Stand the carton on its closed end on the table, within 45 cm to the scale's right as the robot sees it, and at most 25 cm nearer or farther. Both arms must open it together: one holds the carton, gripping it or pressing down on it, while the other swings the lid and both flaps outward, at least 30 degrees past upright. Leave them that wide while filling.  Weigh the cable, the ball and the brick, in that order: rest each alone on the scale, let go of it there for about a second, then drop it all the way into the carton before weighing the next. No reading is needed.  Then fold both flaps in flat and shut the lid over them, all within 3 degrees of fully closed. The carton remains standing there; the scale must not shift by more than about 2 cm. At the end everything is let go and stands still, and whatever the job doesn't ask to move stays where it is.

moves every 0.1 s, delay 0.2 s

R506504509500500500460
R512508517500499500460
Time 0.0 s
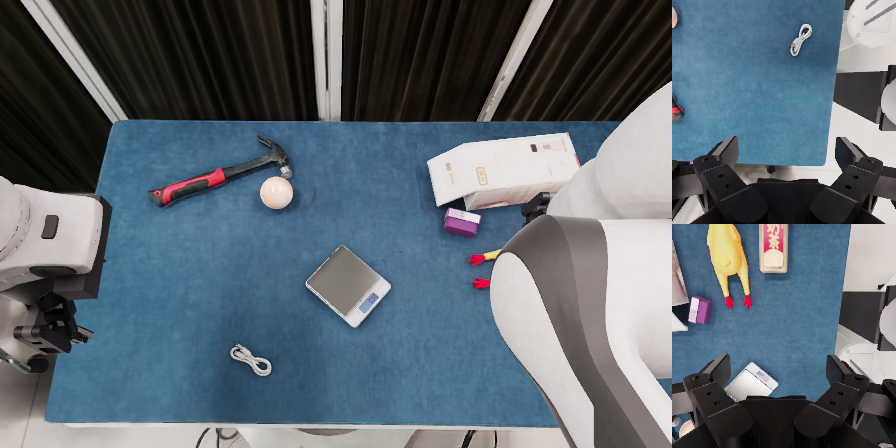C566 R557639290501600500502500400085e558553172 L428639285501600497505497400085e434553168

R520513528500499500463
R527518536499498500472
R531520539498498499481
R532521542497497499490
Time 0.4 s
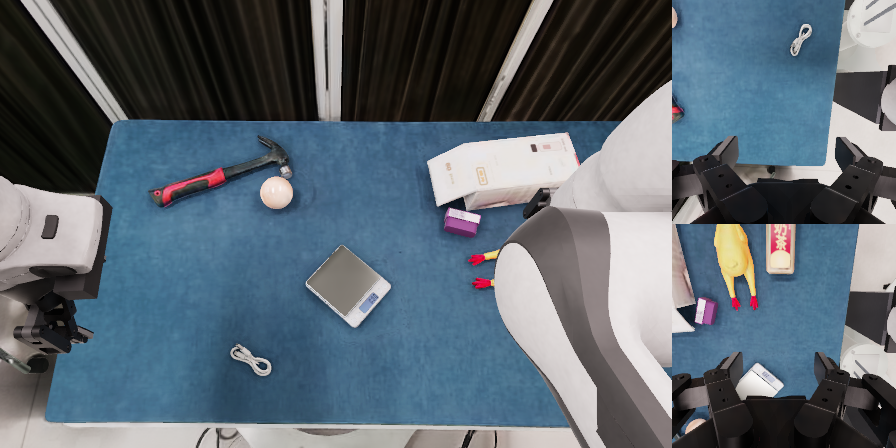C566 R560641295500600502502502400055e558551177 L428639285501600497505497400085e434553168

R533522543497497499500
R532521544498497499500
R533522544498497499500
R533522544498497499500
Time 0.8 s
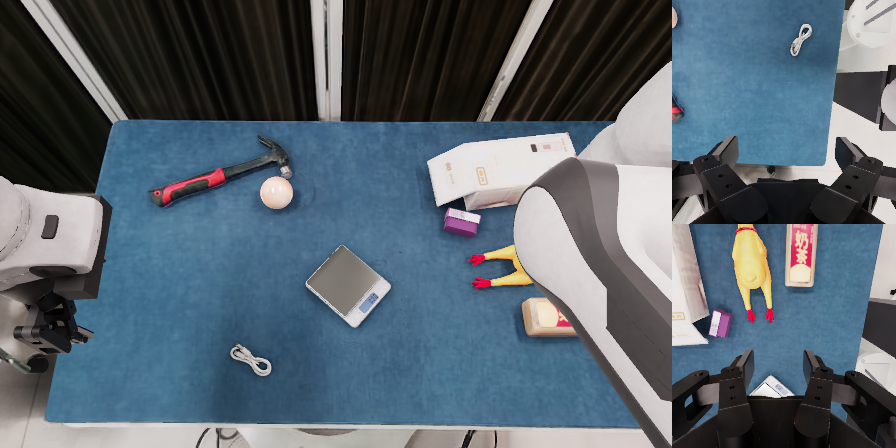C566 R566645305500600502503502400045e558547189 L428639285501600497505497400085e434553168

R533521543498497498500
R532521544498497498500
R532522544498497499500
R532522544498497499500
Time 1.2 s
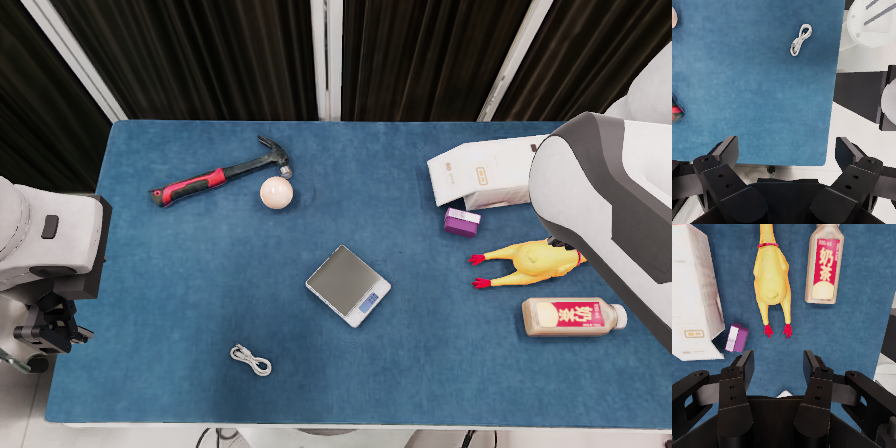C566 R574650316499600501505501400045e560545204 L428639285501600497505497400085e434553168

R532523544498497499500
R531523544499497500500
R530523544499497500500
R529523545
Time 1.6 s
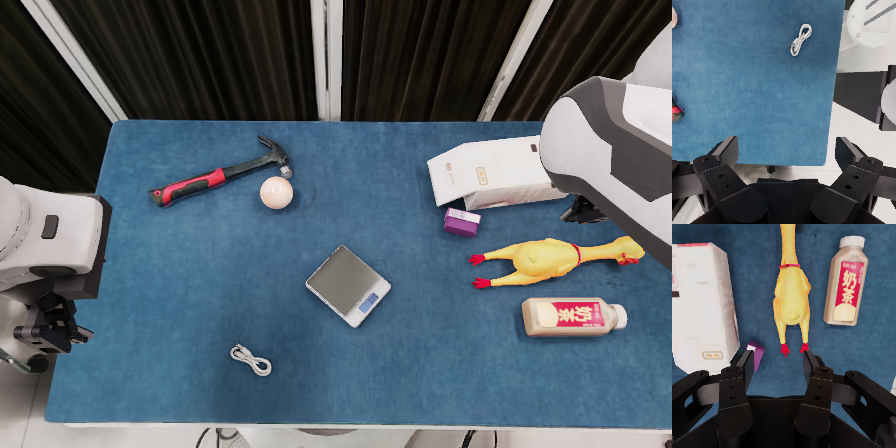C566 R583655327501600501507500400045e561546218 L428639285501600497505497400085e434553168

R529523546499498501500
R528523546499498502500
R529524546499498502500
R529524546499497502500
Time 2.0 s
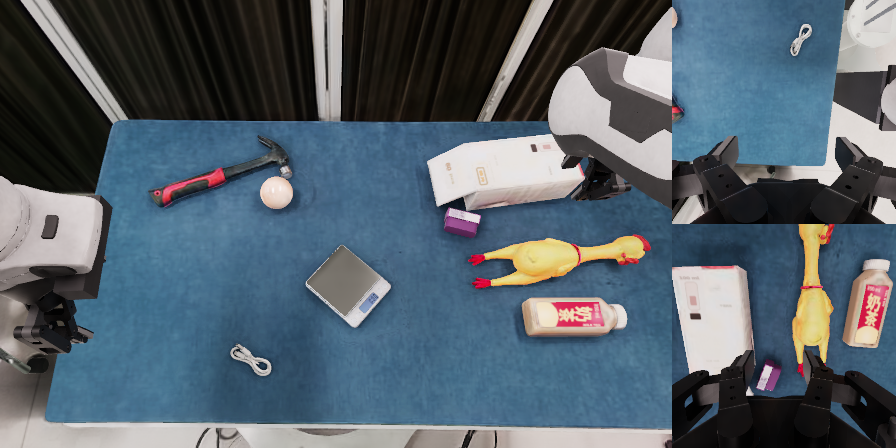C566 R592661340502600500509500400045e562549233 L428639285501600497505497400085e434553168

R525522540
R524523539
R524524539
R519520531
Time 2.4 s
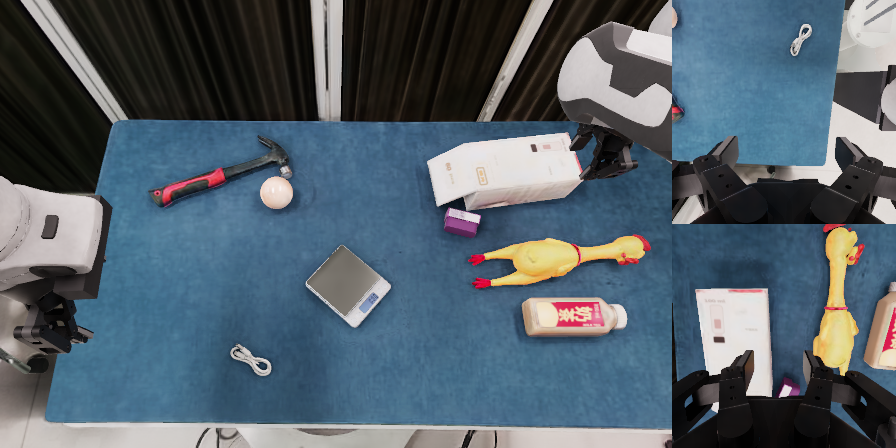C566 R598665349502600500511500401045e564554244 L428639285501600497505497400085e434553168

R519524531499498502500
R518526529499498502500
R516524526499498502500
R513525523
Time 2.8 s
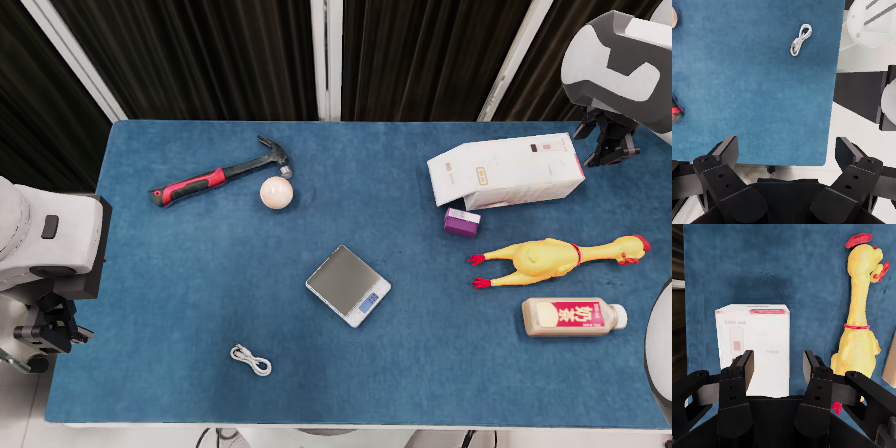C566 R605671359502600501512500401045e566560254 L428639285501600497505497400085e434553168

R510525519
R507523516
R506521514
R505518513
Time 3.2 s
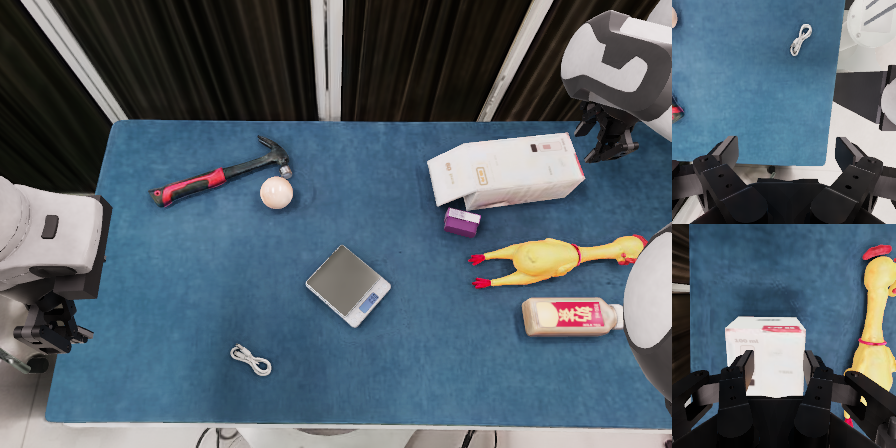C566 R608676363502600500513500401045e568564260 L428639285501600497505497400085e434553168

R504515512
R503514511
R503514511
R503514511
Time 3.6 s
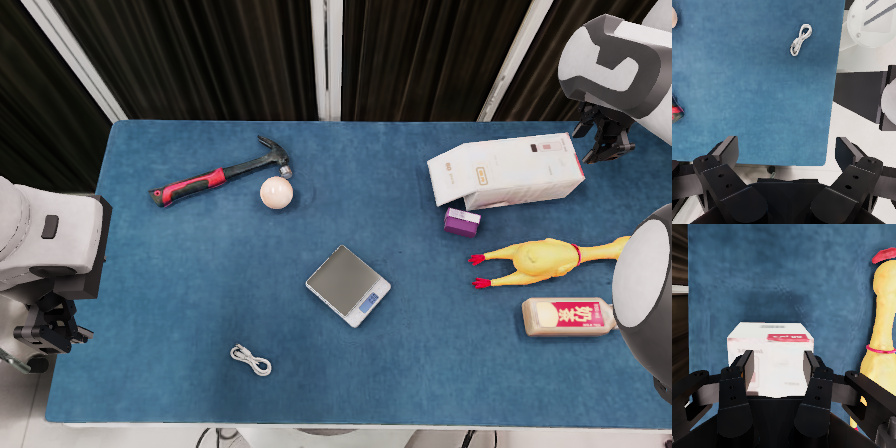C566 R609680365502600499513499401045e569567264 L428639285501600497505497400085e434553168

R503513510
R502511508
R501509507
R500507506
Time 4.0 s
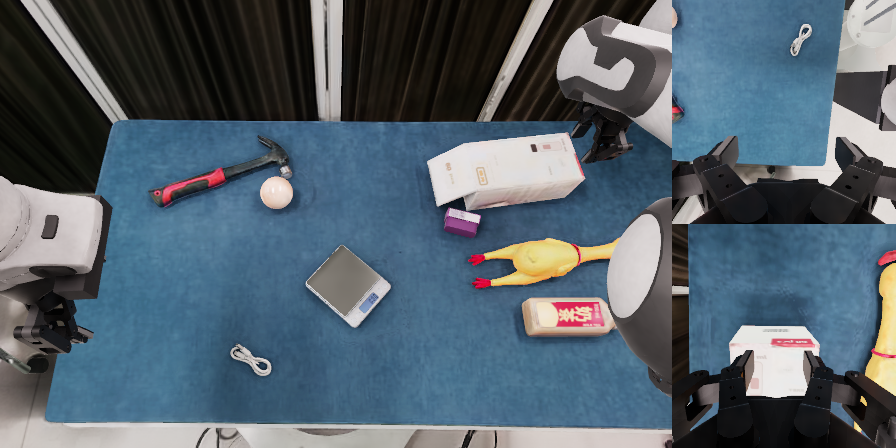C566 R610682366502600499513498401045e569569265 L428639285501600497505497400085e434553168

R500506506
R500506506
R501506505
R501505503
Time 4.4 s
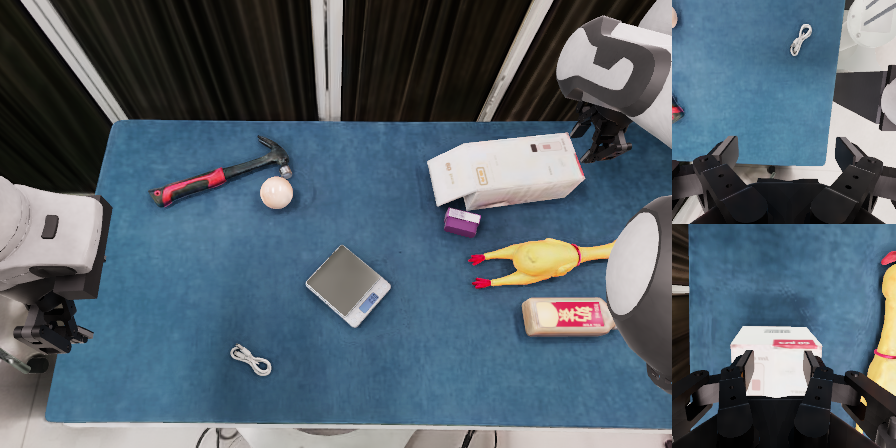C566 R610683367501600499513499401045e570570266 L428639285501600497505497400085e434553168

R500503502
hold
hold
R499498500
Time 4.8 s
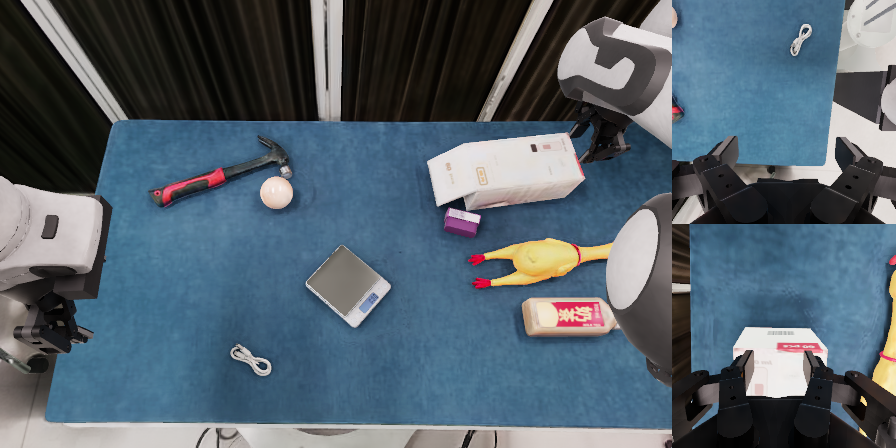C566 R611684368500600500513500401045e571571267 L428639285501600497505497400085e434553168

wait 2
R500499498
R500499498
R500499498
R500499498
R500499498
R500505498
R500509498500501500500
R500512498
R500515498500502500500
R500513498
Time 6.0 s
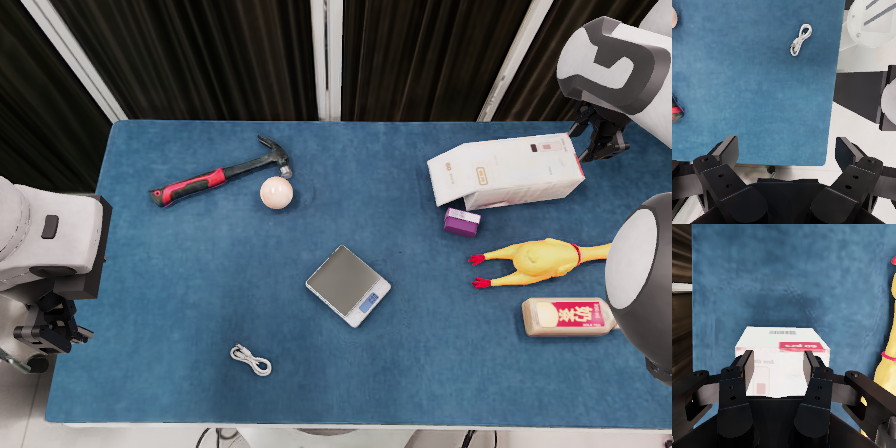C566 R610685368500600500514500401045e571571267 L428639285501600497505497400085e434553168

R501513498
R501512497
R501512497
R501512497
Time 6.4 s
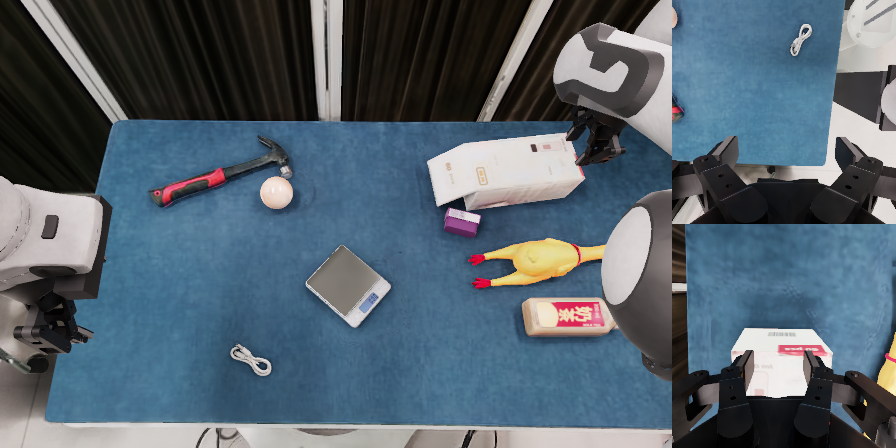C566 R610688368500600499513499401045e571573268 L428639285501600497505497400085e434553168

R500509498
R500507498
R500507498
R500507498
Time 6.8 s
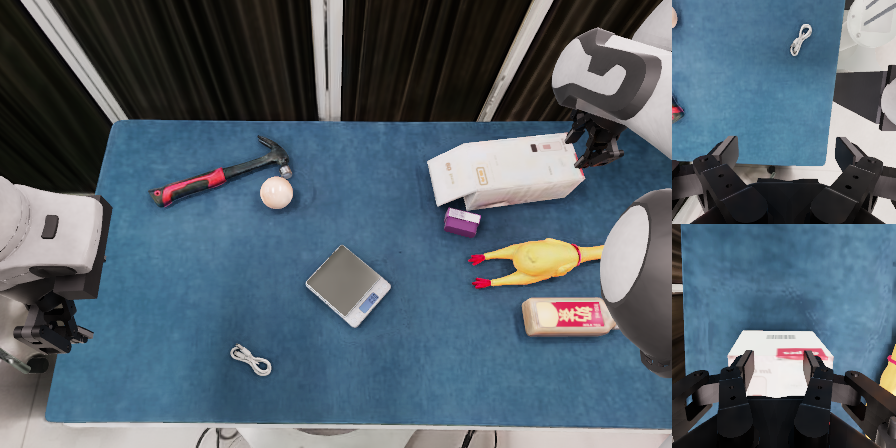C566 R611689368500600500513500401045e571573268 L428639285501600497505497400085e434553168

R500507498
R500507498
R499507498
R499506498
R499506498
R499506498
R499506498
R499506498
R499506498
R501506498
R502506498
R505505498
R508505499
R512505499
R515505500
R518505500499500501500
R520506501499499503500
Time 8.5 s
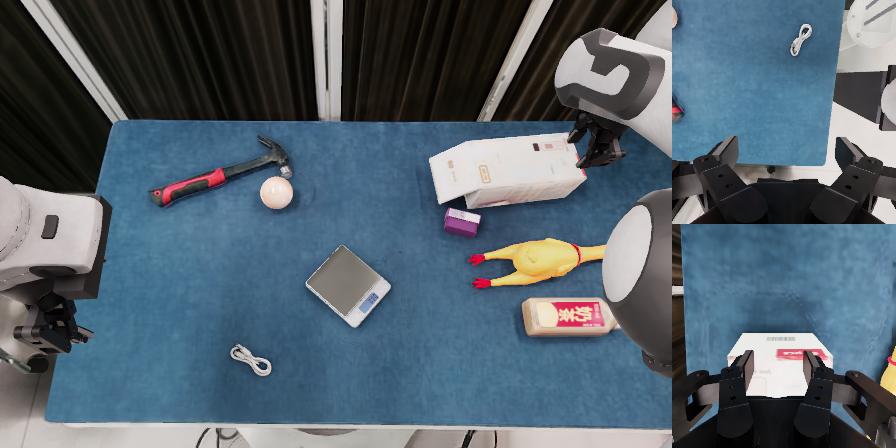C566 R612689368500600500512500401045e572573268 L428639285501600497505497400085e434553168

R521507502498499506500
R521508503498499508500
R520510504497499509500
R519511505497498510500
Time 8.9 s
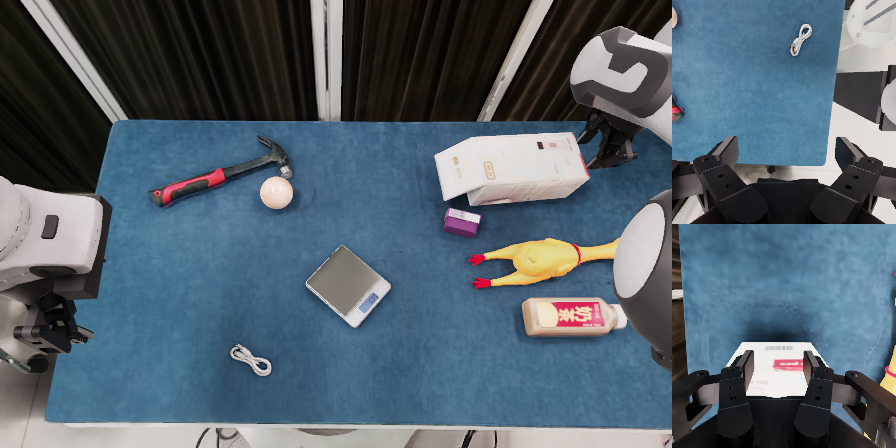C566 R618689368496600501510501401045e575575269 L428639285501600497505497400085e434553168

R517513505497498511500 L507501503501499498460
R515513506497498511500 L513502505501499496460
R514513507497498511500 L524504509502498493460
R513509509498498511500 L532506512503497490460
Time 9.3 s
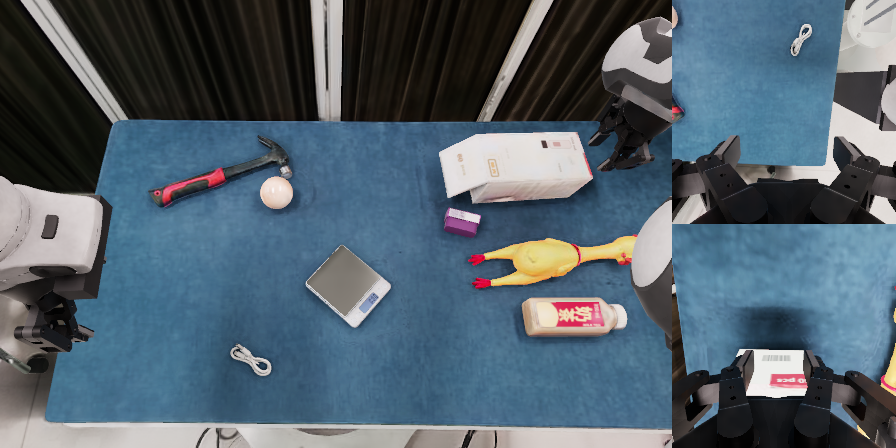C566 R623692367487599499510501401045e581580271 L429639286502600497505497400073e433553168

R509507509498498510500 L541509515503496488460
R504505509498498510500 L545511517503495487460
R501503508498498508500 L537512513502496489460
R498504508499498508500 L538512513502496489465
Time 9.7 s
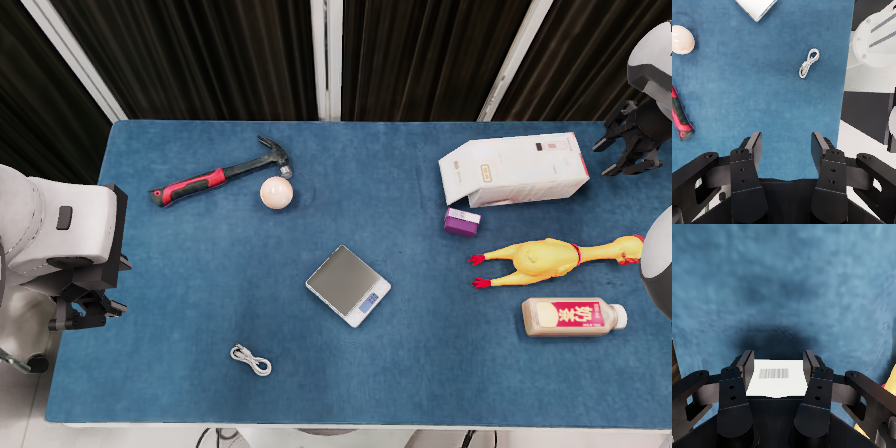C566 R627696367477597498510500401045e586586273 L439639290512599502507501400035e432553169

R497504507499498508500 L541512514503495487474
R497503506499498507500 L535511512502495489484
R498504505498498508500 L537512512502495488493
R497505504498498509500 L540512514503495487500
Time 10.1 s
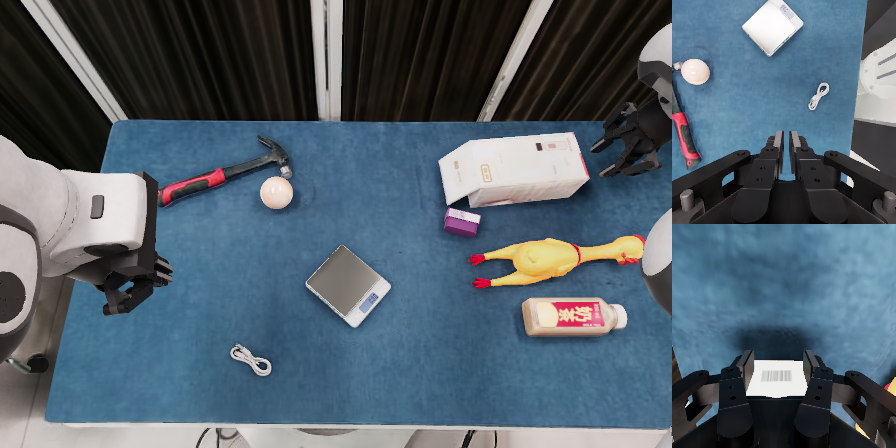C566 R626698368472596497510500401045e589590274 L448641294522597505509503400005e430551172

R498504504499498508500 L535511512502496489500
R498505505499498508500 L537512512502496489500
R497506504499498508500 L539512514503496488499
R497504504499498507500 L533510512502496489499
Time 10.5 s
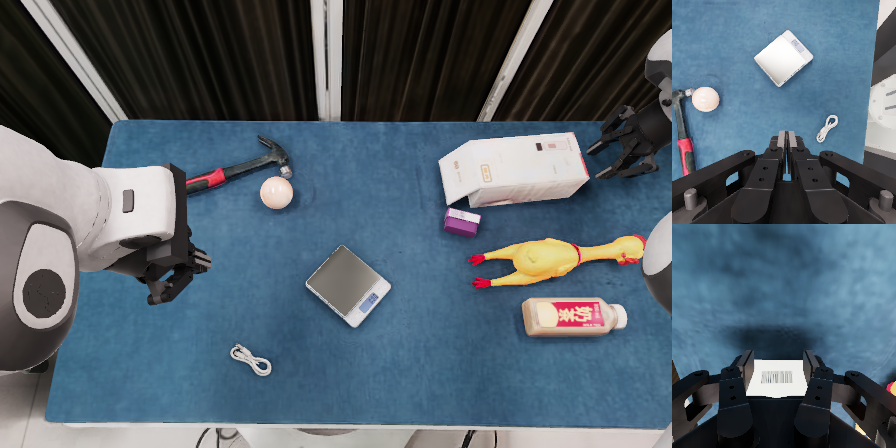C566 R626700368465594496510500401045e592594275 L459642298532594510513506401002e428550176

R496504504499498506500 L535511513502497488499
R496504504499498506500 L538512514503497487499
R496502504499498506500 L532511513503498489499
R496503504499498506500 L534513513503498489499
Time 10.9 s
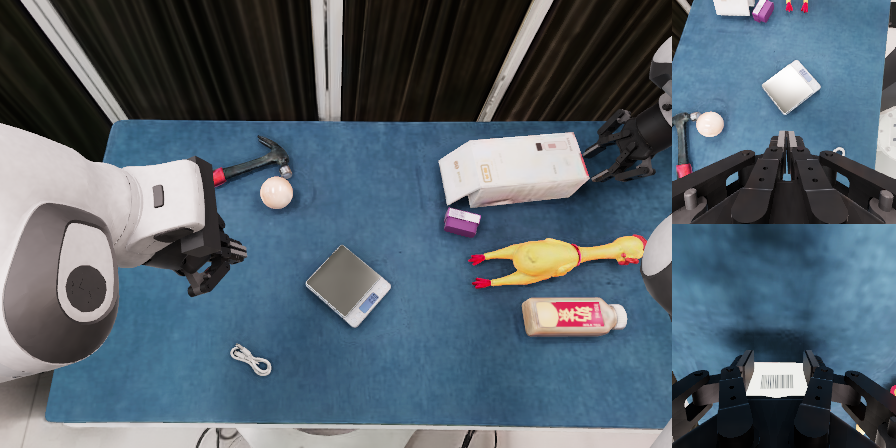C566 R625703369460592496511500401045e594598275 L470643302542589514518507402002e426548181

R496503503499498506500 L537513515503497488499
R496502503499498505500 L531511513503498490499
R497501503499499504500 L534512515503498490499
R497500503499499503500 L538511518504497489499
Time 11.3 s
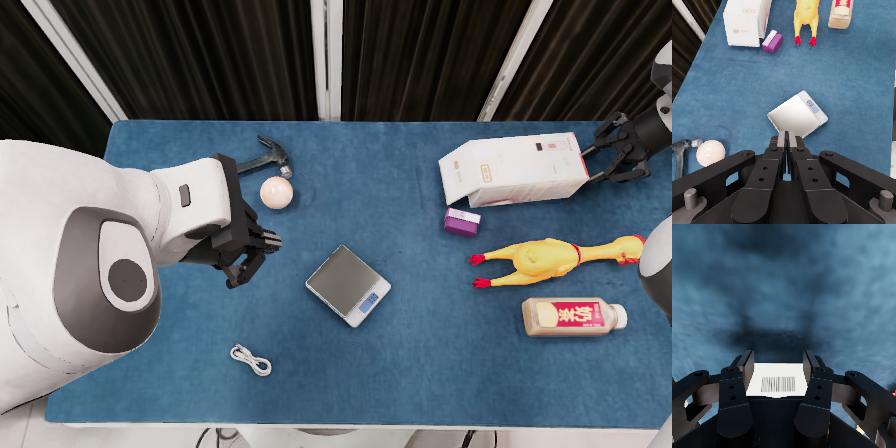C566 R624705369455589495511500401045e595602276 L482646306554582520523508403002e425547189

R497499502 L533509517503498491499
R493497501 L536510518503498491499
R489496500 L538510521504497489499
R488495500 L532509520504498491499
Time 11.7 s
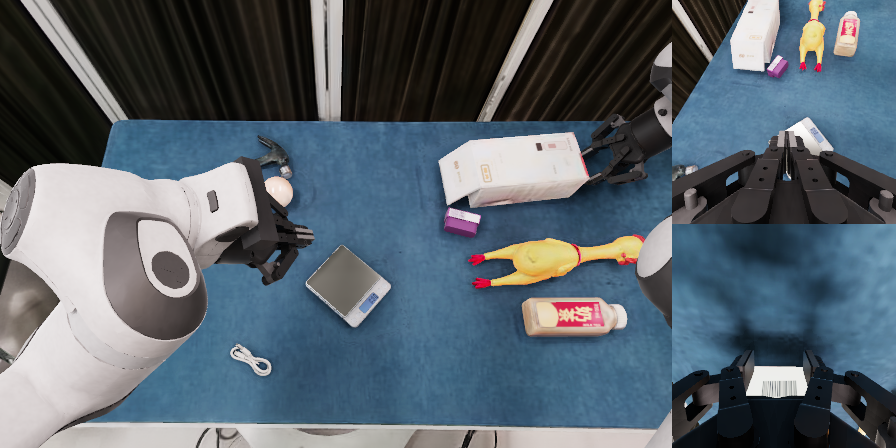C566 R623707369454589495510500401045e596603276 L492647309562575524527508404002e426545197

R486496499 L535511521504498491499
R484496497 L538511523504497490499
R485496496 L533510521504497491499
R495487497 L536512521504497491499
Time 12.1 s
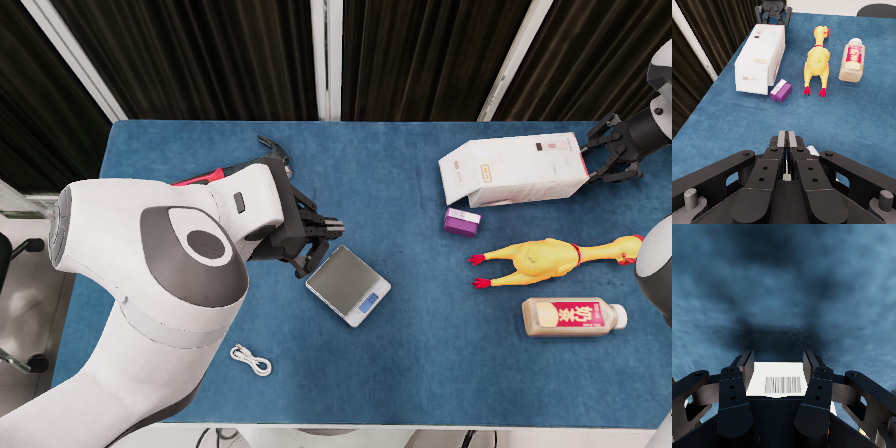C566 R621707370453588495511501401045e596603276 L502648313570566529531509405002e430545205

R505477498 L539512523504497490499
R508474498 L534510520504498491499
R513464498499499498500 L538511520504498490499
R515458497498499498500 L542511521505497489499
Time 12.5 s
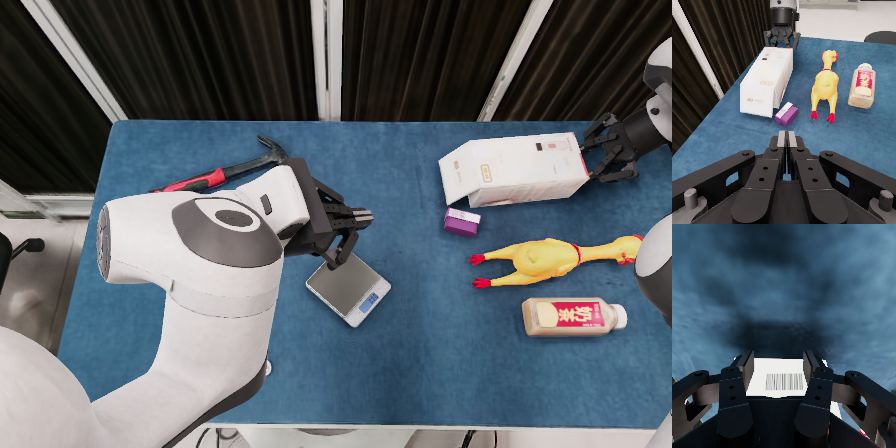C566 R620706370453588496511501401045e596603276 L511650317574558533535509407002e435545212

R512461496497499498500 L537509518504498491499
R510456495497499496500 L537510518504498491499
R507452494497499494500 L537509519504498490499
R506449494496499493500 L537509519504498490499
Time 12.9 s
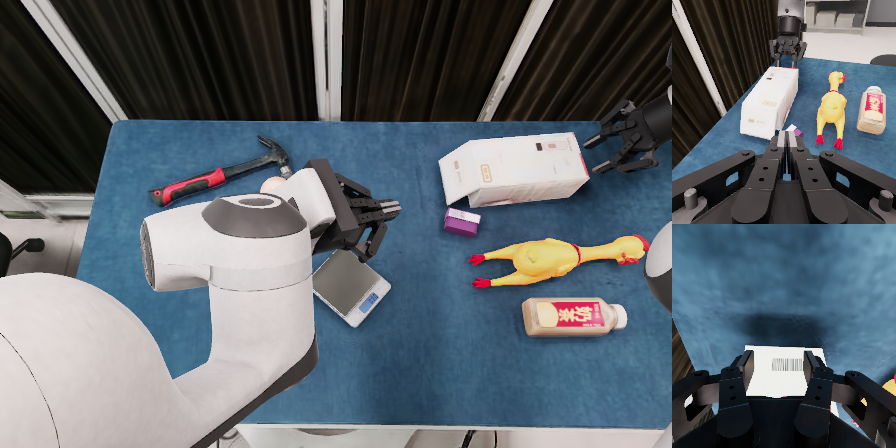C566 R624697371454589498511503401045e596600275 L520652322578549538539508408002e441547219

R505445492496499492500 L538510519504498490499
R504444490495499491500 L539511518504498490499
R503444489495499491500 L539511518505497490499
R501458488494499492500 L530509515504498493499
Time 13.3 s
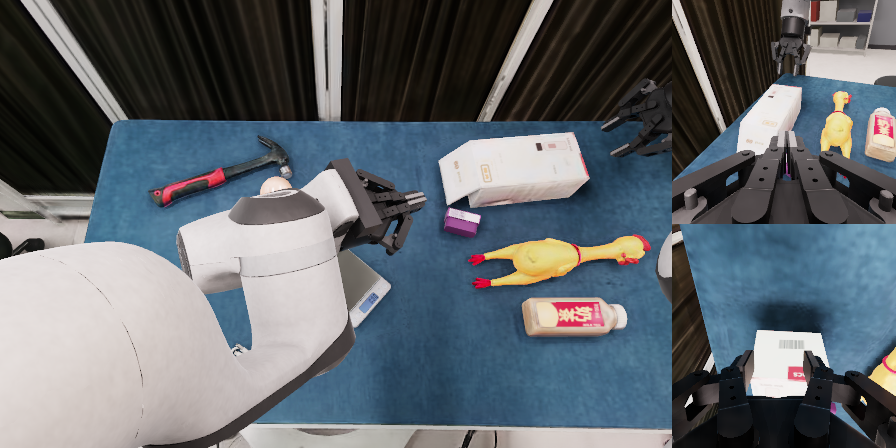C566 R627684373457590500511505401045e595594273 L530653326582540541542507409002e447549226

R498459487495500491460 L530509515504498493499
R496458487495500489460 L531508516504498492499
R495453486495500487460 L535508517504497490499
R494461486495500489467 L528508513503498492499
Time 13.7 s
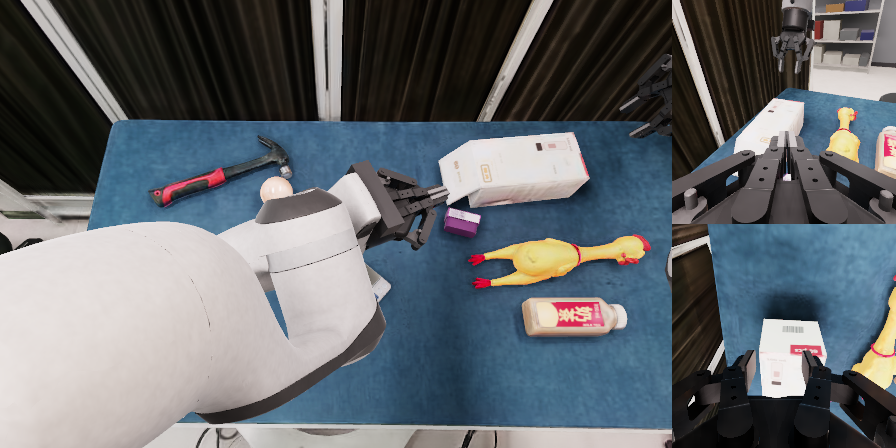C566 R628672373462593500512505401038e593588271 L538655329584531544544506411002e452552232

R491458485496500488476 L530510514503498493499
R490457484496501486485 L533510516504497492499
R489456484496501484494 L535509518504497491499
R485454485497501483500 L542511520504497491499
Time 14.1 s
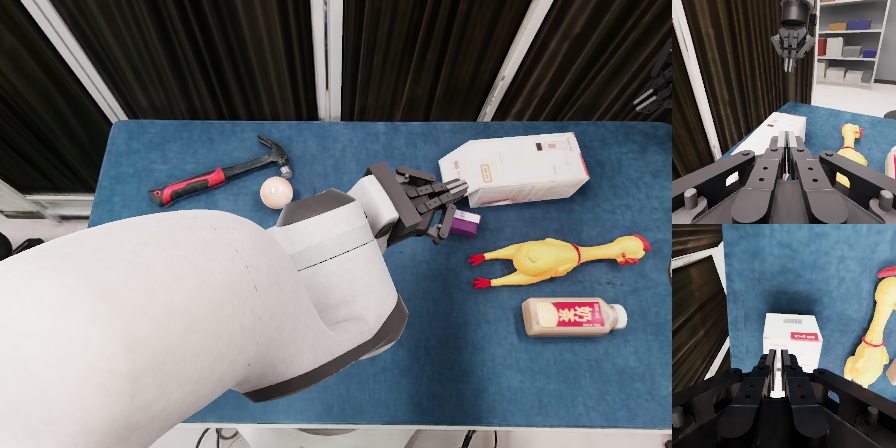C566 R626659373472596500513503401001e587580268 L547656333585522547547504412002e457556237

R481453485498501483500 L546513522504497491499
R484463484498502485500 L539512520504498492499
R481466483498502486499 L540513522504498493499
R478469483498502486499 L541513524503498494499
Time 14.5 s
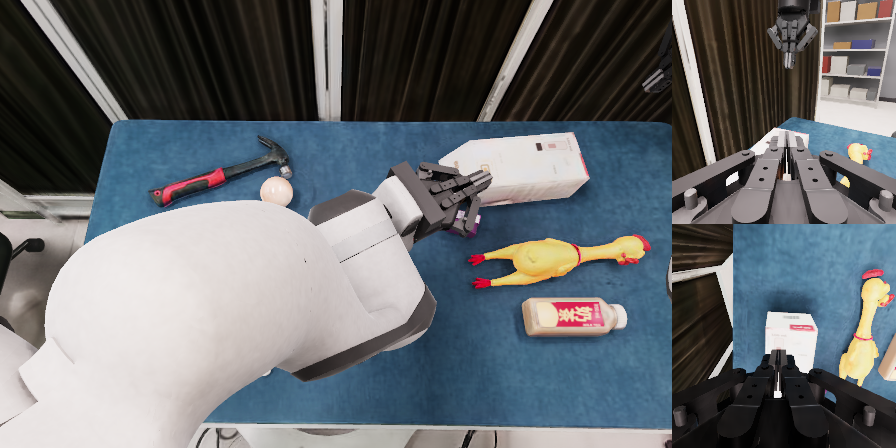C566 R621646374485599500513502401001e581572264 L558657337586513549550502413002e463562243

R481475484498502488499 L535511522503498495499
R473480486498502490499 L538512524503498496499e518531525
R469484487499502491499 L539512525502498497499e517532526
R472488487499502492499 L535512524502498498499
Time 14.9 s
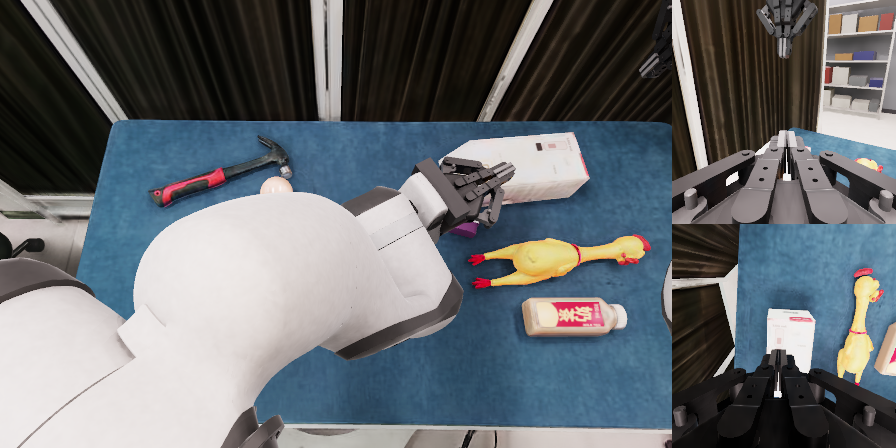C566 R615640373493600501513502401001e575567261 L566659342586508550550502414002e468567247

R473492487498502493499 L529512523
R476494487498502495499 L523511521
R480496488498502495499 L519510519
R484496489499502496499 L516509516
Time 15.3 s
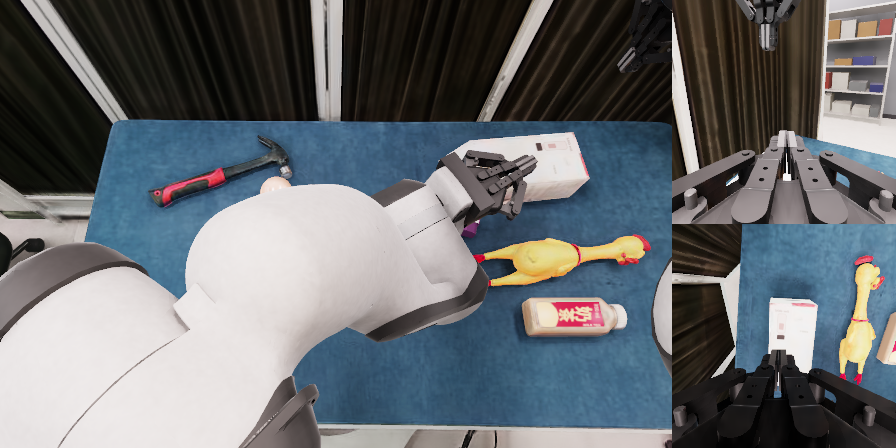C566 R604637373496600501513501401001e571563258 L576661347586506550550502414002e473574252

R487496489499502496499 L514508514e501517515
R490495489499502496499 L512508511e499515515
R491494490499502496499 L510507510
R491494490499501496499 L508506511
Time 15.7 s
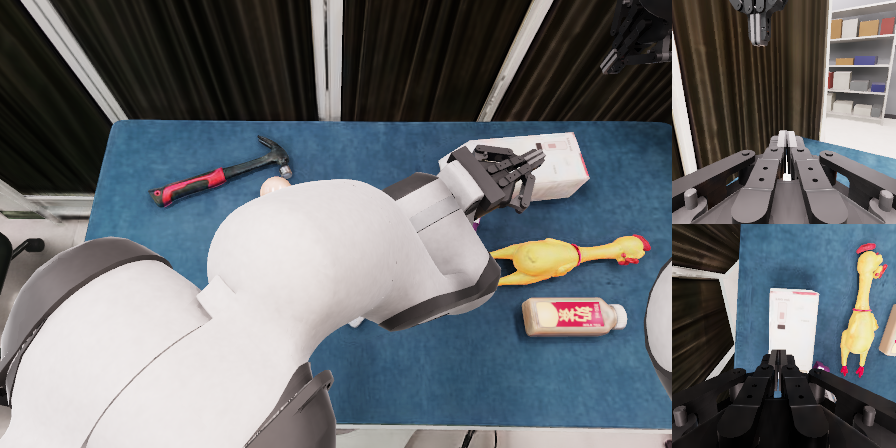C566 R600638372496600501513501401001e569562257 L580662349586506551551502414002e474578254

R491494491499501496499 L508506510
R491494491499501496499 L509506509
R494494491499502495499 L507506507
R497494491499502495499 L505506506e498509510
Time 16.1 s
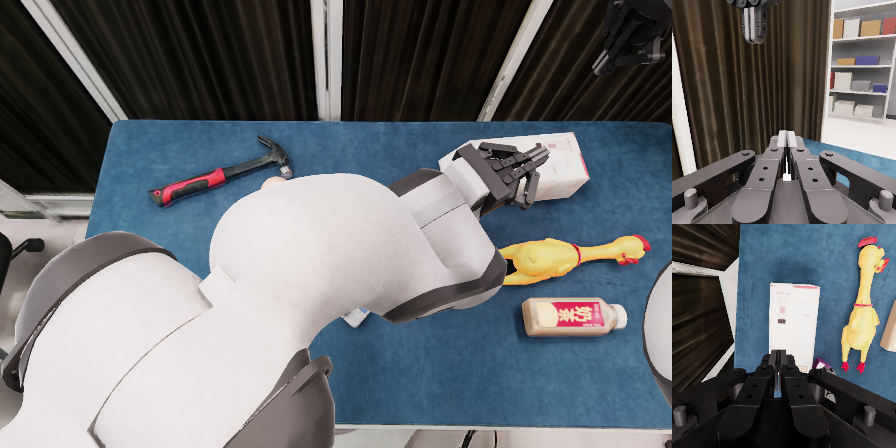C566 R597638372496600500513501401001e568561256 L582663351586505551551502414002e474580257

R499494490499502495499 L504506505e497508509
R500494490499501496499 L503505504
R501494490499501496499 L502505504
R501494491499501496499 L502505504
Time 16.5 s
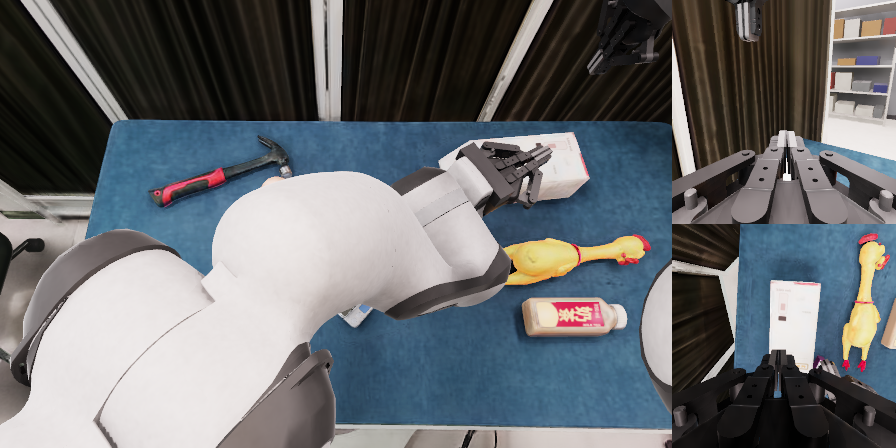C566 R596638372497600500513501401001e567561256 L583663352586505551551502414002e474581257

R500494492499501497499 L502504503
R499495494 L501503502
R500498496 L501502501
hold
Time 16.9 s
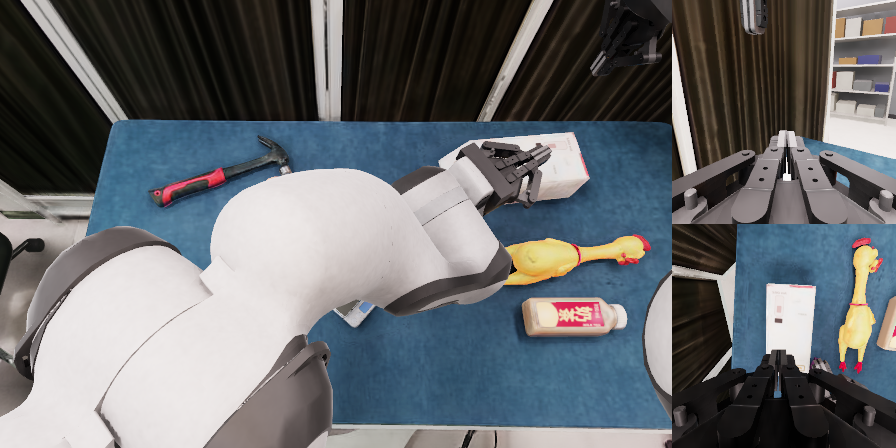C566 R596637371499600500512500401001e567560254 L583664352585506552552502414002e474582259

R501502500
R502502501
R502501502
R502500502
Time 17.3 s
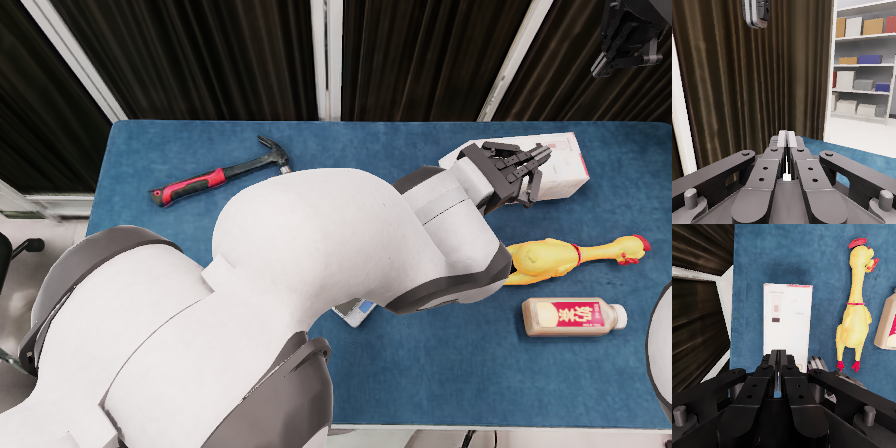C566 R595636369500600499512499401001e566559253 L583664353585506552552502414002e474583259

R501500502
R501500503
R500500503
R500500503
R500500503
R506513502500500500540 L490499494
R513527501500500500540 L481499489
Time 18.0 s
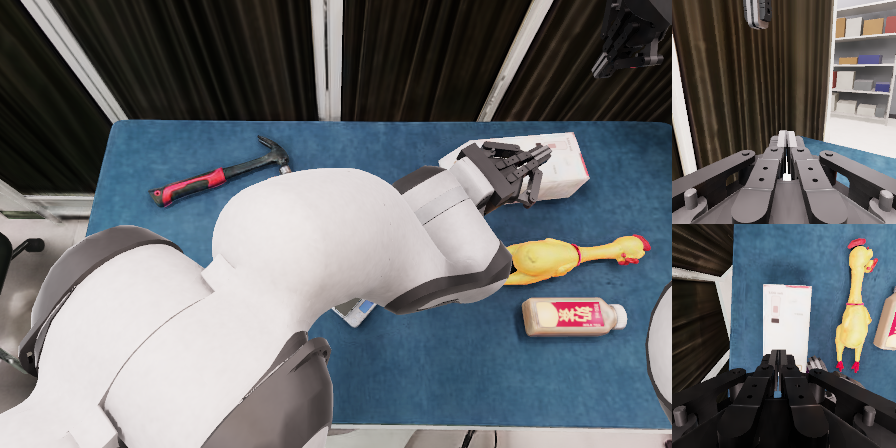C566 R596636369500600499512499401001e567559254 L583664353585506552552502414002e473582259

R518539500500501500540 L471499483
R521548498500500500533 L464496477
R522549497500500501524 L461493474
R522548496500499501516 L459491471e473468488
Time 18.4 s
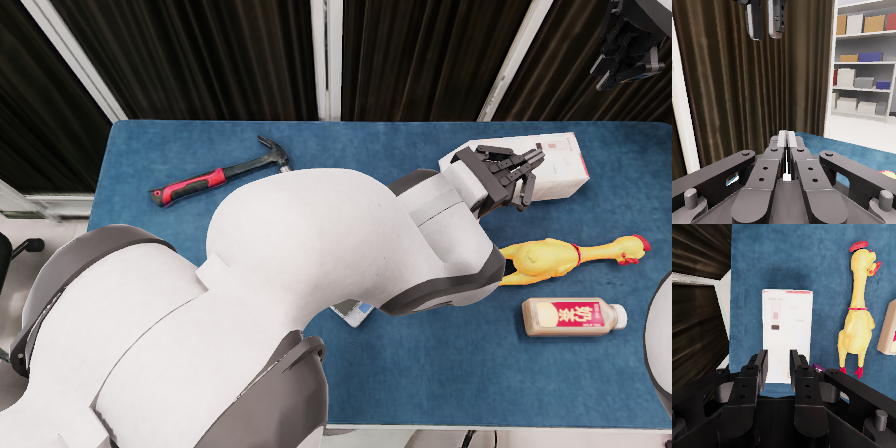C566 R599642370501600499510499401025e567560255 L580666351585507552552502415002e472581259

R522546496501499501507 L458490469e472468487
R520543496 L459490469
R518544496 L469490475
R516544496 L480491480
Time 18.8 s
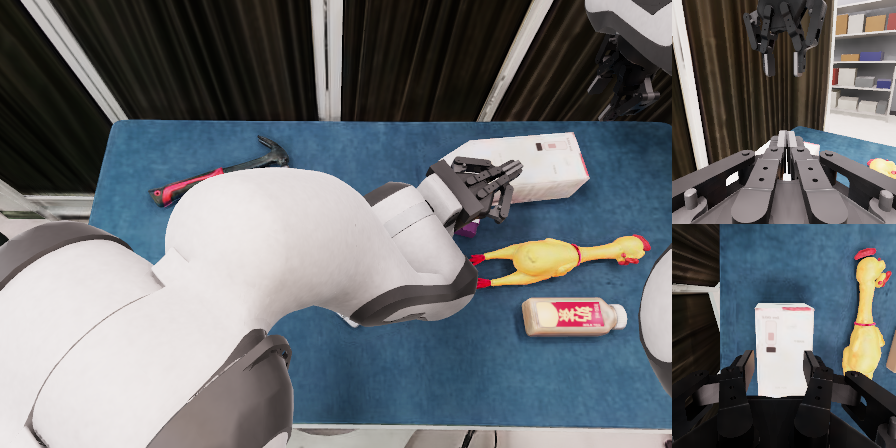C566 R606657369502600499509499400045e569563258 L570666346584507553553502415002e467575257

R514542497 L490491485
R509530498 L495492488
R506526499501499503500 L496494492
R503522500501500503500 L497497495e492497502
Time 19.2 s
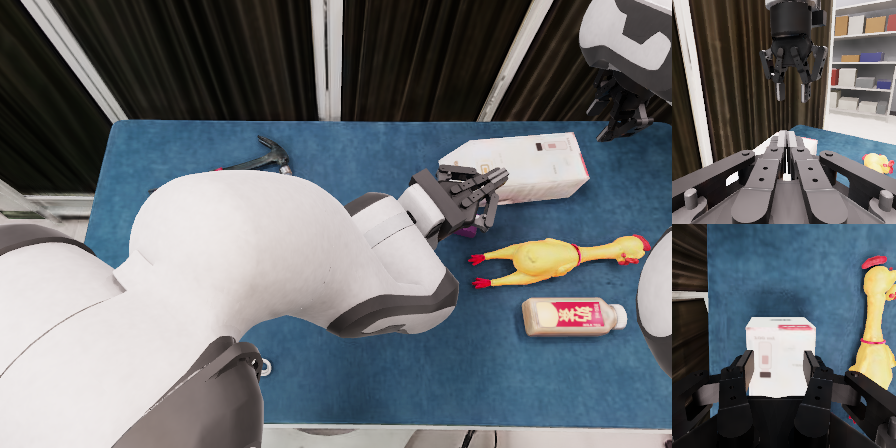C566 R611669368503600499509498400045e571566262 L565665342584507553553502415002e464571255

R502521500502500503500 L497499499e492500504
R501520500502499503500 L498501501
R500518499502499503500 L499502503
R500516499501499503500 L502502502
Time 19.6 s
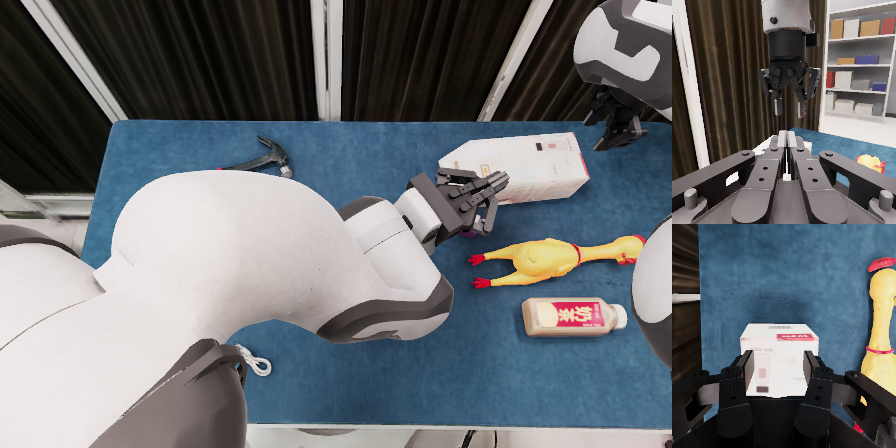C566 R613676368503600498509498400045e573569264 L564664340585505552552502415002e462569254

R500514499501499503500 L503502501
R500513500502500503500 L503502500
R501513500502500503500 L502502501
R501512499502500504500 L501502502
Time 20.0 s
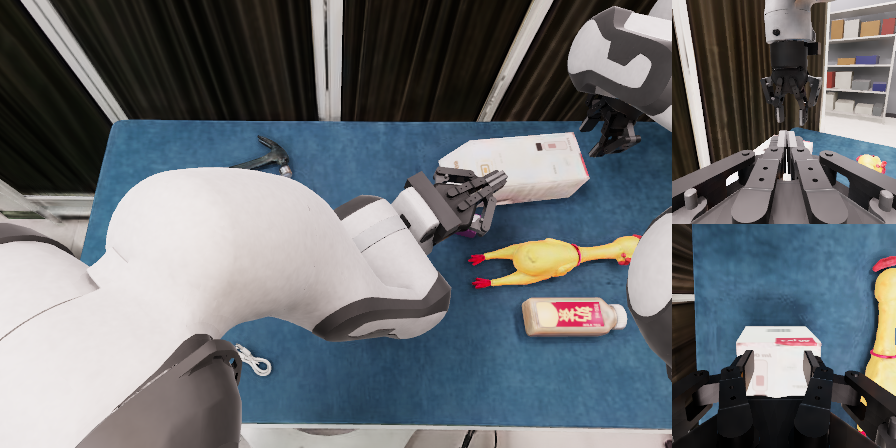C566 R613680368503600498509498400045e573570265 L564663340585505552552502414002e461569255

R500509499501500504500 L501502503e496503506
R500506499501499504500 L501502503e496503506
R499504500502499503500 L501503503
R498503501502499503500 L501503503
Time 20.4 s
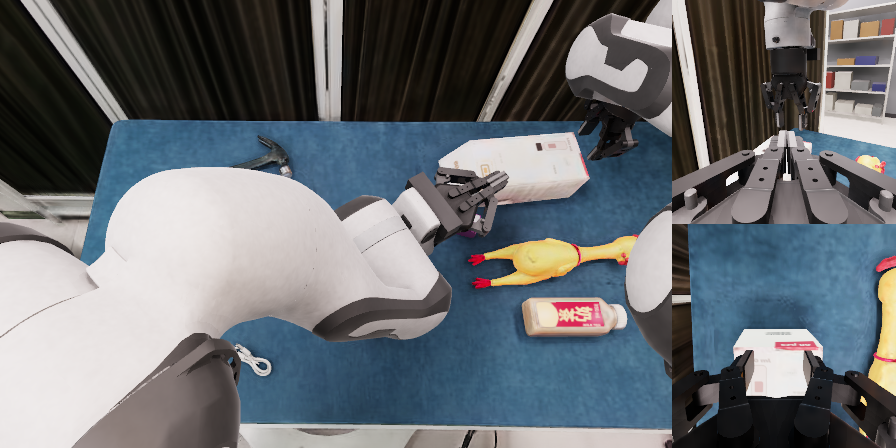C566 R613682368503600498509498400045e573571266 L564663340585505552552502415002e461569255

R498503501502499503500 L502503502
R499503500501499503500 L503501501
R499503499 L502501501
R499502500
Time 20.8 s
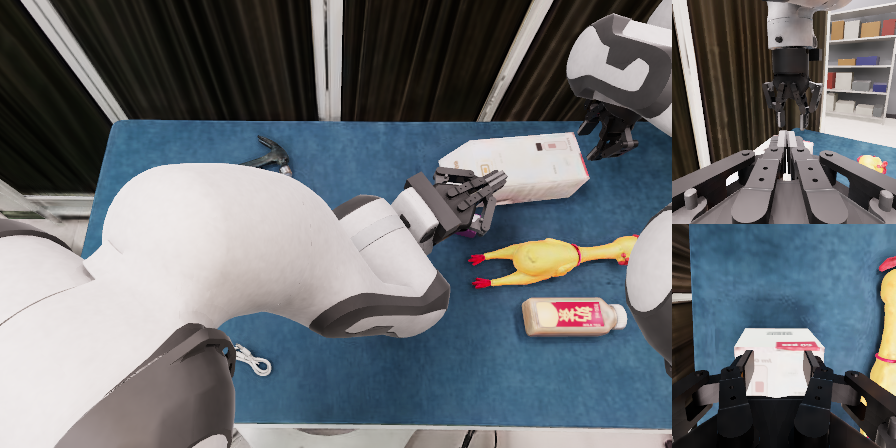C566 R613682368502600499509499400045e573571266 L564664341585505552552502415002e460570256

R498501500
R498500501
R498499501
hold
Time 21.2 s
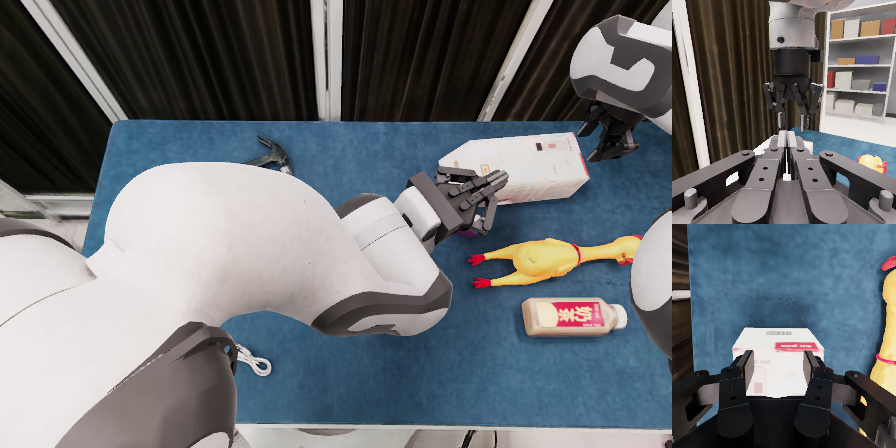C566 R613683368500600499510499401045e574571266 L564664341585505552552502415002e460570256

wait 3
R500507500
R500512500
R500516500
R500517500
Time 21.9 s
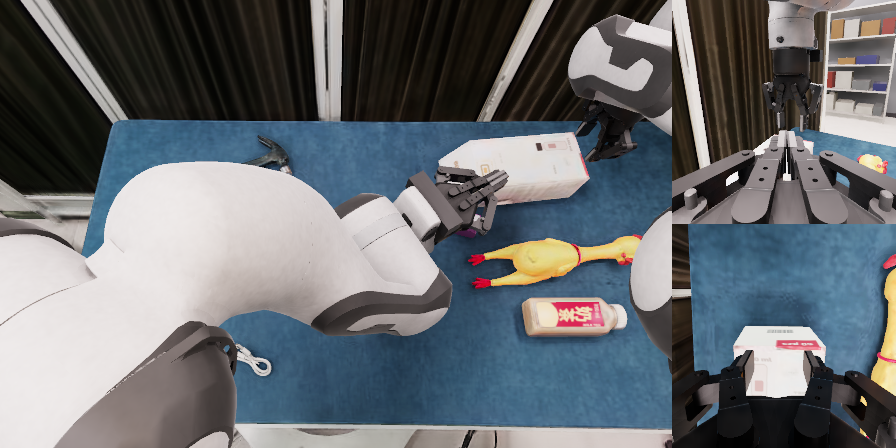C566 R613683368500600499510499401045e574571266 L564664341585506552552502415002e460570256

R500516500
R500514500
R500512499
R501511499
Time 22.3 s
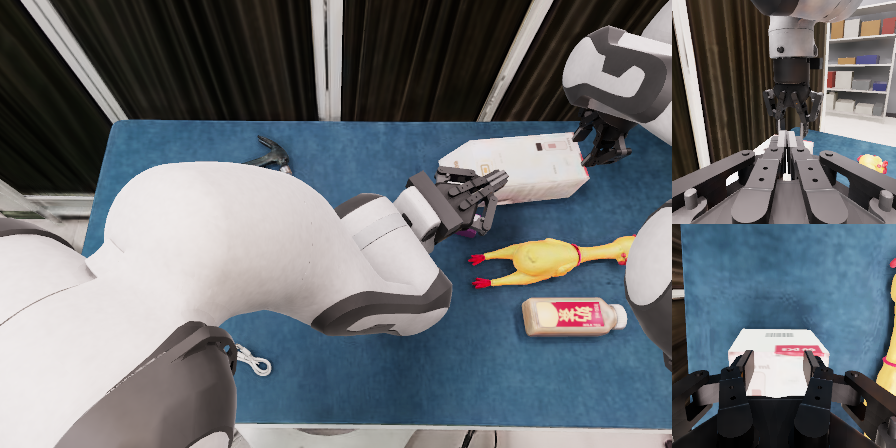C566 R613688368500600499510499401045e575573267 L564664341585506552552502415002e460570256

R501511498
R501511498
R501511498
R501511498
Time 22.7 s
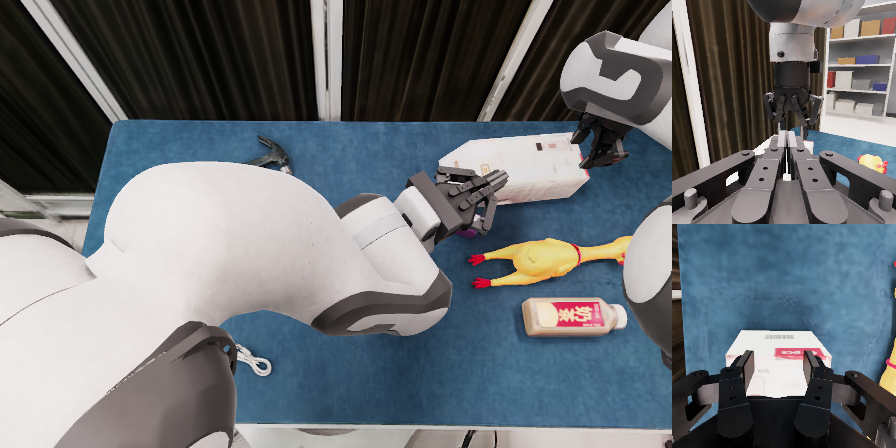C566 R613689368500600500510500400045e575573268 L564664341585506552552502415002e460570256

R501511498
R501511498
R501511498
R501511498
R501511498
R501511498
R501511498
R501511498
R500511498
R500511498
R501511498
R502510498500501500500
R503510498
R505509499
R507509499
R509509499
R511509499
R514509499
R516509500
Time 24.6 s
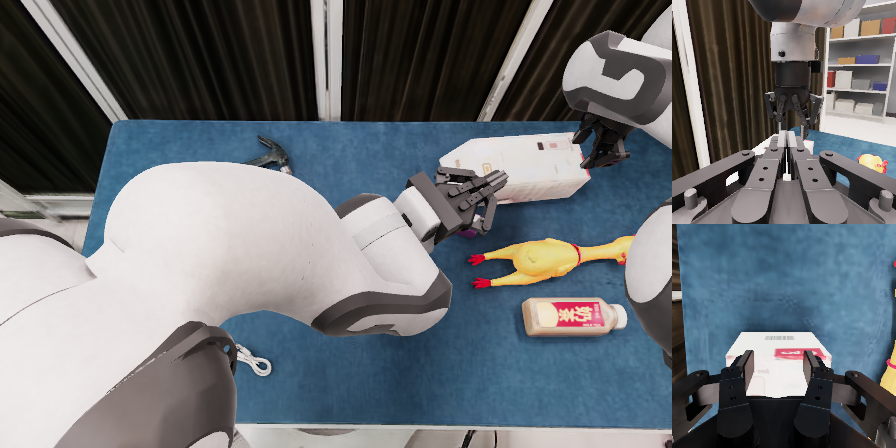C566 R614689368500600500509500400045e575573267 L564664341585506552552502415002e460570256

R514509500
R513510501499499501500
R513510501498499502500
R512510501498499503500
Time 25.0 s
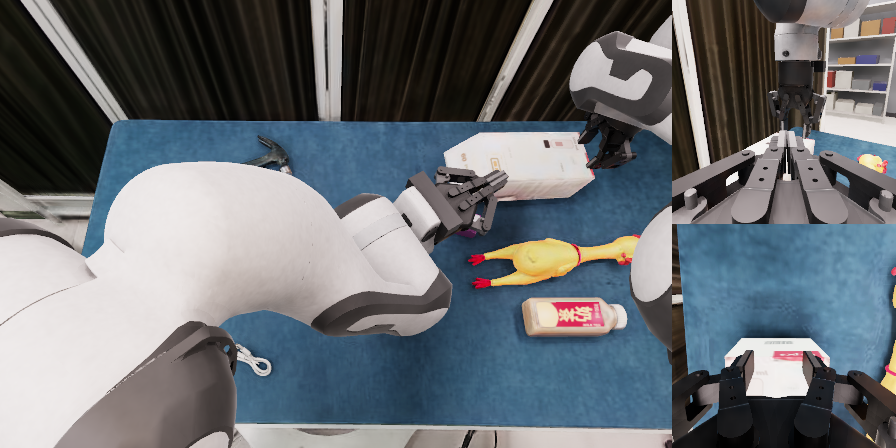C566 R617689368500600501508501400045e576573267 L564664341585506552552502415002e460570256

R511510502498499504500
R509510502497499504500
R506510502497499503500
R503509502497499503500
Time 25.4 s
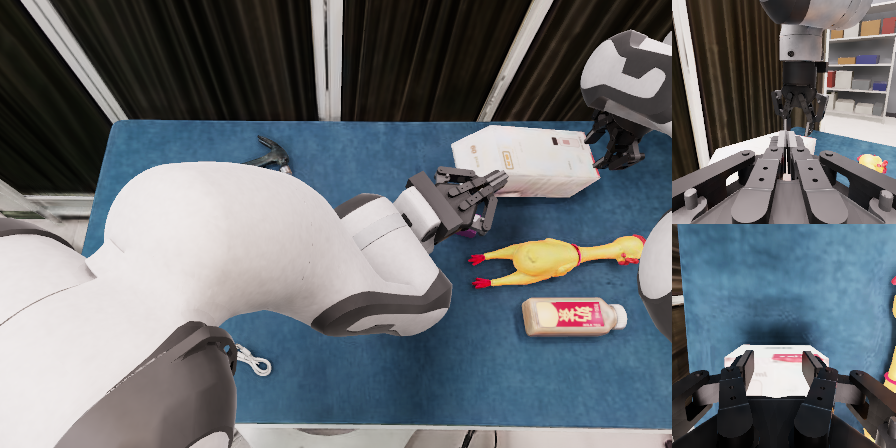C566 R620689368498600502509502400045e578574267 L564664341585506552552502415002e460570256

R500509501497499502500
R498509501497499502500
R498509501497499502500
R498509501497499502500
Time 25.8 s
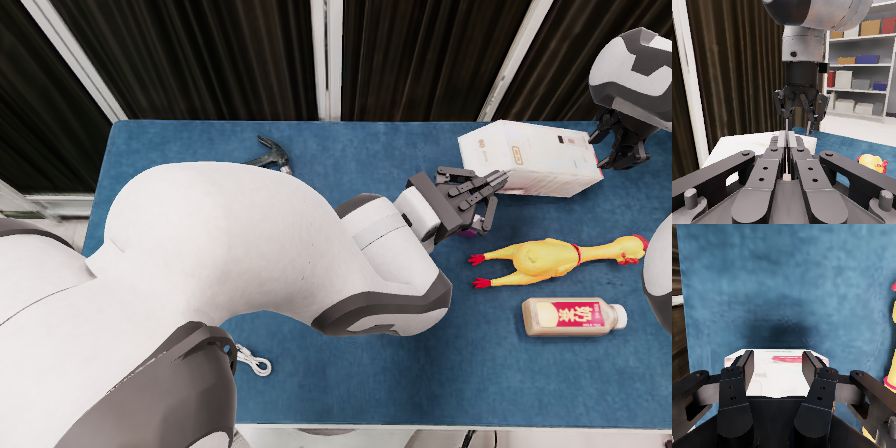C566 R621689368496600502509502400045e579575268 L564664341585506552552502415002e460570256

R498508501497500501500
R498508501
R497508501
R498508501
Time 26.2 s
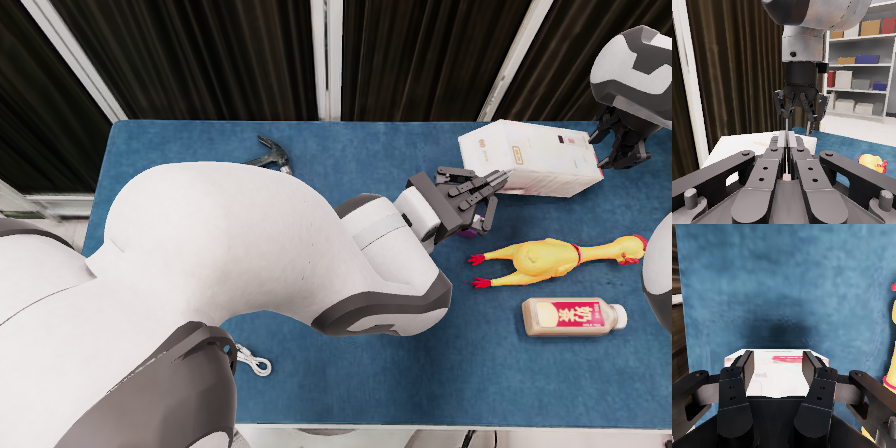C566 R621689368496600501509501400045e580576268 L564664341585506552552502415002e460570256

R498508501
R498508501
R498508501
R502510501498500503500
R507512502498500506500
R511514502497500509500
R514515502497500510500
R514517502497499511500
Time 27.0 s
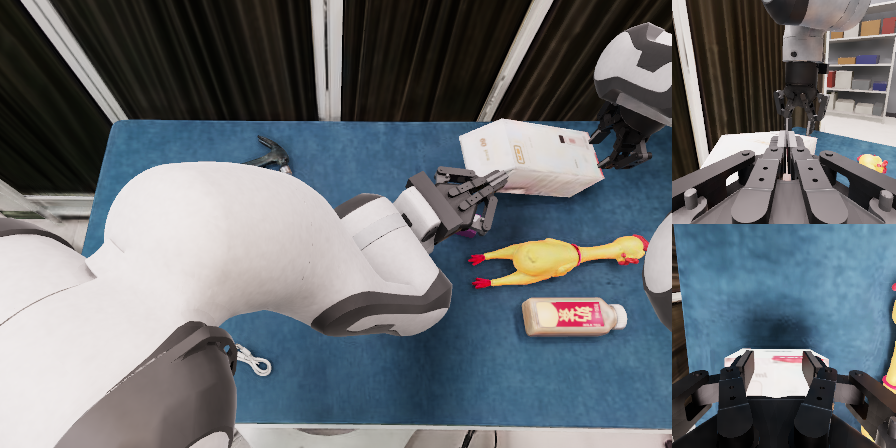C566 R622690368492600501509501400045e582577269 L564664341585506552552502415002e460570256

R512518503497499511500
R508519503497499511500
R504520503497499511500 Le494501504
R500520503497499511500 Le493501504
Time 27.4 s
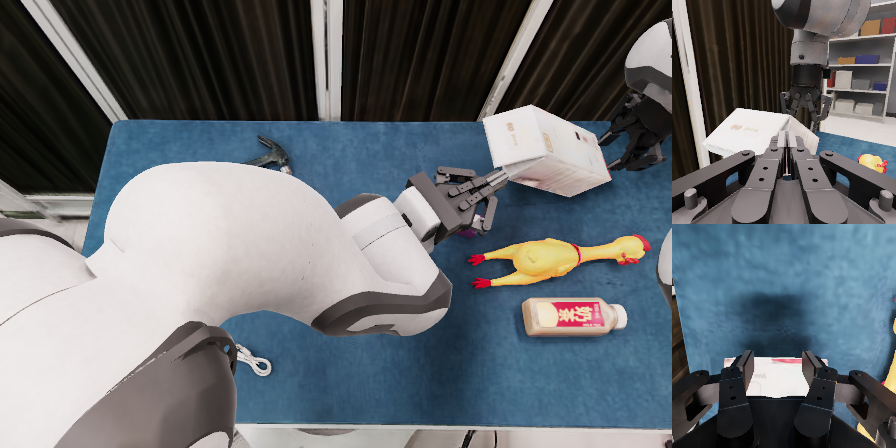C566 R627692368483599500508501400045e587582270 L564664341585506552552502415002e460570256

R496520503497498512500
R493521503497498512500
R493518505497498512500 L500503500
R495513506498499511500 L501503499
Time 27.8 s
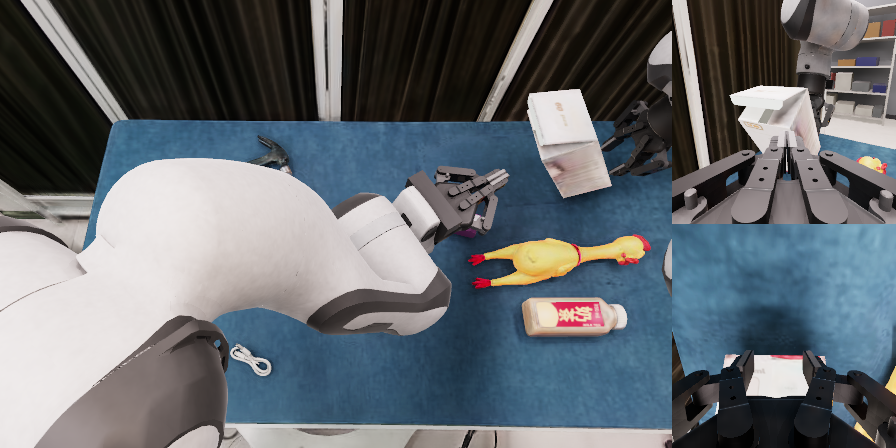C566 R629698367472596498508500400045e592590272 L564663341585505552552502415002e459570257

R497508507499499510500 L502503499
R498504507499499509500 L502502500
R498503506499499509500 L501502501
R497502506499499508500 L500501502e495503506
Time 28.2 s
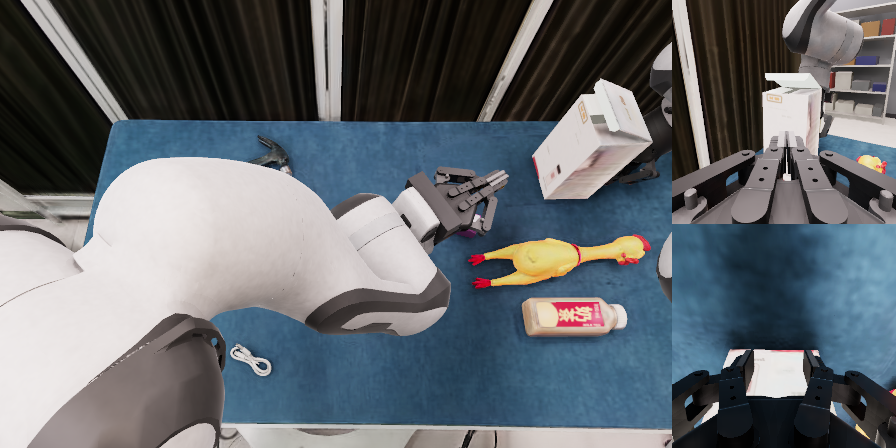C566 R627704367463593496509499400045e596596273 L564664340585505552552502415002e458570257

R496503506500499507500 L500501502e494503506
R496502506500499505500 L500500503
R495501505500499504500 L501500503
R492498504 L502500502
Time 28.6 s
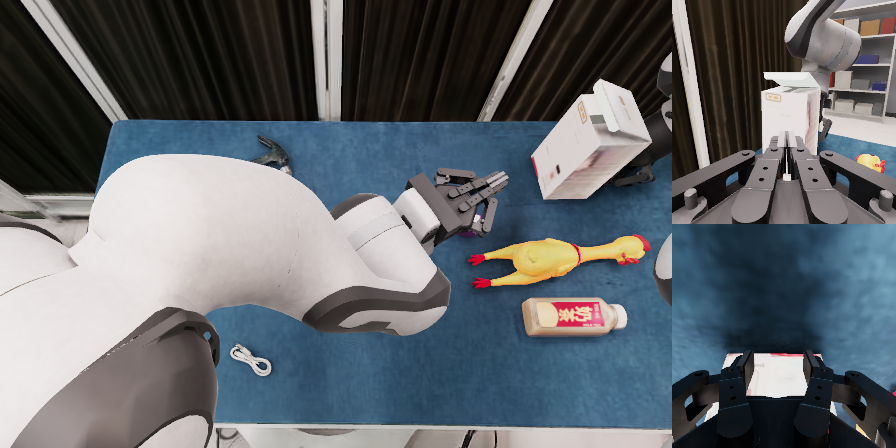C566 R626707368455589496509500400045e599602274 L563664340585506552552502415002e457570258

R489495503499500502500 L503500500
R484492502 L503500500
R480492500499501500500
R479492498
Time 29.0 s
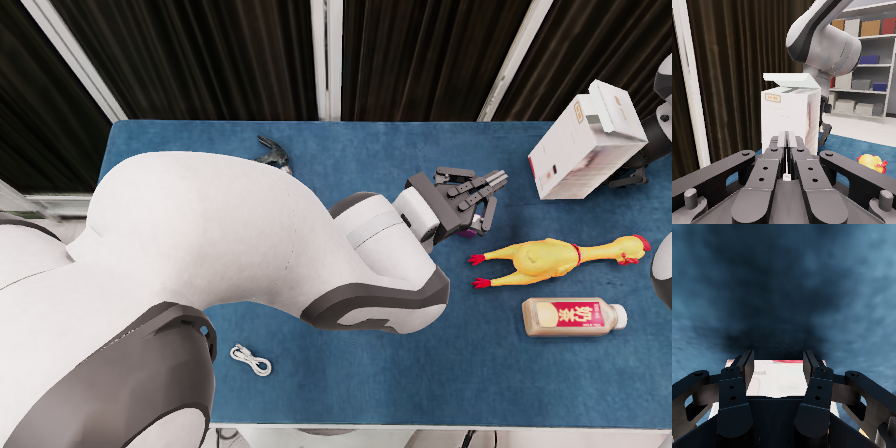C566 R624709368453588496509500400045e599604275 L564664341585506552552502415002e457571259

R479492497 Le494502504
R492480496498502498500 Le493502505
R504470497498502498500
R512457497498502497500 L501500502
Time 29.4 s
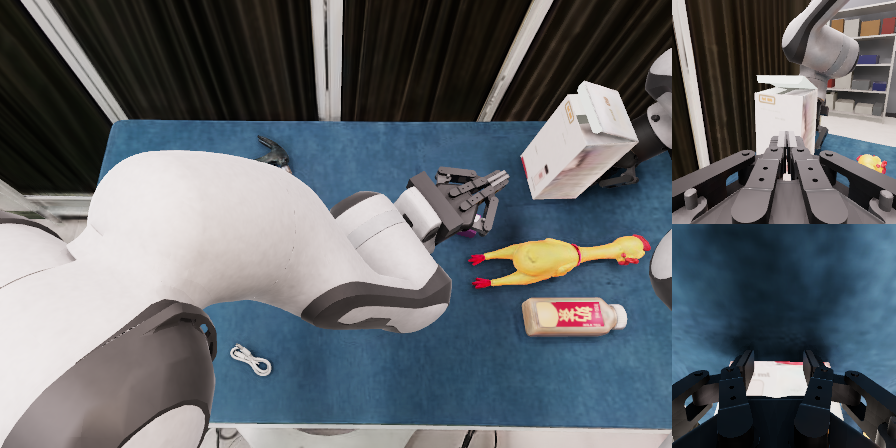C566 R620709369452588497509501400045e598603274 L564664340585506552552502415002e457571259

R517447496498502496500 L504501503
R513454495497502497500 L504500502
R510451495497501496500 L506500502
R507450494497501494500 L507500502
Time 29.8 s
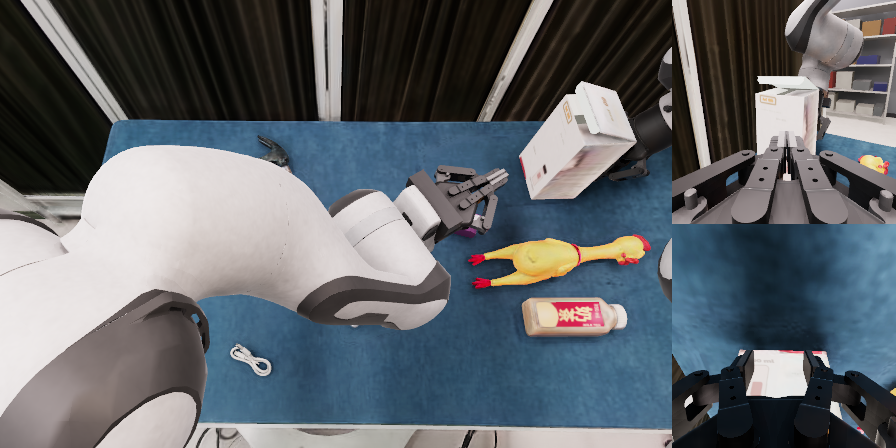C566 R624700370453588499508503400045e598599273 L564664342585505552552502415002e456572260

R506447494496501493500 L507500502500501500499
R505443493496501492500 L509501503
R505441491495500490500 L510501504e499507507
R505440490495500489500 L511501504e499508508
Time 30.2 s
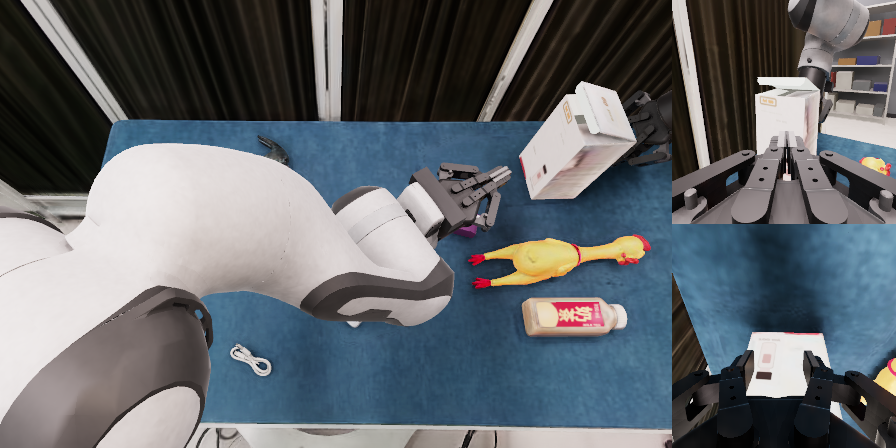C566 R626690371455589501507504400045e597594271 L565664342585505552552502415002e456573261

R502454489495500491500 L509501503
R499454488495500490460 L508501504499501500499
R498454487495501488460 L508501505
R496450486494501486460 L509501505
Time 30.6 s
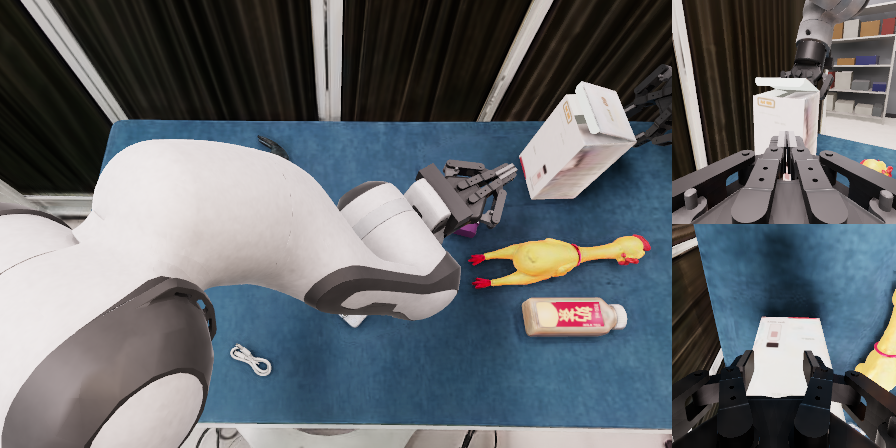C566 R627675372460591502507505400044e595588269 L568664344586505551551502414002e456574263

R495457486494501488467 L508500504
R492454485495501487476 L510501504499501500499
R490453484496501485485 L512501504
R489451483496502484494 L513501504
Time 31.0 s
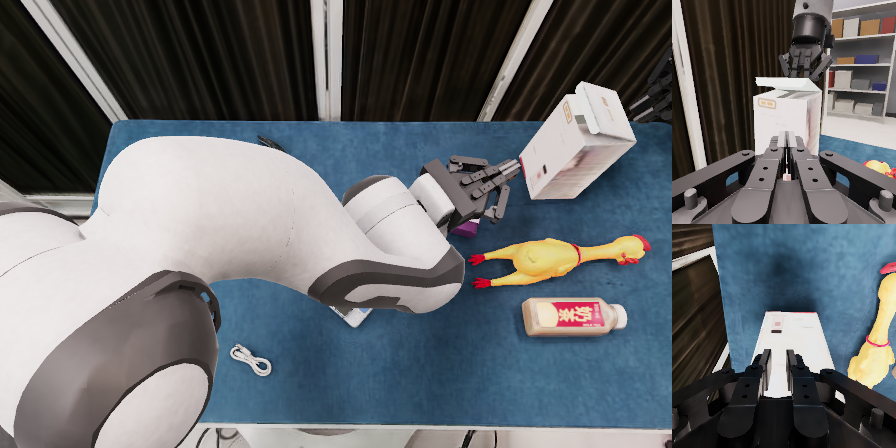C566 R627664373467595501508504400011e591582267 L569664346586506551551503414002e456576264

R485448484497502482500 L516501505499502500499e503512508
R482447485498503480500 L518501506e505513509
R486459485498503483500 L516501505
R480462485498503484499 L515501507
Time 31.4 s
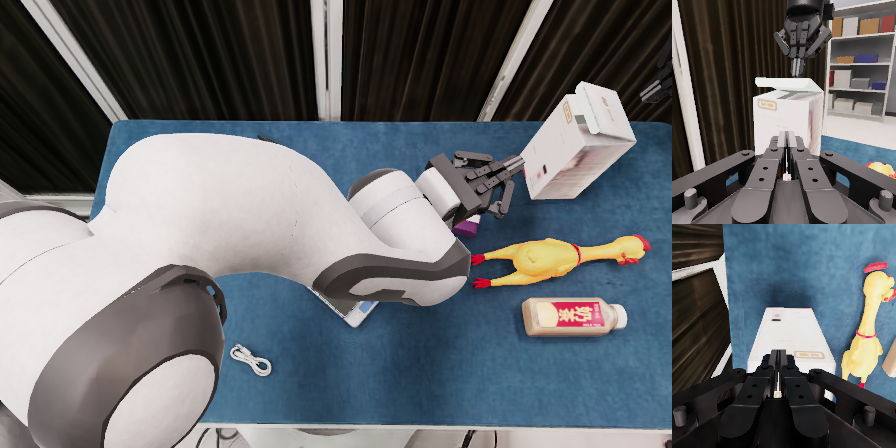C566 R623650372480598500509502400001e584573264 L573664348586506550550503413002e457578265

R477464485498503485499 L515502507499502499499
R483472486498503487499 L513502505
R475476487499503489499 L515502505
R471481489499503490499 L516502505
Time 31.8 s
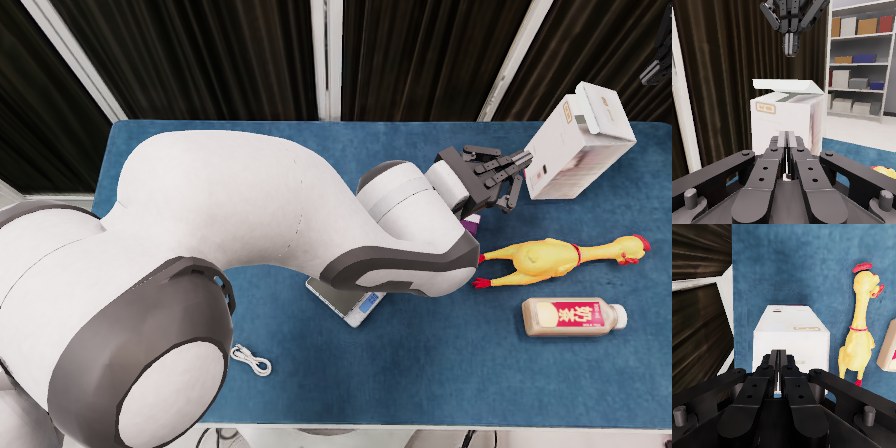C566 R616641372491600500509501400001e578567260 L575664350587506549549503413002e458581267

R474485489499503491499 L516501503
R475488489499503492499 L516501501
R478491490500503494499 L515501500
R481492490500503494499 L513501499
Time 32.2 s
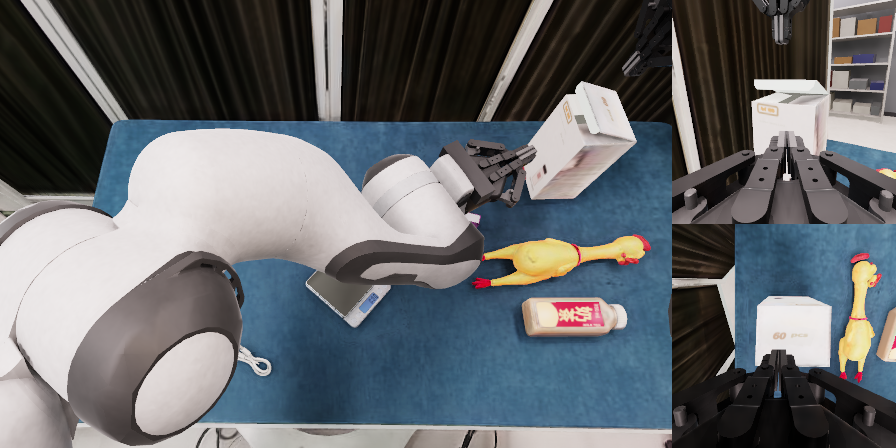C566 R608638372495600500509500400001e574564258 L577664353587506550549504413002e459584269

R485492490500502495499 L512500499
R487492490500502495499 L511500498e503506503
R490491490500503495499 L510500497e502506503
R491491490500503495499 L509500497498502499499
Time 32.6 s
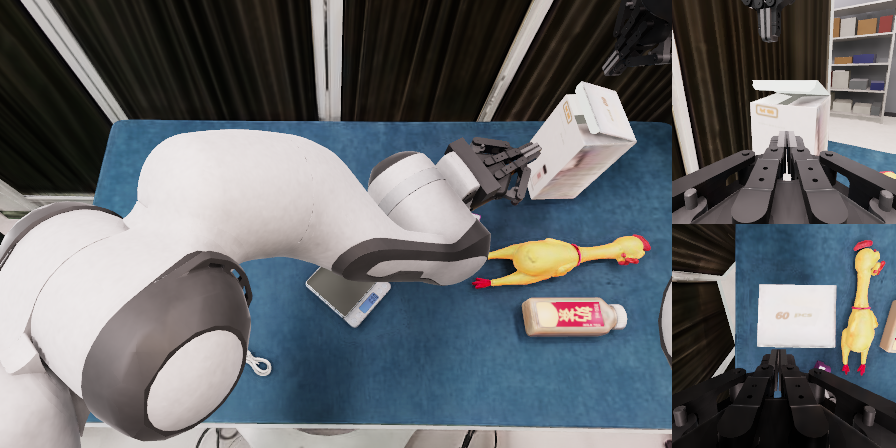C566 R601639372496600500509500400001e571562257 L579664354587506549549504413002e460585269

R491490490500503495499 L507500498
R491490491500502495499 L506501499
R491490491500502495499 L505500499
R495491491500502495499 L505500498
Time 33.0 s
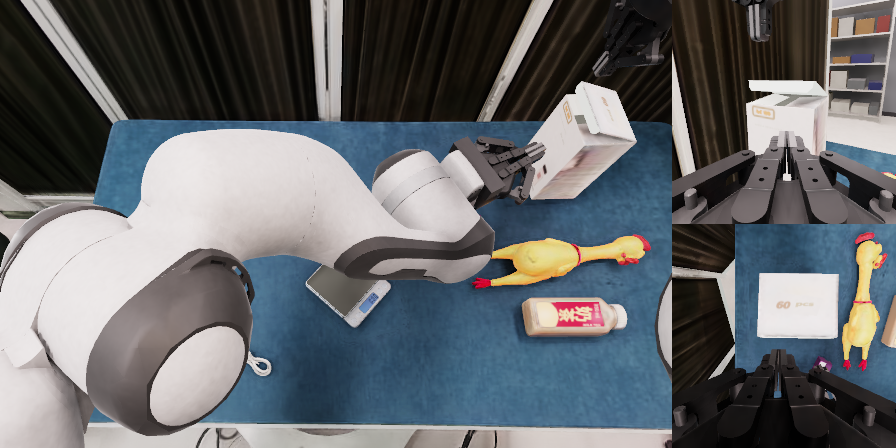C566 R598639372496600500509500400001e570562256 L581664354587506549548504413002e460587270

R498491491500503495499 L505500497
R501491491500503494499 L505499496
R502490491500503494499 L505499496
R501490491500502495499 L505499495
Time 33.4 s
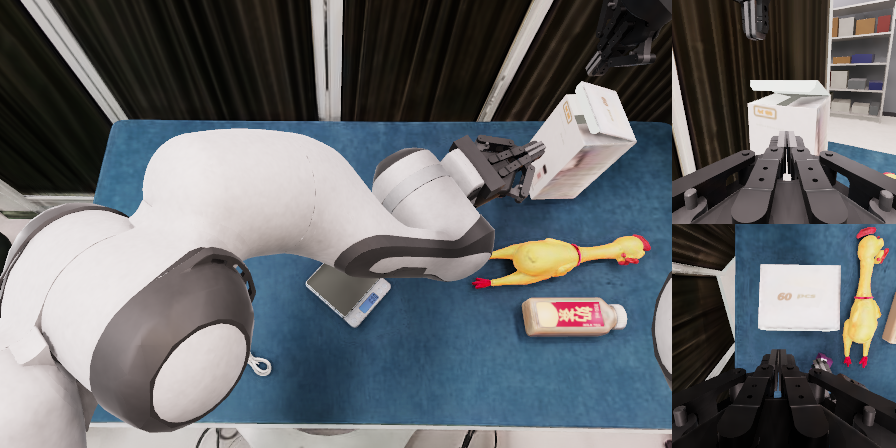C566 R595639372495600500509500400001e569561256 L581664355587506549549504413002e460587270

R501490491500502495499 L504500496
R500491491500502496499 L502500497
R500493493500502497499
R501497495
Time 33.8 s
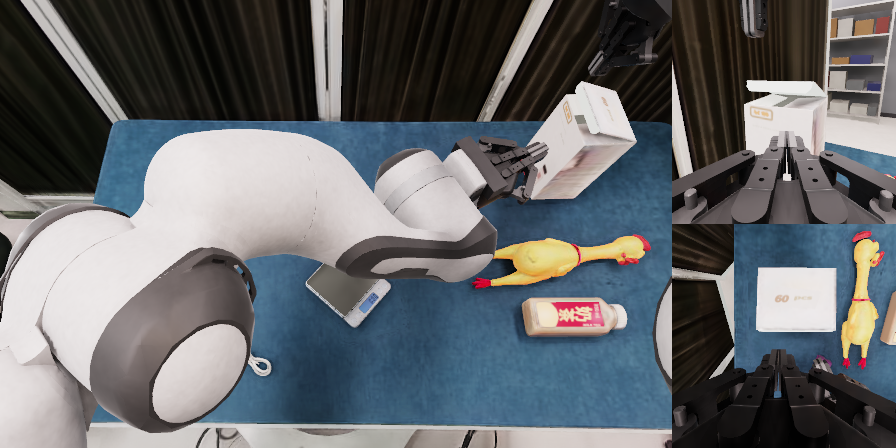C566 R596638372498600499508500400001e569561255 L582664354587506548548502412002e460587270

R502500498
R503503500
R502503502
R501502503
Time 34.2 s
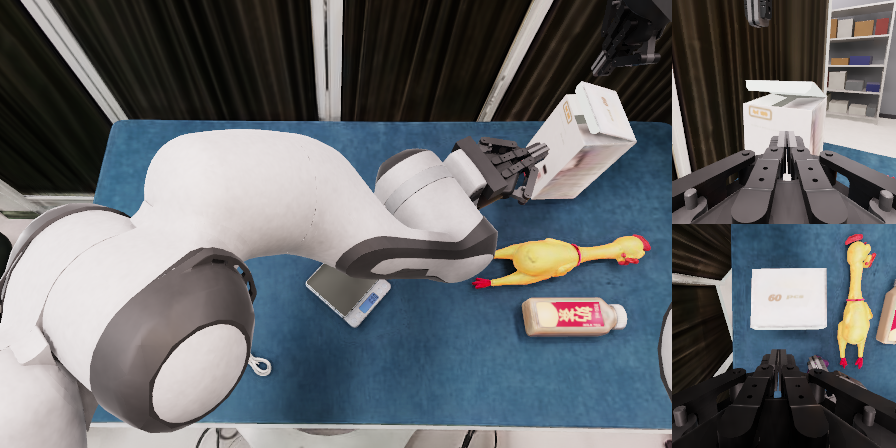C566 R595636370500600500507500400001e568559253 L582664354588506548548502412002e460587270

R500501503
R499500504
R500500503
R500500503
R501500503
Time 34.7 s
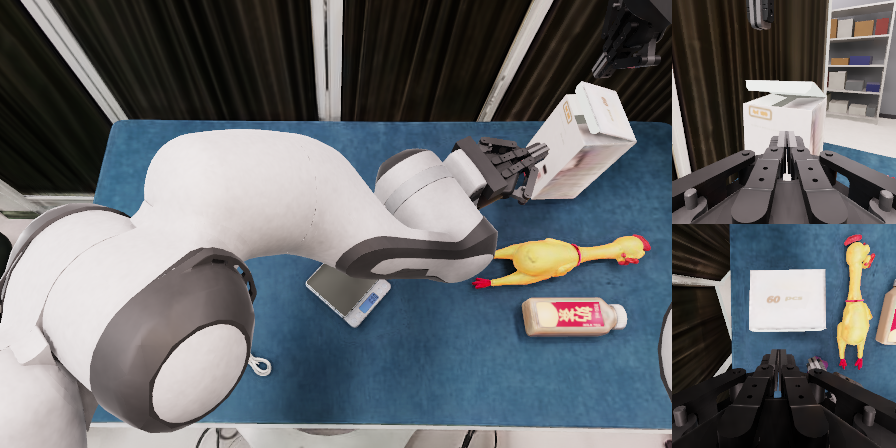C566 R596636369500600499506499400001e568559253 L582664354588506548548502412002e460587270

R501500503
R499509505501499494499
R497518507501499487499
R494526507501499481499
R489532504501500479499
R489533502501500478499
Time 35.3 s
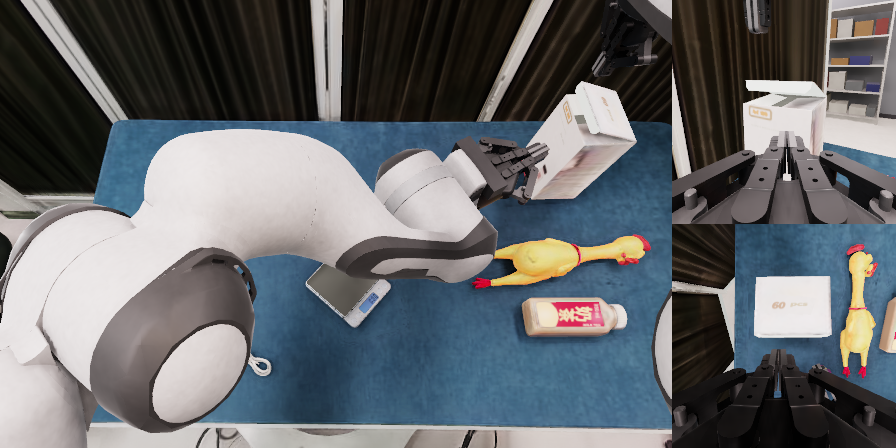C566 R596639372511599501508500400001e566559254 L582664354588506548548502412002e460587270

R491533500501500478499
R495534499501500481499
R497536498502500483499
R500533497501501489499
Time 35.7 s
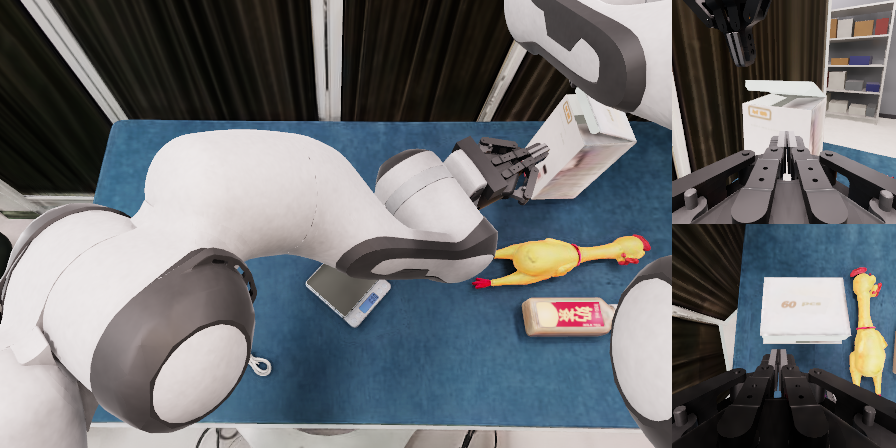C566 R593648374531595502509499400001e562560256 L582664353588506548548502412002e460587270

R503529496501501494499
R509518496 L506490502501500498499
R515508497 L512481504501499497499
R516502497 L516474505501499495499
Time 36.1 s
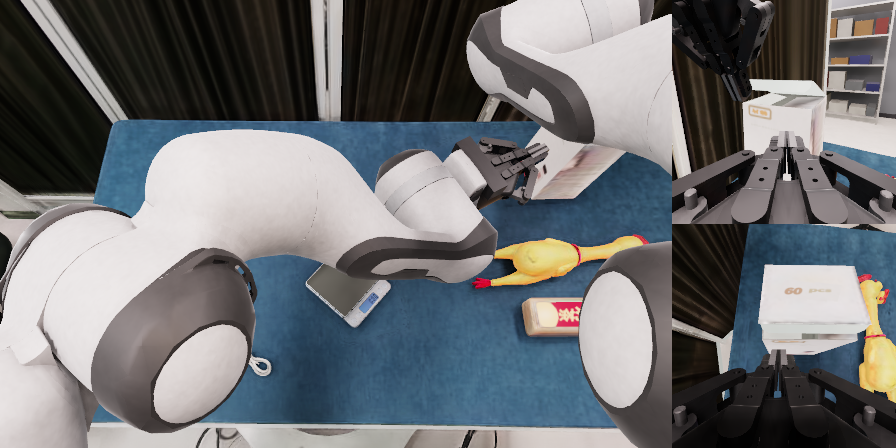C566 R591657374542591503509499400001e559562258 L582664353588506548548502412002e460587270

R514500497 L518471506500499494499e502503501
R512497498 L517474507500498495499e502505502
R511495498 L516479509499498496499
R511490498 L516487512499497497499
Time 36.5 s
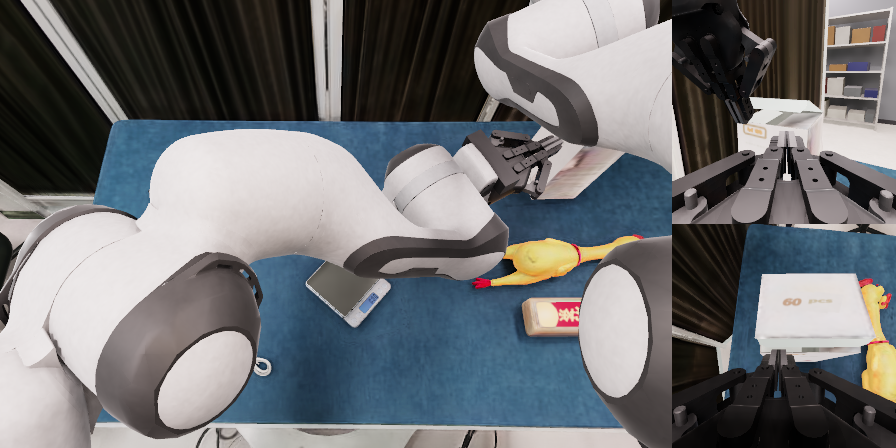C566 R595658374543590503508500400001e560562259 L586658354588502547547502412002e462587270

R511485498 L517494515498497497499
R511480498499499502499 L519499516498497498499
R511476497499499505499 L520503517498497498499
R509477495498499512499 L520503517498498498499
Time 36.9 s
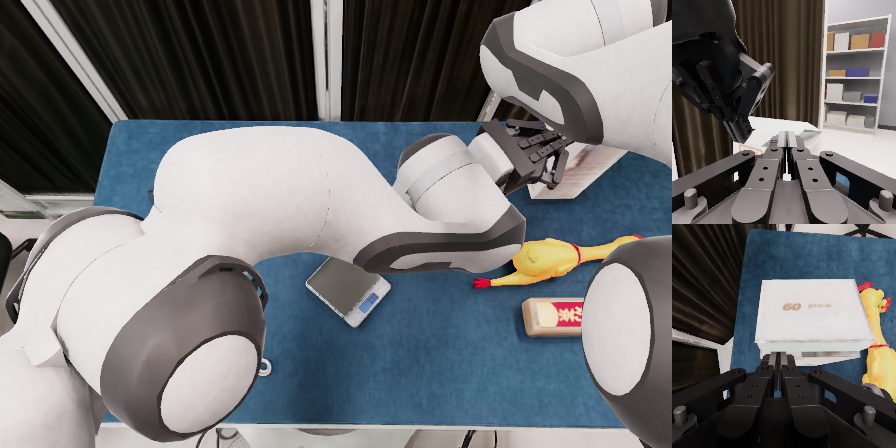C566 R597657375543590504507501400001e561562258 L591653355588500547547501412002e464589270

R507478494497499519499 L520503518498498498499
R503482493496499524499 L517504517
R499486494496499527499 L515504516
R496490495496499527499 L510507513
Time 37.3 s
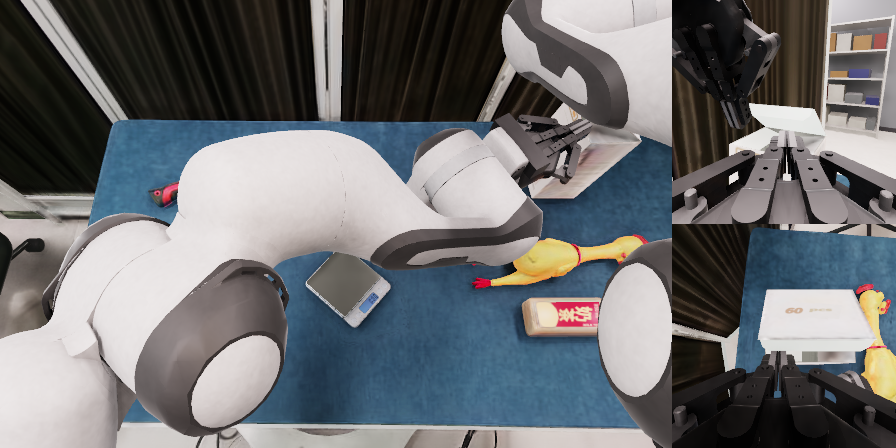C566 R600652375534594504508501400001e563562258 L596654358588500548548500412002e467593270

R493493497497499526499 L507509510
R493496499497499522499 L504510508
R493499501498498516499 L502510507
R494501502498498510499 L502510506
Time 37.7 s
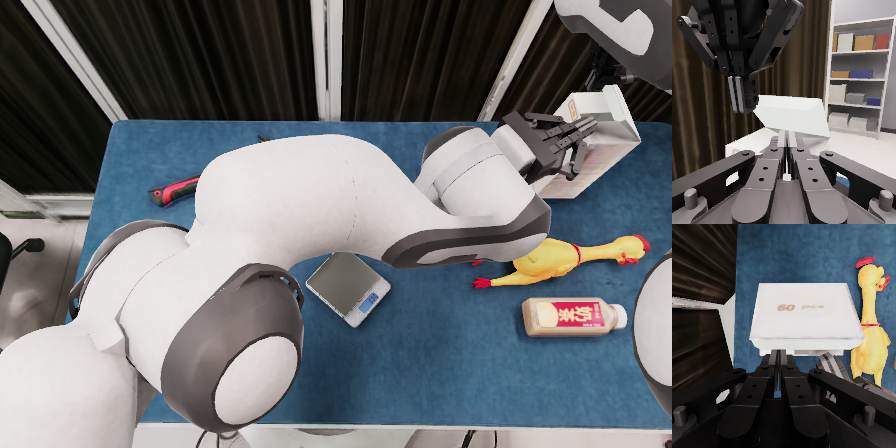C566 R600649373511599501507501400001e567562257 L598655360588500548548500412002e469597271

R493502502498498507499 L502509506
R492501502499498506499 L502509505
R493500501499498505499 L501509505e499513505
R495498500499499505499 L501509505e499512505
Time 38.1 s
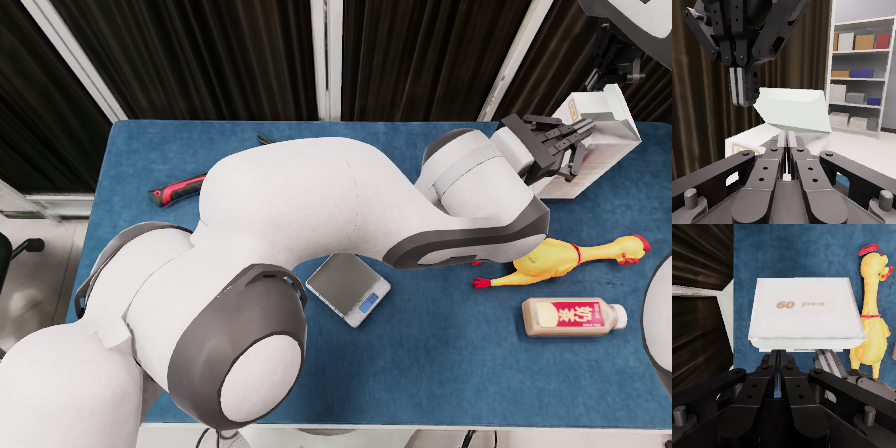C566 R600649374505600500507500400001e569563258 L599657360588500548548499412002e470599271

R497498500499499504499 L500509505
L500509505
L499510505
L498510505
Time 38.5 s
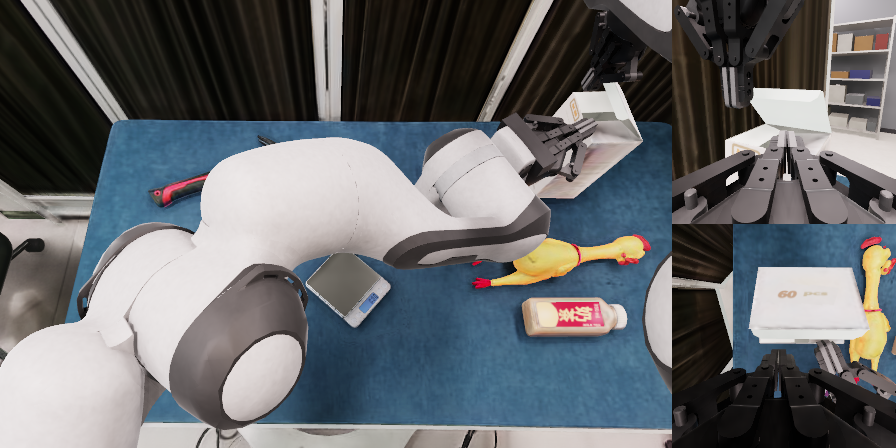C566 R599648374501600500508500400001e570563258 L599656360588499548548500412002e470599271

L497510505
L496510504
L496511504
L496511503
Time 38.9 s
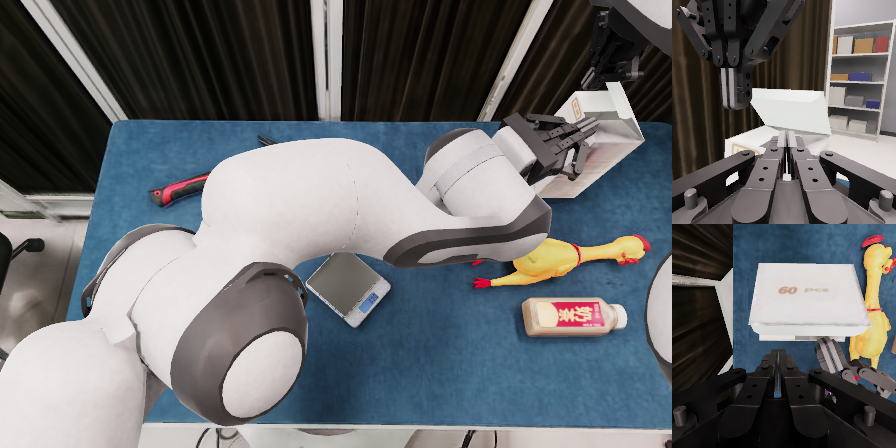C566 R599649374500600500508500400001e570564259 L600656360588498548548499412002e470600272

L496511503
L496511503
L496511503
L496506504
L496502504
L496498504
L496495504
L497494503
L497492502
L498490501
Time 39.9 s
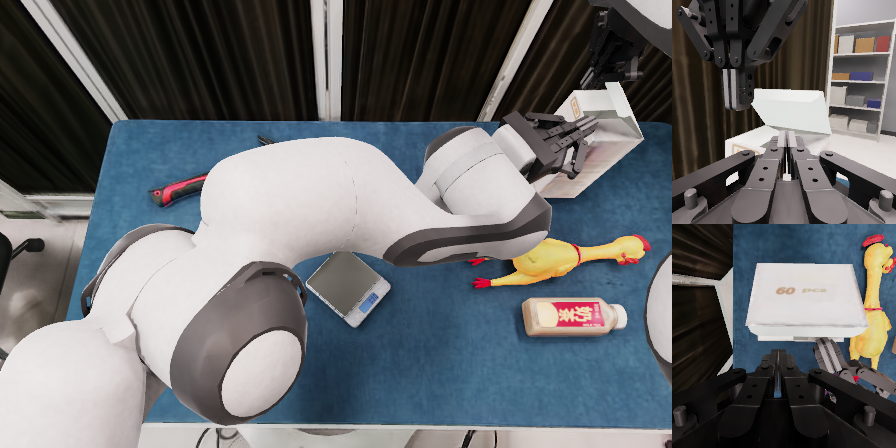C566 R598649374500600499509500400001e570564259 L599656361587499548548499413002e470600272

L499490501
L499492501
L499494501
L499497501
L499500501
hold
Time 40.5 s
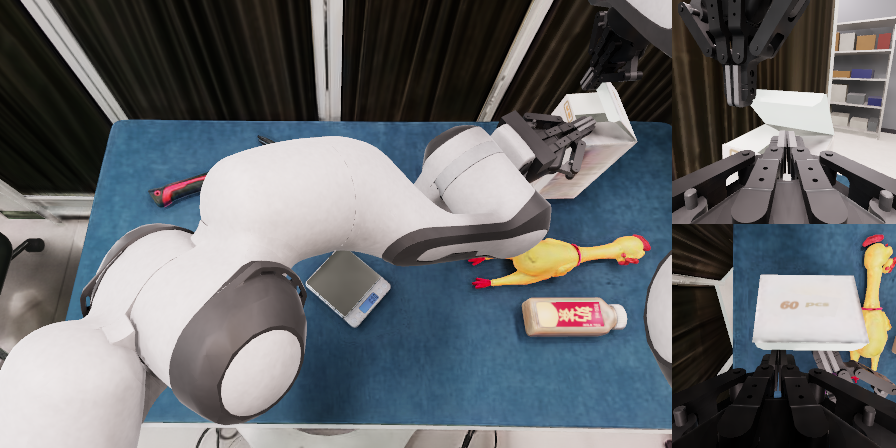C566 R598649374500600499509500400001e570564259 L599657361587500549549498413002e470600272

L499501501
L499504501
L499507501
L499507501
L499507501
L499507501
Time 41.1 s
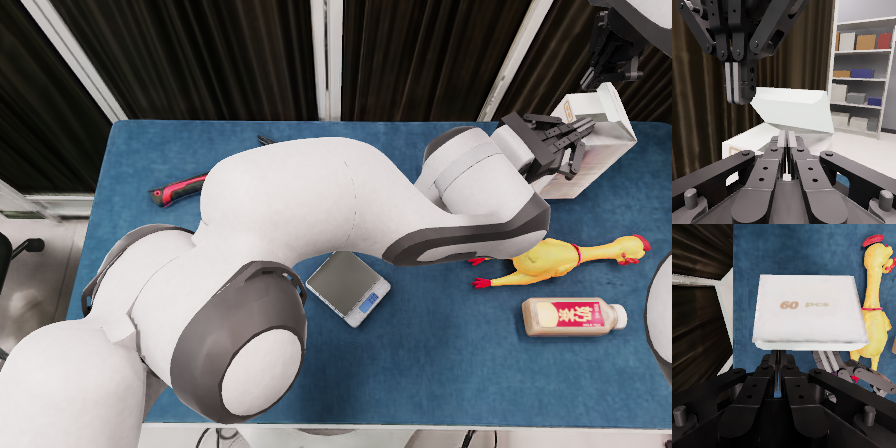C566 R599649374500600499508500400001e570564259 L599657361587500549549498413002e470601272

L499507501
L499507501
L499507501
L499507501
L499507501
L499507501
L499507501
L499507501
L499507501
L499507501
L499507501
R500505500 L499507501
R499509500 L499507501
R502506501 L499507501
R506501502 L499507501
R511495503 L499507501
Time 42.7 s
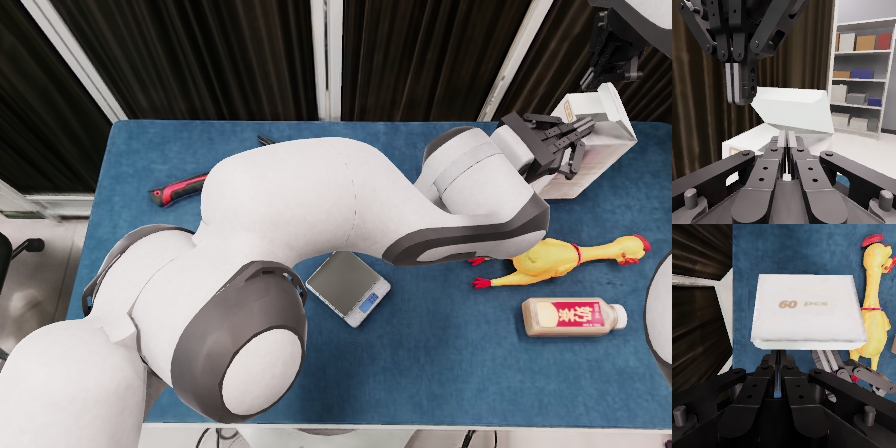C566 R598649374500600499508499400001e570564259 L599657361587500549549498413002e470601272

R514491504 L499507501
R522486504 L499508501
R528483504 L499508500
R534484505 L498508500
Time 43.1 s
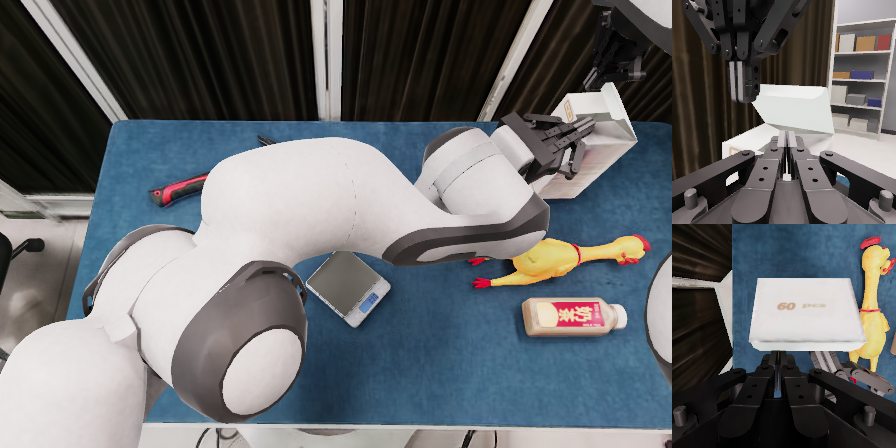C566 R600647374501600500507500400001e571564259 L599657361587499549549498413002e470601272

R536486506 L498508500
R538492508 L498508500
R538497510 L498508500
R538505512 L498508500
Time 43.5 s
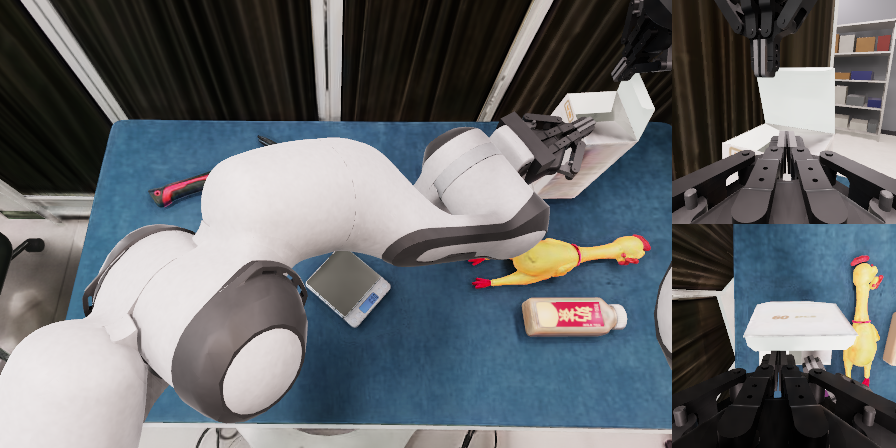C566 R610641373502600500506500400001e573564259 L599657361587499549549498413002e470601272

R538509513 L498508500
R537514513500498502499 L498508500
R536517513500498502499 L498508500
R534521513500498503499 L498508500
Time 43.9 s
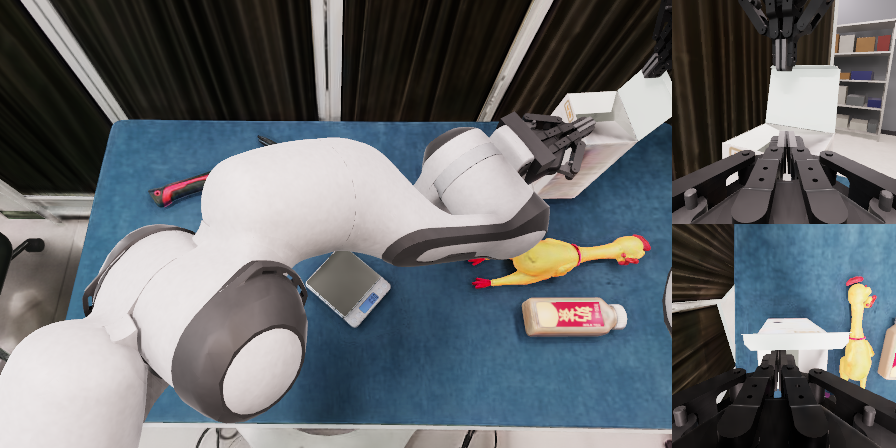C566 R620641373502600499506499400001e576567261 L599657361587499549549498413002e470601272

R532523513500497503499 L498508500
R514514512501497503540 L498508500
R497504510502497503540 L498508500
R483501511507497503540 L498508500
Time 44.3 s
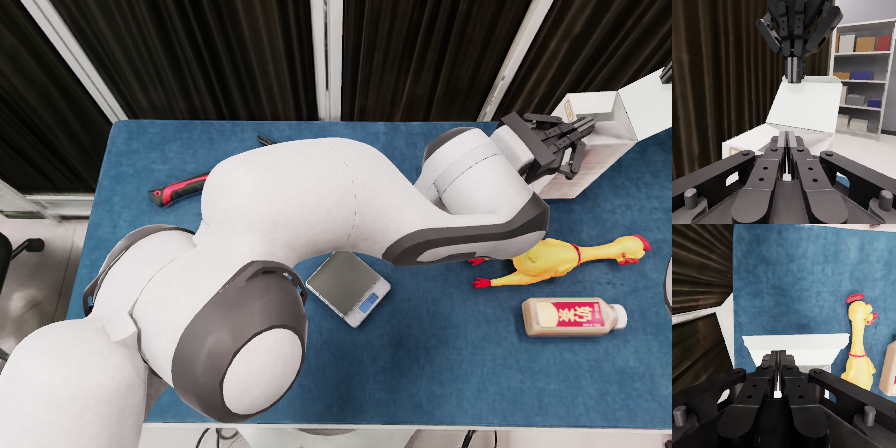C566 R629646374503600499505498400004e579571264 L599657361587499549549498413002e470601272

R475501513512497503540 L498508500
R470508512519498504540 L498508500
R469513506521498504540 L498508500
R475512498517498504540 L498508500
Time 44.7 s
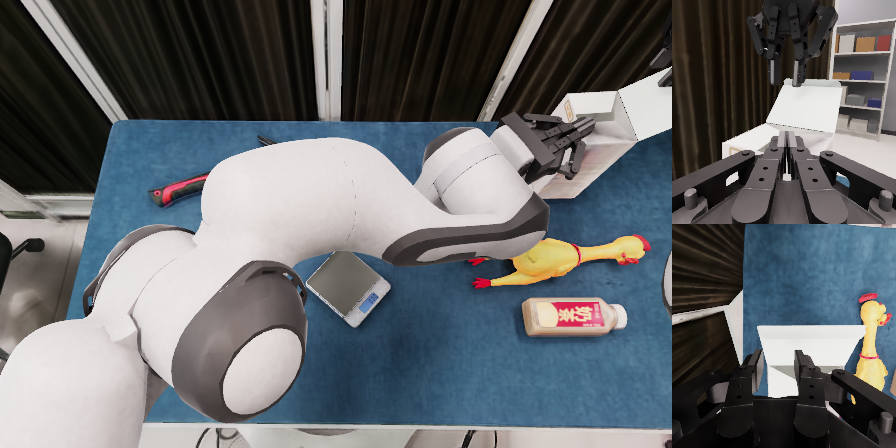C566 R624646379502600508507508401038e578569263 L599657361587499549549498413002e470601272

R478512493515498503539 L498508500
R481510494514498503530 L498508500
R484509495513498502522 L498508500
R488510495510498502513 L498508500
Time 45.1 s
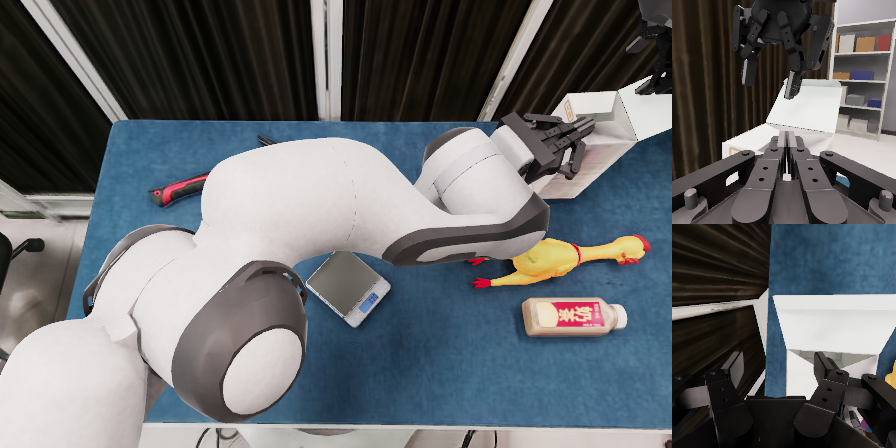C566 R618650381500598522506522403068e576564258 L599657361587499549549498413002e470601272

R492510495507498502500 L498508500
R495510496505498502500 L498508500
R497510498505498502500 L498508500
R498509499504498501500 L498508500
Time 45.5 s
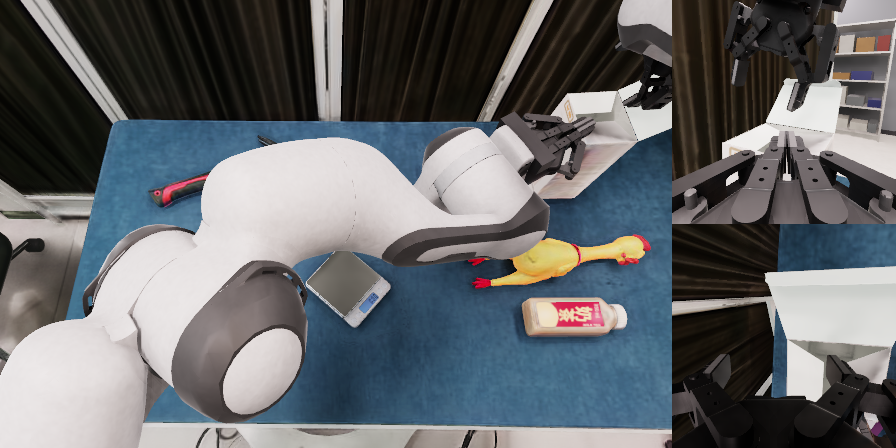C566 R615653380499596530506530405085e575561254 L599657361587499549549498413002e470601272

R498509500504498501500 L498508500
R498506500504498501500 L498508500
R499503501503498502500 L498508500
R499501501503498502500 L498508500
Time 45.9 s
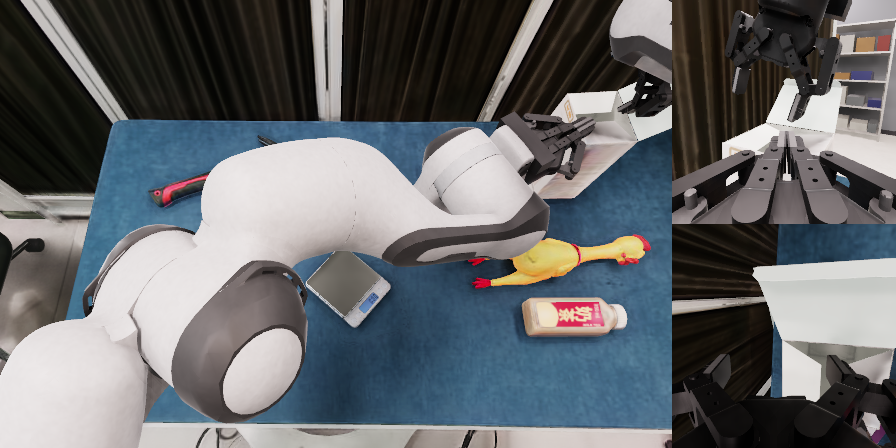C566 R614656380499595531506531405085e574561254 L599657361587499549549498413002e470601272

R500500501503498501500 L498508500
R500500501503498501500 L498508500
R500500501503498501500 L498508500
R500500500502498501500 L498508500
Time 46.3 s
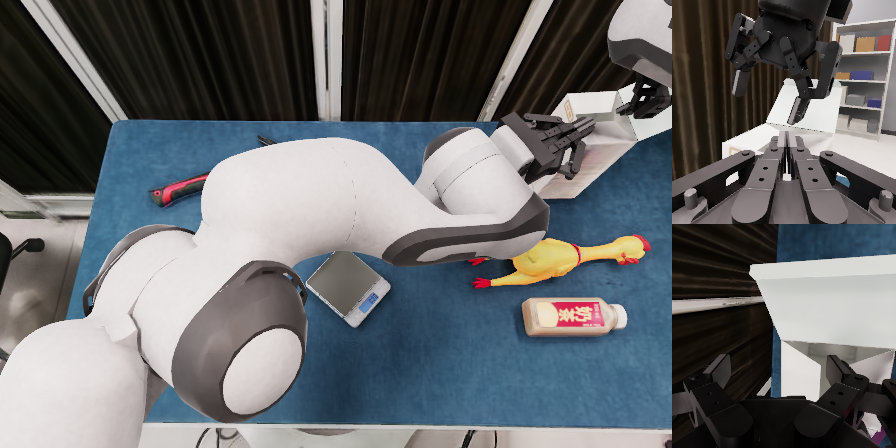C566 R614656380499595532506532405085e575561254 L599657361587499549549498413002e470601272

L498508500
L498508500
L498508500
L498508500
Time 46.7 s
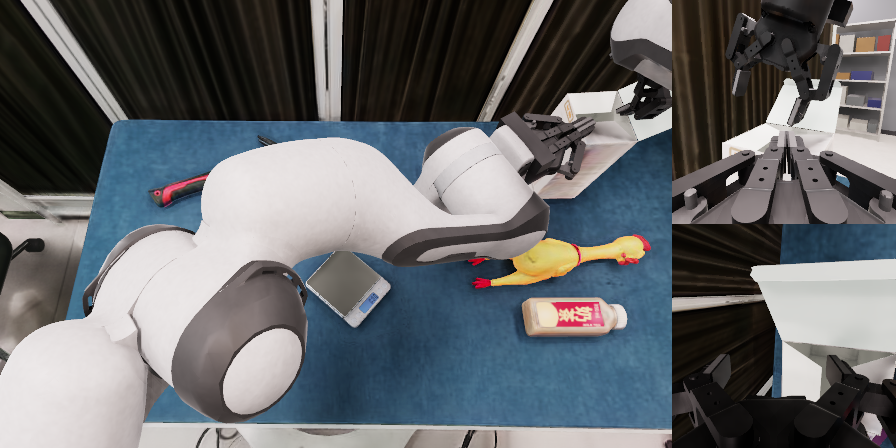C566 R614656380498594533507534406085e575561254 L599657361587499549549498413002e470601272

L498508500
L498508500
L498508500
L498508500
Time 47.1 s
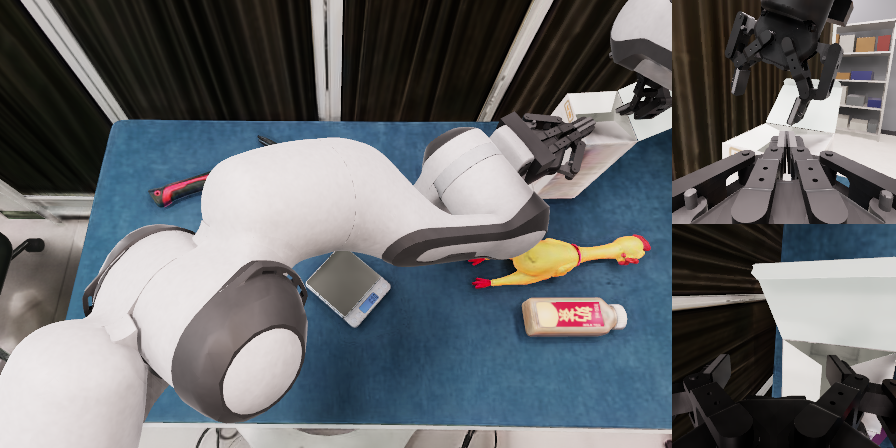C566 R614656380497594534508534406085e575561254 L599657361587499549549498413002e470601272

R500504501 L498508500
R500508501 L498508500
R500510502 L498508500
R500512504 L498508500
R497513506 L498508500
R494514508 L498508500
R492514509 L498508500
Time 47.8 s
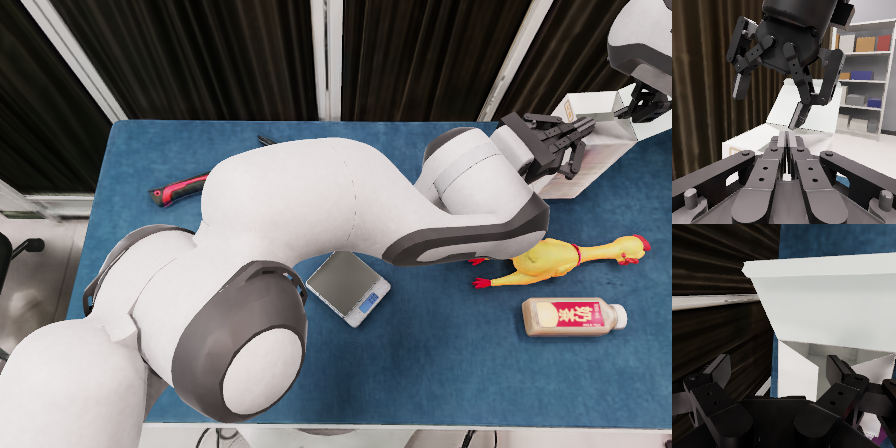C566 R614658379498594534508534406085e575561254 L599657361587499549549498413002e470601272

R491514509 L498508500
R493512510 L498508500
R495511511 L498508500
R496511511 L499508500
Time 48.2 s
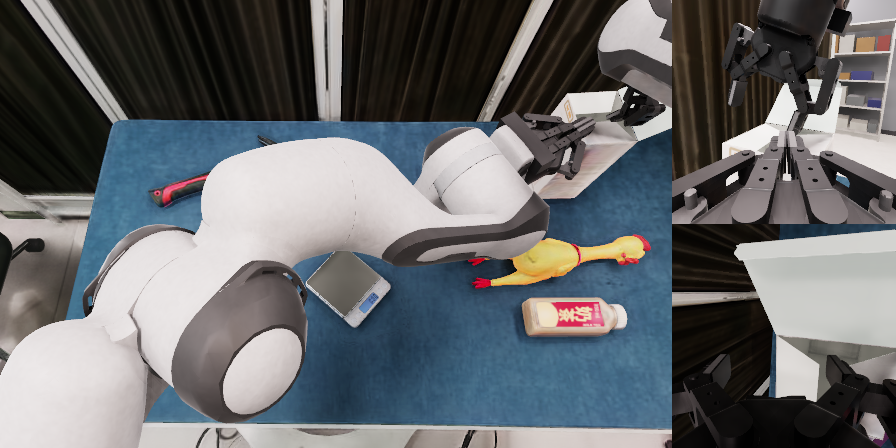C566 R612660380497594534508534406085e575561254 L599657361587499549549498413002e470601272

R496511512 L499508499
R496508512 L499508499
R496505512 L499508499
R496500513 L499508499
R496495513 L499508499
R497490515 L499508499
R498485516 L499507500
R499484519 L499507500e496506504
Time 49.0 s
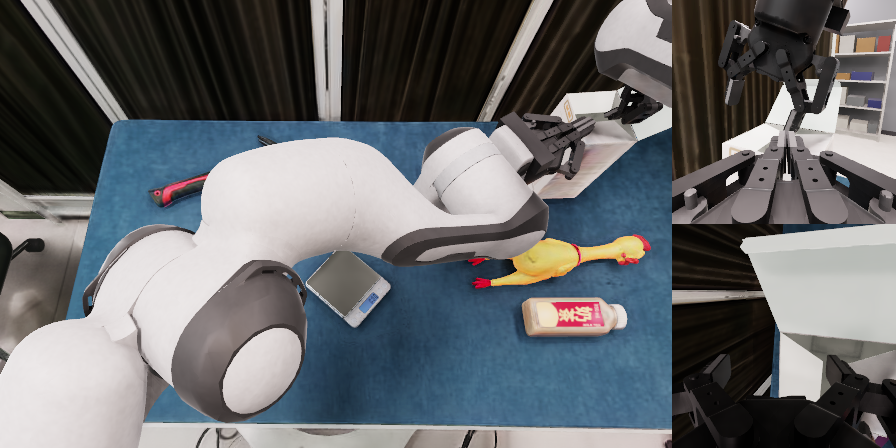C566 R611659381497594535509535407085e575561254 L599657361587499549549498413002e470601272

R499484522 L499507500e496506505
R498488529 L499507500
R499493535 L499507500
R500500538497501500500 L499507500
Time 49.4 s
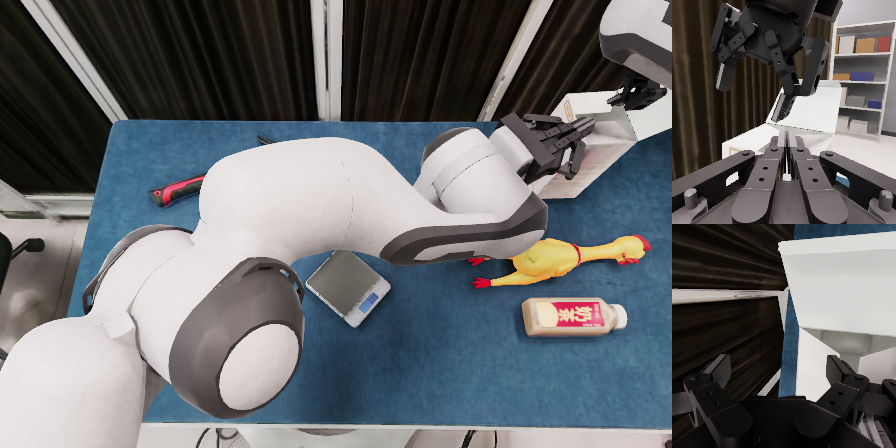C566 R610653385497593536509536407085e575562255 L599657361587498549549498413002e469602273

R502505538497501499500 L499507500
R504510535497502499500 L499507500
R505512532497502498500 L499507500
R505511526496502498500 L499507500
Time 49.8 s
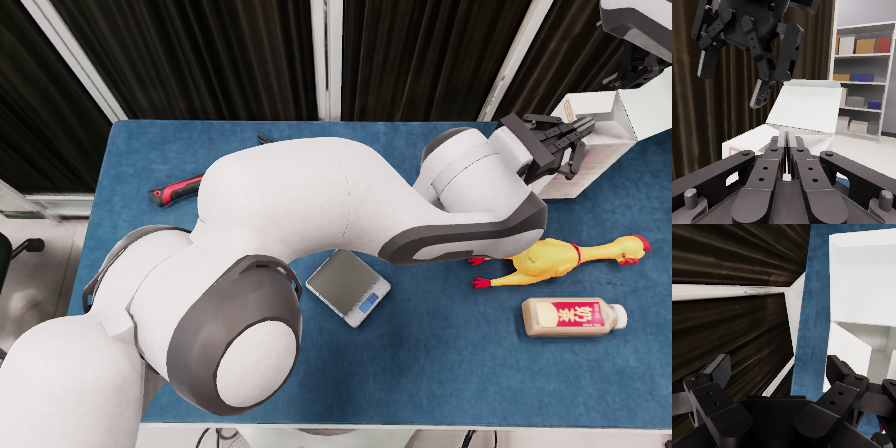C566 R608651392495593536509537407085e575565259 L599657361587498549549498413002e469602273

R505510522496502498500 L499507500
R506503515496502498500 L499501500
R506496509495502497500 L499495500
R506496501492502497500 L499489500
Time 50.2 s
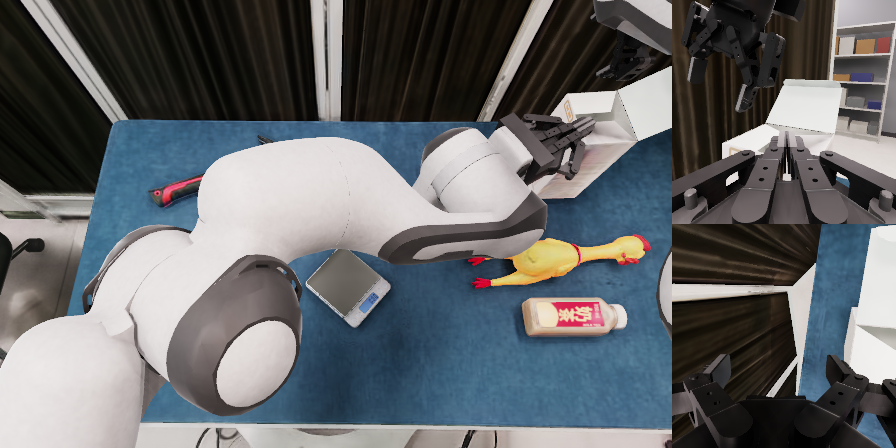C566 R608653396494593536508537407085e576569263 L599657361587498549549498413002e469602273

R506497495490502497500 L499483500
R507501486486502496500 L499478502
R507503478483502495500 L499474504
R508504468478502495500 L501473511
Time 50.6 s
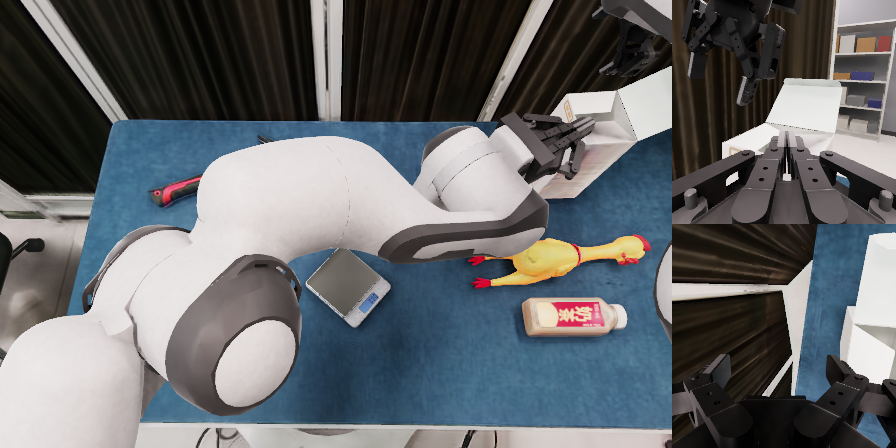C566 R608651395494595532509532406085e576569263 L599657362587499549549498413002e469602273

R508503461475502494500 L503474517
R509502456473502494500 L505477522
R510501455473503493500 L509482526
R511501454472503493500 L511488524
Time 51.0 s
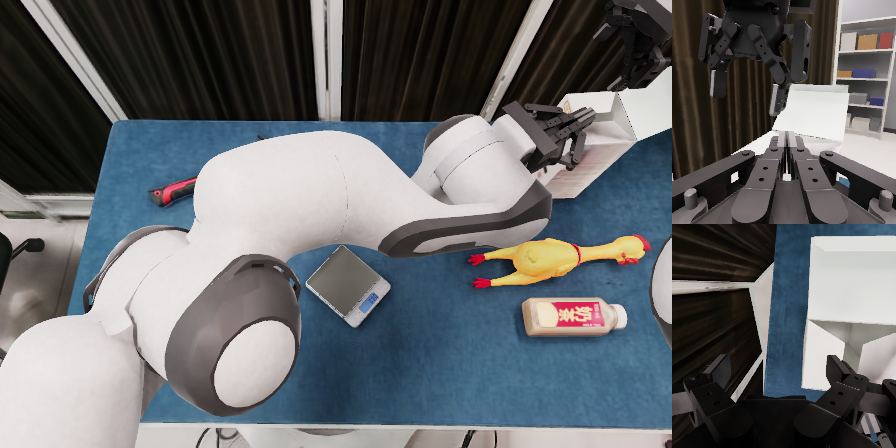C566 R609653383495599509511509401085e575569264 L598654366587501549549500413002e470603273

R511502455472503493500 L512492521
R512503456472502492500 L511497514
R512504460474502492500 L510498509
R512505474480502492500 L508495504
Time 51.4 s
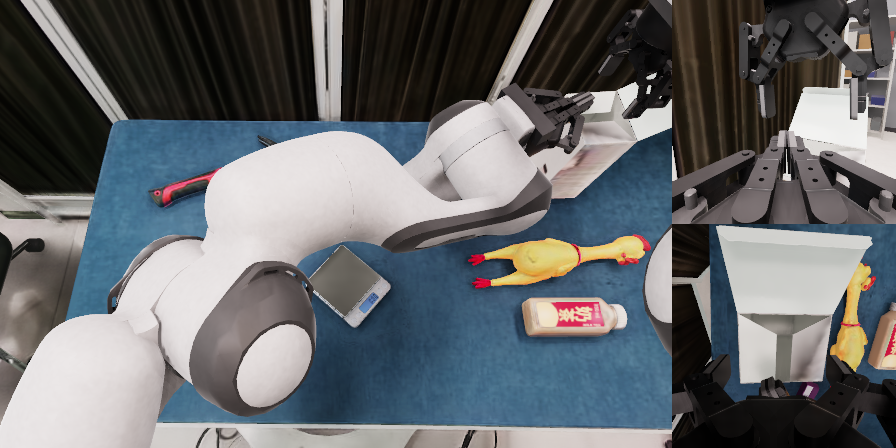C566 R609652368496599486512486402085e575570264 L599654371587501549549500413002e472608273

R511512488487503492500 L505494501
R511518497492503493500 L503494498
R510515501494503493500 L503494497
R510516500495502493500 L502497497
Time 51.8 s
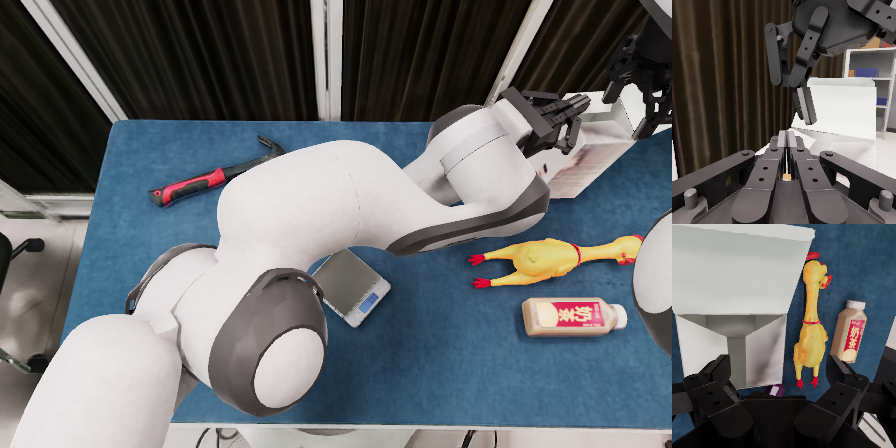C566 R610654359498595470512470405085e575571266 L600657373587500549549499413002e474612273

R510515500496502493500 L502499496
R510515499497502493500 L501501496
R510512500498502493500 L501501496
R510512498498502493500 L501503496
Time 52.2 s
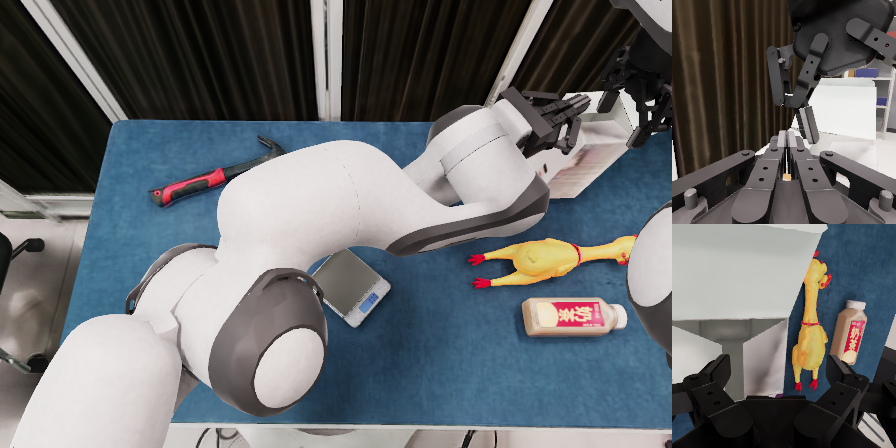C566 R610659358498594467512468406085e575573267 L600657373587500549549499413002e474612273

R510513496498502493500 L501505496
R510515494498502493500 L501507496
R510513493497502493500 L500508496
R510511490497502493500 L500508496
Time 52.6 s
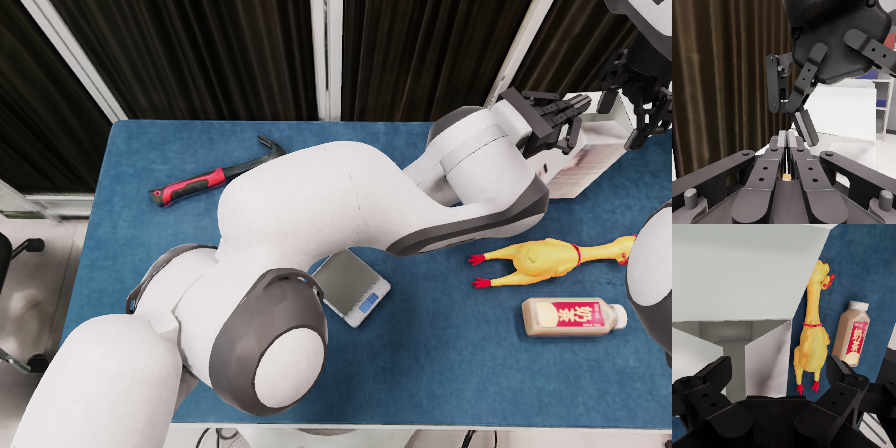C566 R610660358498595468512468406085e575573267 L600657373587499549549499413002e474612273

R510509488497502493500 L500508496
R509506490497502493500 L500508496
R509504491497502493500 L500508496
R509503492497502493500 L500508496
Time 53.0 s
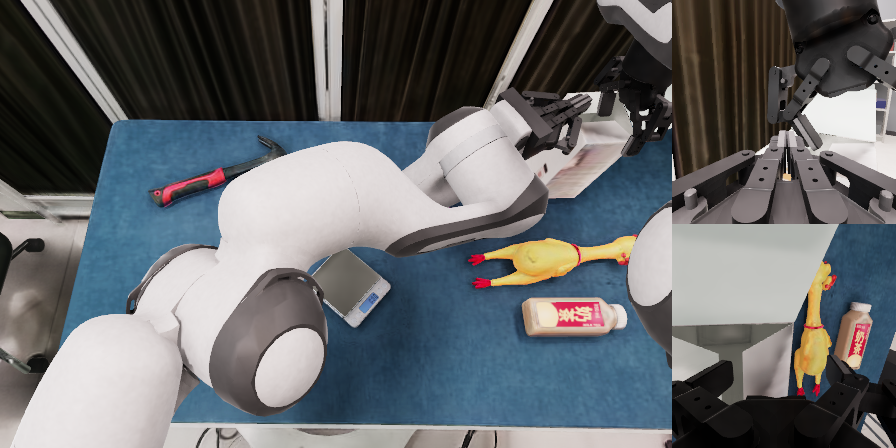C566 R610663357498595468512468406085e575573267 L600657373587499549549499413002e474612273

R509502492497502493500 L500508496
R509503492497502493500 L500508496
R508502494498502494500 L500508496
R505502497499501496500 L500508496
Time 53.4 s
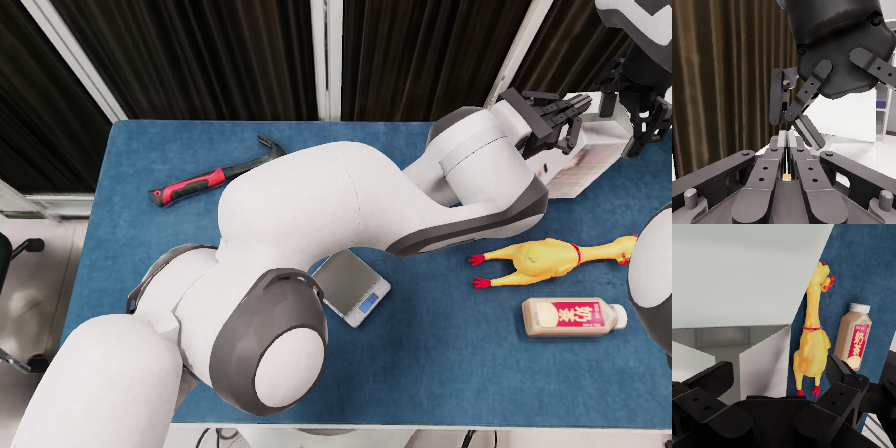C566 R611663356501594466510467406085e575573267 L600657373587499549549499413002e474612273

R503501500 L500508496
R502500500 L500508496
R502499500 L500508496
R502499500 L500508496
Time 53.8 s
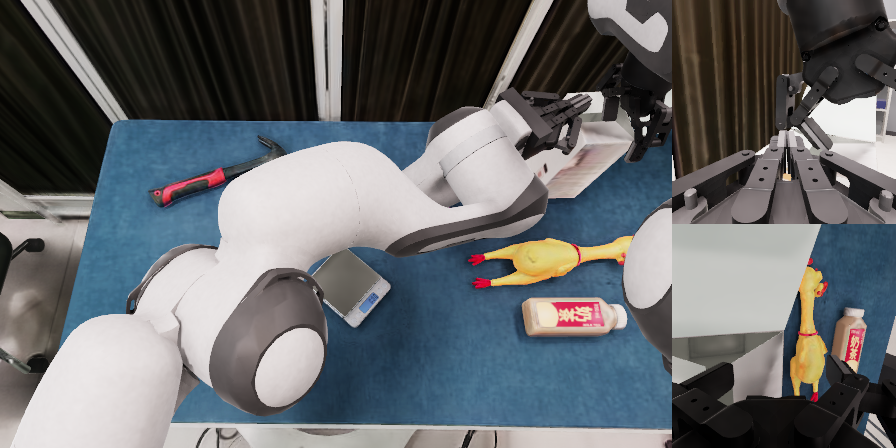C566 R612664355503594465508465407085e574572267 L600657373587499549549499413002e474612273

L500508496
L500508496
L500508496
L500508496
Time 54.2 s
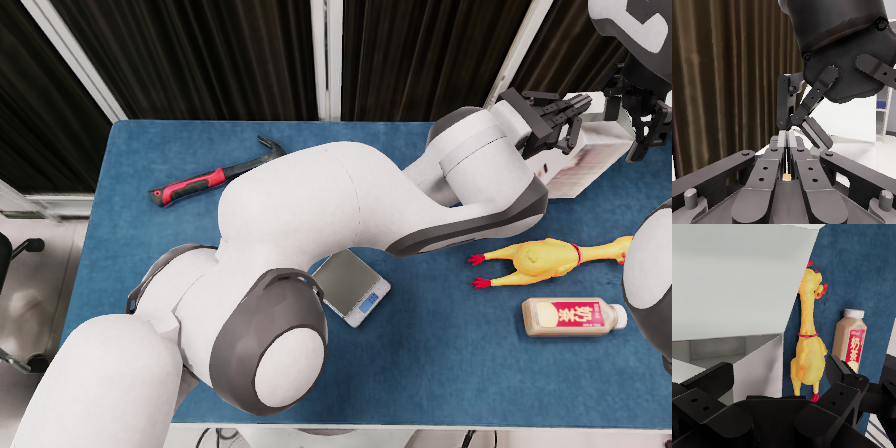C566 R613664355504594466508466406085e574572267 L600657373587499549549499413002e474612273

R500494501 L500508496
R499487501500501501500 L500508496
R500482502 L500508496
R500478503 L500508496
R502478504 L500508496
R505480505 L500508496
R507487506 L500508496
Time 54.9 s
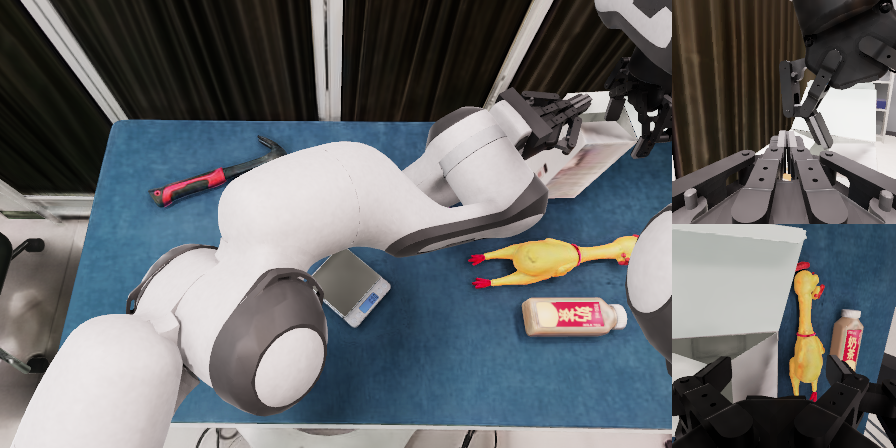C566 R613660355504594467507466406085e574571266 L600657373587499549549499413002e474613273

R507492507 L500508496
R507495507 L500508496
R505498508 L500508496
R503499508499498502500 L500508496
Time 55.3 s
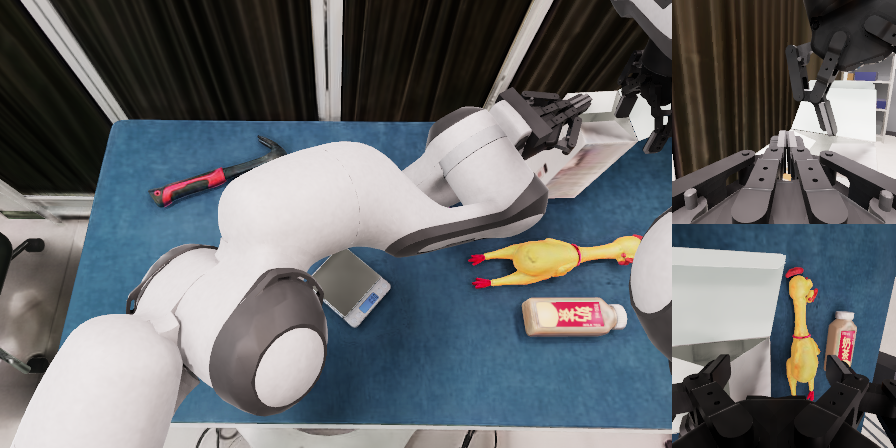C566 R616656355504594466505466406085e574571265 L600657373587499549549499413002e474613273

R501500509499498502500 L500508496
R500500509499498502500 L500508496
R499500509499498503500 L500508496
R499500509499498503500 L500508496
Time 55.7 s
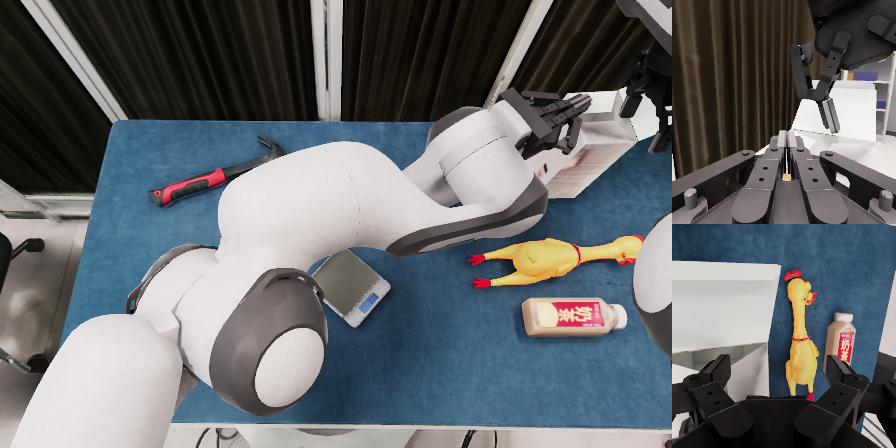C566 R617656354504594466505466406085e574571266 L600657373587499549549499413002e474613273

R499499509499498503500 L500508496
R500499511 L500508496
R500497512 L500508496
R500494511 L500508496
R499493508 L500508496
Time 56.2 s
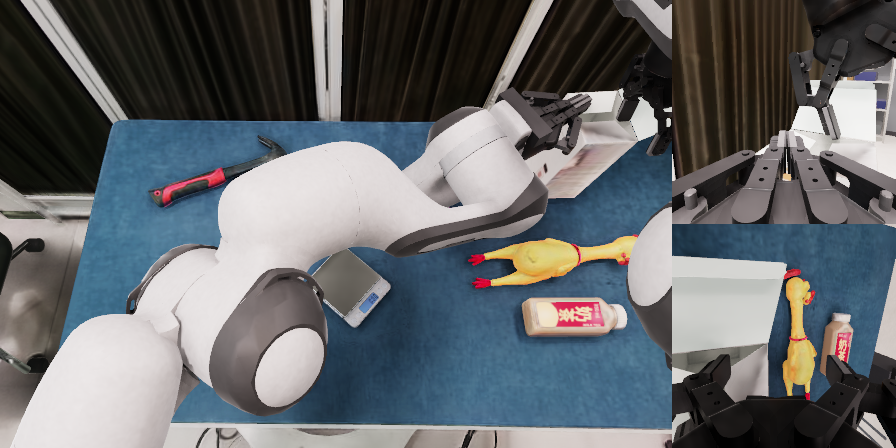C566 R617658354504593464507464407085e575573267 L600657373587499549549499413002e474613273

R498494504 L500508496
R498496501 L500508496
R497499499 L500508496
R497501498 L500508496
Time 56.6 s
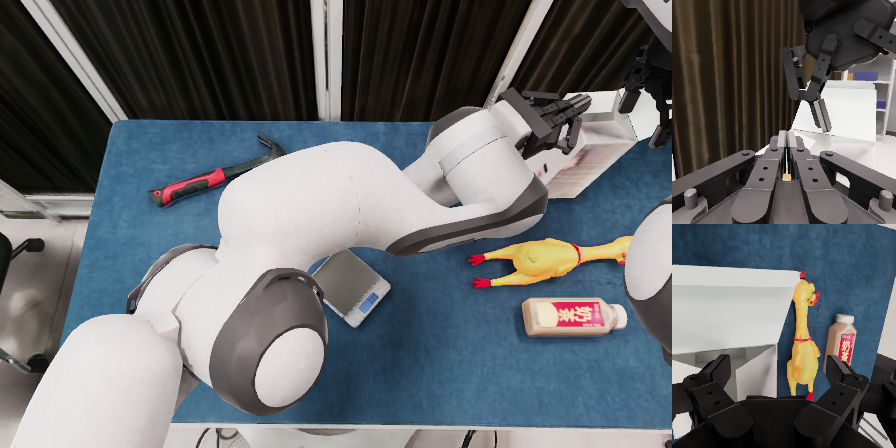C566 R617656357503594465507465407085e576574268 L600657373587499549549499413002e474613273

R498501498 L500508496
R499501498 L500508496
R499501497 L500508496
R499501497 L500508496
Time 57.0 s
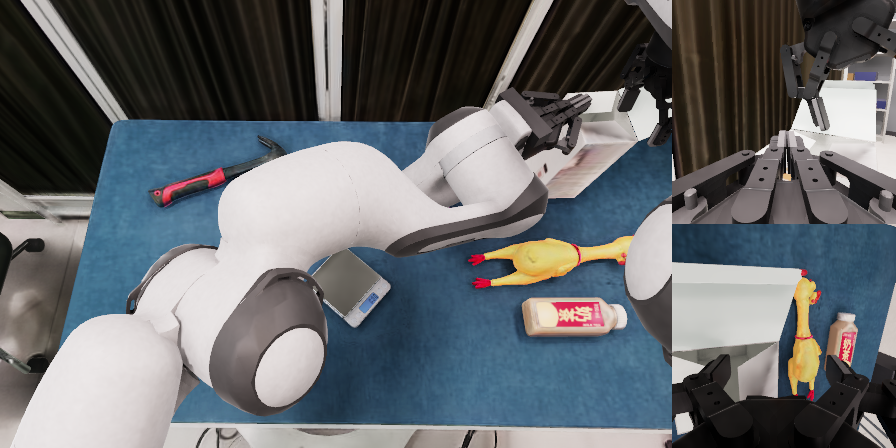C566 R617656357502594465507465406085e576574268 L600657373587499549549499413002e474613273

R499501497 L500508496
R499501498 L500508496
R499500498 L500508496
L500508496
L500508496
L500508496
L500508496
L500508496
L500508496
L500508496
L500508496
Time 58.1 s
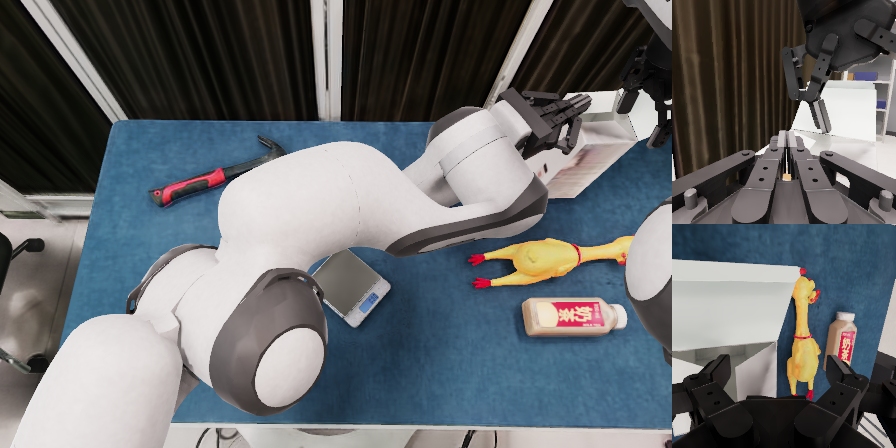C566 R617656357502594465507465407085e576574268 L600657373587499549549499413002e474613273

L500508496
L500508496
L500508496
R501505501 L500508496
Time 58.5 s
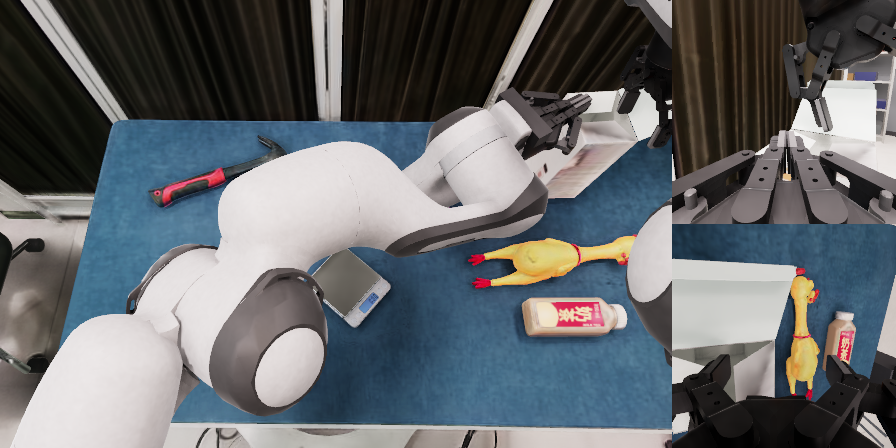C566 R616656356502594465507465407085e576574268 L600657373587499549549499413002e474613273

R501509501 L500508496
R501511500 L500508496
R501513498 L500508496
R501512497 L500508496
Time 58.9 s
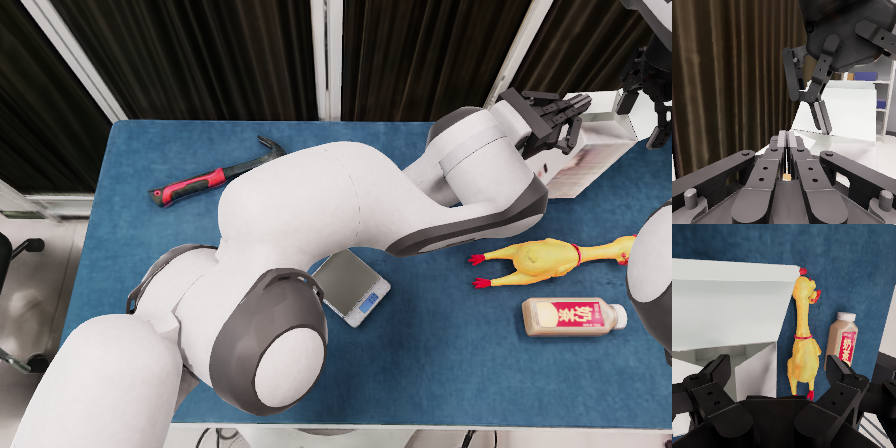C566 R617657356502594466508466406085e576574268 L600657373587499549549499413002e474613273

R501512496 L500508496
R501510495 L500508496
R500509494 L500508496
R498505494 L500508496
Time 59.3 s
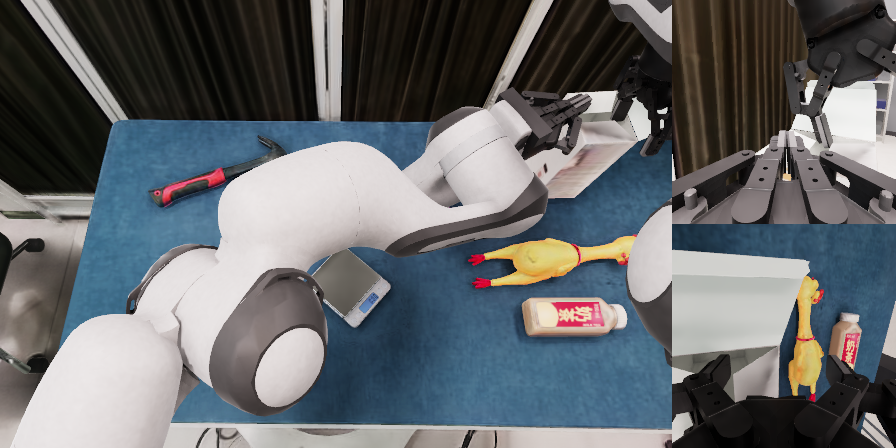C566 R616662356502594465508465407085e575573268 L600657373587499549549499413002e474613273

R496503494 L500508496
R493501495 L500508495
R491500496 L500508495
R491500497 L501508495
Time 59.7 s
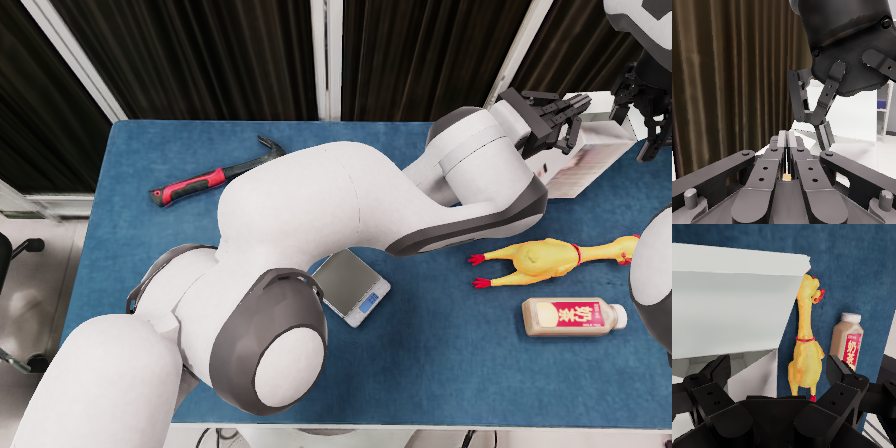C566 R616663354502594466508466406085e575573267 L600657373587499549549499413002e474613273

R490500497 L501508495
R490500496 L501507495
R490500497 L501507495
R490499497 L501507495
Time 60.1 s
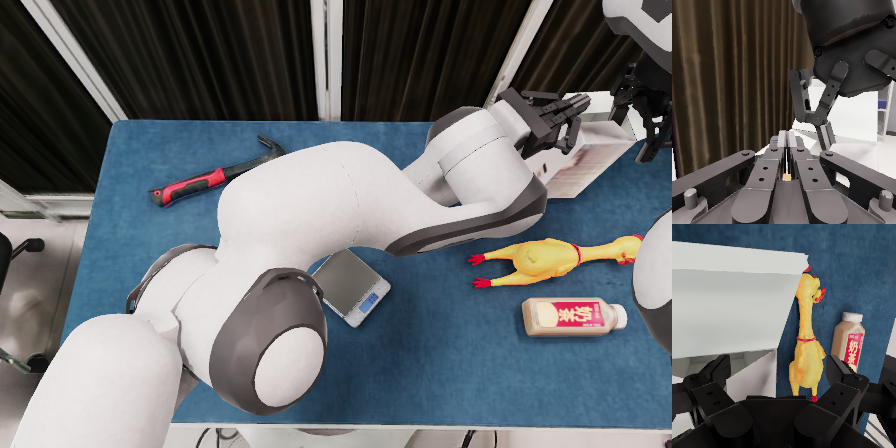C566 R616663354503594467508467406085e575572266 L600657373587499549549499413002e474613273

R490499497 L501507495
R490499497 L501507495
R490499497 L501507495
R490499497 L501507495
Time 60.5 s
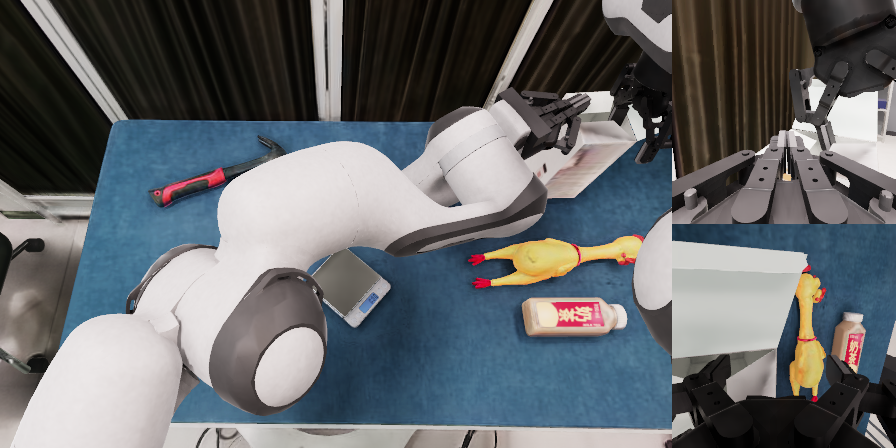C566 R616663354503594467507467406085e575571266 L600657373587499549549499413002e474613273

R491500497 L501507495
R492500497 L501507495
R493500497 L502507494
R494500497 L502507494
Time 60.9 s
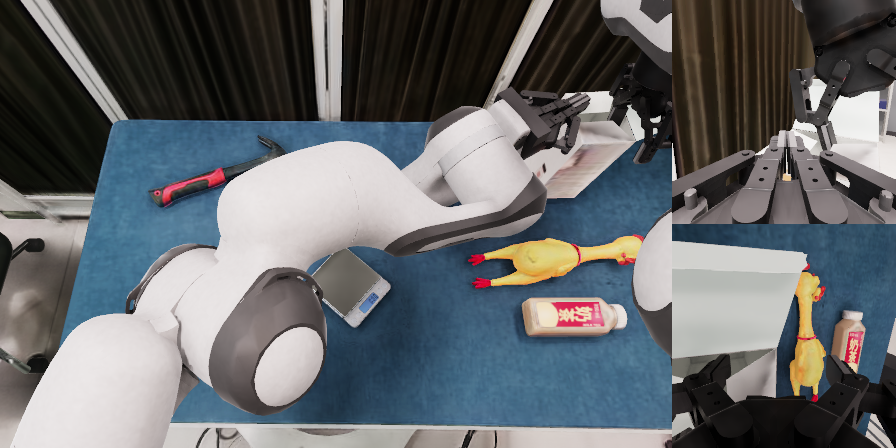C566 R615663354503594467506467406085e575571266 L600657373587499549549499413002e474613273

R495501497 L502507494
R495501497 L502507493
R495501497 L502507493
R495501497 L502507493
R495501497 L502507493
R495501497 L502507493
R495501497 L503507493
R496501497 L503507493
R496501497 L503507493
R496501497 L503507493
R496501497 L503507493
R496501497 L503507493
R500500498 L503507493
R505500498 L503507493
R507498497 L503507493
R508497497 L503507493
R508494496 L503507493
R508491495 L503507493
R508487494 L503507493
R507484493 L503507493
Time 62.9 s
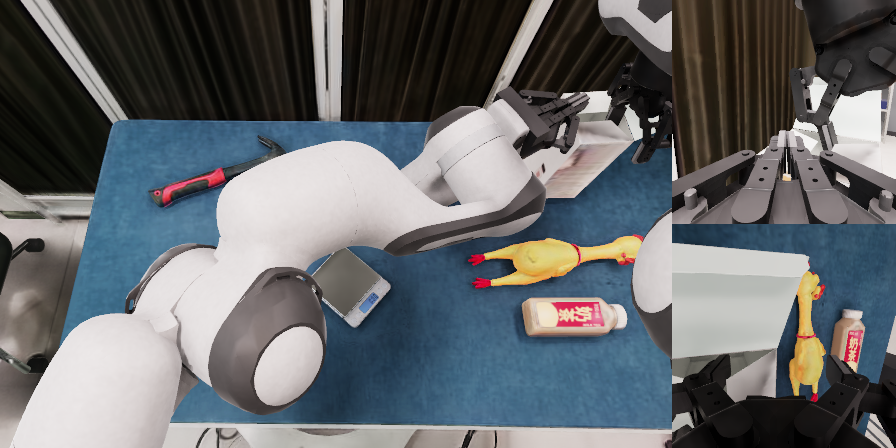C566 R614663354503594467507467406085e574571265 L599657374587499549549499413002e474613273

R506480491 L502508493
R506479491 L502508494
R506480488 L501508494
R506481485 L501508494
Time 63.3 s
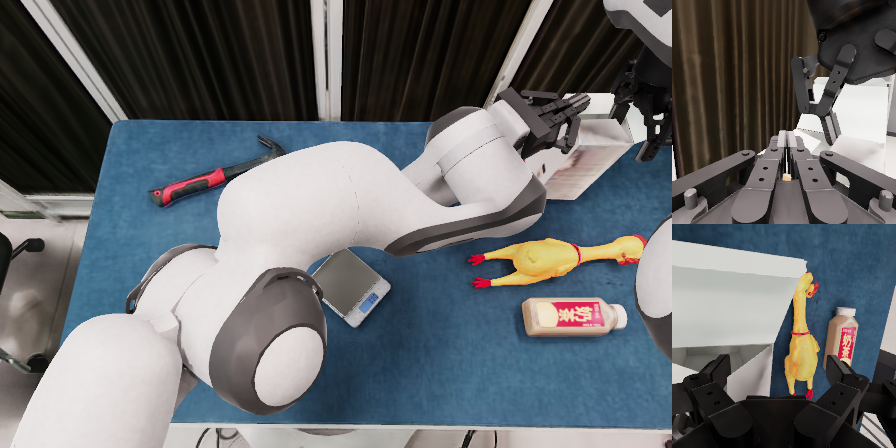C566 R613659352502594466507466406085e574569264 L600657373587498549549499413002e474613273

R507486480 L501508494
R508489478 L501508494
R509493479 L501508494
R511495481 L501508494
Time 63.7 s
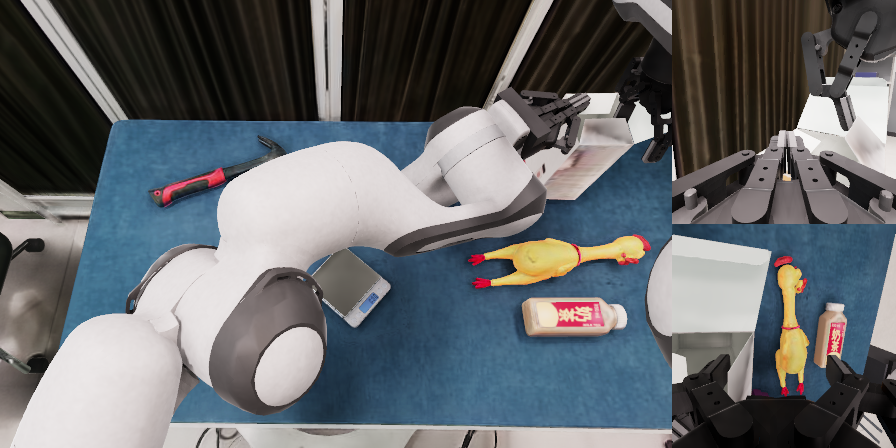C566 R612654348502594465507465407085e573566261 L600657373587498549549499413002e474613273

R513497485 L501508494
R515499489502499498500 L501508494
R516499491503499498500 L501508494
R517500494503499498500 L501508494
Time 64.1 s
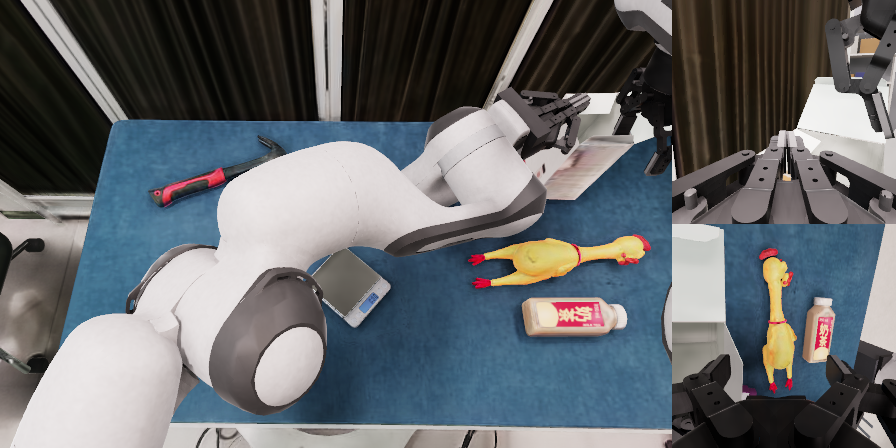C566 R610653342501593463507463407085e571562256 L600657373587498549549499413002e474613273

R518500494503499498500 L501508494
R519500494502499498500 L501508494
R520500497502499498500 L501508494
R520500500503498497500 L501508494
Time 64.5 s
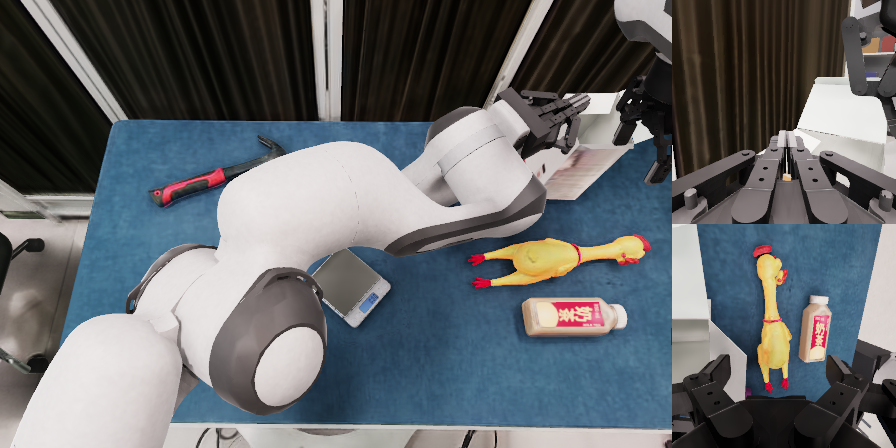C566 R609653339500593464507464407085e571560253 L600657373587498549549499413002e474613273

R520499503503498497500 L501508494
R520499503503498497500 L501508494
R520498504502499497500 L501508494
R520498504502499497500 L501508494
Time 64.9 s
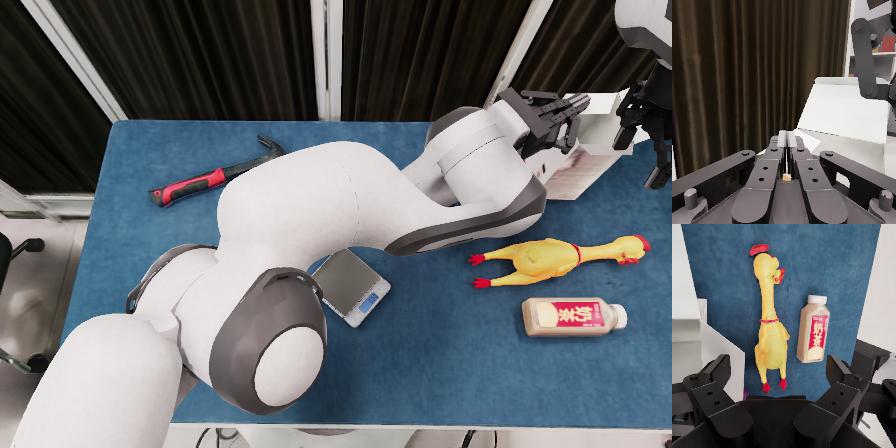C566 R609654338500593464507464407085e571559252 L600657373587498549549499413002e474613273

R518498504502499498500 L501508494
R513498503 L501508494
R507498503 L501507494
R503499503 L501508494
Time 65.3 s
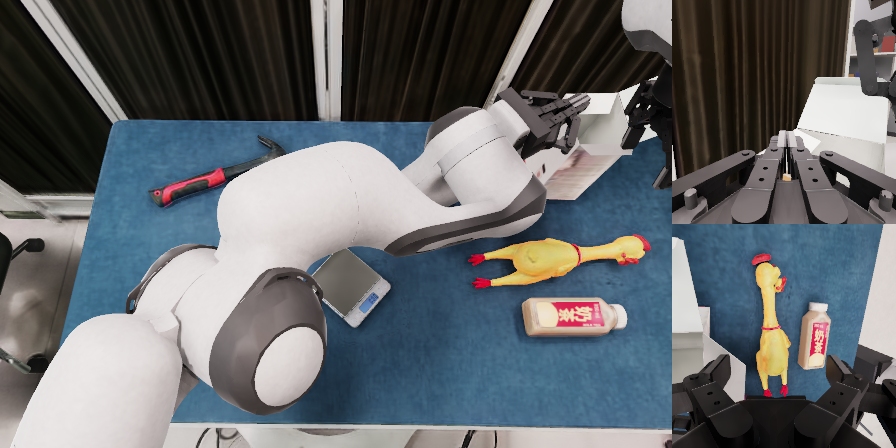C566 R613653338502594465507465406085e571559252 L600657373587498549549499413002e474613273

R500499503 L501508494
R499499503 L501508494
R499500503 L501508494
R499500502 L501508494
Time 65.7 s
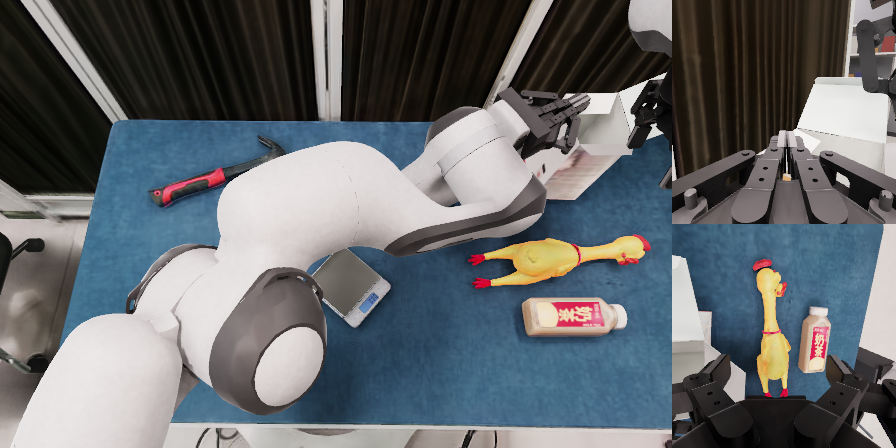C566 R614653338503594466507466406085e571559252 L600657373587498549549499413002e474613273

R499501502 L501508494
R499501501 L501508494
R499502501 L501508494
L501508494
L501508494
L501508494
L501508494
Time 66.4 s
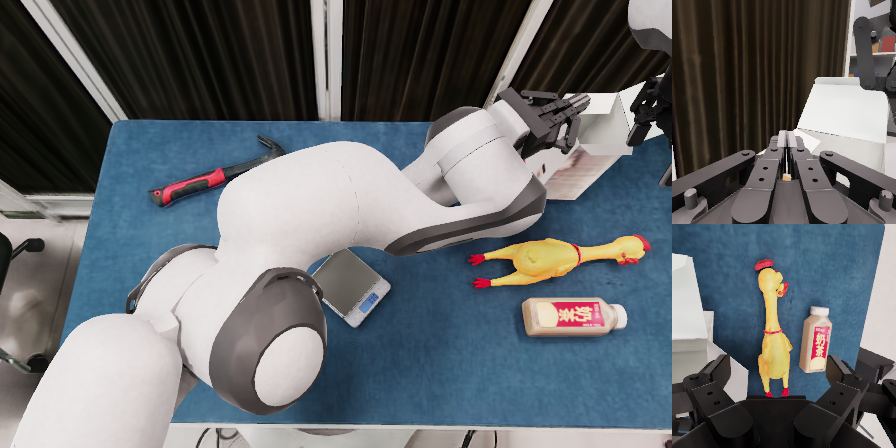C566 R614653339503594466508466406085e571559252 L600657373587498549549499413002e474613273

L501508494
L501508494
L501508494
L501508494
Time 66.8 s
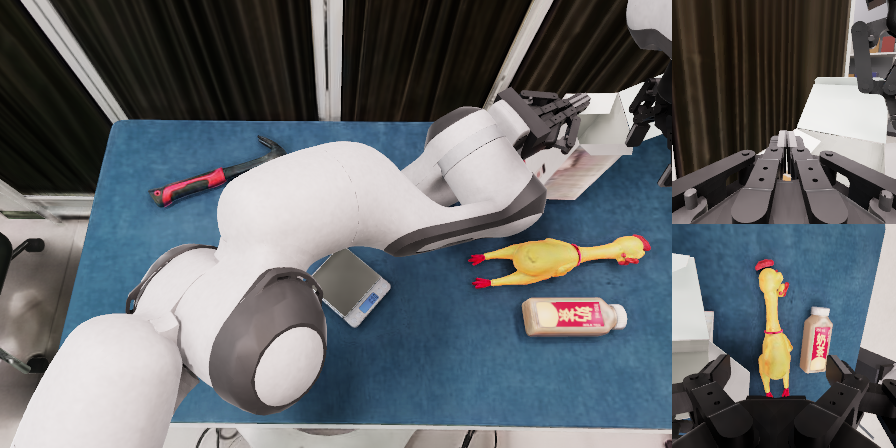C566 R614653339503594466508466406085e571559253 L600657373587498549549499413002e474613273

L501508494
L501508494
L501508494
R500495501 L501501494
R500490503502500500500 L501495494
R499490508505500500500 L501488494
R499492512507500500500 L501482494
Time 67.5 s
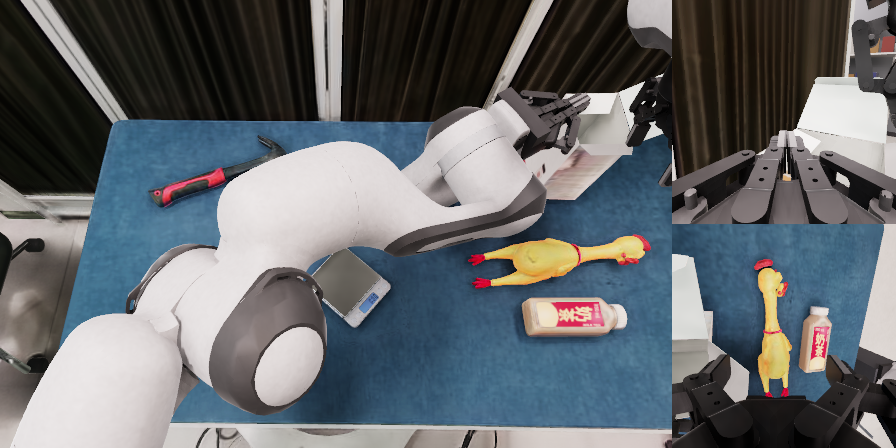C566 R614653339503594466507466406085e572559253 L600657373587498549549499413002e474613273

R497496520512501501500 L501477492
R496499526516501501500 L501473490500502502499
R494501534521502503500 L500472483500504501499
R492503538525502503500 L499471477500507500499
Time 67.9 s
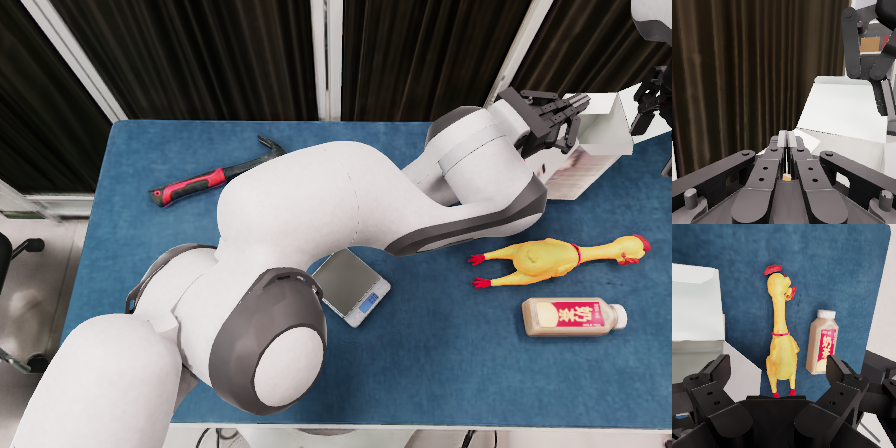C566 R615651343504596471507471405085e571559253 L600657373587499549549499413002e474612273

R491504539527502504500 L496473471500509500499
R491504537528502504500 L494474468500511500499
R492502535528502504500 L492477470500510499499
R493501534528502504500 L492480472500510499499
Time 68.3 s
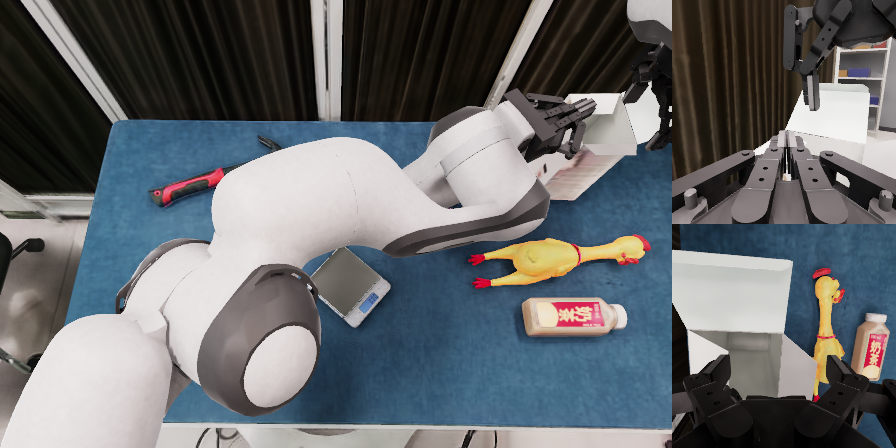C566 R614652358503600493507493400085e571559252 L601656369589501545545500411002e472609273

R493500533528502504500 L493485478500507498499
R494500532527502504500 L495488483500506498499
R495499519520501503500 L496487488500504498499
R497507507512501502500 L497488491500503498499
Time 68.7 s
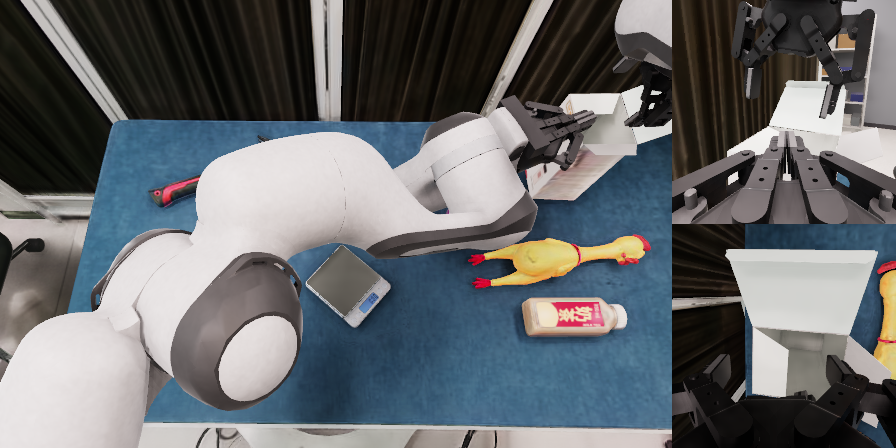C566 R613654372501598520505520402085e572559252 L599657363592501540540500408002e469604274

R499514499507501501500 L497492493500503498499
R500513497505501501500 L498492494
R500515498504501501500 L498495494
R501515500504501501500 L498498495
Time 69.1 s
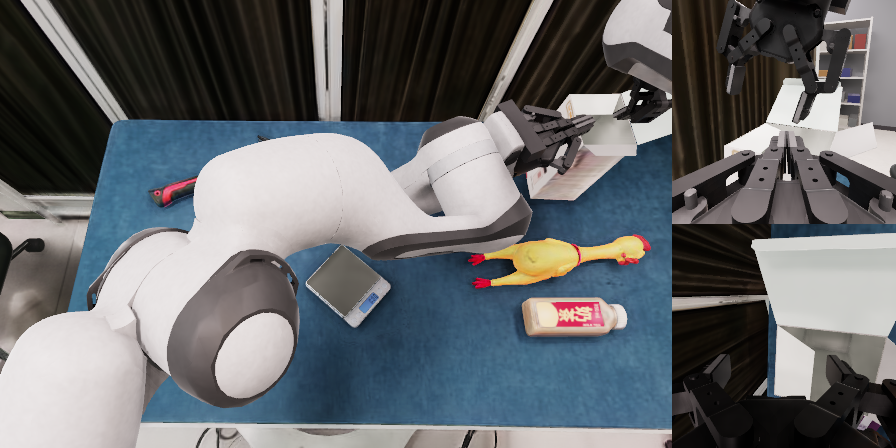C566 R612655376500595531505531405085e572559252 L599657363592500538538500408002e468604274

R501515502504501501500 L498500496
R501512501503501501500 L498500496
R501510502503501501500 L498502496
R501508503503501501500 L498504496
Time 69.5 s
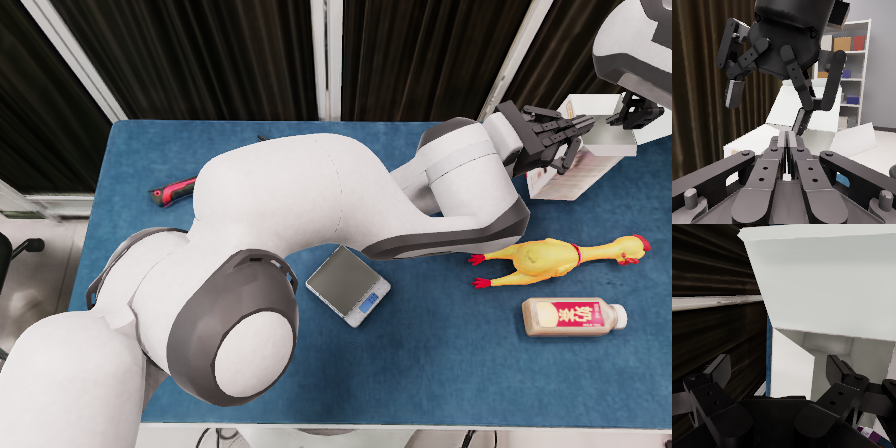C566 R611660377500595531505531405085e572560253 L599657362592499538538500408002e468605274

R502506505504501501500 L498506496
R502505505504501501500 L498507496
R502504507504501501500 L498507496
R502503509504501501500 L498507496
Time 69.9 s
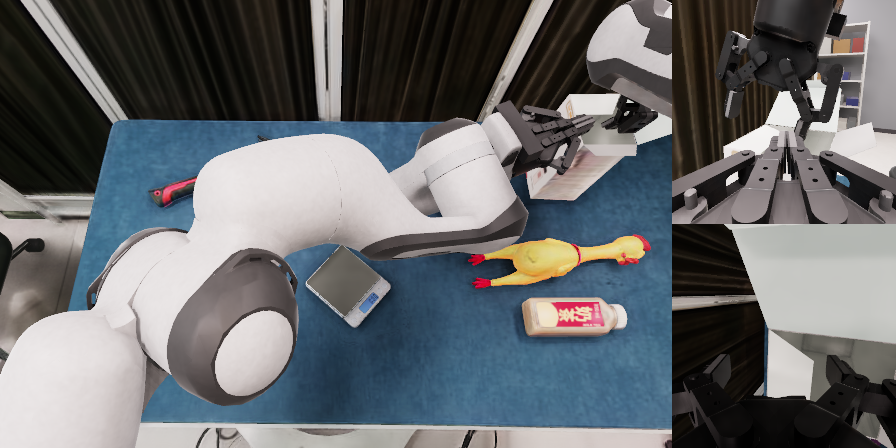C566 R611663377500595531505531405085e573561255 L599657363593498538538500407002e468605274

R502501508504501501500 L498507496
R502500507504501501500 L498507496
R503500506503501502500 L498507496
R503499505503501502500 L498507496
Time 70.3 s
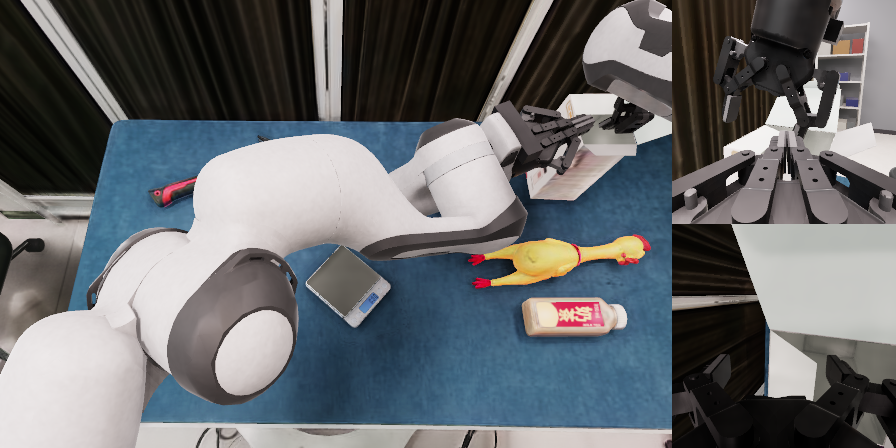C566 R611664378500595531505531405085e573562255 L599657363593498538538500407002e468605274

R503499505503501502500 L498507495
R502499504503501501500 L498507496
R503499503503501501500 L498507496
R502500502 L498507496
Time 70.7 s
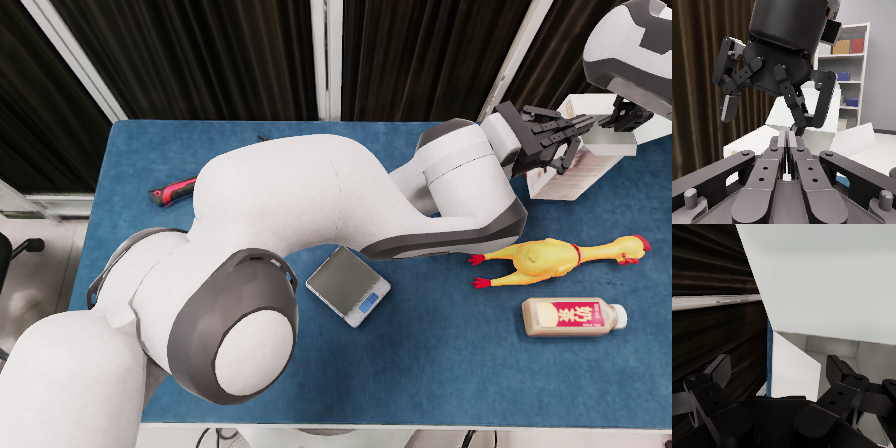C566 R611664379499595532504532405085e573562256 L599657363593498538538500407002e468605274

L498507496
L498507496
L498507496
R499500499 L498507496
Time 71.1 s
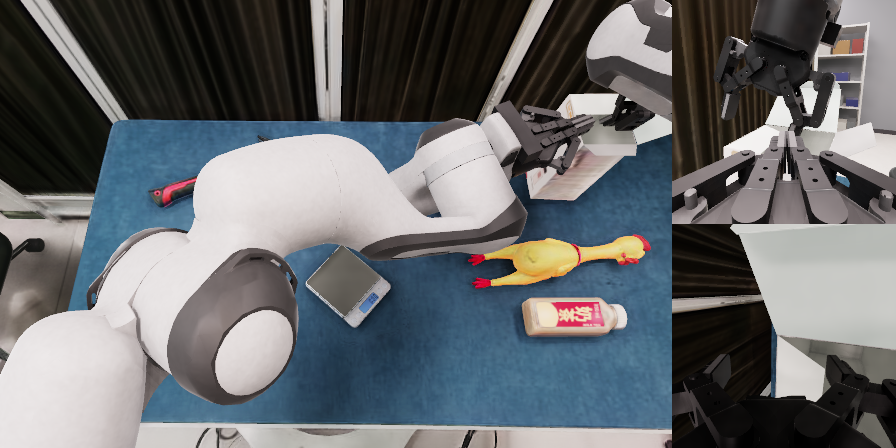C566 R612664380499594534503534406085e574562256 L599657363593498538538500407002e468605274

R499500498 L498507496
R499500498 L498507496
R499500498 L498507496
R499500498 L498507496
R499500498 L498507496
R499500501500501500500 L498507496
R499500505500502500500 L498507496
R499500507 L498507496
R499500508 L498507496
R499498509 L498507496
R499495510 L498507496
R500492510 L498507496
R500490509 L498507496
R500487509 L498507495
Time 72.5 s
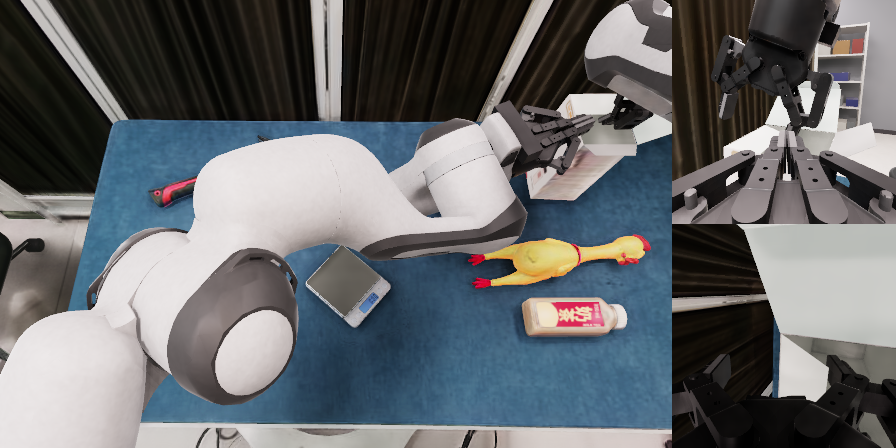C566 R611663381499594535503535406085e574562256 L599657363593498538538500407002e468605274

R500482509 L498507495
R500477511 L498507495
R500473513 L498507495
R501472517 L498507495
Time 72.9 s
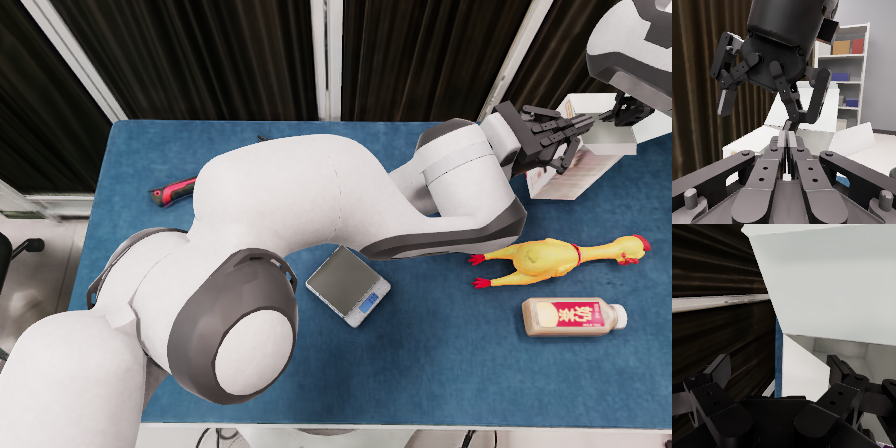C566 R611662381498594534503535406085e574562256 L599657363593497538538500407002e468605274

R501473522 L498507495
R500480524498502499500 L498507495
R500488524497502499500 L498507495
R502496523497502498500 L498507495
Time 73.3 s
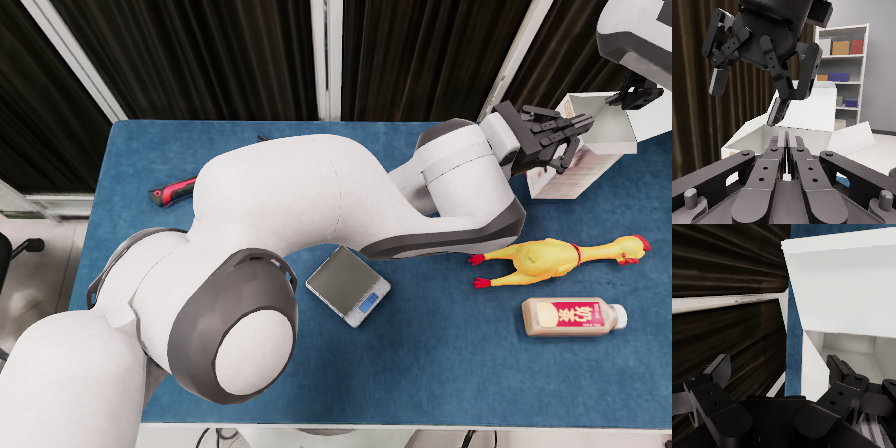C566 R611654386498593537503537407085e574563257 L599657363593497537537500407002e468605274

R503501521496502498500 L498507495
R504502518496502498500 L498507495
R505502516496502498500 L498507495
R505500515497502498500 L498507495
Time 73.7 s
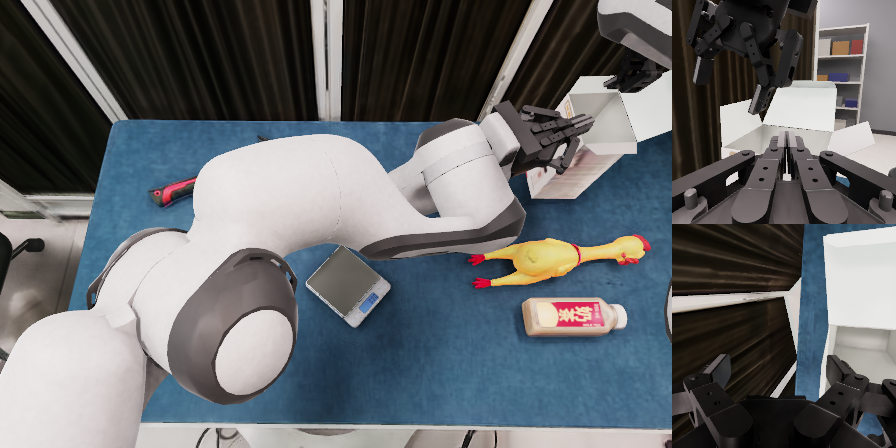C566 R610652391497593537503537407085e574565259 L599657363593497537537500407002e468605274

R505500511497502498500 L498507495
R504500511496502498500 L498507495
R503501511496502498500 L498507495
R503501509496502497500 L498507495
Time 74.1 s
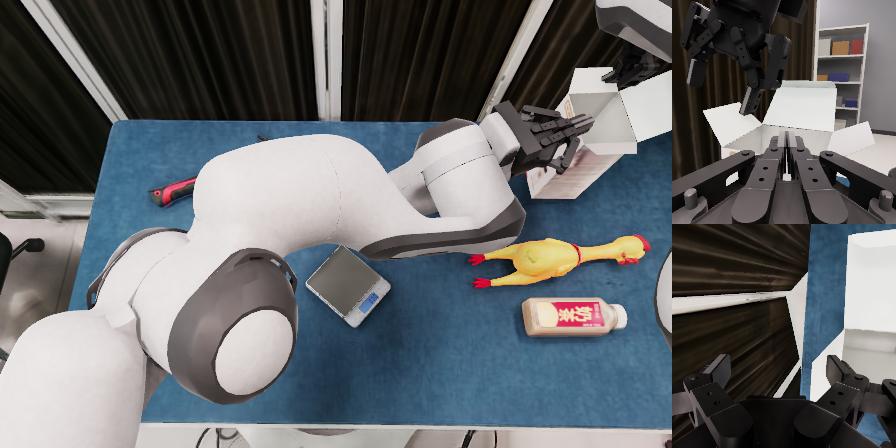C566 R610653394497593537502537407085e575567261 L599657363593497537537500407002e468605274

R503501507497502497500 L498507495
R503500505496502497500 L498507495
R504499503497502497500 L498507495
R504499503497502497500 L498507495
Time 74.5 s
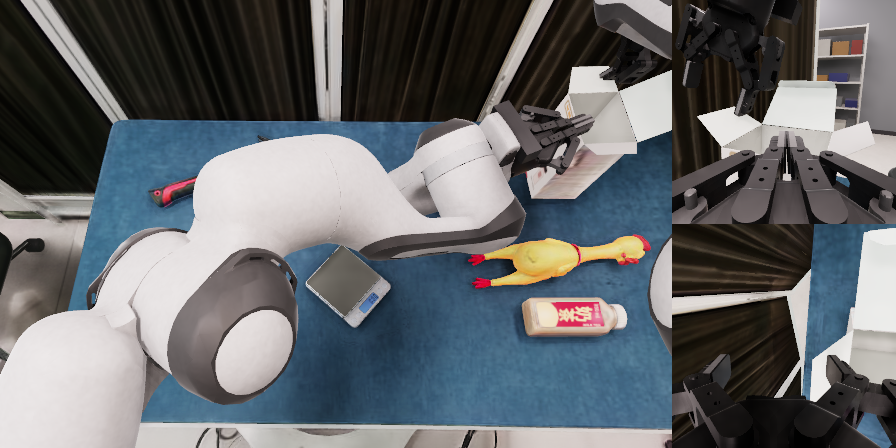C566 R610653396497593537502537407085e575568263 L599657363593497537537500407002e468605274

R504499502497502497500 L498507495
R503499502497502498500 L498507495
R502500502 L498507495
R501500502 L498507495
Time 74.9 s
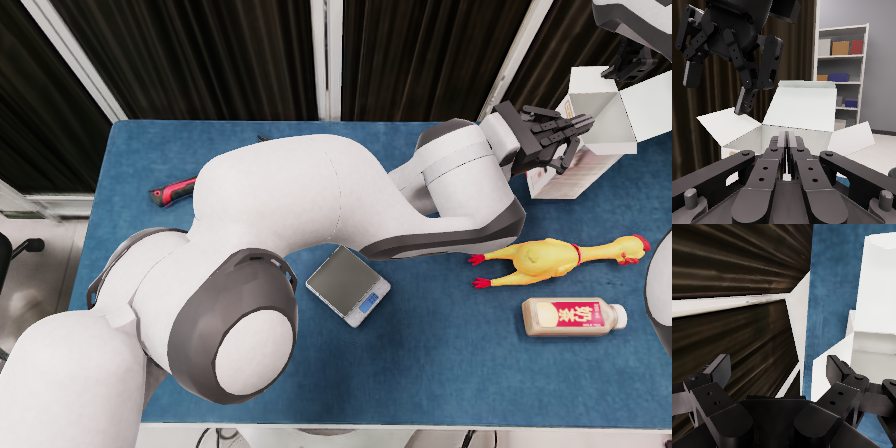C566 R611653396498594535502535406085e575569263 L599657363593497537537500407002e468605274

L498507495
L498507495
L498507495
L498507495
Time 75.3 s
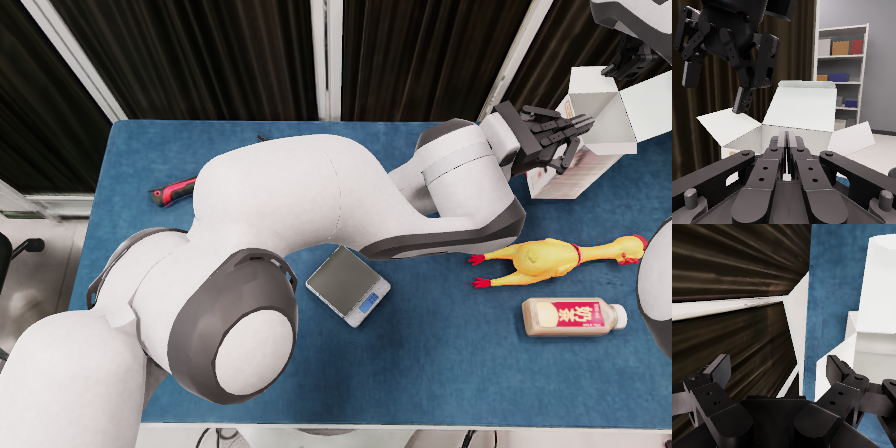C566 R611653397500594534501534406085e574570265 L599657363593497537537500407002e468605274

L498507495
L498507495
L498501495
L498495495
L496488494
L493481493
L480477488
L467473483
L462471482
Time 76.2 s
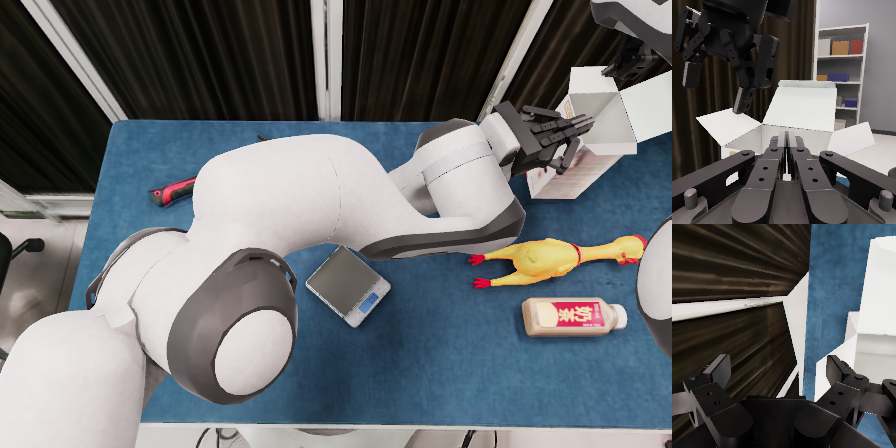C566 R611653397500594534501534406085e574570265 L599657362593498537537500407002e467604274

R497493497499500500500 L455468481
R495485496498501500500 L452466479
R493479495497502500500 L449466476
R494480495497502500500 L460469478
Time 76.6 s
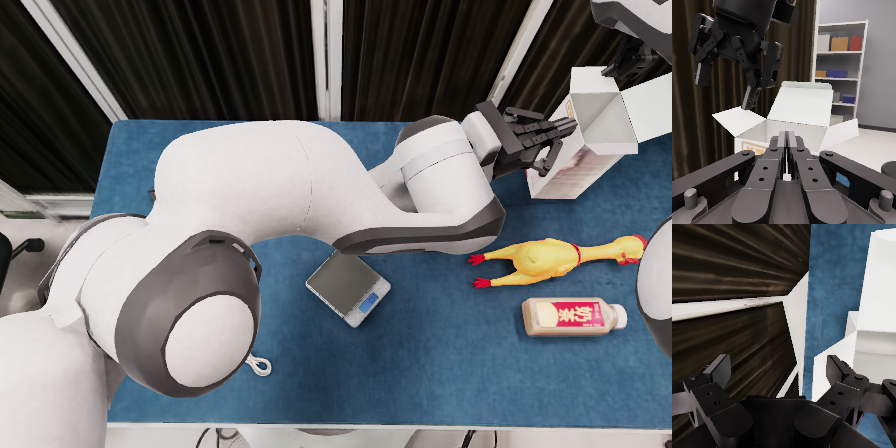C566 R611653397500594533501533406085e574570265 L590656360593500536536498407002e460596275

R493482492497502500466 L458471479
R492485488496502500466 L456472479
R491486485496502500469 L451473480e471451474
R493489487497501500478 L460475483e478458476
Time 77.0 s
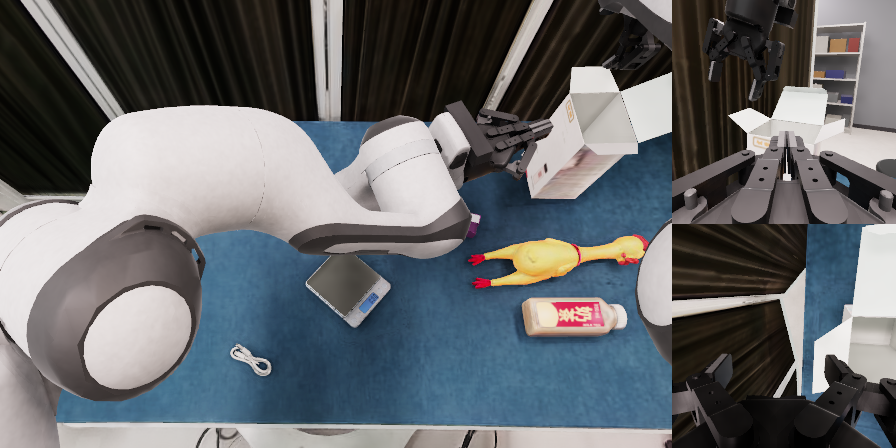C566 R609648395499595530500530405073e573568263 L577652356593500536536498407002e450586273

R491492484497501500487 L457475484
R489496480496502499500 L455475484
R487498475495502499500 L450475484
R488499477496502499500 L459477486
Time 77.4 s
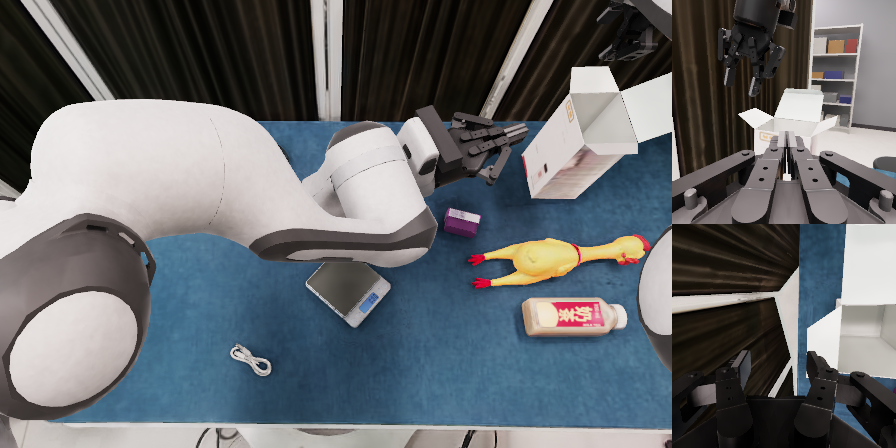C566 R607645393499596528499528404051e572567262 L568651353593500536536499407002e444579270

R483500469496502500500 L457477485
R479500461494503500500 L456476483
R474501453493503500500 L451476482
R479500460495503500500 L460477483
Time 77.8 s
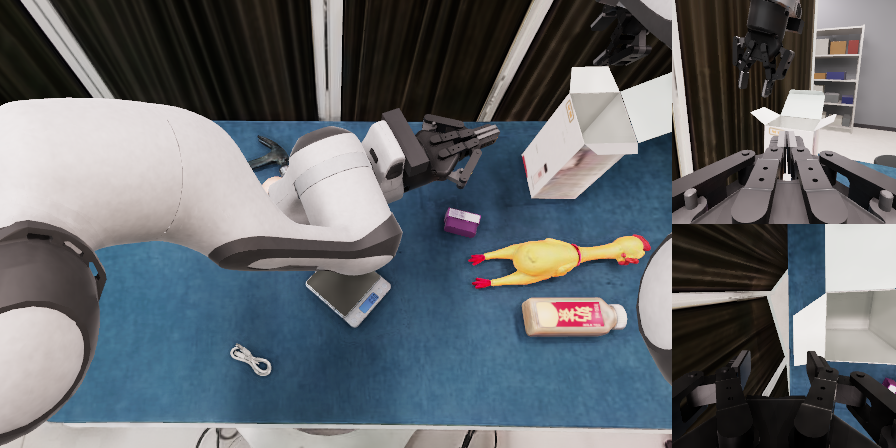C566 R603645389500597524497524403051e570565260 L556649351593500537537499407002e438573265

R477500457495503500500 L459478483
R476500453494503500500 L458478482
R473502449493503500500 L453477480
R478501457494502500500 L462479483e496471463
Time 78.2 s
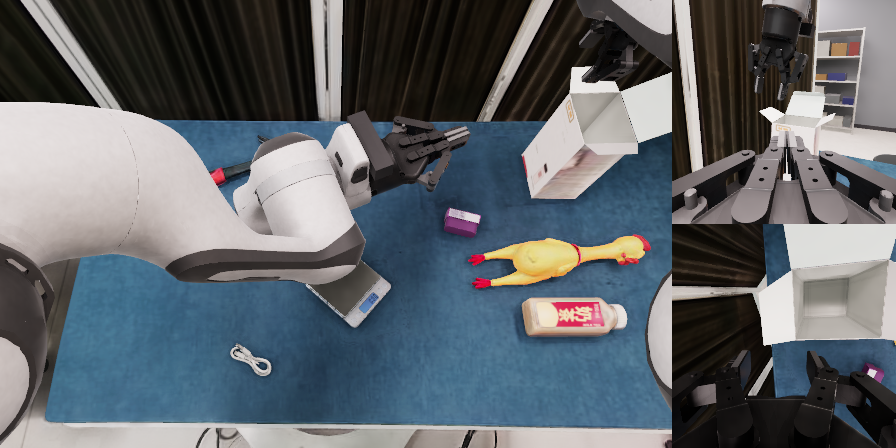C566 R597645380500598518495518402051e567560254 L544647349593499537537499407002e434567260

R476501456495503500500 L459479483
R475501454494503500500 L458479482
R472502450493503500500 L452479482
R478501459495502500500 L460481485
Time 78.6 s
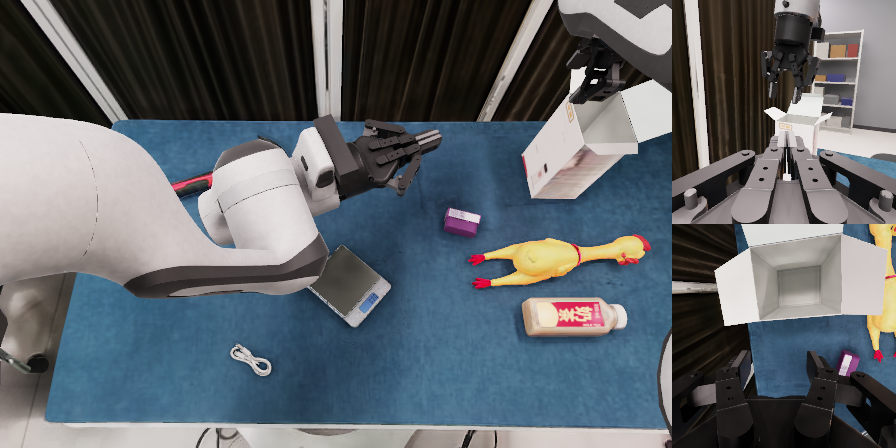C566 R590646370500599512492512401051e565556248 L534645346593499537537498407002e431562254

R476502459496502499500 L458481485
R473503458496503499500 L457481484
R468505454495503500500 L452480483
R474504462497502500500 L461481485
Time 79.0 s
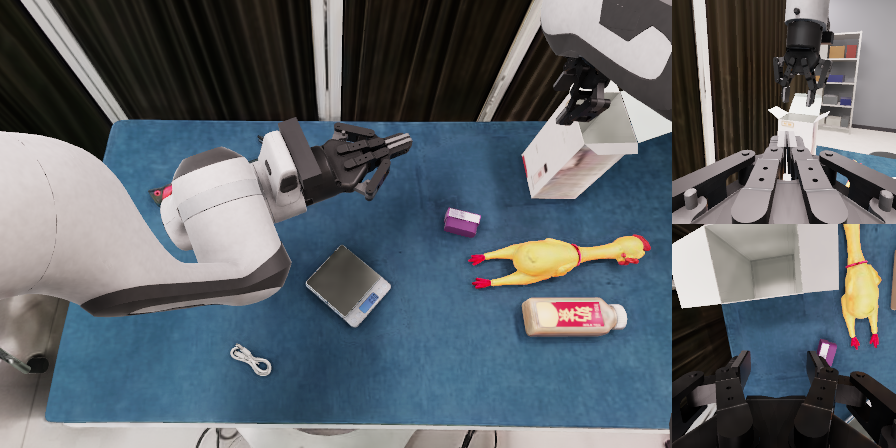C566 R584646361500600506489506401051e563552242 L522644344593499537537498407002e429558248

R471505462498502500500 L459481485
R470507462498503500500 L458481484
R465509460498503500500 L453481483
R472507467 L462482486
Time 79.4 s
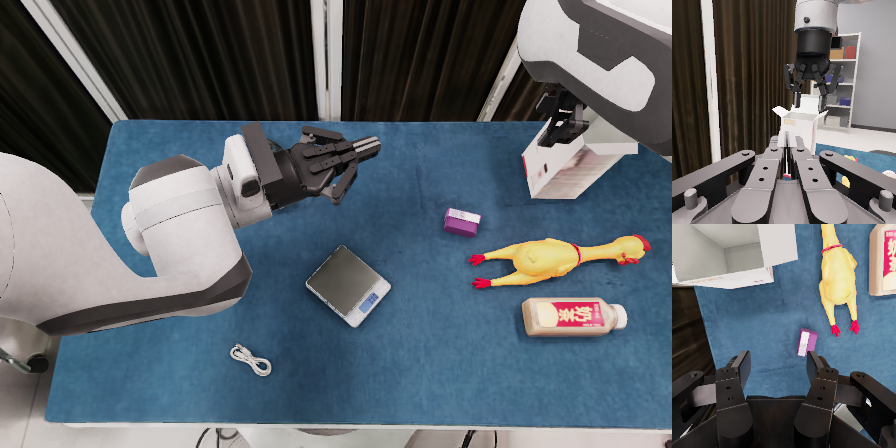C566 R575648351500600501486501401051e560550236 L510642341593499536536498407002e428554242

R470508468500502499500 L460482486
R468510469501503499500 L459481485
R463512468502503499500 L454481484
R470510474502502499500 L462482486
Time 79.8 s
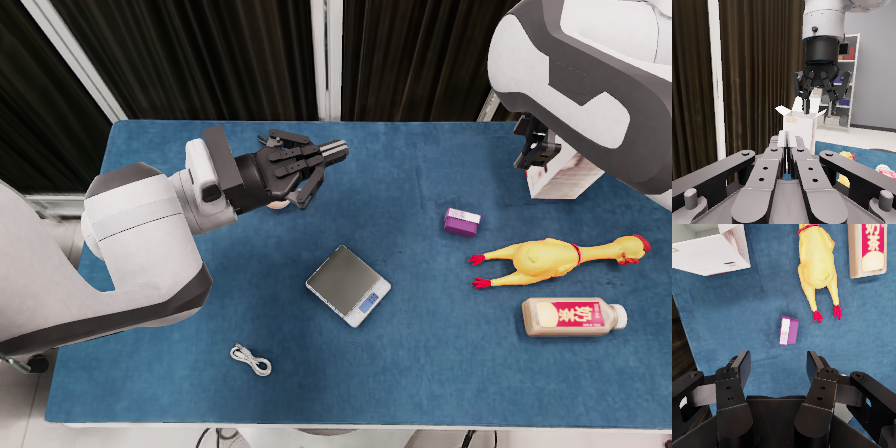C566 R567650344499600498484498401051e559548231 L500641338593499536536498407002e427552238

R469511473503502499500 L461482486
R469512473503502499500 L460482485
R465514471503503499500 L455482484
R472511476503502499500 L463483487
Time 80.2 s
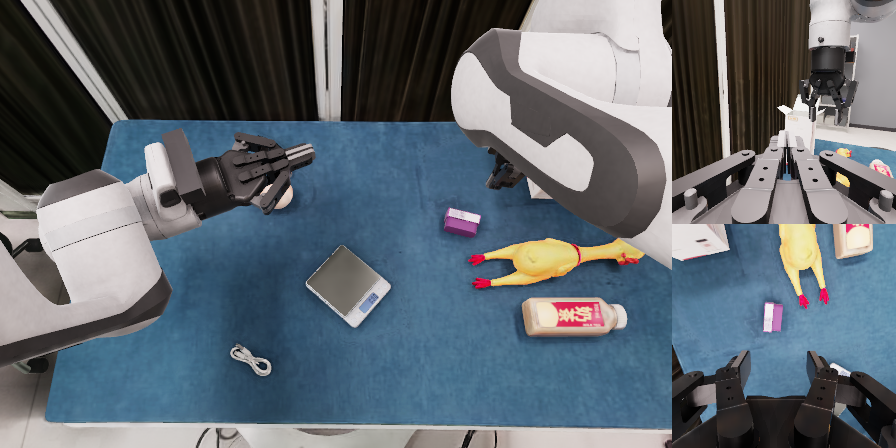C566 R556654337500600497481497402051e557547226 L487639335593499536536499407002e426550233

R470511475503502500500 L462483487
R469512474503503500500 L461482486
R464513471503503500500 L456481484
R471511476503503500500 L464482487
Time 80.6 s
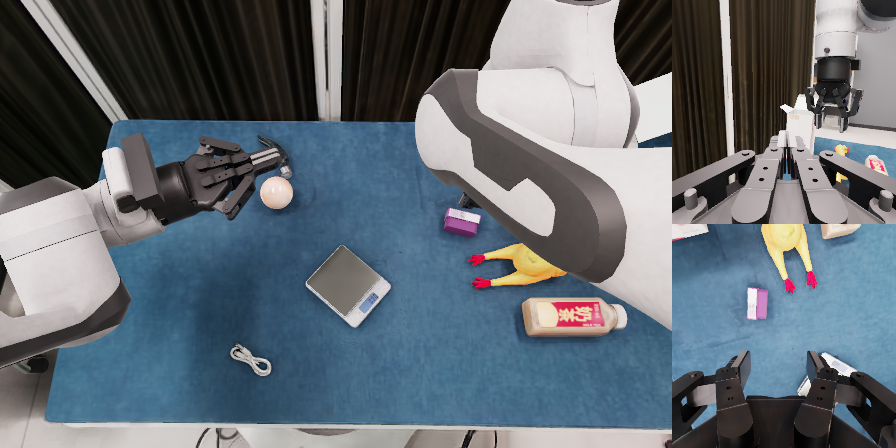C566 R547657331500600497479497402051e555546223 L476638333593499536536499407002e425549230

R469511475503503500500 L462482487
R468512474503503501500 L462482486
R464513472503504501500 L457482485
R471511476503503501500 L465483488
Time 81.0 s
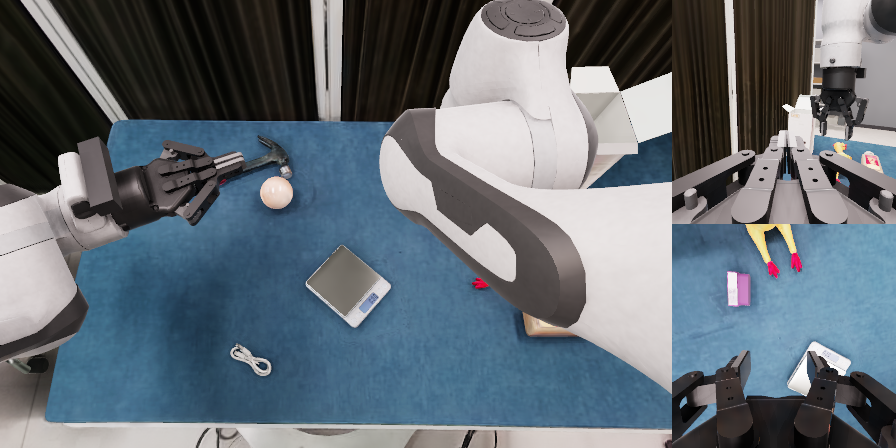C566 R538660325501600497477497403051e554546220 L465636331593499536536499407002e423549228

R469511475503503502500 L463482488
R467512474503503502500 L462482488
R462513472503504502500 L457481488
R469510476503504502500 L465481492
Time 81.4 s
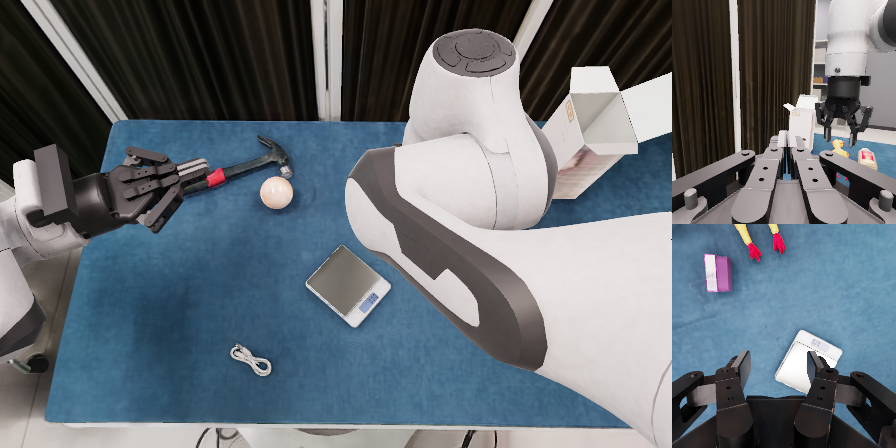C566 R528664319502600497474498403051e552545218 L453635327593499536536498407002e421549227

R468511475503504503500 L463480493
R467511475503504503500 L462480492
R464513472502504503500 L457480491
R471511476502504502500 L465482493
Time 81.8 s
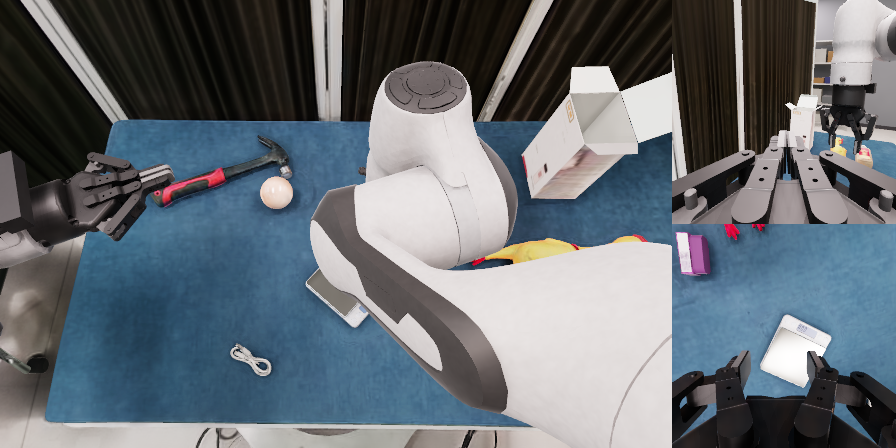C566 R519667314502600498472498404051e551545217 L443634324593499537537498407002e419549225

R470511476502504502500 L462483494
R468512475502504503500 L461484493
R464515473502504503500 L456484493
R471513478502504503500 L464485495
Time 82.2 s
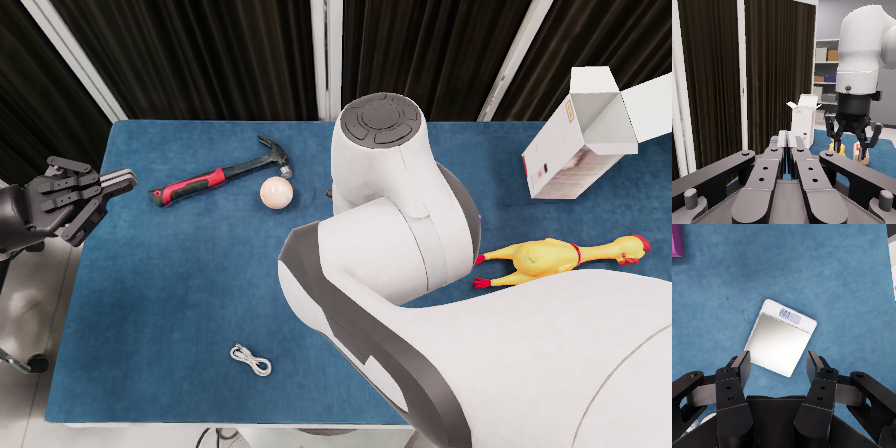C566 R510670307503600498470499405051e550545216 L432632322593500537537499407002e416549224

R470514477502504502500 L461485495
R467515477502504502500 L460484494
R462518475501504503500 L455483493
R470516479501503503500 L463484495
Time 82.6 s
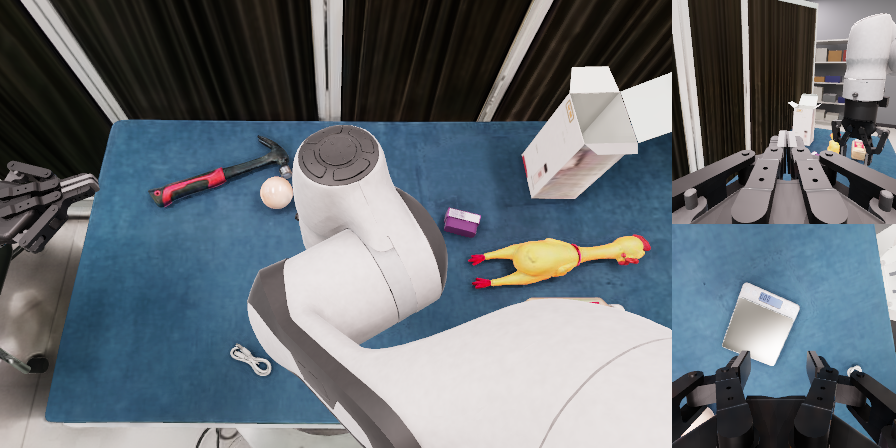C566 R500673301502600499467500406051e548546215 L420631319593500537537499407002e412550224

R469518479500504503500 L476486498
R468518478500504502500 L489488500
R464519477500504502500 L497488501
R460521475501504502500 L499488501
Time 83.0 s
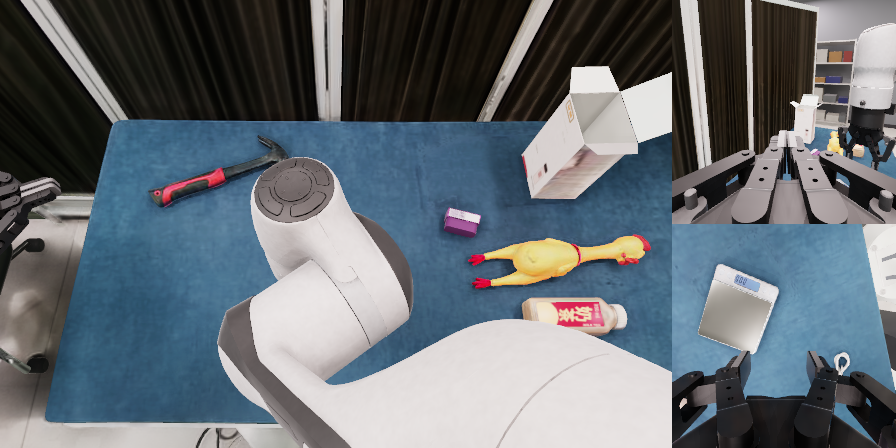C566 R491676294502600499464500407051e546546216 L411630317593499538538499407002e409551225

R459522475501504502500 L499489501
R464521480501503502500 L499492501
R465524482500503502500 L500496500
R466525484500503502500 L500498499
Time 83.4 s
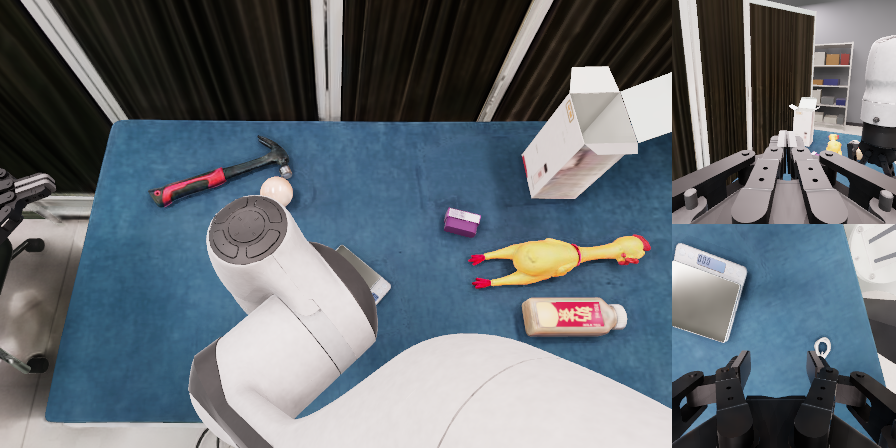C566 R480681286501600499461500408051e543547220 L410627318593498536536499407002e408551225

R467525486500503501500 L500499498
R470526487500503502500 L500499498
R474525490500503502500 L500499498
R479524492500502502500 L500499498
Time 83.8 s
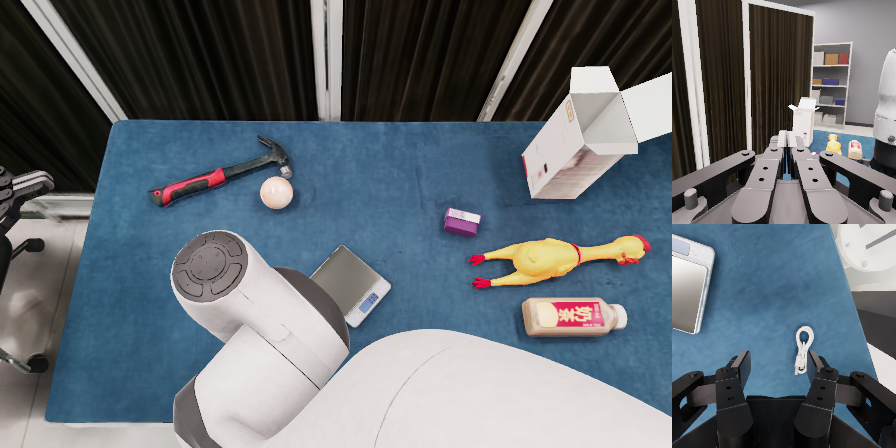C566 R472687281502600500459501409051e540548225 L410627318593498536536499407002e408551225

R482521494
R485518496
R487515497500502502500 L502501499
R488513498 L502501499
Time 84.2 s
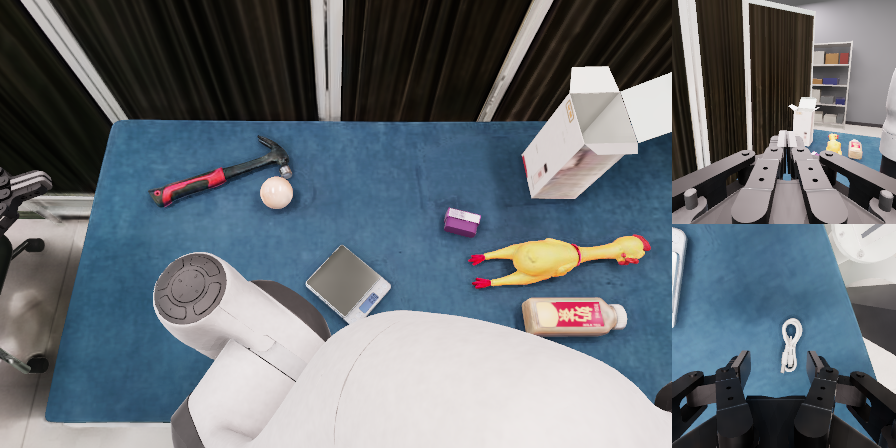C566 R468692279502600500457501410051e538550230 L410626318593499536536500407002e408551225

R489512498 L502501499
R489512498
R490511497
R491509498
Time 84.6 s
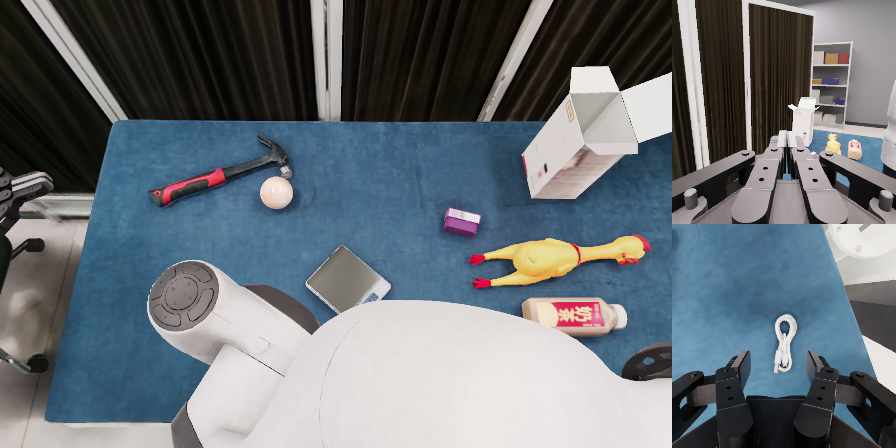C566 R466694278502600500456501410051e536552233 L411627317593499536536499407002e409551225

R493507499
R494505501
R495504501
R496504501
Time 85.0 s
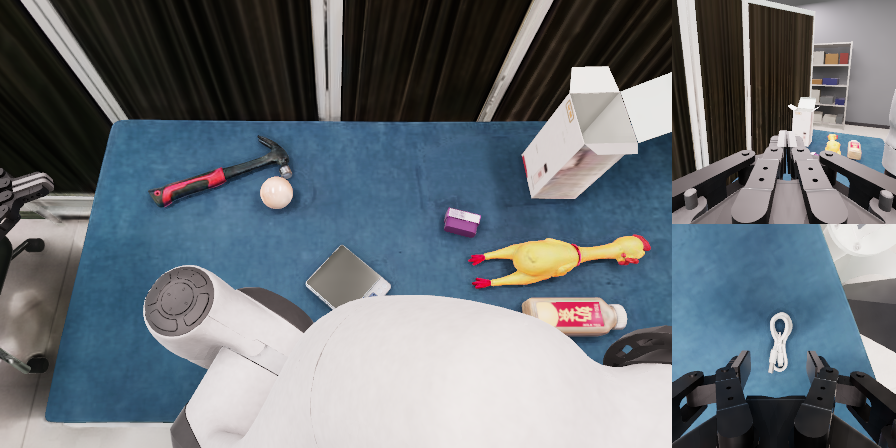C566 R464696277502600499456500410051e535552235 L411627317593499536536499407002e409551224

R497504500
R498503500
R499502500
hold
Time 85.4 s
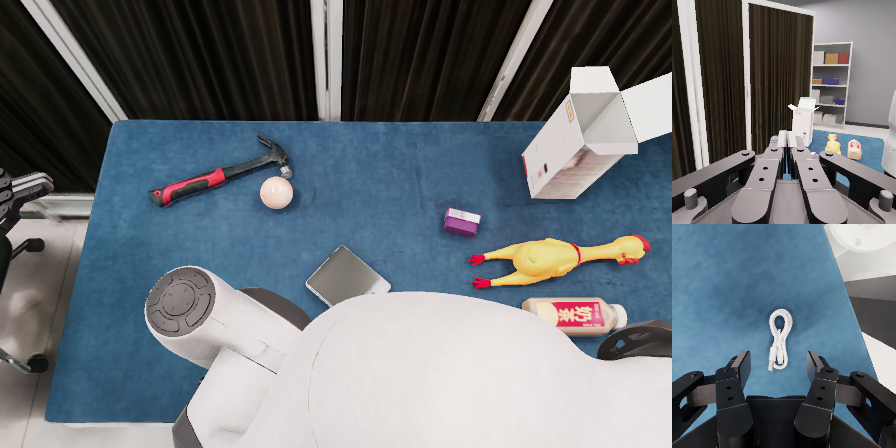C566 R463697277500600500456500410051e535553235 L411627317593499536536499407002e409551224

hold
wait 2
R501509500500502500500
R503519500500504501500
R503526500500504501500
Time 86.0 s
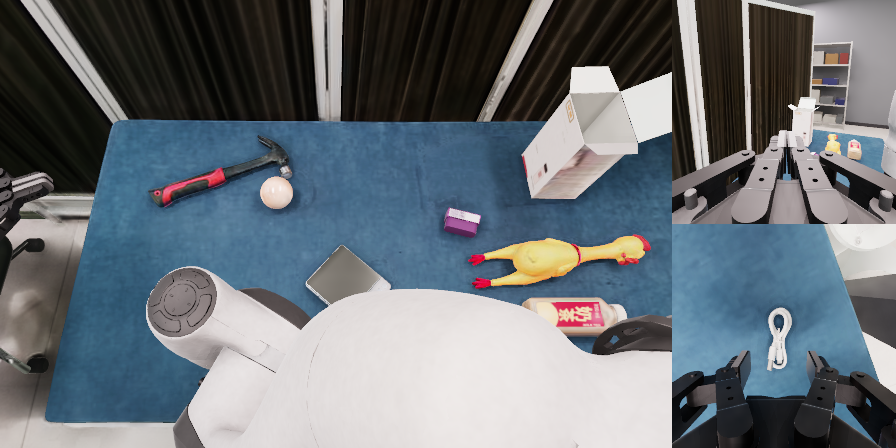C566 R463697277500600500456500410051e534553236 L411627317593499536536499407002e409551224

R503531499500504501500
R503528498
R501523497
R500514498500501501460
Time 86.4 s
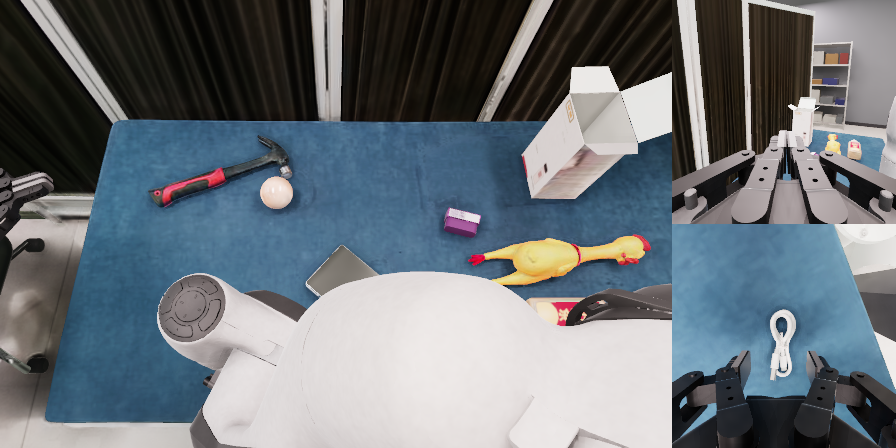C566 R464705278499600501452501412051e532556241 L411627317593499536536499407002e409551224

R499506499500500501460
R499501501500500500460
R499499501500500500461
R499498501500500500470
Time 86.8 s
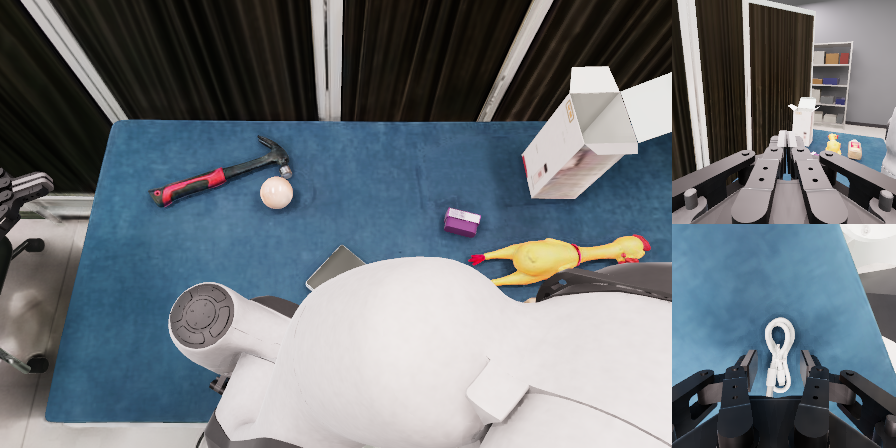C566 R464709277499600500452500413030e530558244 L411627317593499536536499407002e409551224

R500499501500500500479
R500499501500500500482
R500499501500500500482
R500499500500500500482
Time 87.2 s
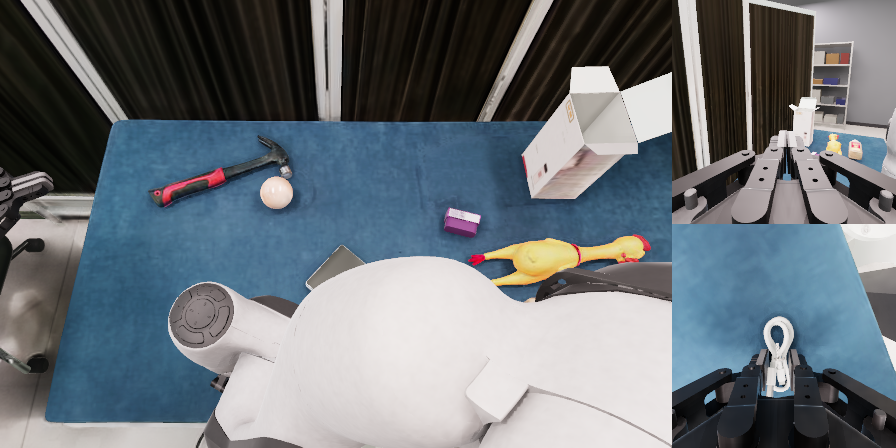C566 R464708278498600501451500413019e530557242 L411627317593499536536499407002e409551224

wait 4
R503485500
R505469501
R508457502499500499490
R513448504499500498490
R523451510500503498490
R531458514500506498490
R540473519500509498490
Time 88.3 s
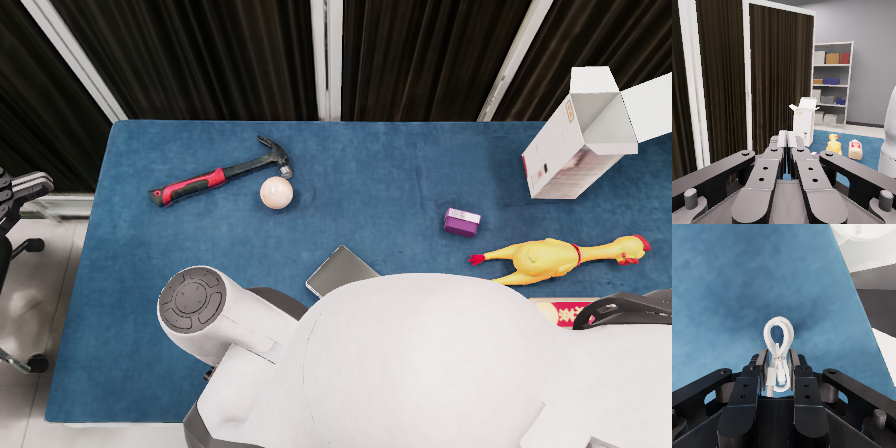C566 R464697280499600500450499414019e534554237 L411627317593499536536499407002e409551224

R546485522499511499490
R540494516499510499490
R541498518499511499490
R540499519499512499490
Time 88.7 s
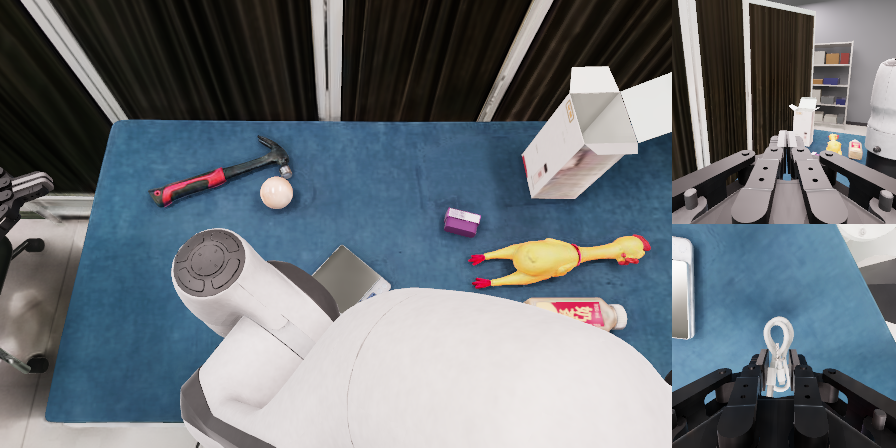C566 R473691288500600501440500420019e539550232 L411627317593499536536499407002e409551224

R542499522499513500490
R534498516499511500490
R534497517499512500490
R535497518499512500490
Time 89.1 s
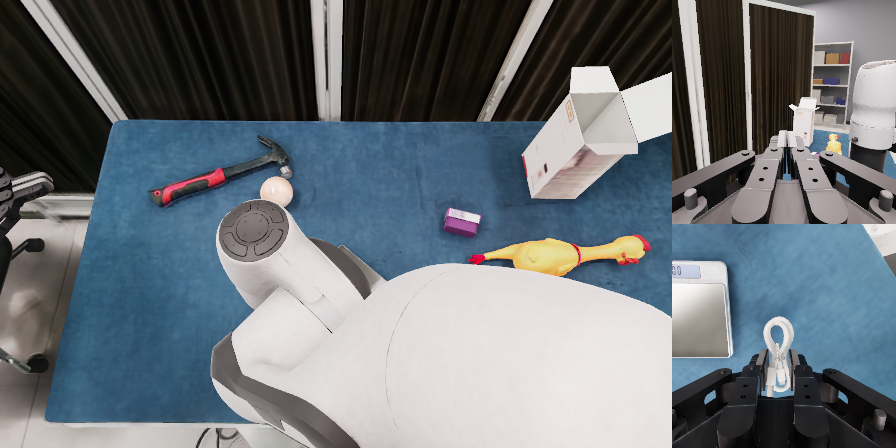C566 R483691296500600500431500427019e541550233 L411627317593499536536499407002e409551224

R534498518500513500490
R535498520500513500490
R533498520500513501490
R530500519500513501490
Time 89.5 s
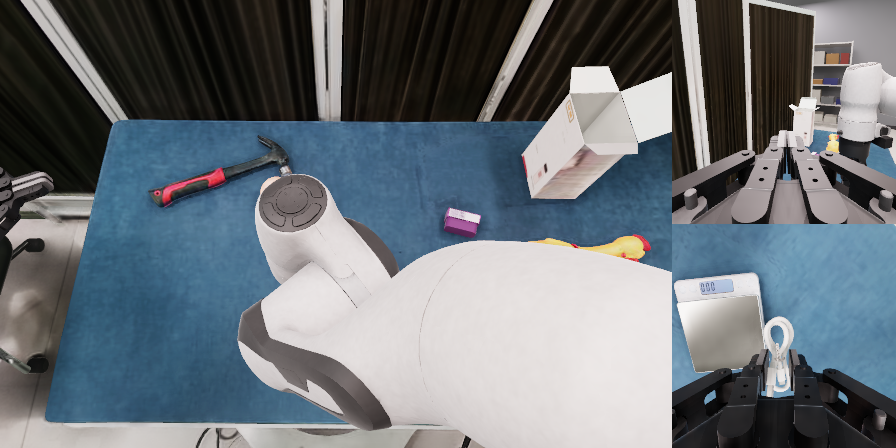C566 R491692302501600500425500434019e543550234 L411627317593499536536499407002e409551224

R528502519500512501490
R522511517500511501490
R516517514500508501490
R508518510499506501490
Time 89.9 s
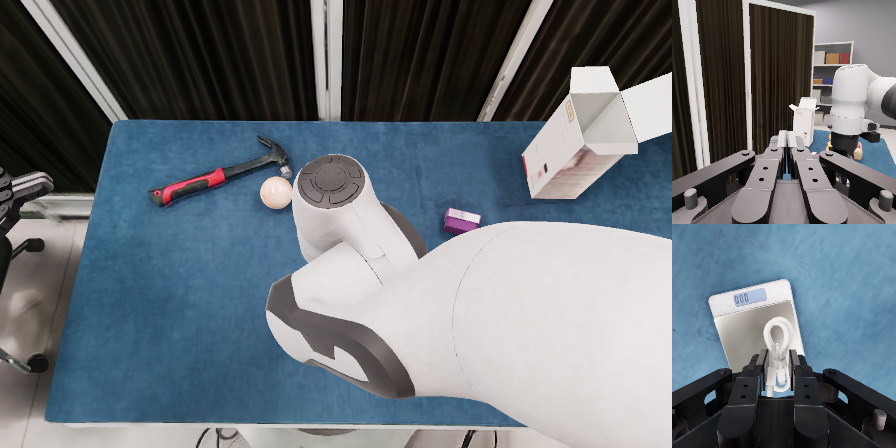C566 R500692308501600500418501443019e545550236 L411627317593499536536499407002e409551224

R504521507499503501490
R501521506
R501520505
R501518505
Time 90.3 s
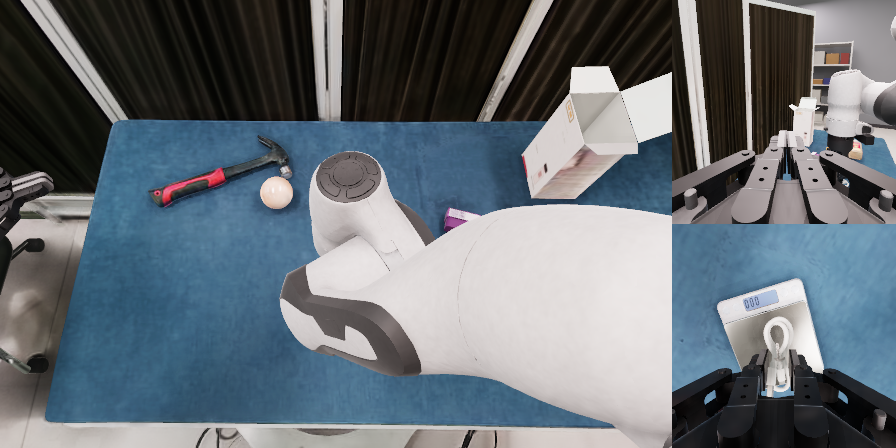C566 R503697310500600499415500448019e545552240 L411627317593499536536499407002e409551224

R501515505
R500513505
R500512504
R499512504
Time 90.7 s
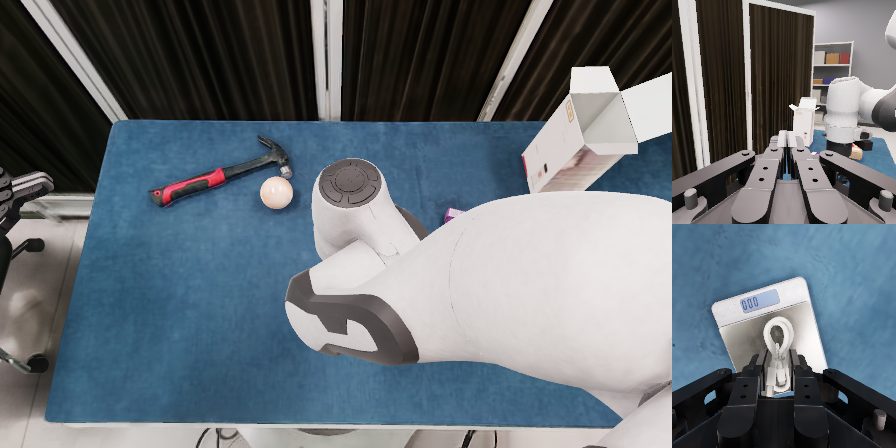C566 R504701310500600499414500448019e544554244 L411627317593499536536499407002e409551224

R499509503
R499507503
R499504503501501500531
R499503503501500500531
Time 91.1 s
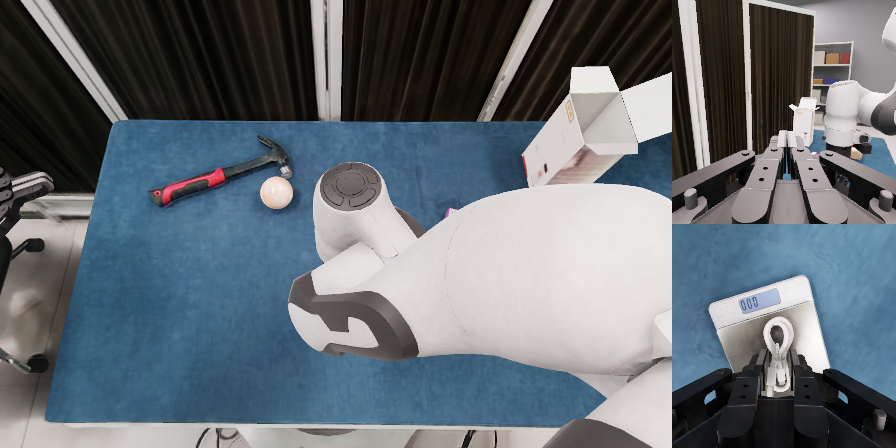C566 R504703310500600499414499448019e544555245 L411627317593499536536499407002e409551224

R499503503501500500530
R499503503501500500522
R499503502501500500513
R499502501501500500505
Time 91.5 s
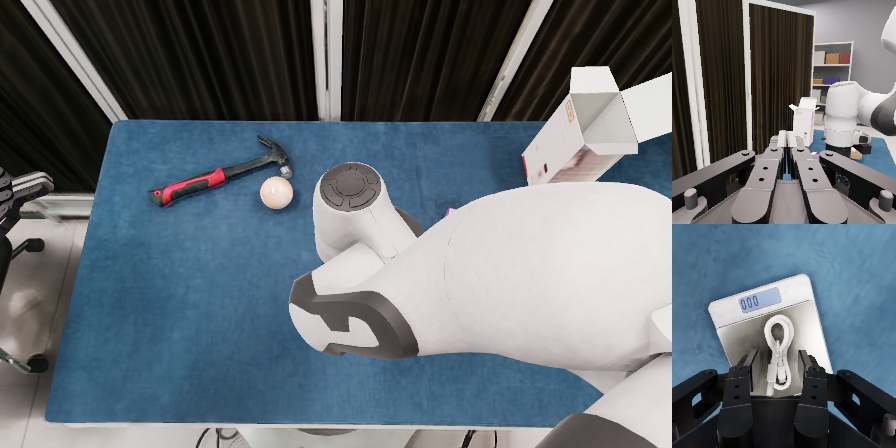C566 R504703311500600499414500448044e544555246 L411627317593499536536499407002e409551224

hold
hold
hold
hold
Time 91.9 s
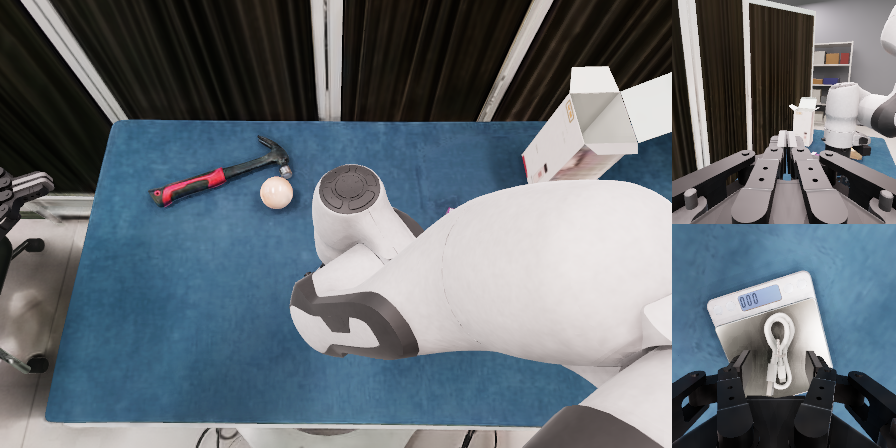C566 R504704311500600500414500448049e544555246 L411627317593499536536499407002e409551224

hold
hold
hold
R500500499
R499500499
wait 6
R500500499500500500460
R500500499500500500460
R500500499500500500460
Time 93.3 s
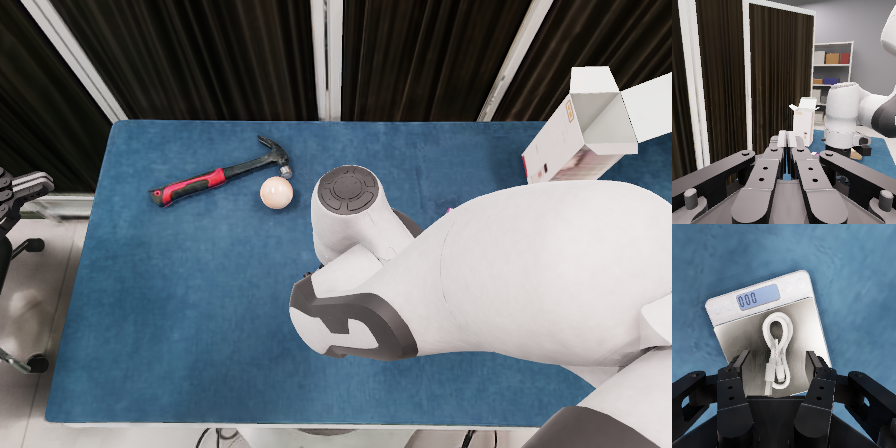C566 R503704311500600500414500448047e544555246 L411627317593499536536499407002e409551224

R500500499500500500463
R500500499500500500472
R500500499500500500481
R500500499499500500483
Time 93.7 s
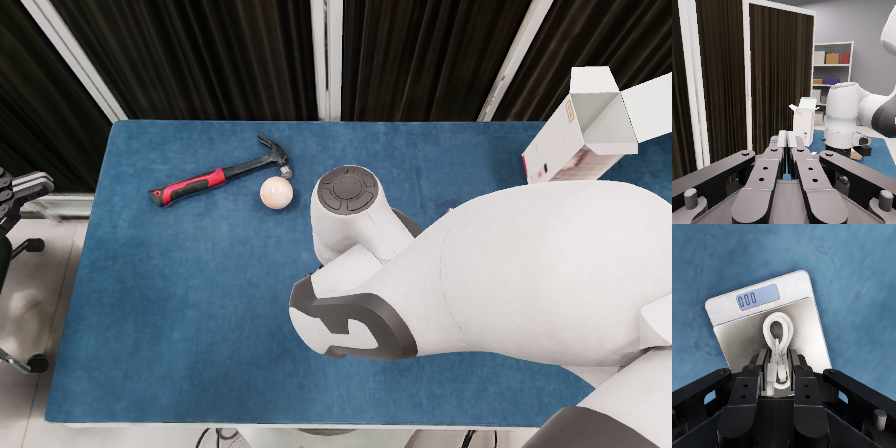C566 R503704311500600500414500448018e544555246 L411627317593499536536499407002e409551224

R500500499499500500483
R500500499499500500483
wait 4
R502485500
R503470500
R507457503
R512448506
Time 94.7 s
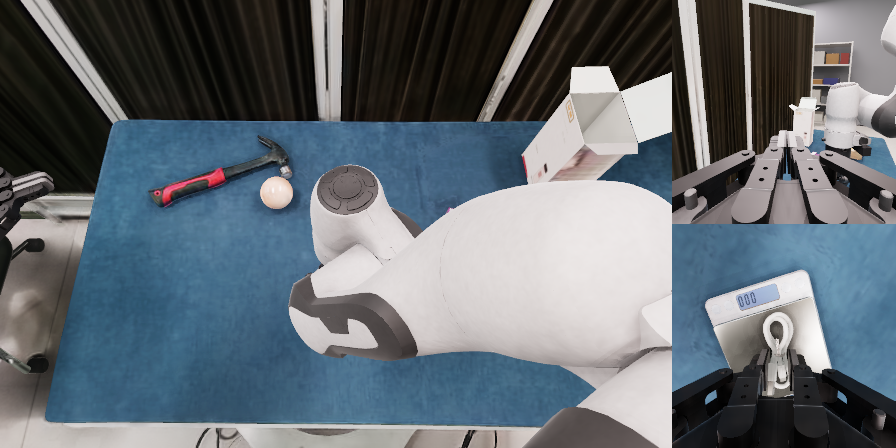C566 R503703311501600499414500449018e544554245 L411627317593499536536499407002e409551224

R521447510
R528451512
R535459514
R538465516
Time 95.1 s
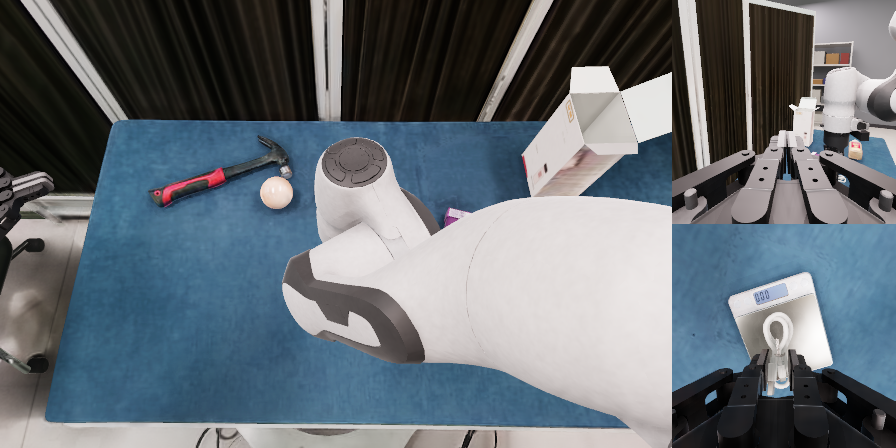C566 R507690314501600499414500449018e547551237 L411627317593499536536499407002e409551224

R535472515
R535473516
R535473517
R537471518
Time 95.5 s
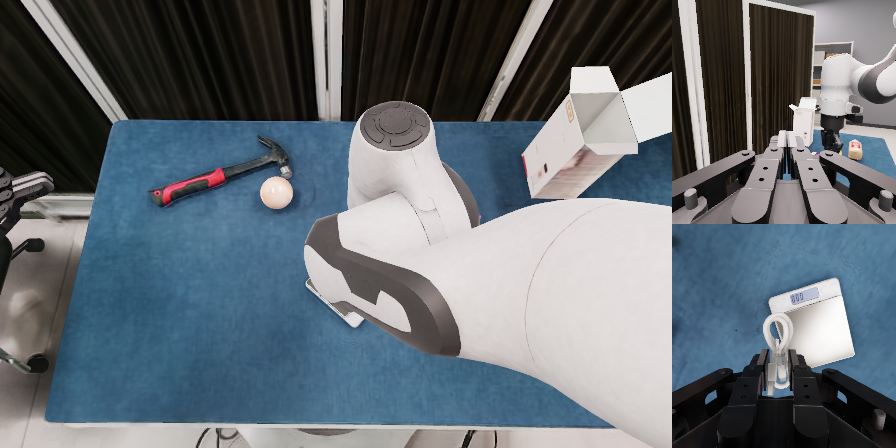C566 R516683319501600500414501449018e549549232 L411627317593499536536499407002e409551224

R528476513
R529475514
R530474514
R534472517
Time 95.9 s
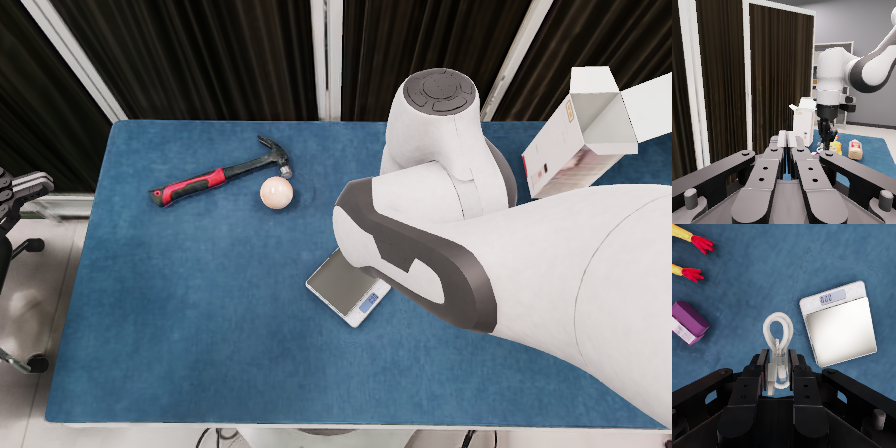C566 R527677324502600500414501449017e552548230 L411627317593499536536499407002e409551224

R527476513
R528475514
R529475514
R533472517
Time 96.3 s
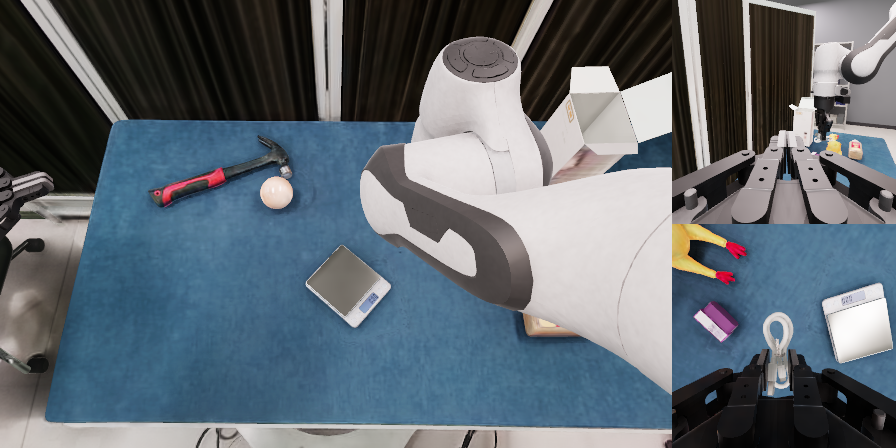C566 R535671329502600500414501449017e553548229 L411627317593499536536499407002e409551224

R527477513
R528476514
R529475515
R533472517
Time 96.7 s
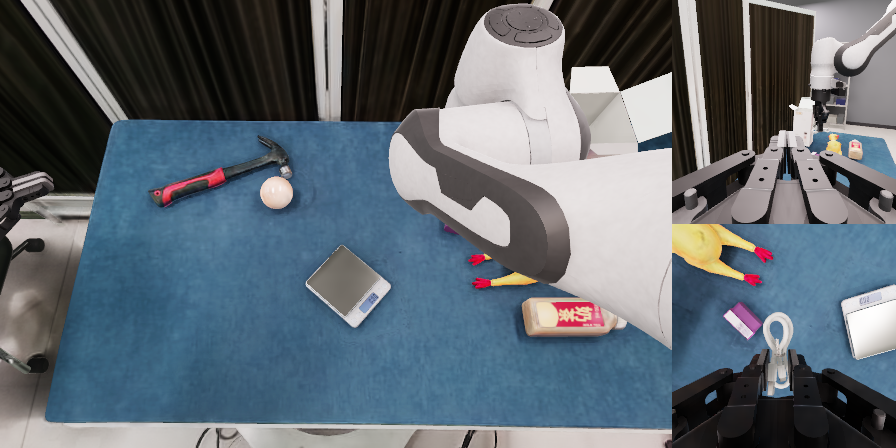C566 R544666334502600500414501449017e555547229 L411627317593499536536499407002e409551224

R526477514
R528477516
R529478517
R533476520
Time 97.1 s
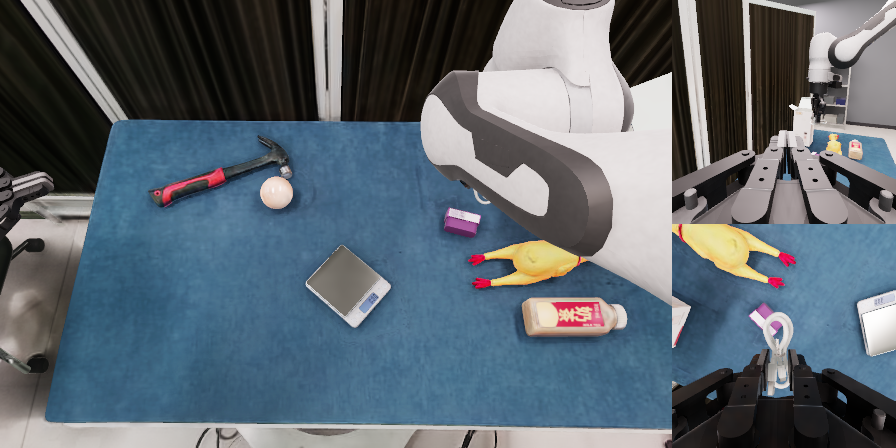C566 R554659339502600500414502449017e556548229 L411627317593499536536499407002e409551224

R526482517
R529484519
R531485521
R535483524
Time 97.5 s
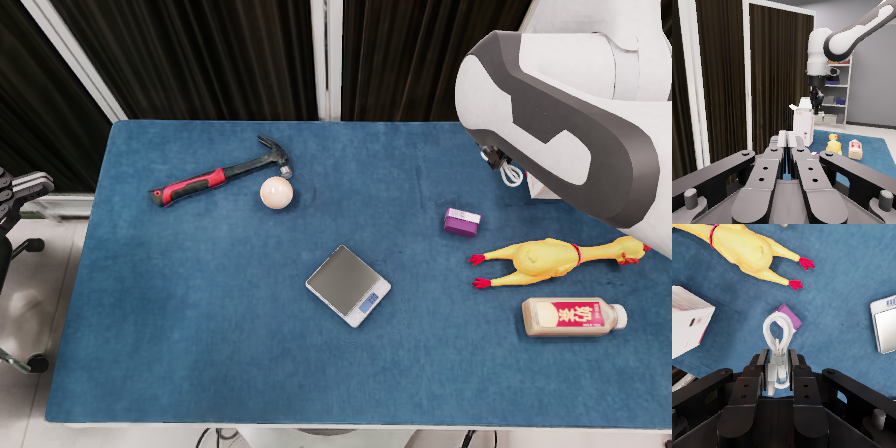C566 R563653343502600500414502449017e558548231 L411627317593499536536499407002e409551224

R528487520
R530489522
R532490523
R537490526
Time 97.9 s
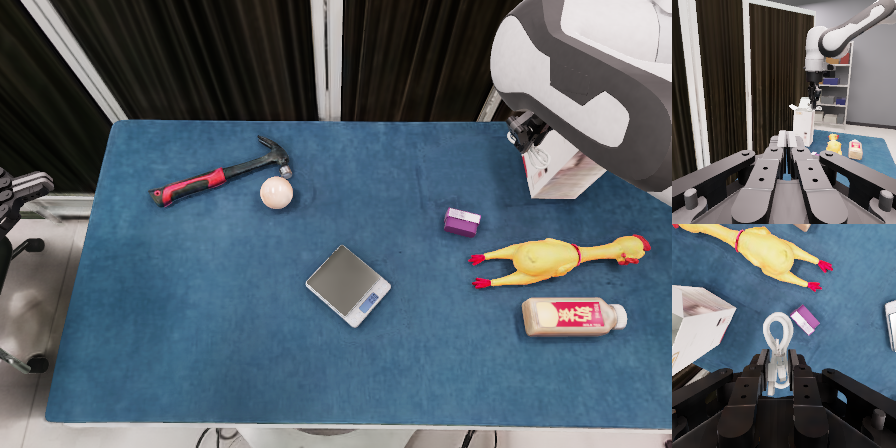C566 R572649348502600500414502450017e560549234 L411627317593499536536499407002e409551224

R530492521
R532494523
R534496524500499503490
R535497525500499503490
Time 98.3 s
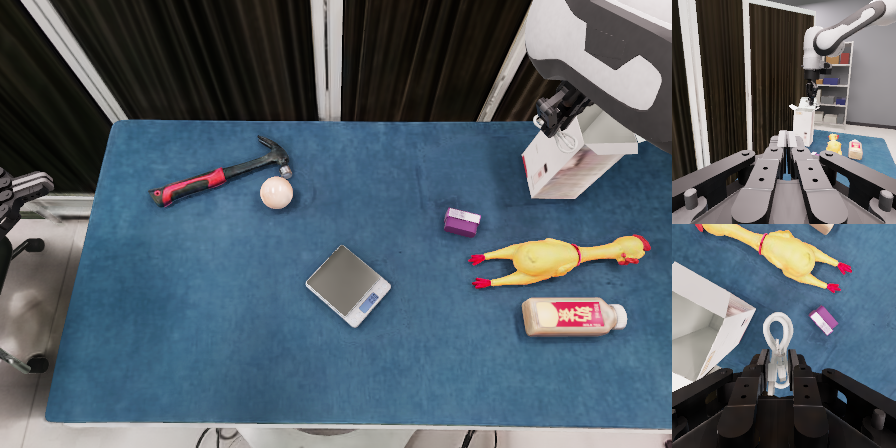C566 R581647352502600500414502450017e562551238 L411627317593499536536499407002e409551224

R538498526500499503490
R538499527500499503490
R535500526500498503490
R532500525500498502490
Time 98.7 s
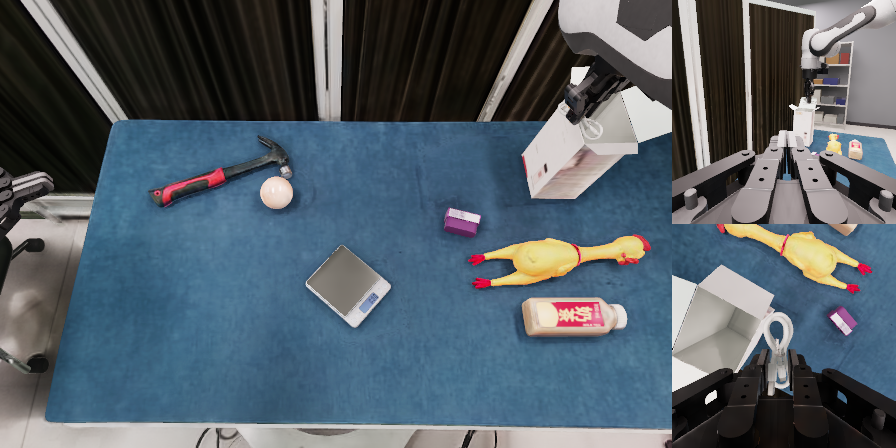C566 R592646358502600500413502450017e564553244 L411627317593499536536499407002e409551224

R528503523
R525505520
R519505516500499503490
R514507513500499503490
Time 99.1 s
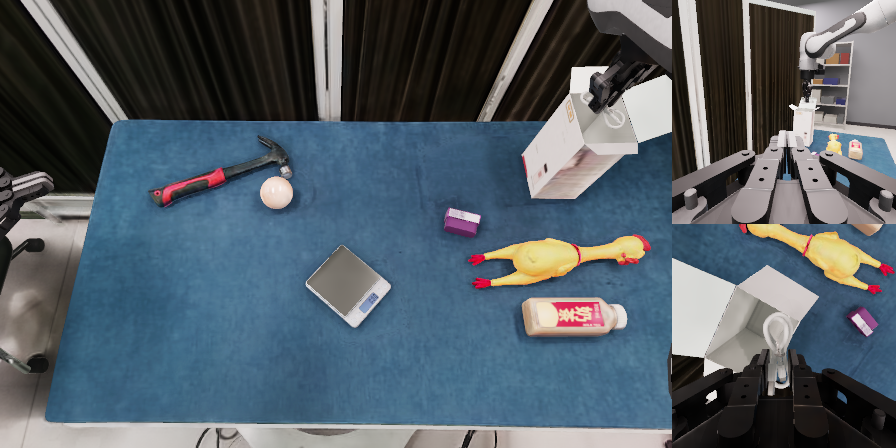C566 R601647363502600500414502450017e567557250 L411627317593499536536499407002e409551224

R510508510500499503490
R507508508500498503490
R506507508
R506506507
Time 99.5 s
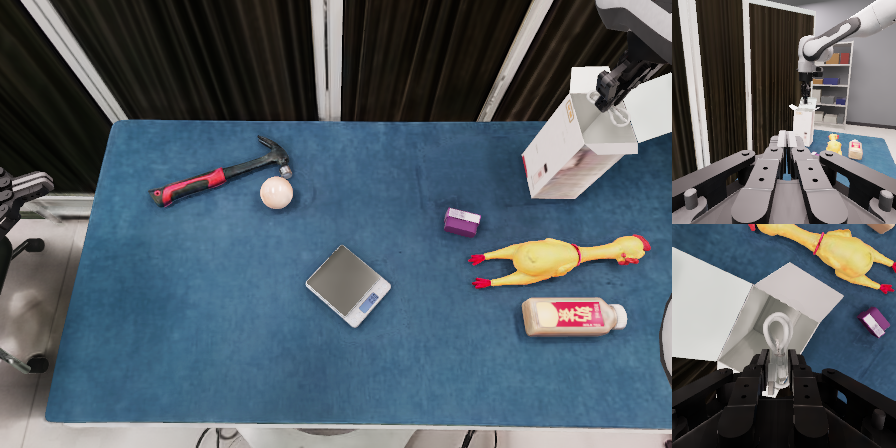C566 R605651366502600499413501450017e569560254 L411627317593499536536499407002e409551224

R507506507
R507506507
R507505508
R506502508
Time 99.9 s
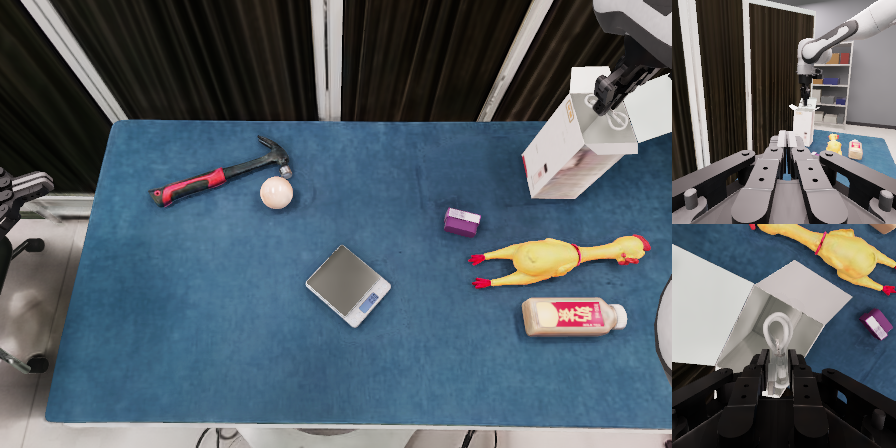C566 R606653366501600498414500449017e570561256 L411627317593499536536499407002e409551224

R505500508
R504498508
R504498507503499501490
R504498507502499501490
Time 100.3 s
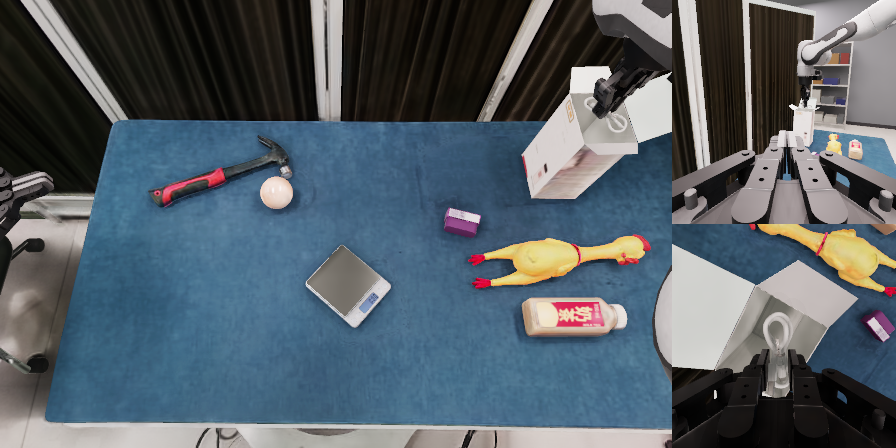C566 R606655366501600497414500449017e570562257 L411627317593499536536499407002e409551224

R504498506
R503499504
R501500503
hold
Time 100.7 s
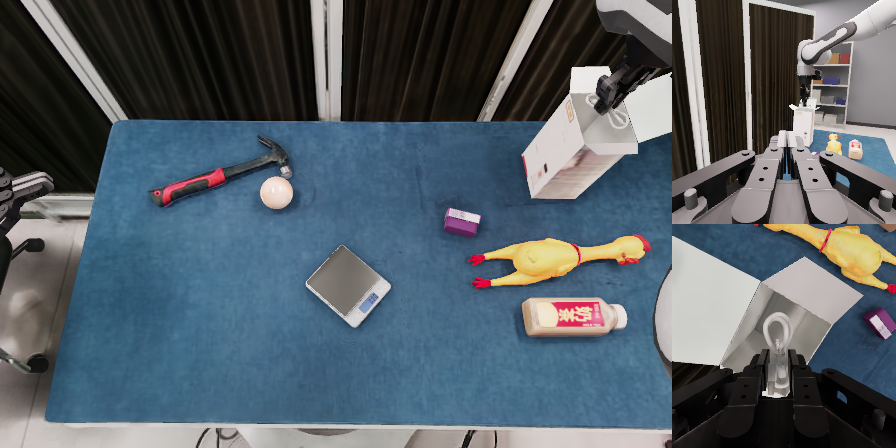C566 R607654368500600499414500449017e571562257 L411627317593499536536499407002e409551224

hold
hold
hold
hold
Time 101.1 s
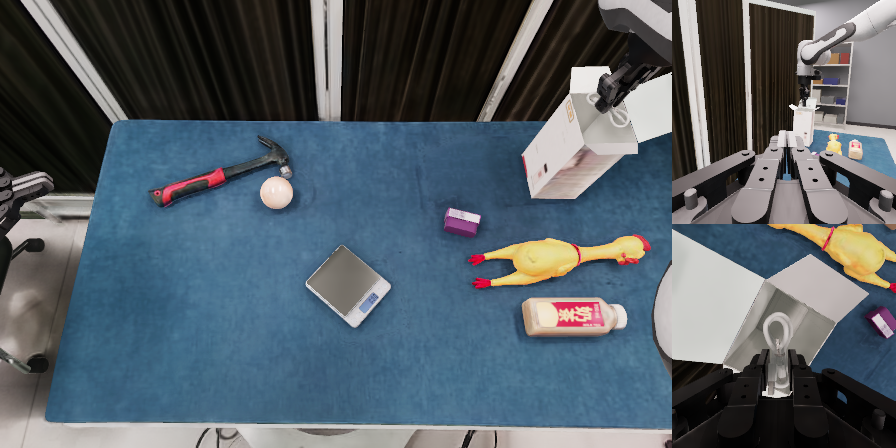C566 R607654369500600499414500449017e571563258 L411627317593499536536499407002e409551224

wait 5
R500506499
R501512499
R502516500
R502517500
R503513500501500500526
R502508500501500500526
R502504500502500500526
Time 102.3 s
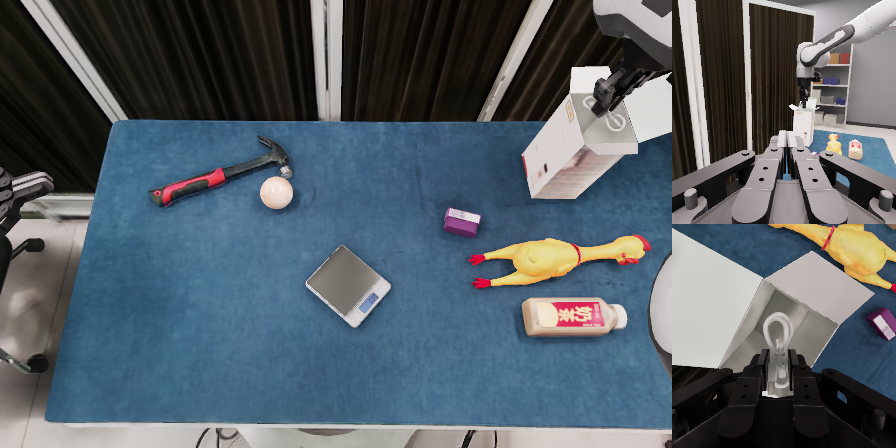C566 R607658369500600498414499448017e571564259 L411627317593499536536499407002e409551224

R502502499502500500518
R502502499501500500510
R502503498
R502503498
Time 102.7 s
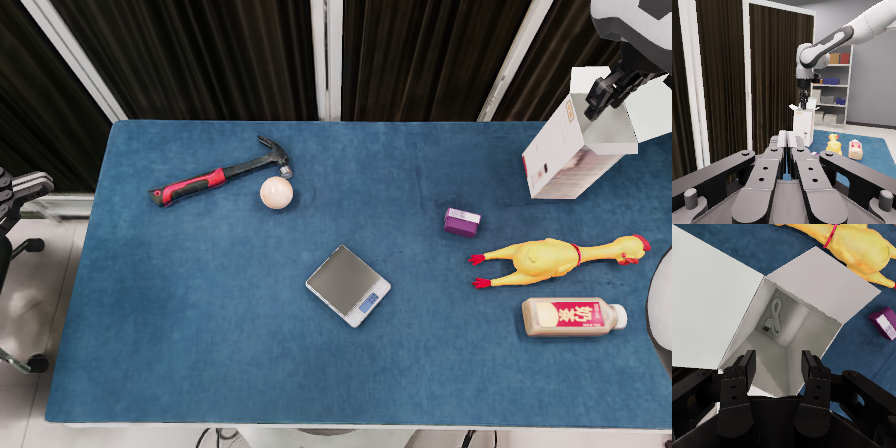C566 R607658369500600499414499449043e571564259 L411627317593499536536499407002e409551224

R501503497
R501502497
R501501498
R501499498
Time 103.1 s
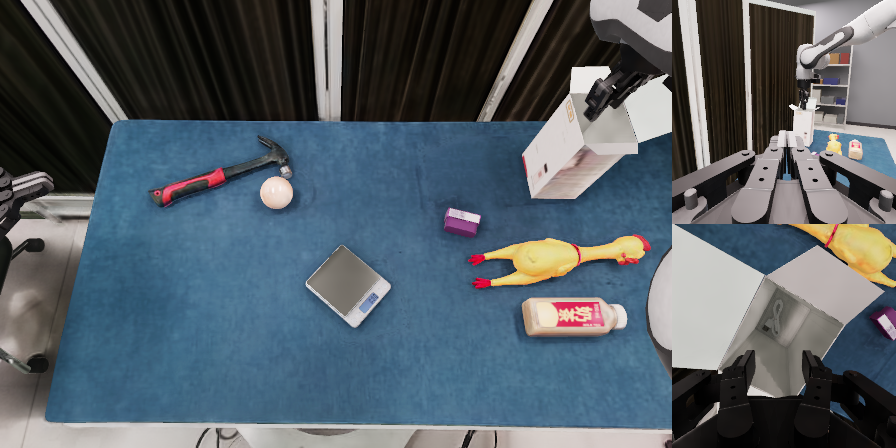C566 R608659369500600499414500448043e571564259 L411627317593499536536499407002e409551224

R500498499
R500498499
R496485499
R492473499
R485466497500500500540
R477464496499500500540
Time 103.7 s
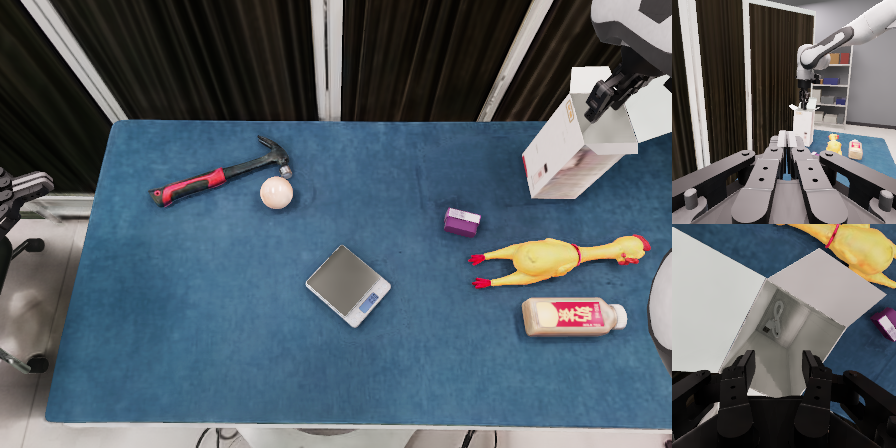C566 R608659369500600500414500449043e571564259 L411627317593499536536499407002e409551224

R466472494499500500540
R459481493498501500531
R452491490498502500522
R449498488497502500514
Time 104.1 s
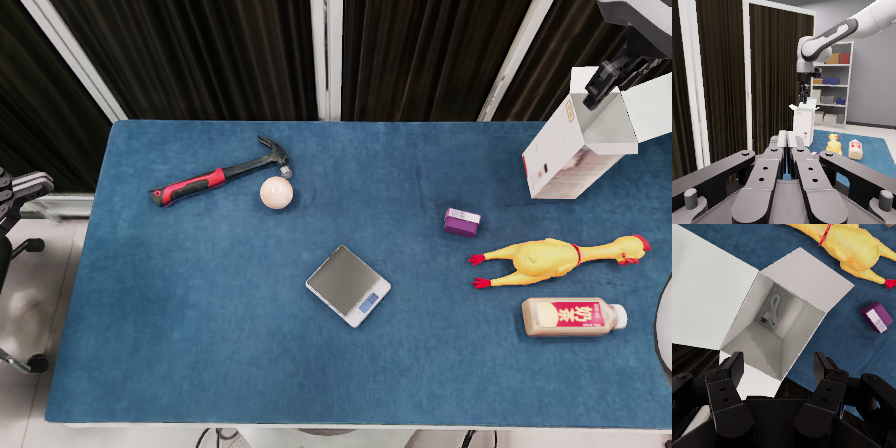C566 R602649369500600502415501447071e569561255 L411627317593499536536499407002e409551224

R448500486497503500505
R463500488498503499500
R464500488499503499500
R463501489499503498500
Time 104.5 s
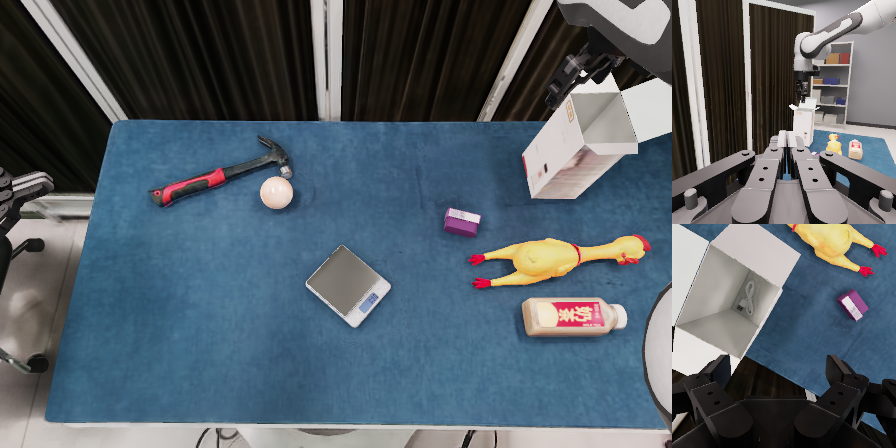C566 R587649367498600500415499447085e565558252 L411627317593499536536499407002e409551224

R457502489500502498500
R464501491500502498500
R463503492500502498500
R462505492500502497500
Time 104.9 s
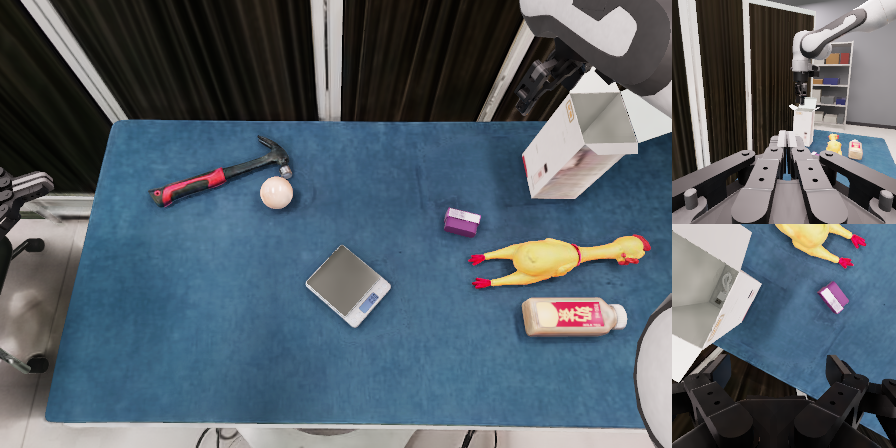C566 R576650365498600500415498447085e562557250 L411627317593499536536499407002e409551224

R458508492500503497500
R466506493500502497500
R466508492500502497500
R465509493500502497500
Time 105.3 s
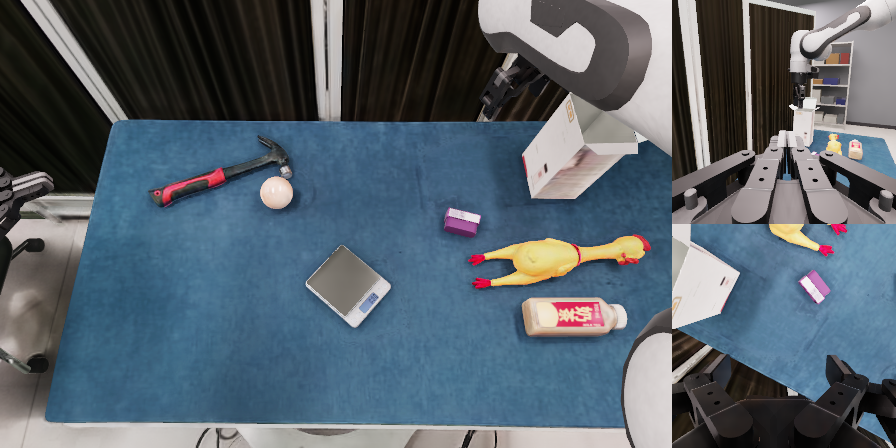C566 R565652364497600500415497447085e560556249 L411627317593499536536499407002e409551224

R462512493500502497500
R469509494500502496500
R467510494500502496500
R466511495500502496500
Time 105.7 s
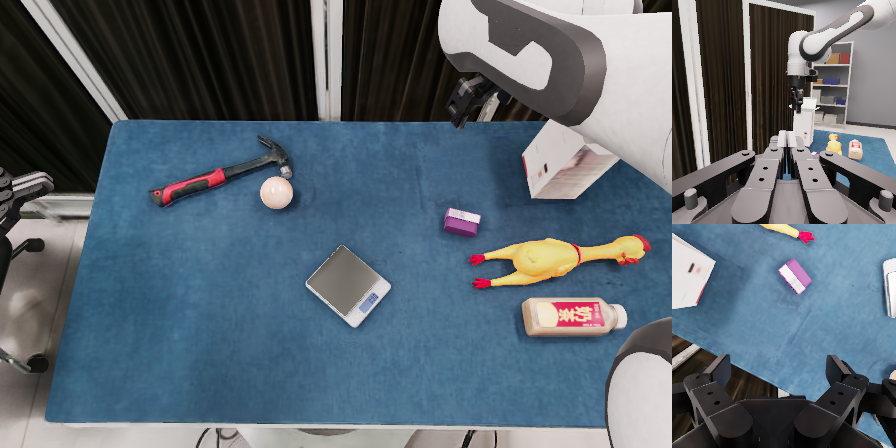C566 R552656362497600499415497447085e557555249 L411627317593499536536499407002e409551224

R462513495500502496500
R470511497500502496500
R468513498501501496500
R466515499501501496500
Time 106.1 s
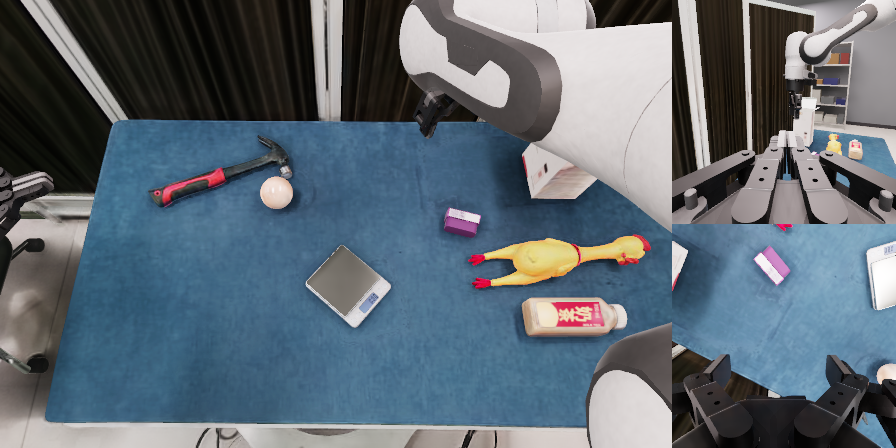C566 R543659361496600499415496448085e555555249 L411627317593499536536499407002e409551224

R462518499501502496500
R469516501500502496500
R467517501500501496500
R465517502500501496500
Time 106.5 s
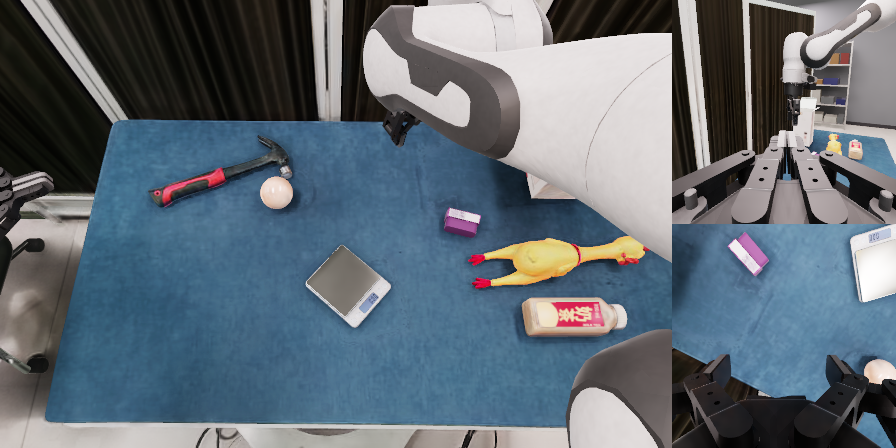C566 R530663358496600499415497448085e552556249 L411627317593499536536499407002e409551224

R461519502501502496500
R468516503501502496500
R466516503501501496500
R464517504500501496500
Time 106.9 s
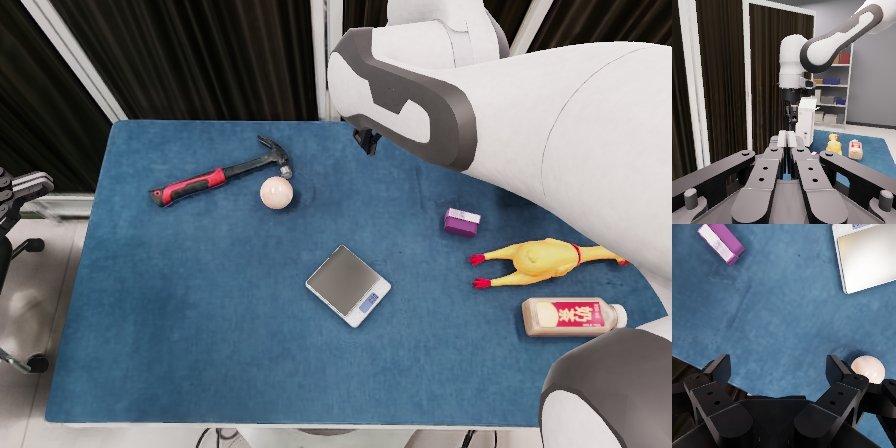C566 R520667357497600499415497448085e549557251 L411627317593499536536499407002e409551224

R460518504501501496500
R467515506501502496500
R464516507501502497500
R462516508501502497500
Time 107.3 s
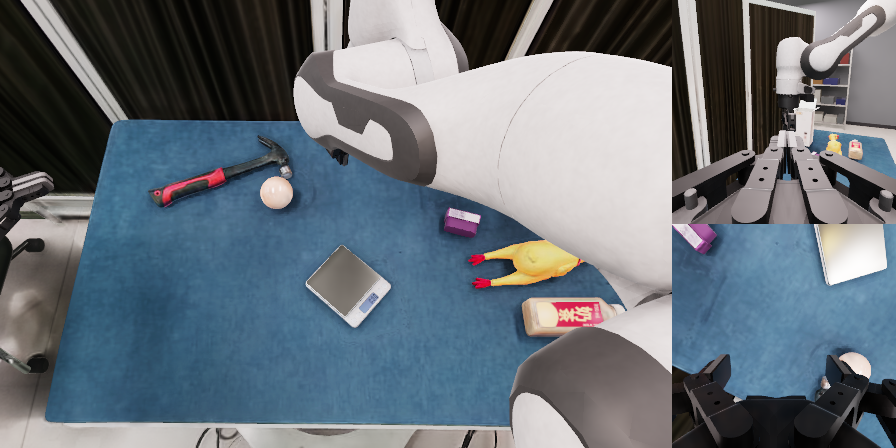C566 R509671355497600499415497447085e546559253 L411627317593499536536499407002e409551224

R457518509501501497500
R466514510501501497500
R464516510501501497500
R463518510501502497500
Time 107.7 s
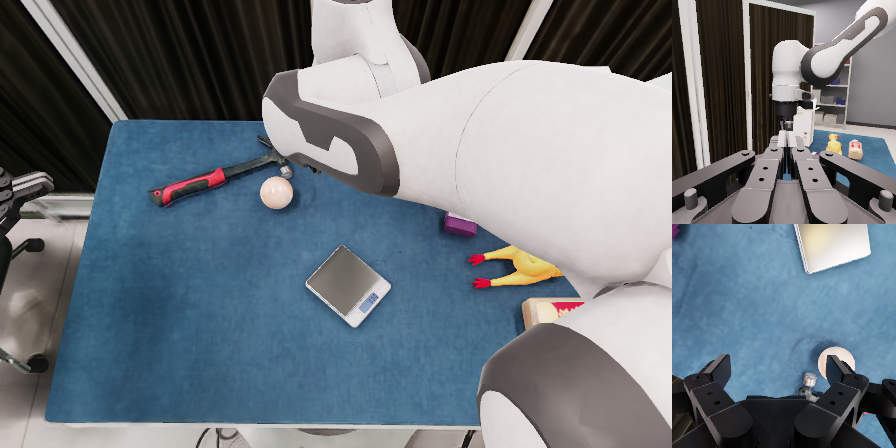C566 R500675354497600499415497448085e543561255 L411627317593499536536499407002e409551224

R462519510501502497500
R458523509501501497500
R457526509501501497500
R459527509501501497500
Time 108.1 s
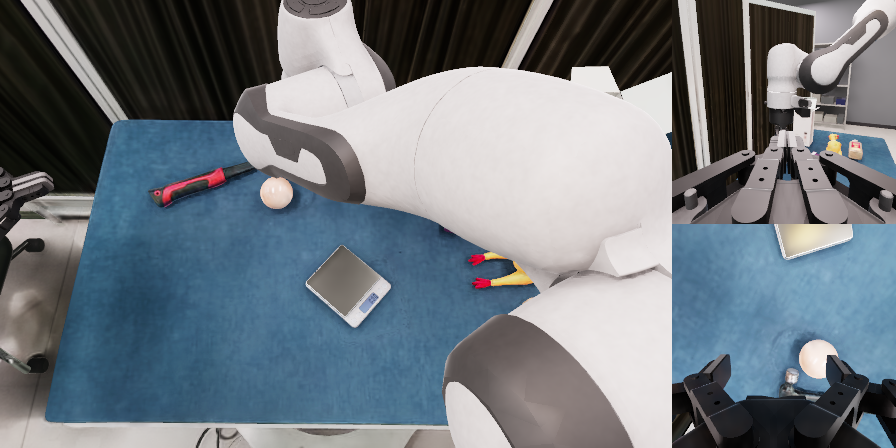C566 R488680353497600498415497448085e538564258 L411627317593499536536499407002e409551224

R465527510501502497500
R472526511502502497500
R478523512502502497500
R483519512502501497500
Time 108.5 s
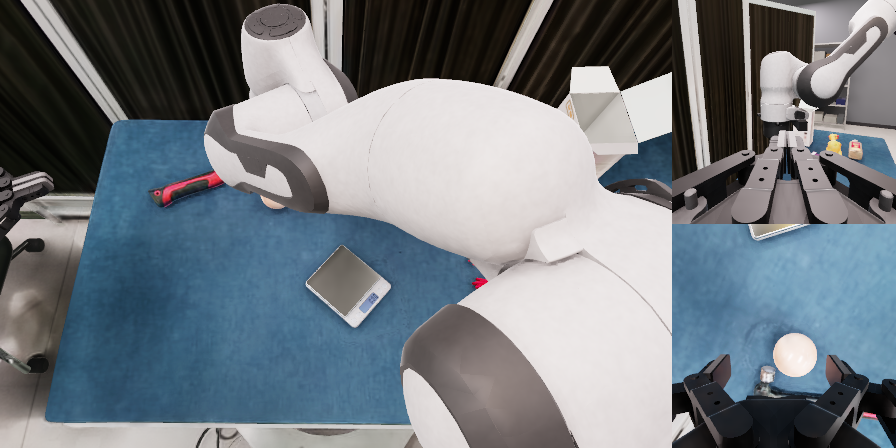C566 R479686352497600498415497448085e534568261 L411627317593499536536499407002e409551224

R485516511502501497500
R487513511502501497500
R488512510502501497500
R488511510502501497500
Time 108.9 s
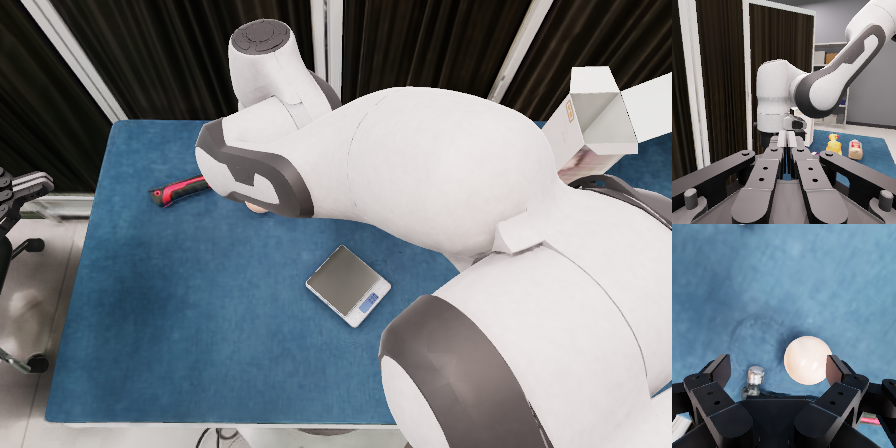C566 R475691352497600498415497448085e531572263 L411627317593499536536499407002e409551224

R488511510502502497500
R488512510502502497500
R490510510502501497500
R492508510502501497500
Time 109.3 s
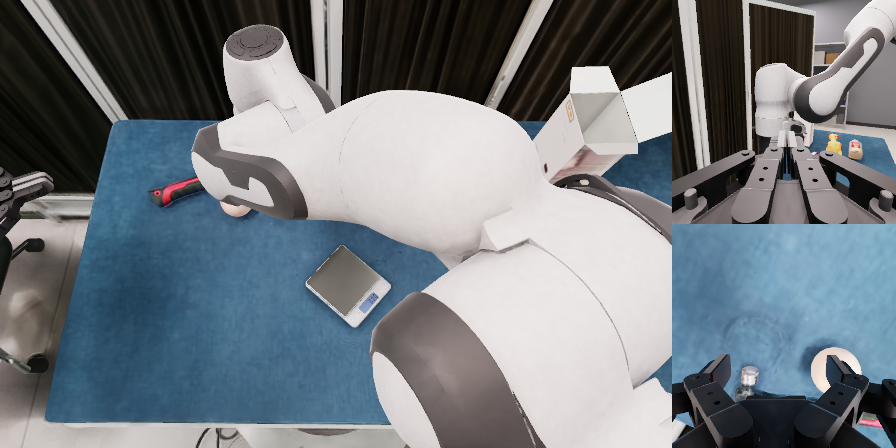C566 R473693352497600498415497448085e530573264 L411627317593499536536499407002e409551224

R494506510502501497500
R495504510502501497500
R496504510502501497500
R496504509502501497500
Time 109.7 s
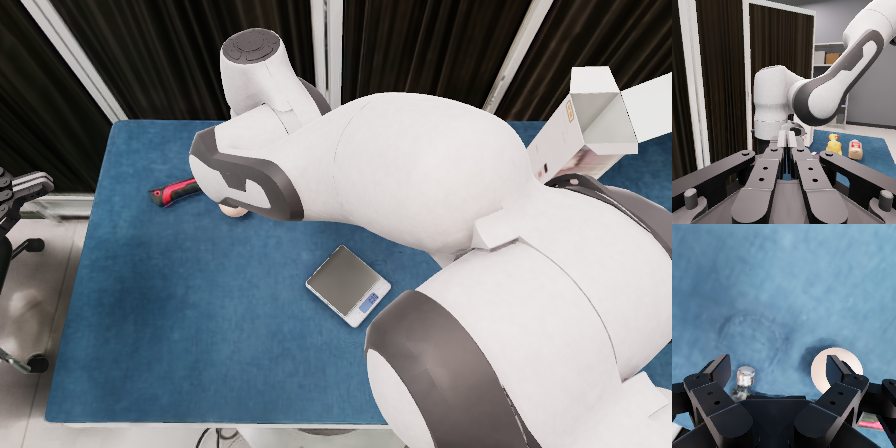C566 R472694352497600498415497448085e530574265 L411627317593499536536499407002e409551224

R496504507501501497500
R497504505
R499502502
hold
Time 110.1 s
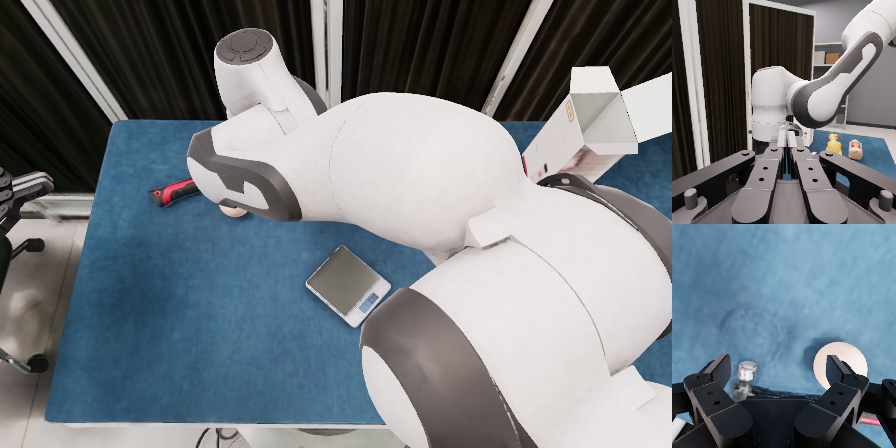C566 R471695354499600500414499448085e529576266 L411627317593499536536499407002e409551224

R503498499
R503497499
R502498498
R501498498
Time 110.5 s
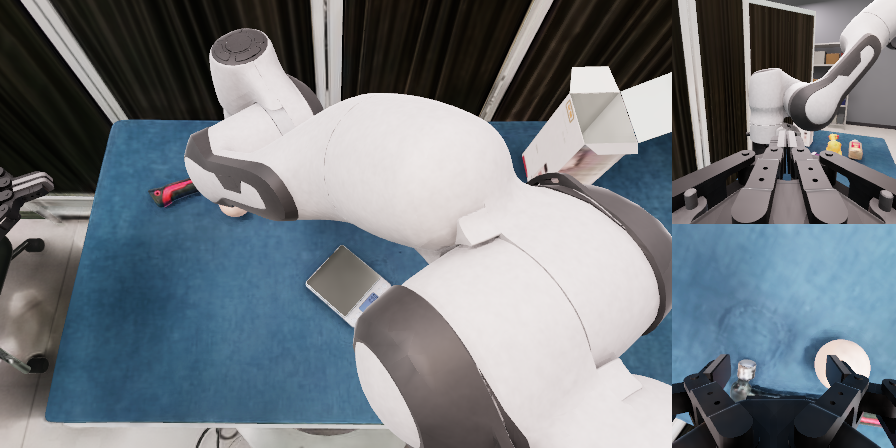C566 R471695355500600500414500449085e528577267 L411627317593499536536499407002e409551224

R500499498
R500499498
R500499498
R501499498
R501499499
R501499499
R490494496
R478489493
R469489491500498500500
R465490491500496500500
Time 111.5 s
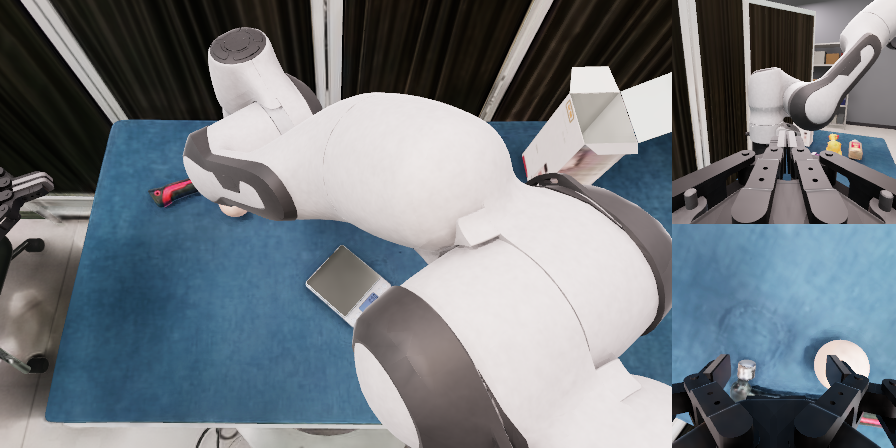C566 R469695354500600499414500448085e527577266 L411627317593499536536499407002e409551224

R470493493500495500500
R476500496500494501500
R482505499500494501500
R485508501500493501500
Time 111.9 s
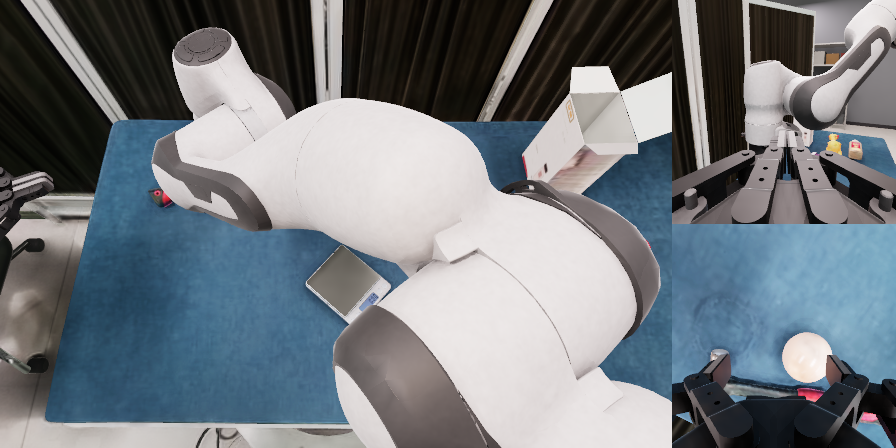C566 R461692351501600500417500445085e524577265 L411627317593499536536499407002e409551224

R487510502499493501500
R486510502499493501500
R486509503499493501500
R486509503500493501500
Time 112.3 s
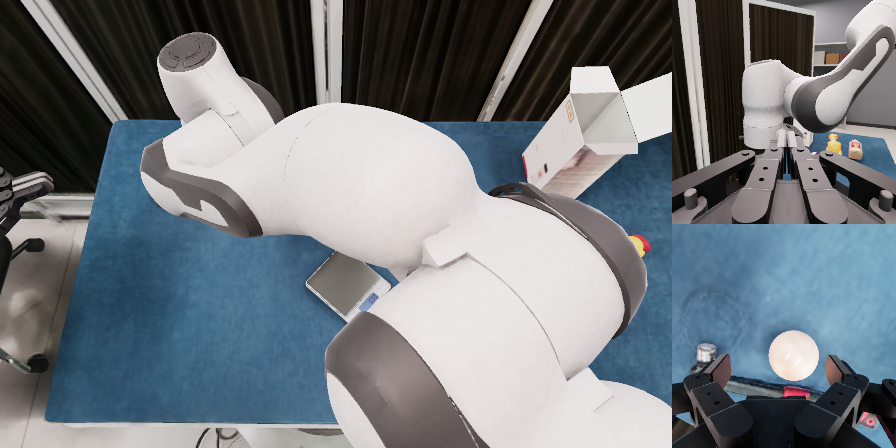C566 R457692349501600500420501440085e523578264 L411627317593499536536499407002e409551224

R486508502500493501500
R488507503499494501500
R491506503499496501500
R493505504499497501500
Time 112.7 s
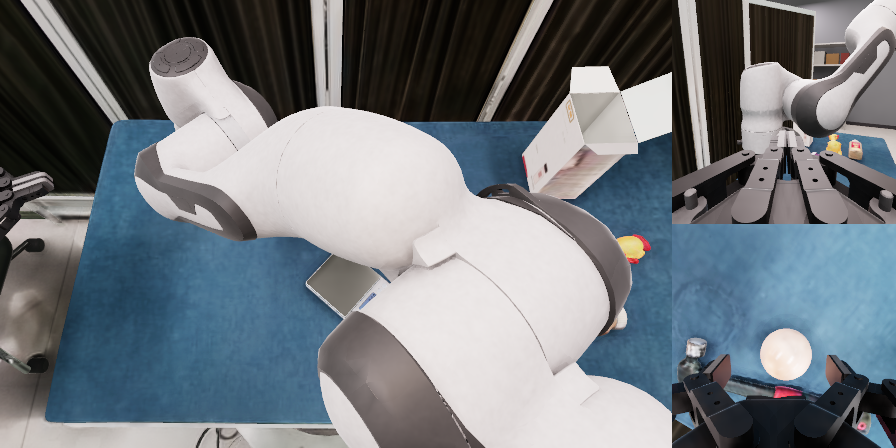C566 R455694349501600500422501437085e522579265 L411627317593499536536499407002e409551224

R495505504499497501500
R495505504499497501500
R495505504500497502500
R495504504
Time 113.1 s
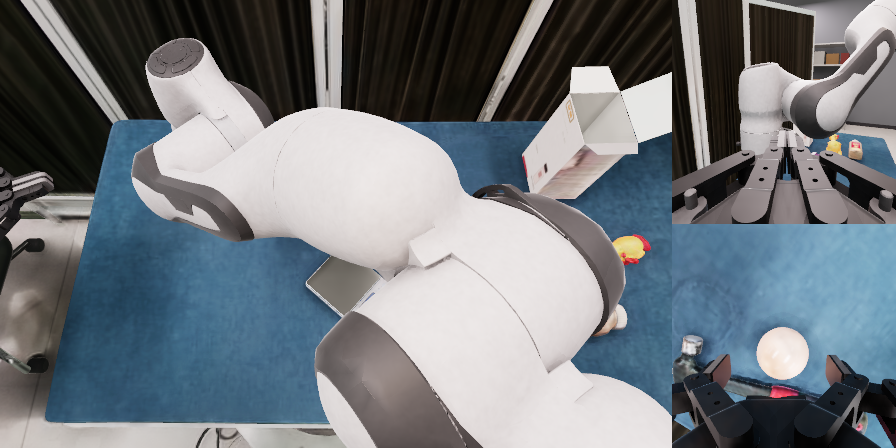C566 R454694349501600500423501436085e521580265 L411627317593499536536499407002e409551224

R497503503
R498502503
R500501502
hold
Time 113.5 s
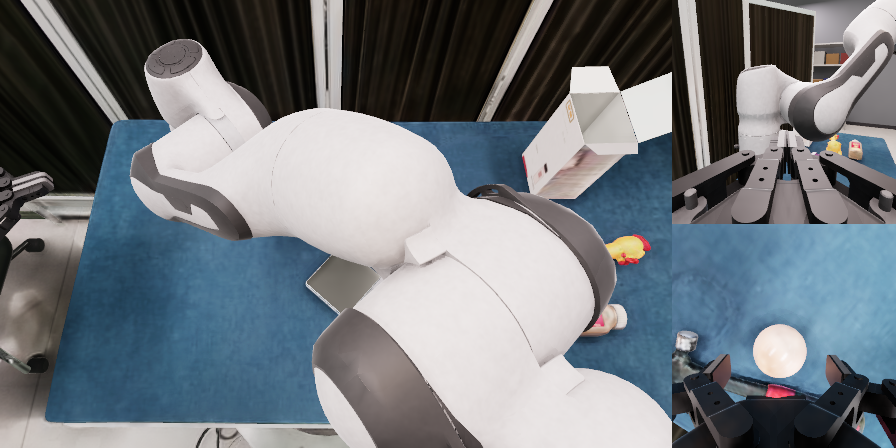C566 R453695349501600500425500434085e521581266 L411627317593499536536499407002e409551224

hold
hold
hold
hold
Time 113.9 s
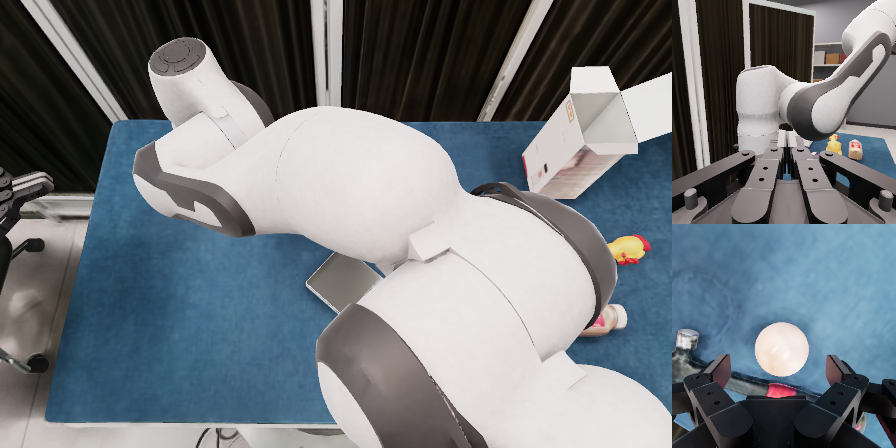C566 R453695350500600500425500434085e522581267 L411627317593499536536499407002e409551224

hold
R501500499
R501500498
R501500498
R500510499
R499520501
R498526502
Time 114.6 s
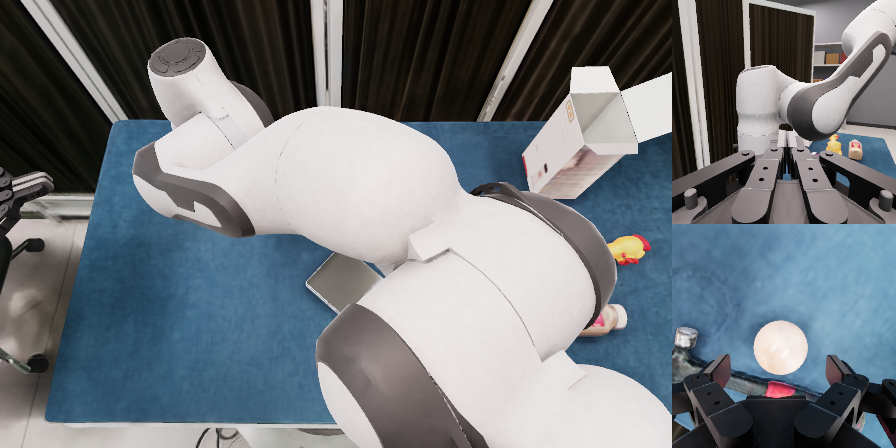C566 R452695350499600500425500434085e522582267 L411627317593499536536499407002e409551224

R497530503501501500500
R497526504
R497520504
R498511505501501500460
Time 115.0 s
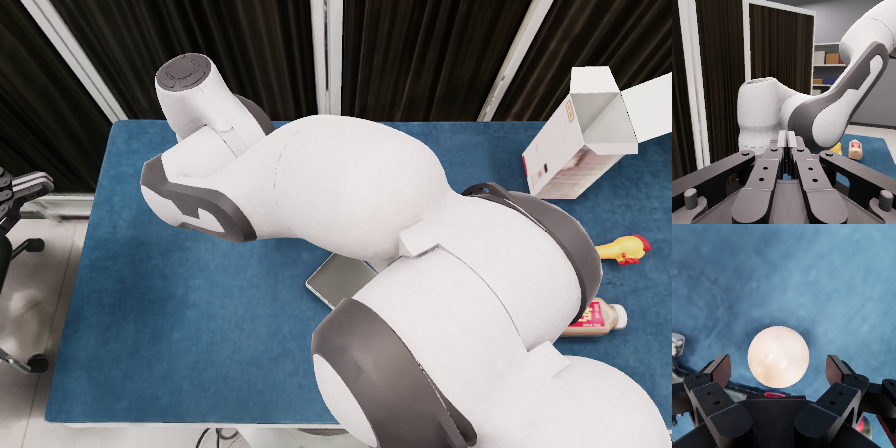C566 R452703349499600500425499434085e521585268 L411627317593499536536499407002e409551224

R498503506502501499460
R499499506502501499460
R499498506501501499460
R499498505501502499460
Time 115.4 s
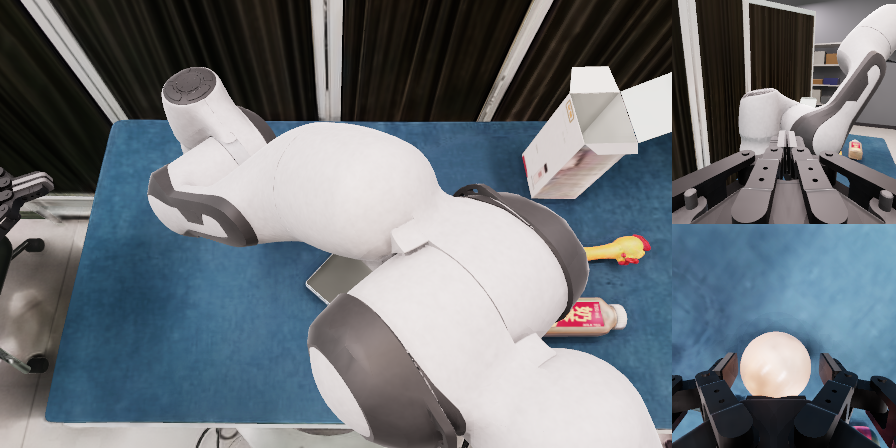C566 R452707349498600500425499434069e520587269 L411627317593499536536499407002e409551224

R499498505501502499460
R499498504501501499460
R498498503501501499460
R498499501
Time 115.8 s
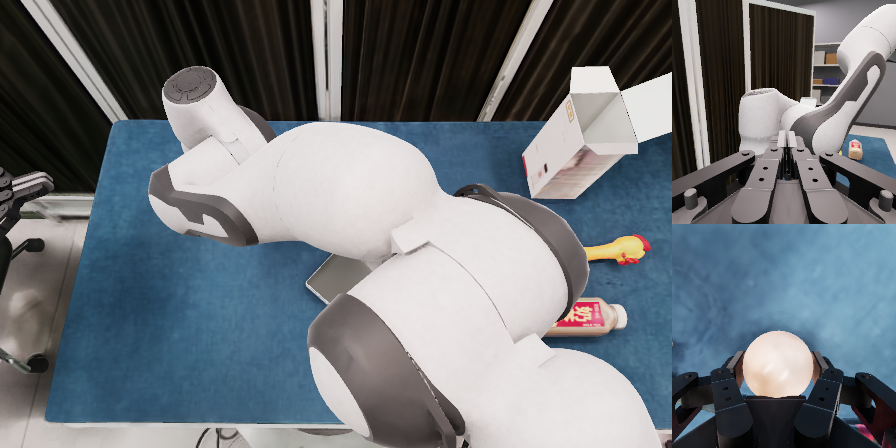C566 R452706350498600501425499434057e520587269 L411627317593499536536499407002e409551224

hold
hold
hold
R503485498
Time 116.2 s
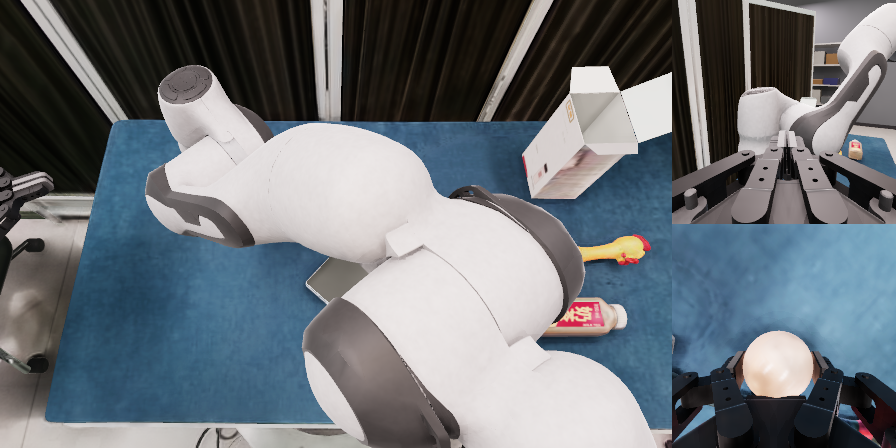C566 R451706350499600502425500434057e519587269 L411627317593499536536499407002e409551224

R505469496498500499490
R508456493
R512447488498498499490
R520450480498492500490
R529458471497487500490
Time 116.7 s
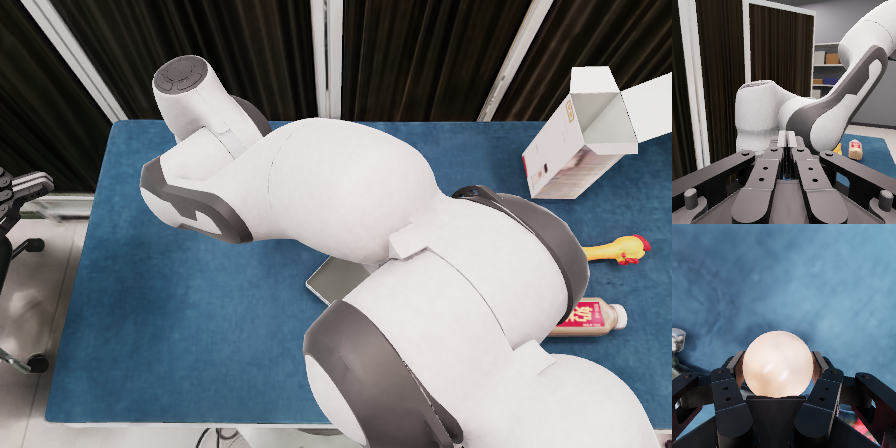C566 R452699352500600502424502435057e520584267 L411627317593499536536499407002e409551224

R539473462497481500490
R546485455496477501490
R539492460497481501490
R539494460498480502490
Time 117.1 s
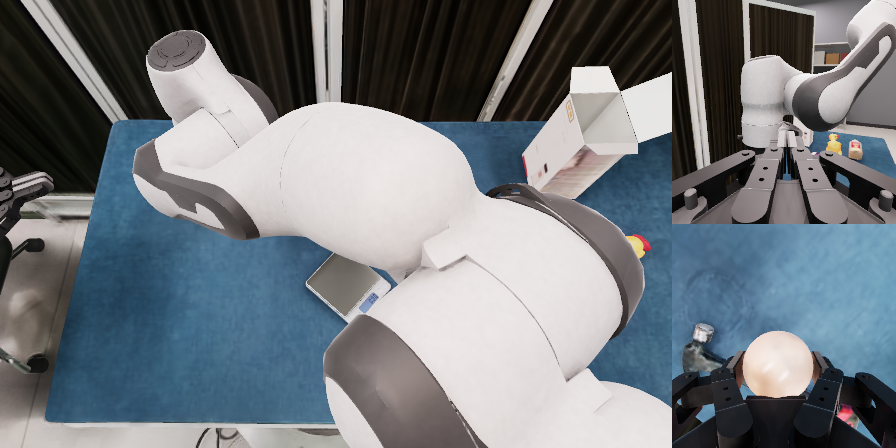C566 R457690349502600502432502426057e524577264 L411627317593499536536499407002e409551224

R540495459499478502490
R533494463500481503490
R537494462500479502490
R540493460500477502490
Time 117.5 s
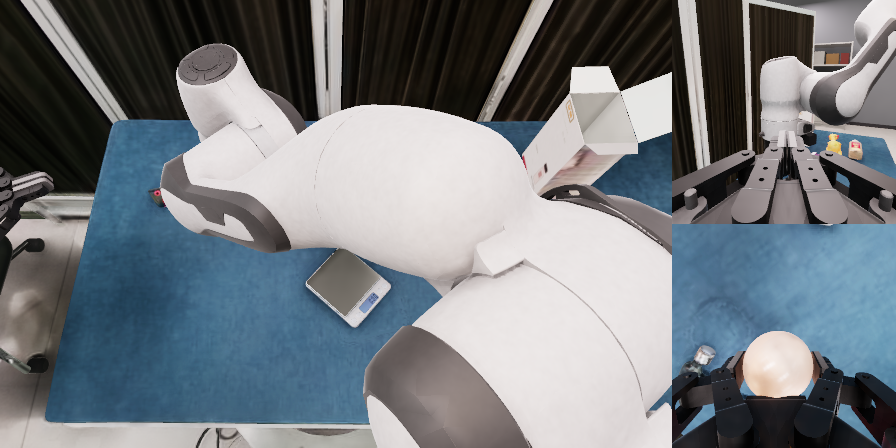C566 R467690341502600499447501415057e529569260 L411627317593499536536499407002e409551224

R535493464500480502490
R538493462501479502490
R540494460501477502490
R534494464501480502490
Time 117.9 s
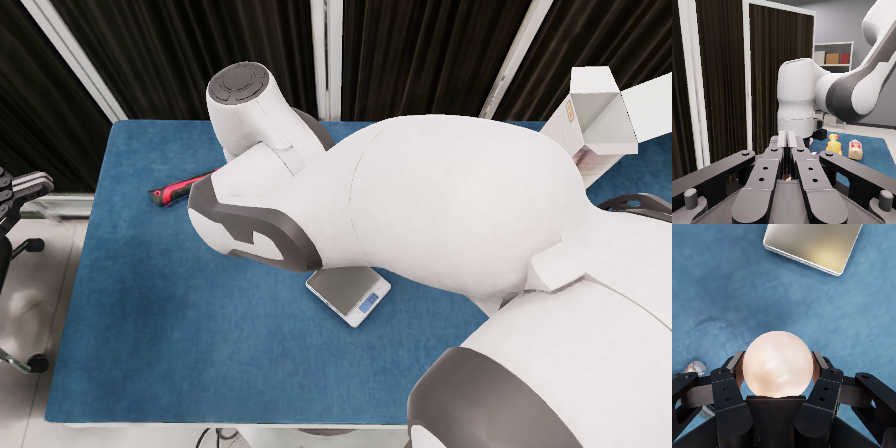C566 R475690335502600499464500407057e534564255 L411627317593499536536499407002e409551224

R538494462501479502490
R540494460501477502490
R534494465500481502490
R536494463500481502490
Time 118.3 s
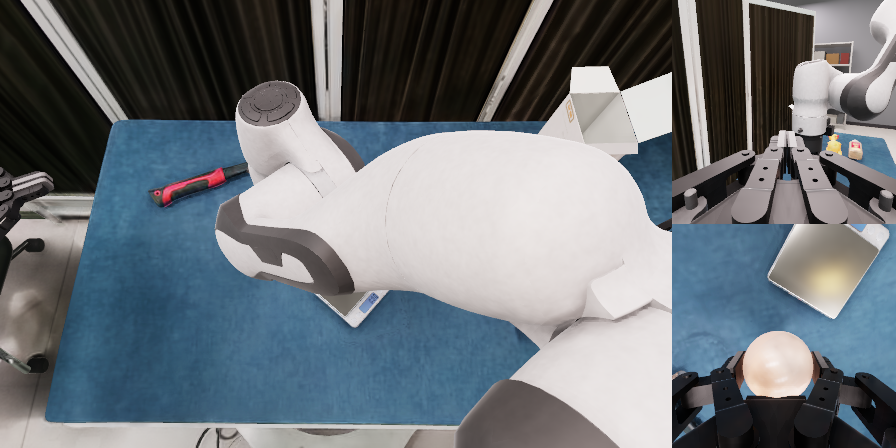C566 R484690329502600499483500402057e539559251 L411627317593499536536499407002e409551224

R536494462500480502490
R536497462501479502490
R536499462501480502490
R532506465501483502490
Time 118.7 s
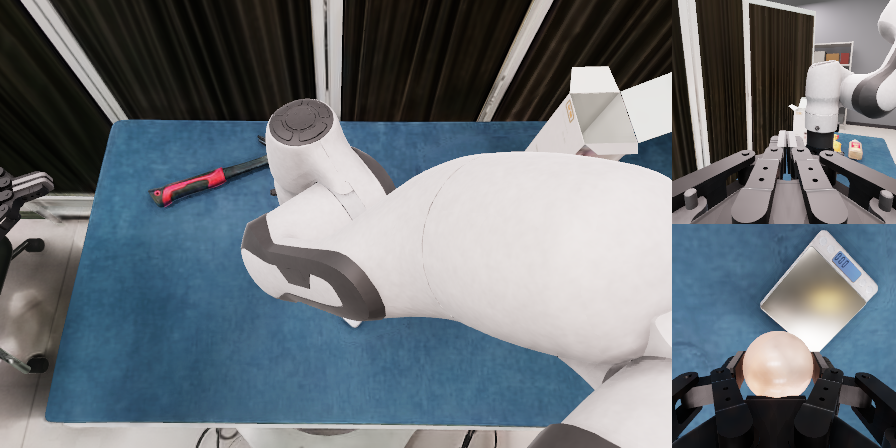C566 R493690322502600499501499400057e543555245 L411627317593499536536499407002e409551224

R528512469501486502490
R520511475501490502490
R514513481501494502490
R510513485501496502490
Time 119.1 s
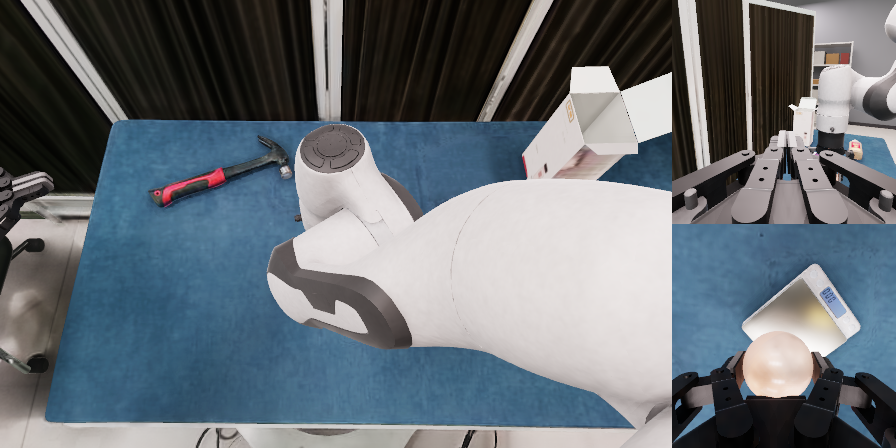C566 R501694315502600499518499402057e545553242 L411627317593499536536499407002e409551224

R508514488501497501490
R507516490501497501490
R507514492501497501490
R507513493
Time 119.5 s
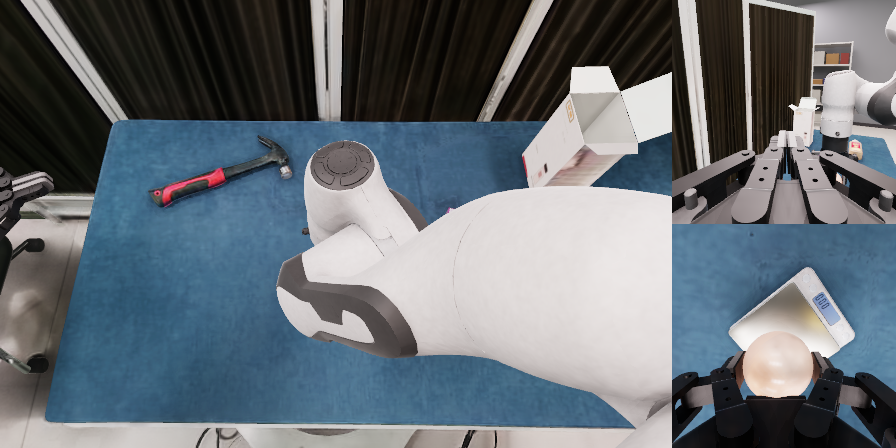C566 R502696314501600499519499402057e545553242 L411627317593499536536499407002e409551224

R507513493
R507512493
R507509493
R506507493
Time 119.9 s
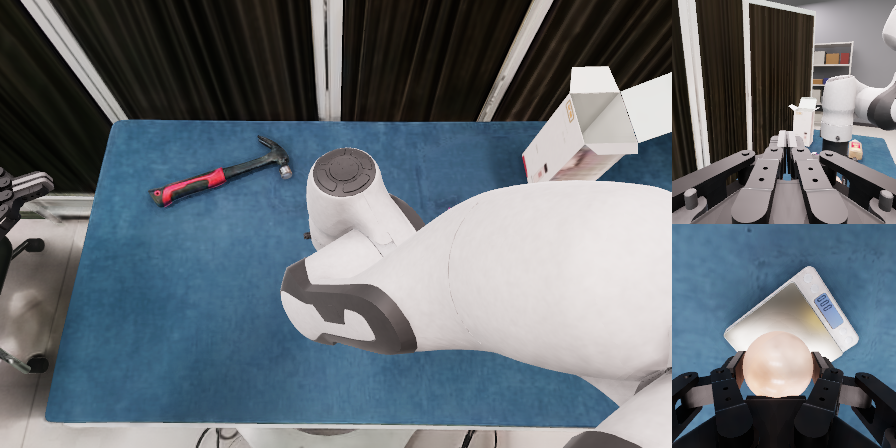C566 R502699313500600499520499402057e545554244 L411627317593499536536499407002e409551224

R505504493
R505503493
R505502493501498500528
R505502493501498500528
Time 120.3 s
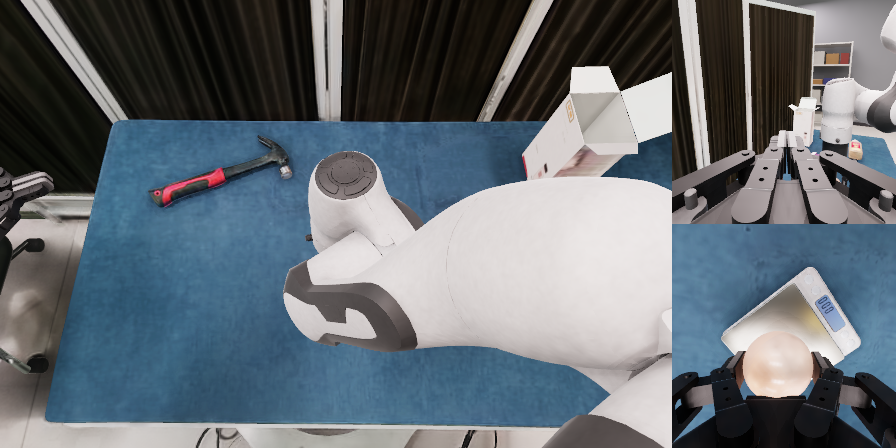C566 R502701313500600499520499402057e545555246 L411627317593499536536499407002e409551224

R505502493501499500528
R505501494501499500522
R504499496500500500513
R503498498500500500505
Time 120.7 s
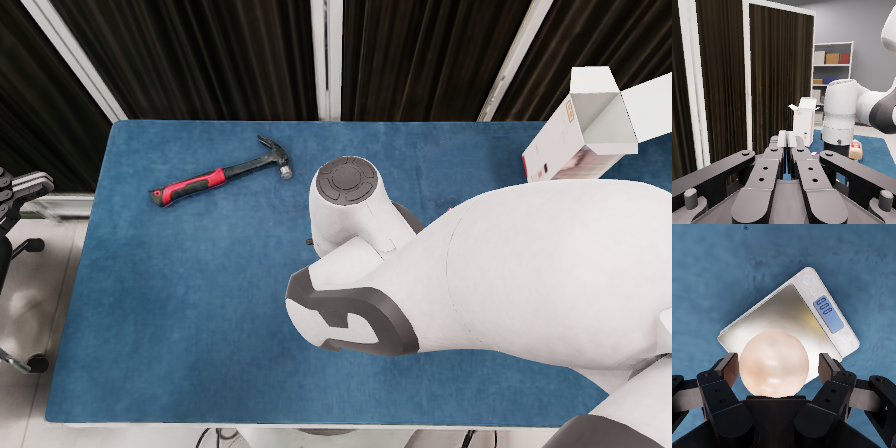C566 R503702312500600499521499402076e545555246 L411627317593499536536499407002e409551224

R502496500
R500496500
R500496499
R499498499
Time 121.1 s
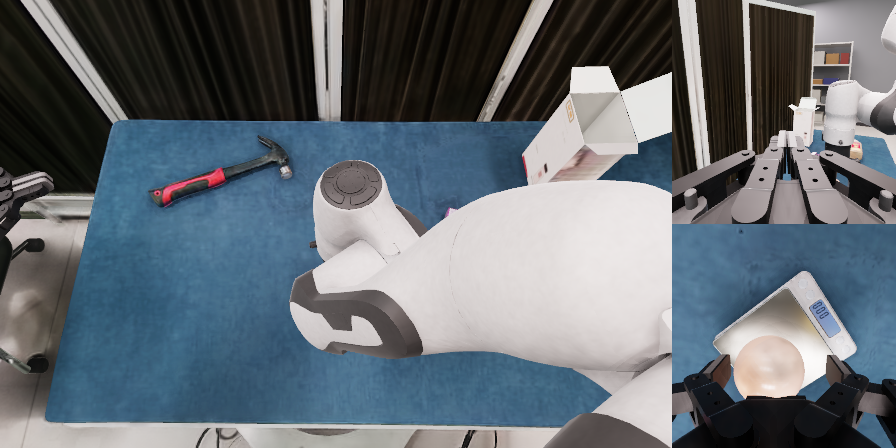C566 R504702312500600500521500402085e545555245 L411627317593499536536499407002e409551224

hold
hold
hold
R499501501
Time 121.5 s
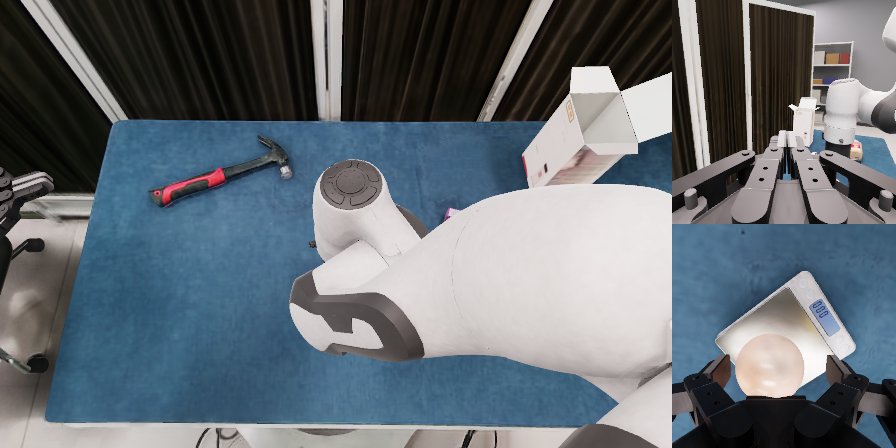C566 R504701312500600500521500402085e545554245 L411627317593499536536499407002e409551224

R497500503
R497500503
R497500503
R498500504
R498501504
R498501504
R498501503
R498501502
R499502501
R499503501
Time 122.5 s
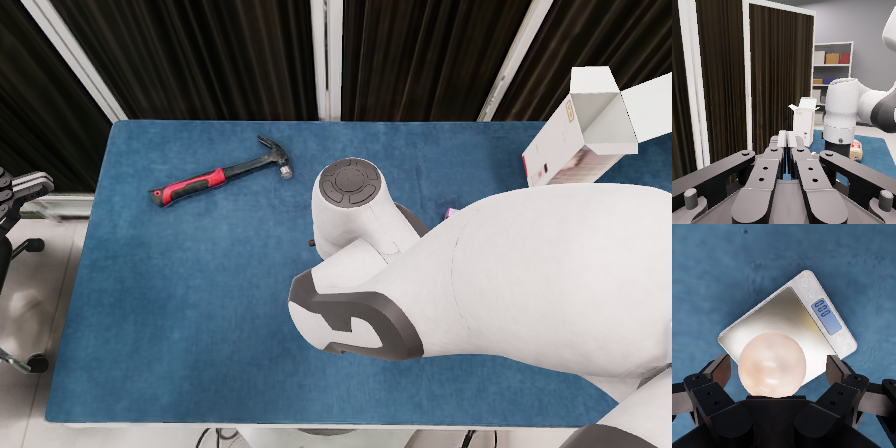C566 R503701312500600500521500402085e545554245 L411627317593499536536499407002e409551224

R499503500
R499503500
R499503500
R499502500
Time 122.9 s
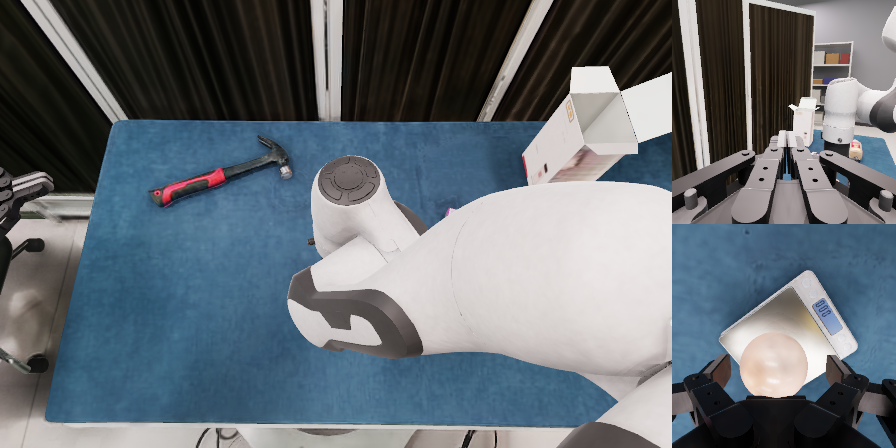C566 R503701313500600500521500402085e545554245 L411627317593499536536499407002e409551224

hold
hold
hold
hold
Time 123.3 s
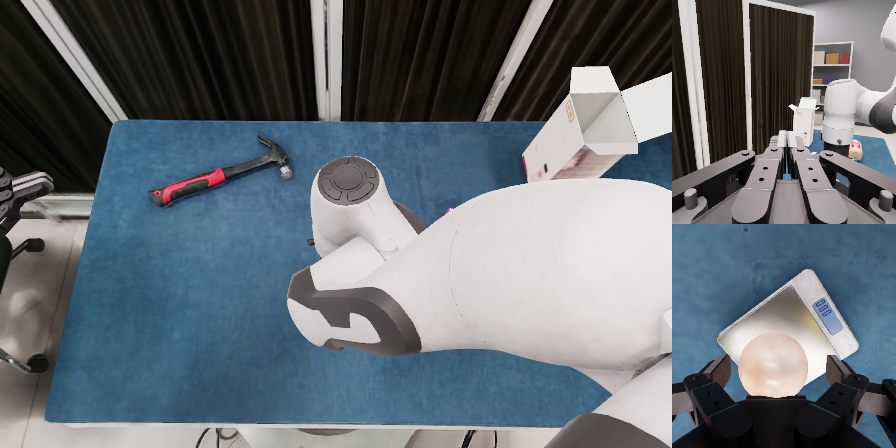C566 R503702313500600499521499402085e545555246 L411627317593499536536499407002e409551224

R500499500501500500460
R500499500501500500460
R500499500500500500460
R500499500500500500460
R500499500500500500460
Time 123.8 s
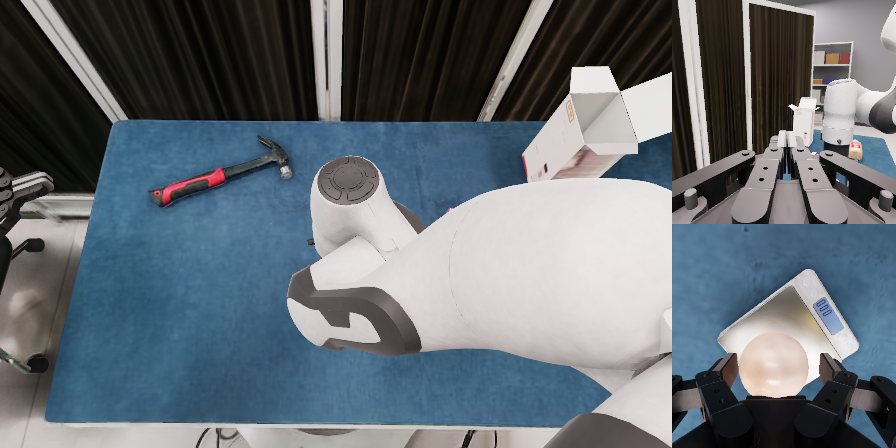C566 R503702313500600499521499402064e545555246 L411627317593499536536499407002e409551224

R500498499500500500460
R500498499500500500460
R500498499500500500460
R500498499
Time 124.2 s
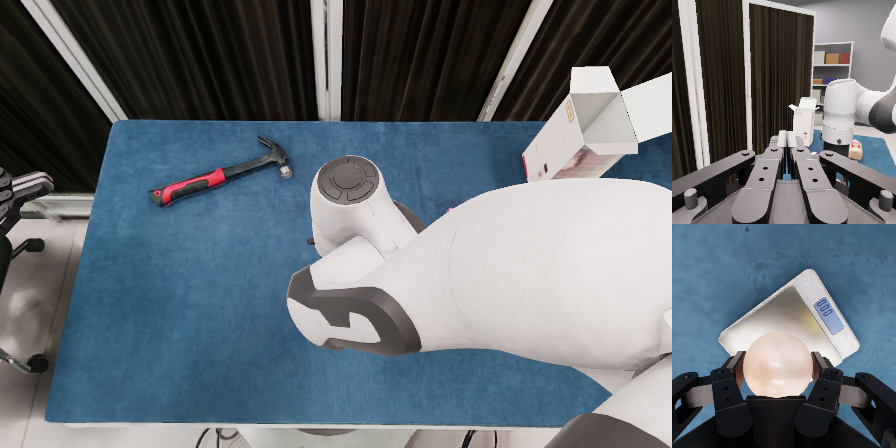C566 R503701313500600499521499402057e545555246 L411627317593499536536499407002e409551224

R500498499
R500498499
R500498499
R501483499
R502468500
R507456502
R513449505501501499490
R523452508501503499490
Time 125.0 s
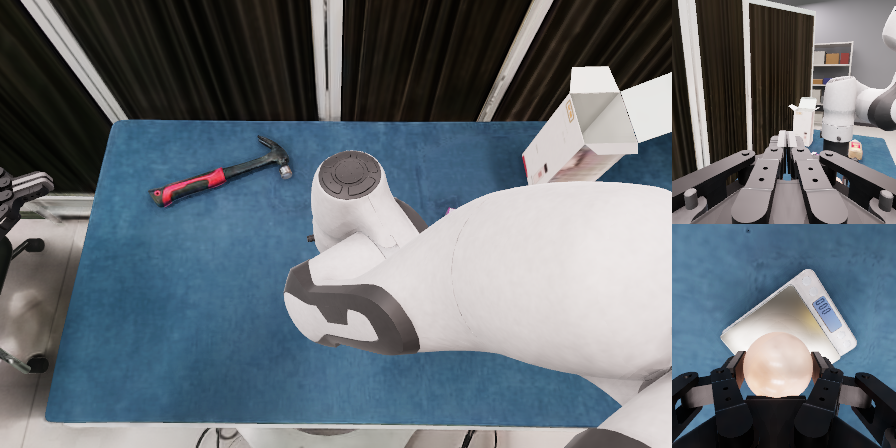C566 R503698313500600499521499402057e545554243 L411627317593499536536499407002e409551224

R531457511501504499490
R538465514500505499490
R543471516500505499490
R539478515500505500490
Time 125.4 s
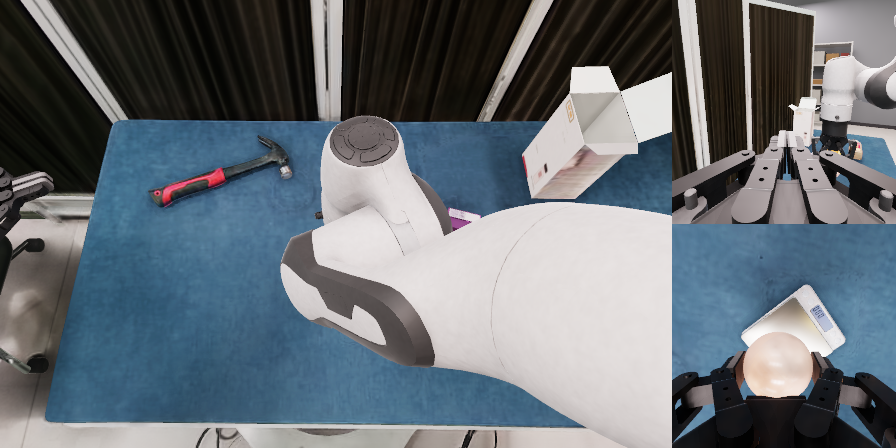C566 R507685316500600500519500402057e548549233 L411627317593499536536499407002e409551224

R540479516500505500490
R540479517499506500490
R541477518499506499490
R532482514500505499490
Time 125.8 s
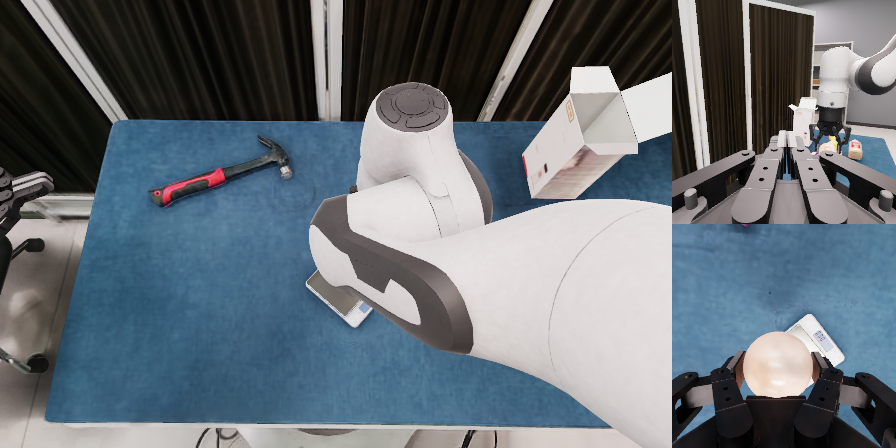C566 R518678321500600500514500401057e550548229 L411627317593499536536499407002e409551224

R532481515500504499490
R534481515500505499490
R539478517499505500490
R533482514499505500490
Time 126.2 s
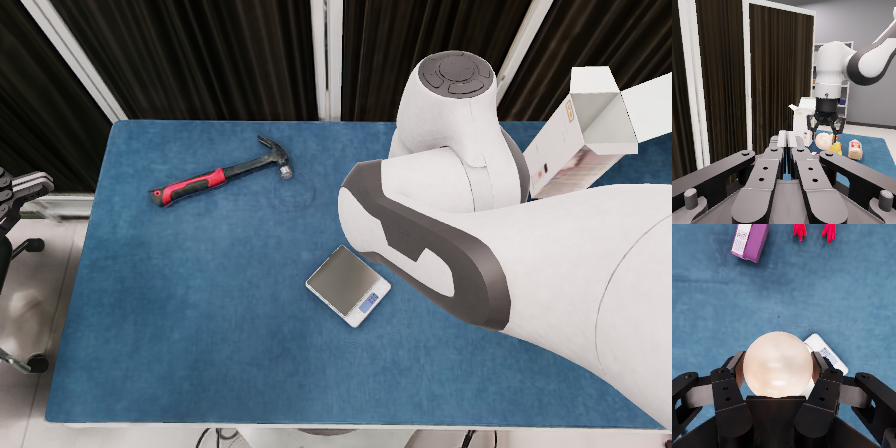C566 R527672326500600500509500400057e552547228 L411627317593499536536499407002e409551224

R535481514499505500490
R536481515500505499490
R540479517500506499490
R533483513500505499490
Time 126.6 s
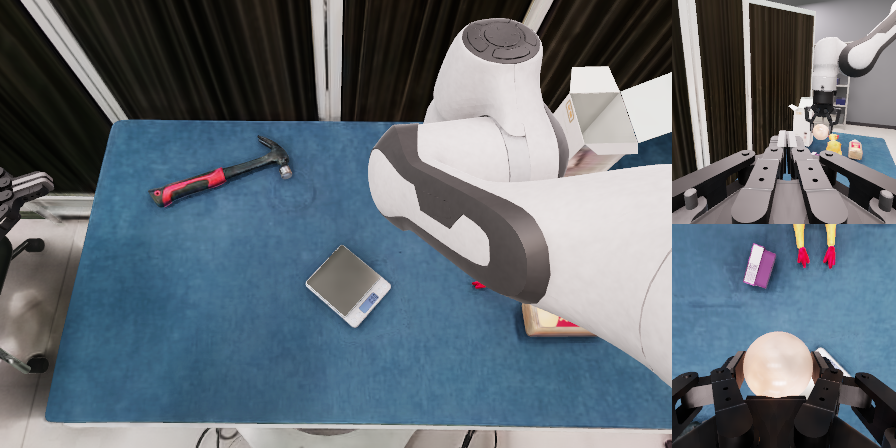C566 R537667331499600500505500400057e554547227 L411627317593499536536499407002e409551224

R535482514499505499490
R536481515499505499490
R540479518499505499490
R534484515499504499490
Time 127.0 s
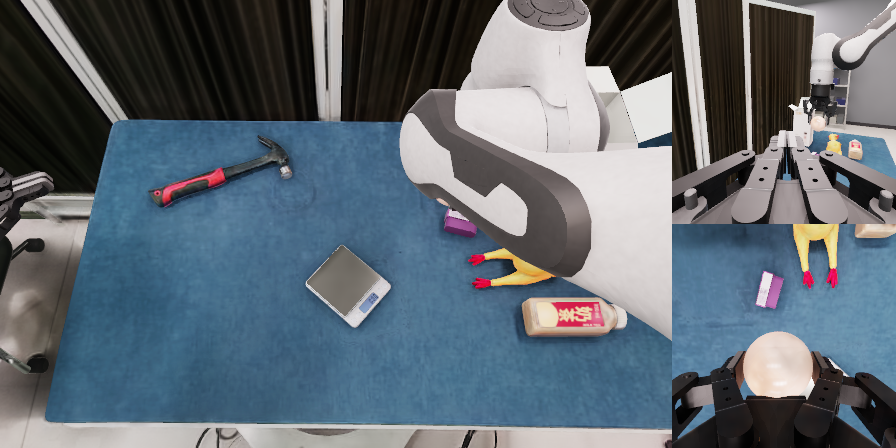C566 R547661336499600500499500400057e555547227 L411627317593499536536499407002e409551224

R536484516499505499490
R538485518499505499490
R541484521499506499490
R535489518498505499490
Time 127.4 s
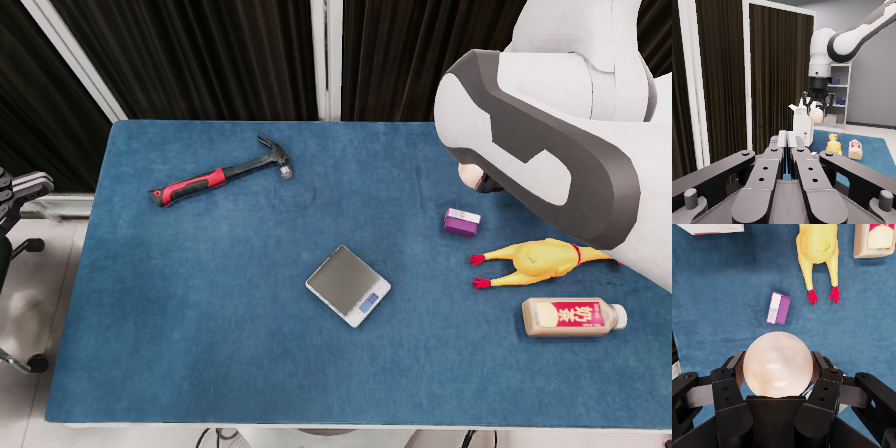C566 R556654340499600501495501400057e557547228 L411627317593499536536499407002e409551224

R537491520498505499490
R539492522498505499490
R544491524498506499490
R538494520498505499490
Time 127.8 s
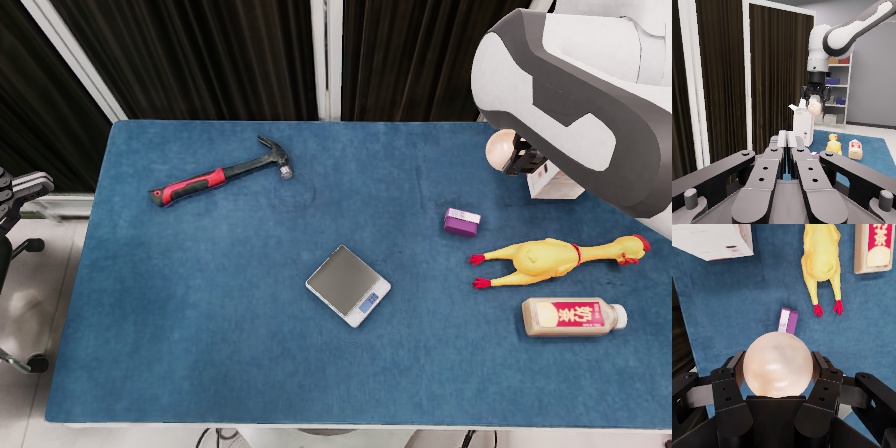C566 R564650344499600501490501400057e558548229 L411627317593499536536499407002e409551224

R540496521498505499490
R542497523498505499490
R547497525498506499490
R539499521498505499490
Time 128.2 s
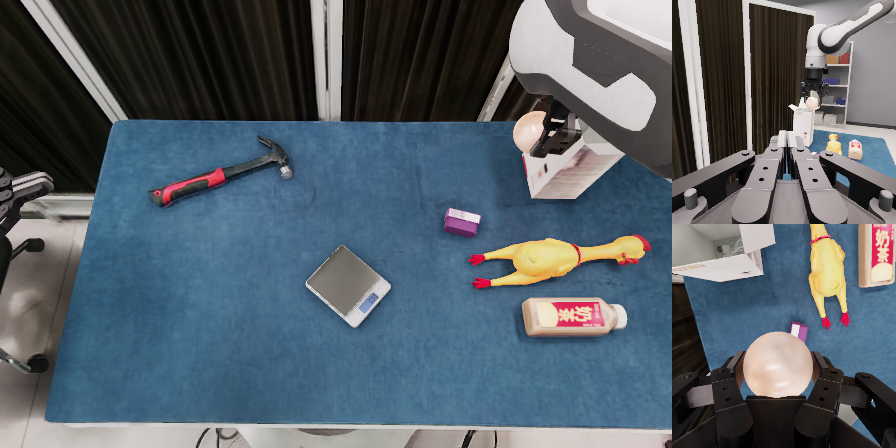C566 R574646349499600501486501401057e560549233 L411627317593499536536499407002e409551224

R542502522498505499490
R543504523498505499490
R543504524498505499490
R544505524498506499490
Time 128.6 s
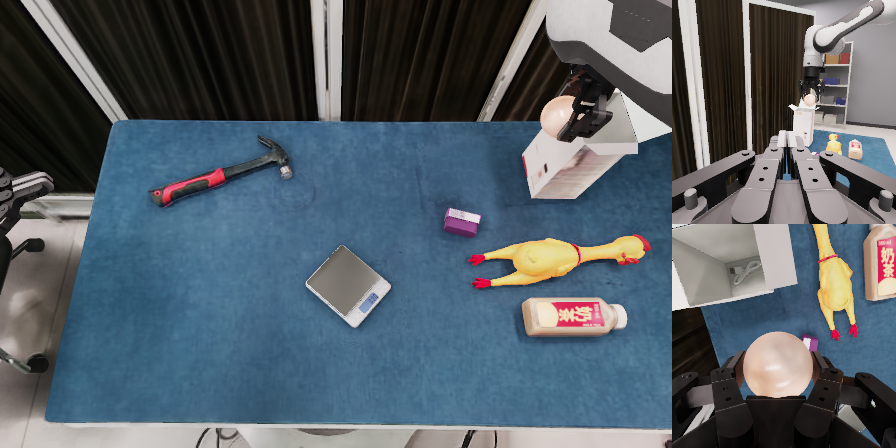C566 R584644354499600501481501402057e563551239 L411627317593499536536499407002e409551224

R544506523498506499490
R541506522498505499490
R538507521499505499490
R535508519499504500490
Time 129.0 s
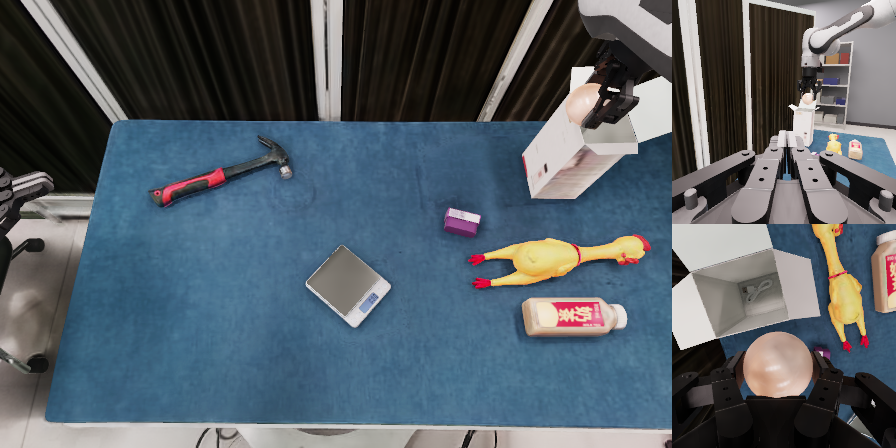C566 R595644360500600501476501403057e566554245 L411627317593499536536499407002e409551224

R532509517499504500490
R527509513498504500490
R523512511498503500490
R518513509
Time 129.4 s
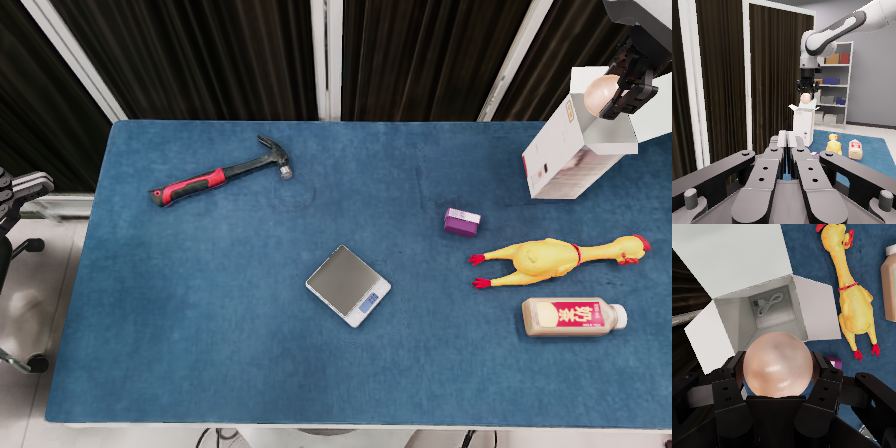C566 R603645364500600501474501404057e568557250 L411627317593499536536499407002e409551224

R516514508
R515513506
R516513506
R516512505
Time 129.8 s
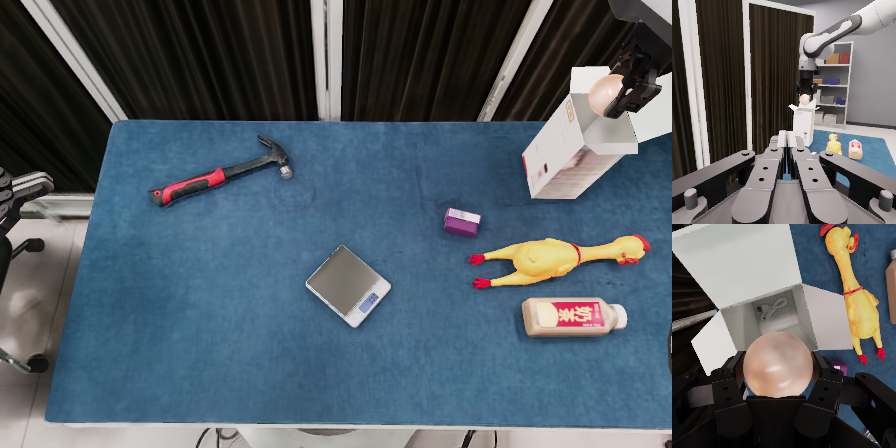C566 R604647366500600500473500404057e569559253 L411627317593499536536499407002e409551224

R516512505
R515510505
R513508505
R512506505
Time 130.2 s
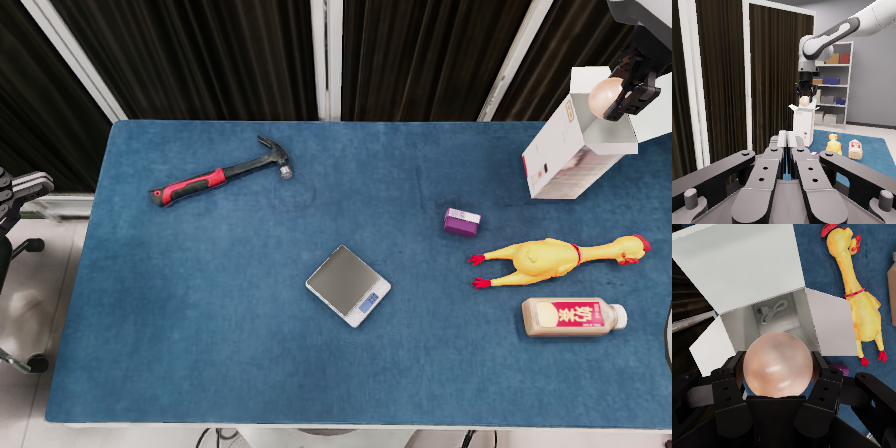C566 R606650366500600499473499404057e570560254 L411627317593499536536499407002e409551224

R512505505
R512505504
R510505503
R507504503
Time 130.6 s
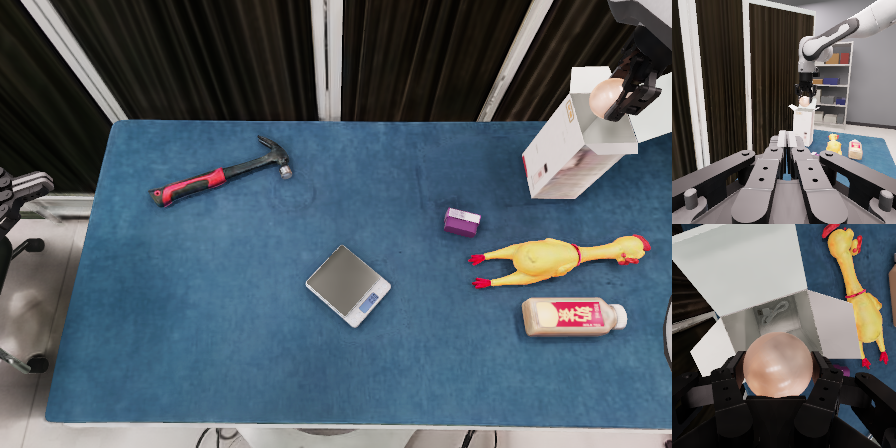C566 R607650367500600499473499404057e571561255 L411627317593499536536499407002e409551224

R503503502
R500501502
hold
R498498501
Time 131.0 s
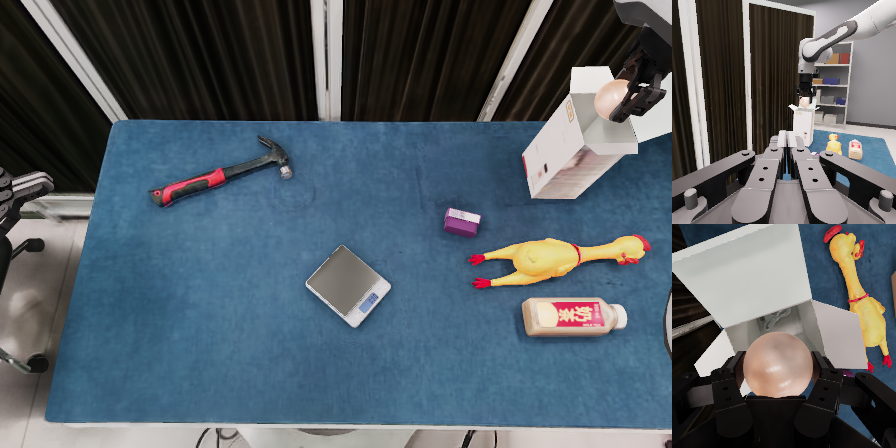C566 R609652367500600499471499404057e572562256 L411627317593499536536499407002e409551224

R499499500
hold
hold
hold
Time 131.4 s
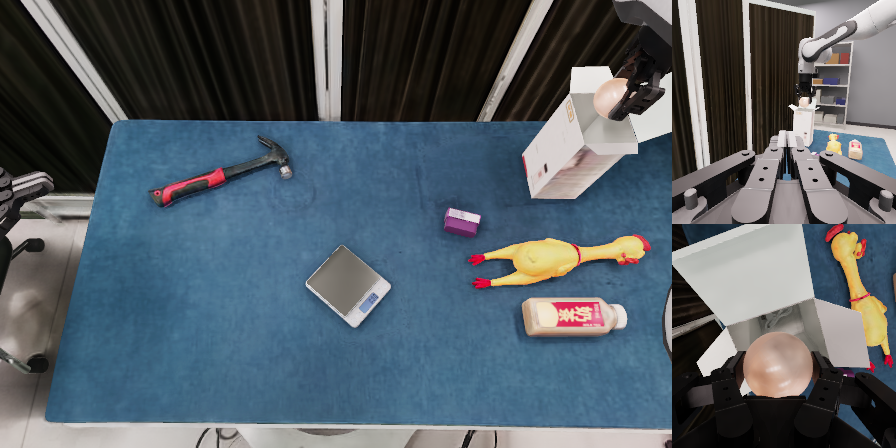C566 R609651368500600499472499404057e572562256 L411627317593499536536499407002e409551224

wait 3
R500509498
R500518498
R500523498
R500525498
R499519498500500500518
R499511498500500500518
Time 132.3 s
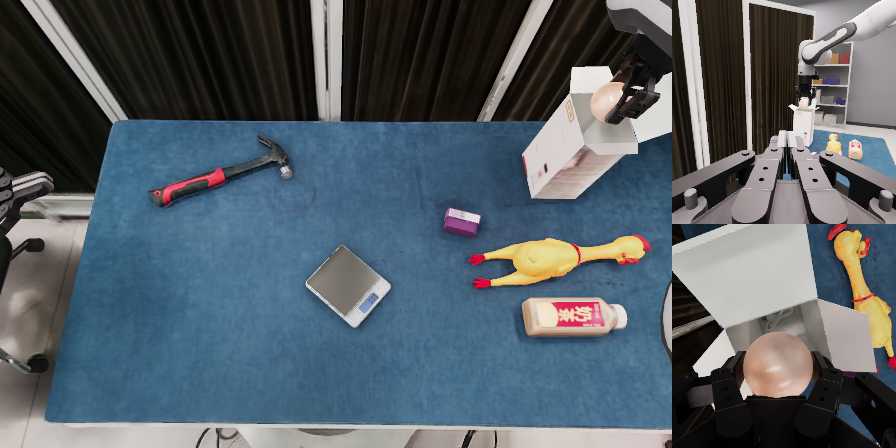C566 R609656368500600500472500404057e572563257 L411627317593499536536499407002e409551224

R499505497500500500518
R499501497500500500513
R499501497500500500505
R499501497
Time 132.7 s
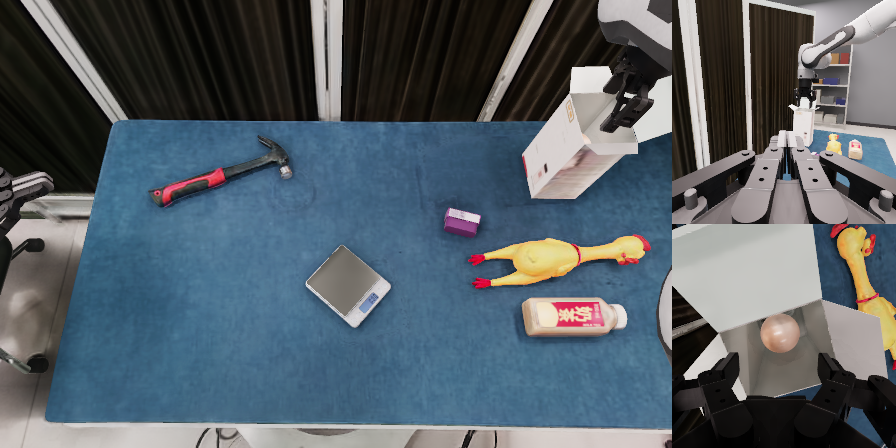C566 R609658368500600500472500404073e572563258 L411627317593499536536499407002e409551224

R499501497
R499501497
R499500497
R500499497
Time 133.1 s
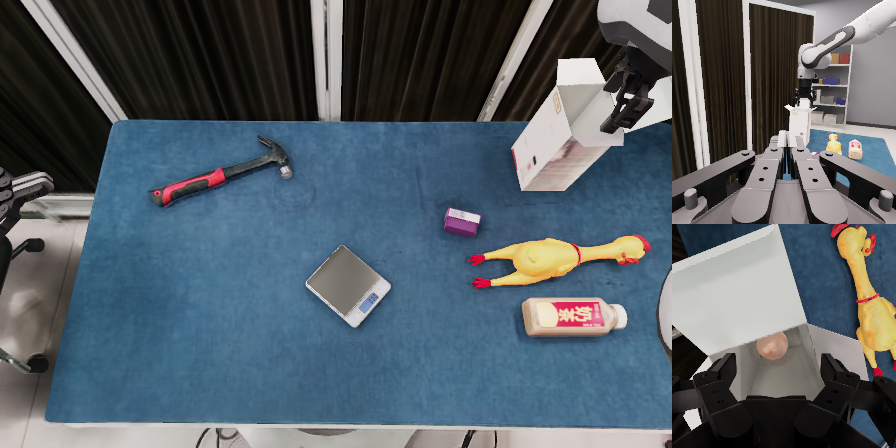C566 R609659368500600500472500404075e572563258 L411627317593499536536499407002e409551224

R500499498
R500498498
R497486497
R494475496
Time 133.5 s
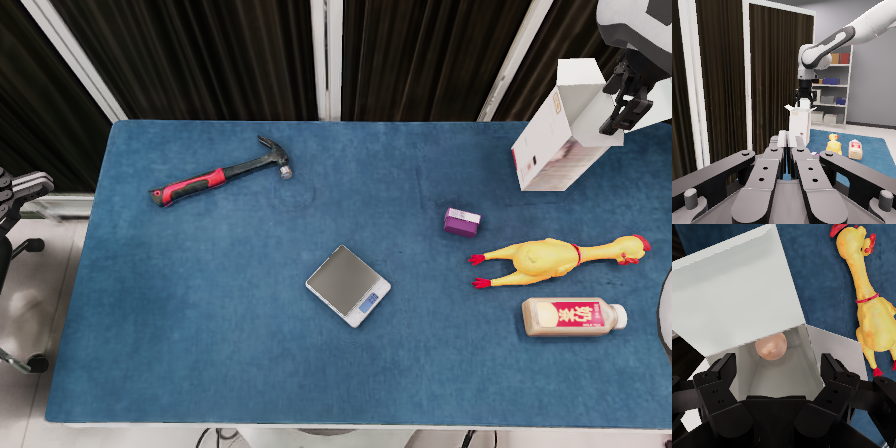C566 R609659368500600500472499404075e572563257 L411627317593499536536499407002e409551224

R488469492500500500495
R484467488499501500495
R477475483
R472484480
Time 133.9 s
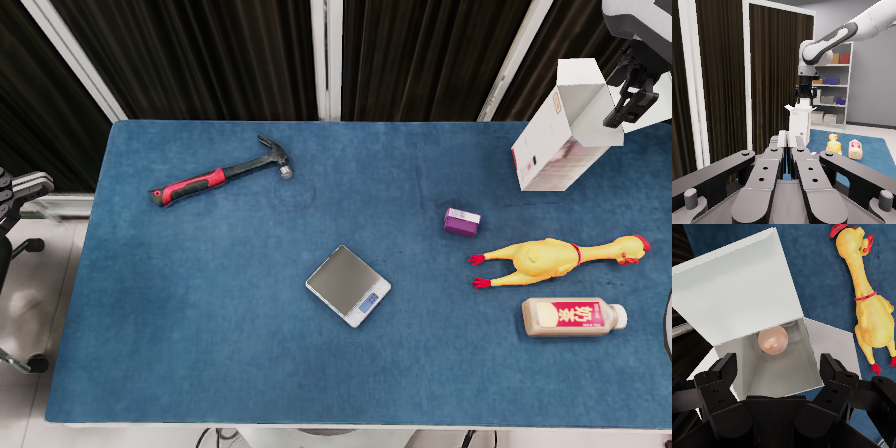C566 R608653368500600502472501404072e571561255 L411627317593499536536499407002e409551224

R464493475497501500500
R458499472497501499500
R459501472497502499500
R459501472498502498500
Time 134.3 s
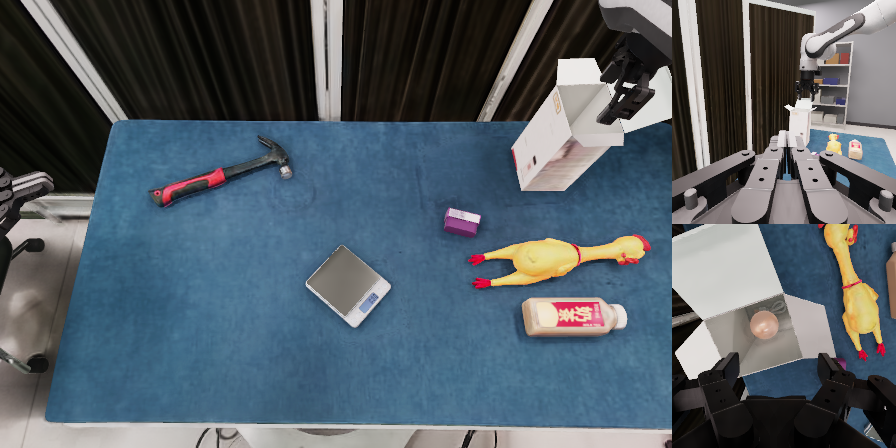C566 R598648362499600501473501404070e568556248 L411627317593499536536499407002e409551224

R460500473
R461499473
R460499472
R460499472
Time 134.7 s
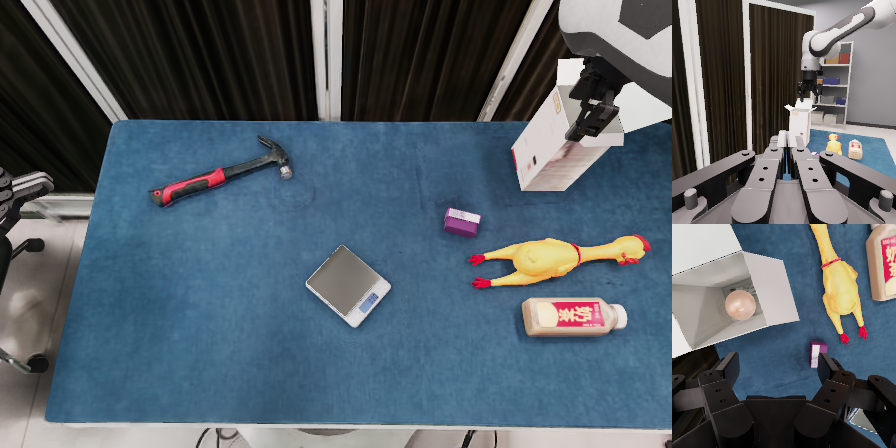C566 R585648355498600499473499404070e564552242 L411627317593499536536499407002e409551224

R464499475
R464502475
R464505476
R474505482
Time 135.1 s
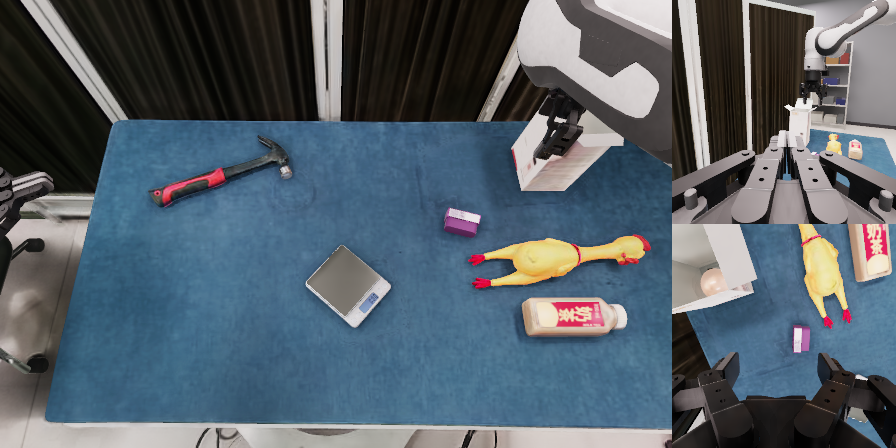C566 R574648348499600499473499404070e561549235 L411627317593499536536499407002e409551224

R476513484
R477521485
R484519489
R487528492
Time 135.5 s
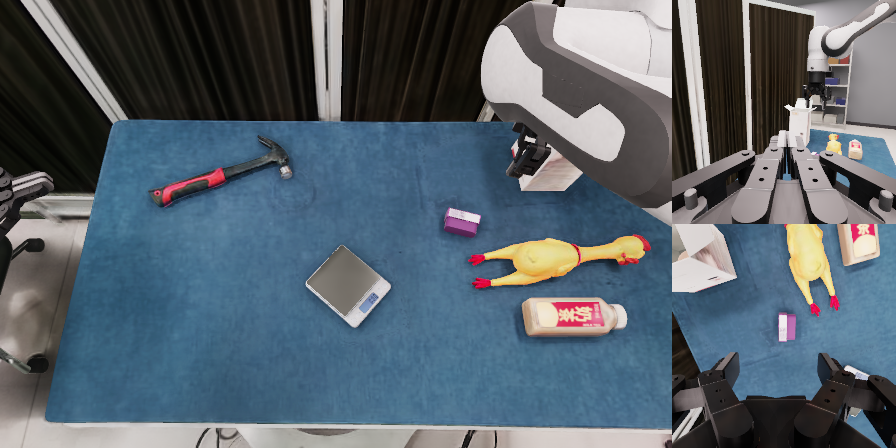C566 R564652342499600499473499404070e558548230 L411627317593499536536499407002e409551224

R492534496
R495530499
R497536502
R499542506
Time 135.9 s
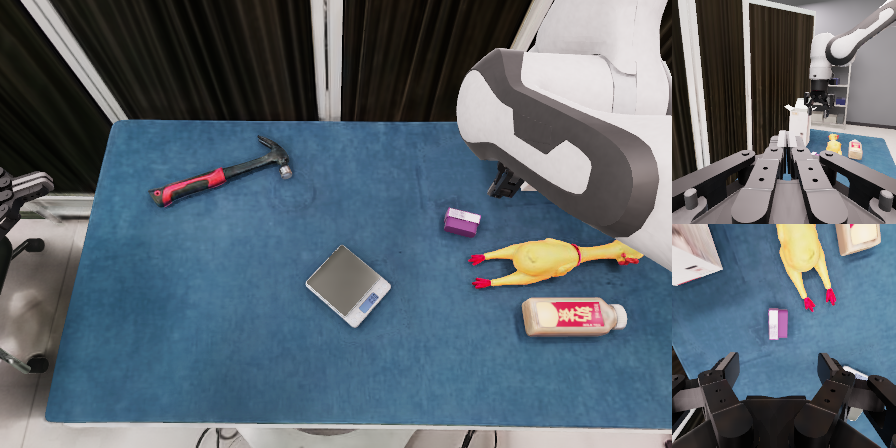C566 R561659339499600499473499404070e558548230 L411627317593499536536499407002e409551224

R499547508
R499552508
R499554509
R499551509
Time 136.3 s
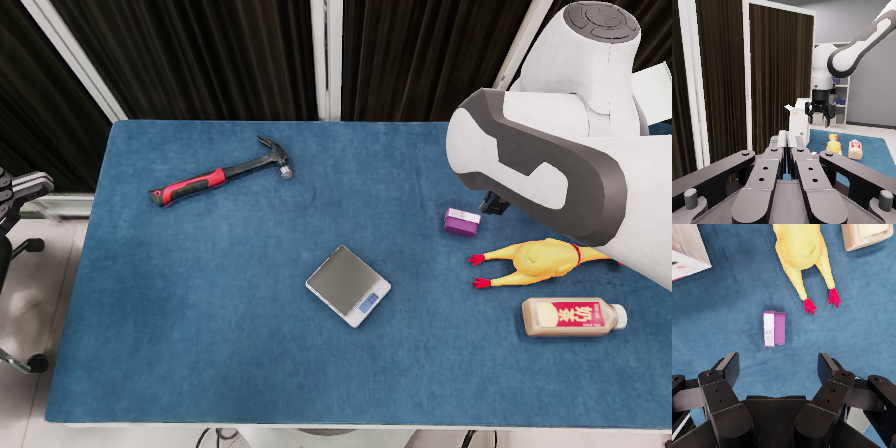C566 R560670337499600500473500404070e558549233 L411627317593499536536499407002e409551224

R499539510
R500533510
R500528510
R500526510
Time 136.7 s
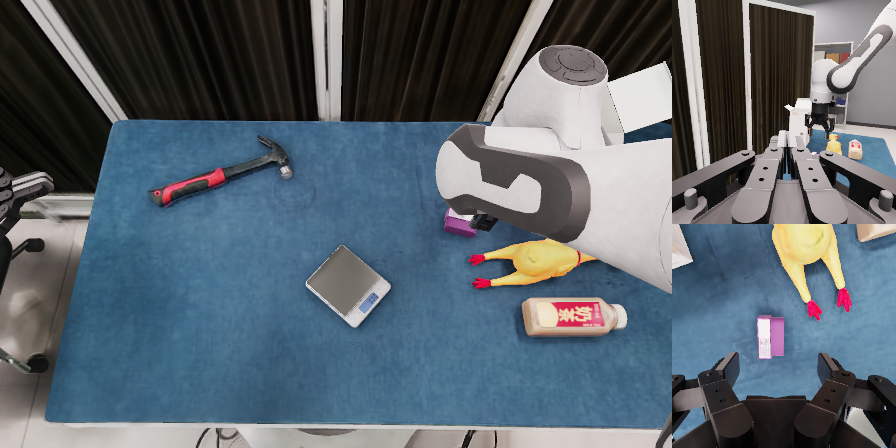C566 R560685337499600499473499404070e559552242 L411627317593499536536499407002e409551224

R501524509
R501522509
R501519509
R501517509
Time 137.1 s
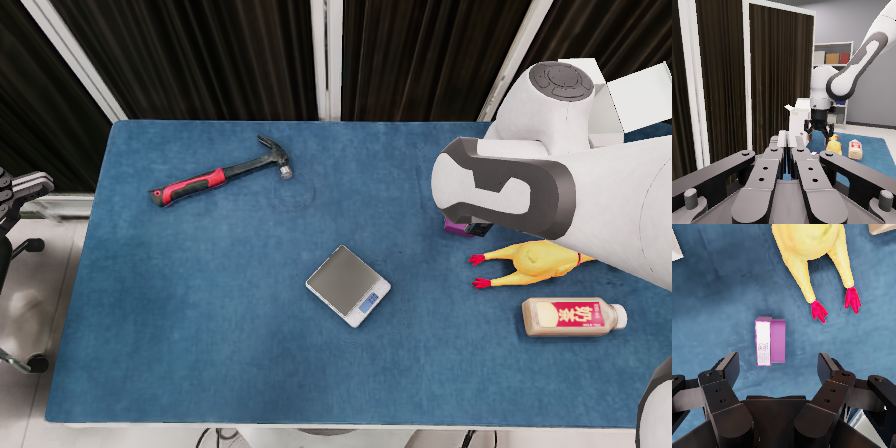C566 R560690337499600500473499404070e559554246 L411627317593499536536499407002e409551224

R501516509
R501516509
R502516509
R502513508
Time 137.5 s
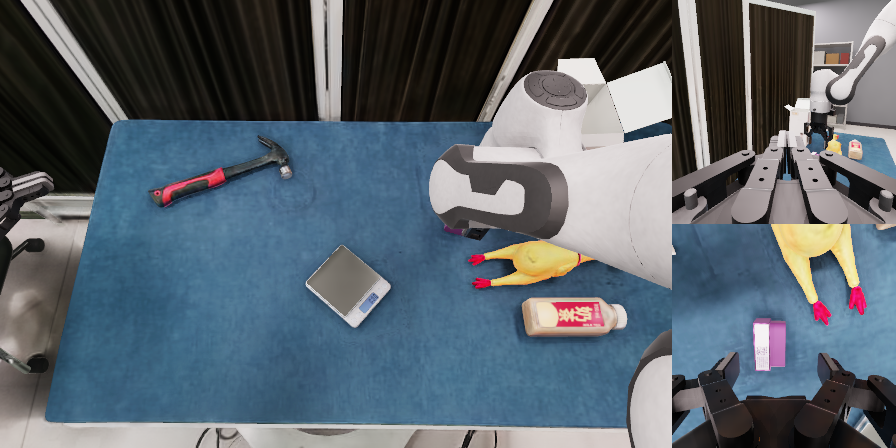C566 R560693337499600500473499404070e560555248 L411627317593499536536499407002e409551224

R502510508
R502508509
R502506509
R502506509
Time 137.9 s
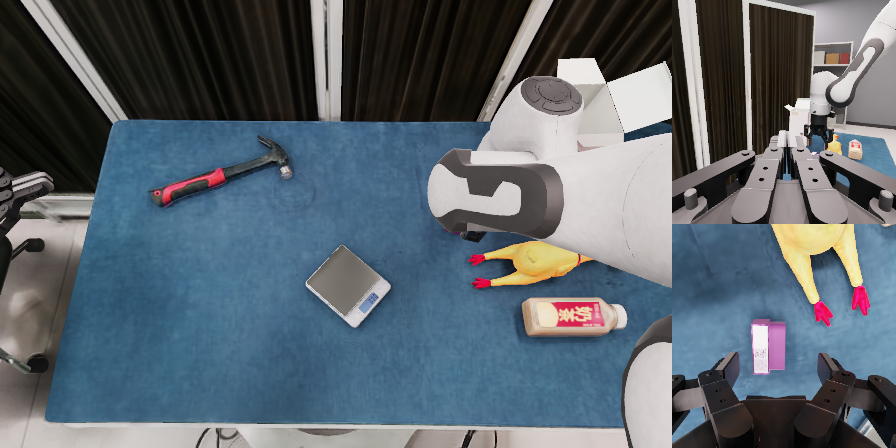C566 R560695337499600500473499404070e560556249 L411627317593499536536499407002e409551224

R502506509
R501505508
R501503507
R501501505
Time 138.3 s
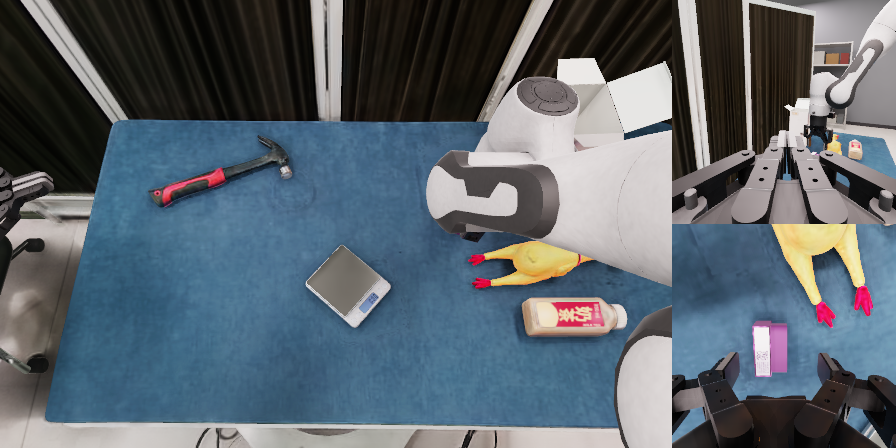C566 R560696338500600500472500404070e559556250 L411627317593499536536499407002e409551224

R501500502
hold
R500498498
R500498498
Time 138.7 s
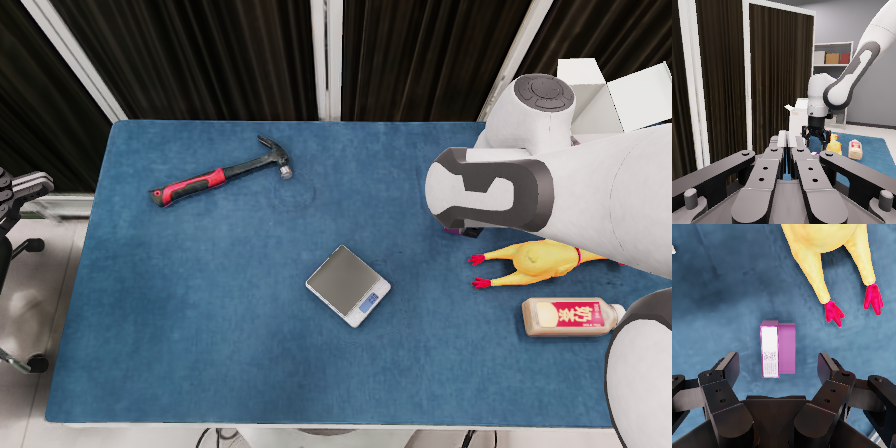C566 R560697340500600500471500404070e559558252 L411627317593499536536499407002e409551224

R500498498
R500498498
R500498498
R500498498
R500498498
R500498498
R499508500500499500500
R499518502501498500500
R499526503502497500500
R499532506502497501500
R499532506502498501500
R500528505
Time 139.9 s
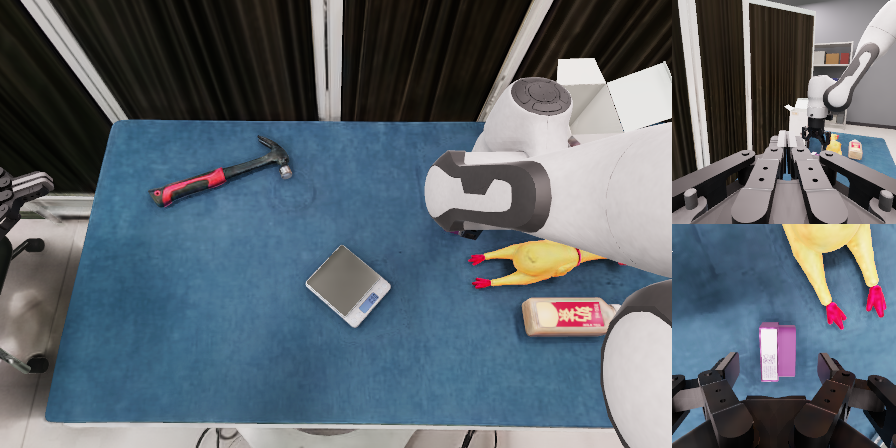C566 R560701340501600500472500404070e559559254 L411627317593499536536499407002e409551224

R500520507502498501460
R501512508502498500460
R501507508502498500460
R501505508503498500460
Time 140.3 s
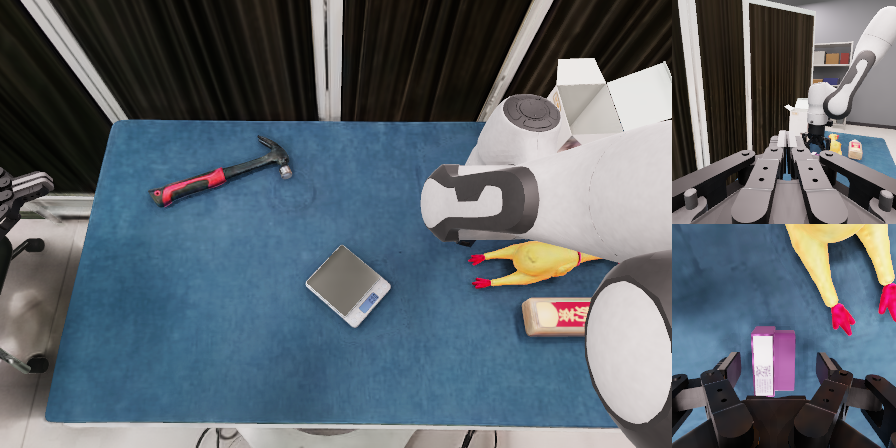C566 R560706339500600499473499404063e560561258 L411627317593499536536499407002e409551224

R501505507502499500460
R501505506502499500460
R501506504502499500465
R501506503501499500465
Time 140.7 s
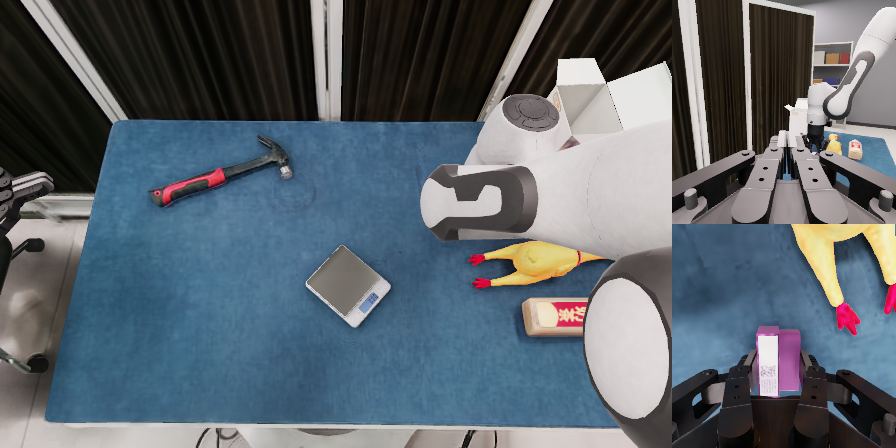C566 R560706340500600500473500404035e560562258 L411627317593499536536499407002e409551224

R500506501500499500465
R500505500
R500505500
R500505500
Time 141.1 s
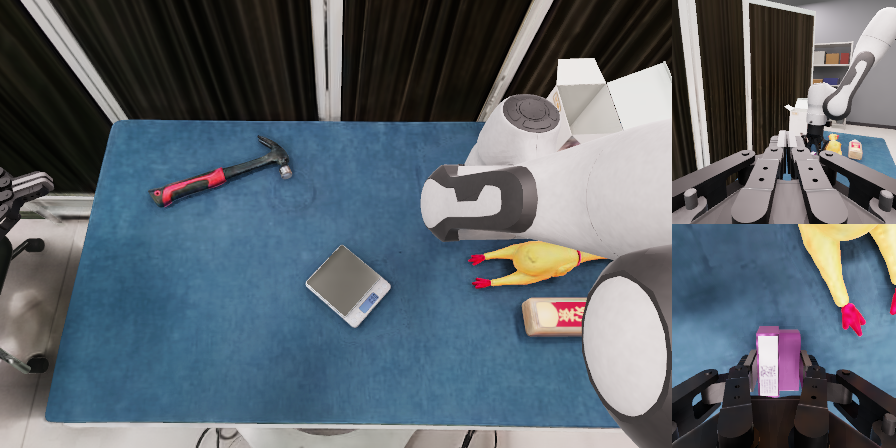C566 R560706341501600501474502404035e560562258 L411627317593499536536499407002e409551224

R500505500
R499490499
R497475497
R494462494
R491450491498500501490
R482447484498498501490
R474449478498497501490
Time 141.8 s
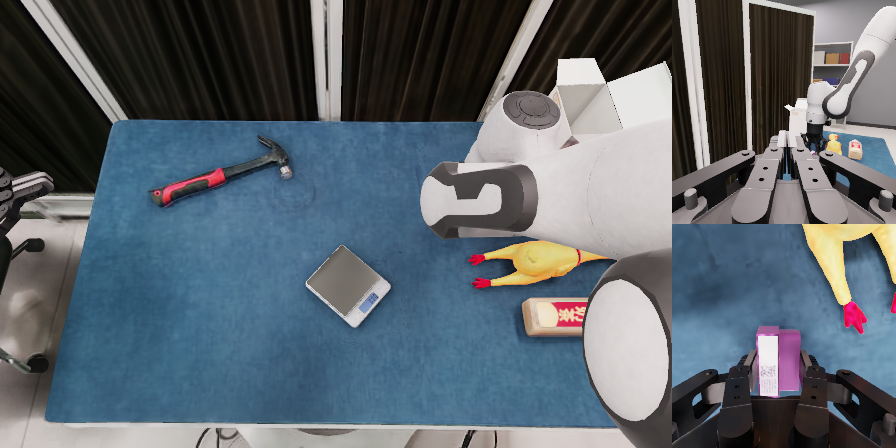C566 R560703342501600502475502403035e559560256 L411627317593499536536499407002e409551224

R463461471498496501490
R456473464498495501490
R462482464498496501490
R462487463498497501490
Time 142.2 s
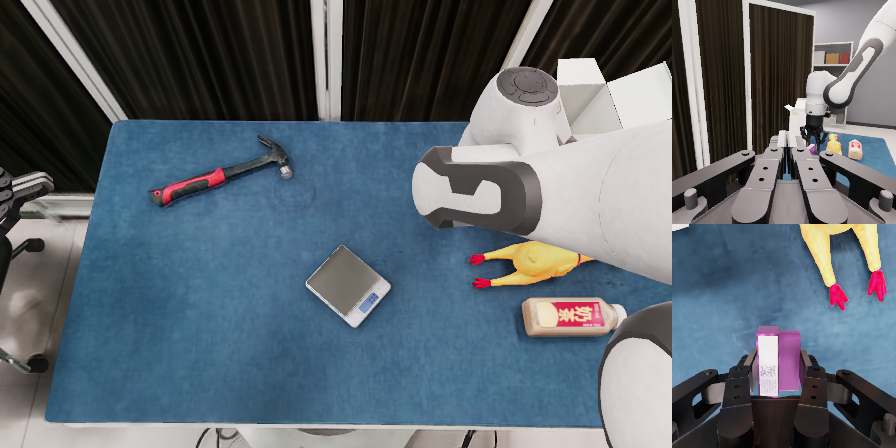C566 R551693340501600502481502402035e557556250 L411627317593499536536499407002e409551224

R463488463498497501490
R460488463499497501490
R469487469
R468486470500498500490
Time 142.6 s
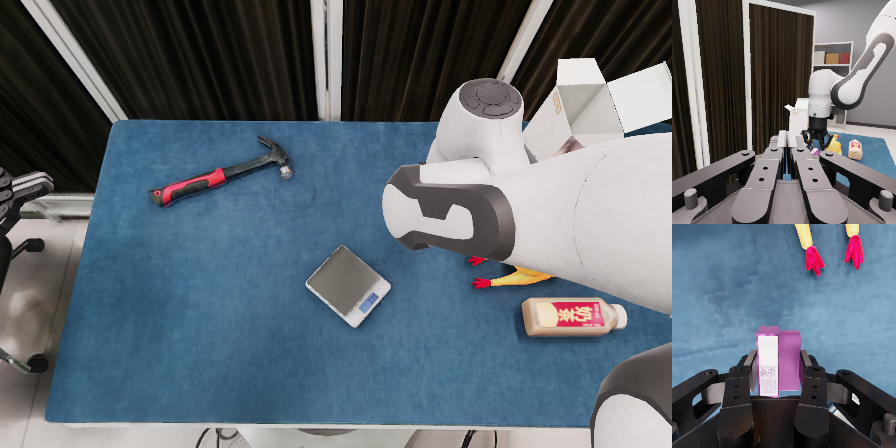C566 R541694334500600500487500401035e554554247 L411627317593499536536499407002e409551224

R467486469500498500490
R462487467501497500490
R471488471
R470488470501498500490
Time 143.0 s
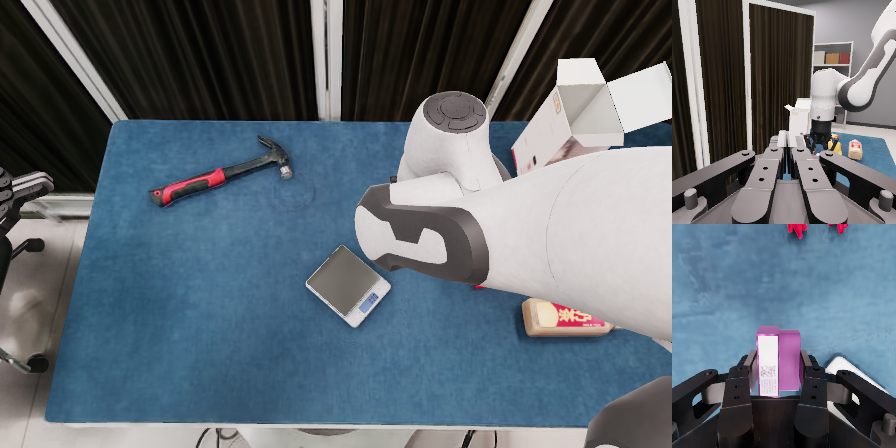C566 R531693329500600499493499400035e552553244 L411627317593499536536499407002e409551224

R469488470501498500490
R470488471501498500490
R469489471501497500490
R469489471501497499490
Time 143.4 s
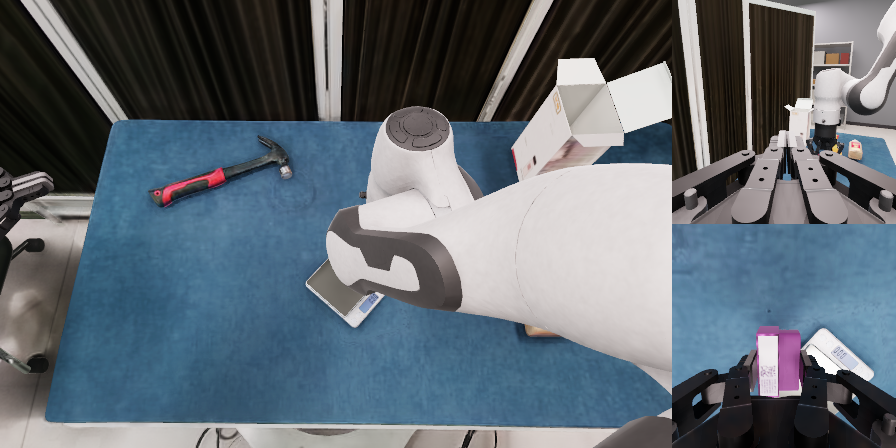C566 R520694323500600499499499400035e549553242 L411627317593499536536499407002e409551224

R472491472501498499490
R474494473501498499490
R481502476
R487508480501500499490
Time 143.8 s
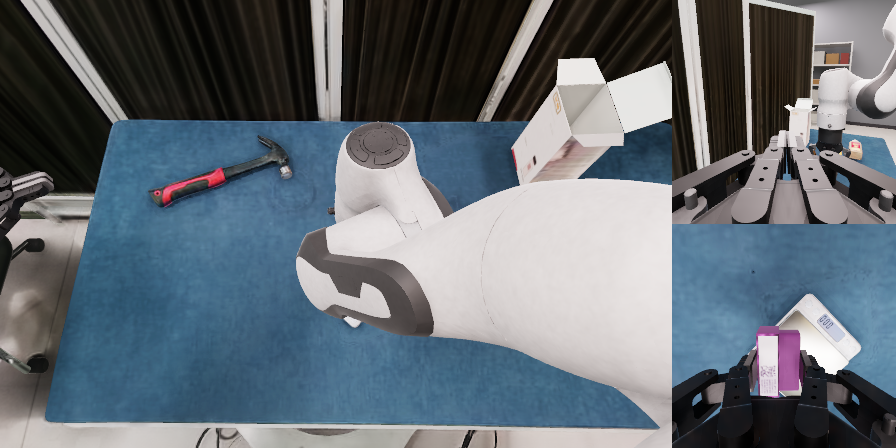C566 R509694318499600498505498400035e547552241 L411627317593499536536499407002e409551224

R494508484
R498511488
R501512491
R502512492
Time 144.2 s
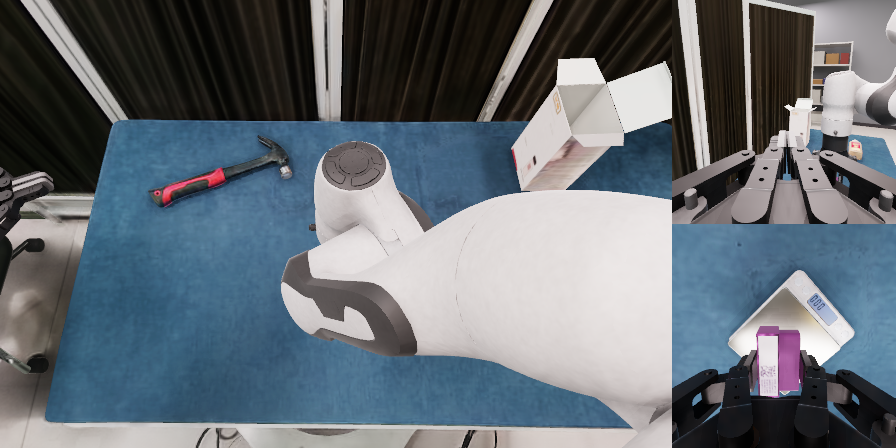C566 R504697314499600499507499400035e545553242 L411627317593499536536499407002e409551224

R502510493
R503507494
R503505494
R503504495
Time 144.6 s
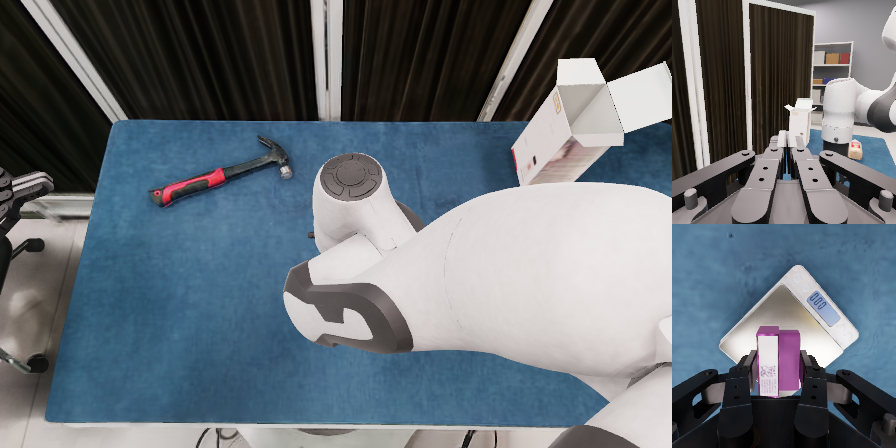C566 R503701313499600499508499400035e544555245 L411627317593499536536499407002e409551224

R503506495
R503506495
R503505495
R503505494500502499533
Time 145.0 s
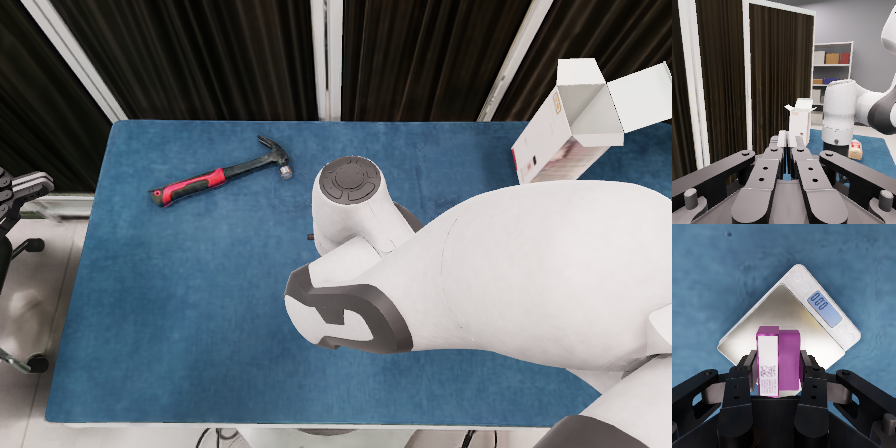C566 R503702313500600499507499400035e544555246 L411627317593499536536499407002e409551224

R503505494500502499533
R503505494500502500533
R503504494500503500526
R503499496501502499518
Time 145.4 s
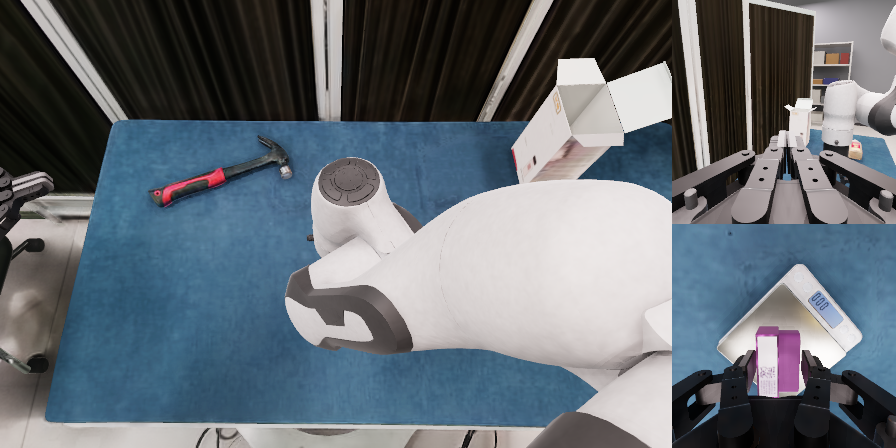C566 R503703313500600499508499400046e544555246 L411627317593499536536499407002e409551224

R503495497501501499510
R502494498
R501493498
R501493498
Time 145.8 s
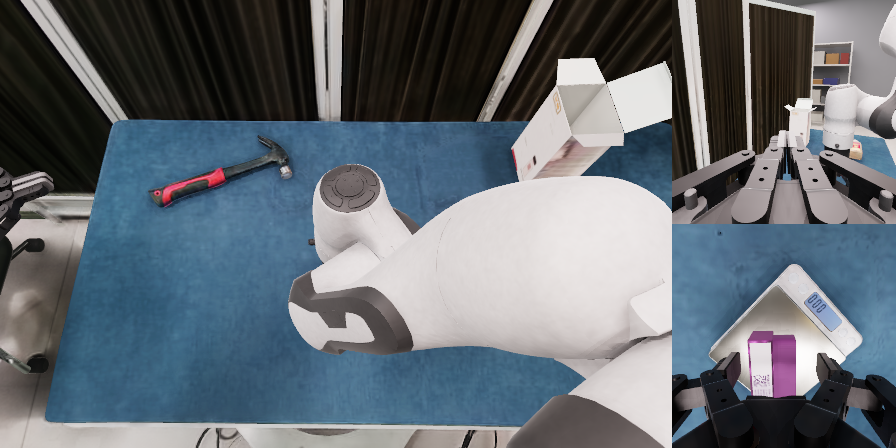C566 R503705312500600499506499400068e543556247 L411627317593499536536499407002e409551224

R501494498
R501495498
R501498498
R501500499
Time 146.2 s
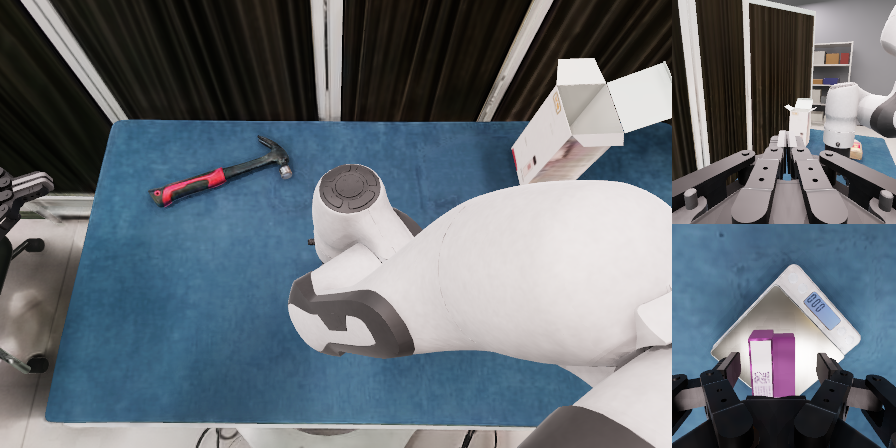C566 R503704312500600500506500400068e543555246 L411627317593499536536499407002e409551224

hold
R501501501
R502501502
R502501502
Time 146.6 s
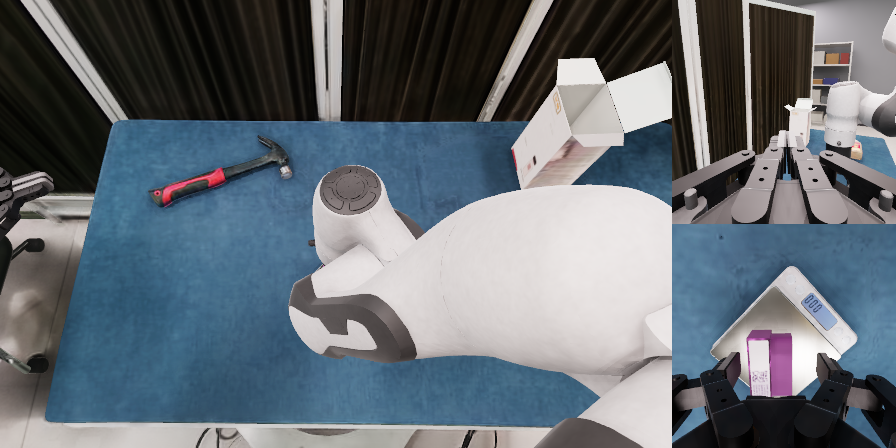C566 R504703311500600500506500400068e544555245 L411627317593499536536499407002e409551224

R501501502
R501501502
R501501502
R501501502
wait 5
R499501502
R499501502
R499501502
hold
hold
hold
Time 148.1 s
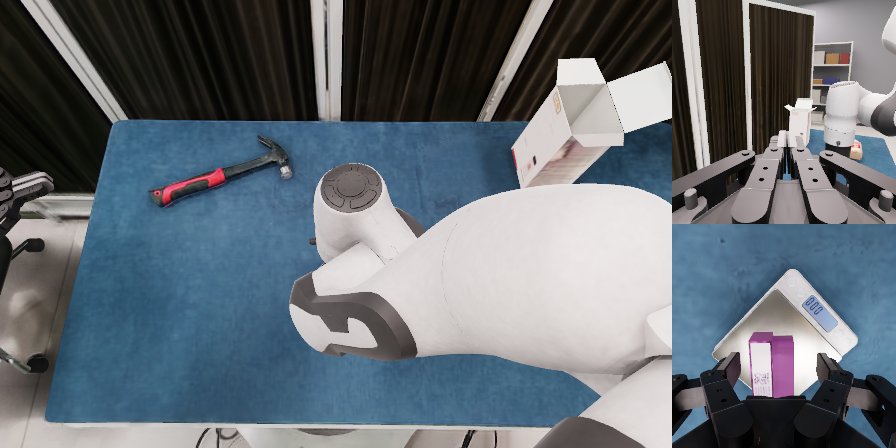C566 R504703312501600500506500400068e544555246 L411627317593499536536499407002e409551224

hold
R500502500500500501460
R500501500500500501460
R499500500500501501460
R498500500500501501460
R497500500500501501460
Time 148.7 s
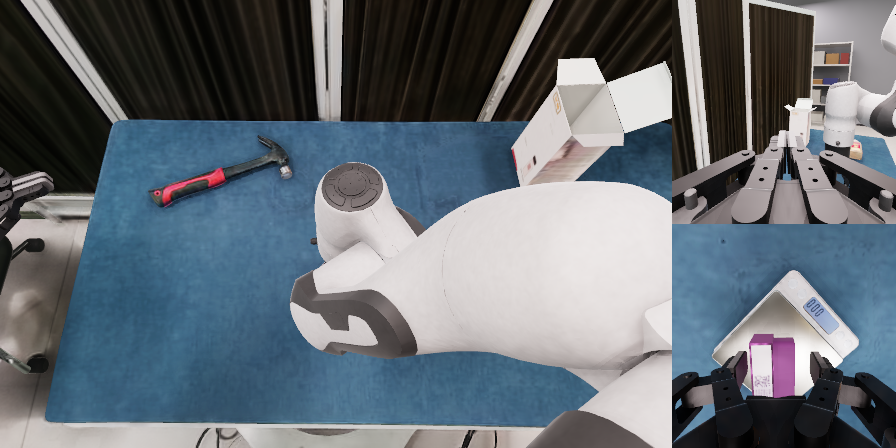C566 R505704312501600500506500400047e544555246 L411627317593499536536499407002e409551224

R497500499500500501462
R498500499500501500465
R498500499500501500466
R499500499500501500466
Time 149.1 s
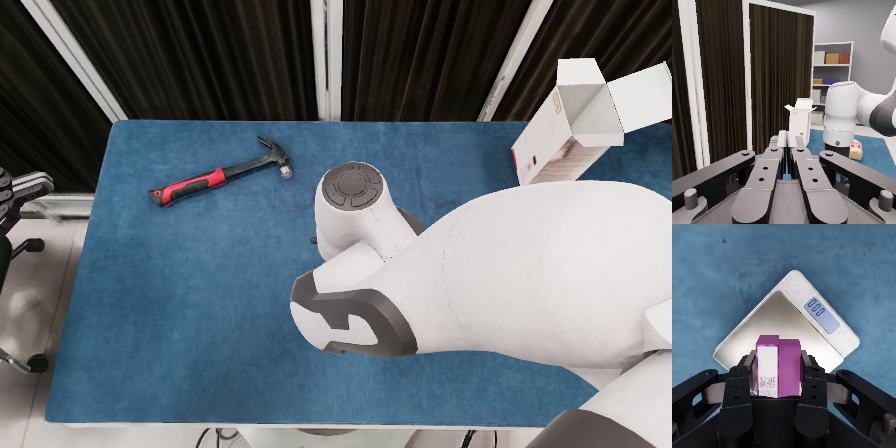C566 R504703312501600500506500400035e544555246 L411627317593499536536499407002e409551224

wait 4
R500485500
R501471501
R507458503
R514448505
R525447509
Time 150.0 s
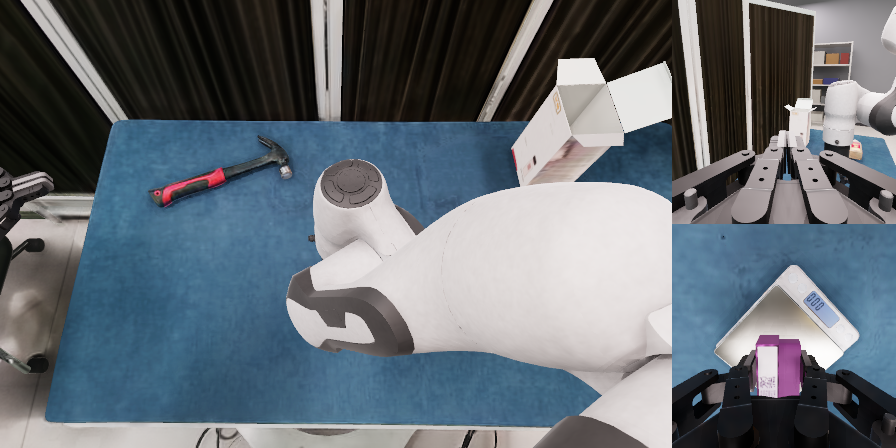C566 R503700313499600499504499400035e544554243 L411627317593499536536499407002e409551224

R532450511
R541455515
R548459518
R549463520
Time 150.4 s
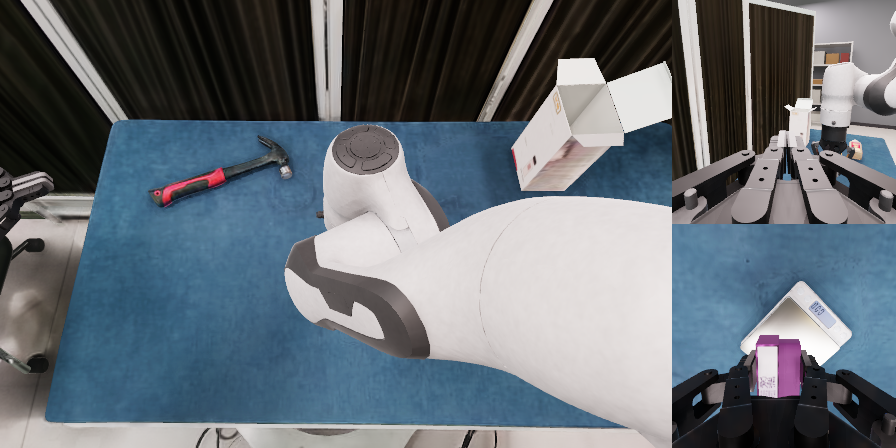C566 R509687317500600500504500400035e547550236 L411627317593499536536499407002e409551224

R548466520
R545468518
R531476511
R530476511
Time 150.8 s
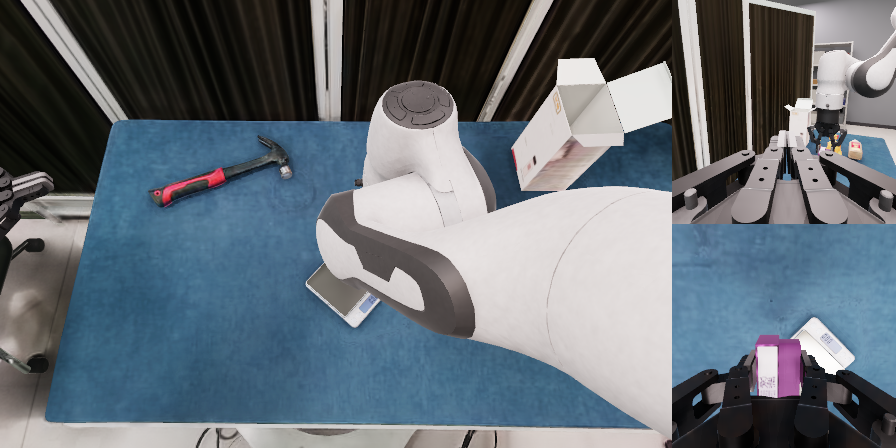C566 R521679324500600500503500400035e550548232 L411627317593499536536499407002e409551224

R532475511
R537471514
R531475511
R533474512
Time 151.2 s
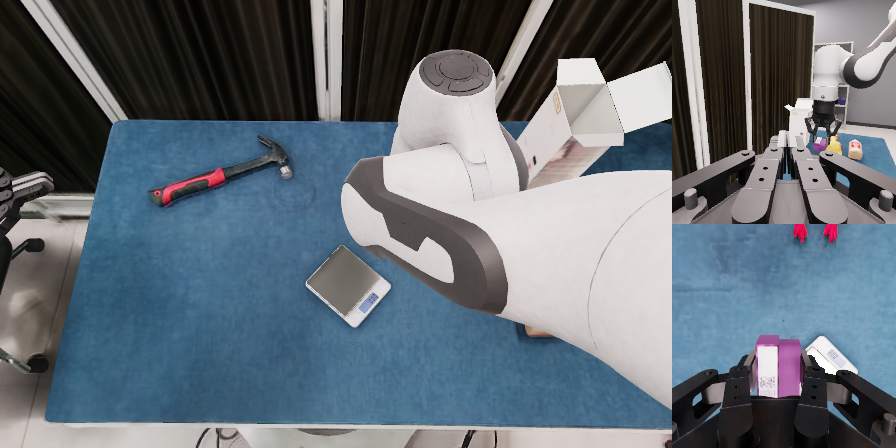C566 R530673329500600500504500400035e552548231 L411627317593499536536499407002e409551224

R534474512
R537471514
R530476510
R532475511
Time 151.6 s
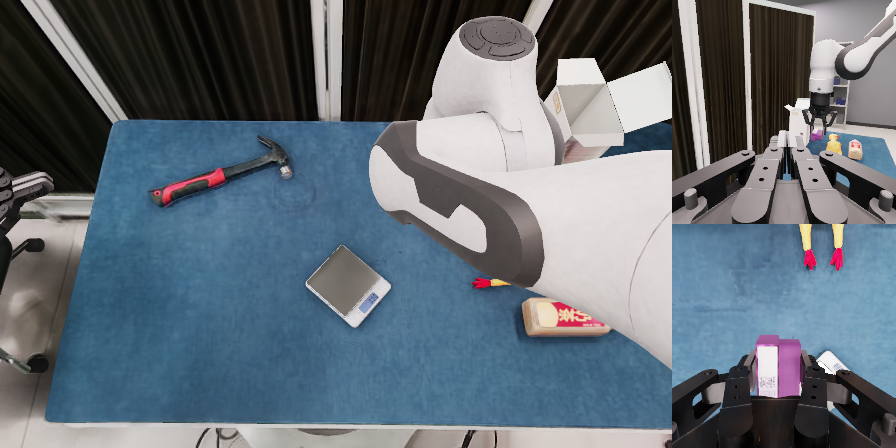C566 R538669334500600500504500400035e554548231 L411627317593499536536499407002e409551224

R533474512
R537472515
R530477512
R531477513
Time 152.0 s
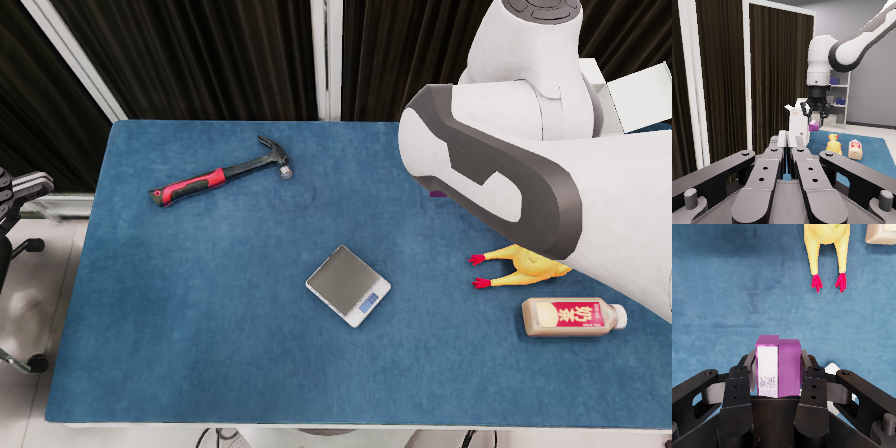C566 R548662339501600501504501400035e555548231 L411627317593499536536499407002e409551224

R533477514
R537476518
R530481514
R532483516
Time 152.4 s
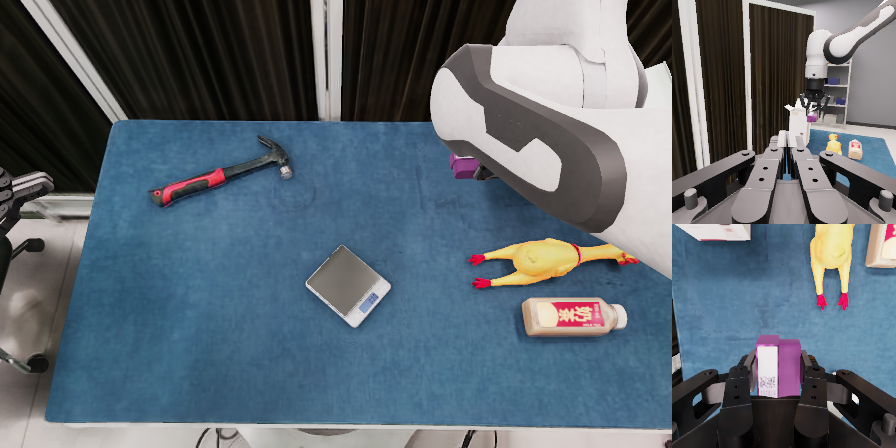C566 R556655344501600501504501400035e557548231 L411627317593499536536499407002e409551224

R534484518
R539483521
R532486517
R534488518
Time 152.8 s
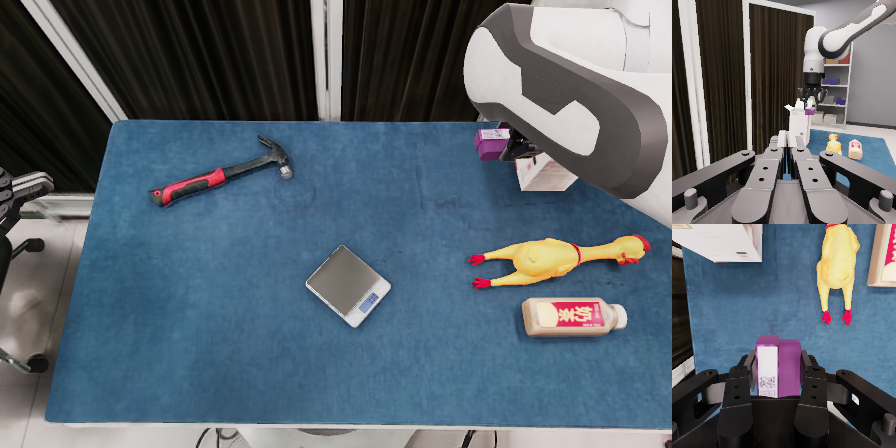C566 R564651348501600501504501400035e558549234 L411627317593499536536499407002e409551224

R536489519
R541489522
R533491518
R536493519
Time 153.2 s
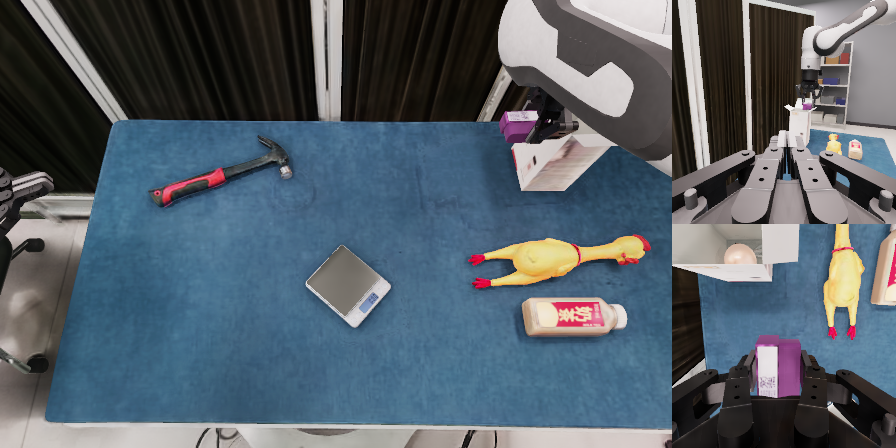C566 R574647355501600501504501400035e561551239 L411627317593499536536499407002e409551224

R537495521
R539495521
R541496522
R541497522
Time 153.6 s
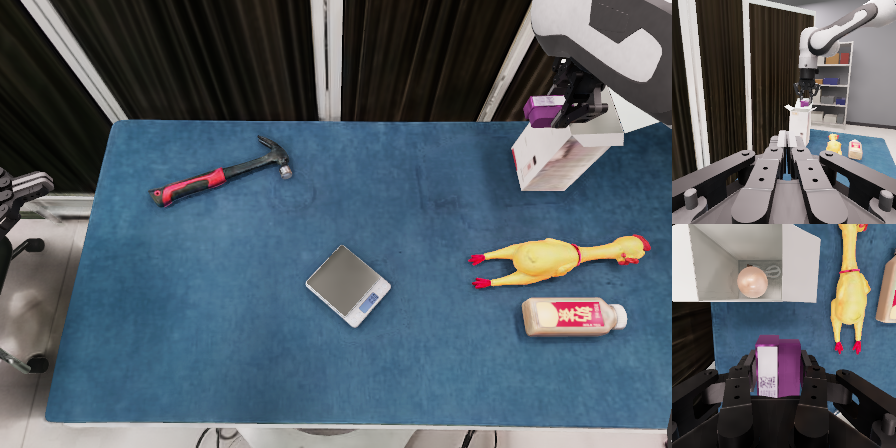C566 R583646360501600501504501400035e563553244 L411627317593499536536499407002e409551224

R538498521
R536498520
R533501518
R529503516
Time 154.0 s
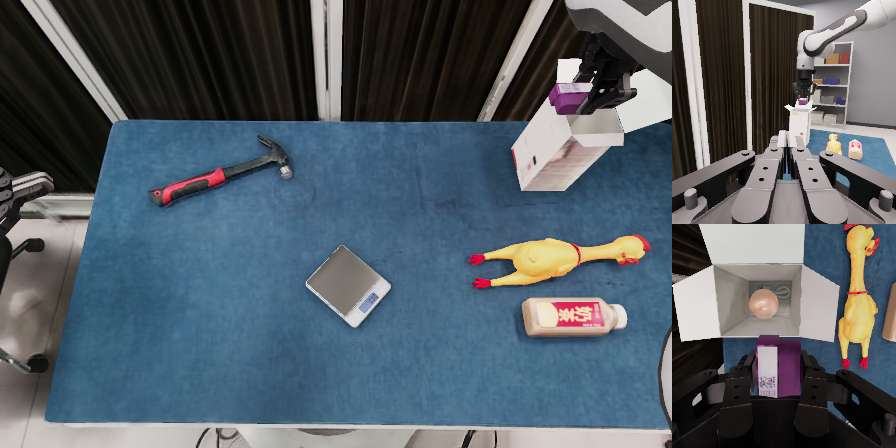C566 R593647366501600501504501400035e566557250 L411627317593499536536499407002e409551224

R523503512
R518505509
R514506506
R511506503
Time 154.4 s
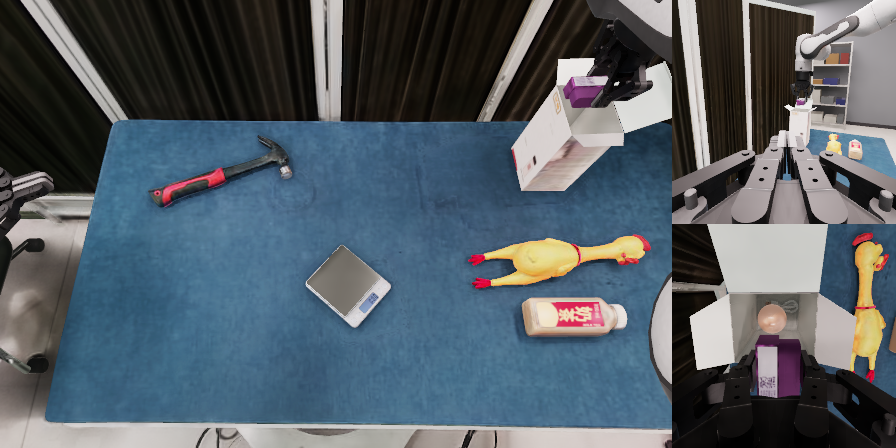C566 R600649370500600501504501400035e568561255 L411627317593499536536499407002e409551224

R510505502
R511504502
R511503503
R512503503
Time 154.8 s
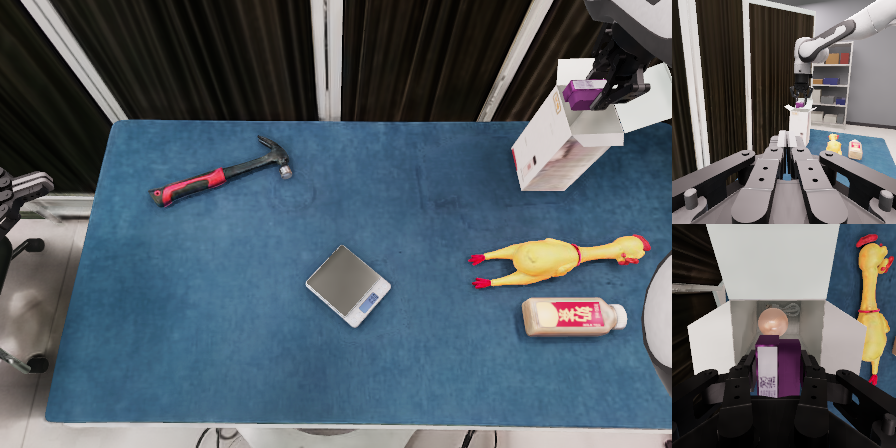C566 R601652371500600500504500400035e569563258 L411627317593499536536499407002e409551224

R511502503
R510500503
R509498503
R509496503
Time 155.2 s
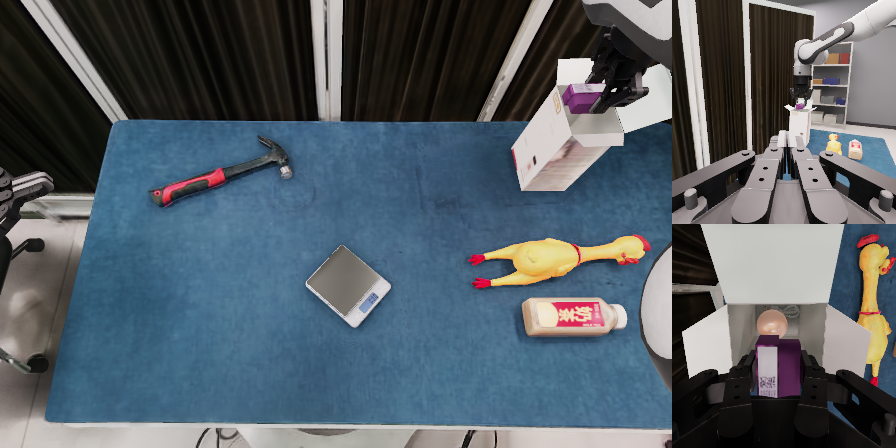C566 R602655371500600499504499400035e570564259 L411627317593499536536499407002e409551224

R509495503
R508496502
R505498501
hold
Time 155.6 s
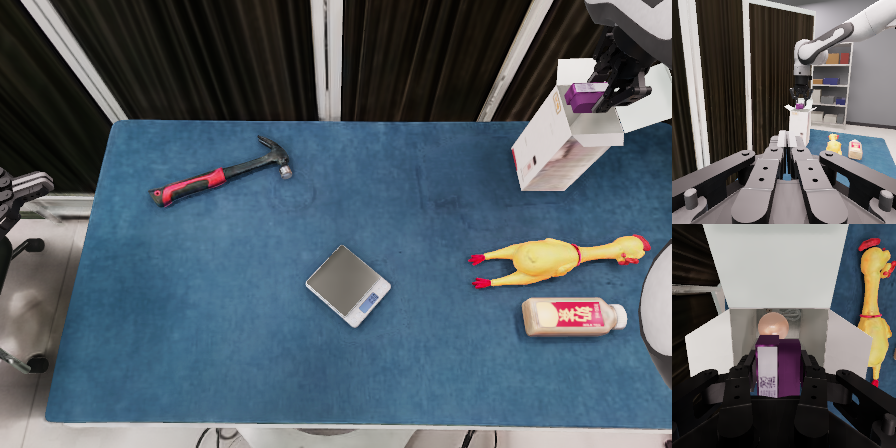C566 R604654372500600499505499400035e570564259 L411627317593499536536499407002e409551224

hold
hold
hold
hold
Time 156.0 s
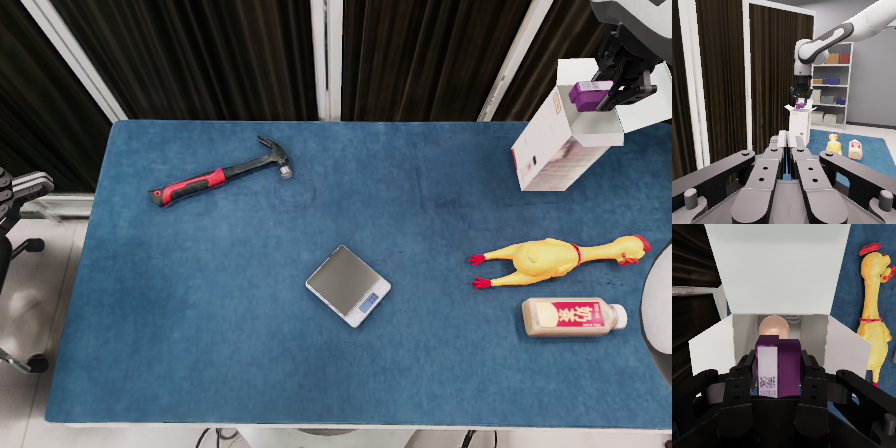C566 R605654372500600500506500400035e570564259 L411627317593499536536499407002e409551224

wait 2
R501505500
R503512499
R504515499
R505516497
R505512496500500501527
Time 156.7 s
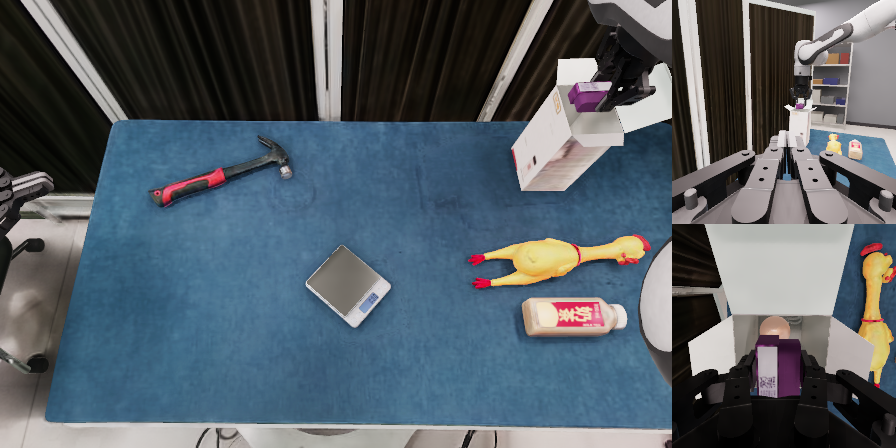C566 R605655372501600500506500400035e570565260 L411627317593499536536499407002e409551224

R503506496500500501527
R502502495500500500527
R501500495500500500520
R500500495500500500512
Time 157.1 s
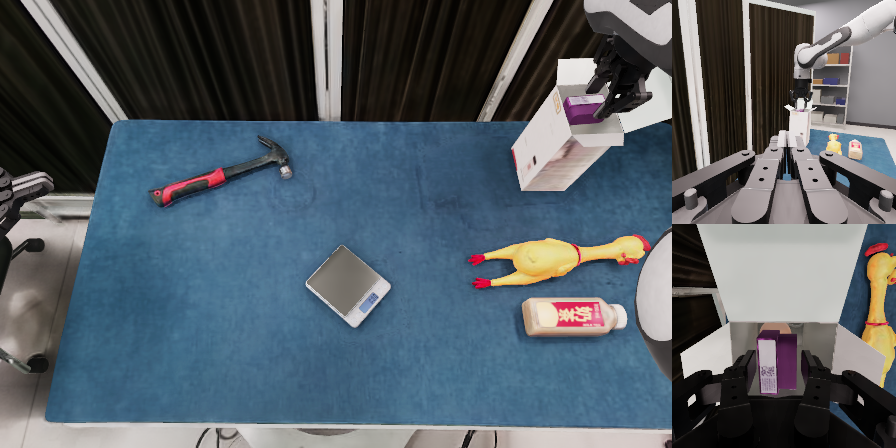C566 R606659373500600500506500400050e571566261 L411627317593499536536499407002e409551224

R500500495
R500500495
R500500495
R500500495
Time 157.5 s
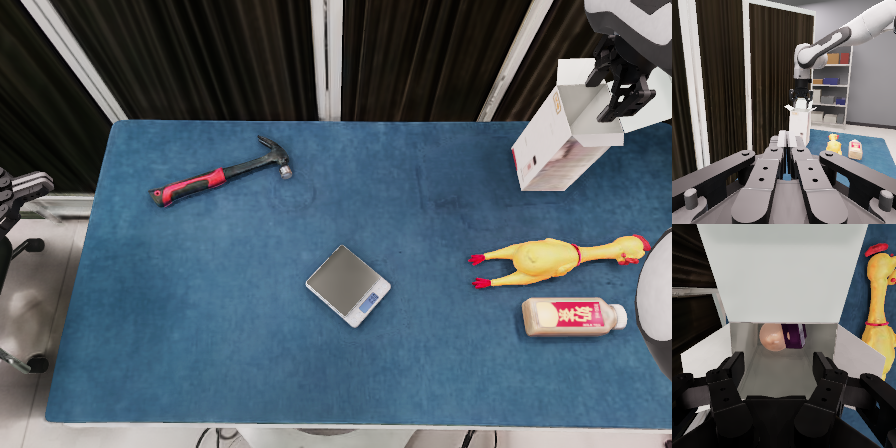C566 R606659373500600500506500400062e571566261 L411627317593499536536499407002e409551224

R500499496
R499498496
R499497497
R499497498
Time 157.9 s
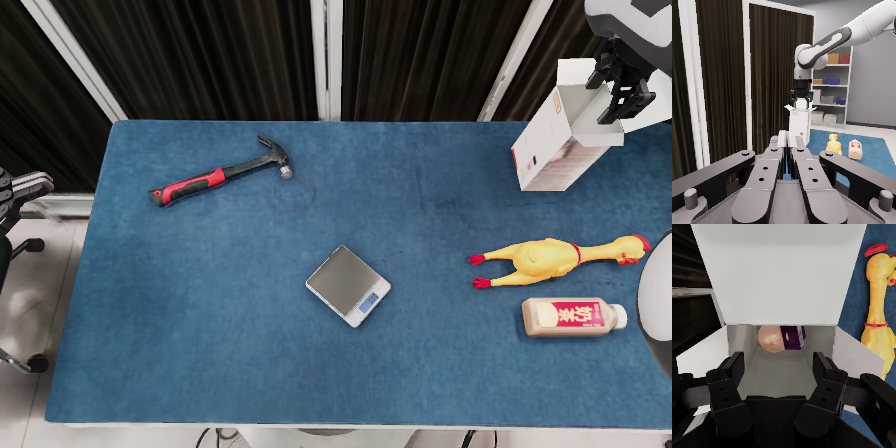C566 R606659372500600500505500400062e571566261 L411627317593499536536499407002e409551224

R499489499500500500523
R499482500500500500523
R499478496503500500521
R498477491504500501512
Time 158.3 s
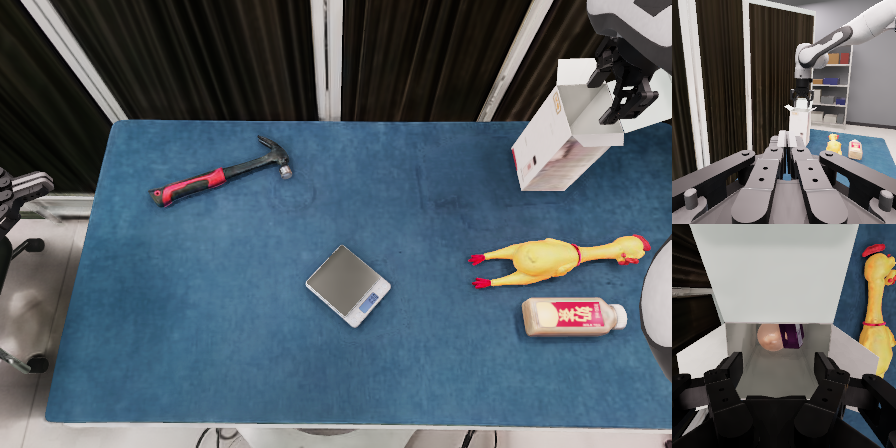C566 R606657372500600501505501400073e571564259 L411627317593499536536499407002e409551224

R496481483508499501500
R495485479511499501500
R494489473513499501500
R493492470513500502500
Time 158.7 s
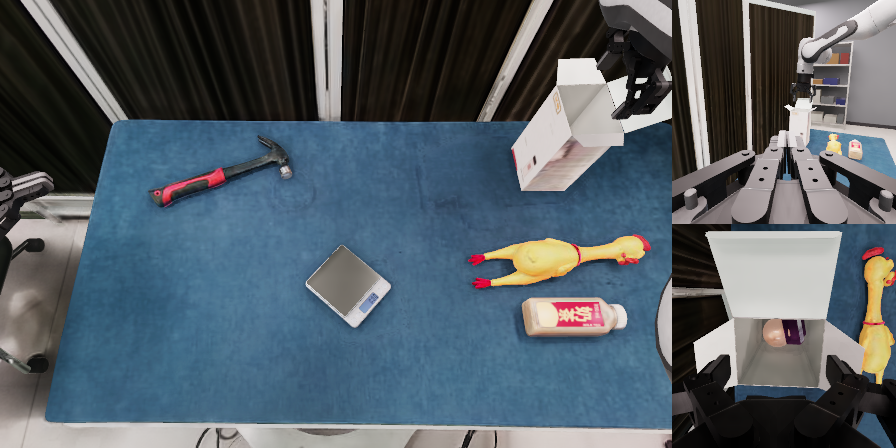C566 R606651371500600507506506400085e570561255 L411627317593499536536499407002e409551224

R492494471513500502500
R492495474511499501500
R492495478510499501500
R492496483508499501500
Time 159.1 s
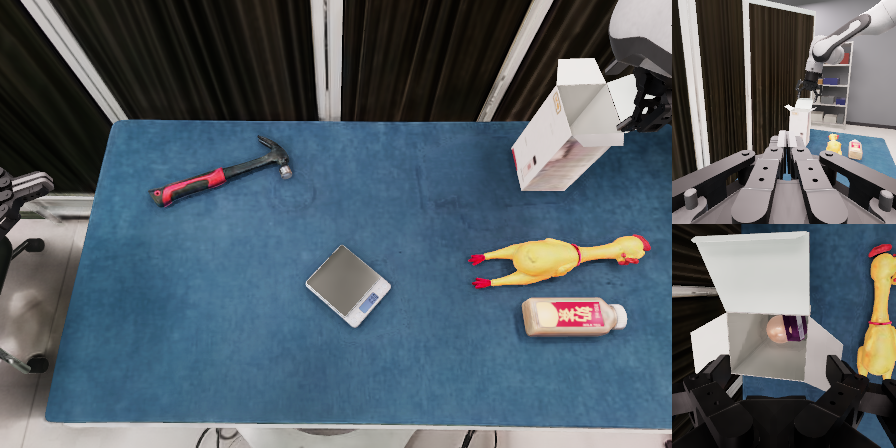C566 R606648364499598520506520402085e568554244 L411627317593499536536499407002e409551224

R493496487507499501500
R494496490506499501500
R495496492506500501500
R496496493506500501500
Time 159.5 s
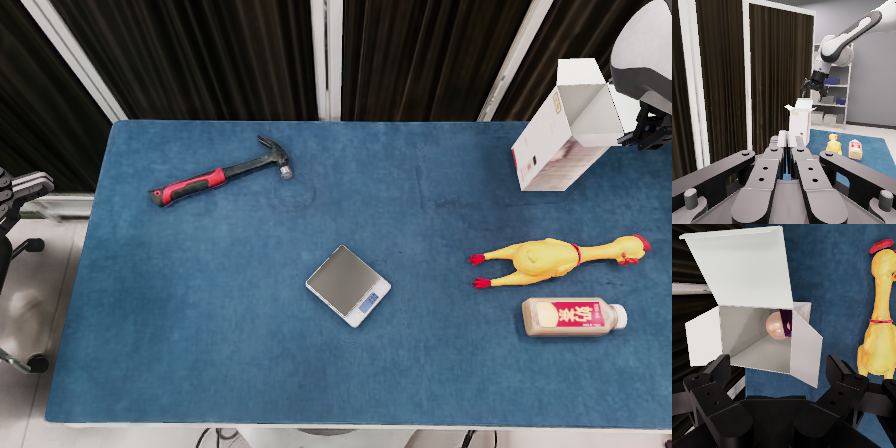C566 R605647359498596528506528404085e566550235 L411627317593499536536499407002e409551224

R496497496504500501500
R497498498
R497498501
R498498504
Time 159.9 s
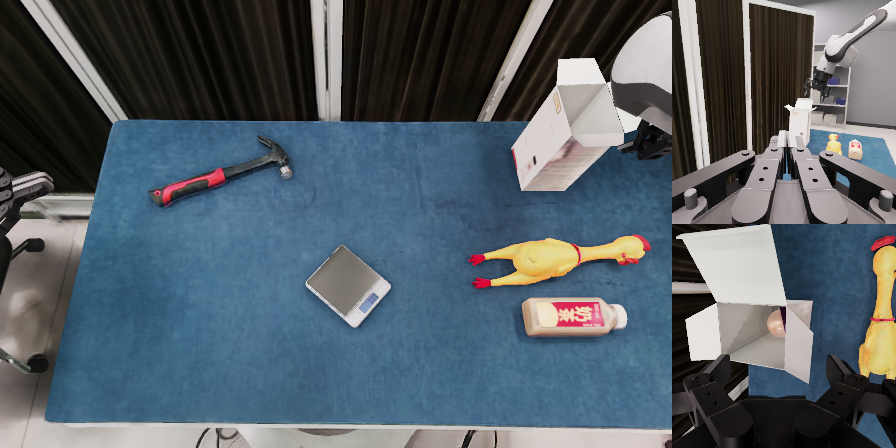C566 R604647356498594533506533406085e565548231 L411627317593499536536499407002e409551224

R498498505
R498498505
R499499505
R500499504
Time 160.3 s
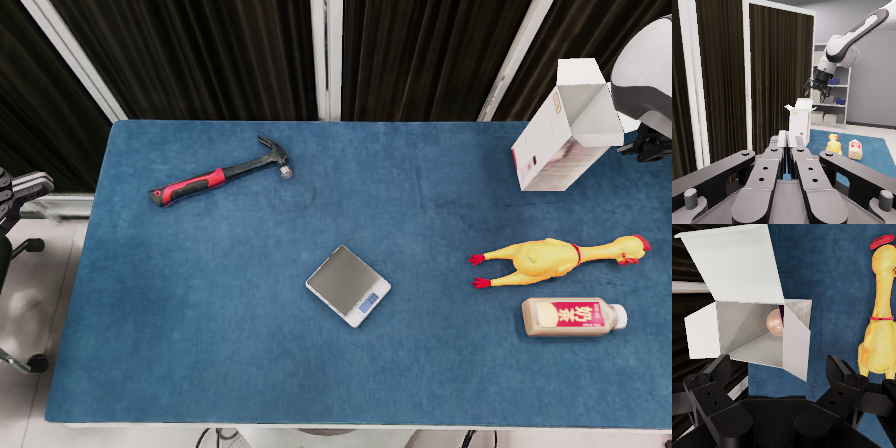C566 R604647355498594533506534406085e565548231 L411627317593499536536499407002e409551224

R501499504
R501499503
R501499503
R501499503
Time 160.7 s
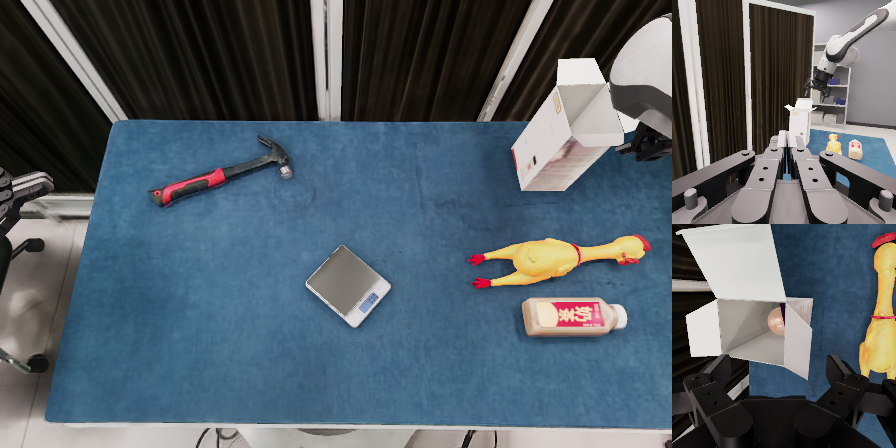C566 R603646356497594534506534406085e565548231 L411627317593499536536499407002e409551224

R501500503
R500501502
R500502501
R500502501
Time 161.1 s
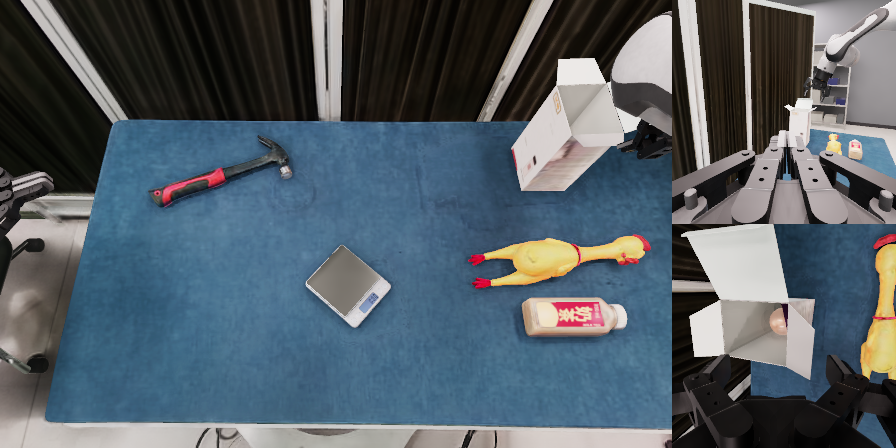C566 R604646356498594534506534406085e565548231 L411627317593499536536499407002e409551224

R500502501
R500502501
hold
hold
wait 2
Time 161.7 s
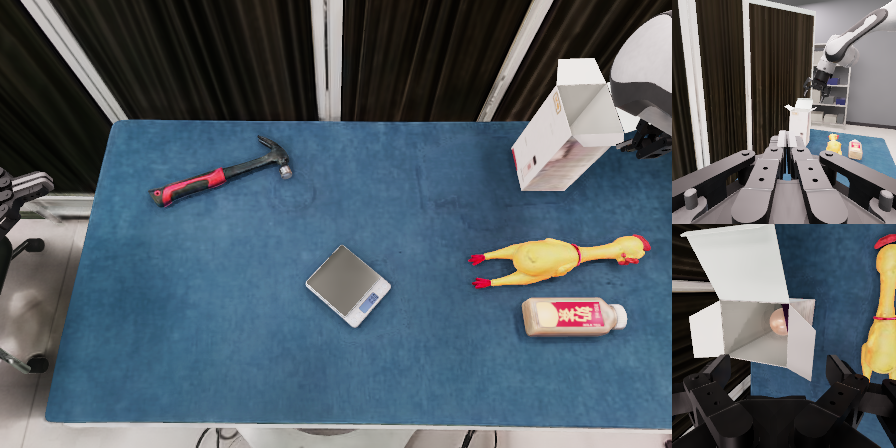C566 R604646357498594534506534406085e565548231 L411627317593499536536499407002e409551224

hold
hold
hold
hold
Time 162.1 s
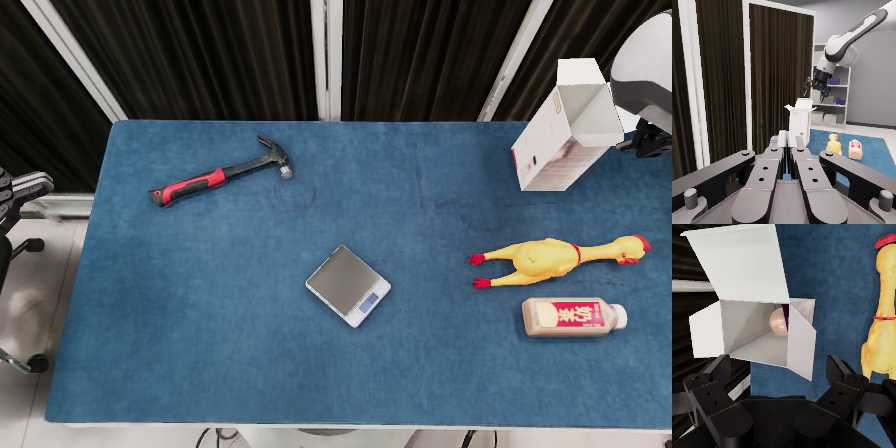C566 R604646357497594534506534406085e565549232 L411627317593499536536499407002e409551224

R500513498
R500525497500501500500
R500534501
R500538506
R499531516 L505501502
R499522524 L510503504
R499507523 L516504506500499501499
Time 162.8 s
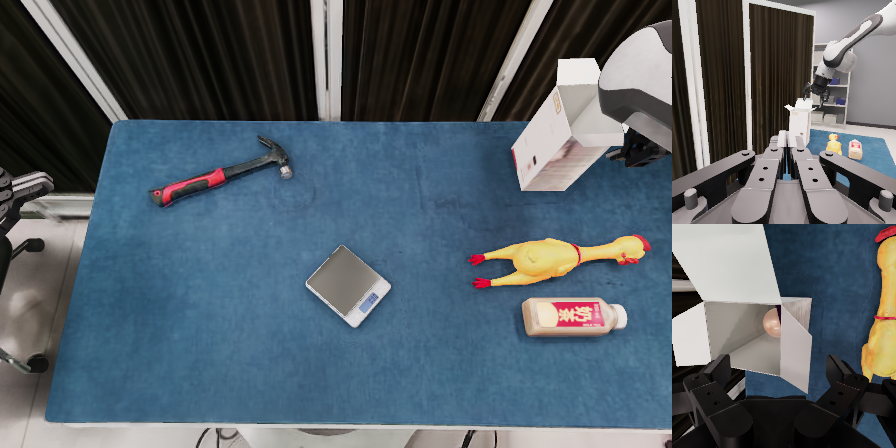C566 R603654357496595532505532405085e566550236 L411627317593499536536499407002e409551225

R500496520503501498500 L521506508
R501488517502501498500 L530509511
R500484515 L537510512
R499484515 L543511513
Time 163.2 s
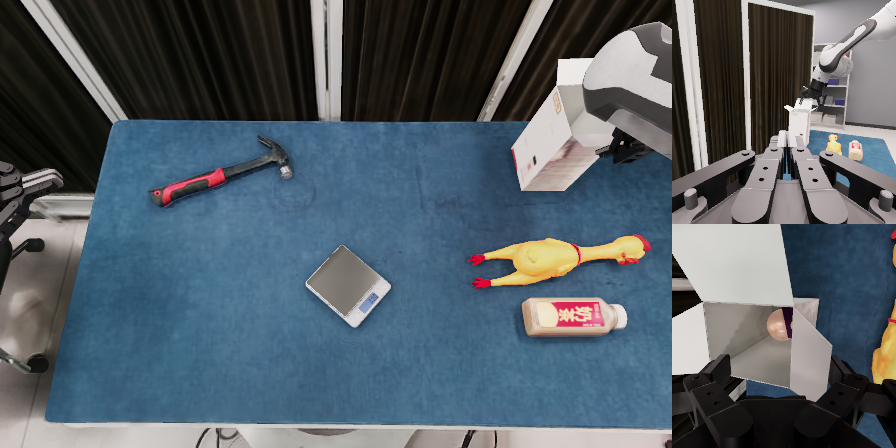C566 R603657362497594533506533406085e567552241 L415627320593498536536499407002e410551225

R498485515 L547512513501498503499
R499488514 L547512512501497503499
R500490514 L547511511501497504499
R500495516 L546511510501497504499
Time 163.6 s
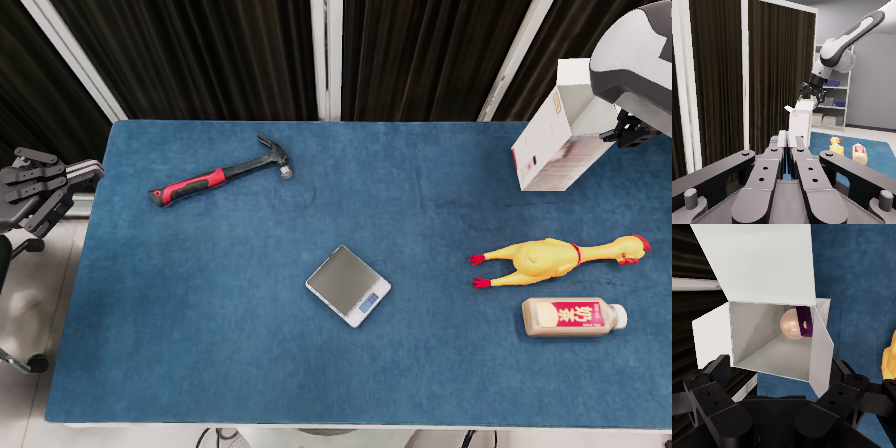C566 R603652366496594534506535406085e567552241 L425630324593498536536498407002e412551227

R501499519 L545510510501497504499
R500505521 L545511510501497504499
R501509522499502498500 L544511510501497504499
R501513520499502498500 L544512510501497504499
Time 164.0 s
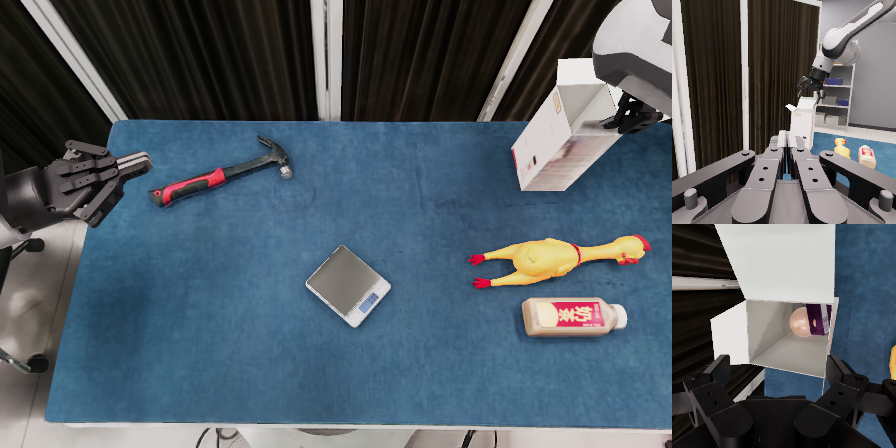C566 R602650370496594535506535406085e567553243 L438633329593499537537498407002e415550228

R501516518499501497500 L544512510502497504499
R501517515499501497500 L544512510502498503499
R501517513500501497500 L543512510502498503499
R502516509500502497500 L543513511501498503499
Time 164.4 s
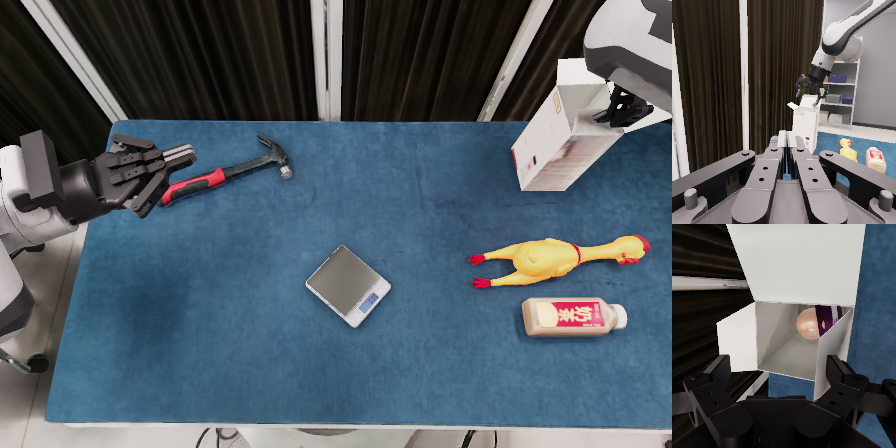C566 R602654374495594534505534406085e568556248 L451636334592500539539498408002e418550230

R502516506501502497500 L542515512501498503499
R502511504501502497500 L543516513501498503499
R501506504501502497500 L543516514502498503499
R501494504501501497500 L542516515502498502499
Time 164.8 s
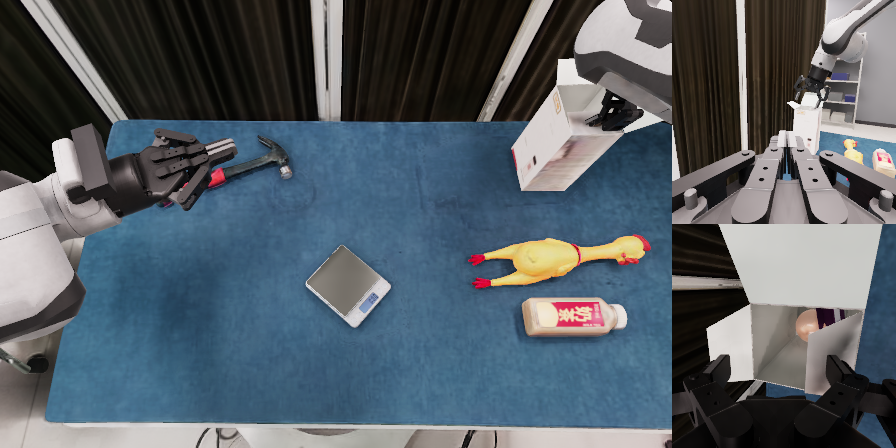C566 R602659376495594533505533406085e569558251 L466639338592501540540498408002e422550232

R501486504501501497500 L542515517502498502499
R500483508497501497500 L542515518502498502499
R499481510492501497500 L542515519502499502499
R499483515487502496500 L543515520502499502499
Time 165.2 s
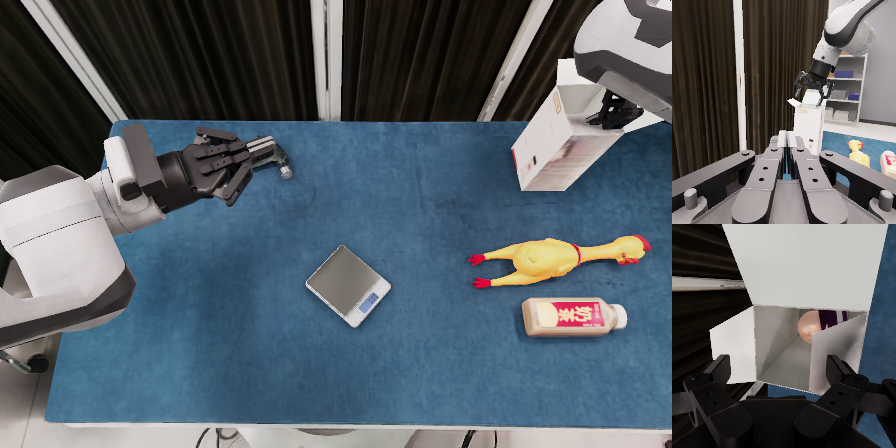C566 R602657377495594533506533406085e569558252 L479642342591502541541499409002e423552236

R501488521484502496500 L543515520502499502499
R504494528481502495500 L543516520502498502499
R506499532479502495500 L543516520502498502499
R508502535479502494500 L543517520501498502499
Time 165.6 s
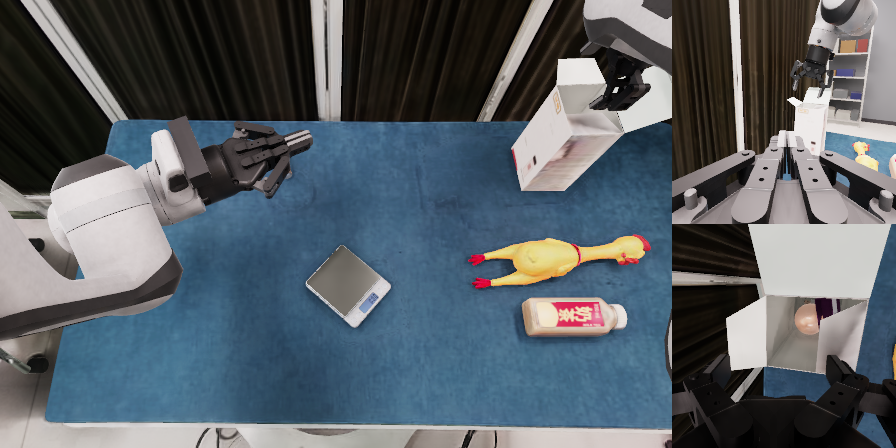C566 R600651379494598519506519402085e570562256 L491645346591502542542499409002e424554241

R509502537480502493500 L544517520501499502499
R510513530487502493500 L544517521502499502499e511517528
R511522525494502493500 L544517521502498503499e512518528
R511526512498502493500 L544518521502498503499
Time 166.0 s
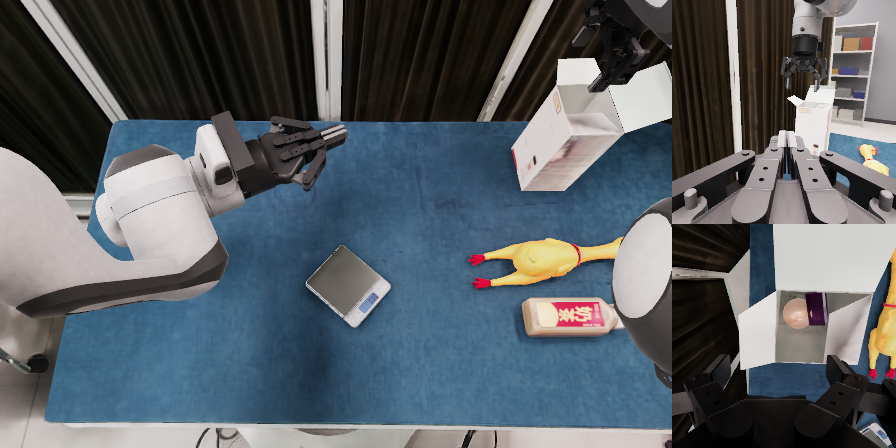C566 R599652385494600498508499400085e571573268 L504647351591503542542499409002e425558248

R510528498498502493500 L544518520502498503499
R509518489499502493500 L543518521502498503499
R508508482500502493500 L543518521502498503499
R506501482501502494500 L544518521502499502499
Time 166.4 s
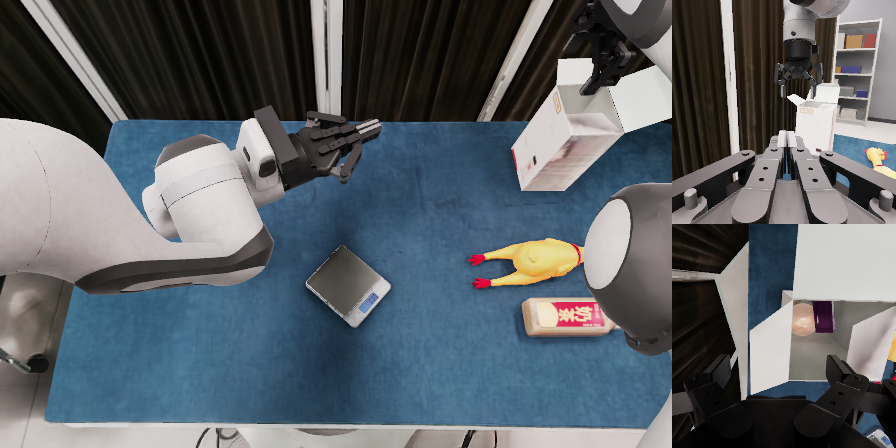C566 R600660387495600495507496400085e572580274 L516650355590504544544499410002e429562254

R505495482501502494500 L545518521502499502499
R504487481501501494500 L546518520502498502499
R504482480501501494500 L547519520501498503499
R504480479501501494500 L548518518501498503499
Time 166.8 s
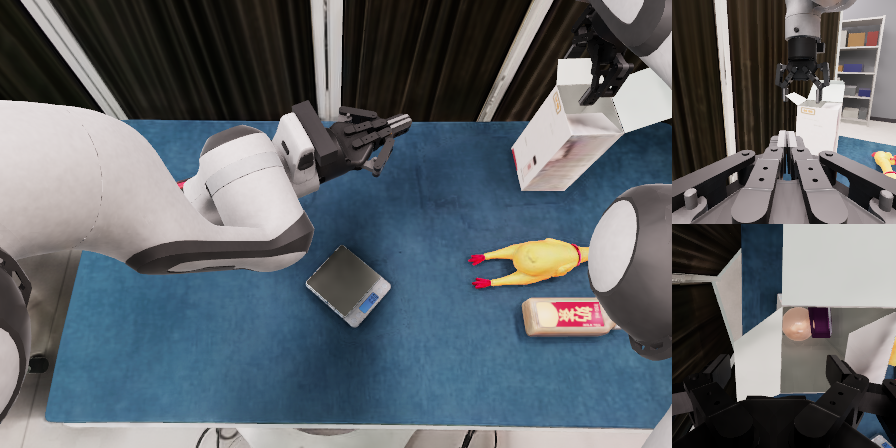C566 R601662384495600496506496400085e572578272 L529653360590504544544500410002e432568261

R504480477501501494500 L548518517502499503499
R504483475500501494500 L548517516502499503499
R505485472500501494500 L548518516502498503499
R505490471500501495500 L548518515502498503499
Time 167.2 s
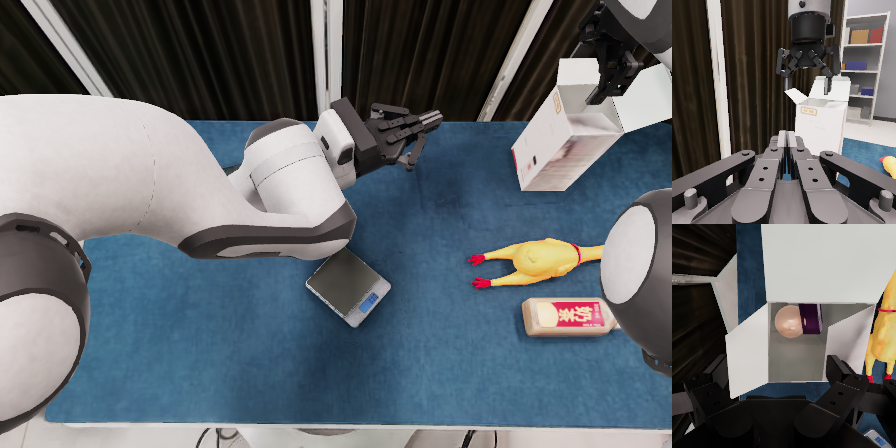C566 R601657381495600496506496400085e572574269 L540656363589505545545499411002e437574266

R505495470500500495500 L549518514502499502499
R505501470501500495500 L549518512502499502499
R505505470501500495500 L549519512502499503499e536531512
R505509472501500495500 L549519510502498503499e537531509
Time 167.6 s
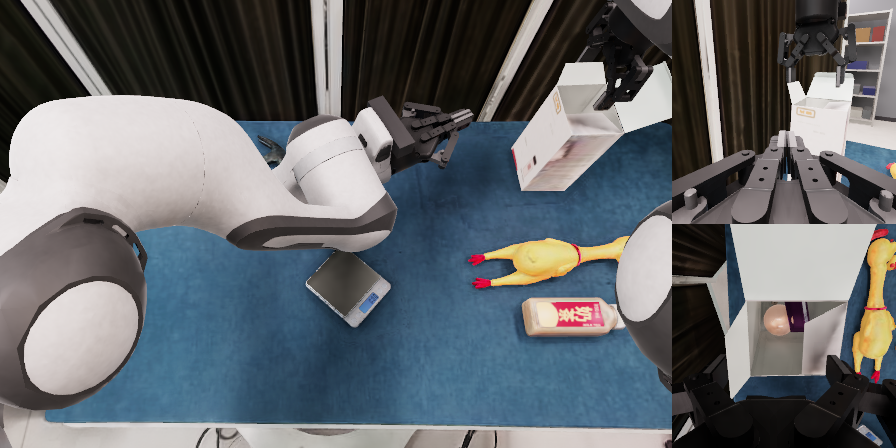C566 R601655376496600495505495400085e571569265 L553659366589505545545499411002e443581271

R505511473501499495500 L550518509502499503499
R505512477501499495500 L551517507503499503499
R505513480501499495500 L551517508503499503499
R504512485501499495500 L550517508503499503499
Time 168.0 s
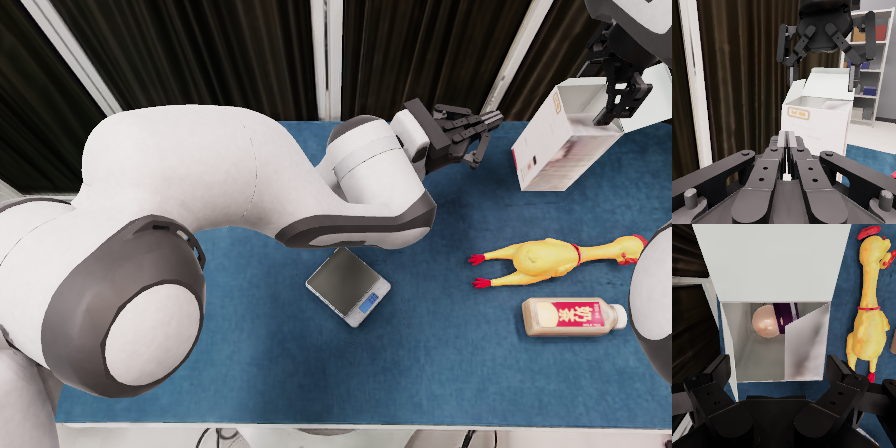C566 R602658371496600495505495400085e570566262 L567662368589505545545499411002e452588274

R504511490501499495500 L550518508503499503499
R505506492501499495500 L537515507503499503499
R505502494502499495500 L524512507503498503499
R506491495502499495500 L512508506503498503499
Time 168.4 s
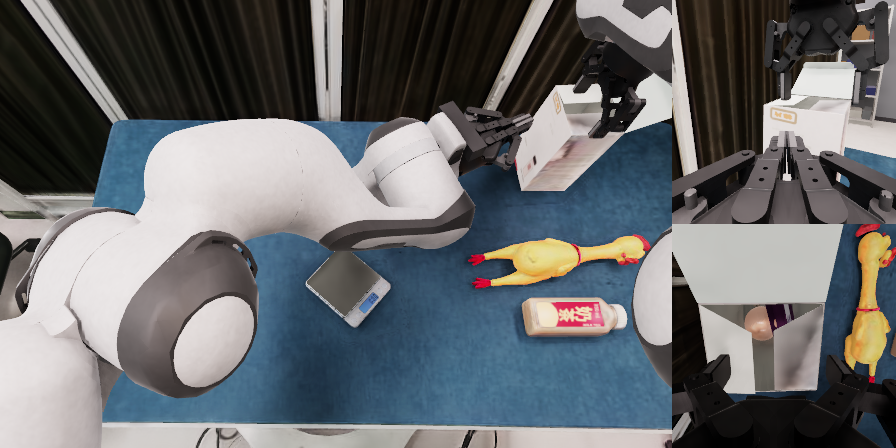C566 R602663368496600495504495400085e570565261 L582665368589505545545499411002e460597275

R506483494501499495500 L505506506503498503499
R510476495501499495460 L504504503502499503499
R514472496501499495460 L505504501502500503499
R524467498501499496460 L506504499502500503499
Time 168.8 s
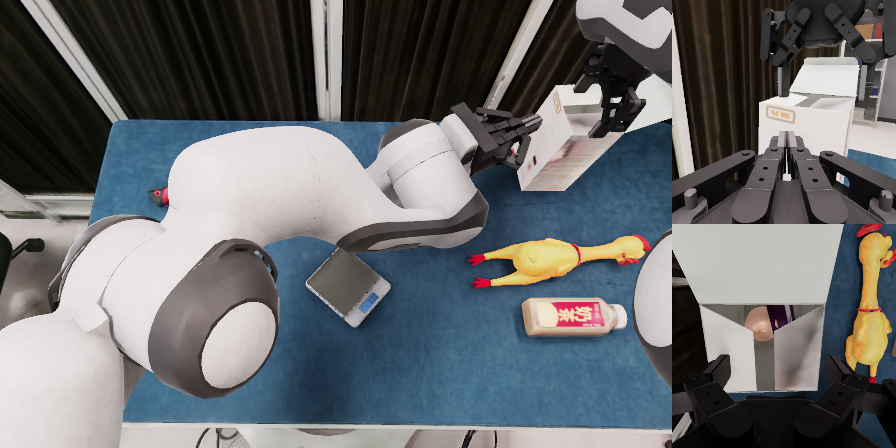C566 R602661369496600496504496400082e570565260 L583667370589505546546500411002e463601275

R532464500501499497467 L505503498
R529471500500499497476 L503502498
R531470502500499498485
R530471504500499498494
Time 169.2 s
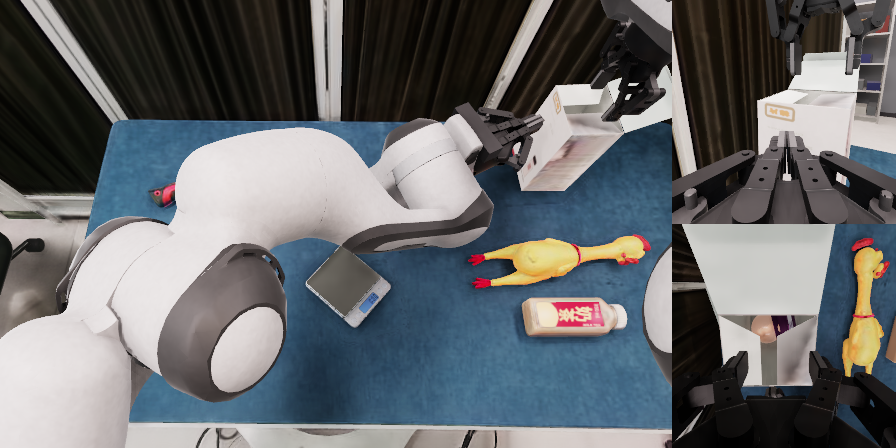C566 R607653369497600498505498400051e571564259 L585667370589506546546502411002e465601275

R530472507 L498500501
R523481508
R521486508
R518489508500500499500
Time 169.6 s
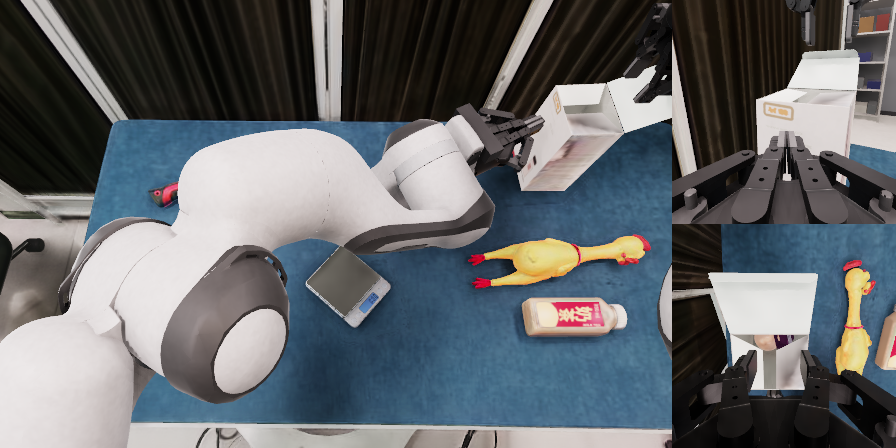C566 R615643370497600498505498400040e573565259 L585668370588506546546503411002e465601274

R517490508
R517489508
R515490507
R513491506
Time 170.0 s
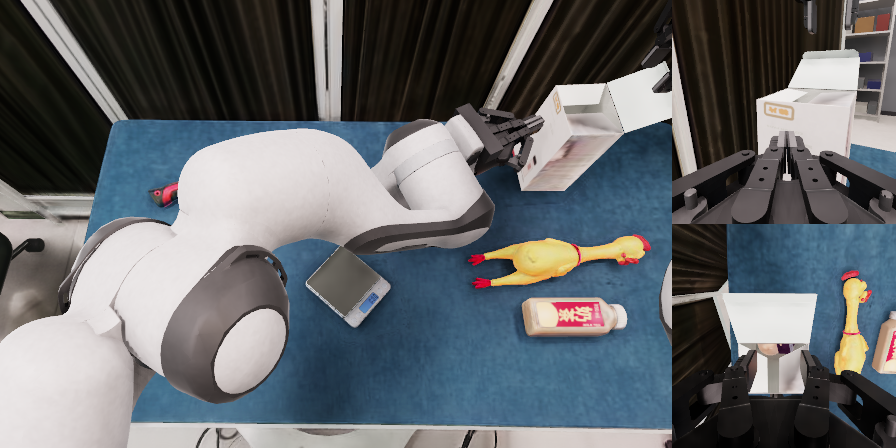C566 R618640371497600498506498400040e575566260 L585668370588506546546503411002e465601274

R512493506
R511493506
R511493505
R510494505
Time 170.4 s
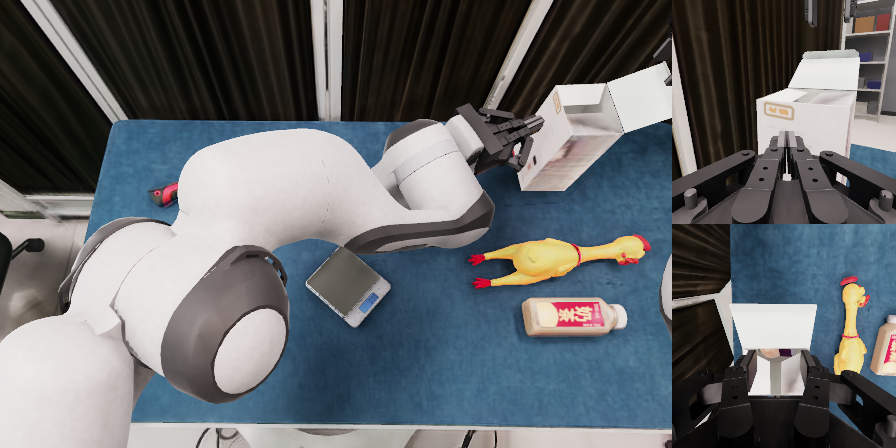C566 R621637372497600498506498400040e576568262 L585668370588506546546503411002e465601274

R508496504
R506498503
R505499503
R504500502
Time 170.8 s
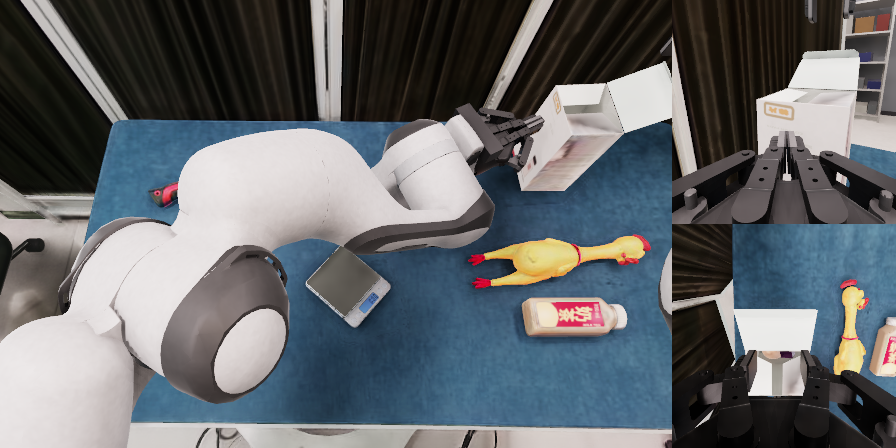C566 R623636372497600498506498400040e577569263 L585668370588506546546503411002e465601274

R504500502
R504500502
R502499501
hold
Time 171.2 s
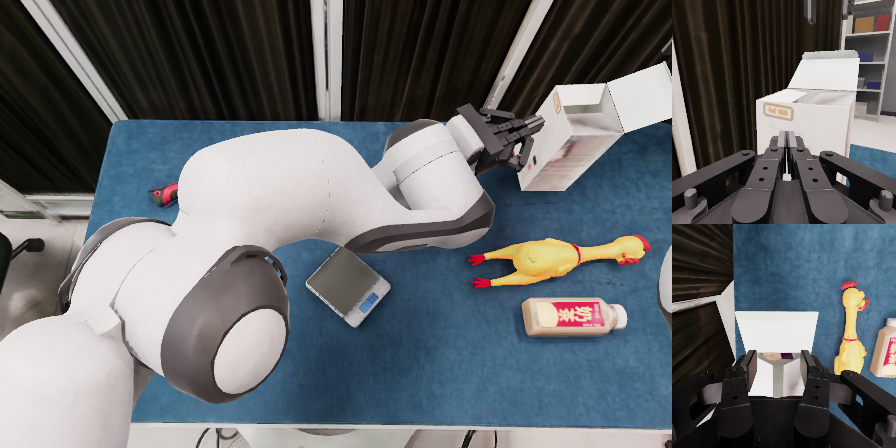C566 R624636373497600498506498400040e577569263 L585668370588506546546502411002e465601274

hold
hold
hold
hold
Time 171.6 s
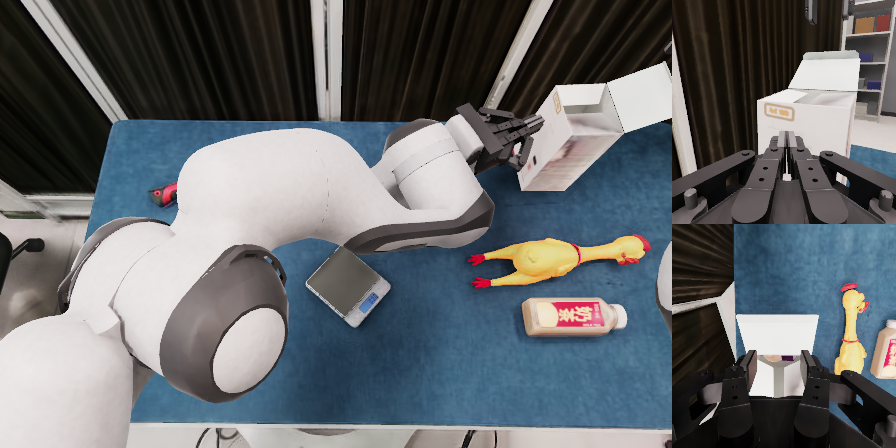C566 R624636373498600498506498400040e577570264 L585668370588506546546502411002e465601275

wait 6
R512504500501500501500 L505499503
R524507501 L510498505
R533510502 L514498507
R538511504 L518499510
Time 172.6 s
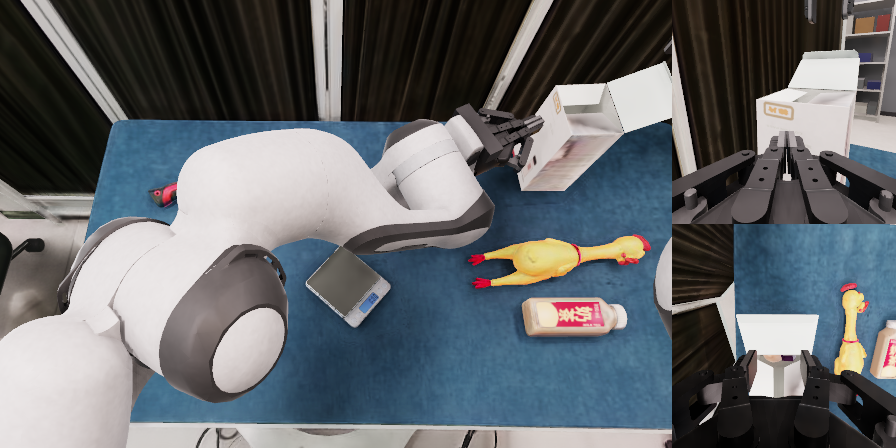C566 R625636373498600498505498400040e578571264 L585668370588506546546502411002e465602275

R535512505 L517501509
R531513506 L514503507
R523517506 L510504506
R517521506 L507504505
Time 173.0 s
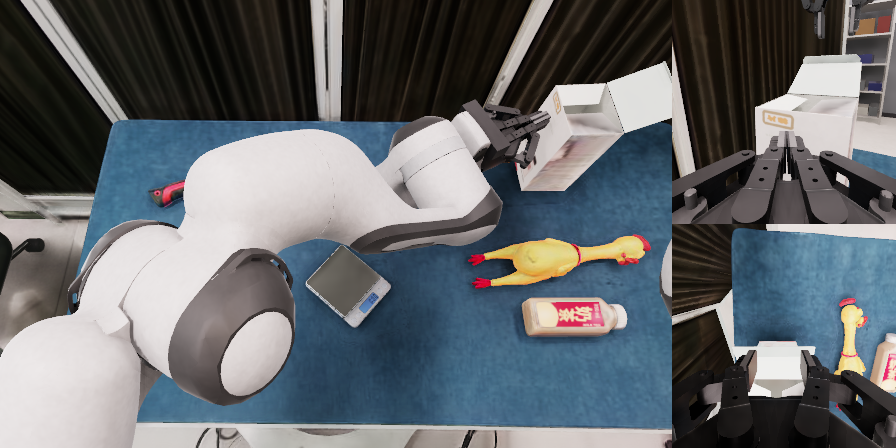C566 R636640373498600498505499400040e582575266 L588666371588506547547503412002e467603274

R508526505 L506504505
R503528505 L506503504
R499528505 L506502503
R495527503 L505501503
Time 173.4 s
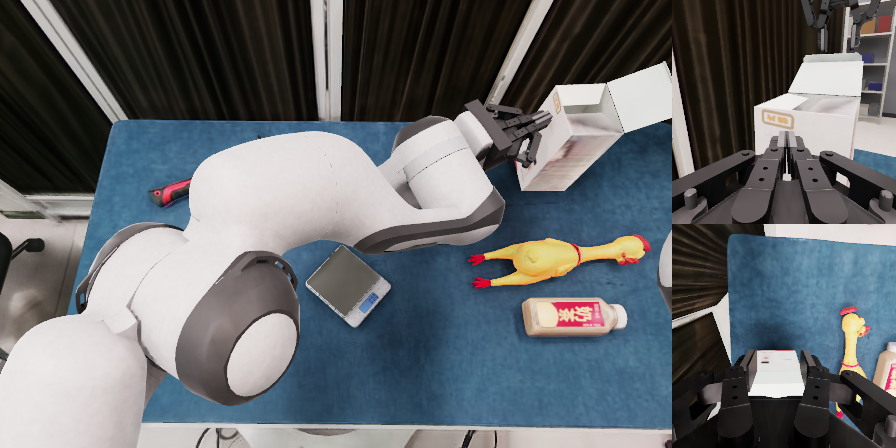C566 R639647373497600497505497400040e584578268 L588667372588506546546502411002e468604274

R489519501 L503501502
R484510501
R481496500
R479485498
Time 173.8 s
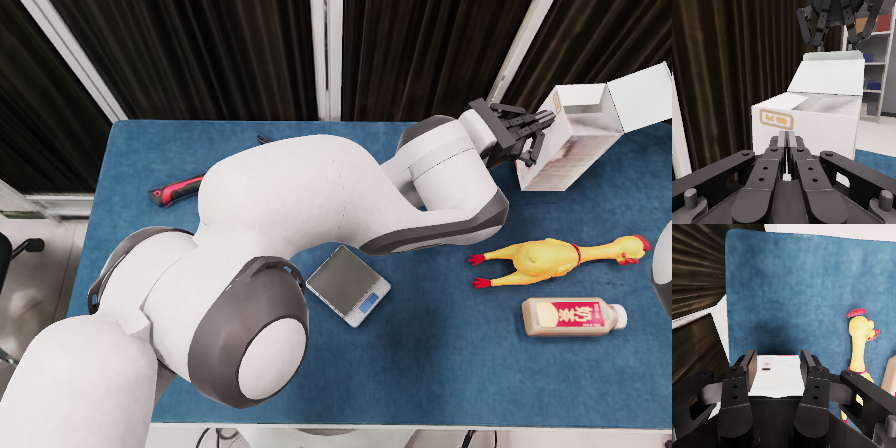C566 R638653374497600497506497400040e584579269 L590667372589506546546502411002e469606274

R477478496
R475475494
R472477492
R469481490
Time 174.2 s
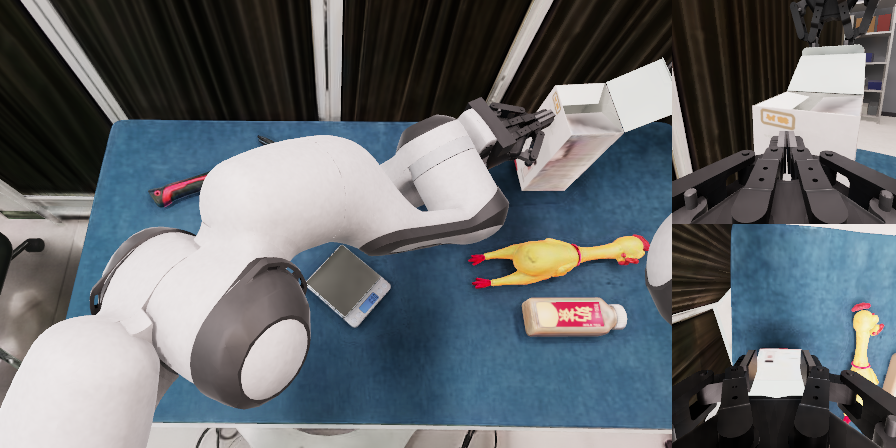C566 R633651375497600498507498400040e582577269 L590667373588506546546502411002e469606274

R467485489
R466489488
R466491487
R466493487
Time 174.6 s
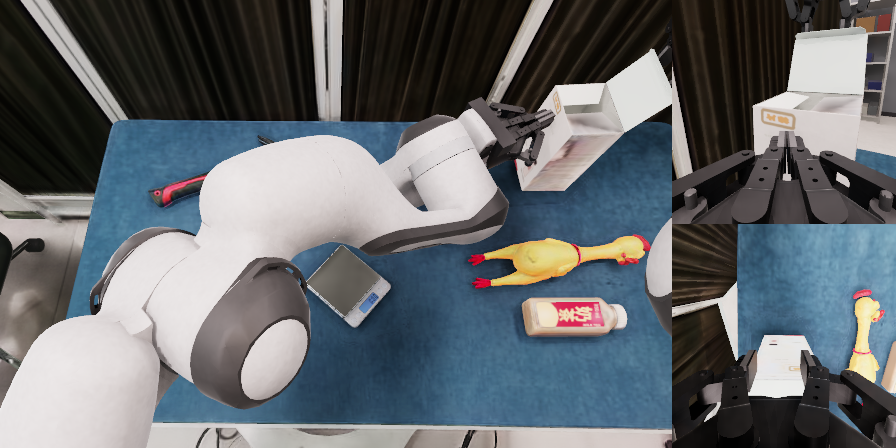C566 R625645376497600500507500400040e578573266 L590667373588506546546502411002e469606274

R466497487
R466501488
R468506489
R470511489
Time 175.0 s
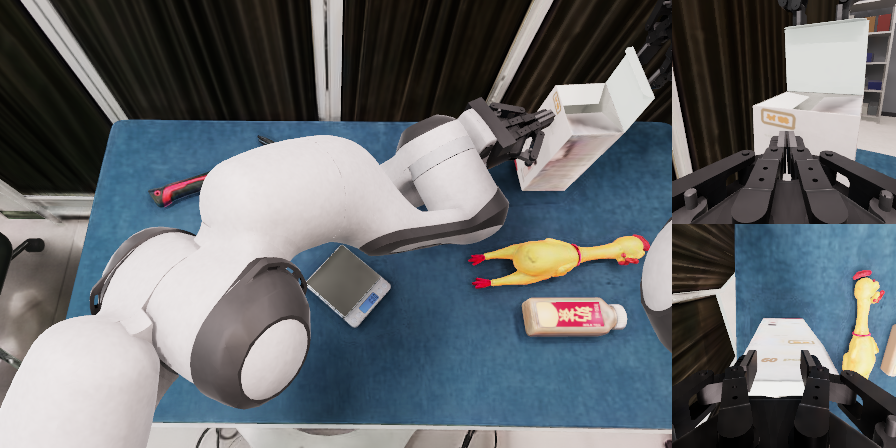C566 R615644375495600498507499400040e575570264 L590667373588506546546502411002e469606274

R473515489
R476517489
R480518489
R483519489
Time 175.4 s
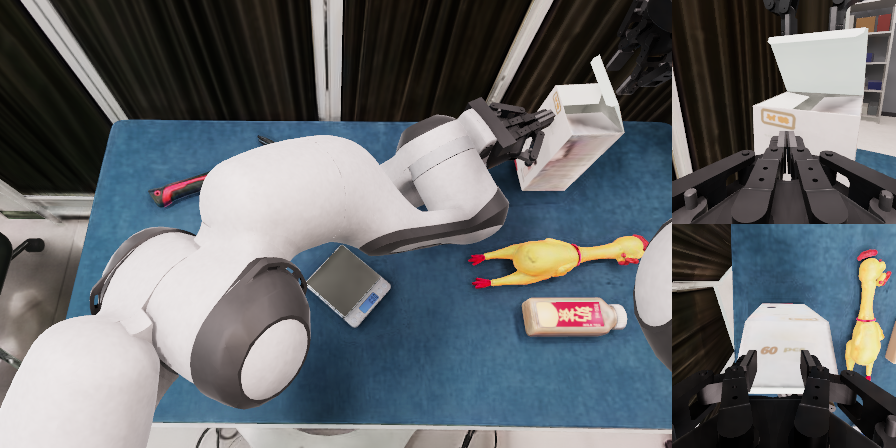C566 R608647375495600498507498400040e572567263 L590667373588506546546502411002e469606274

R487517490
R489515490
R491513491502501498500
R491511492502501498500 L499498499
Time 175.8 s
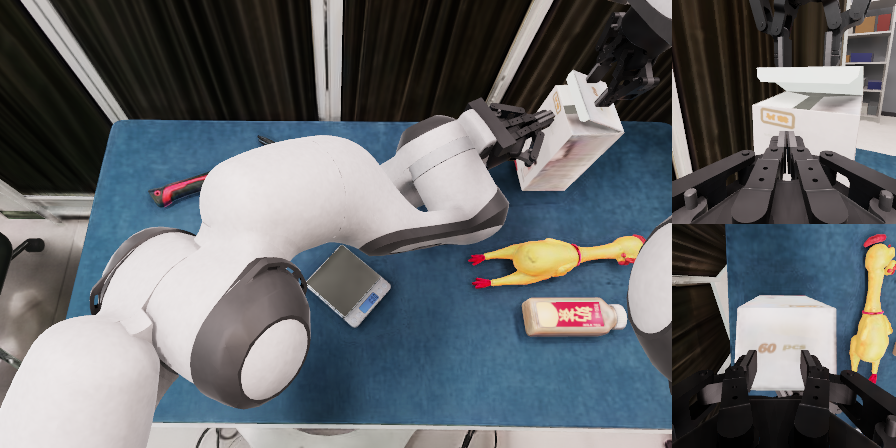C566 R603654374495600498506498400040e571567262 L590668372588506546546502411002e469606274

R492512492502501498500 L499498500
R491513492
R493509493
R494504493
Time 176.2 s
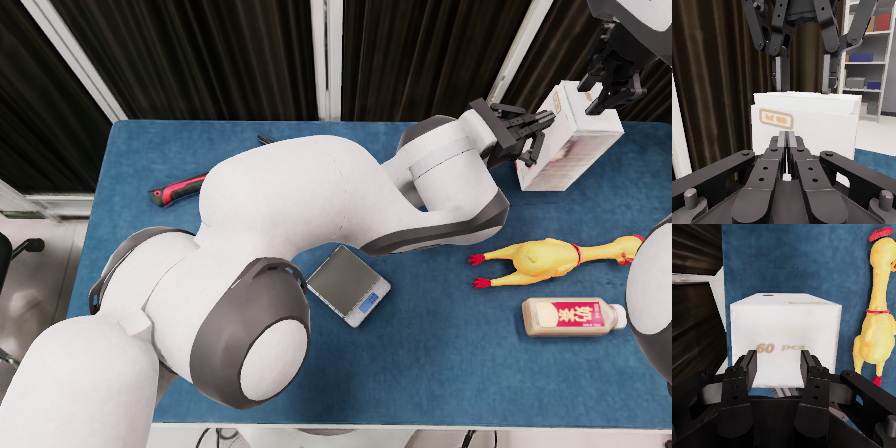C566 R602658373495600498506498400040e570567262 L590667372589506546546502411002e469606274

R495501494
R494501494
R494492494501501498540
R495483494501501498540
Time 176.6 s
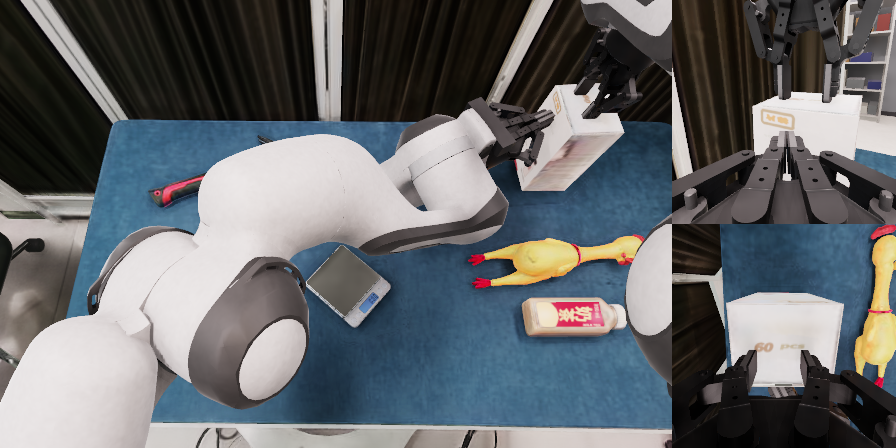C566 R602660373495600498506499400040e570567262 L589667372588507546546502411002e469606274

R496469493501500498540 L494500496500501499540
R497458492500500498534 L486500492500501499540
R498456491499500498525 L483499490500500499540
R499452492498500498517 L475497487500500500540
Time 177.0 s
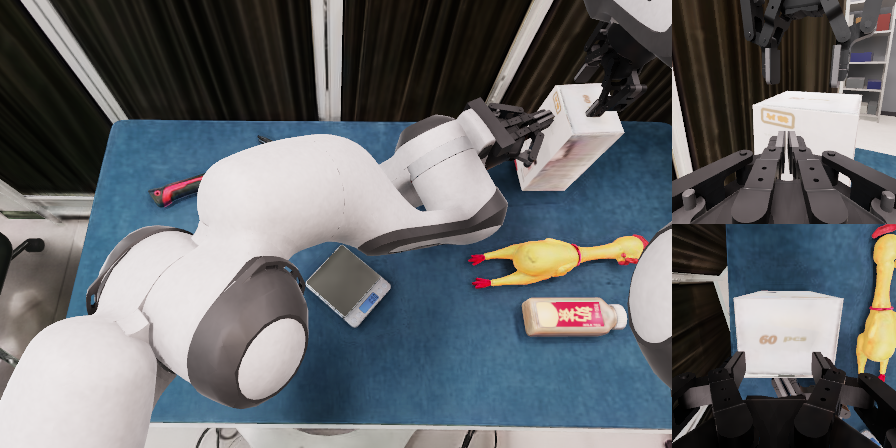C566 R601654374495600501506501400068e570565260 L588668372589506546546502411013e468604274

R500454494498501498508 L471495484501500500540
R501459496498501498500 L470494483502499500540
R502468496498501497500 L474495485502499500540
R503481496498500497500 L477495485502499500537
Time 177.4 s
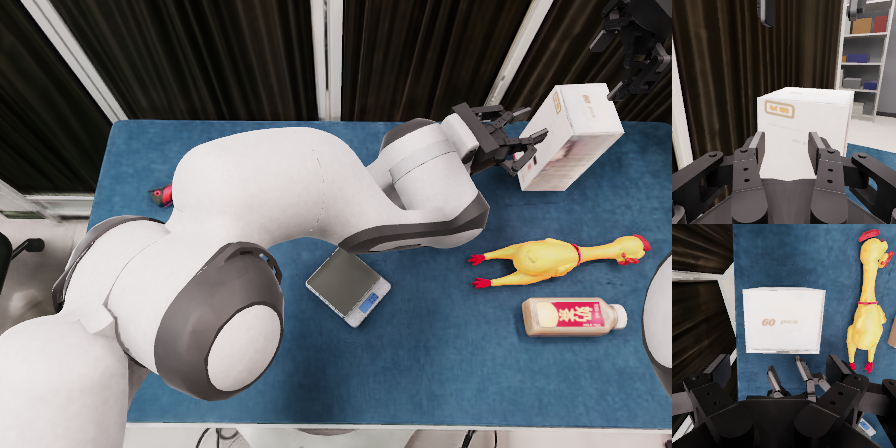C566 R600641373494600501506502400085e569562257 L582668369589507545545501411044e463600275

R503491496498500497500 L480495487502499500528
R502498496497500498500 L483495488502499500519
R502500496497501498500 L485495491502498500510
R502499496498501498500 L488495493502498499500
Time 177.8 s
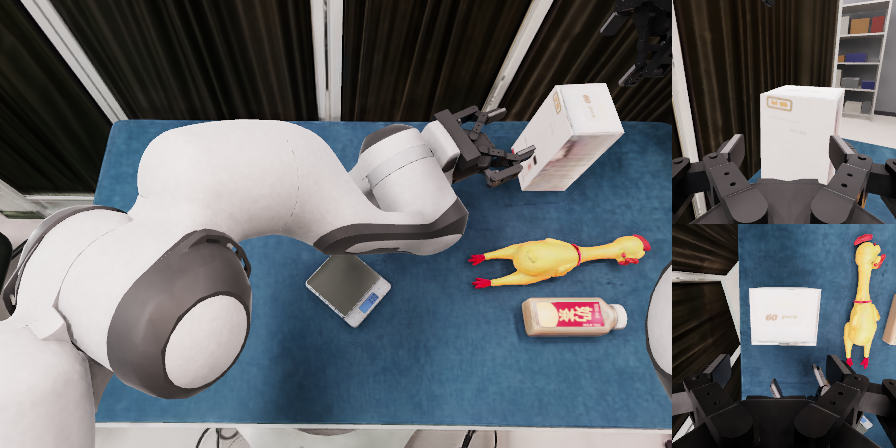C566 R600635373495600502506502400085e569561256 L576667365589507544544501410079e458593274

R502499497498501498500 L489495495502498499500
R502499498 L490495496502498499500
L490495497502498499500
L491495498503498499500
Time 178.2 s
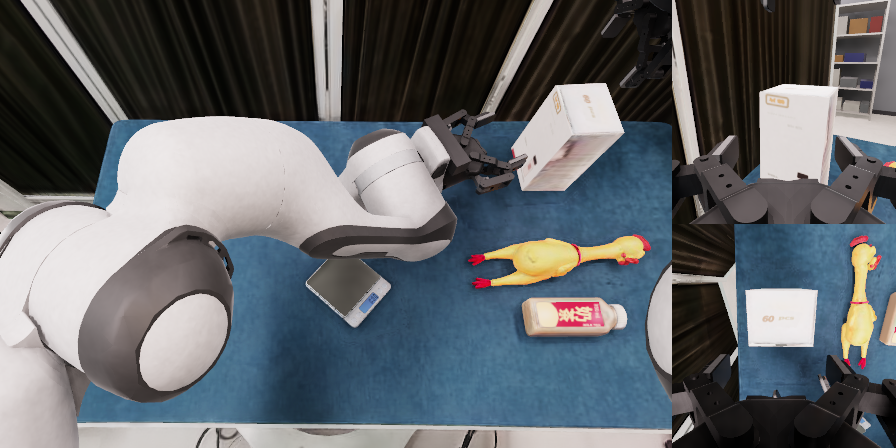C566 R600635372496600500506500400085e569561256 L572667362590507544544500410085e455590273

L494495500503498499500
L497495501503497499500
L499495502502497499500
L501495503502498499500
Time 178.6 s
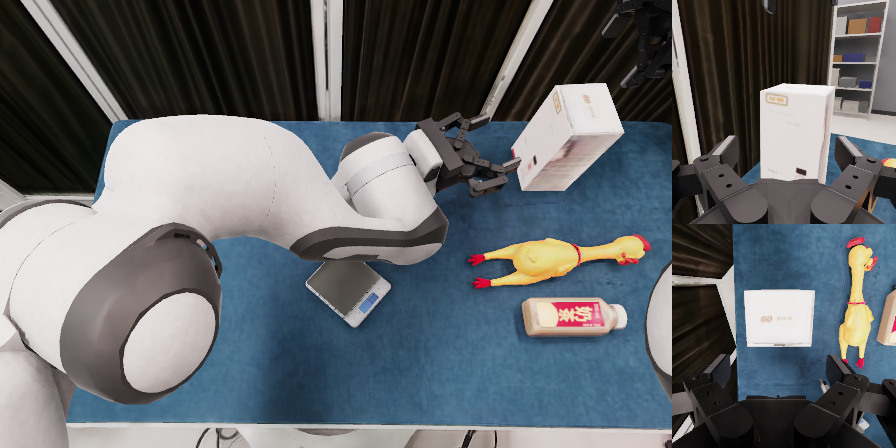C566 R600635372497600499505500400085e569561256 L569667361590507544544500410085e453588273

L501496504502498499500
L500496505502498500500
L500497505502498500500
L500498504
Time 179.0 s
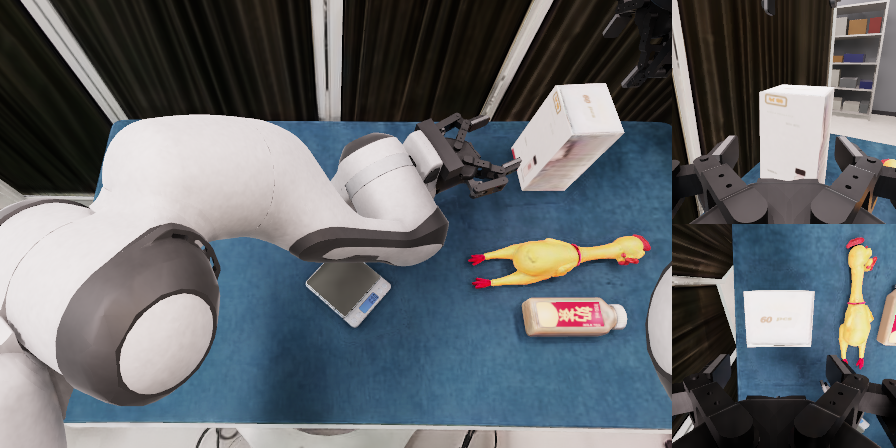C566 R601635371497600499505500400085e569561256 L569666361590507544544501410085e453587273

L501499503
L501499502
hold
hold
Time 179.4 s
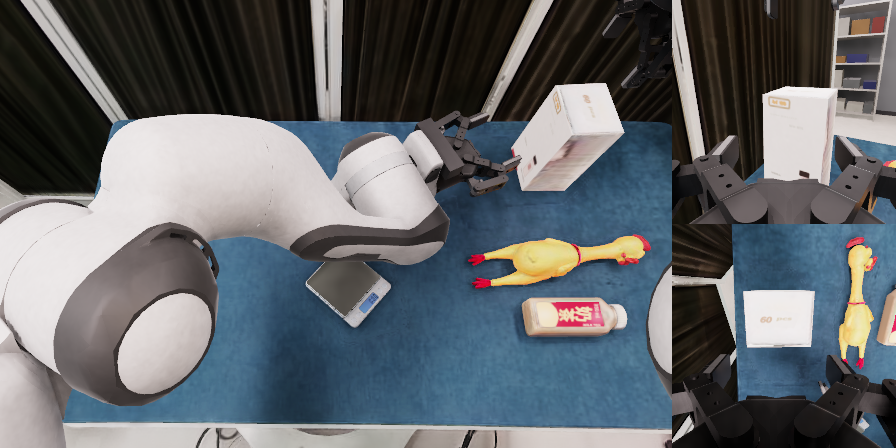C566 R600635371496600499505500400085e569562256 L569666361589506545545502411085e453587273

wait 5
L501502500
L501502500
L501502500
L501502500
L501502500
L501502500
L501502500
L501502500
hold
hold
hold
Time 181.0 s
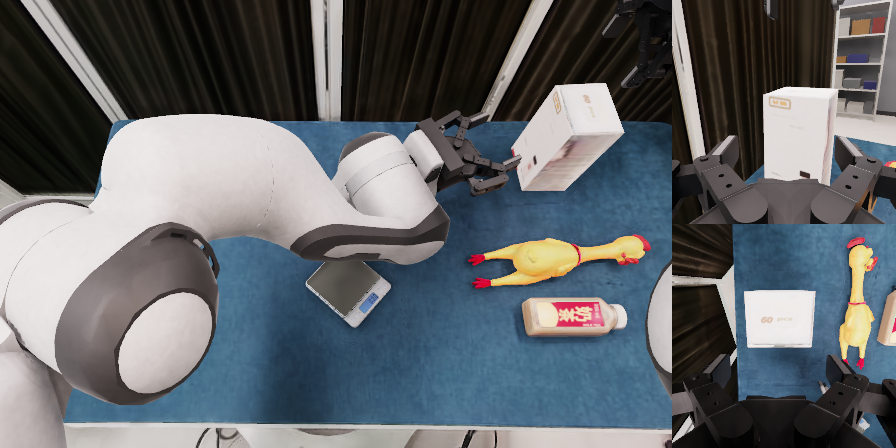C566 R601635372496600499505500400085e569562257 L569666362589506545545502411085e453587273

done
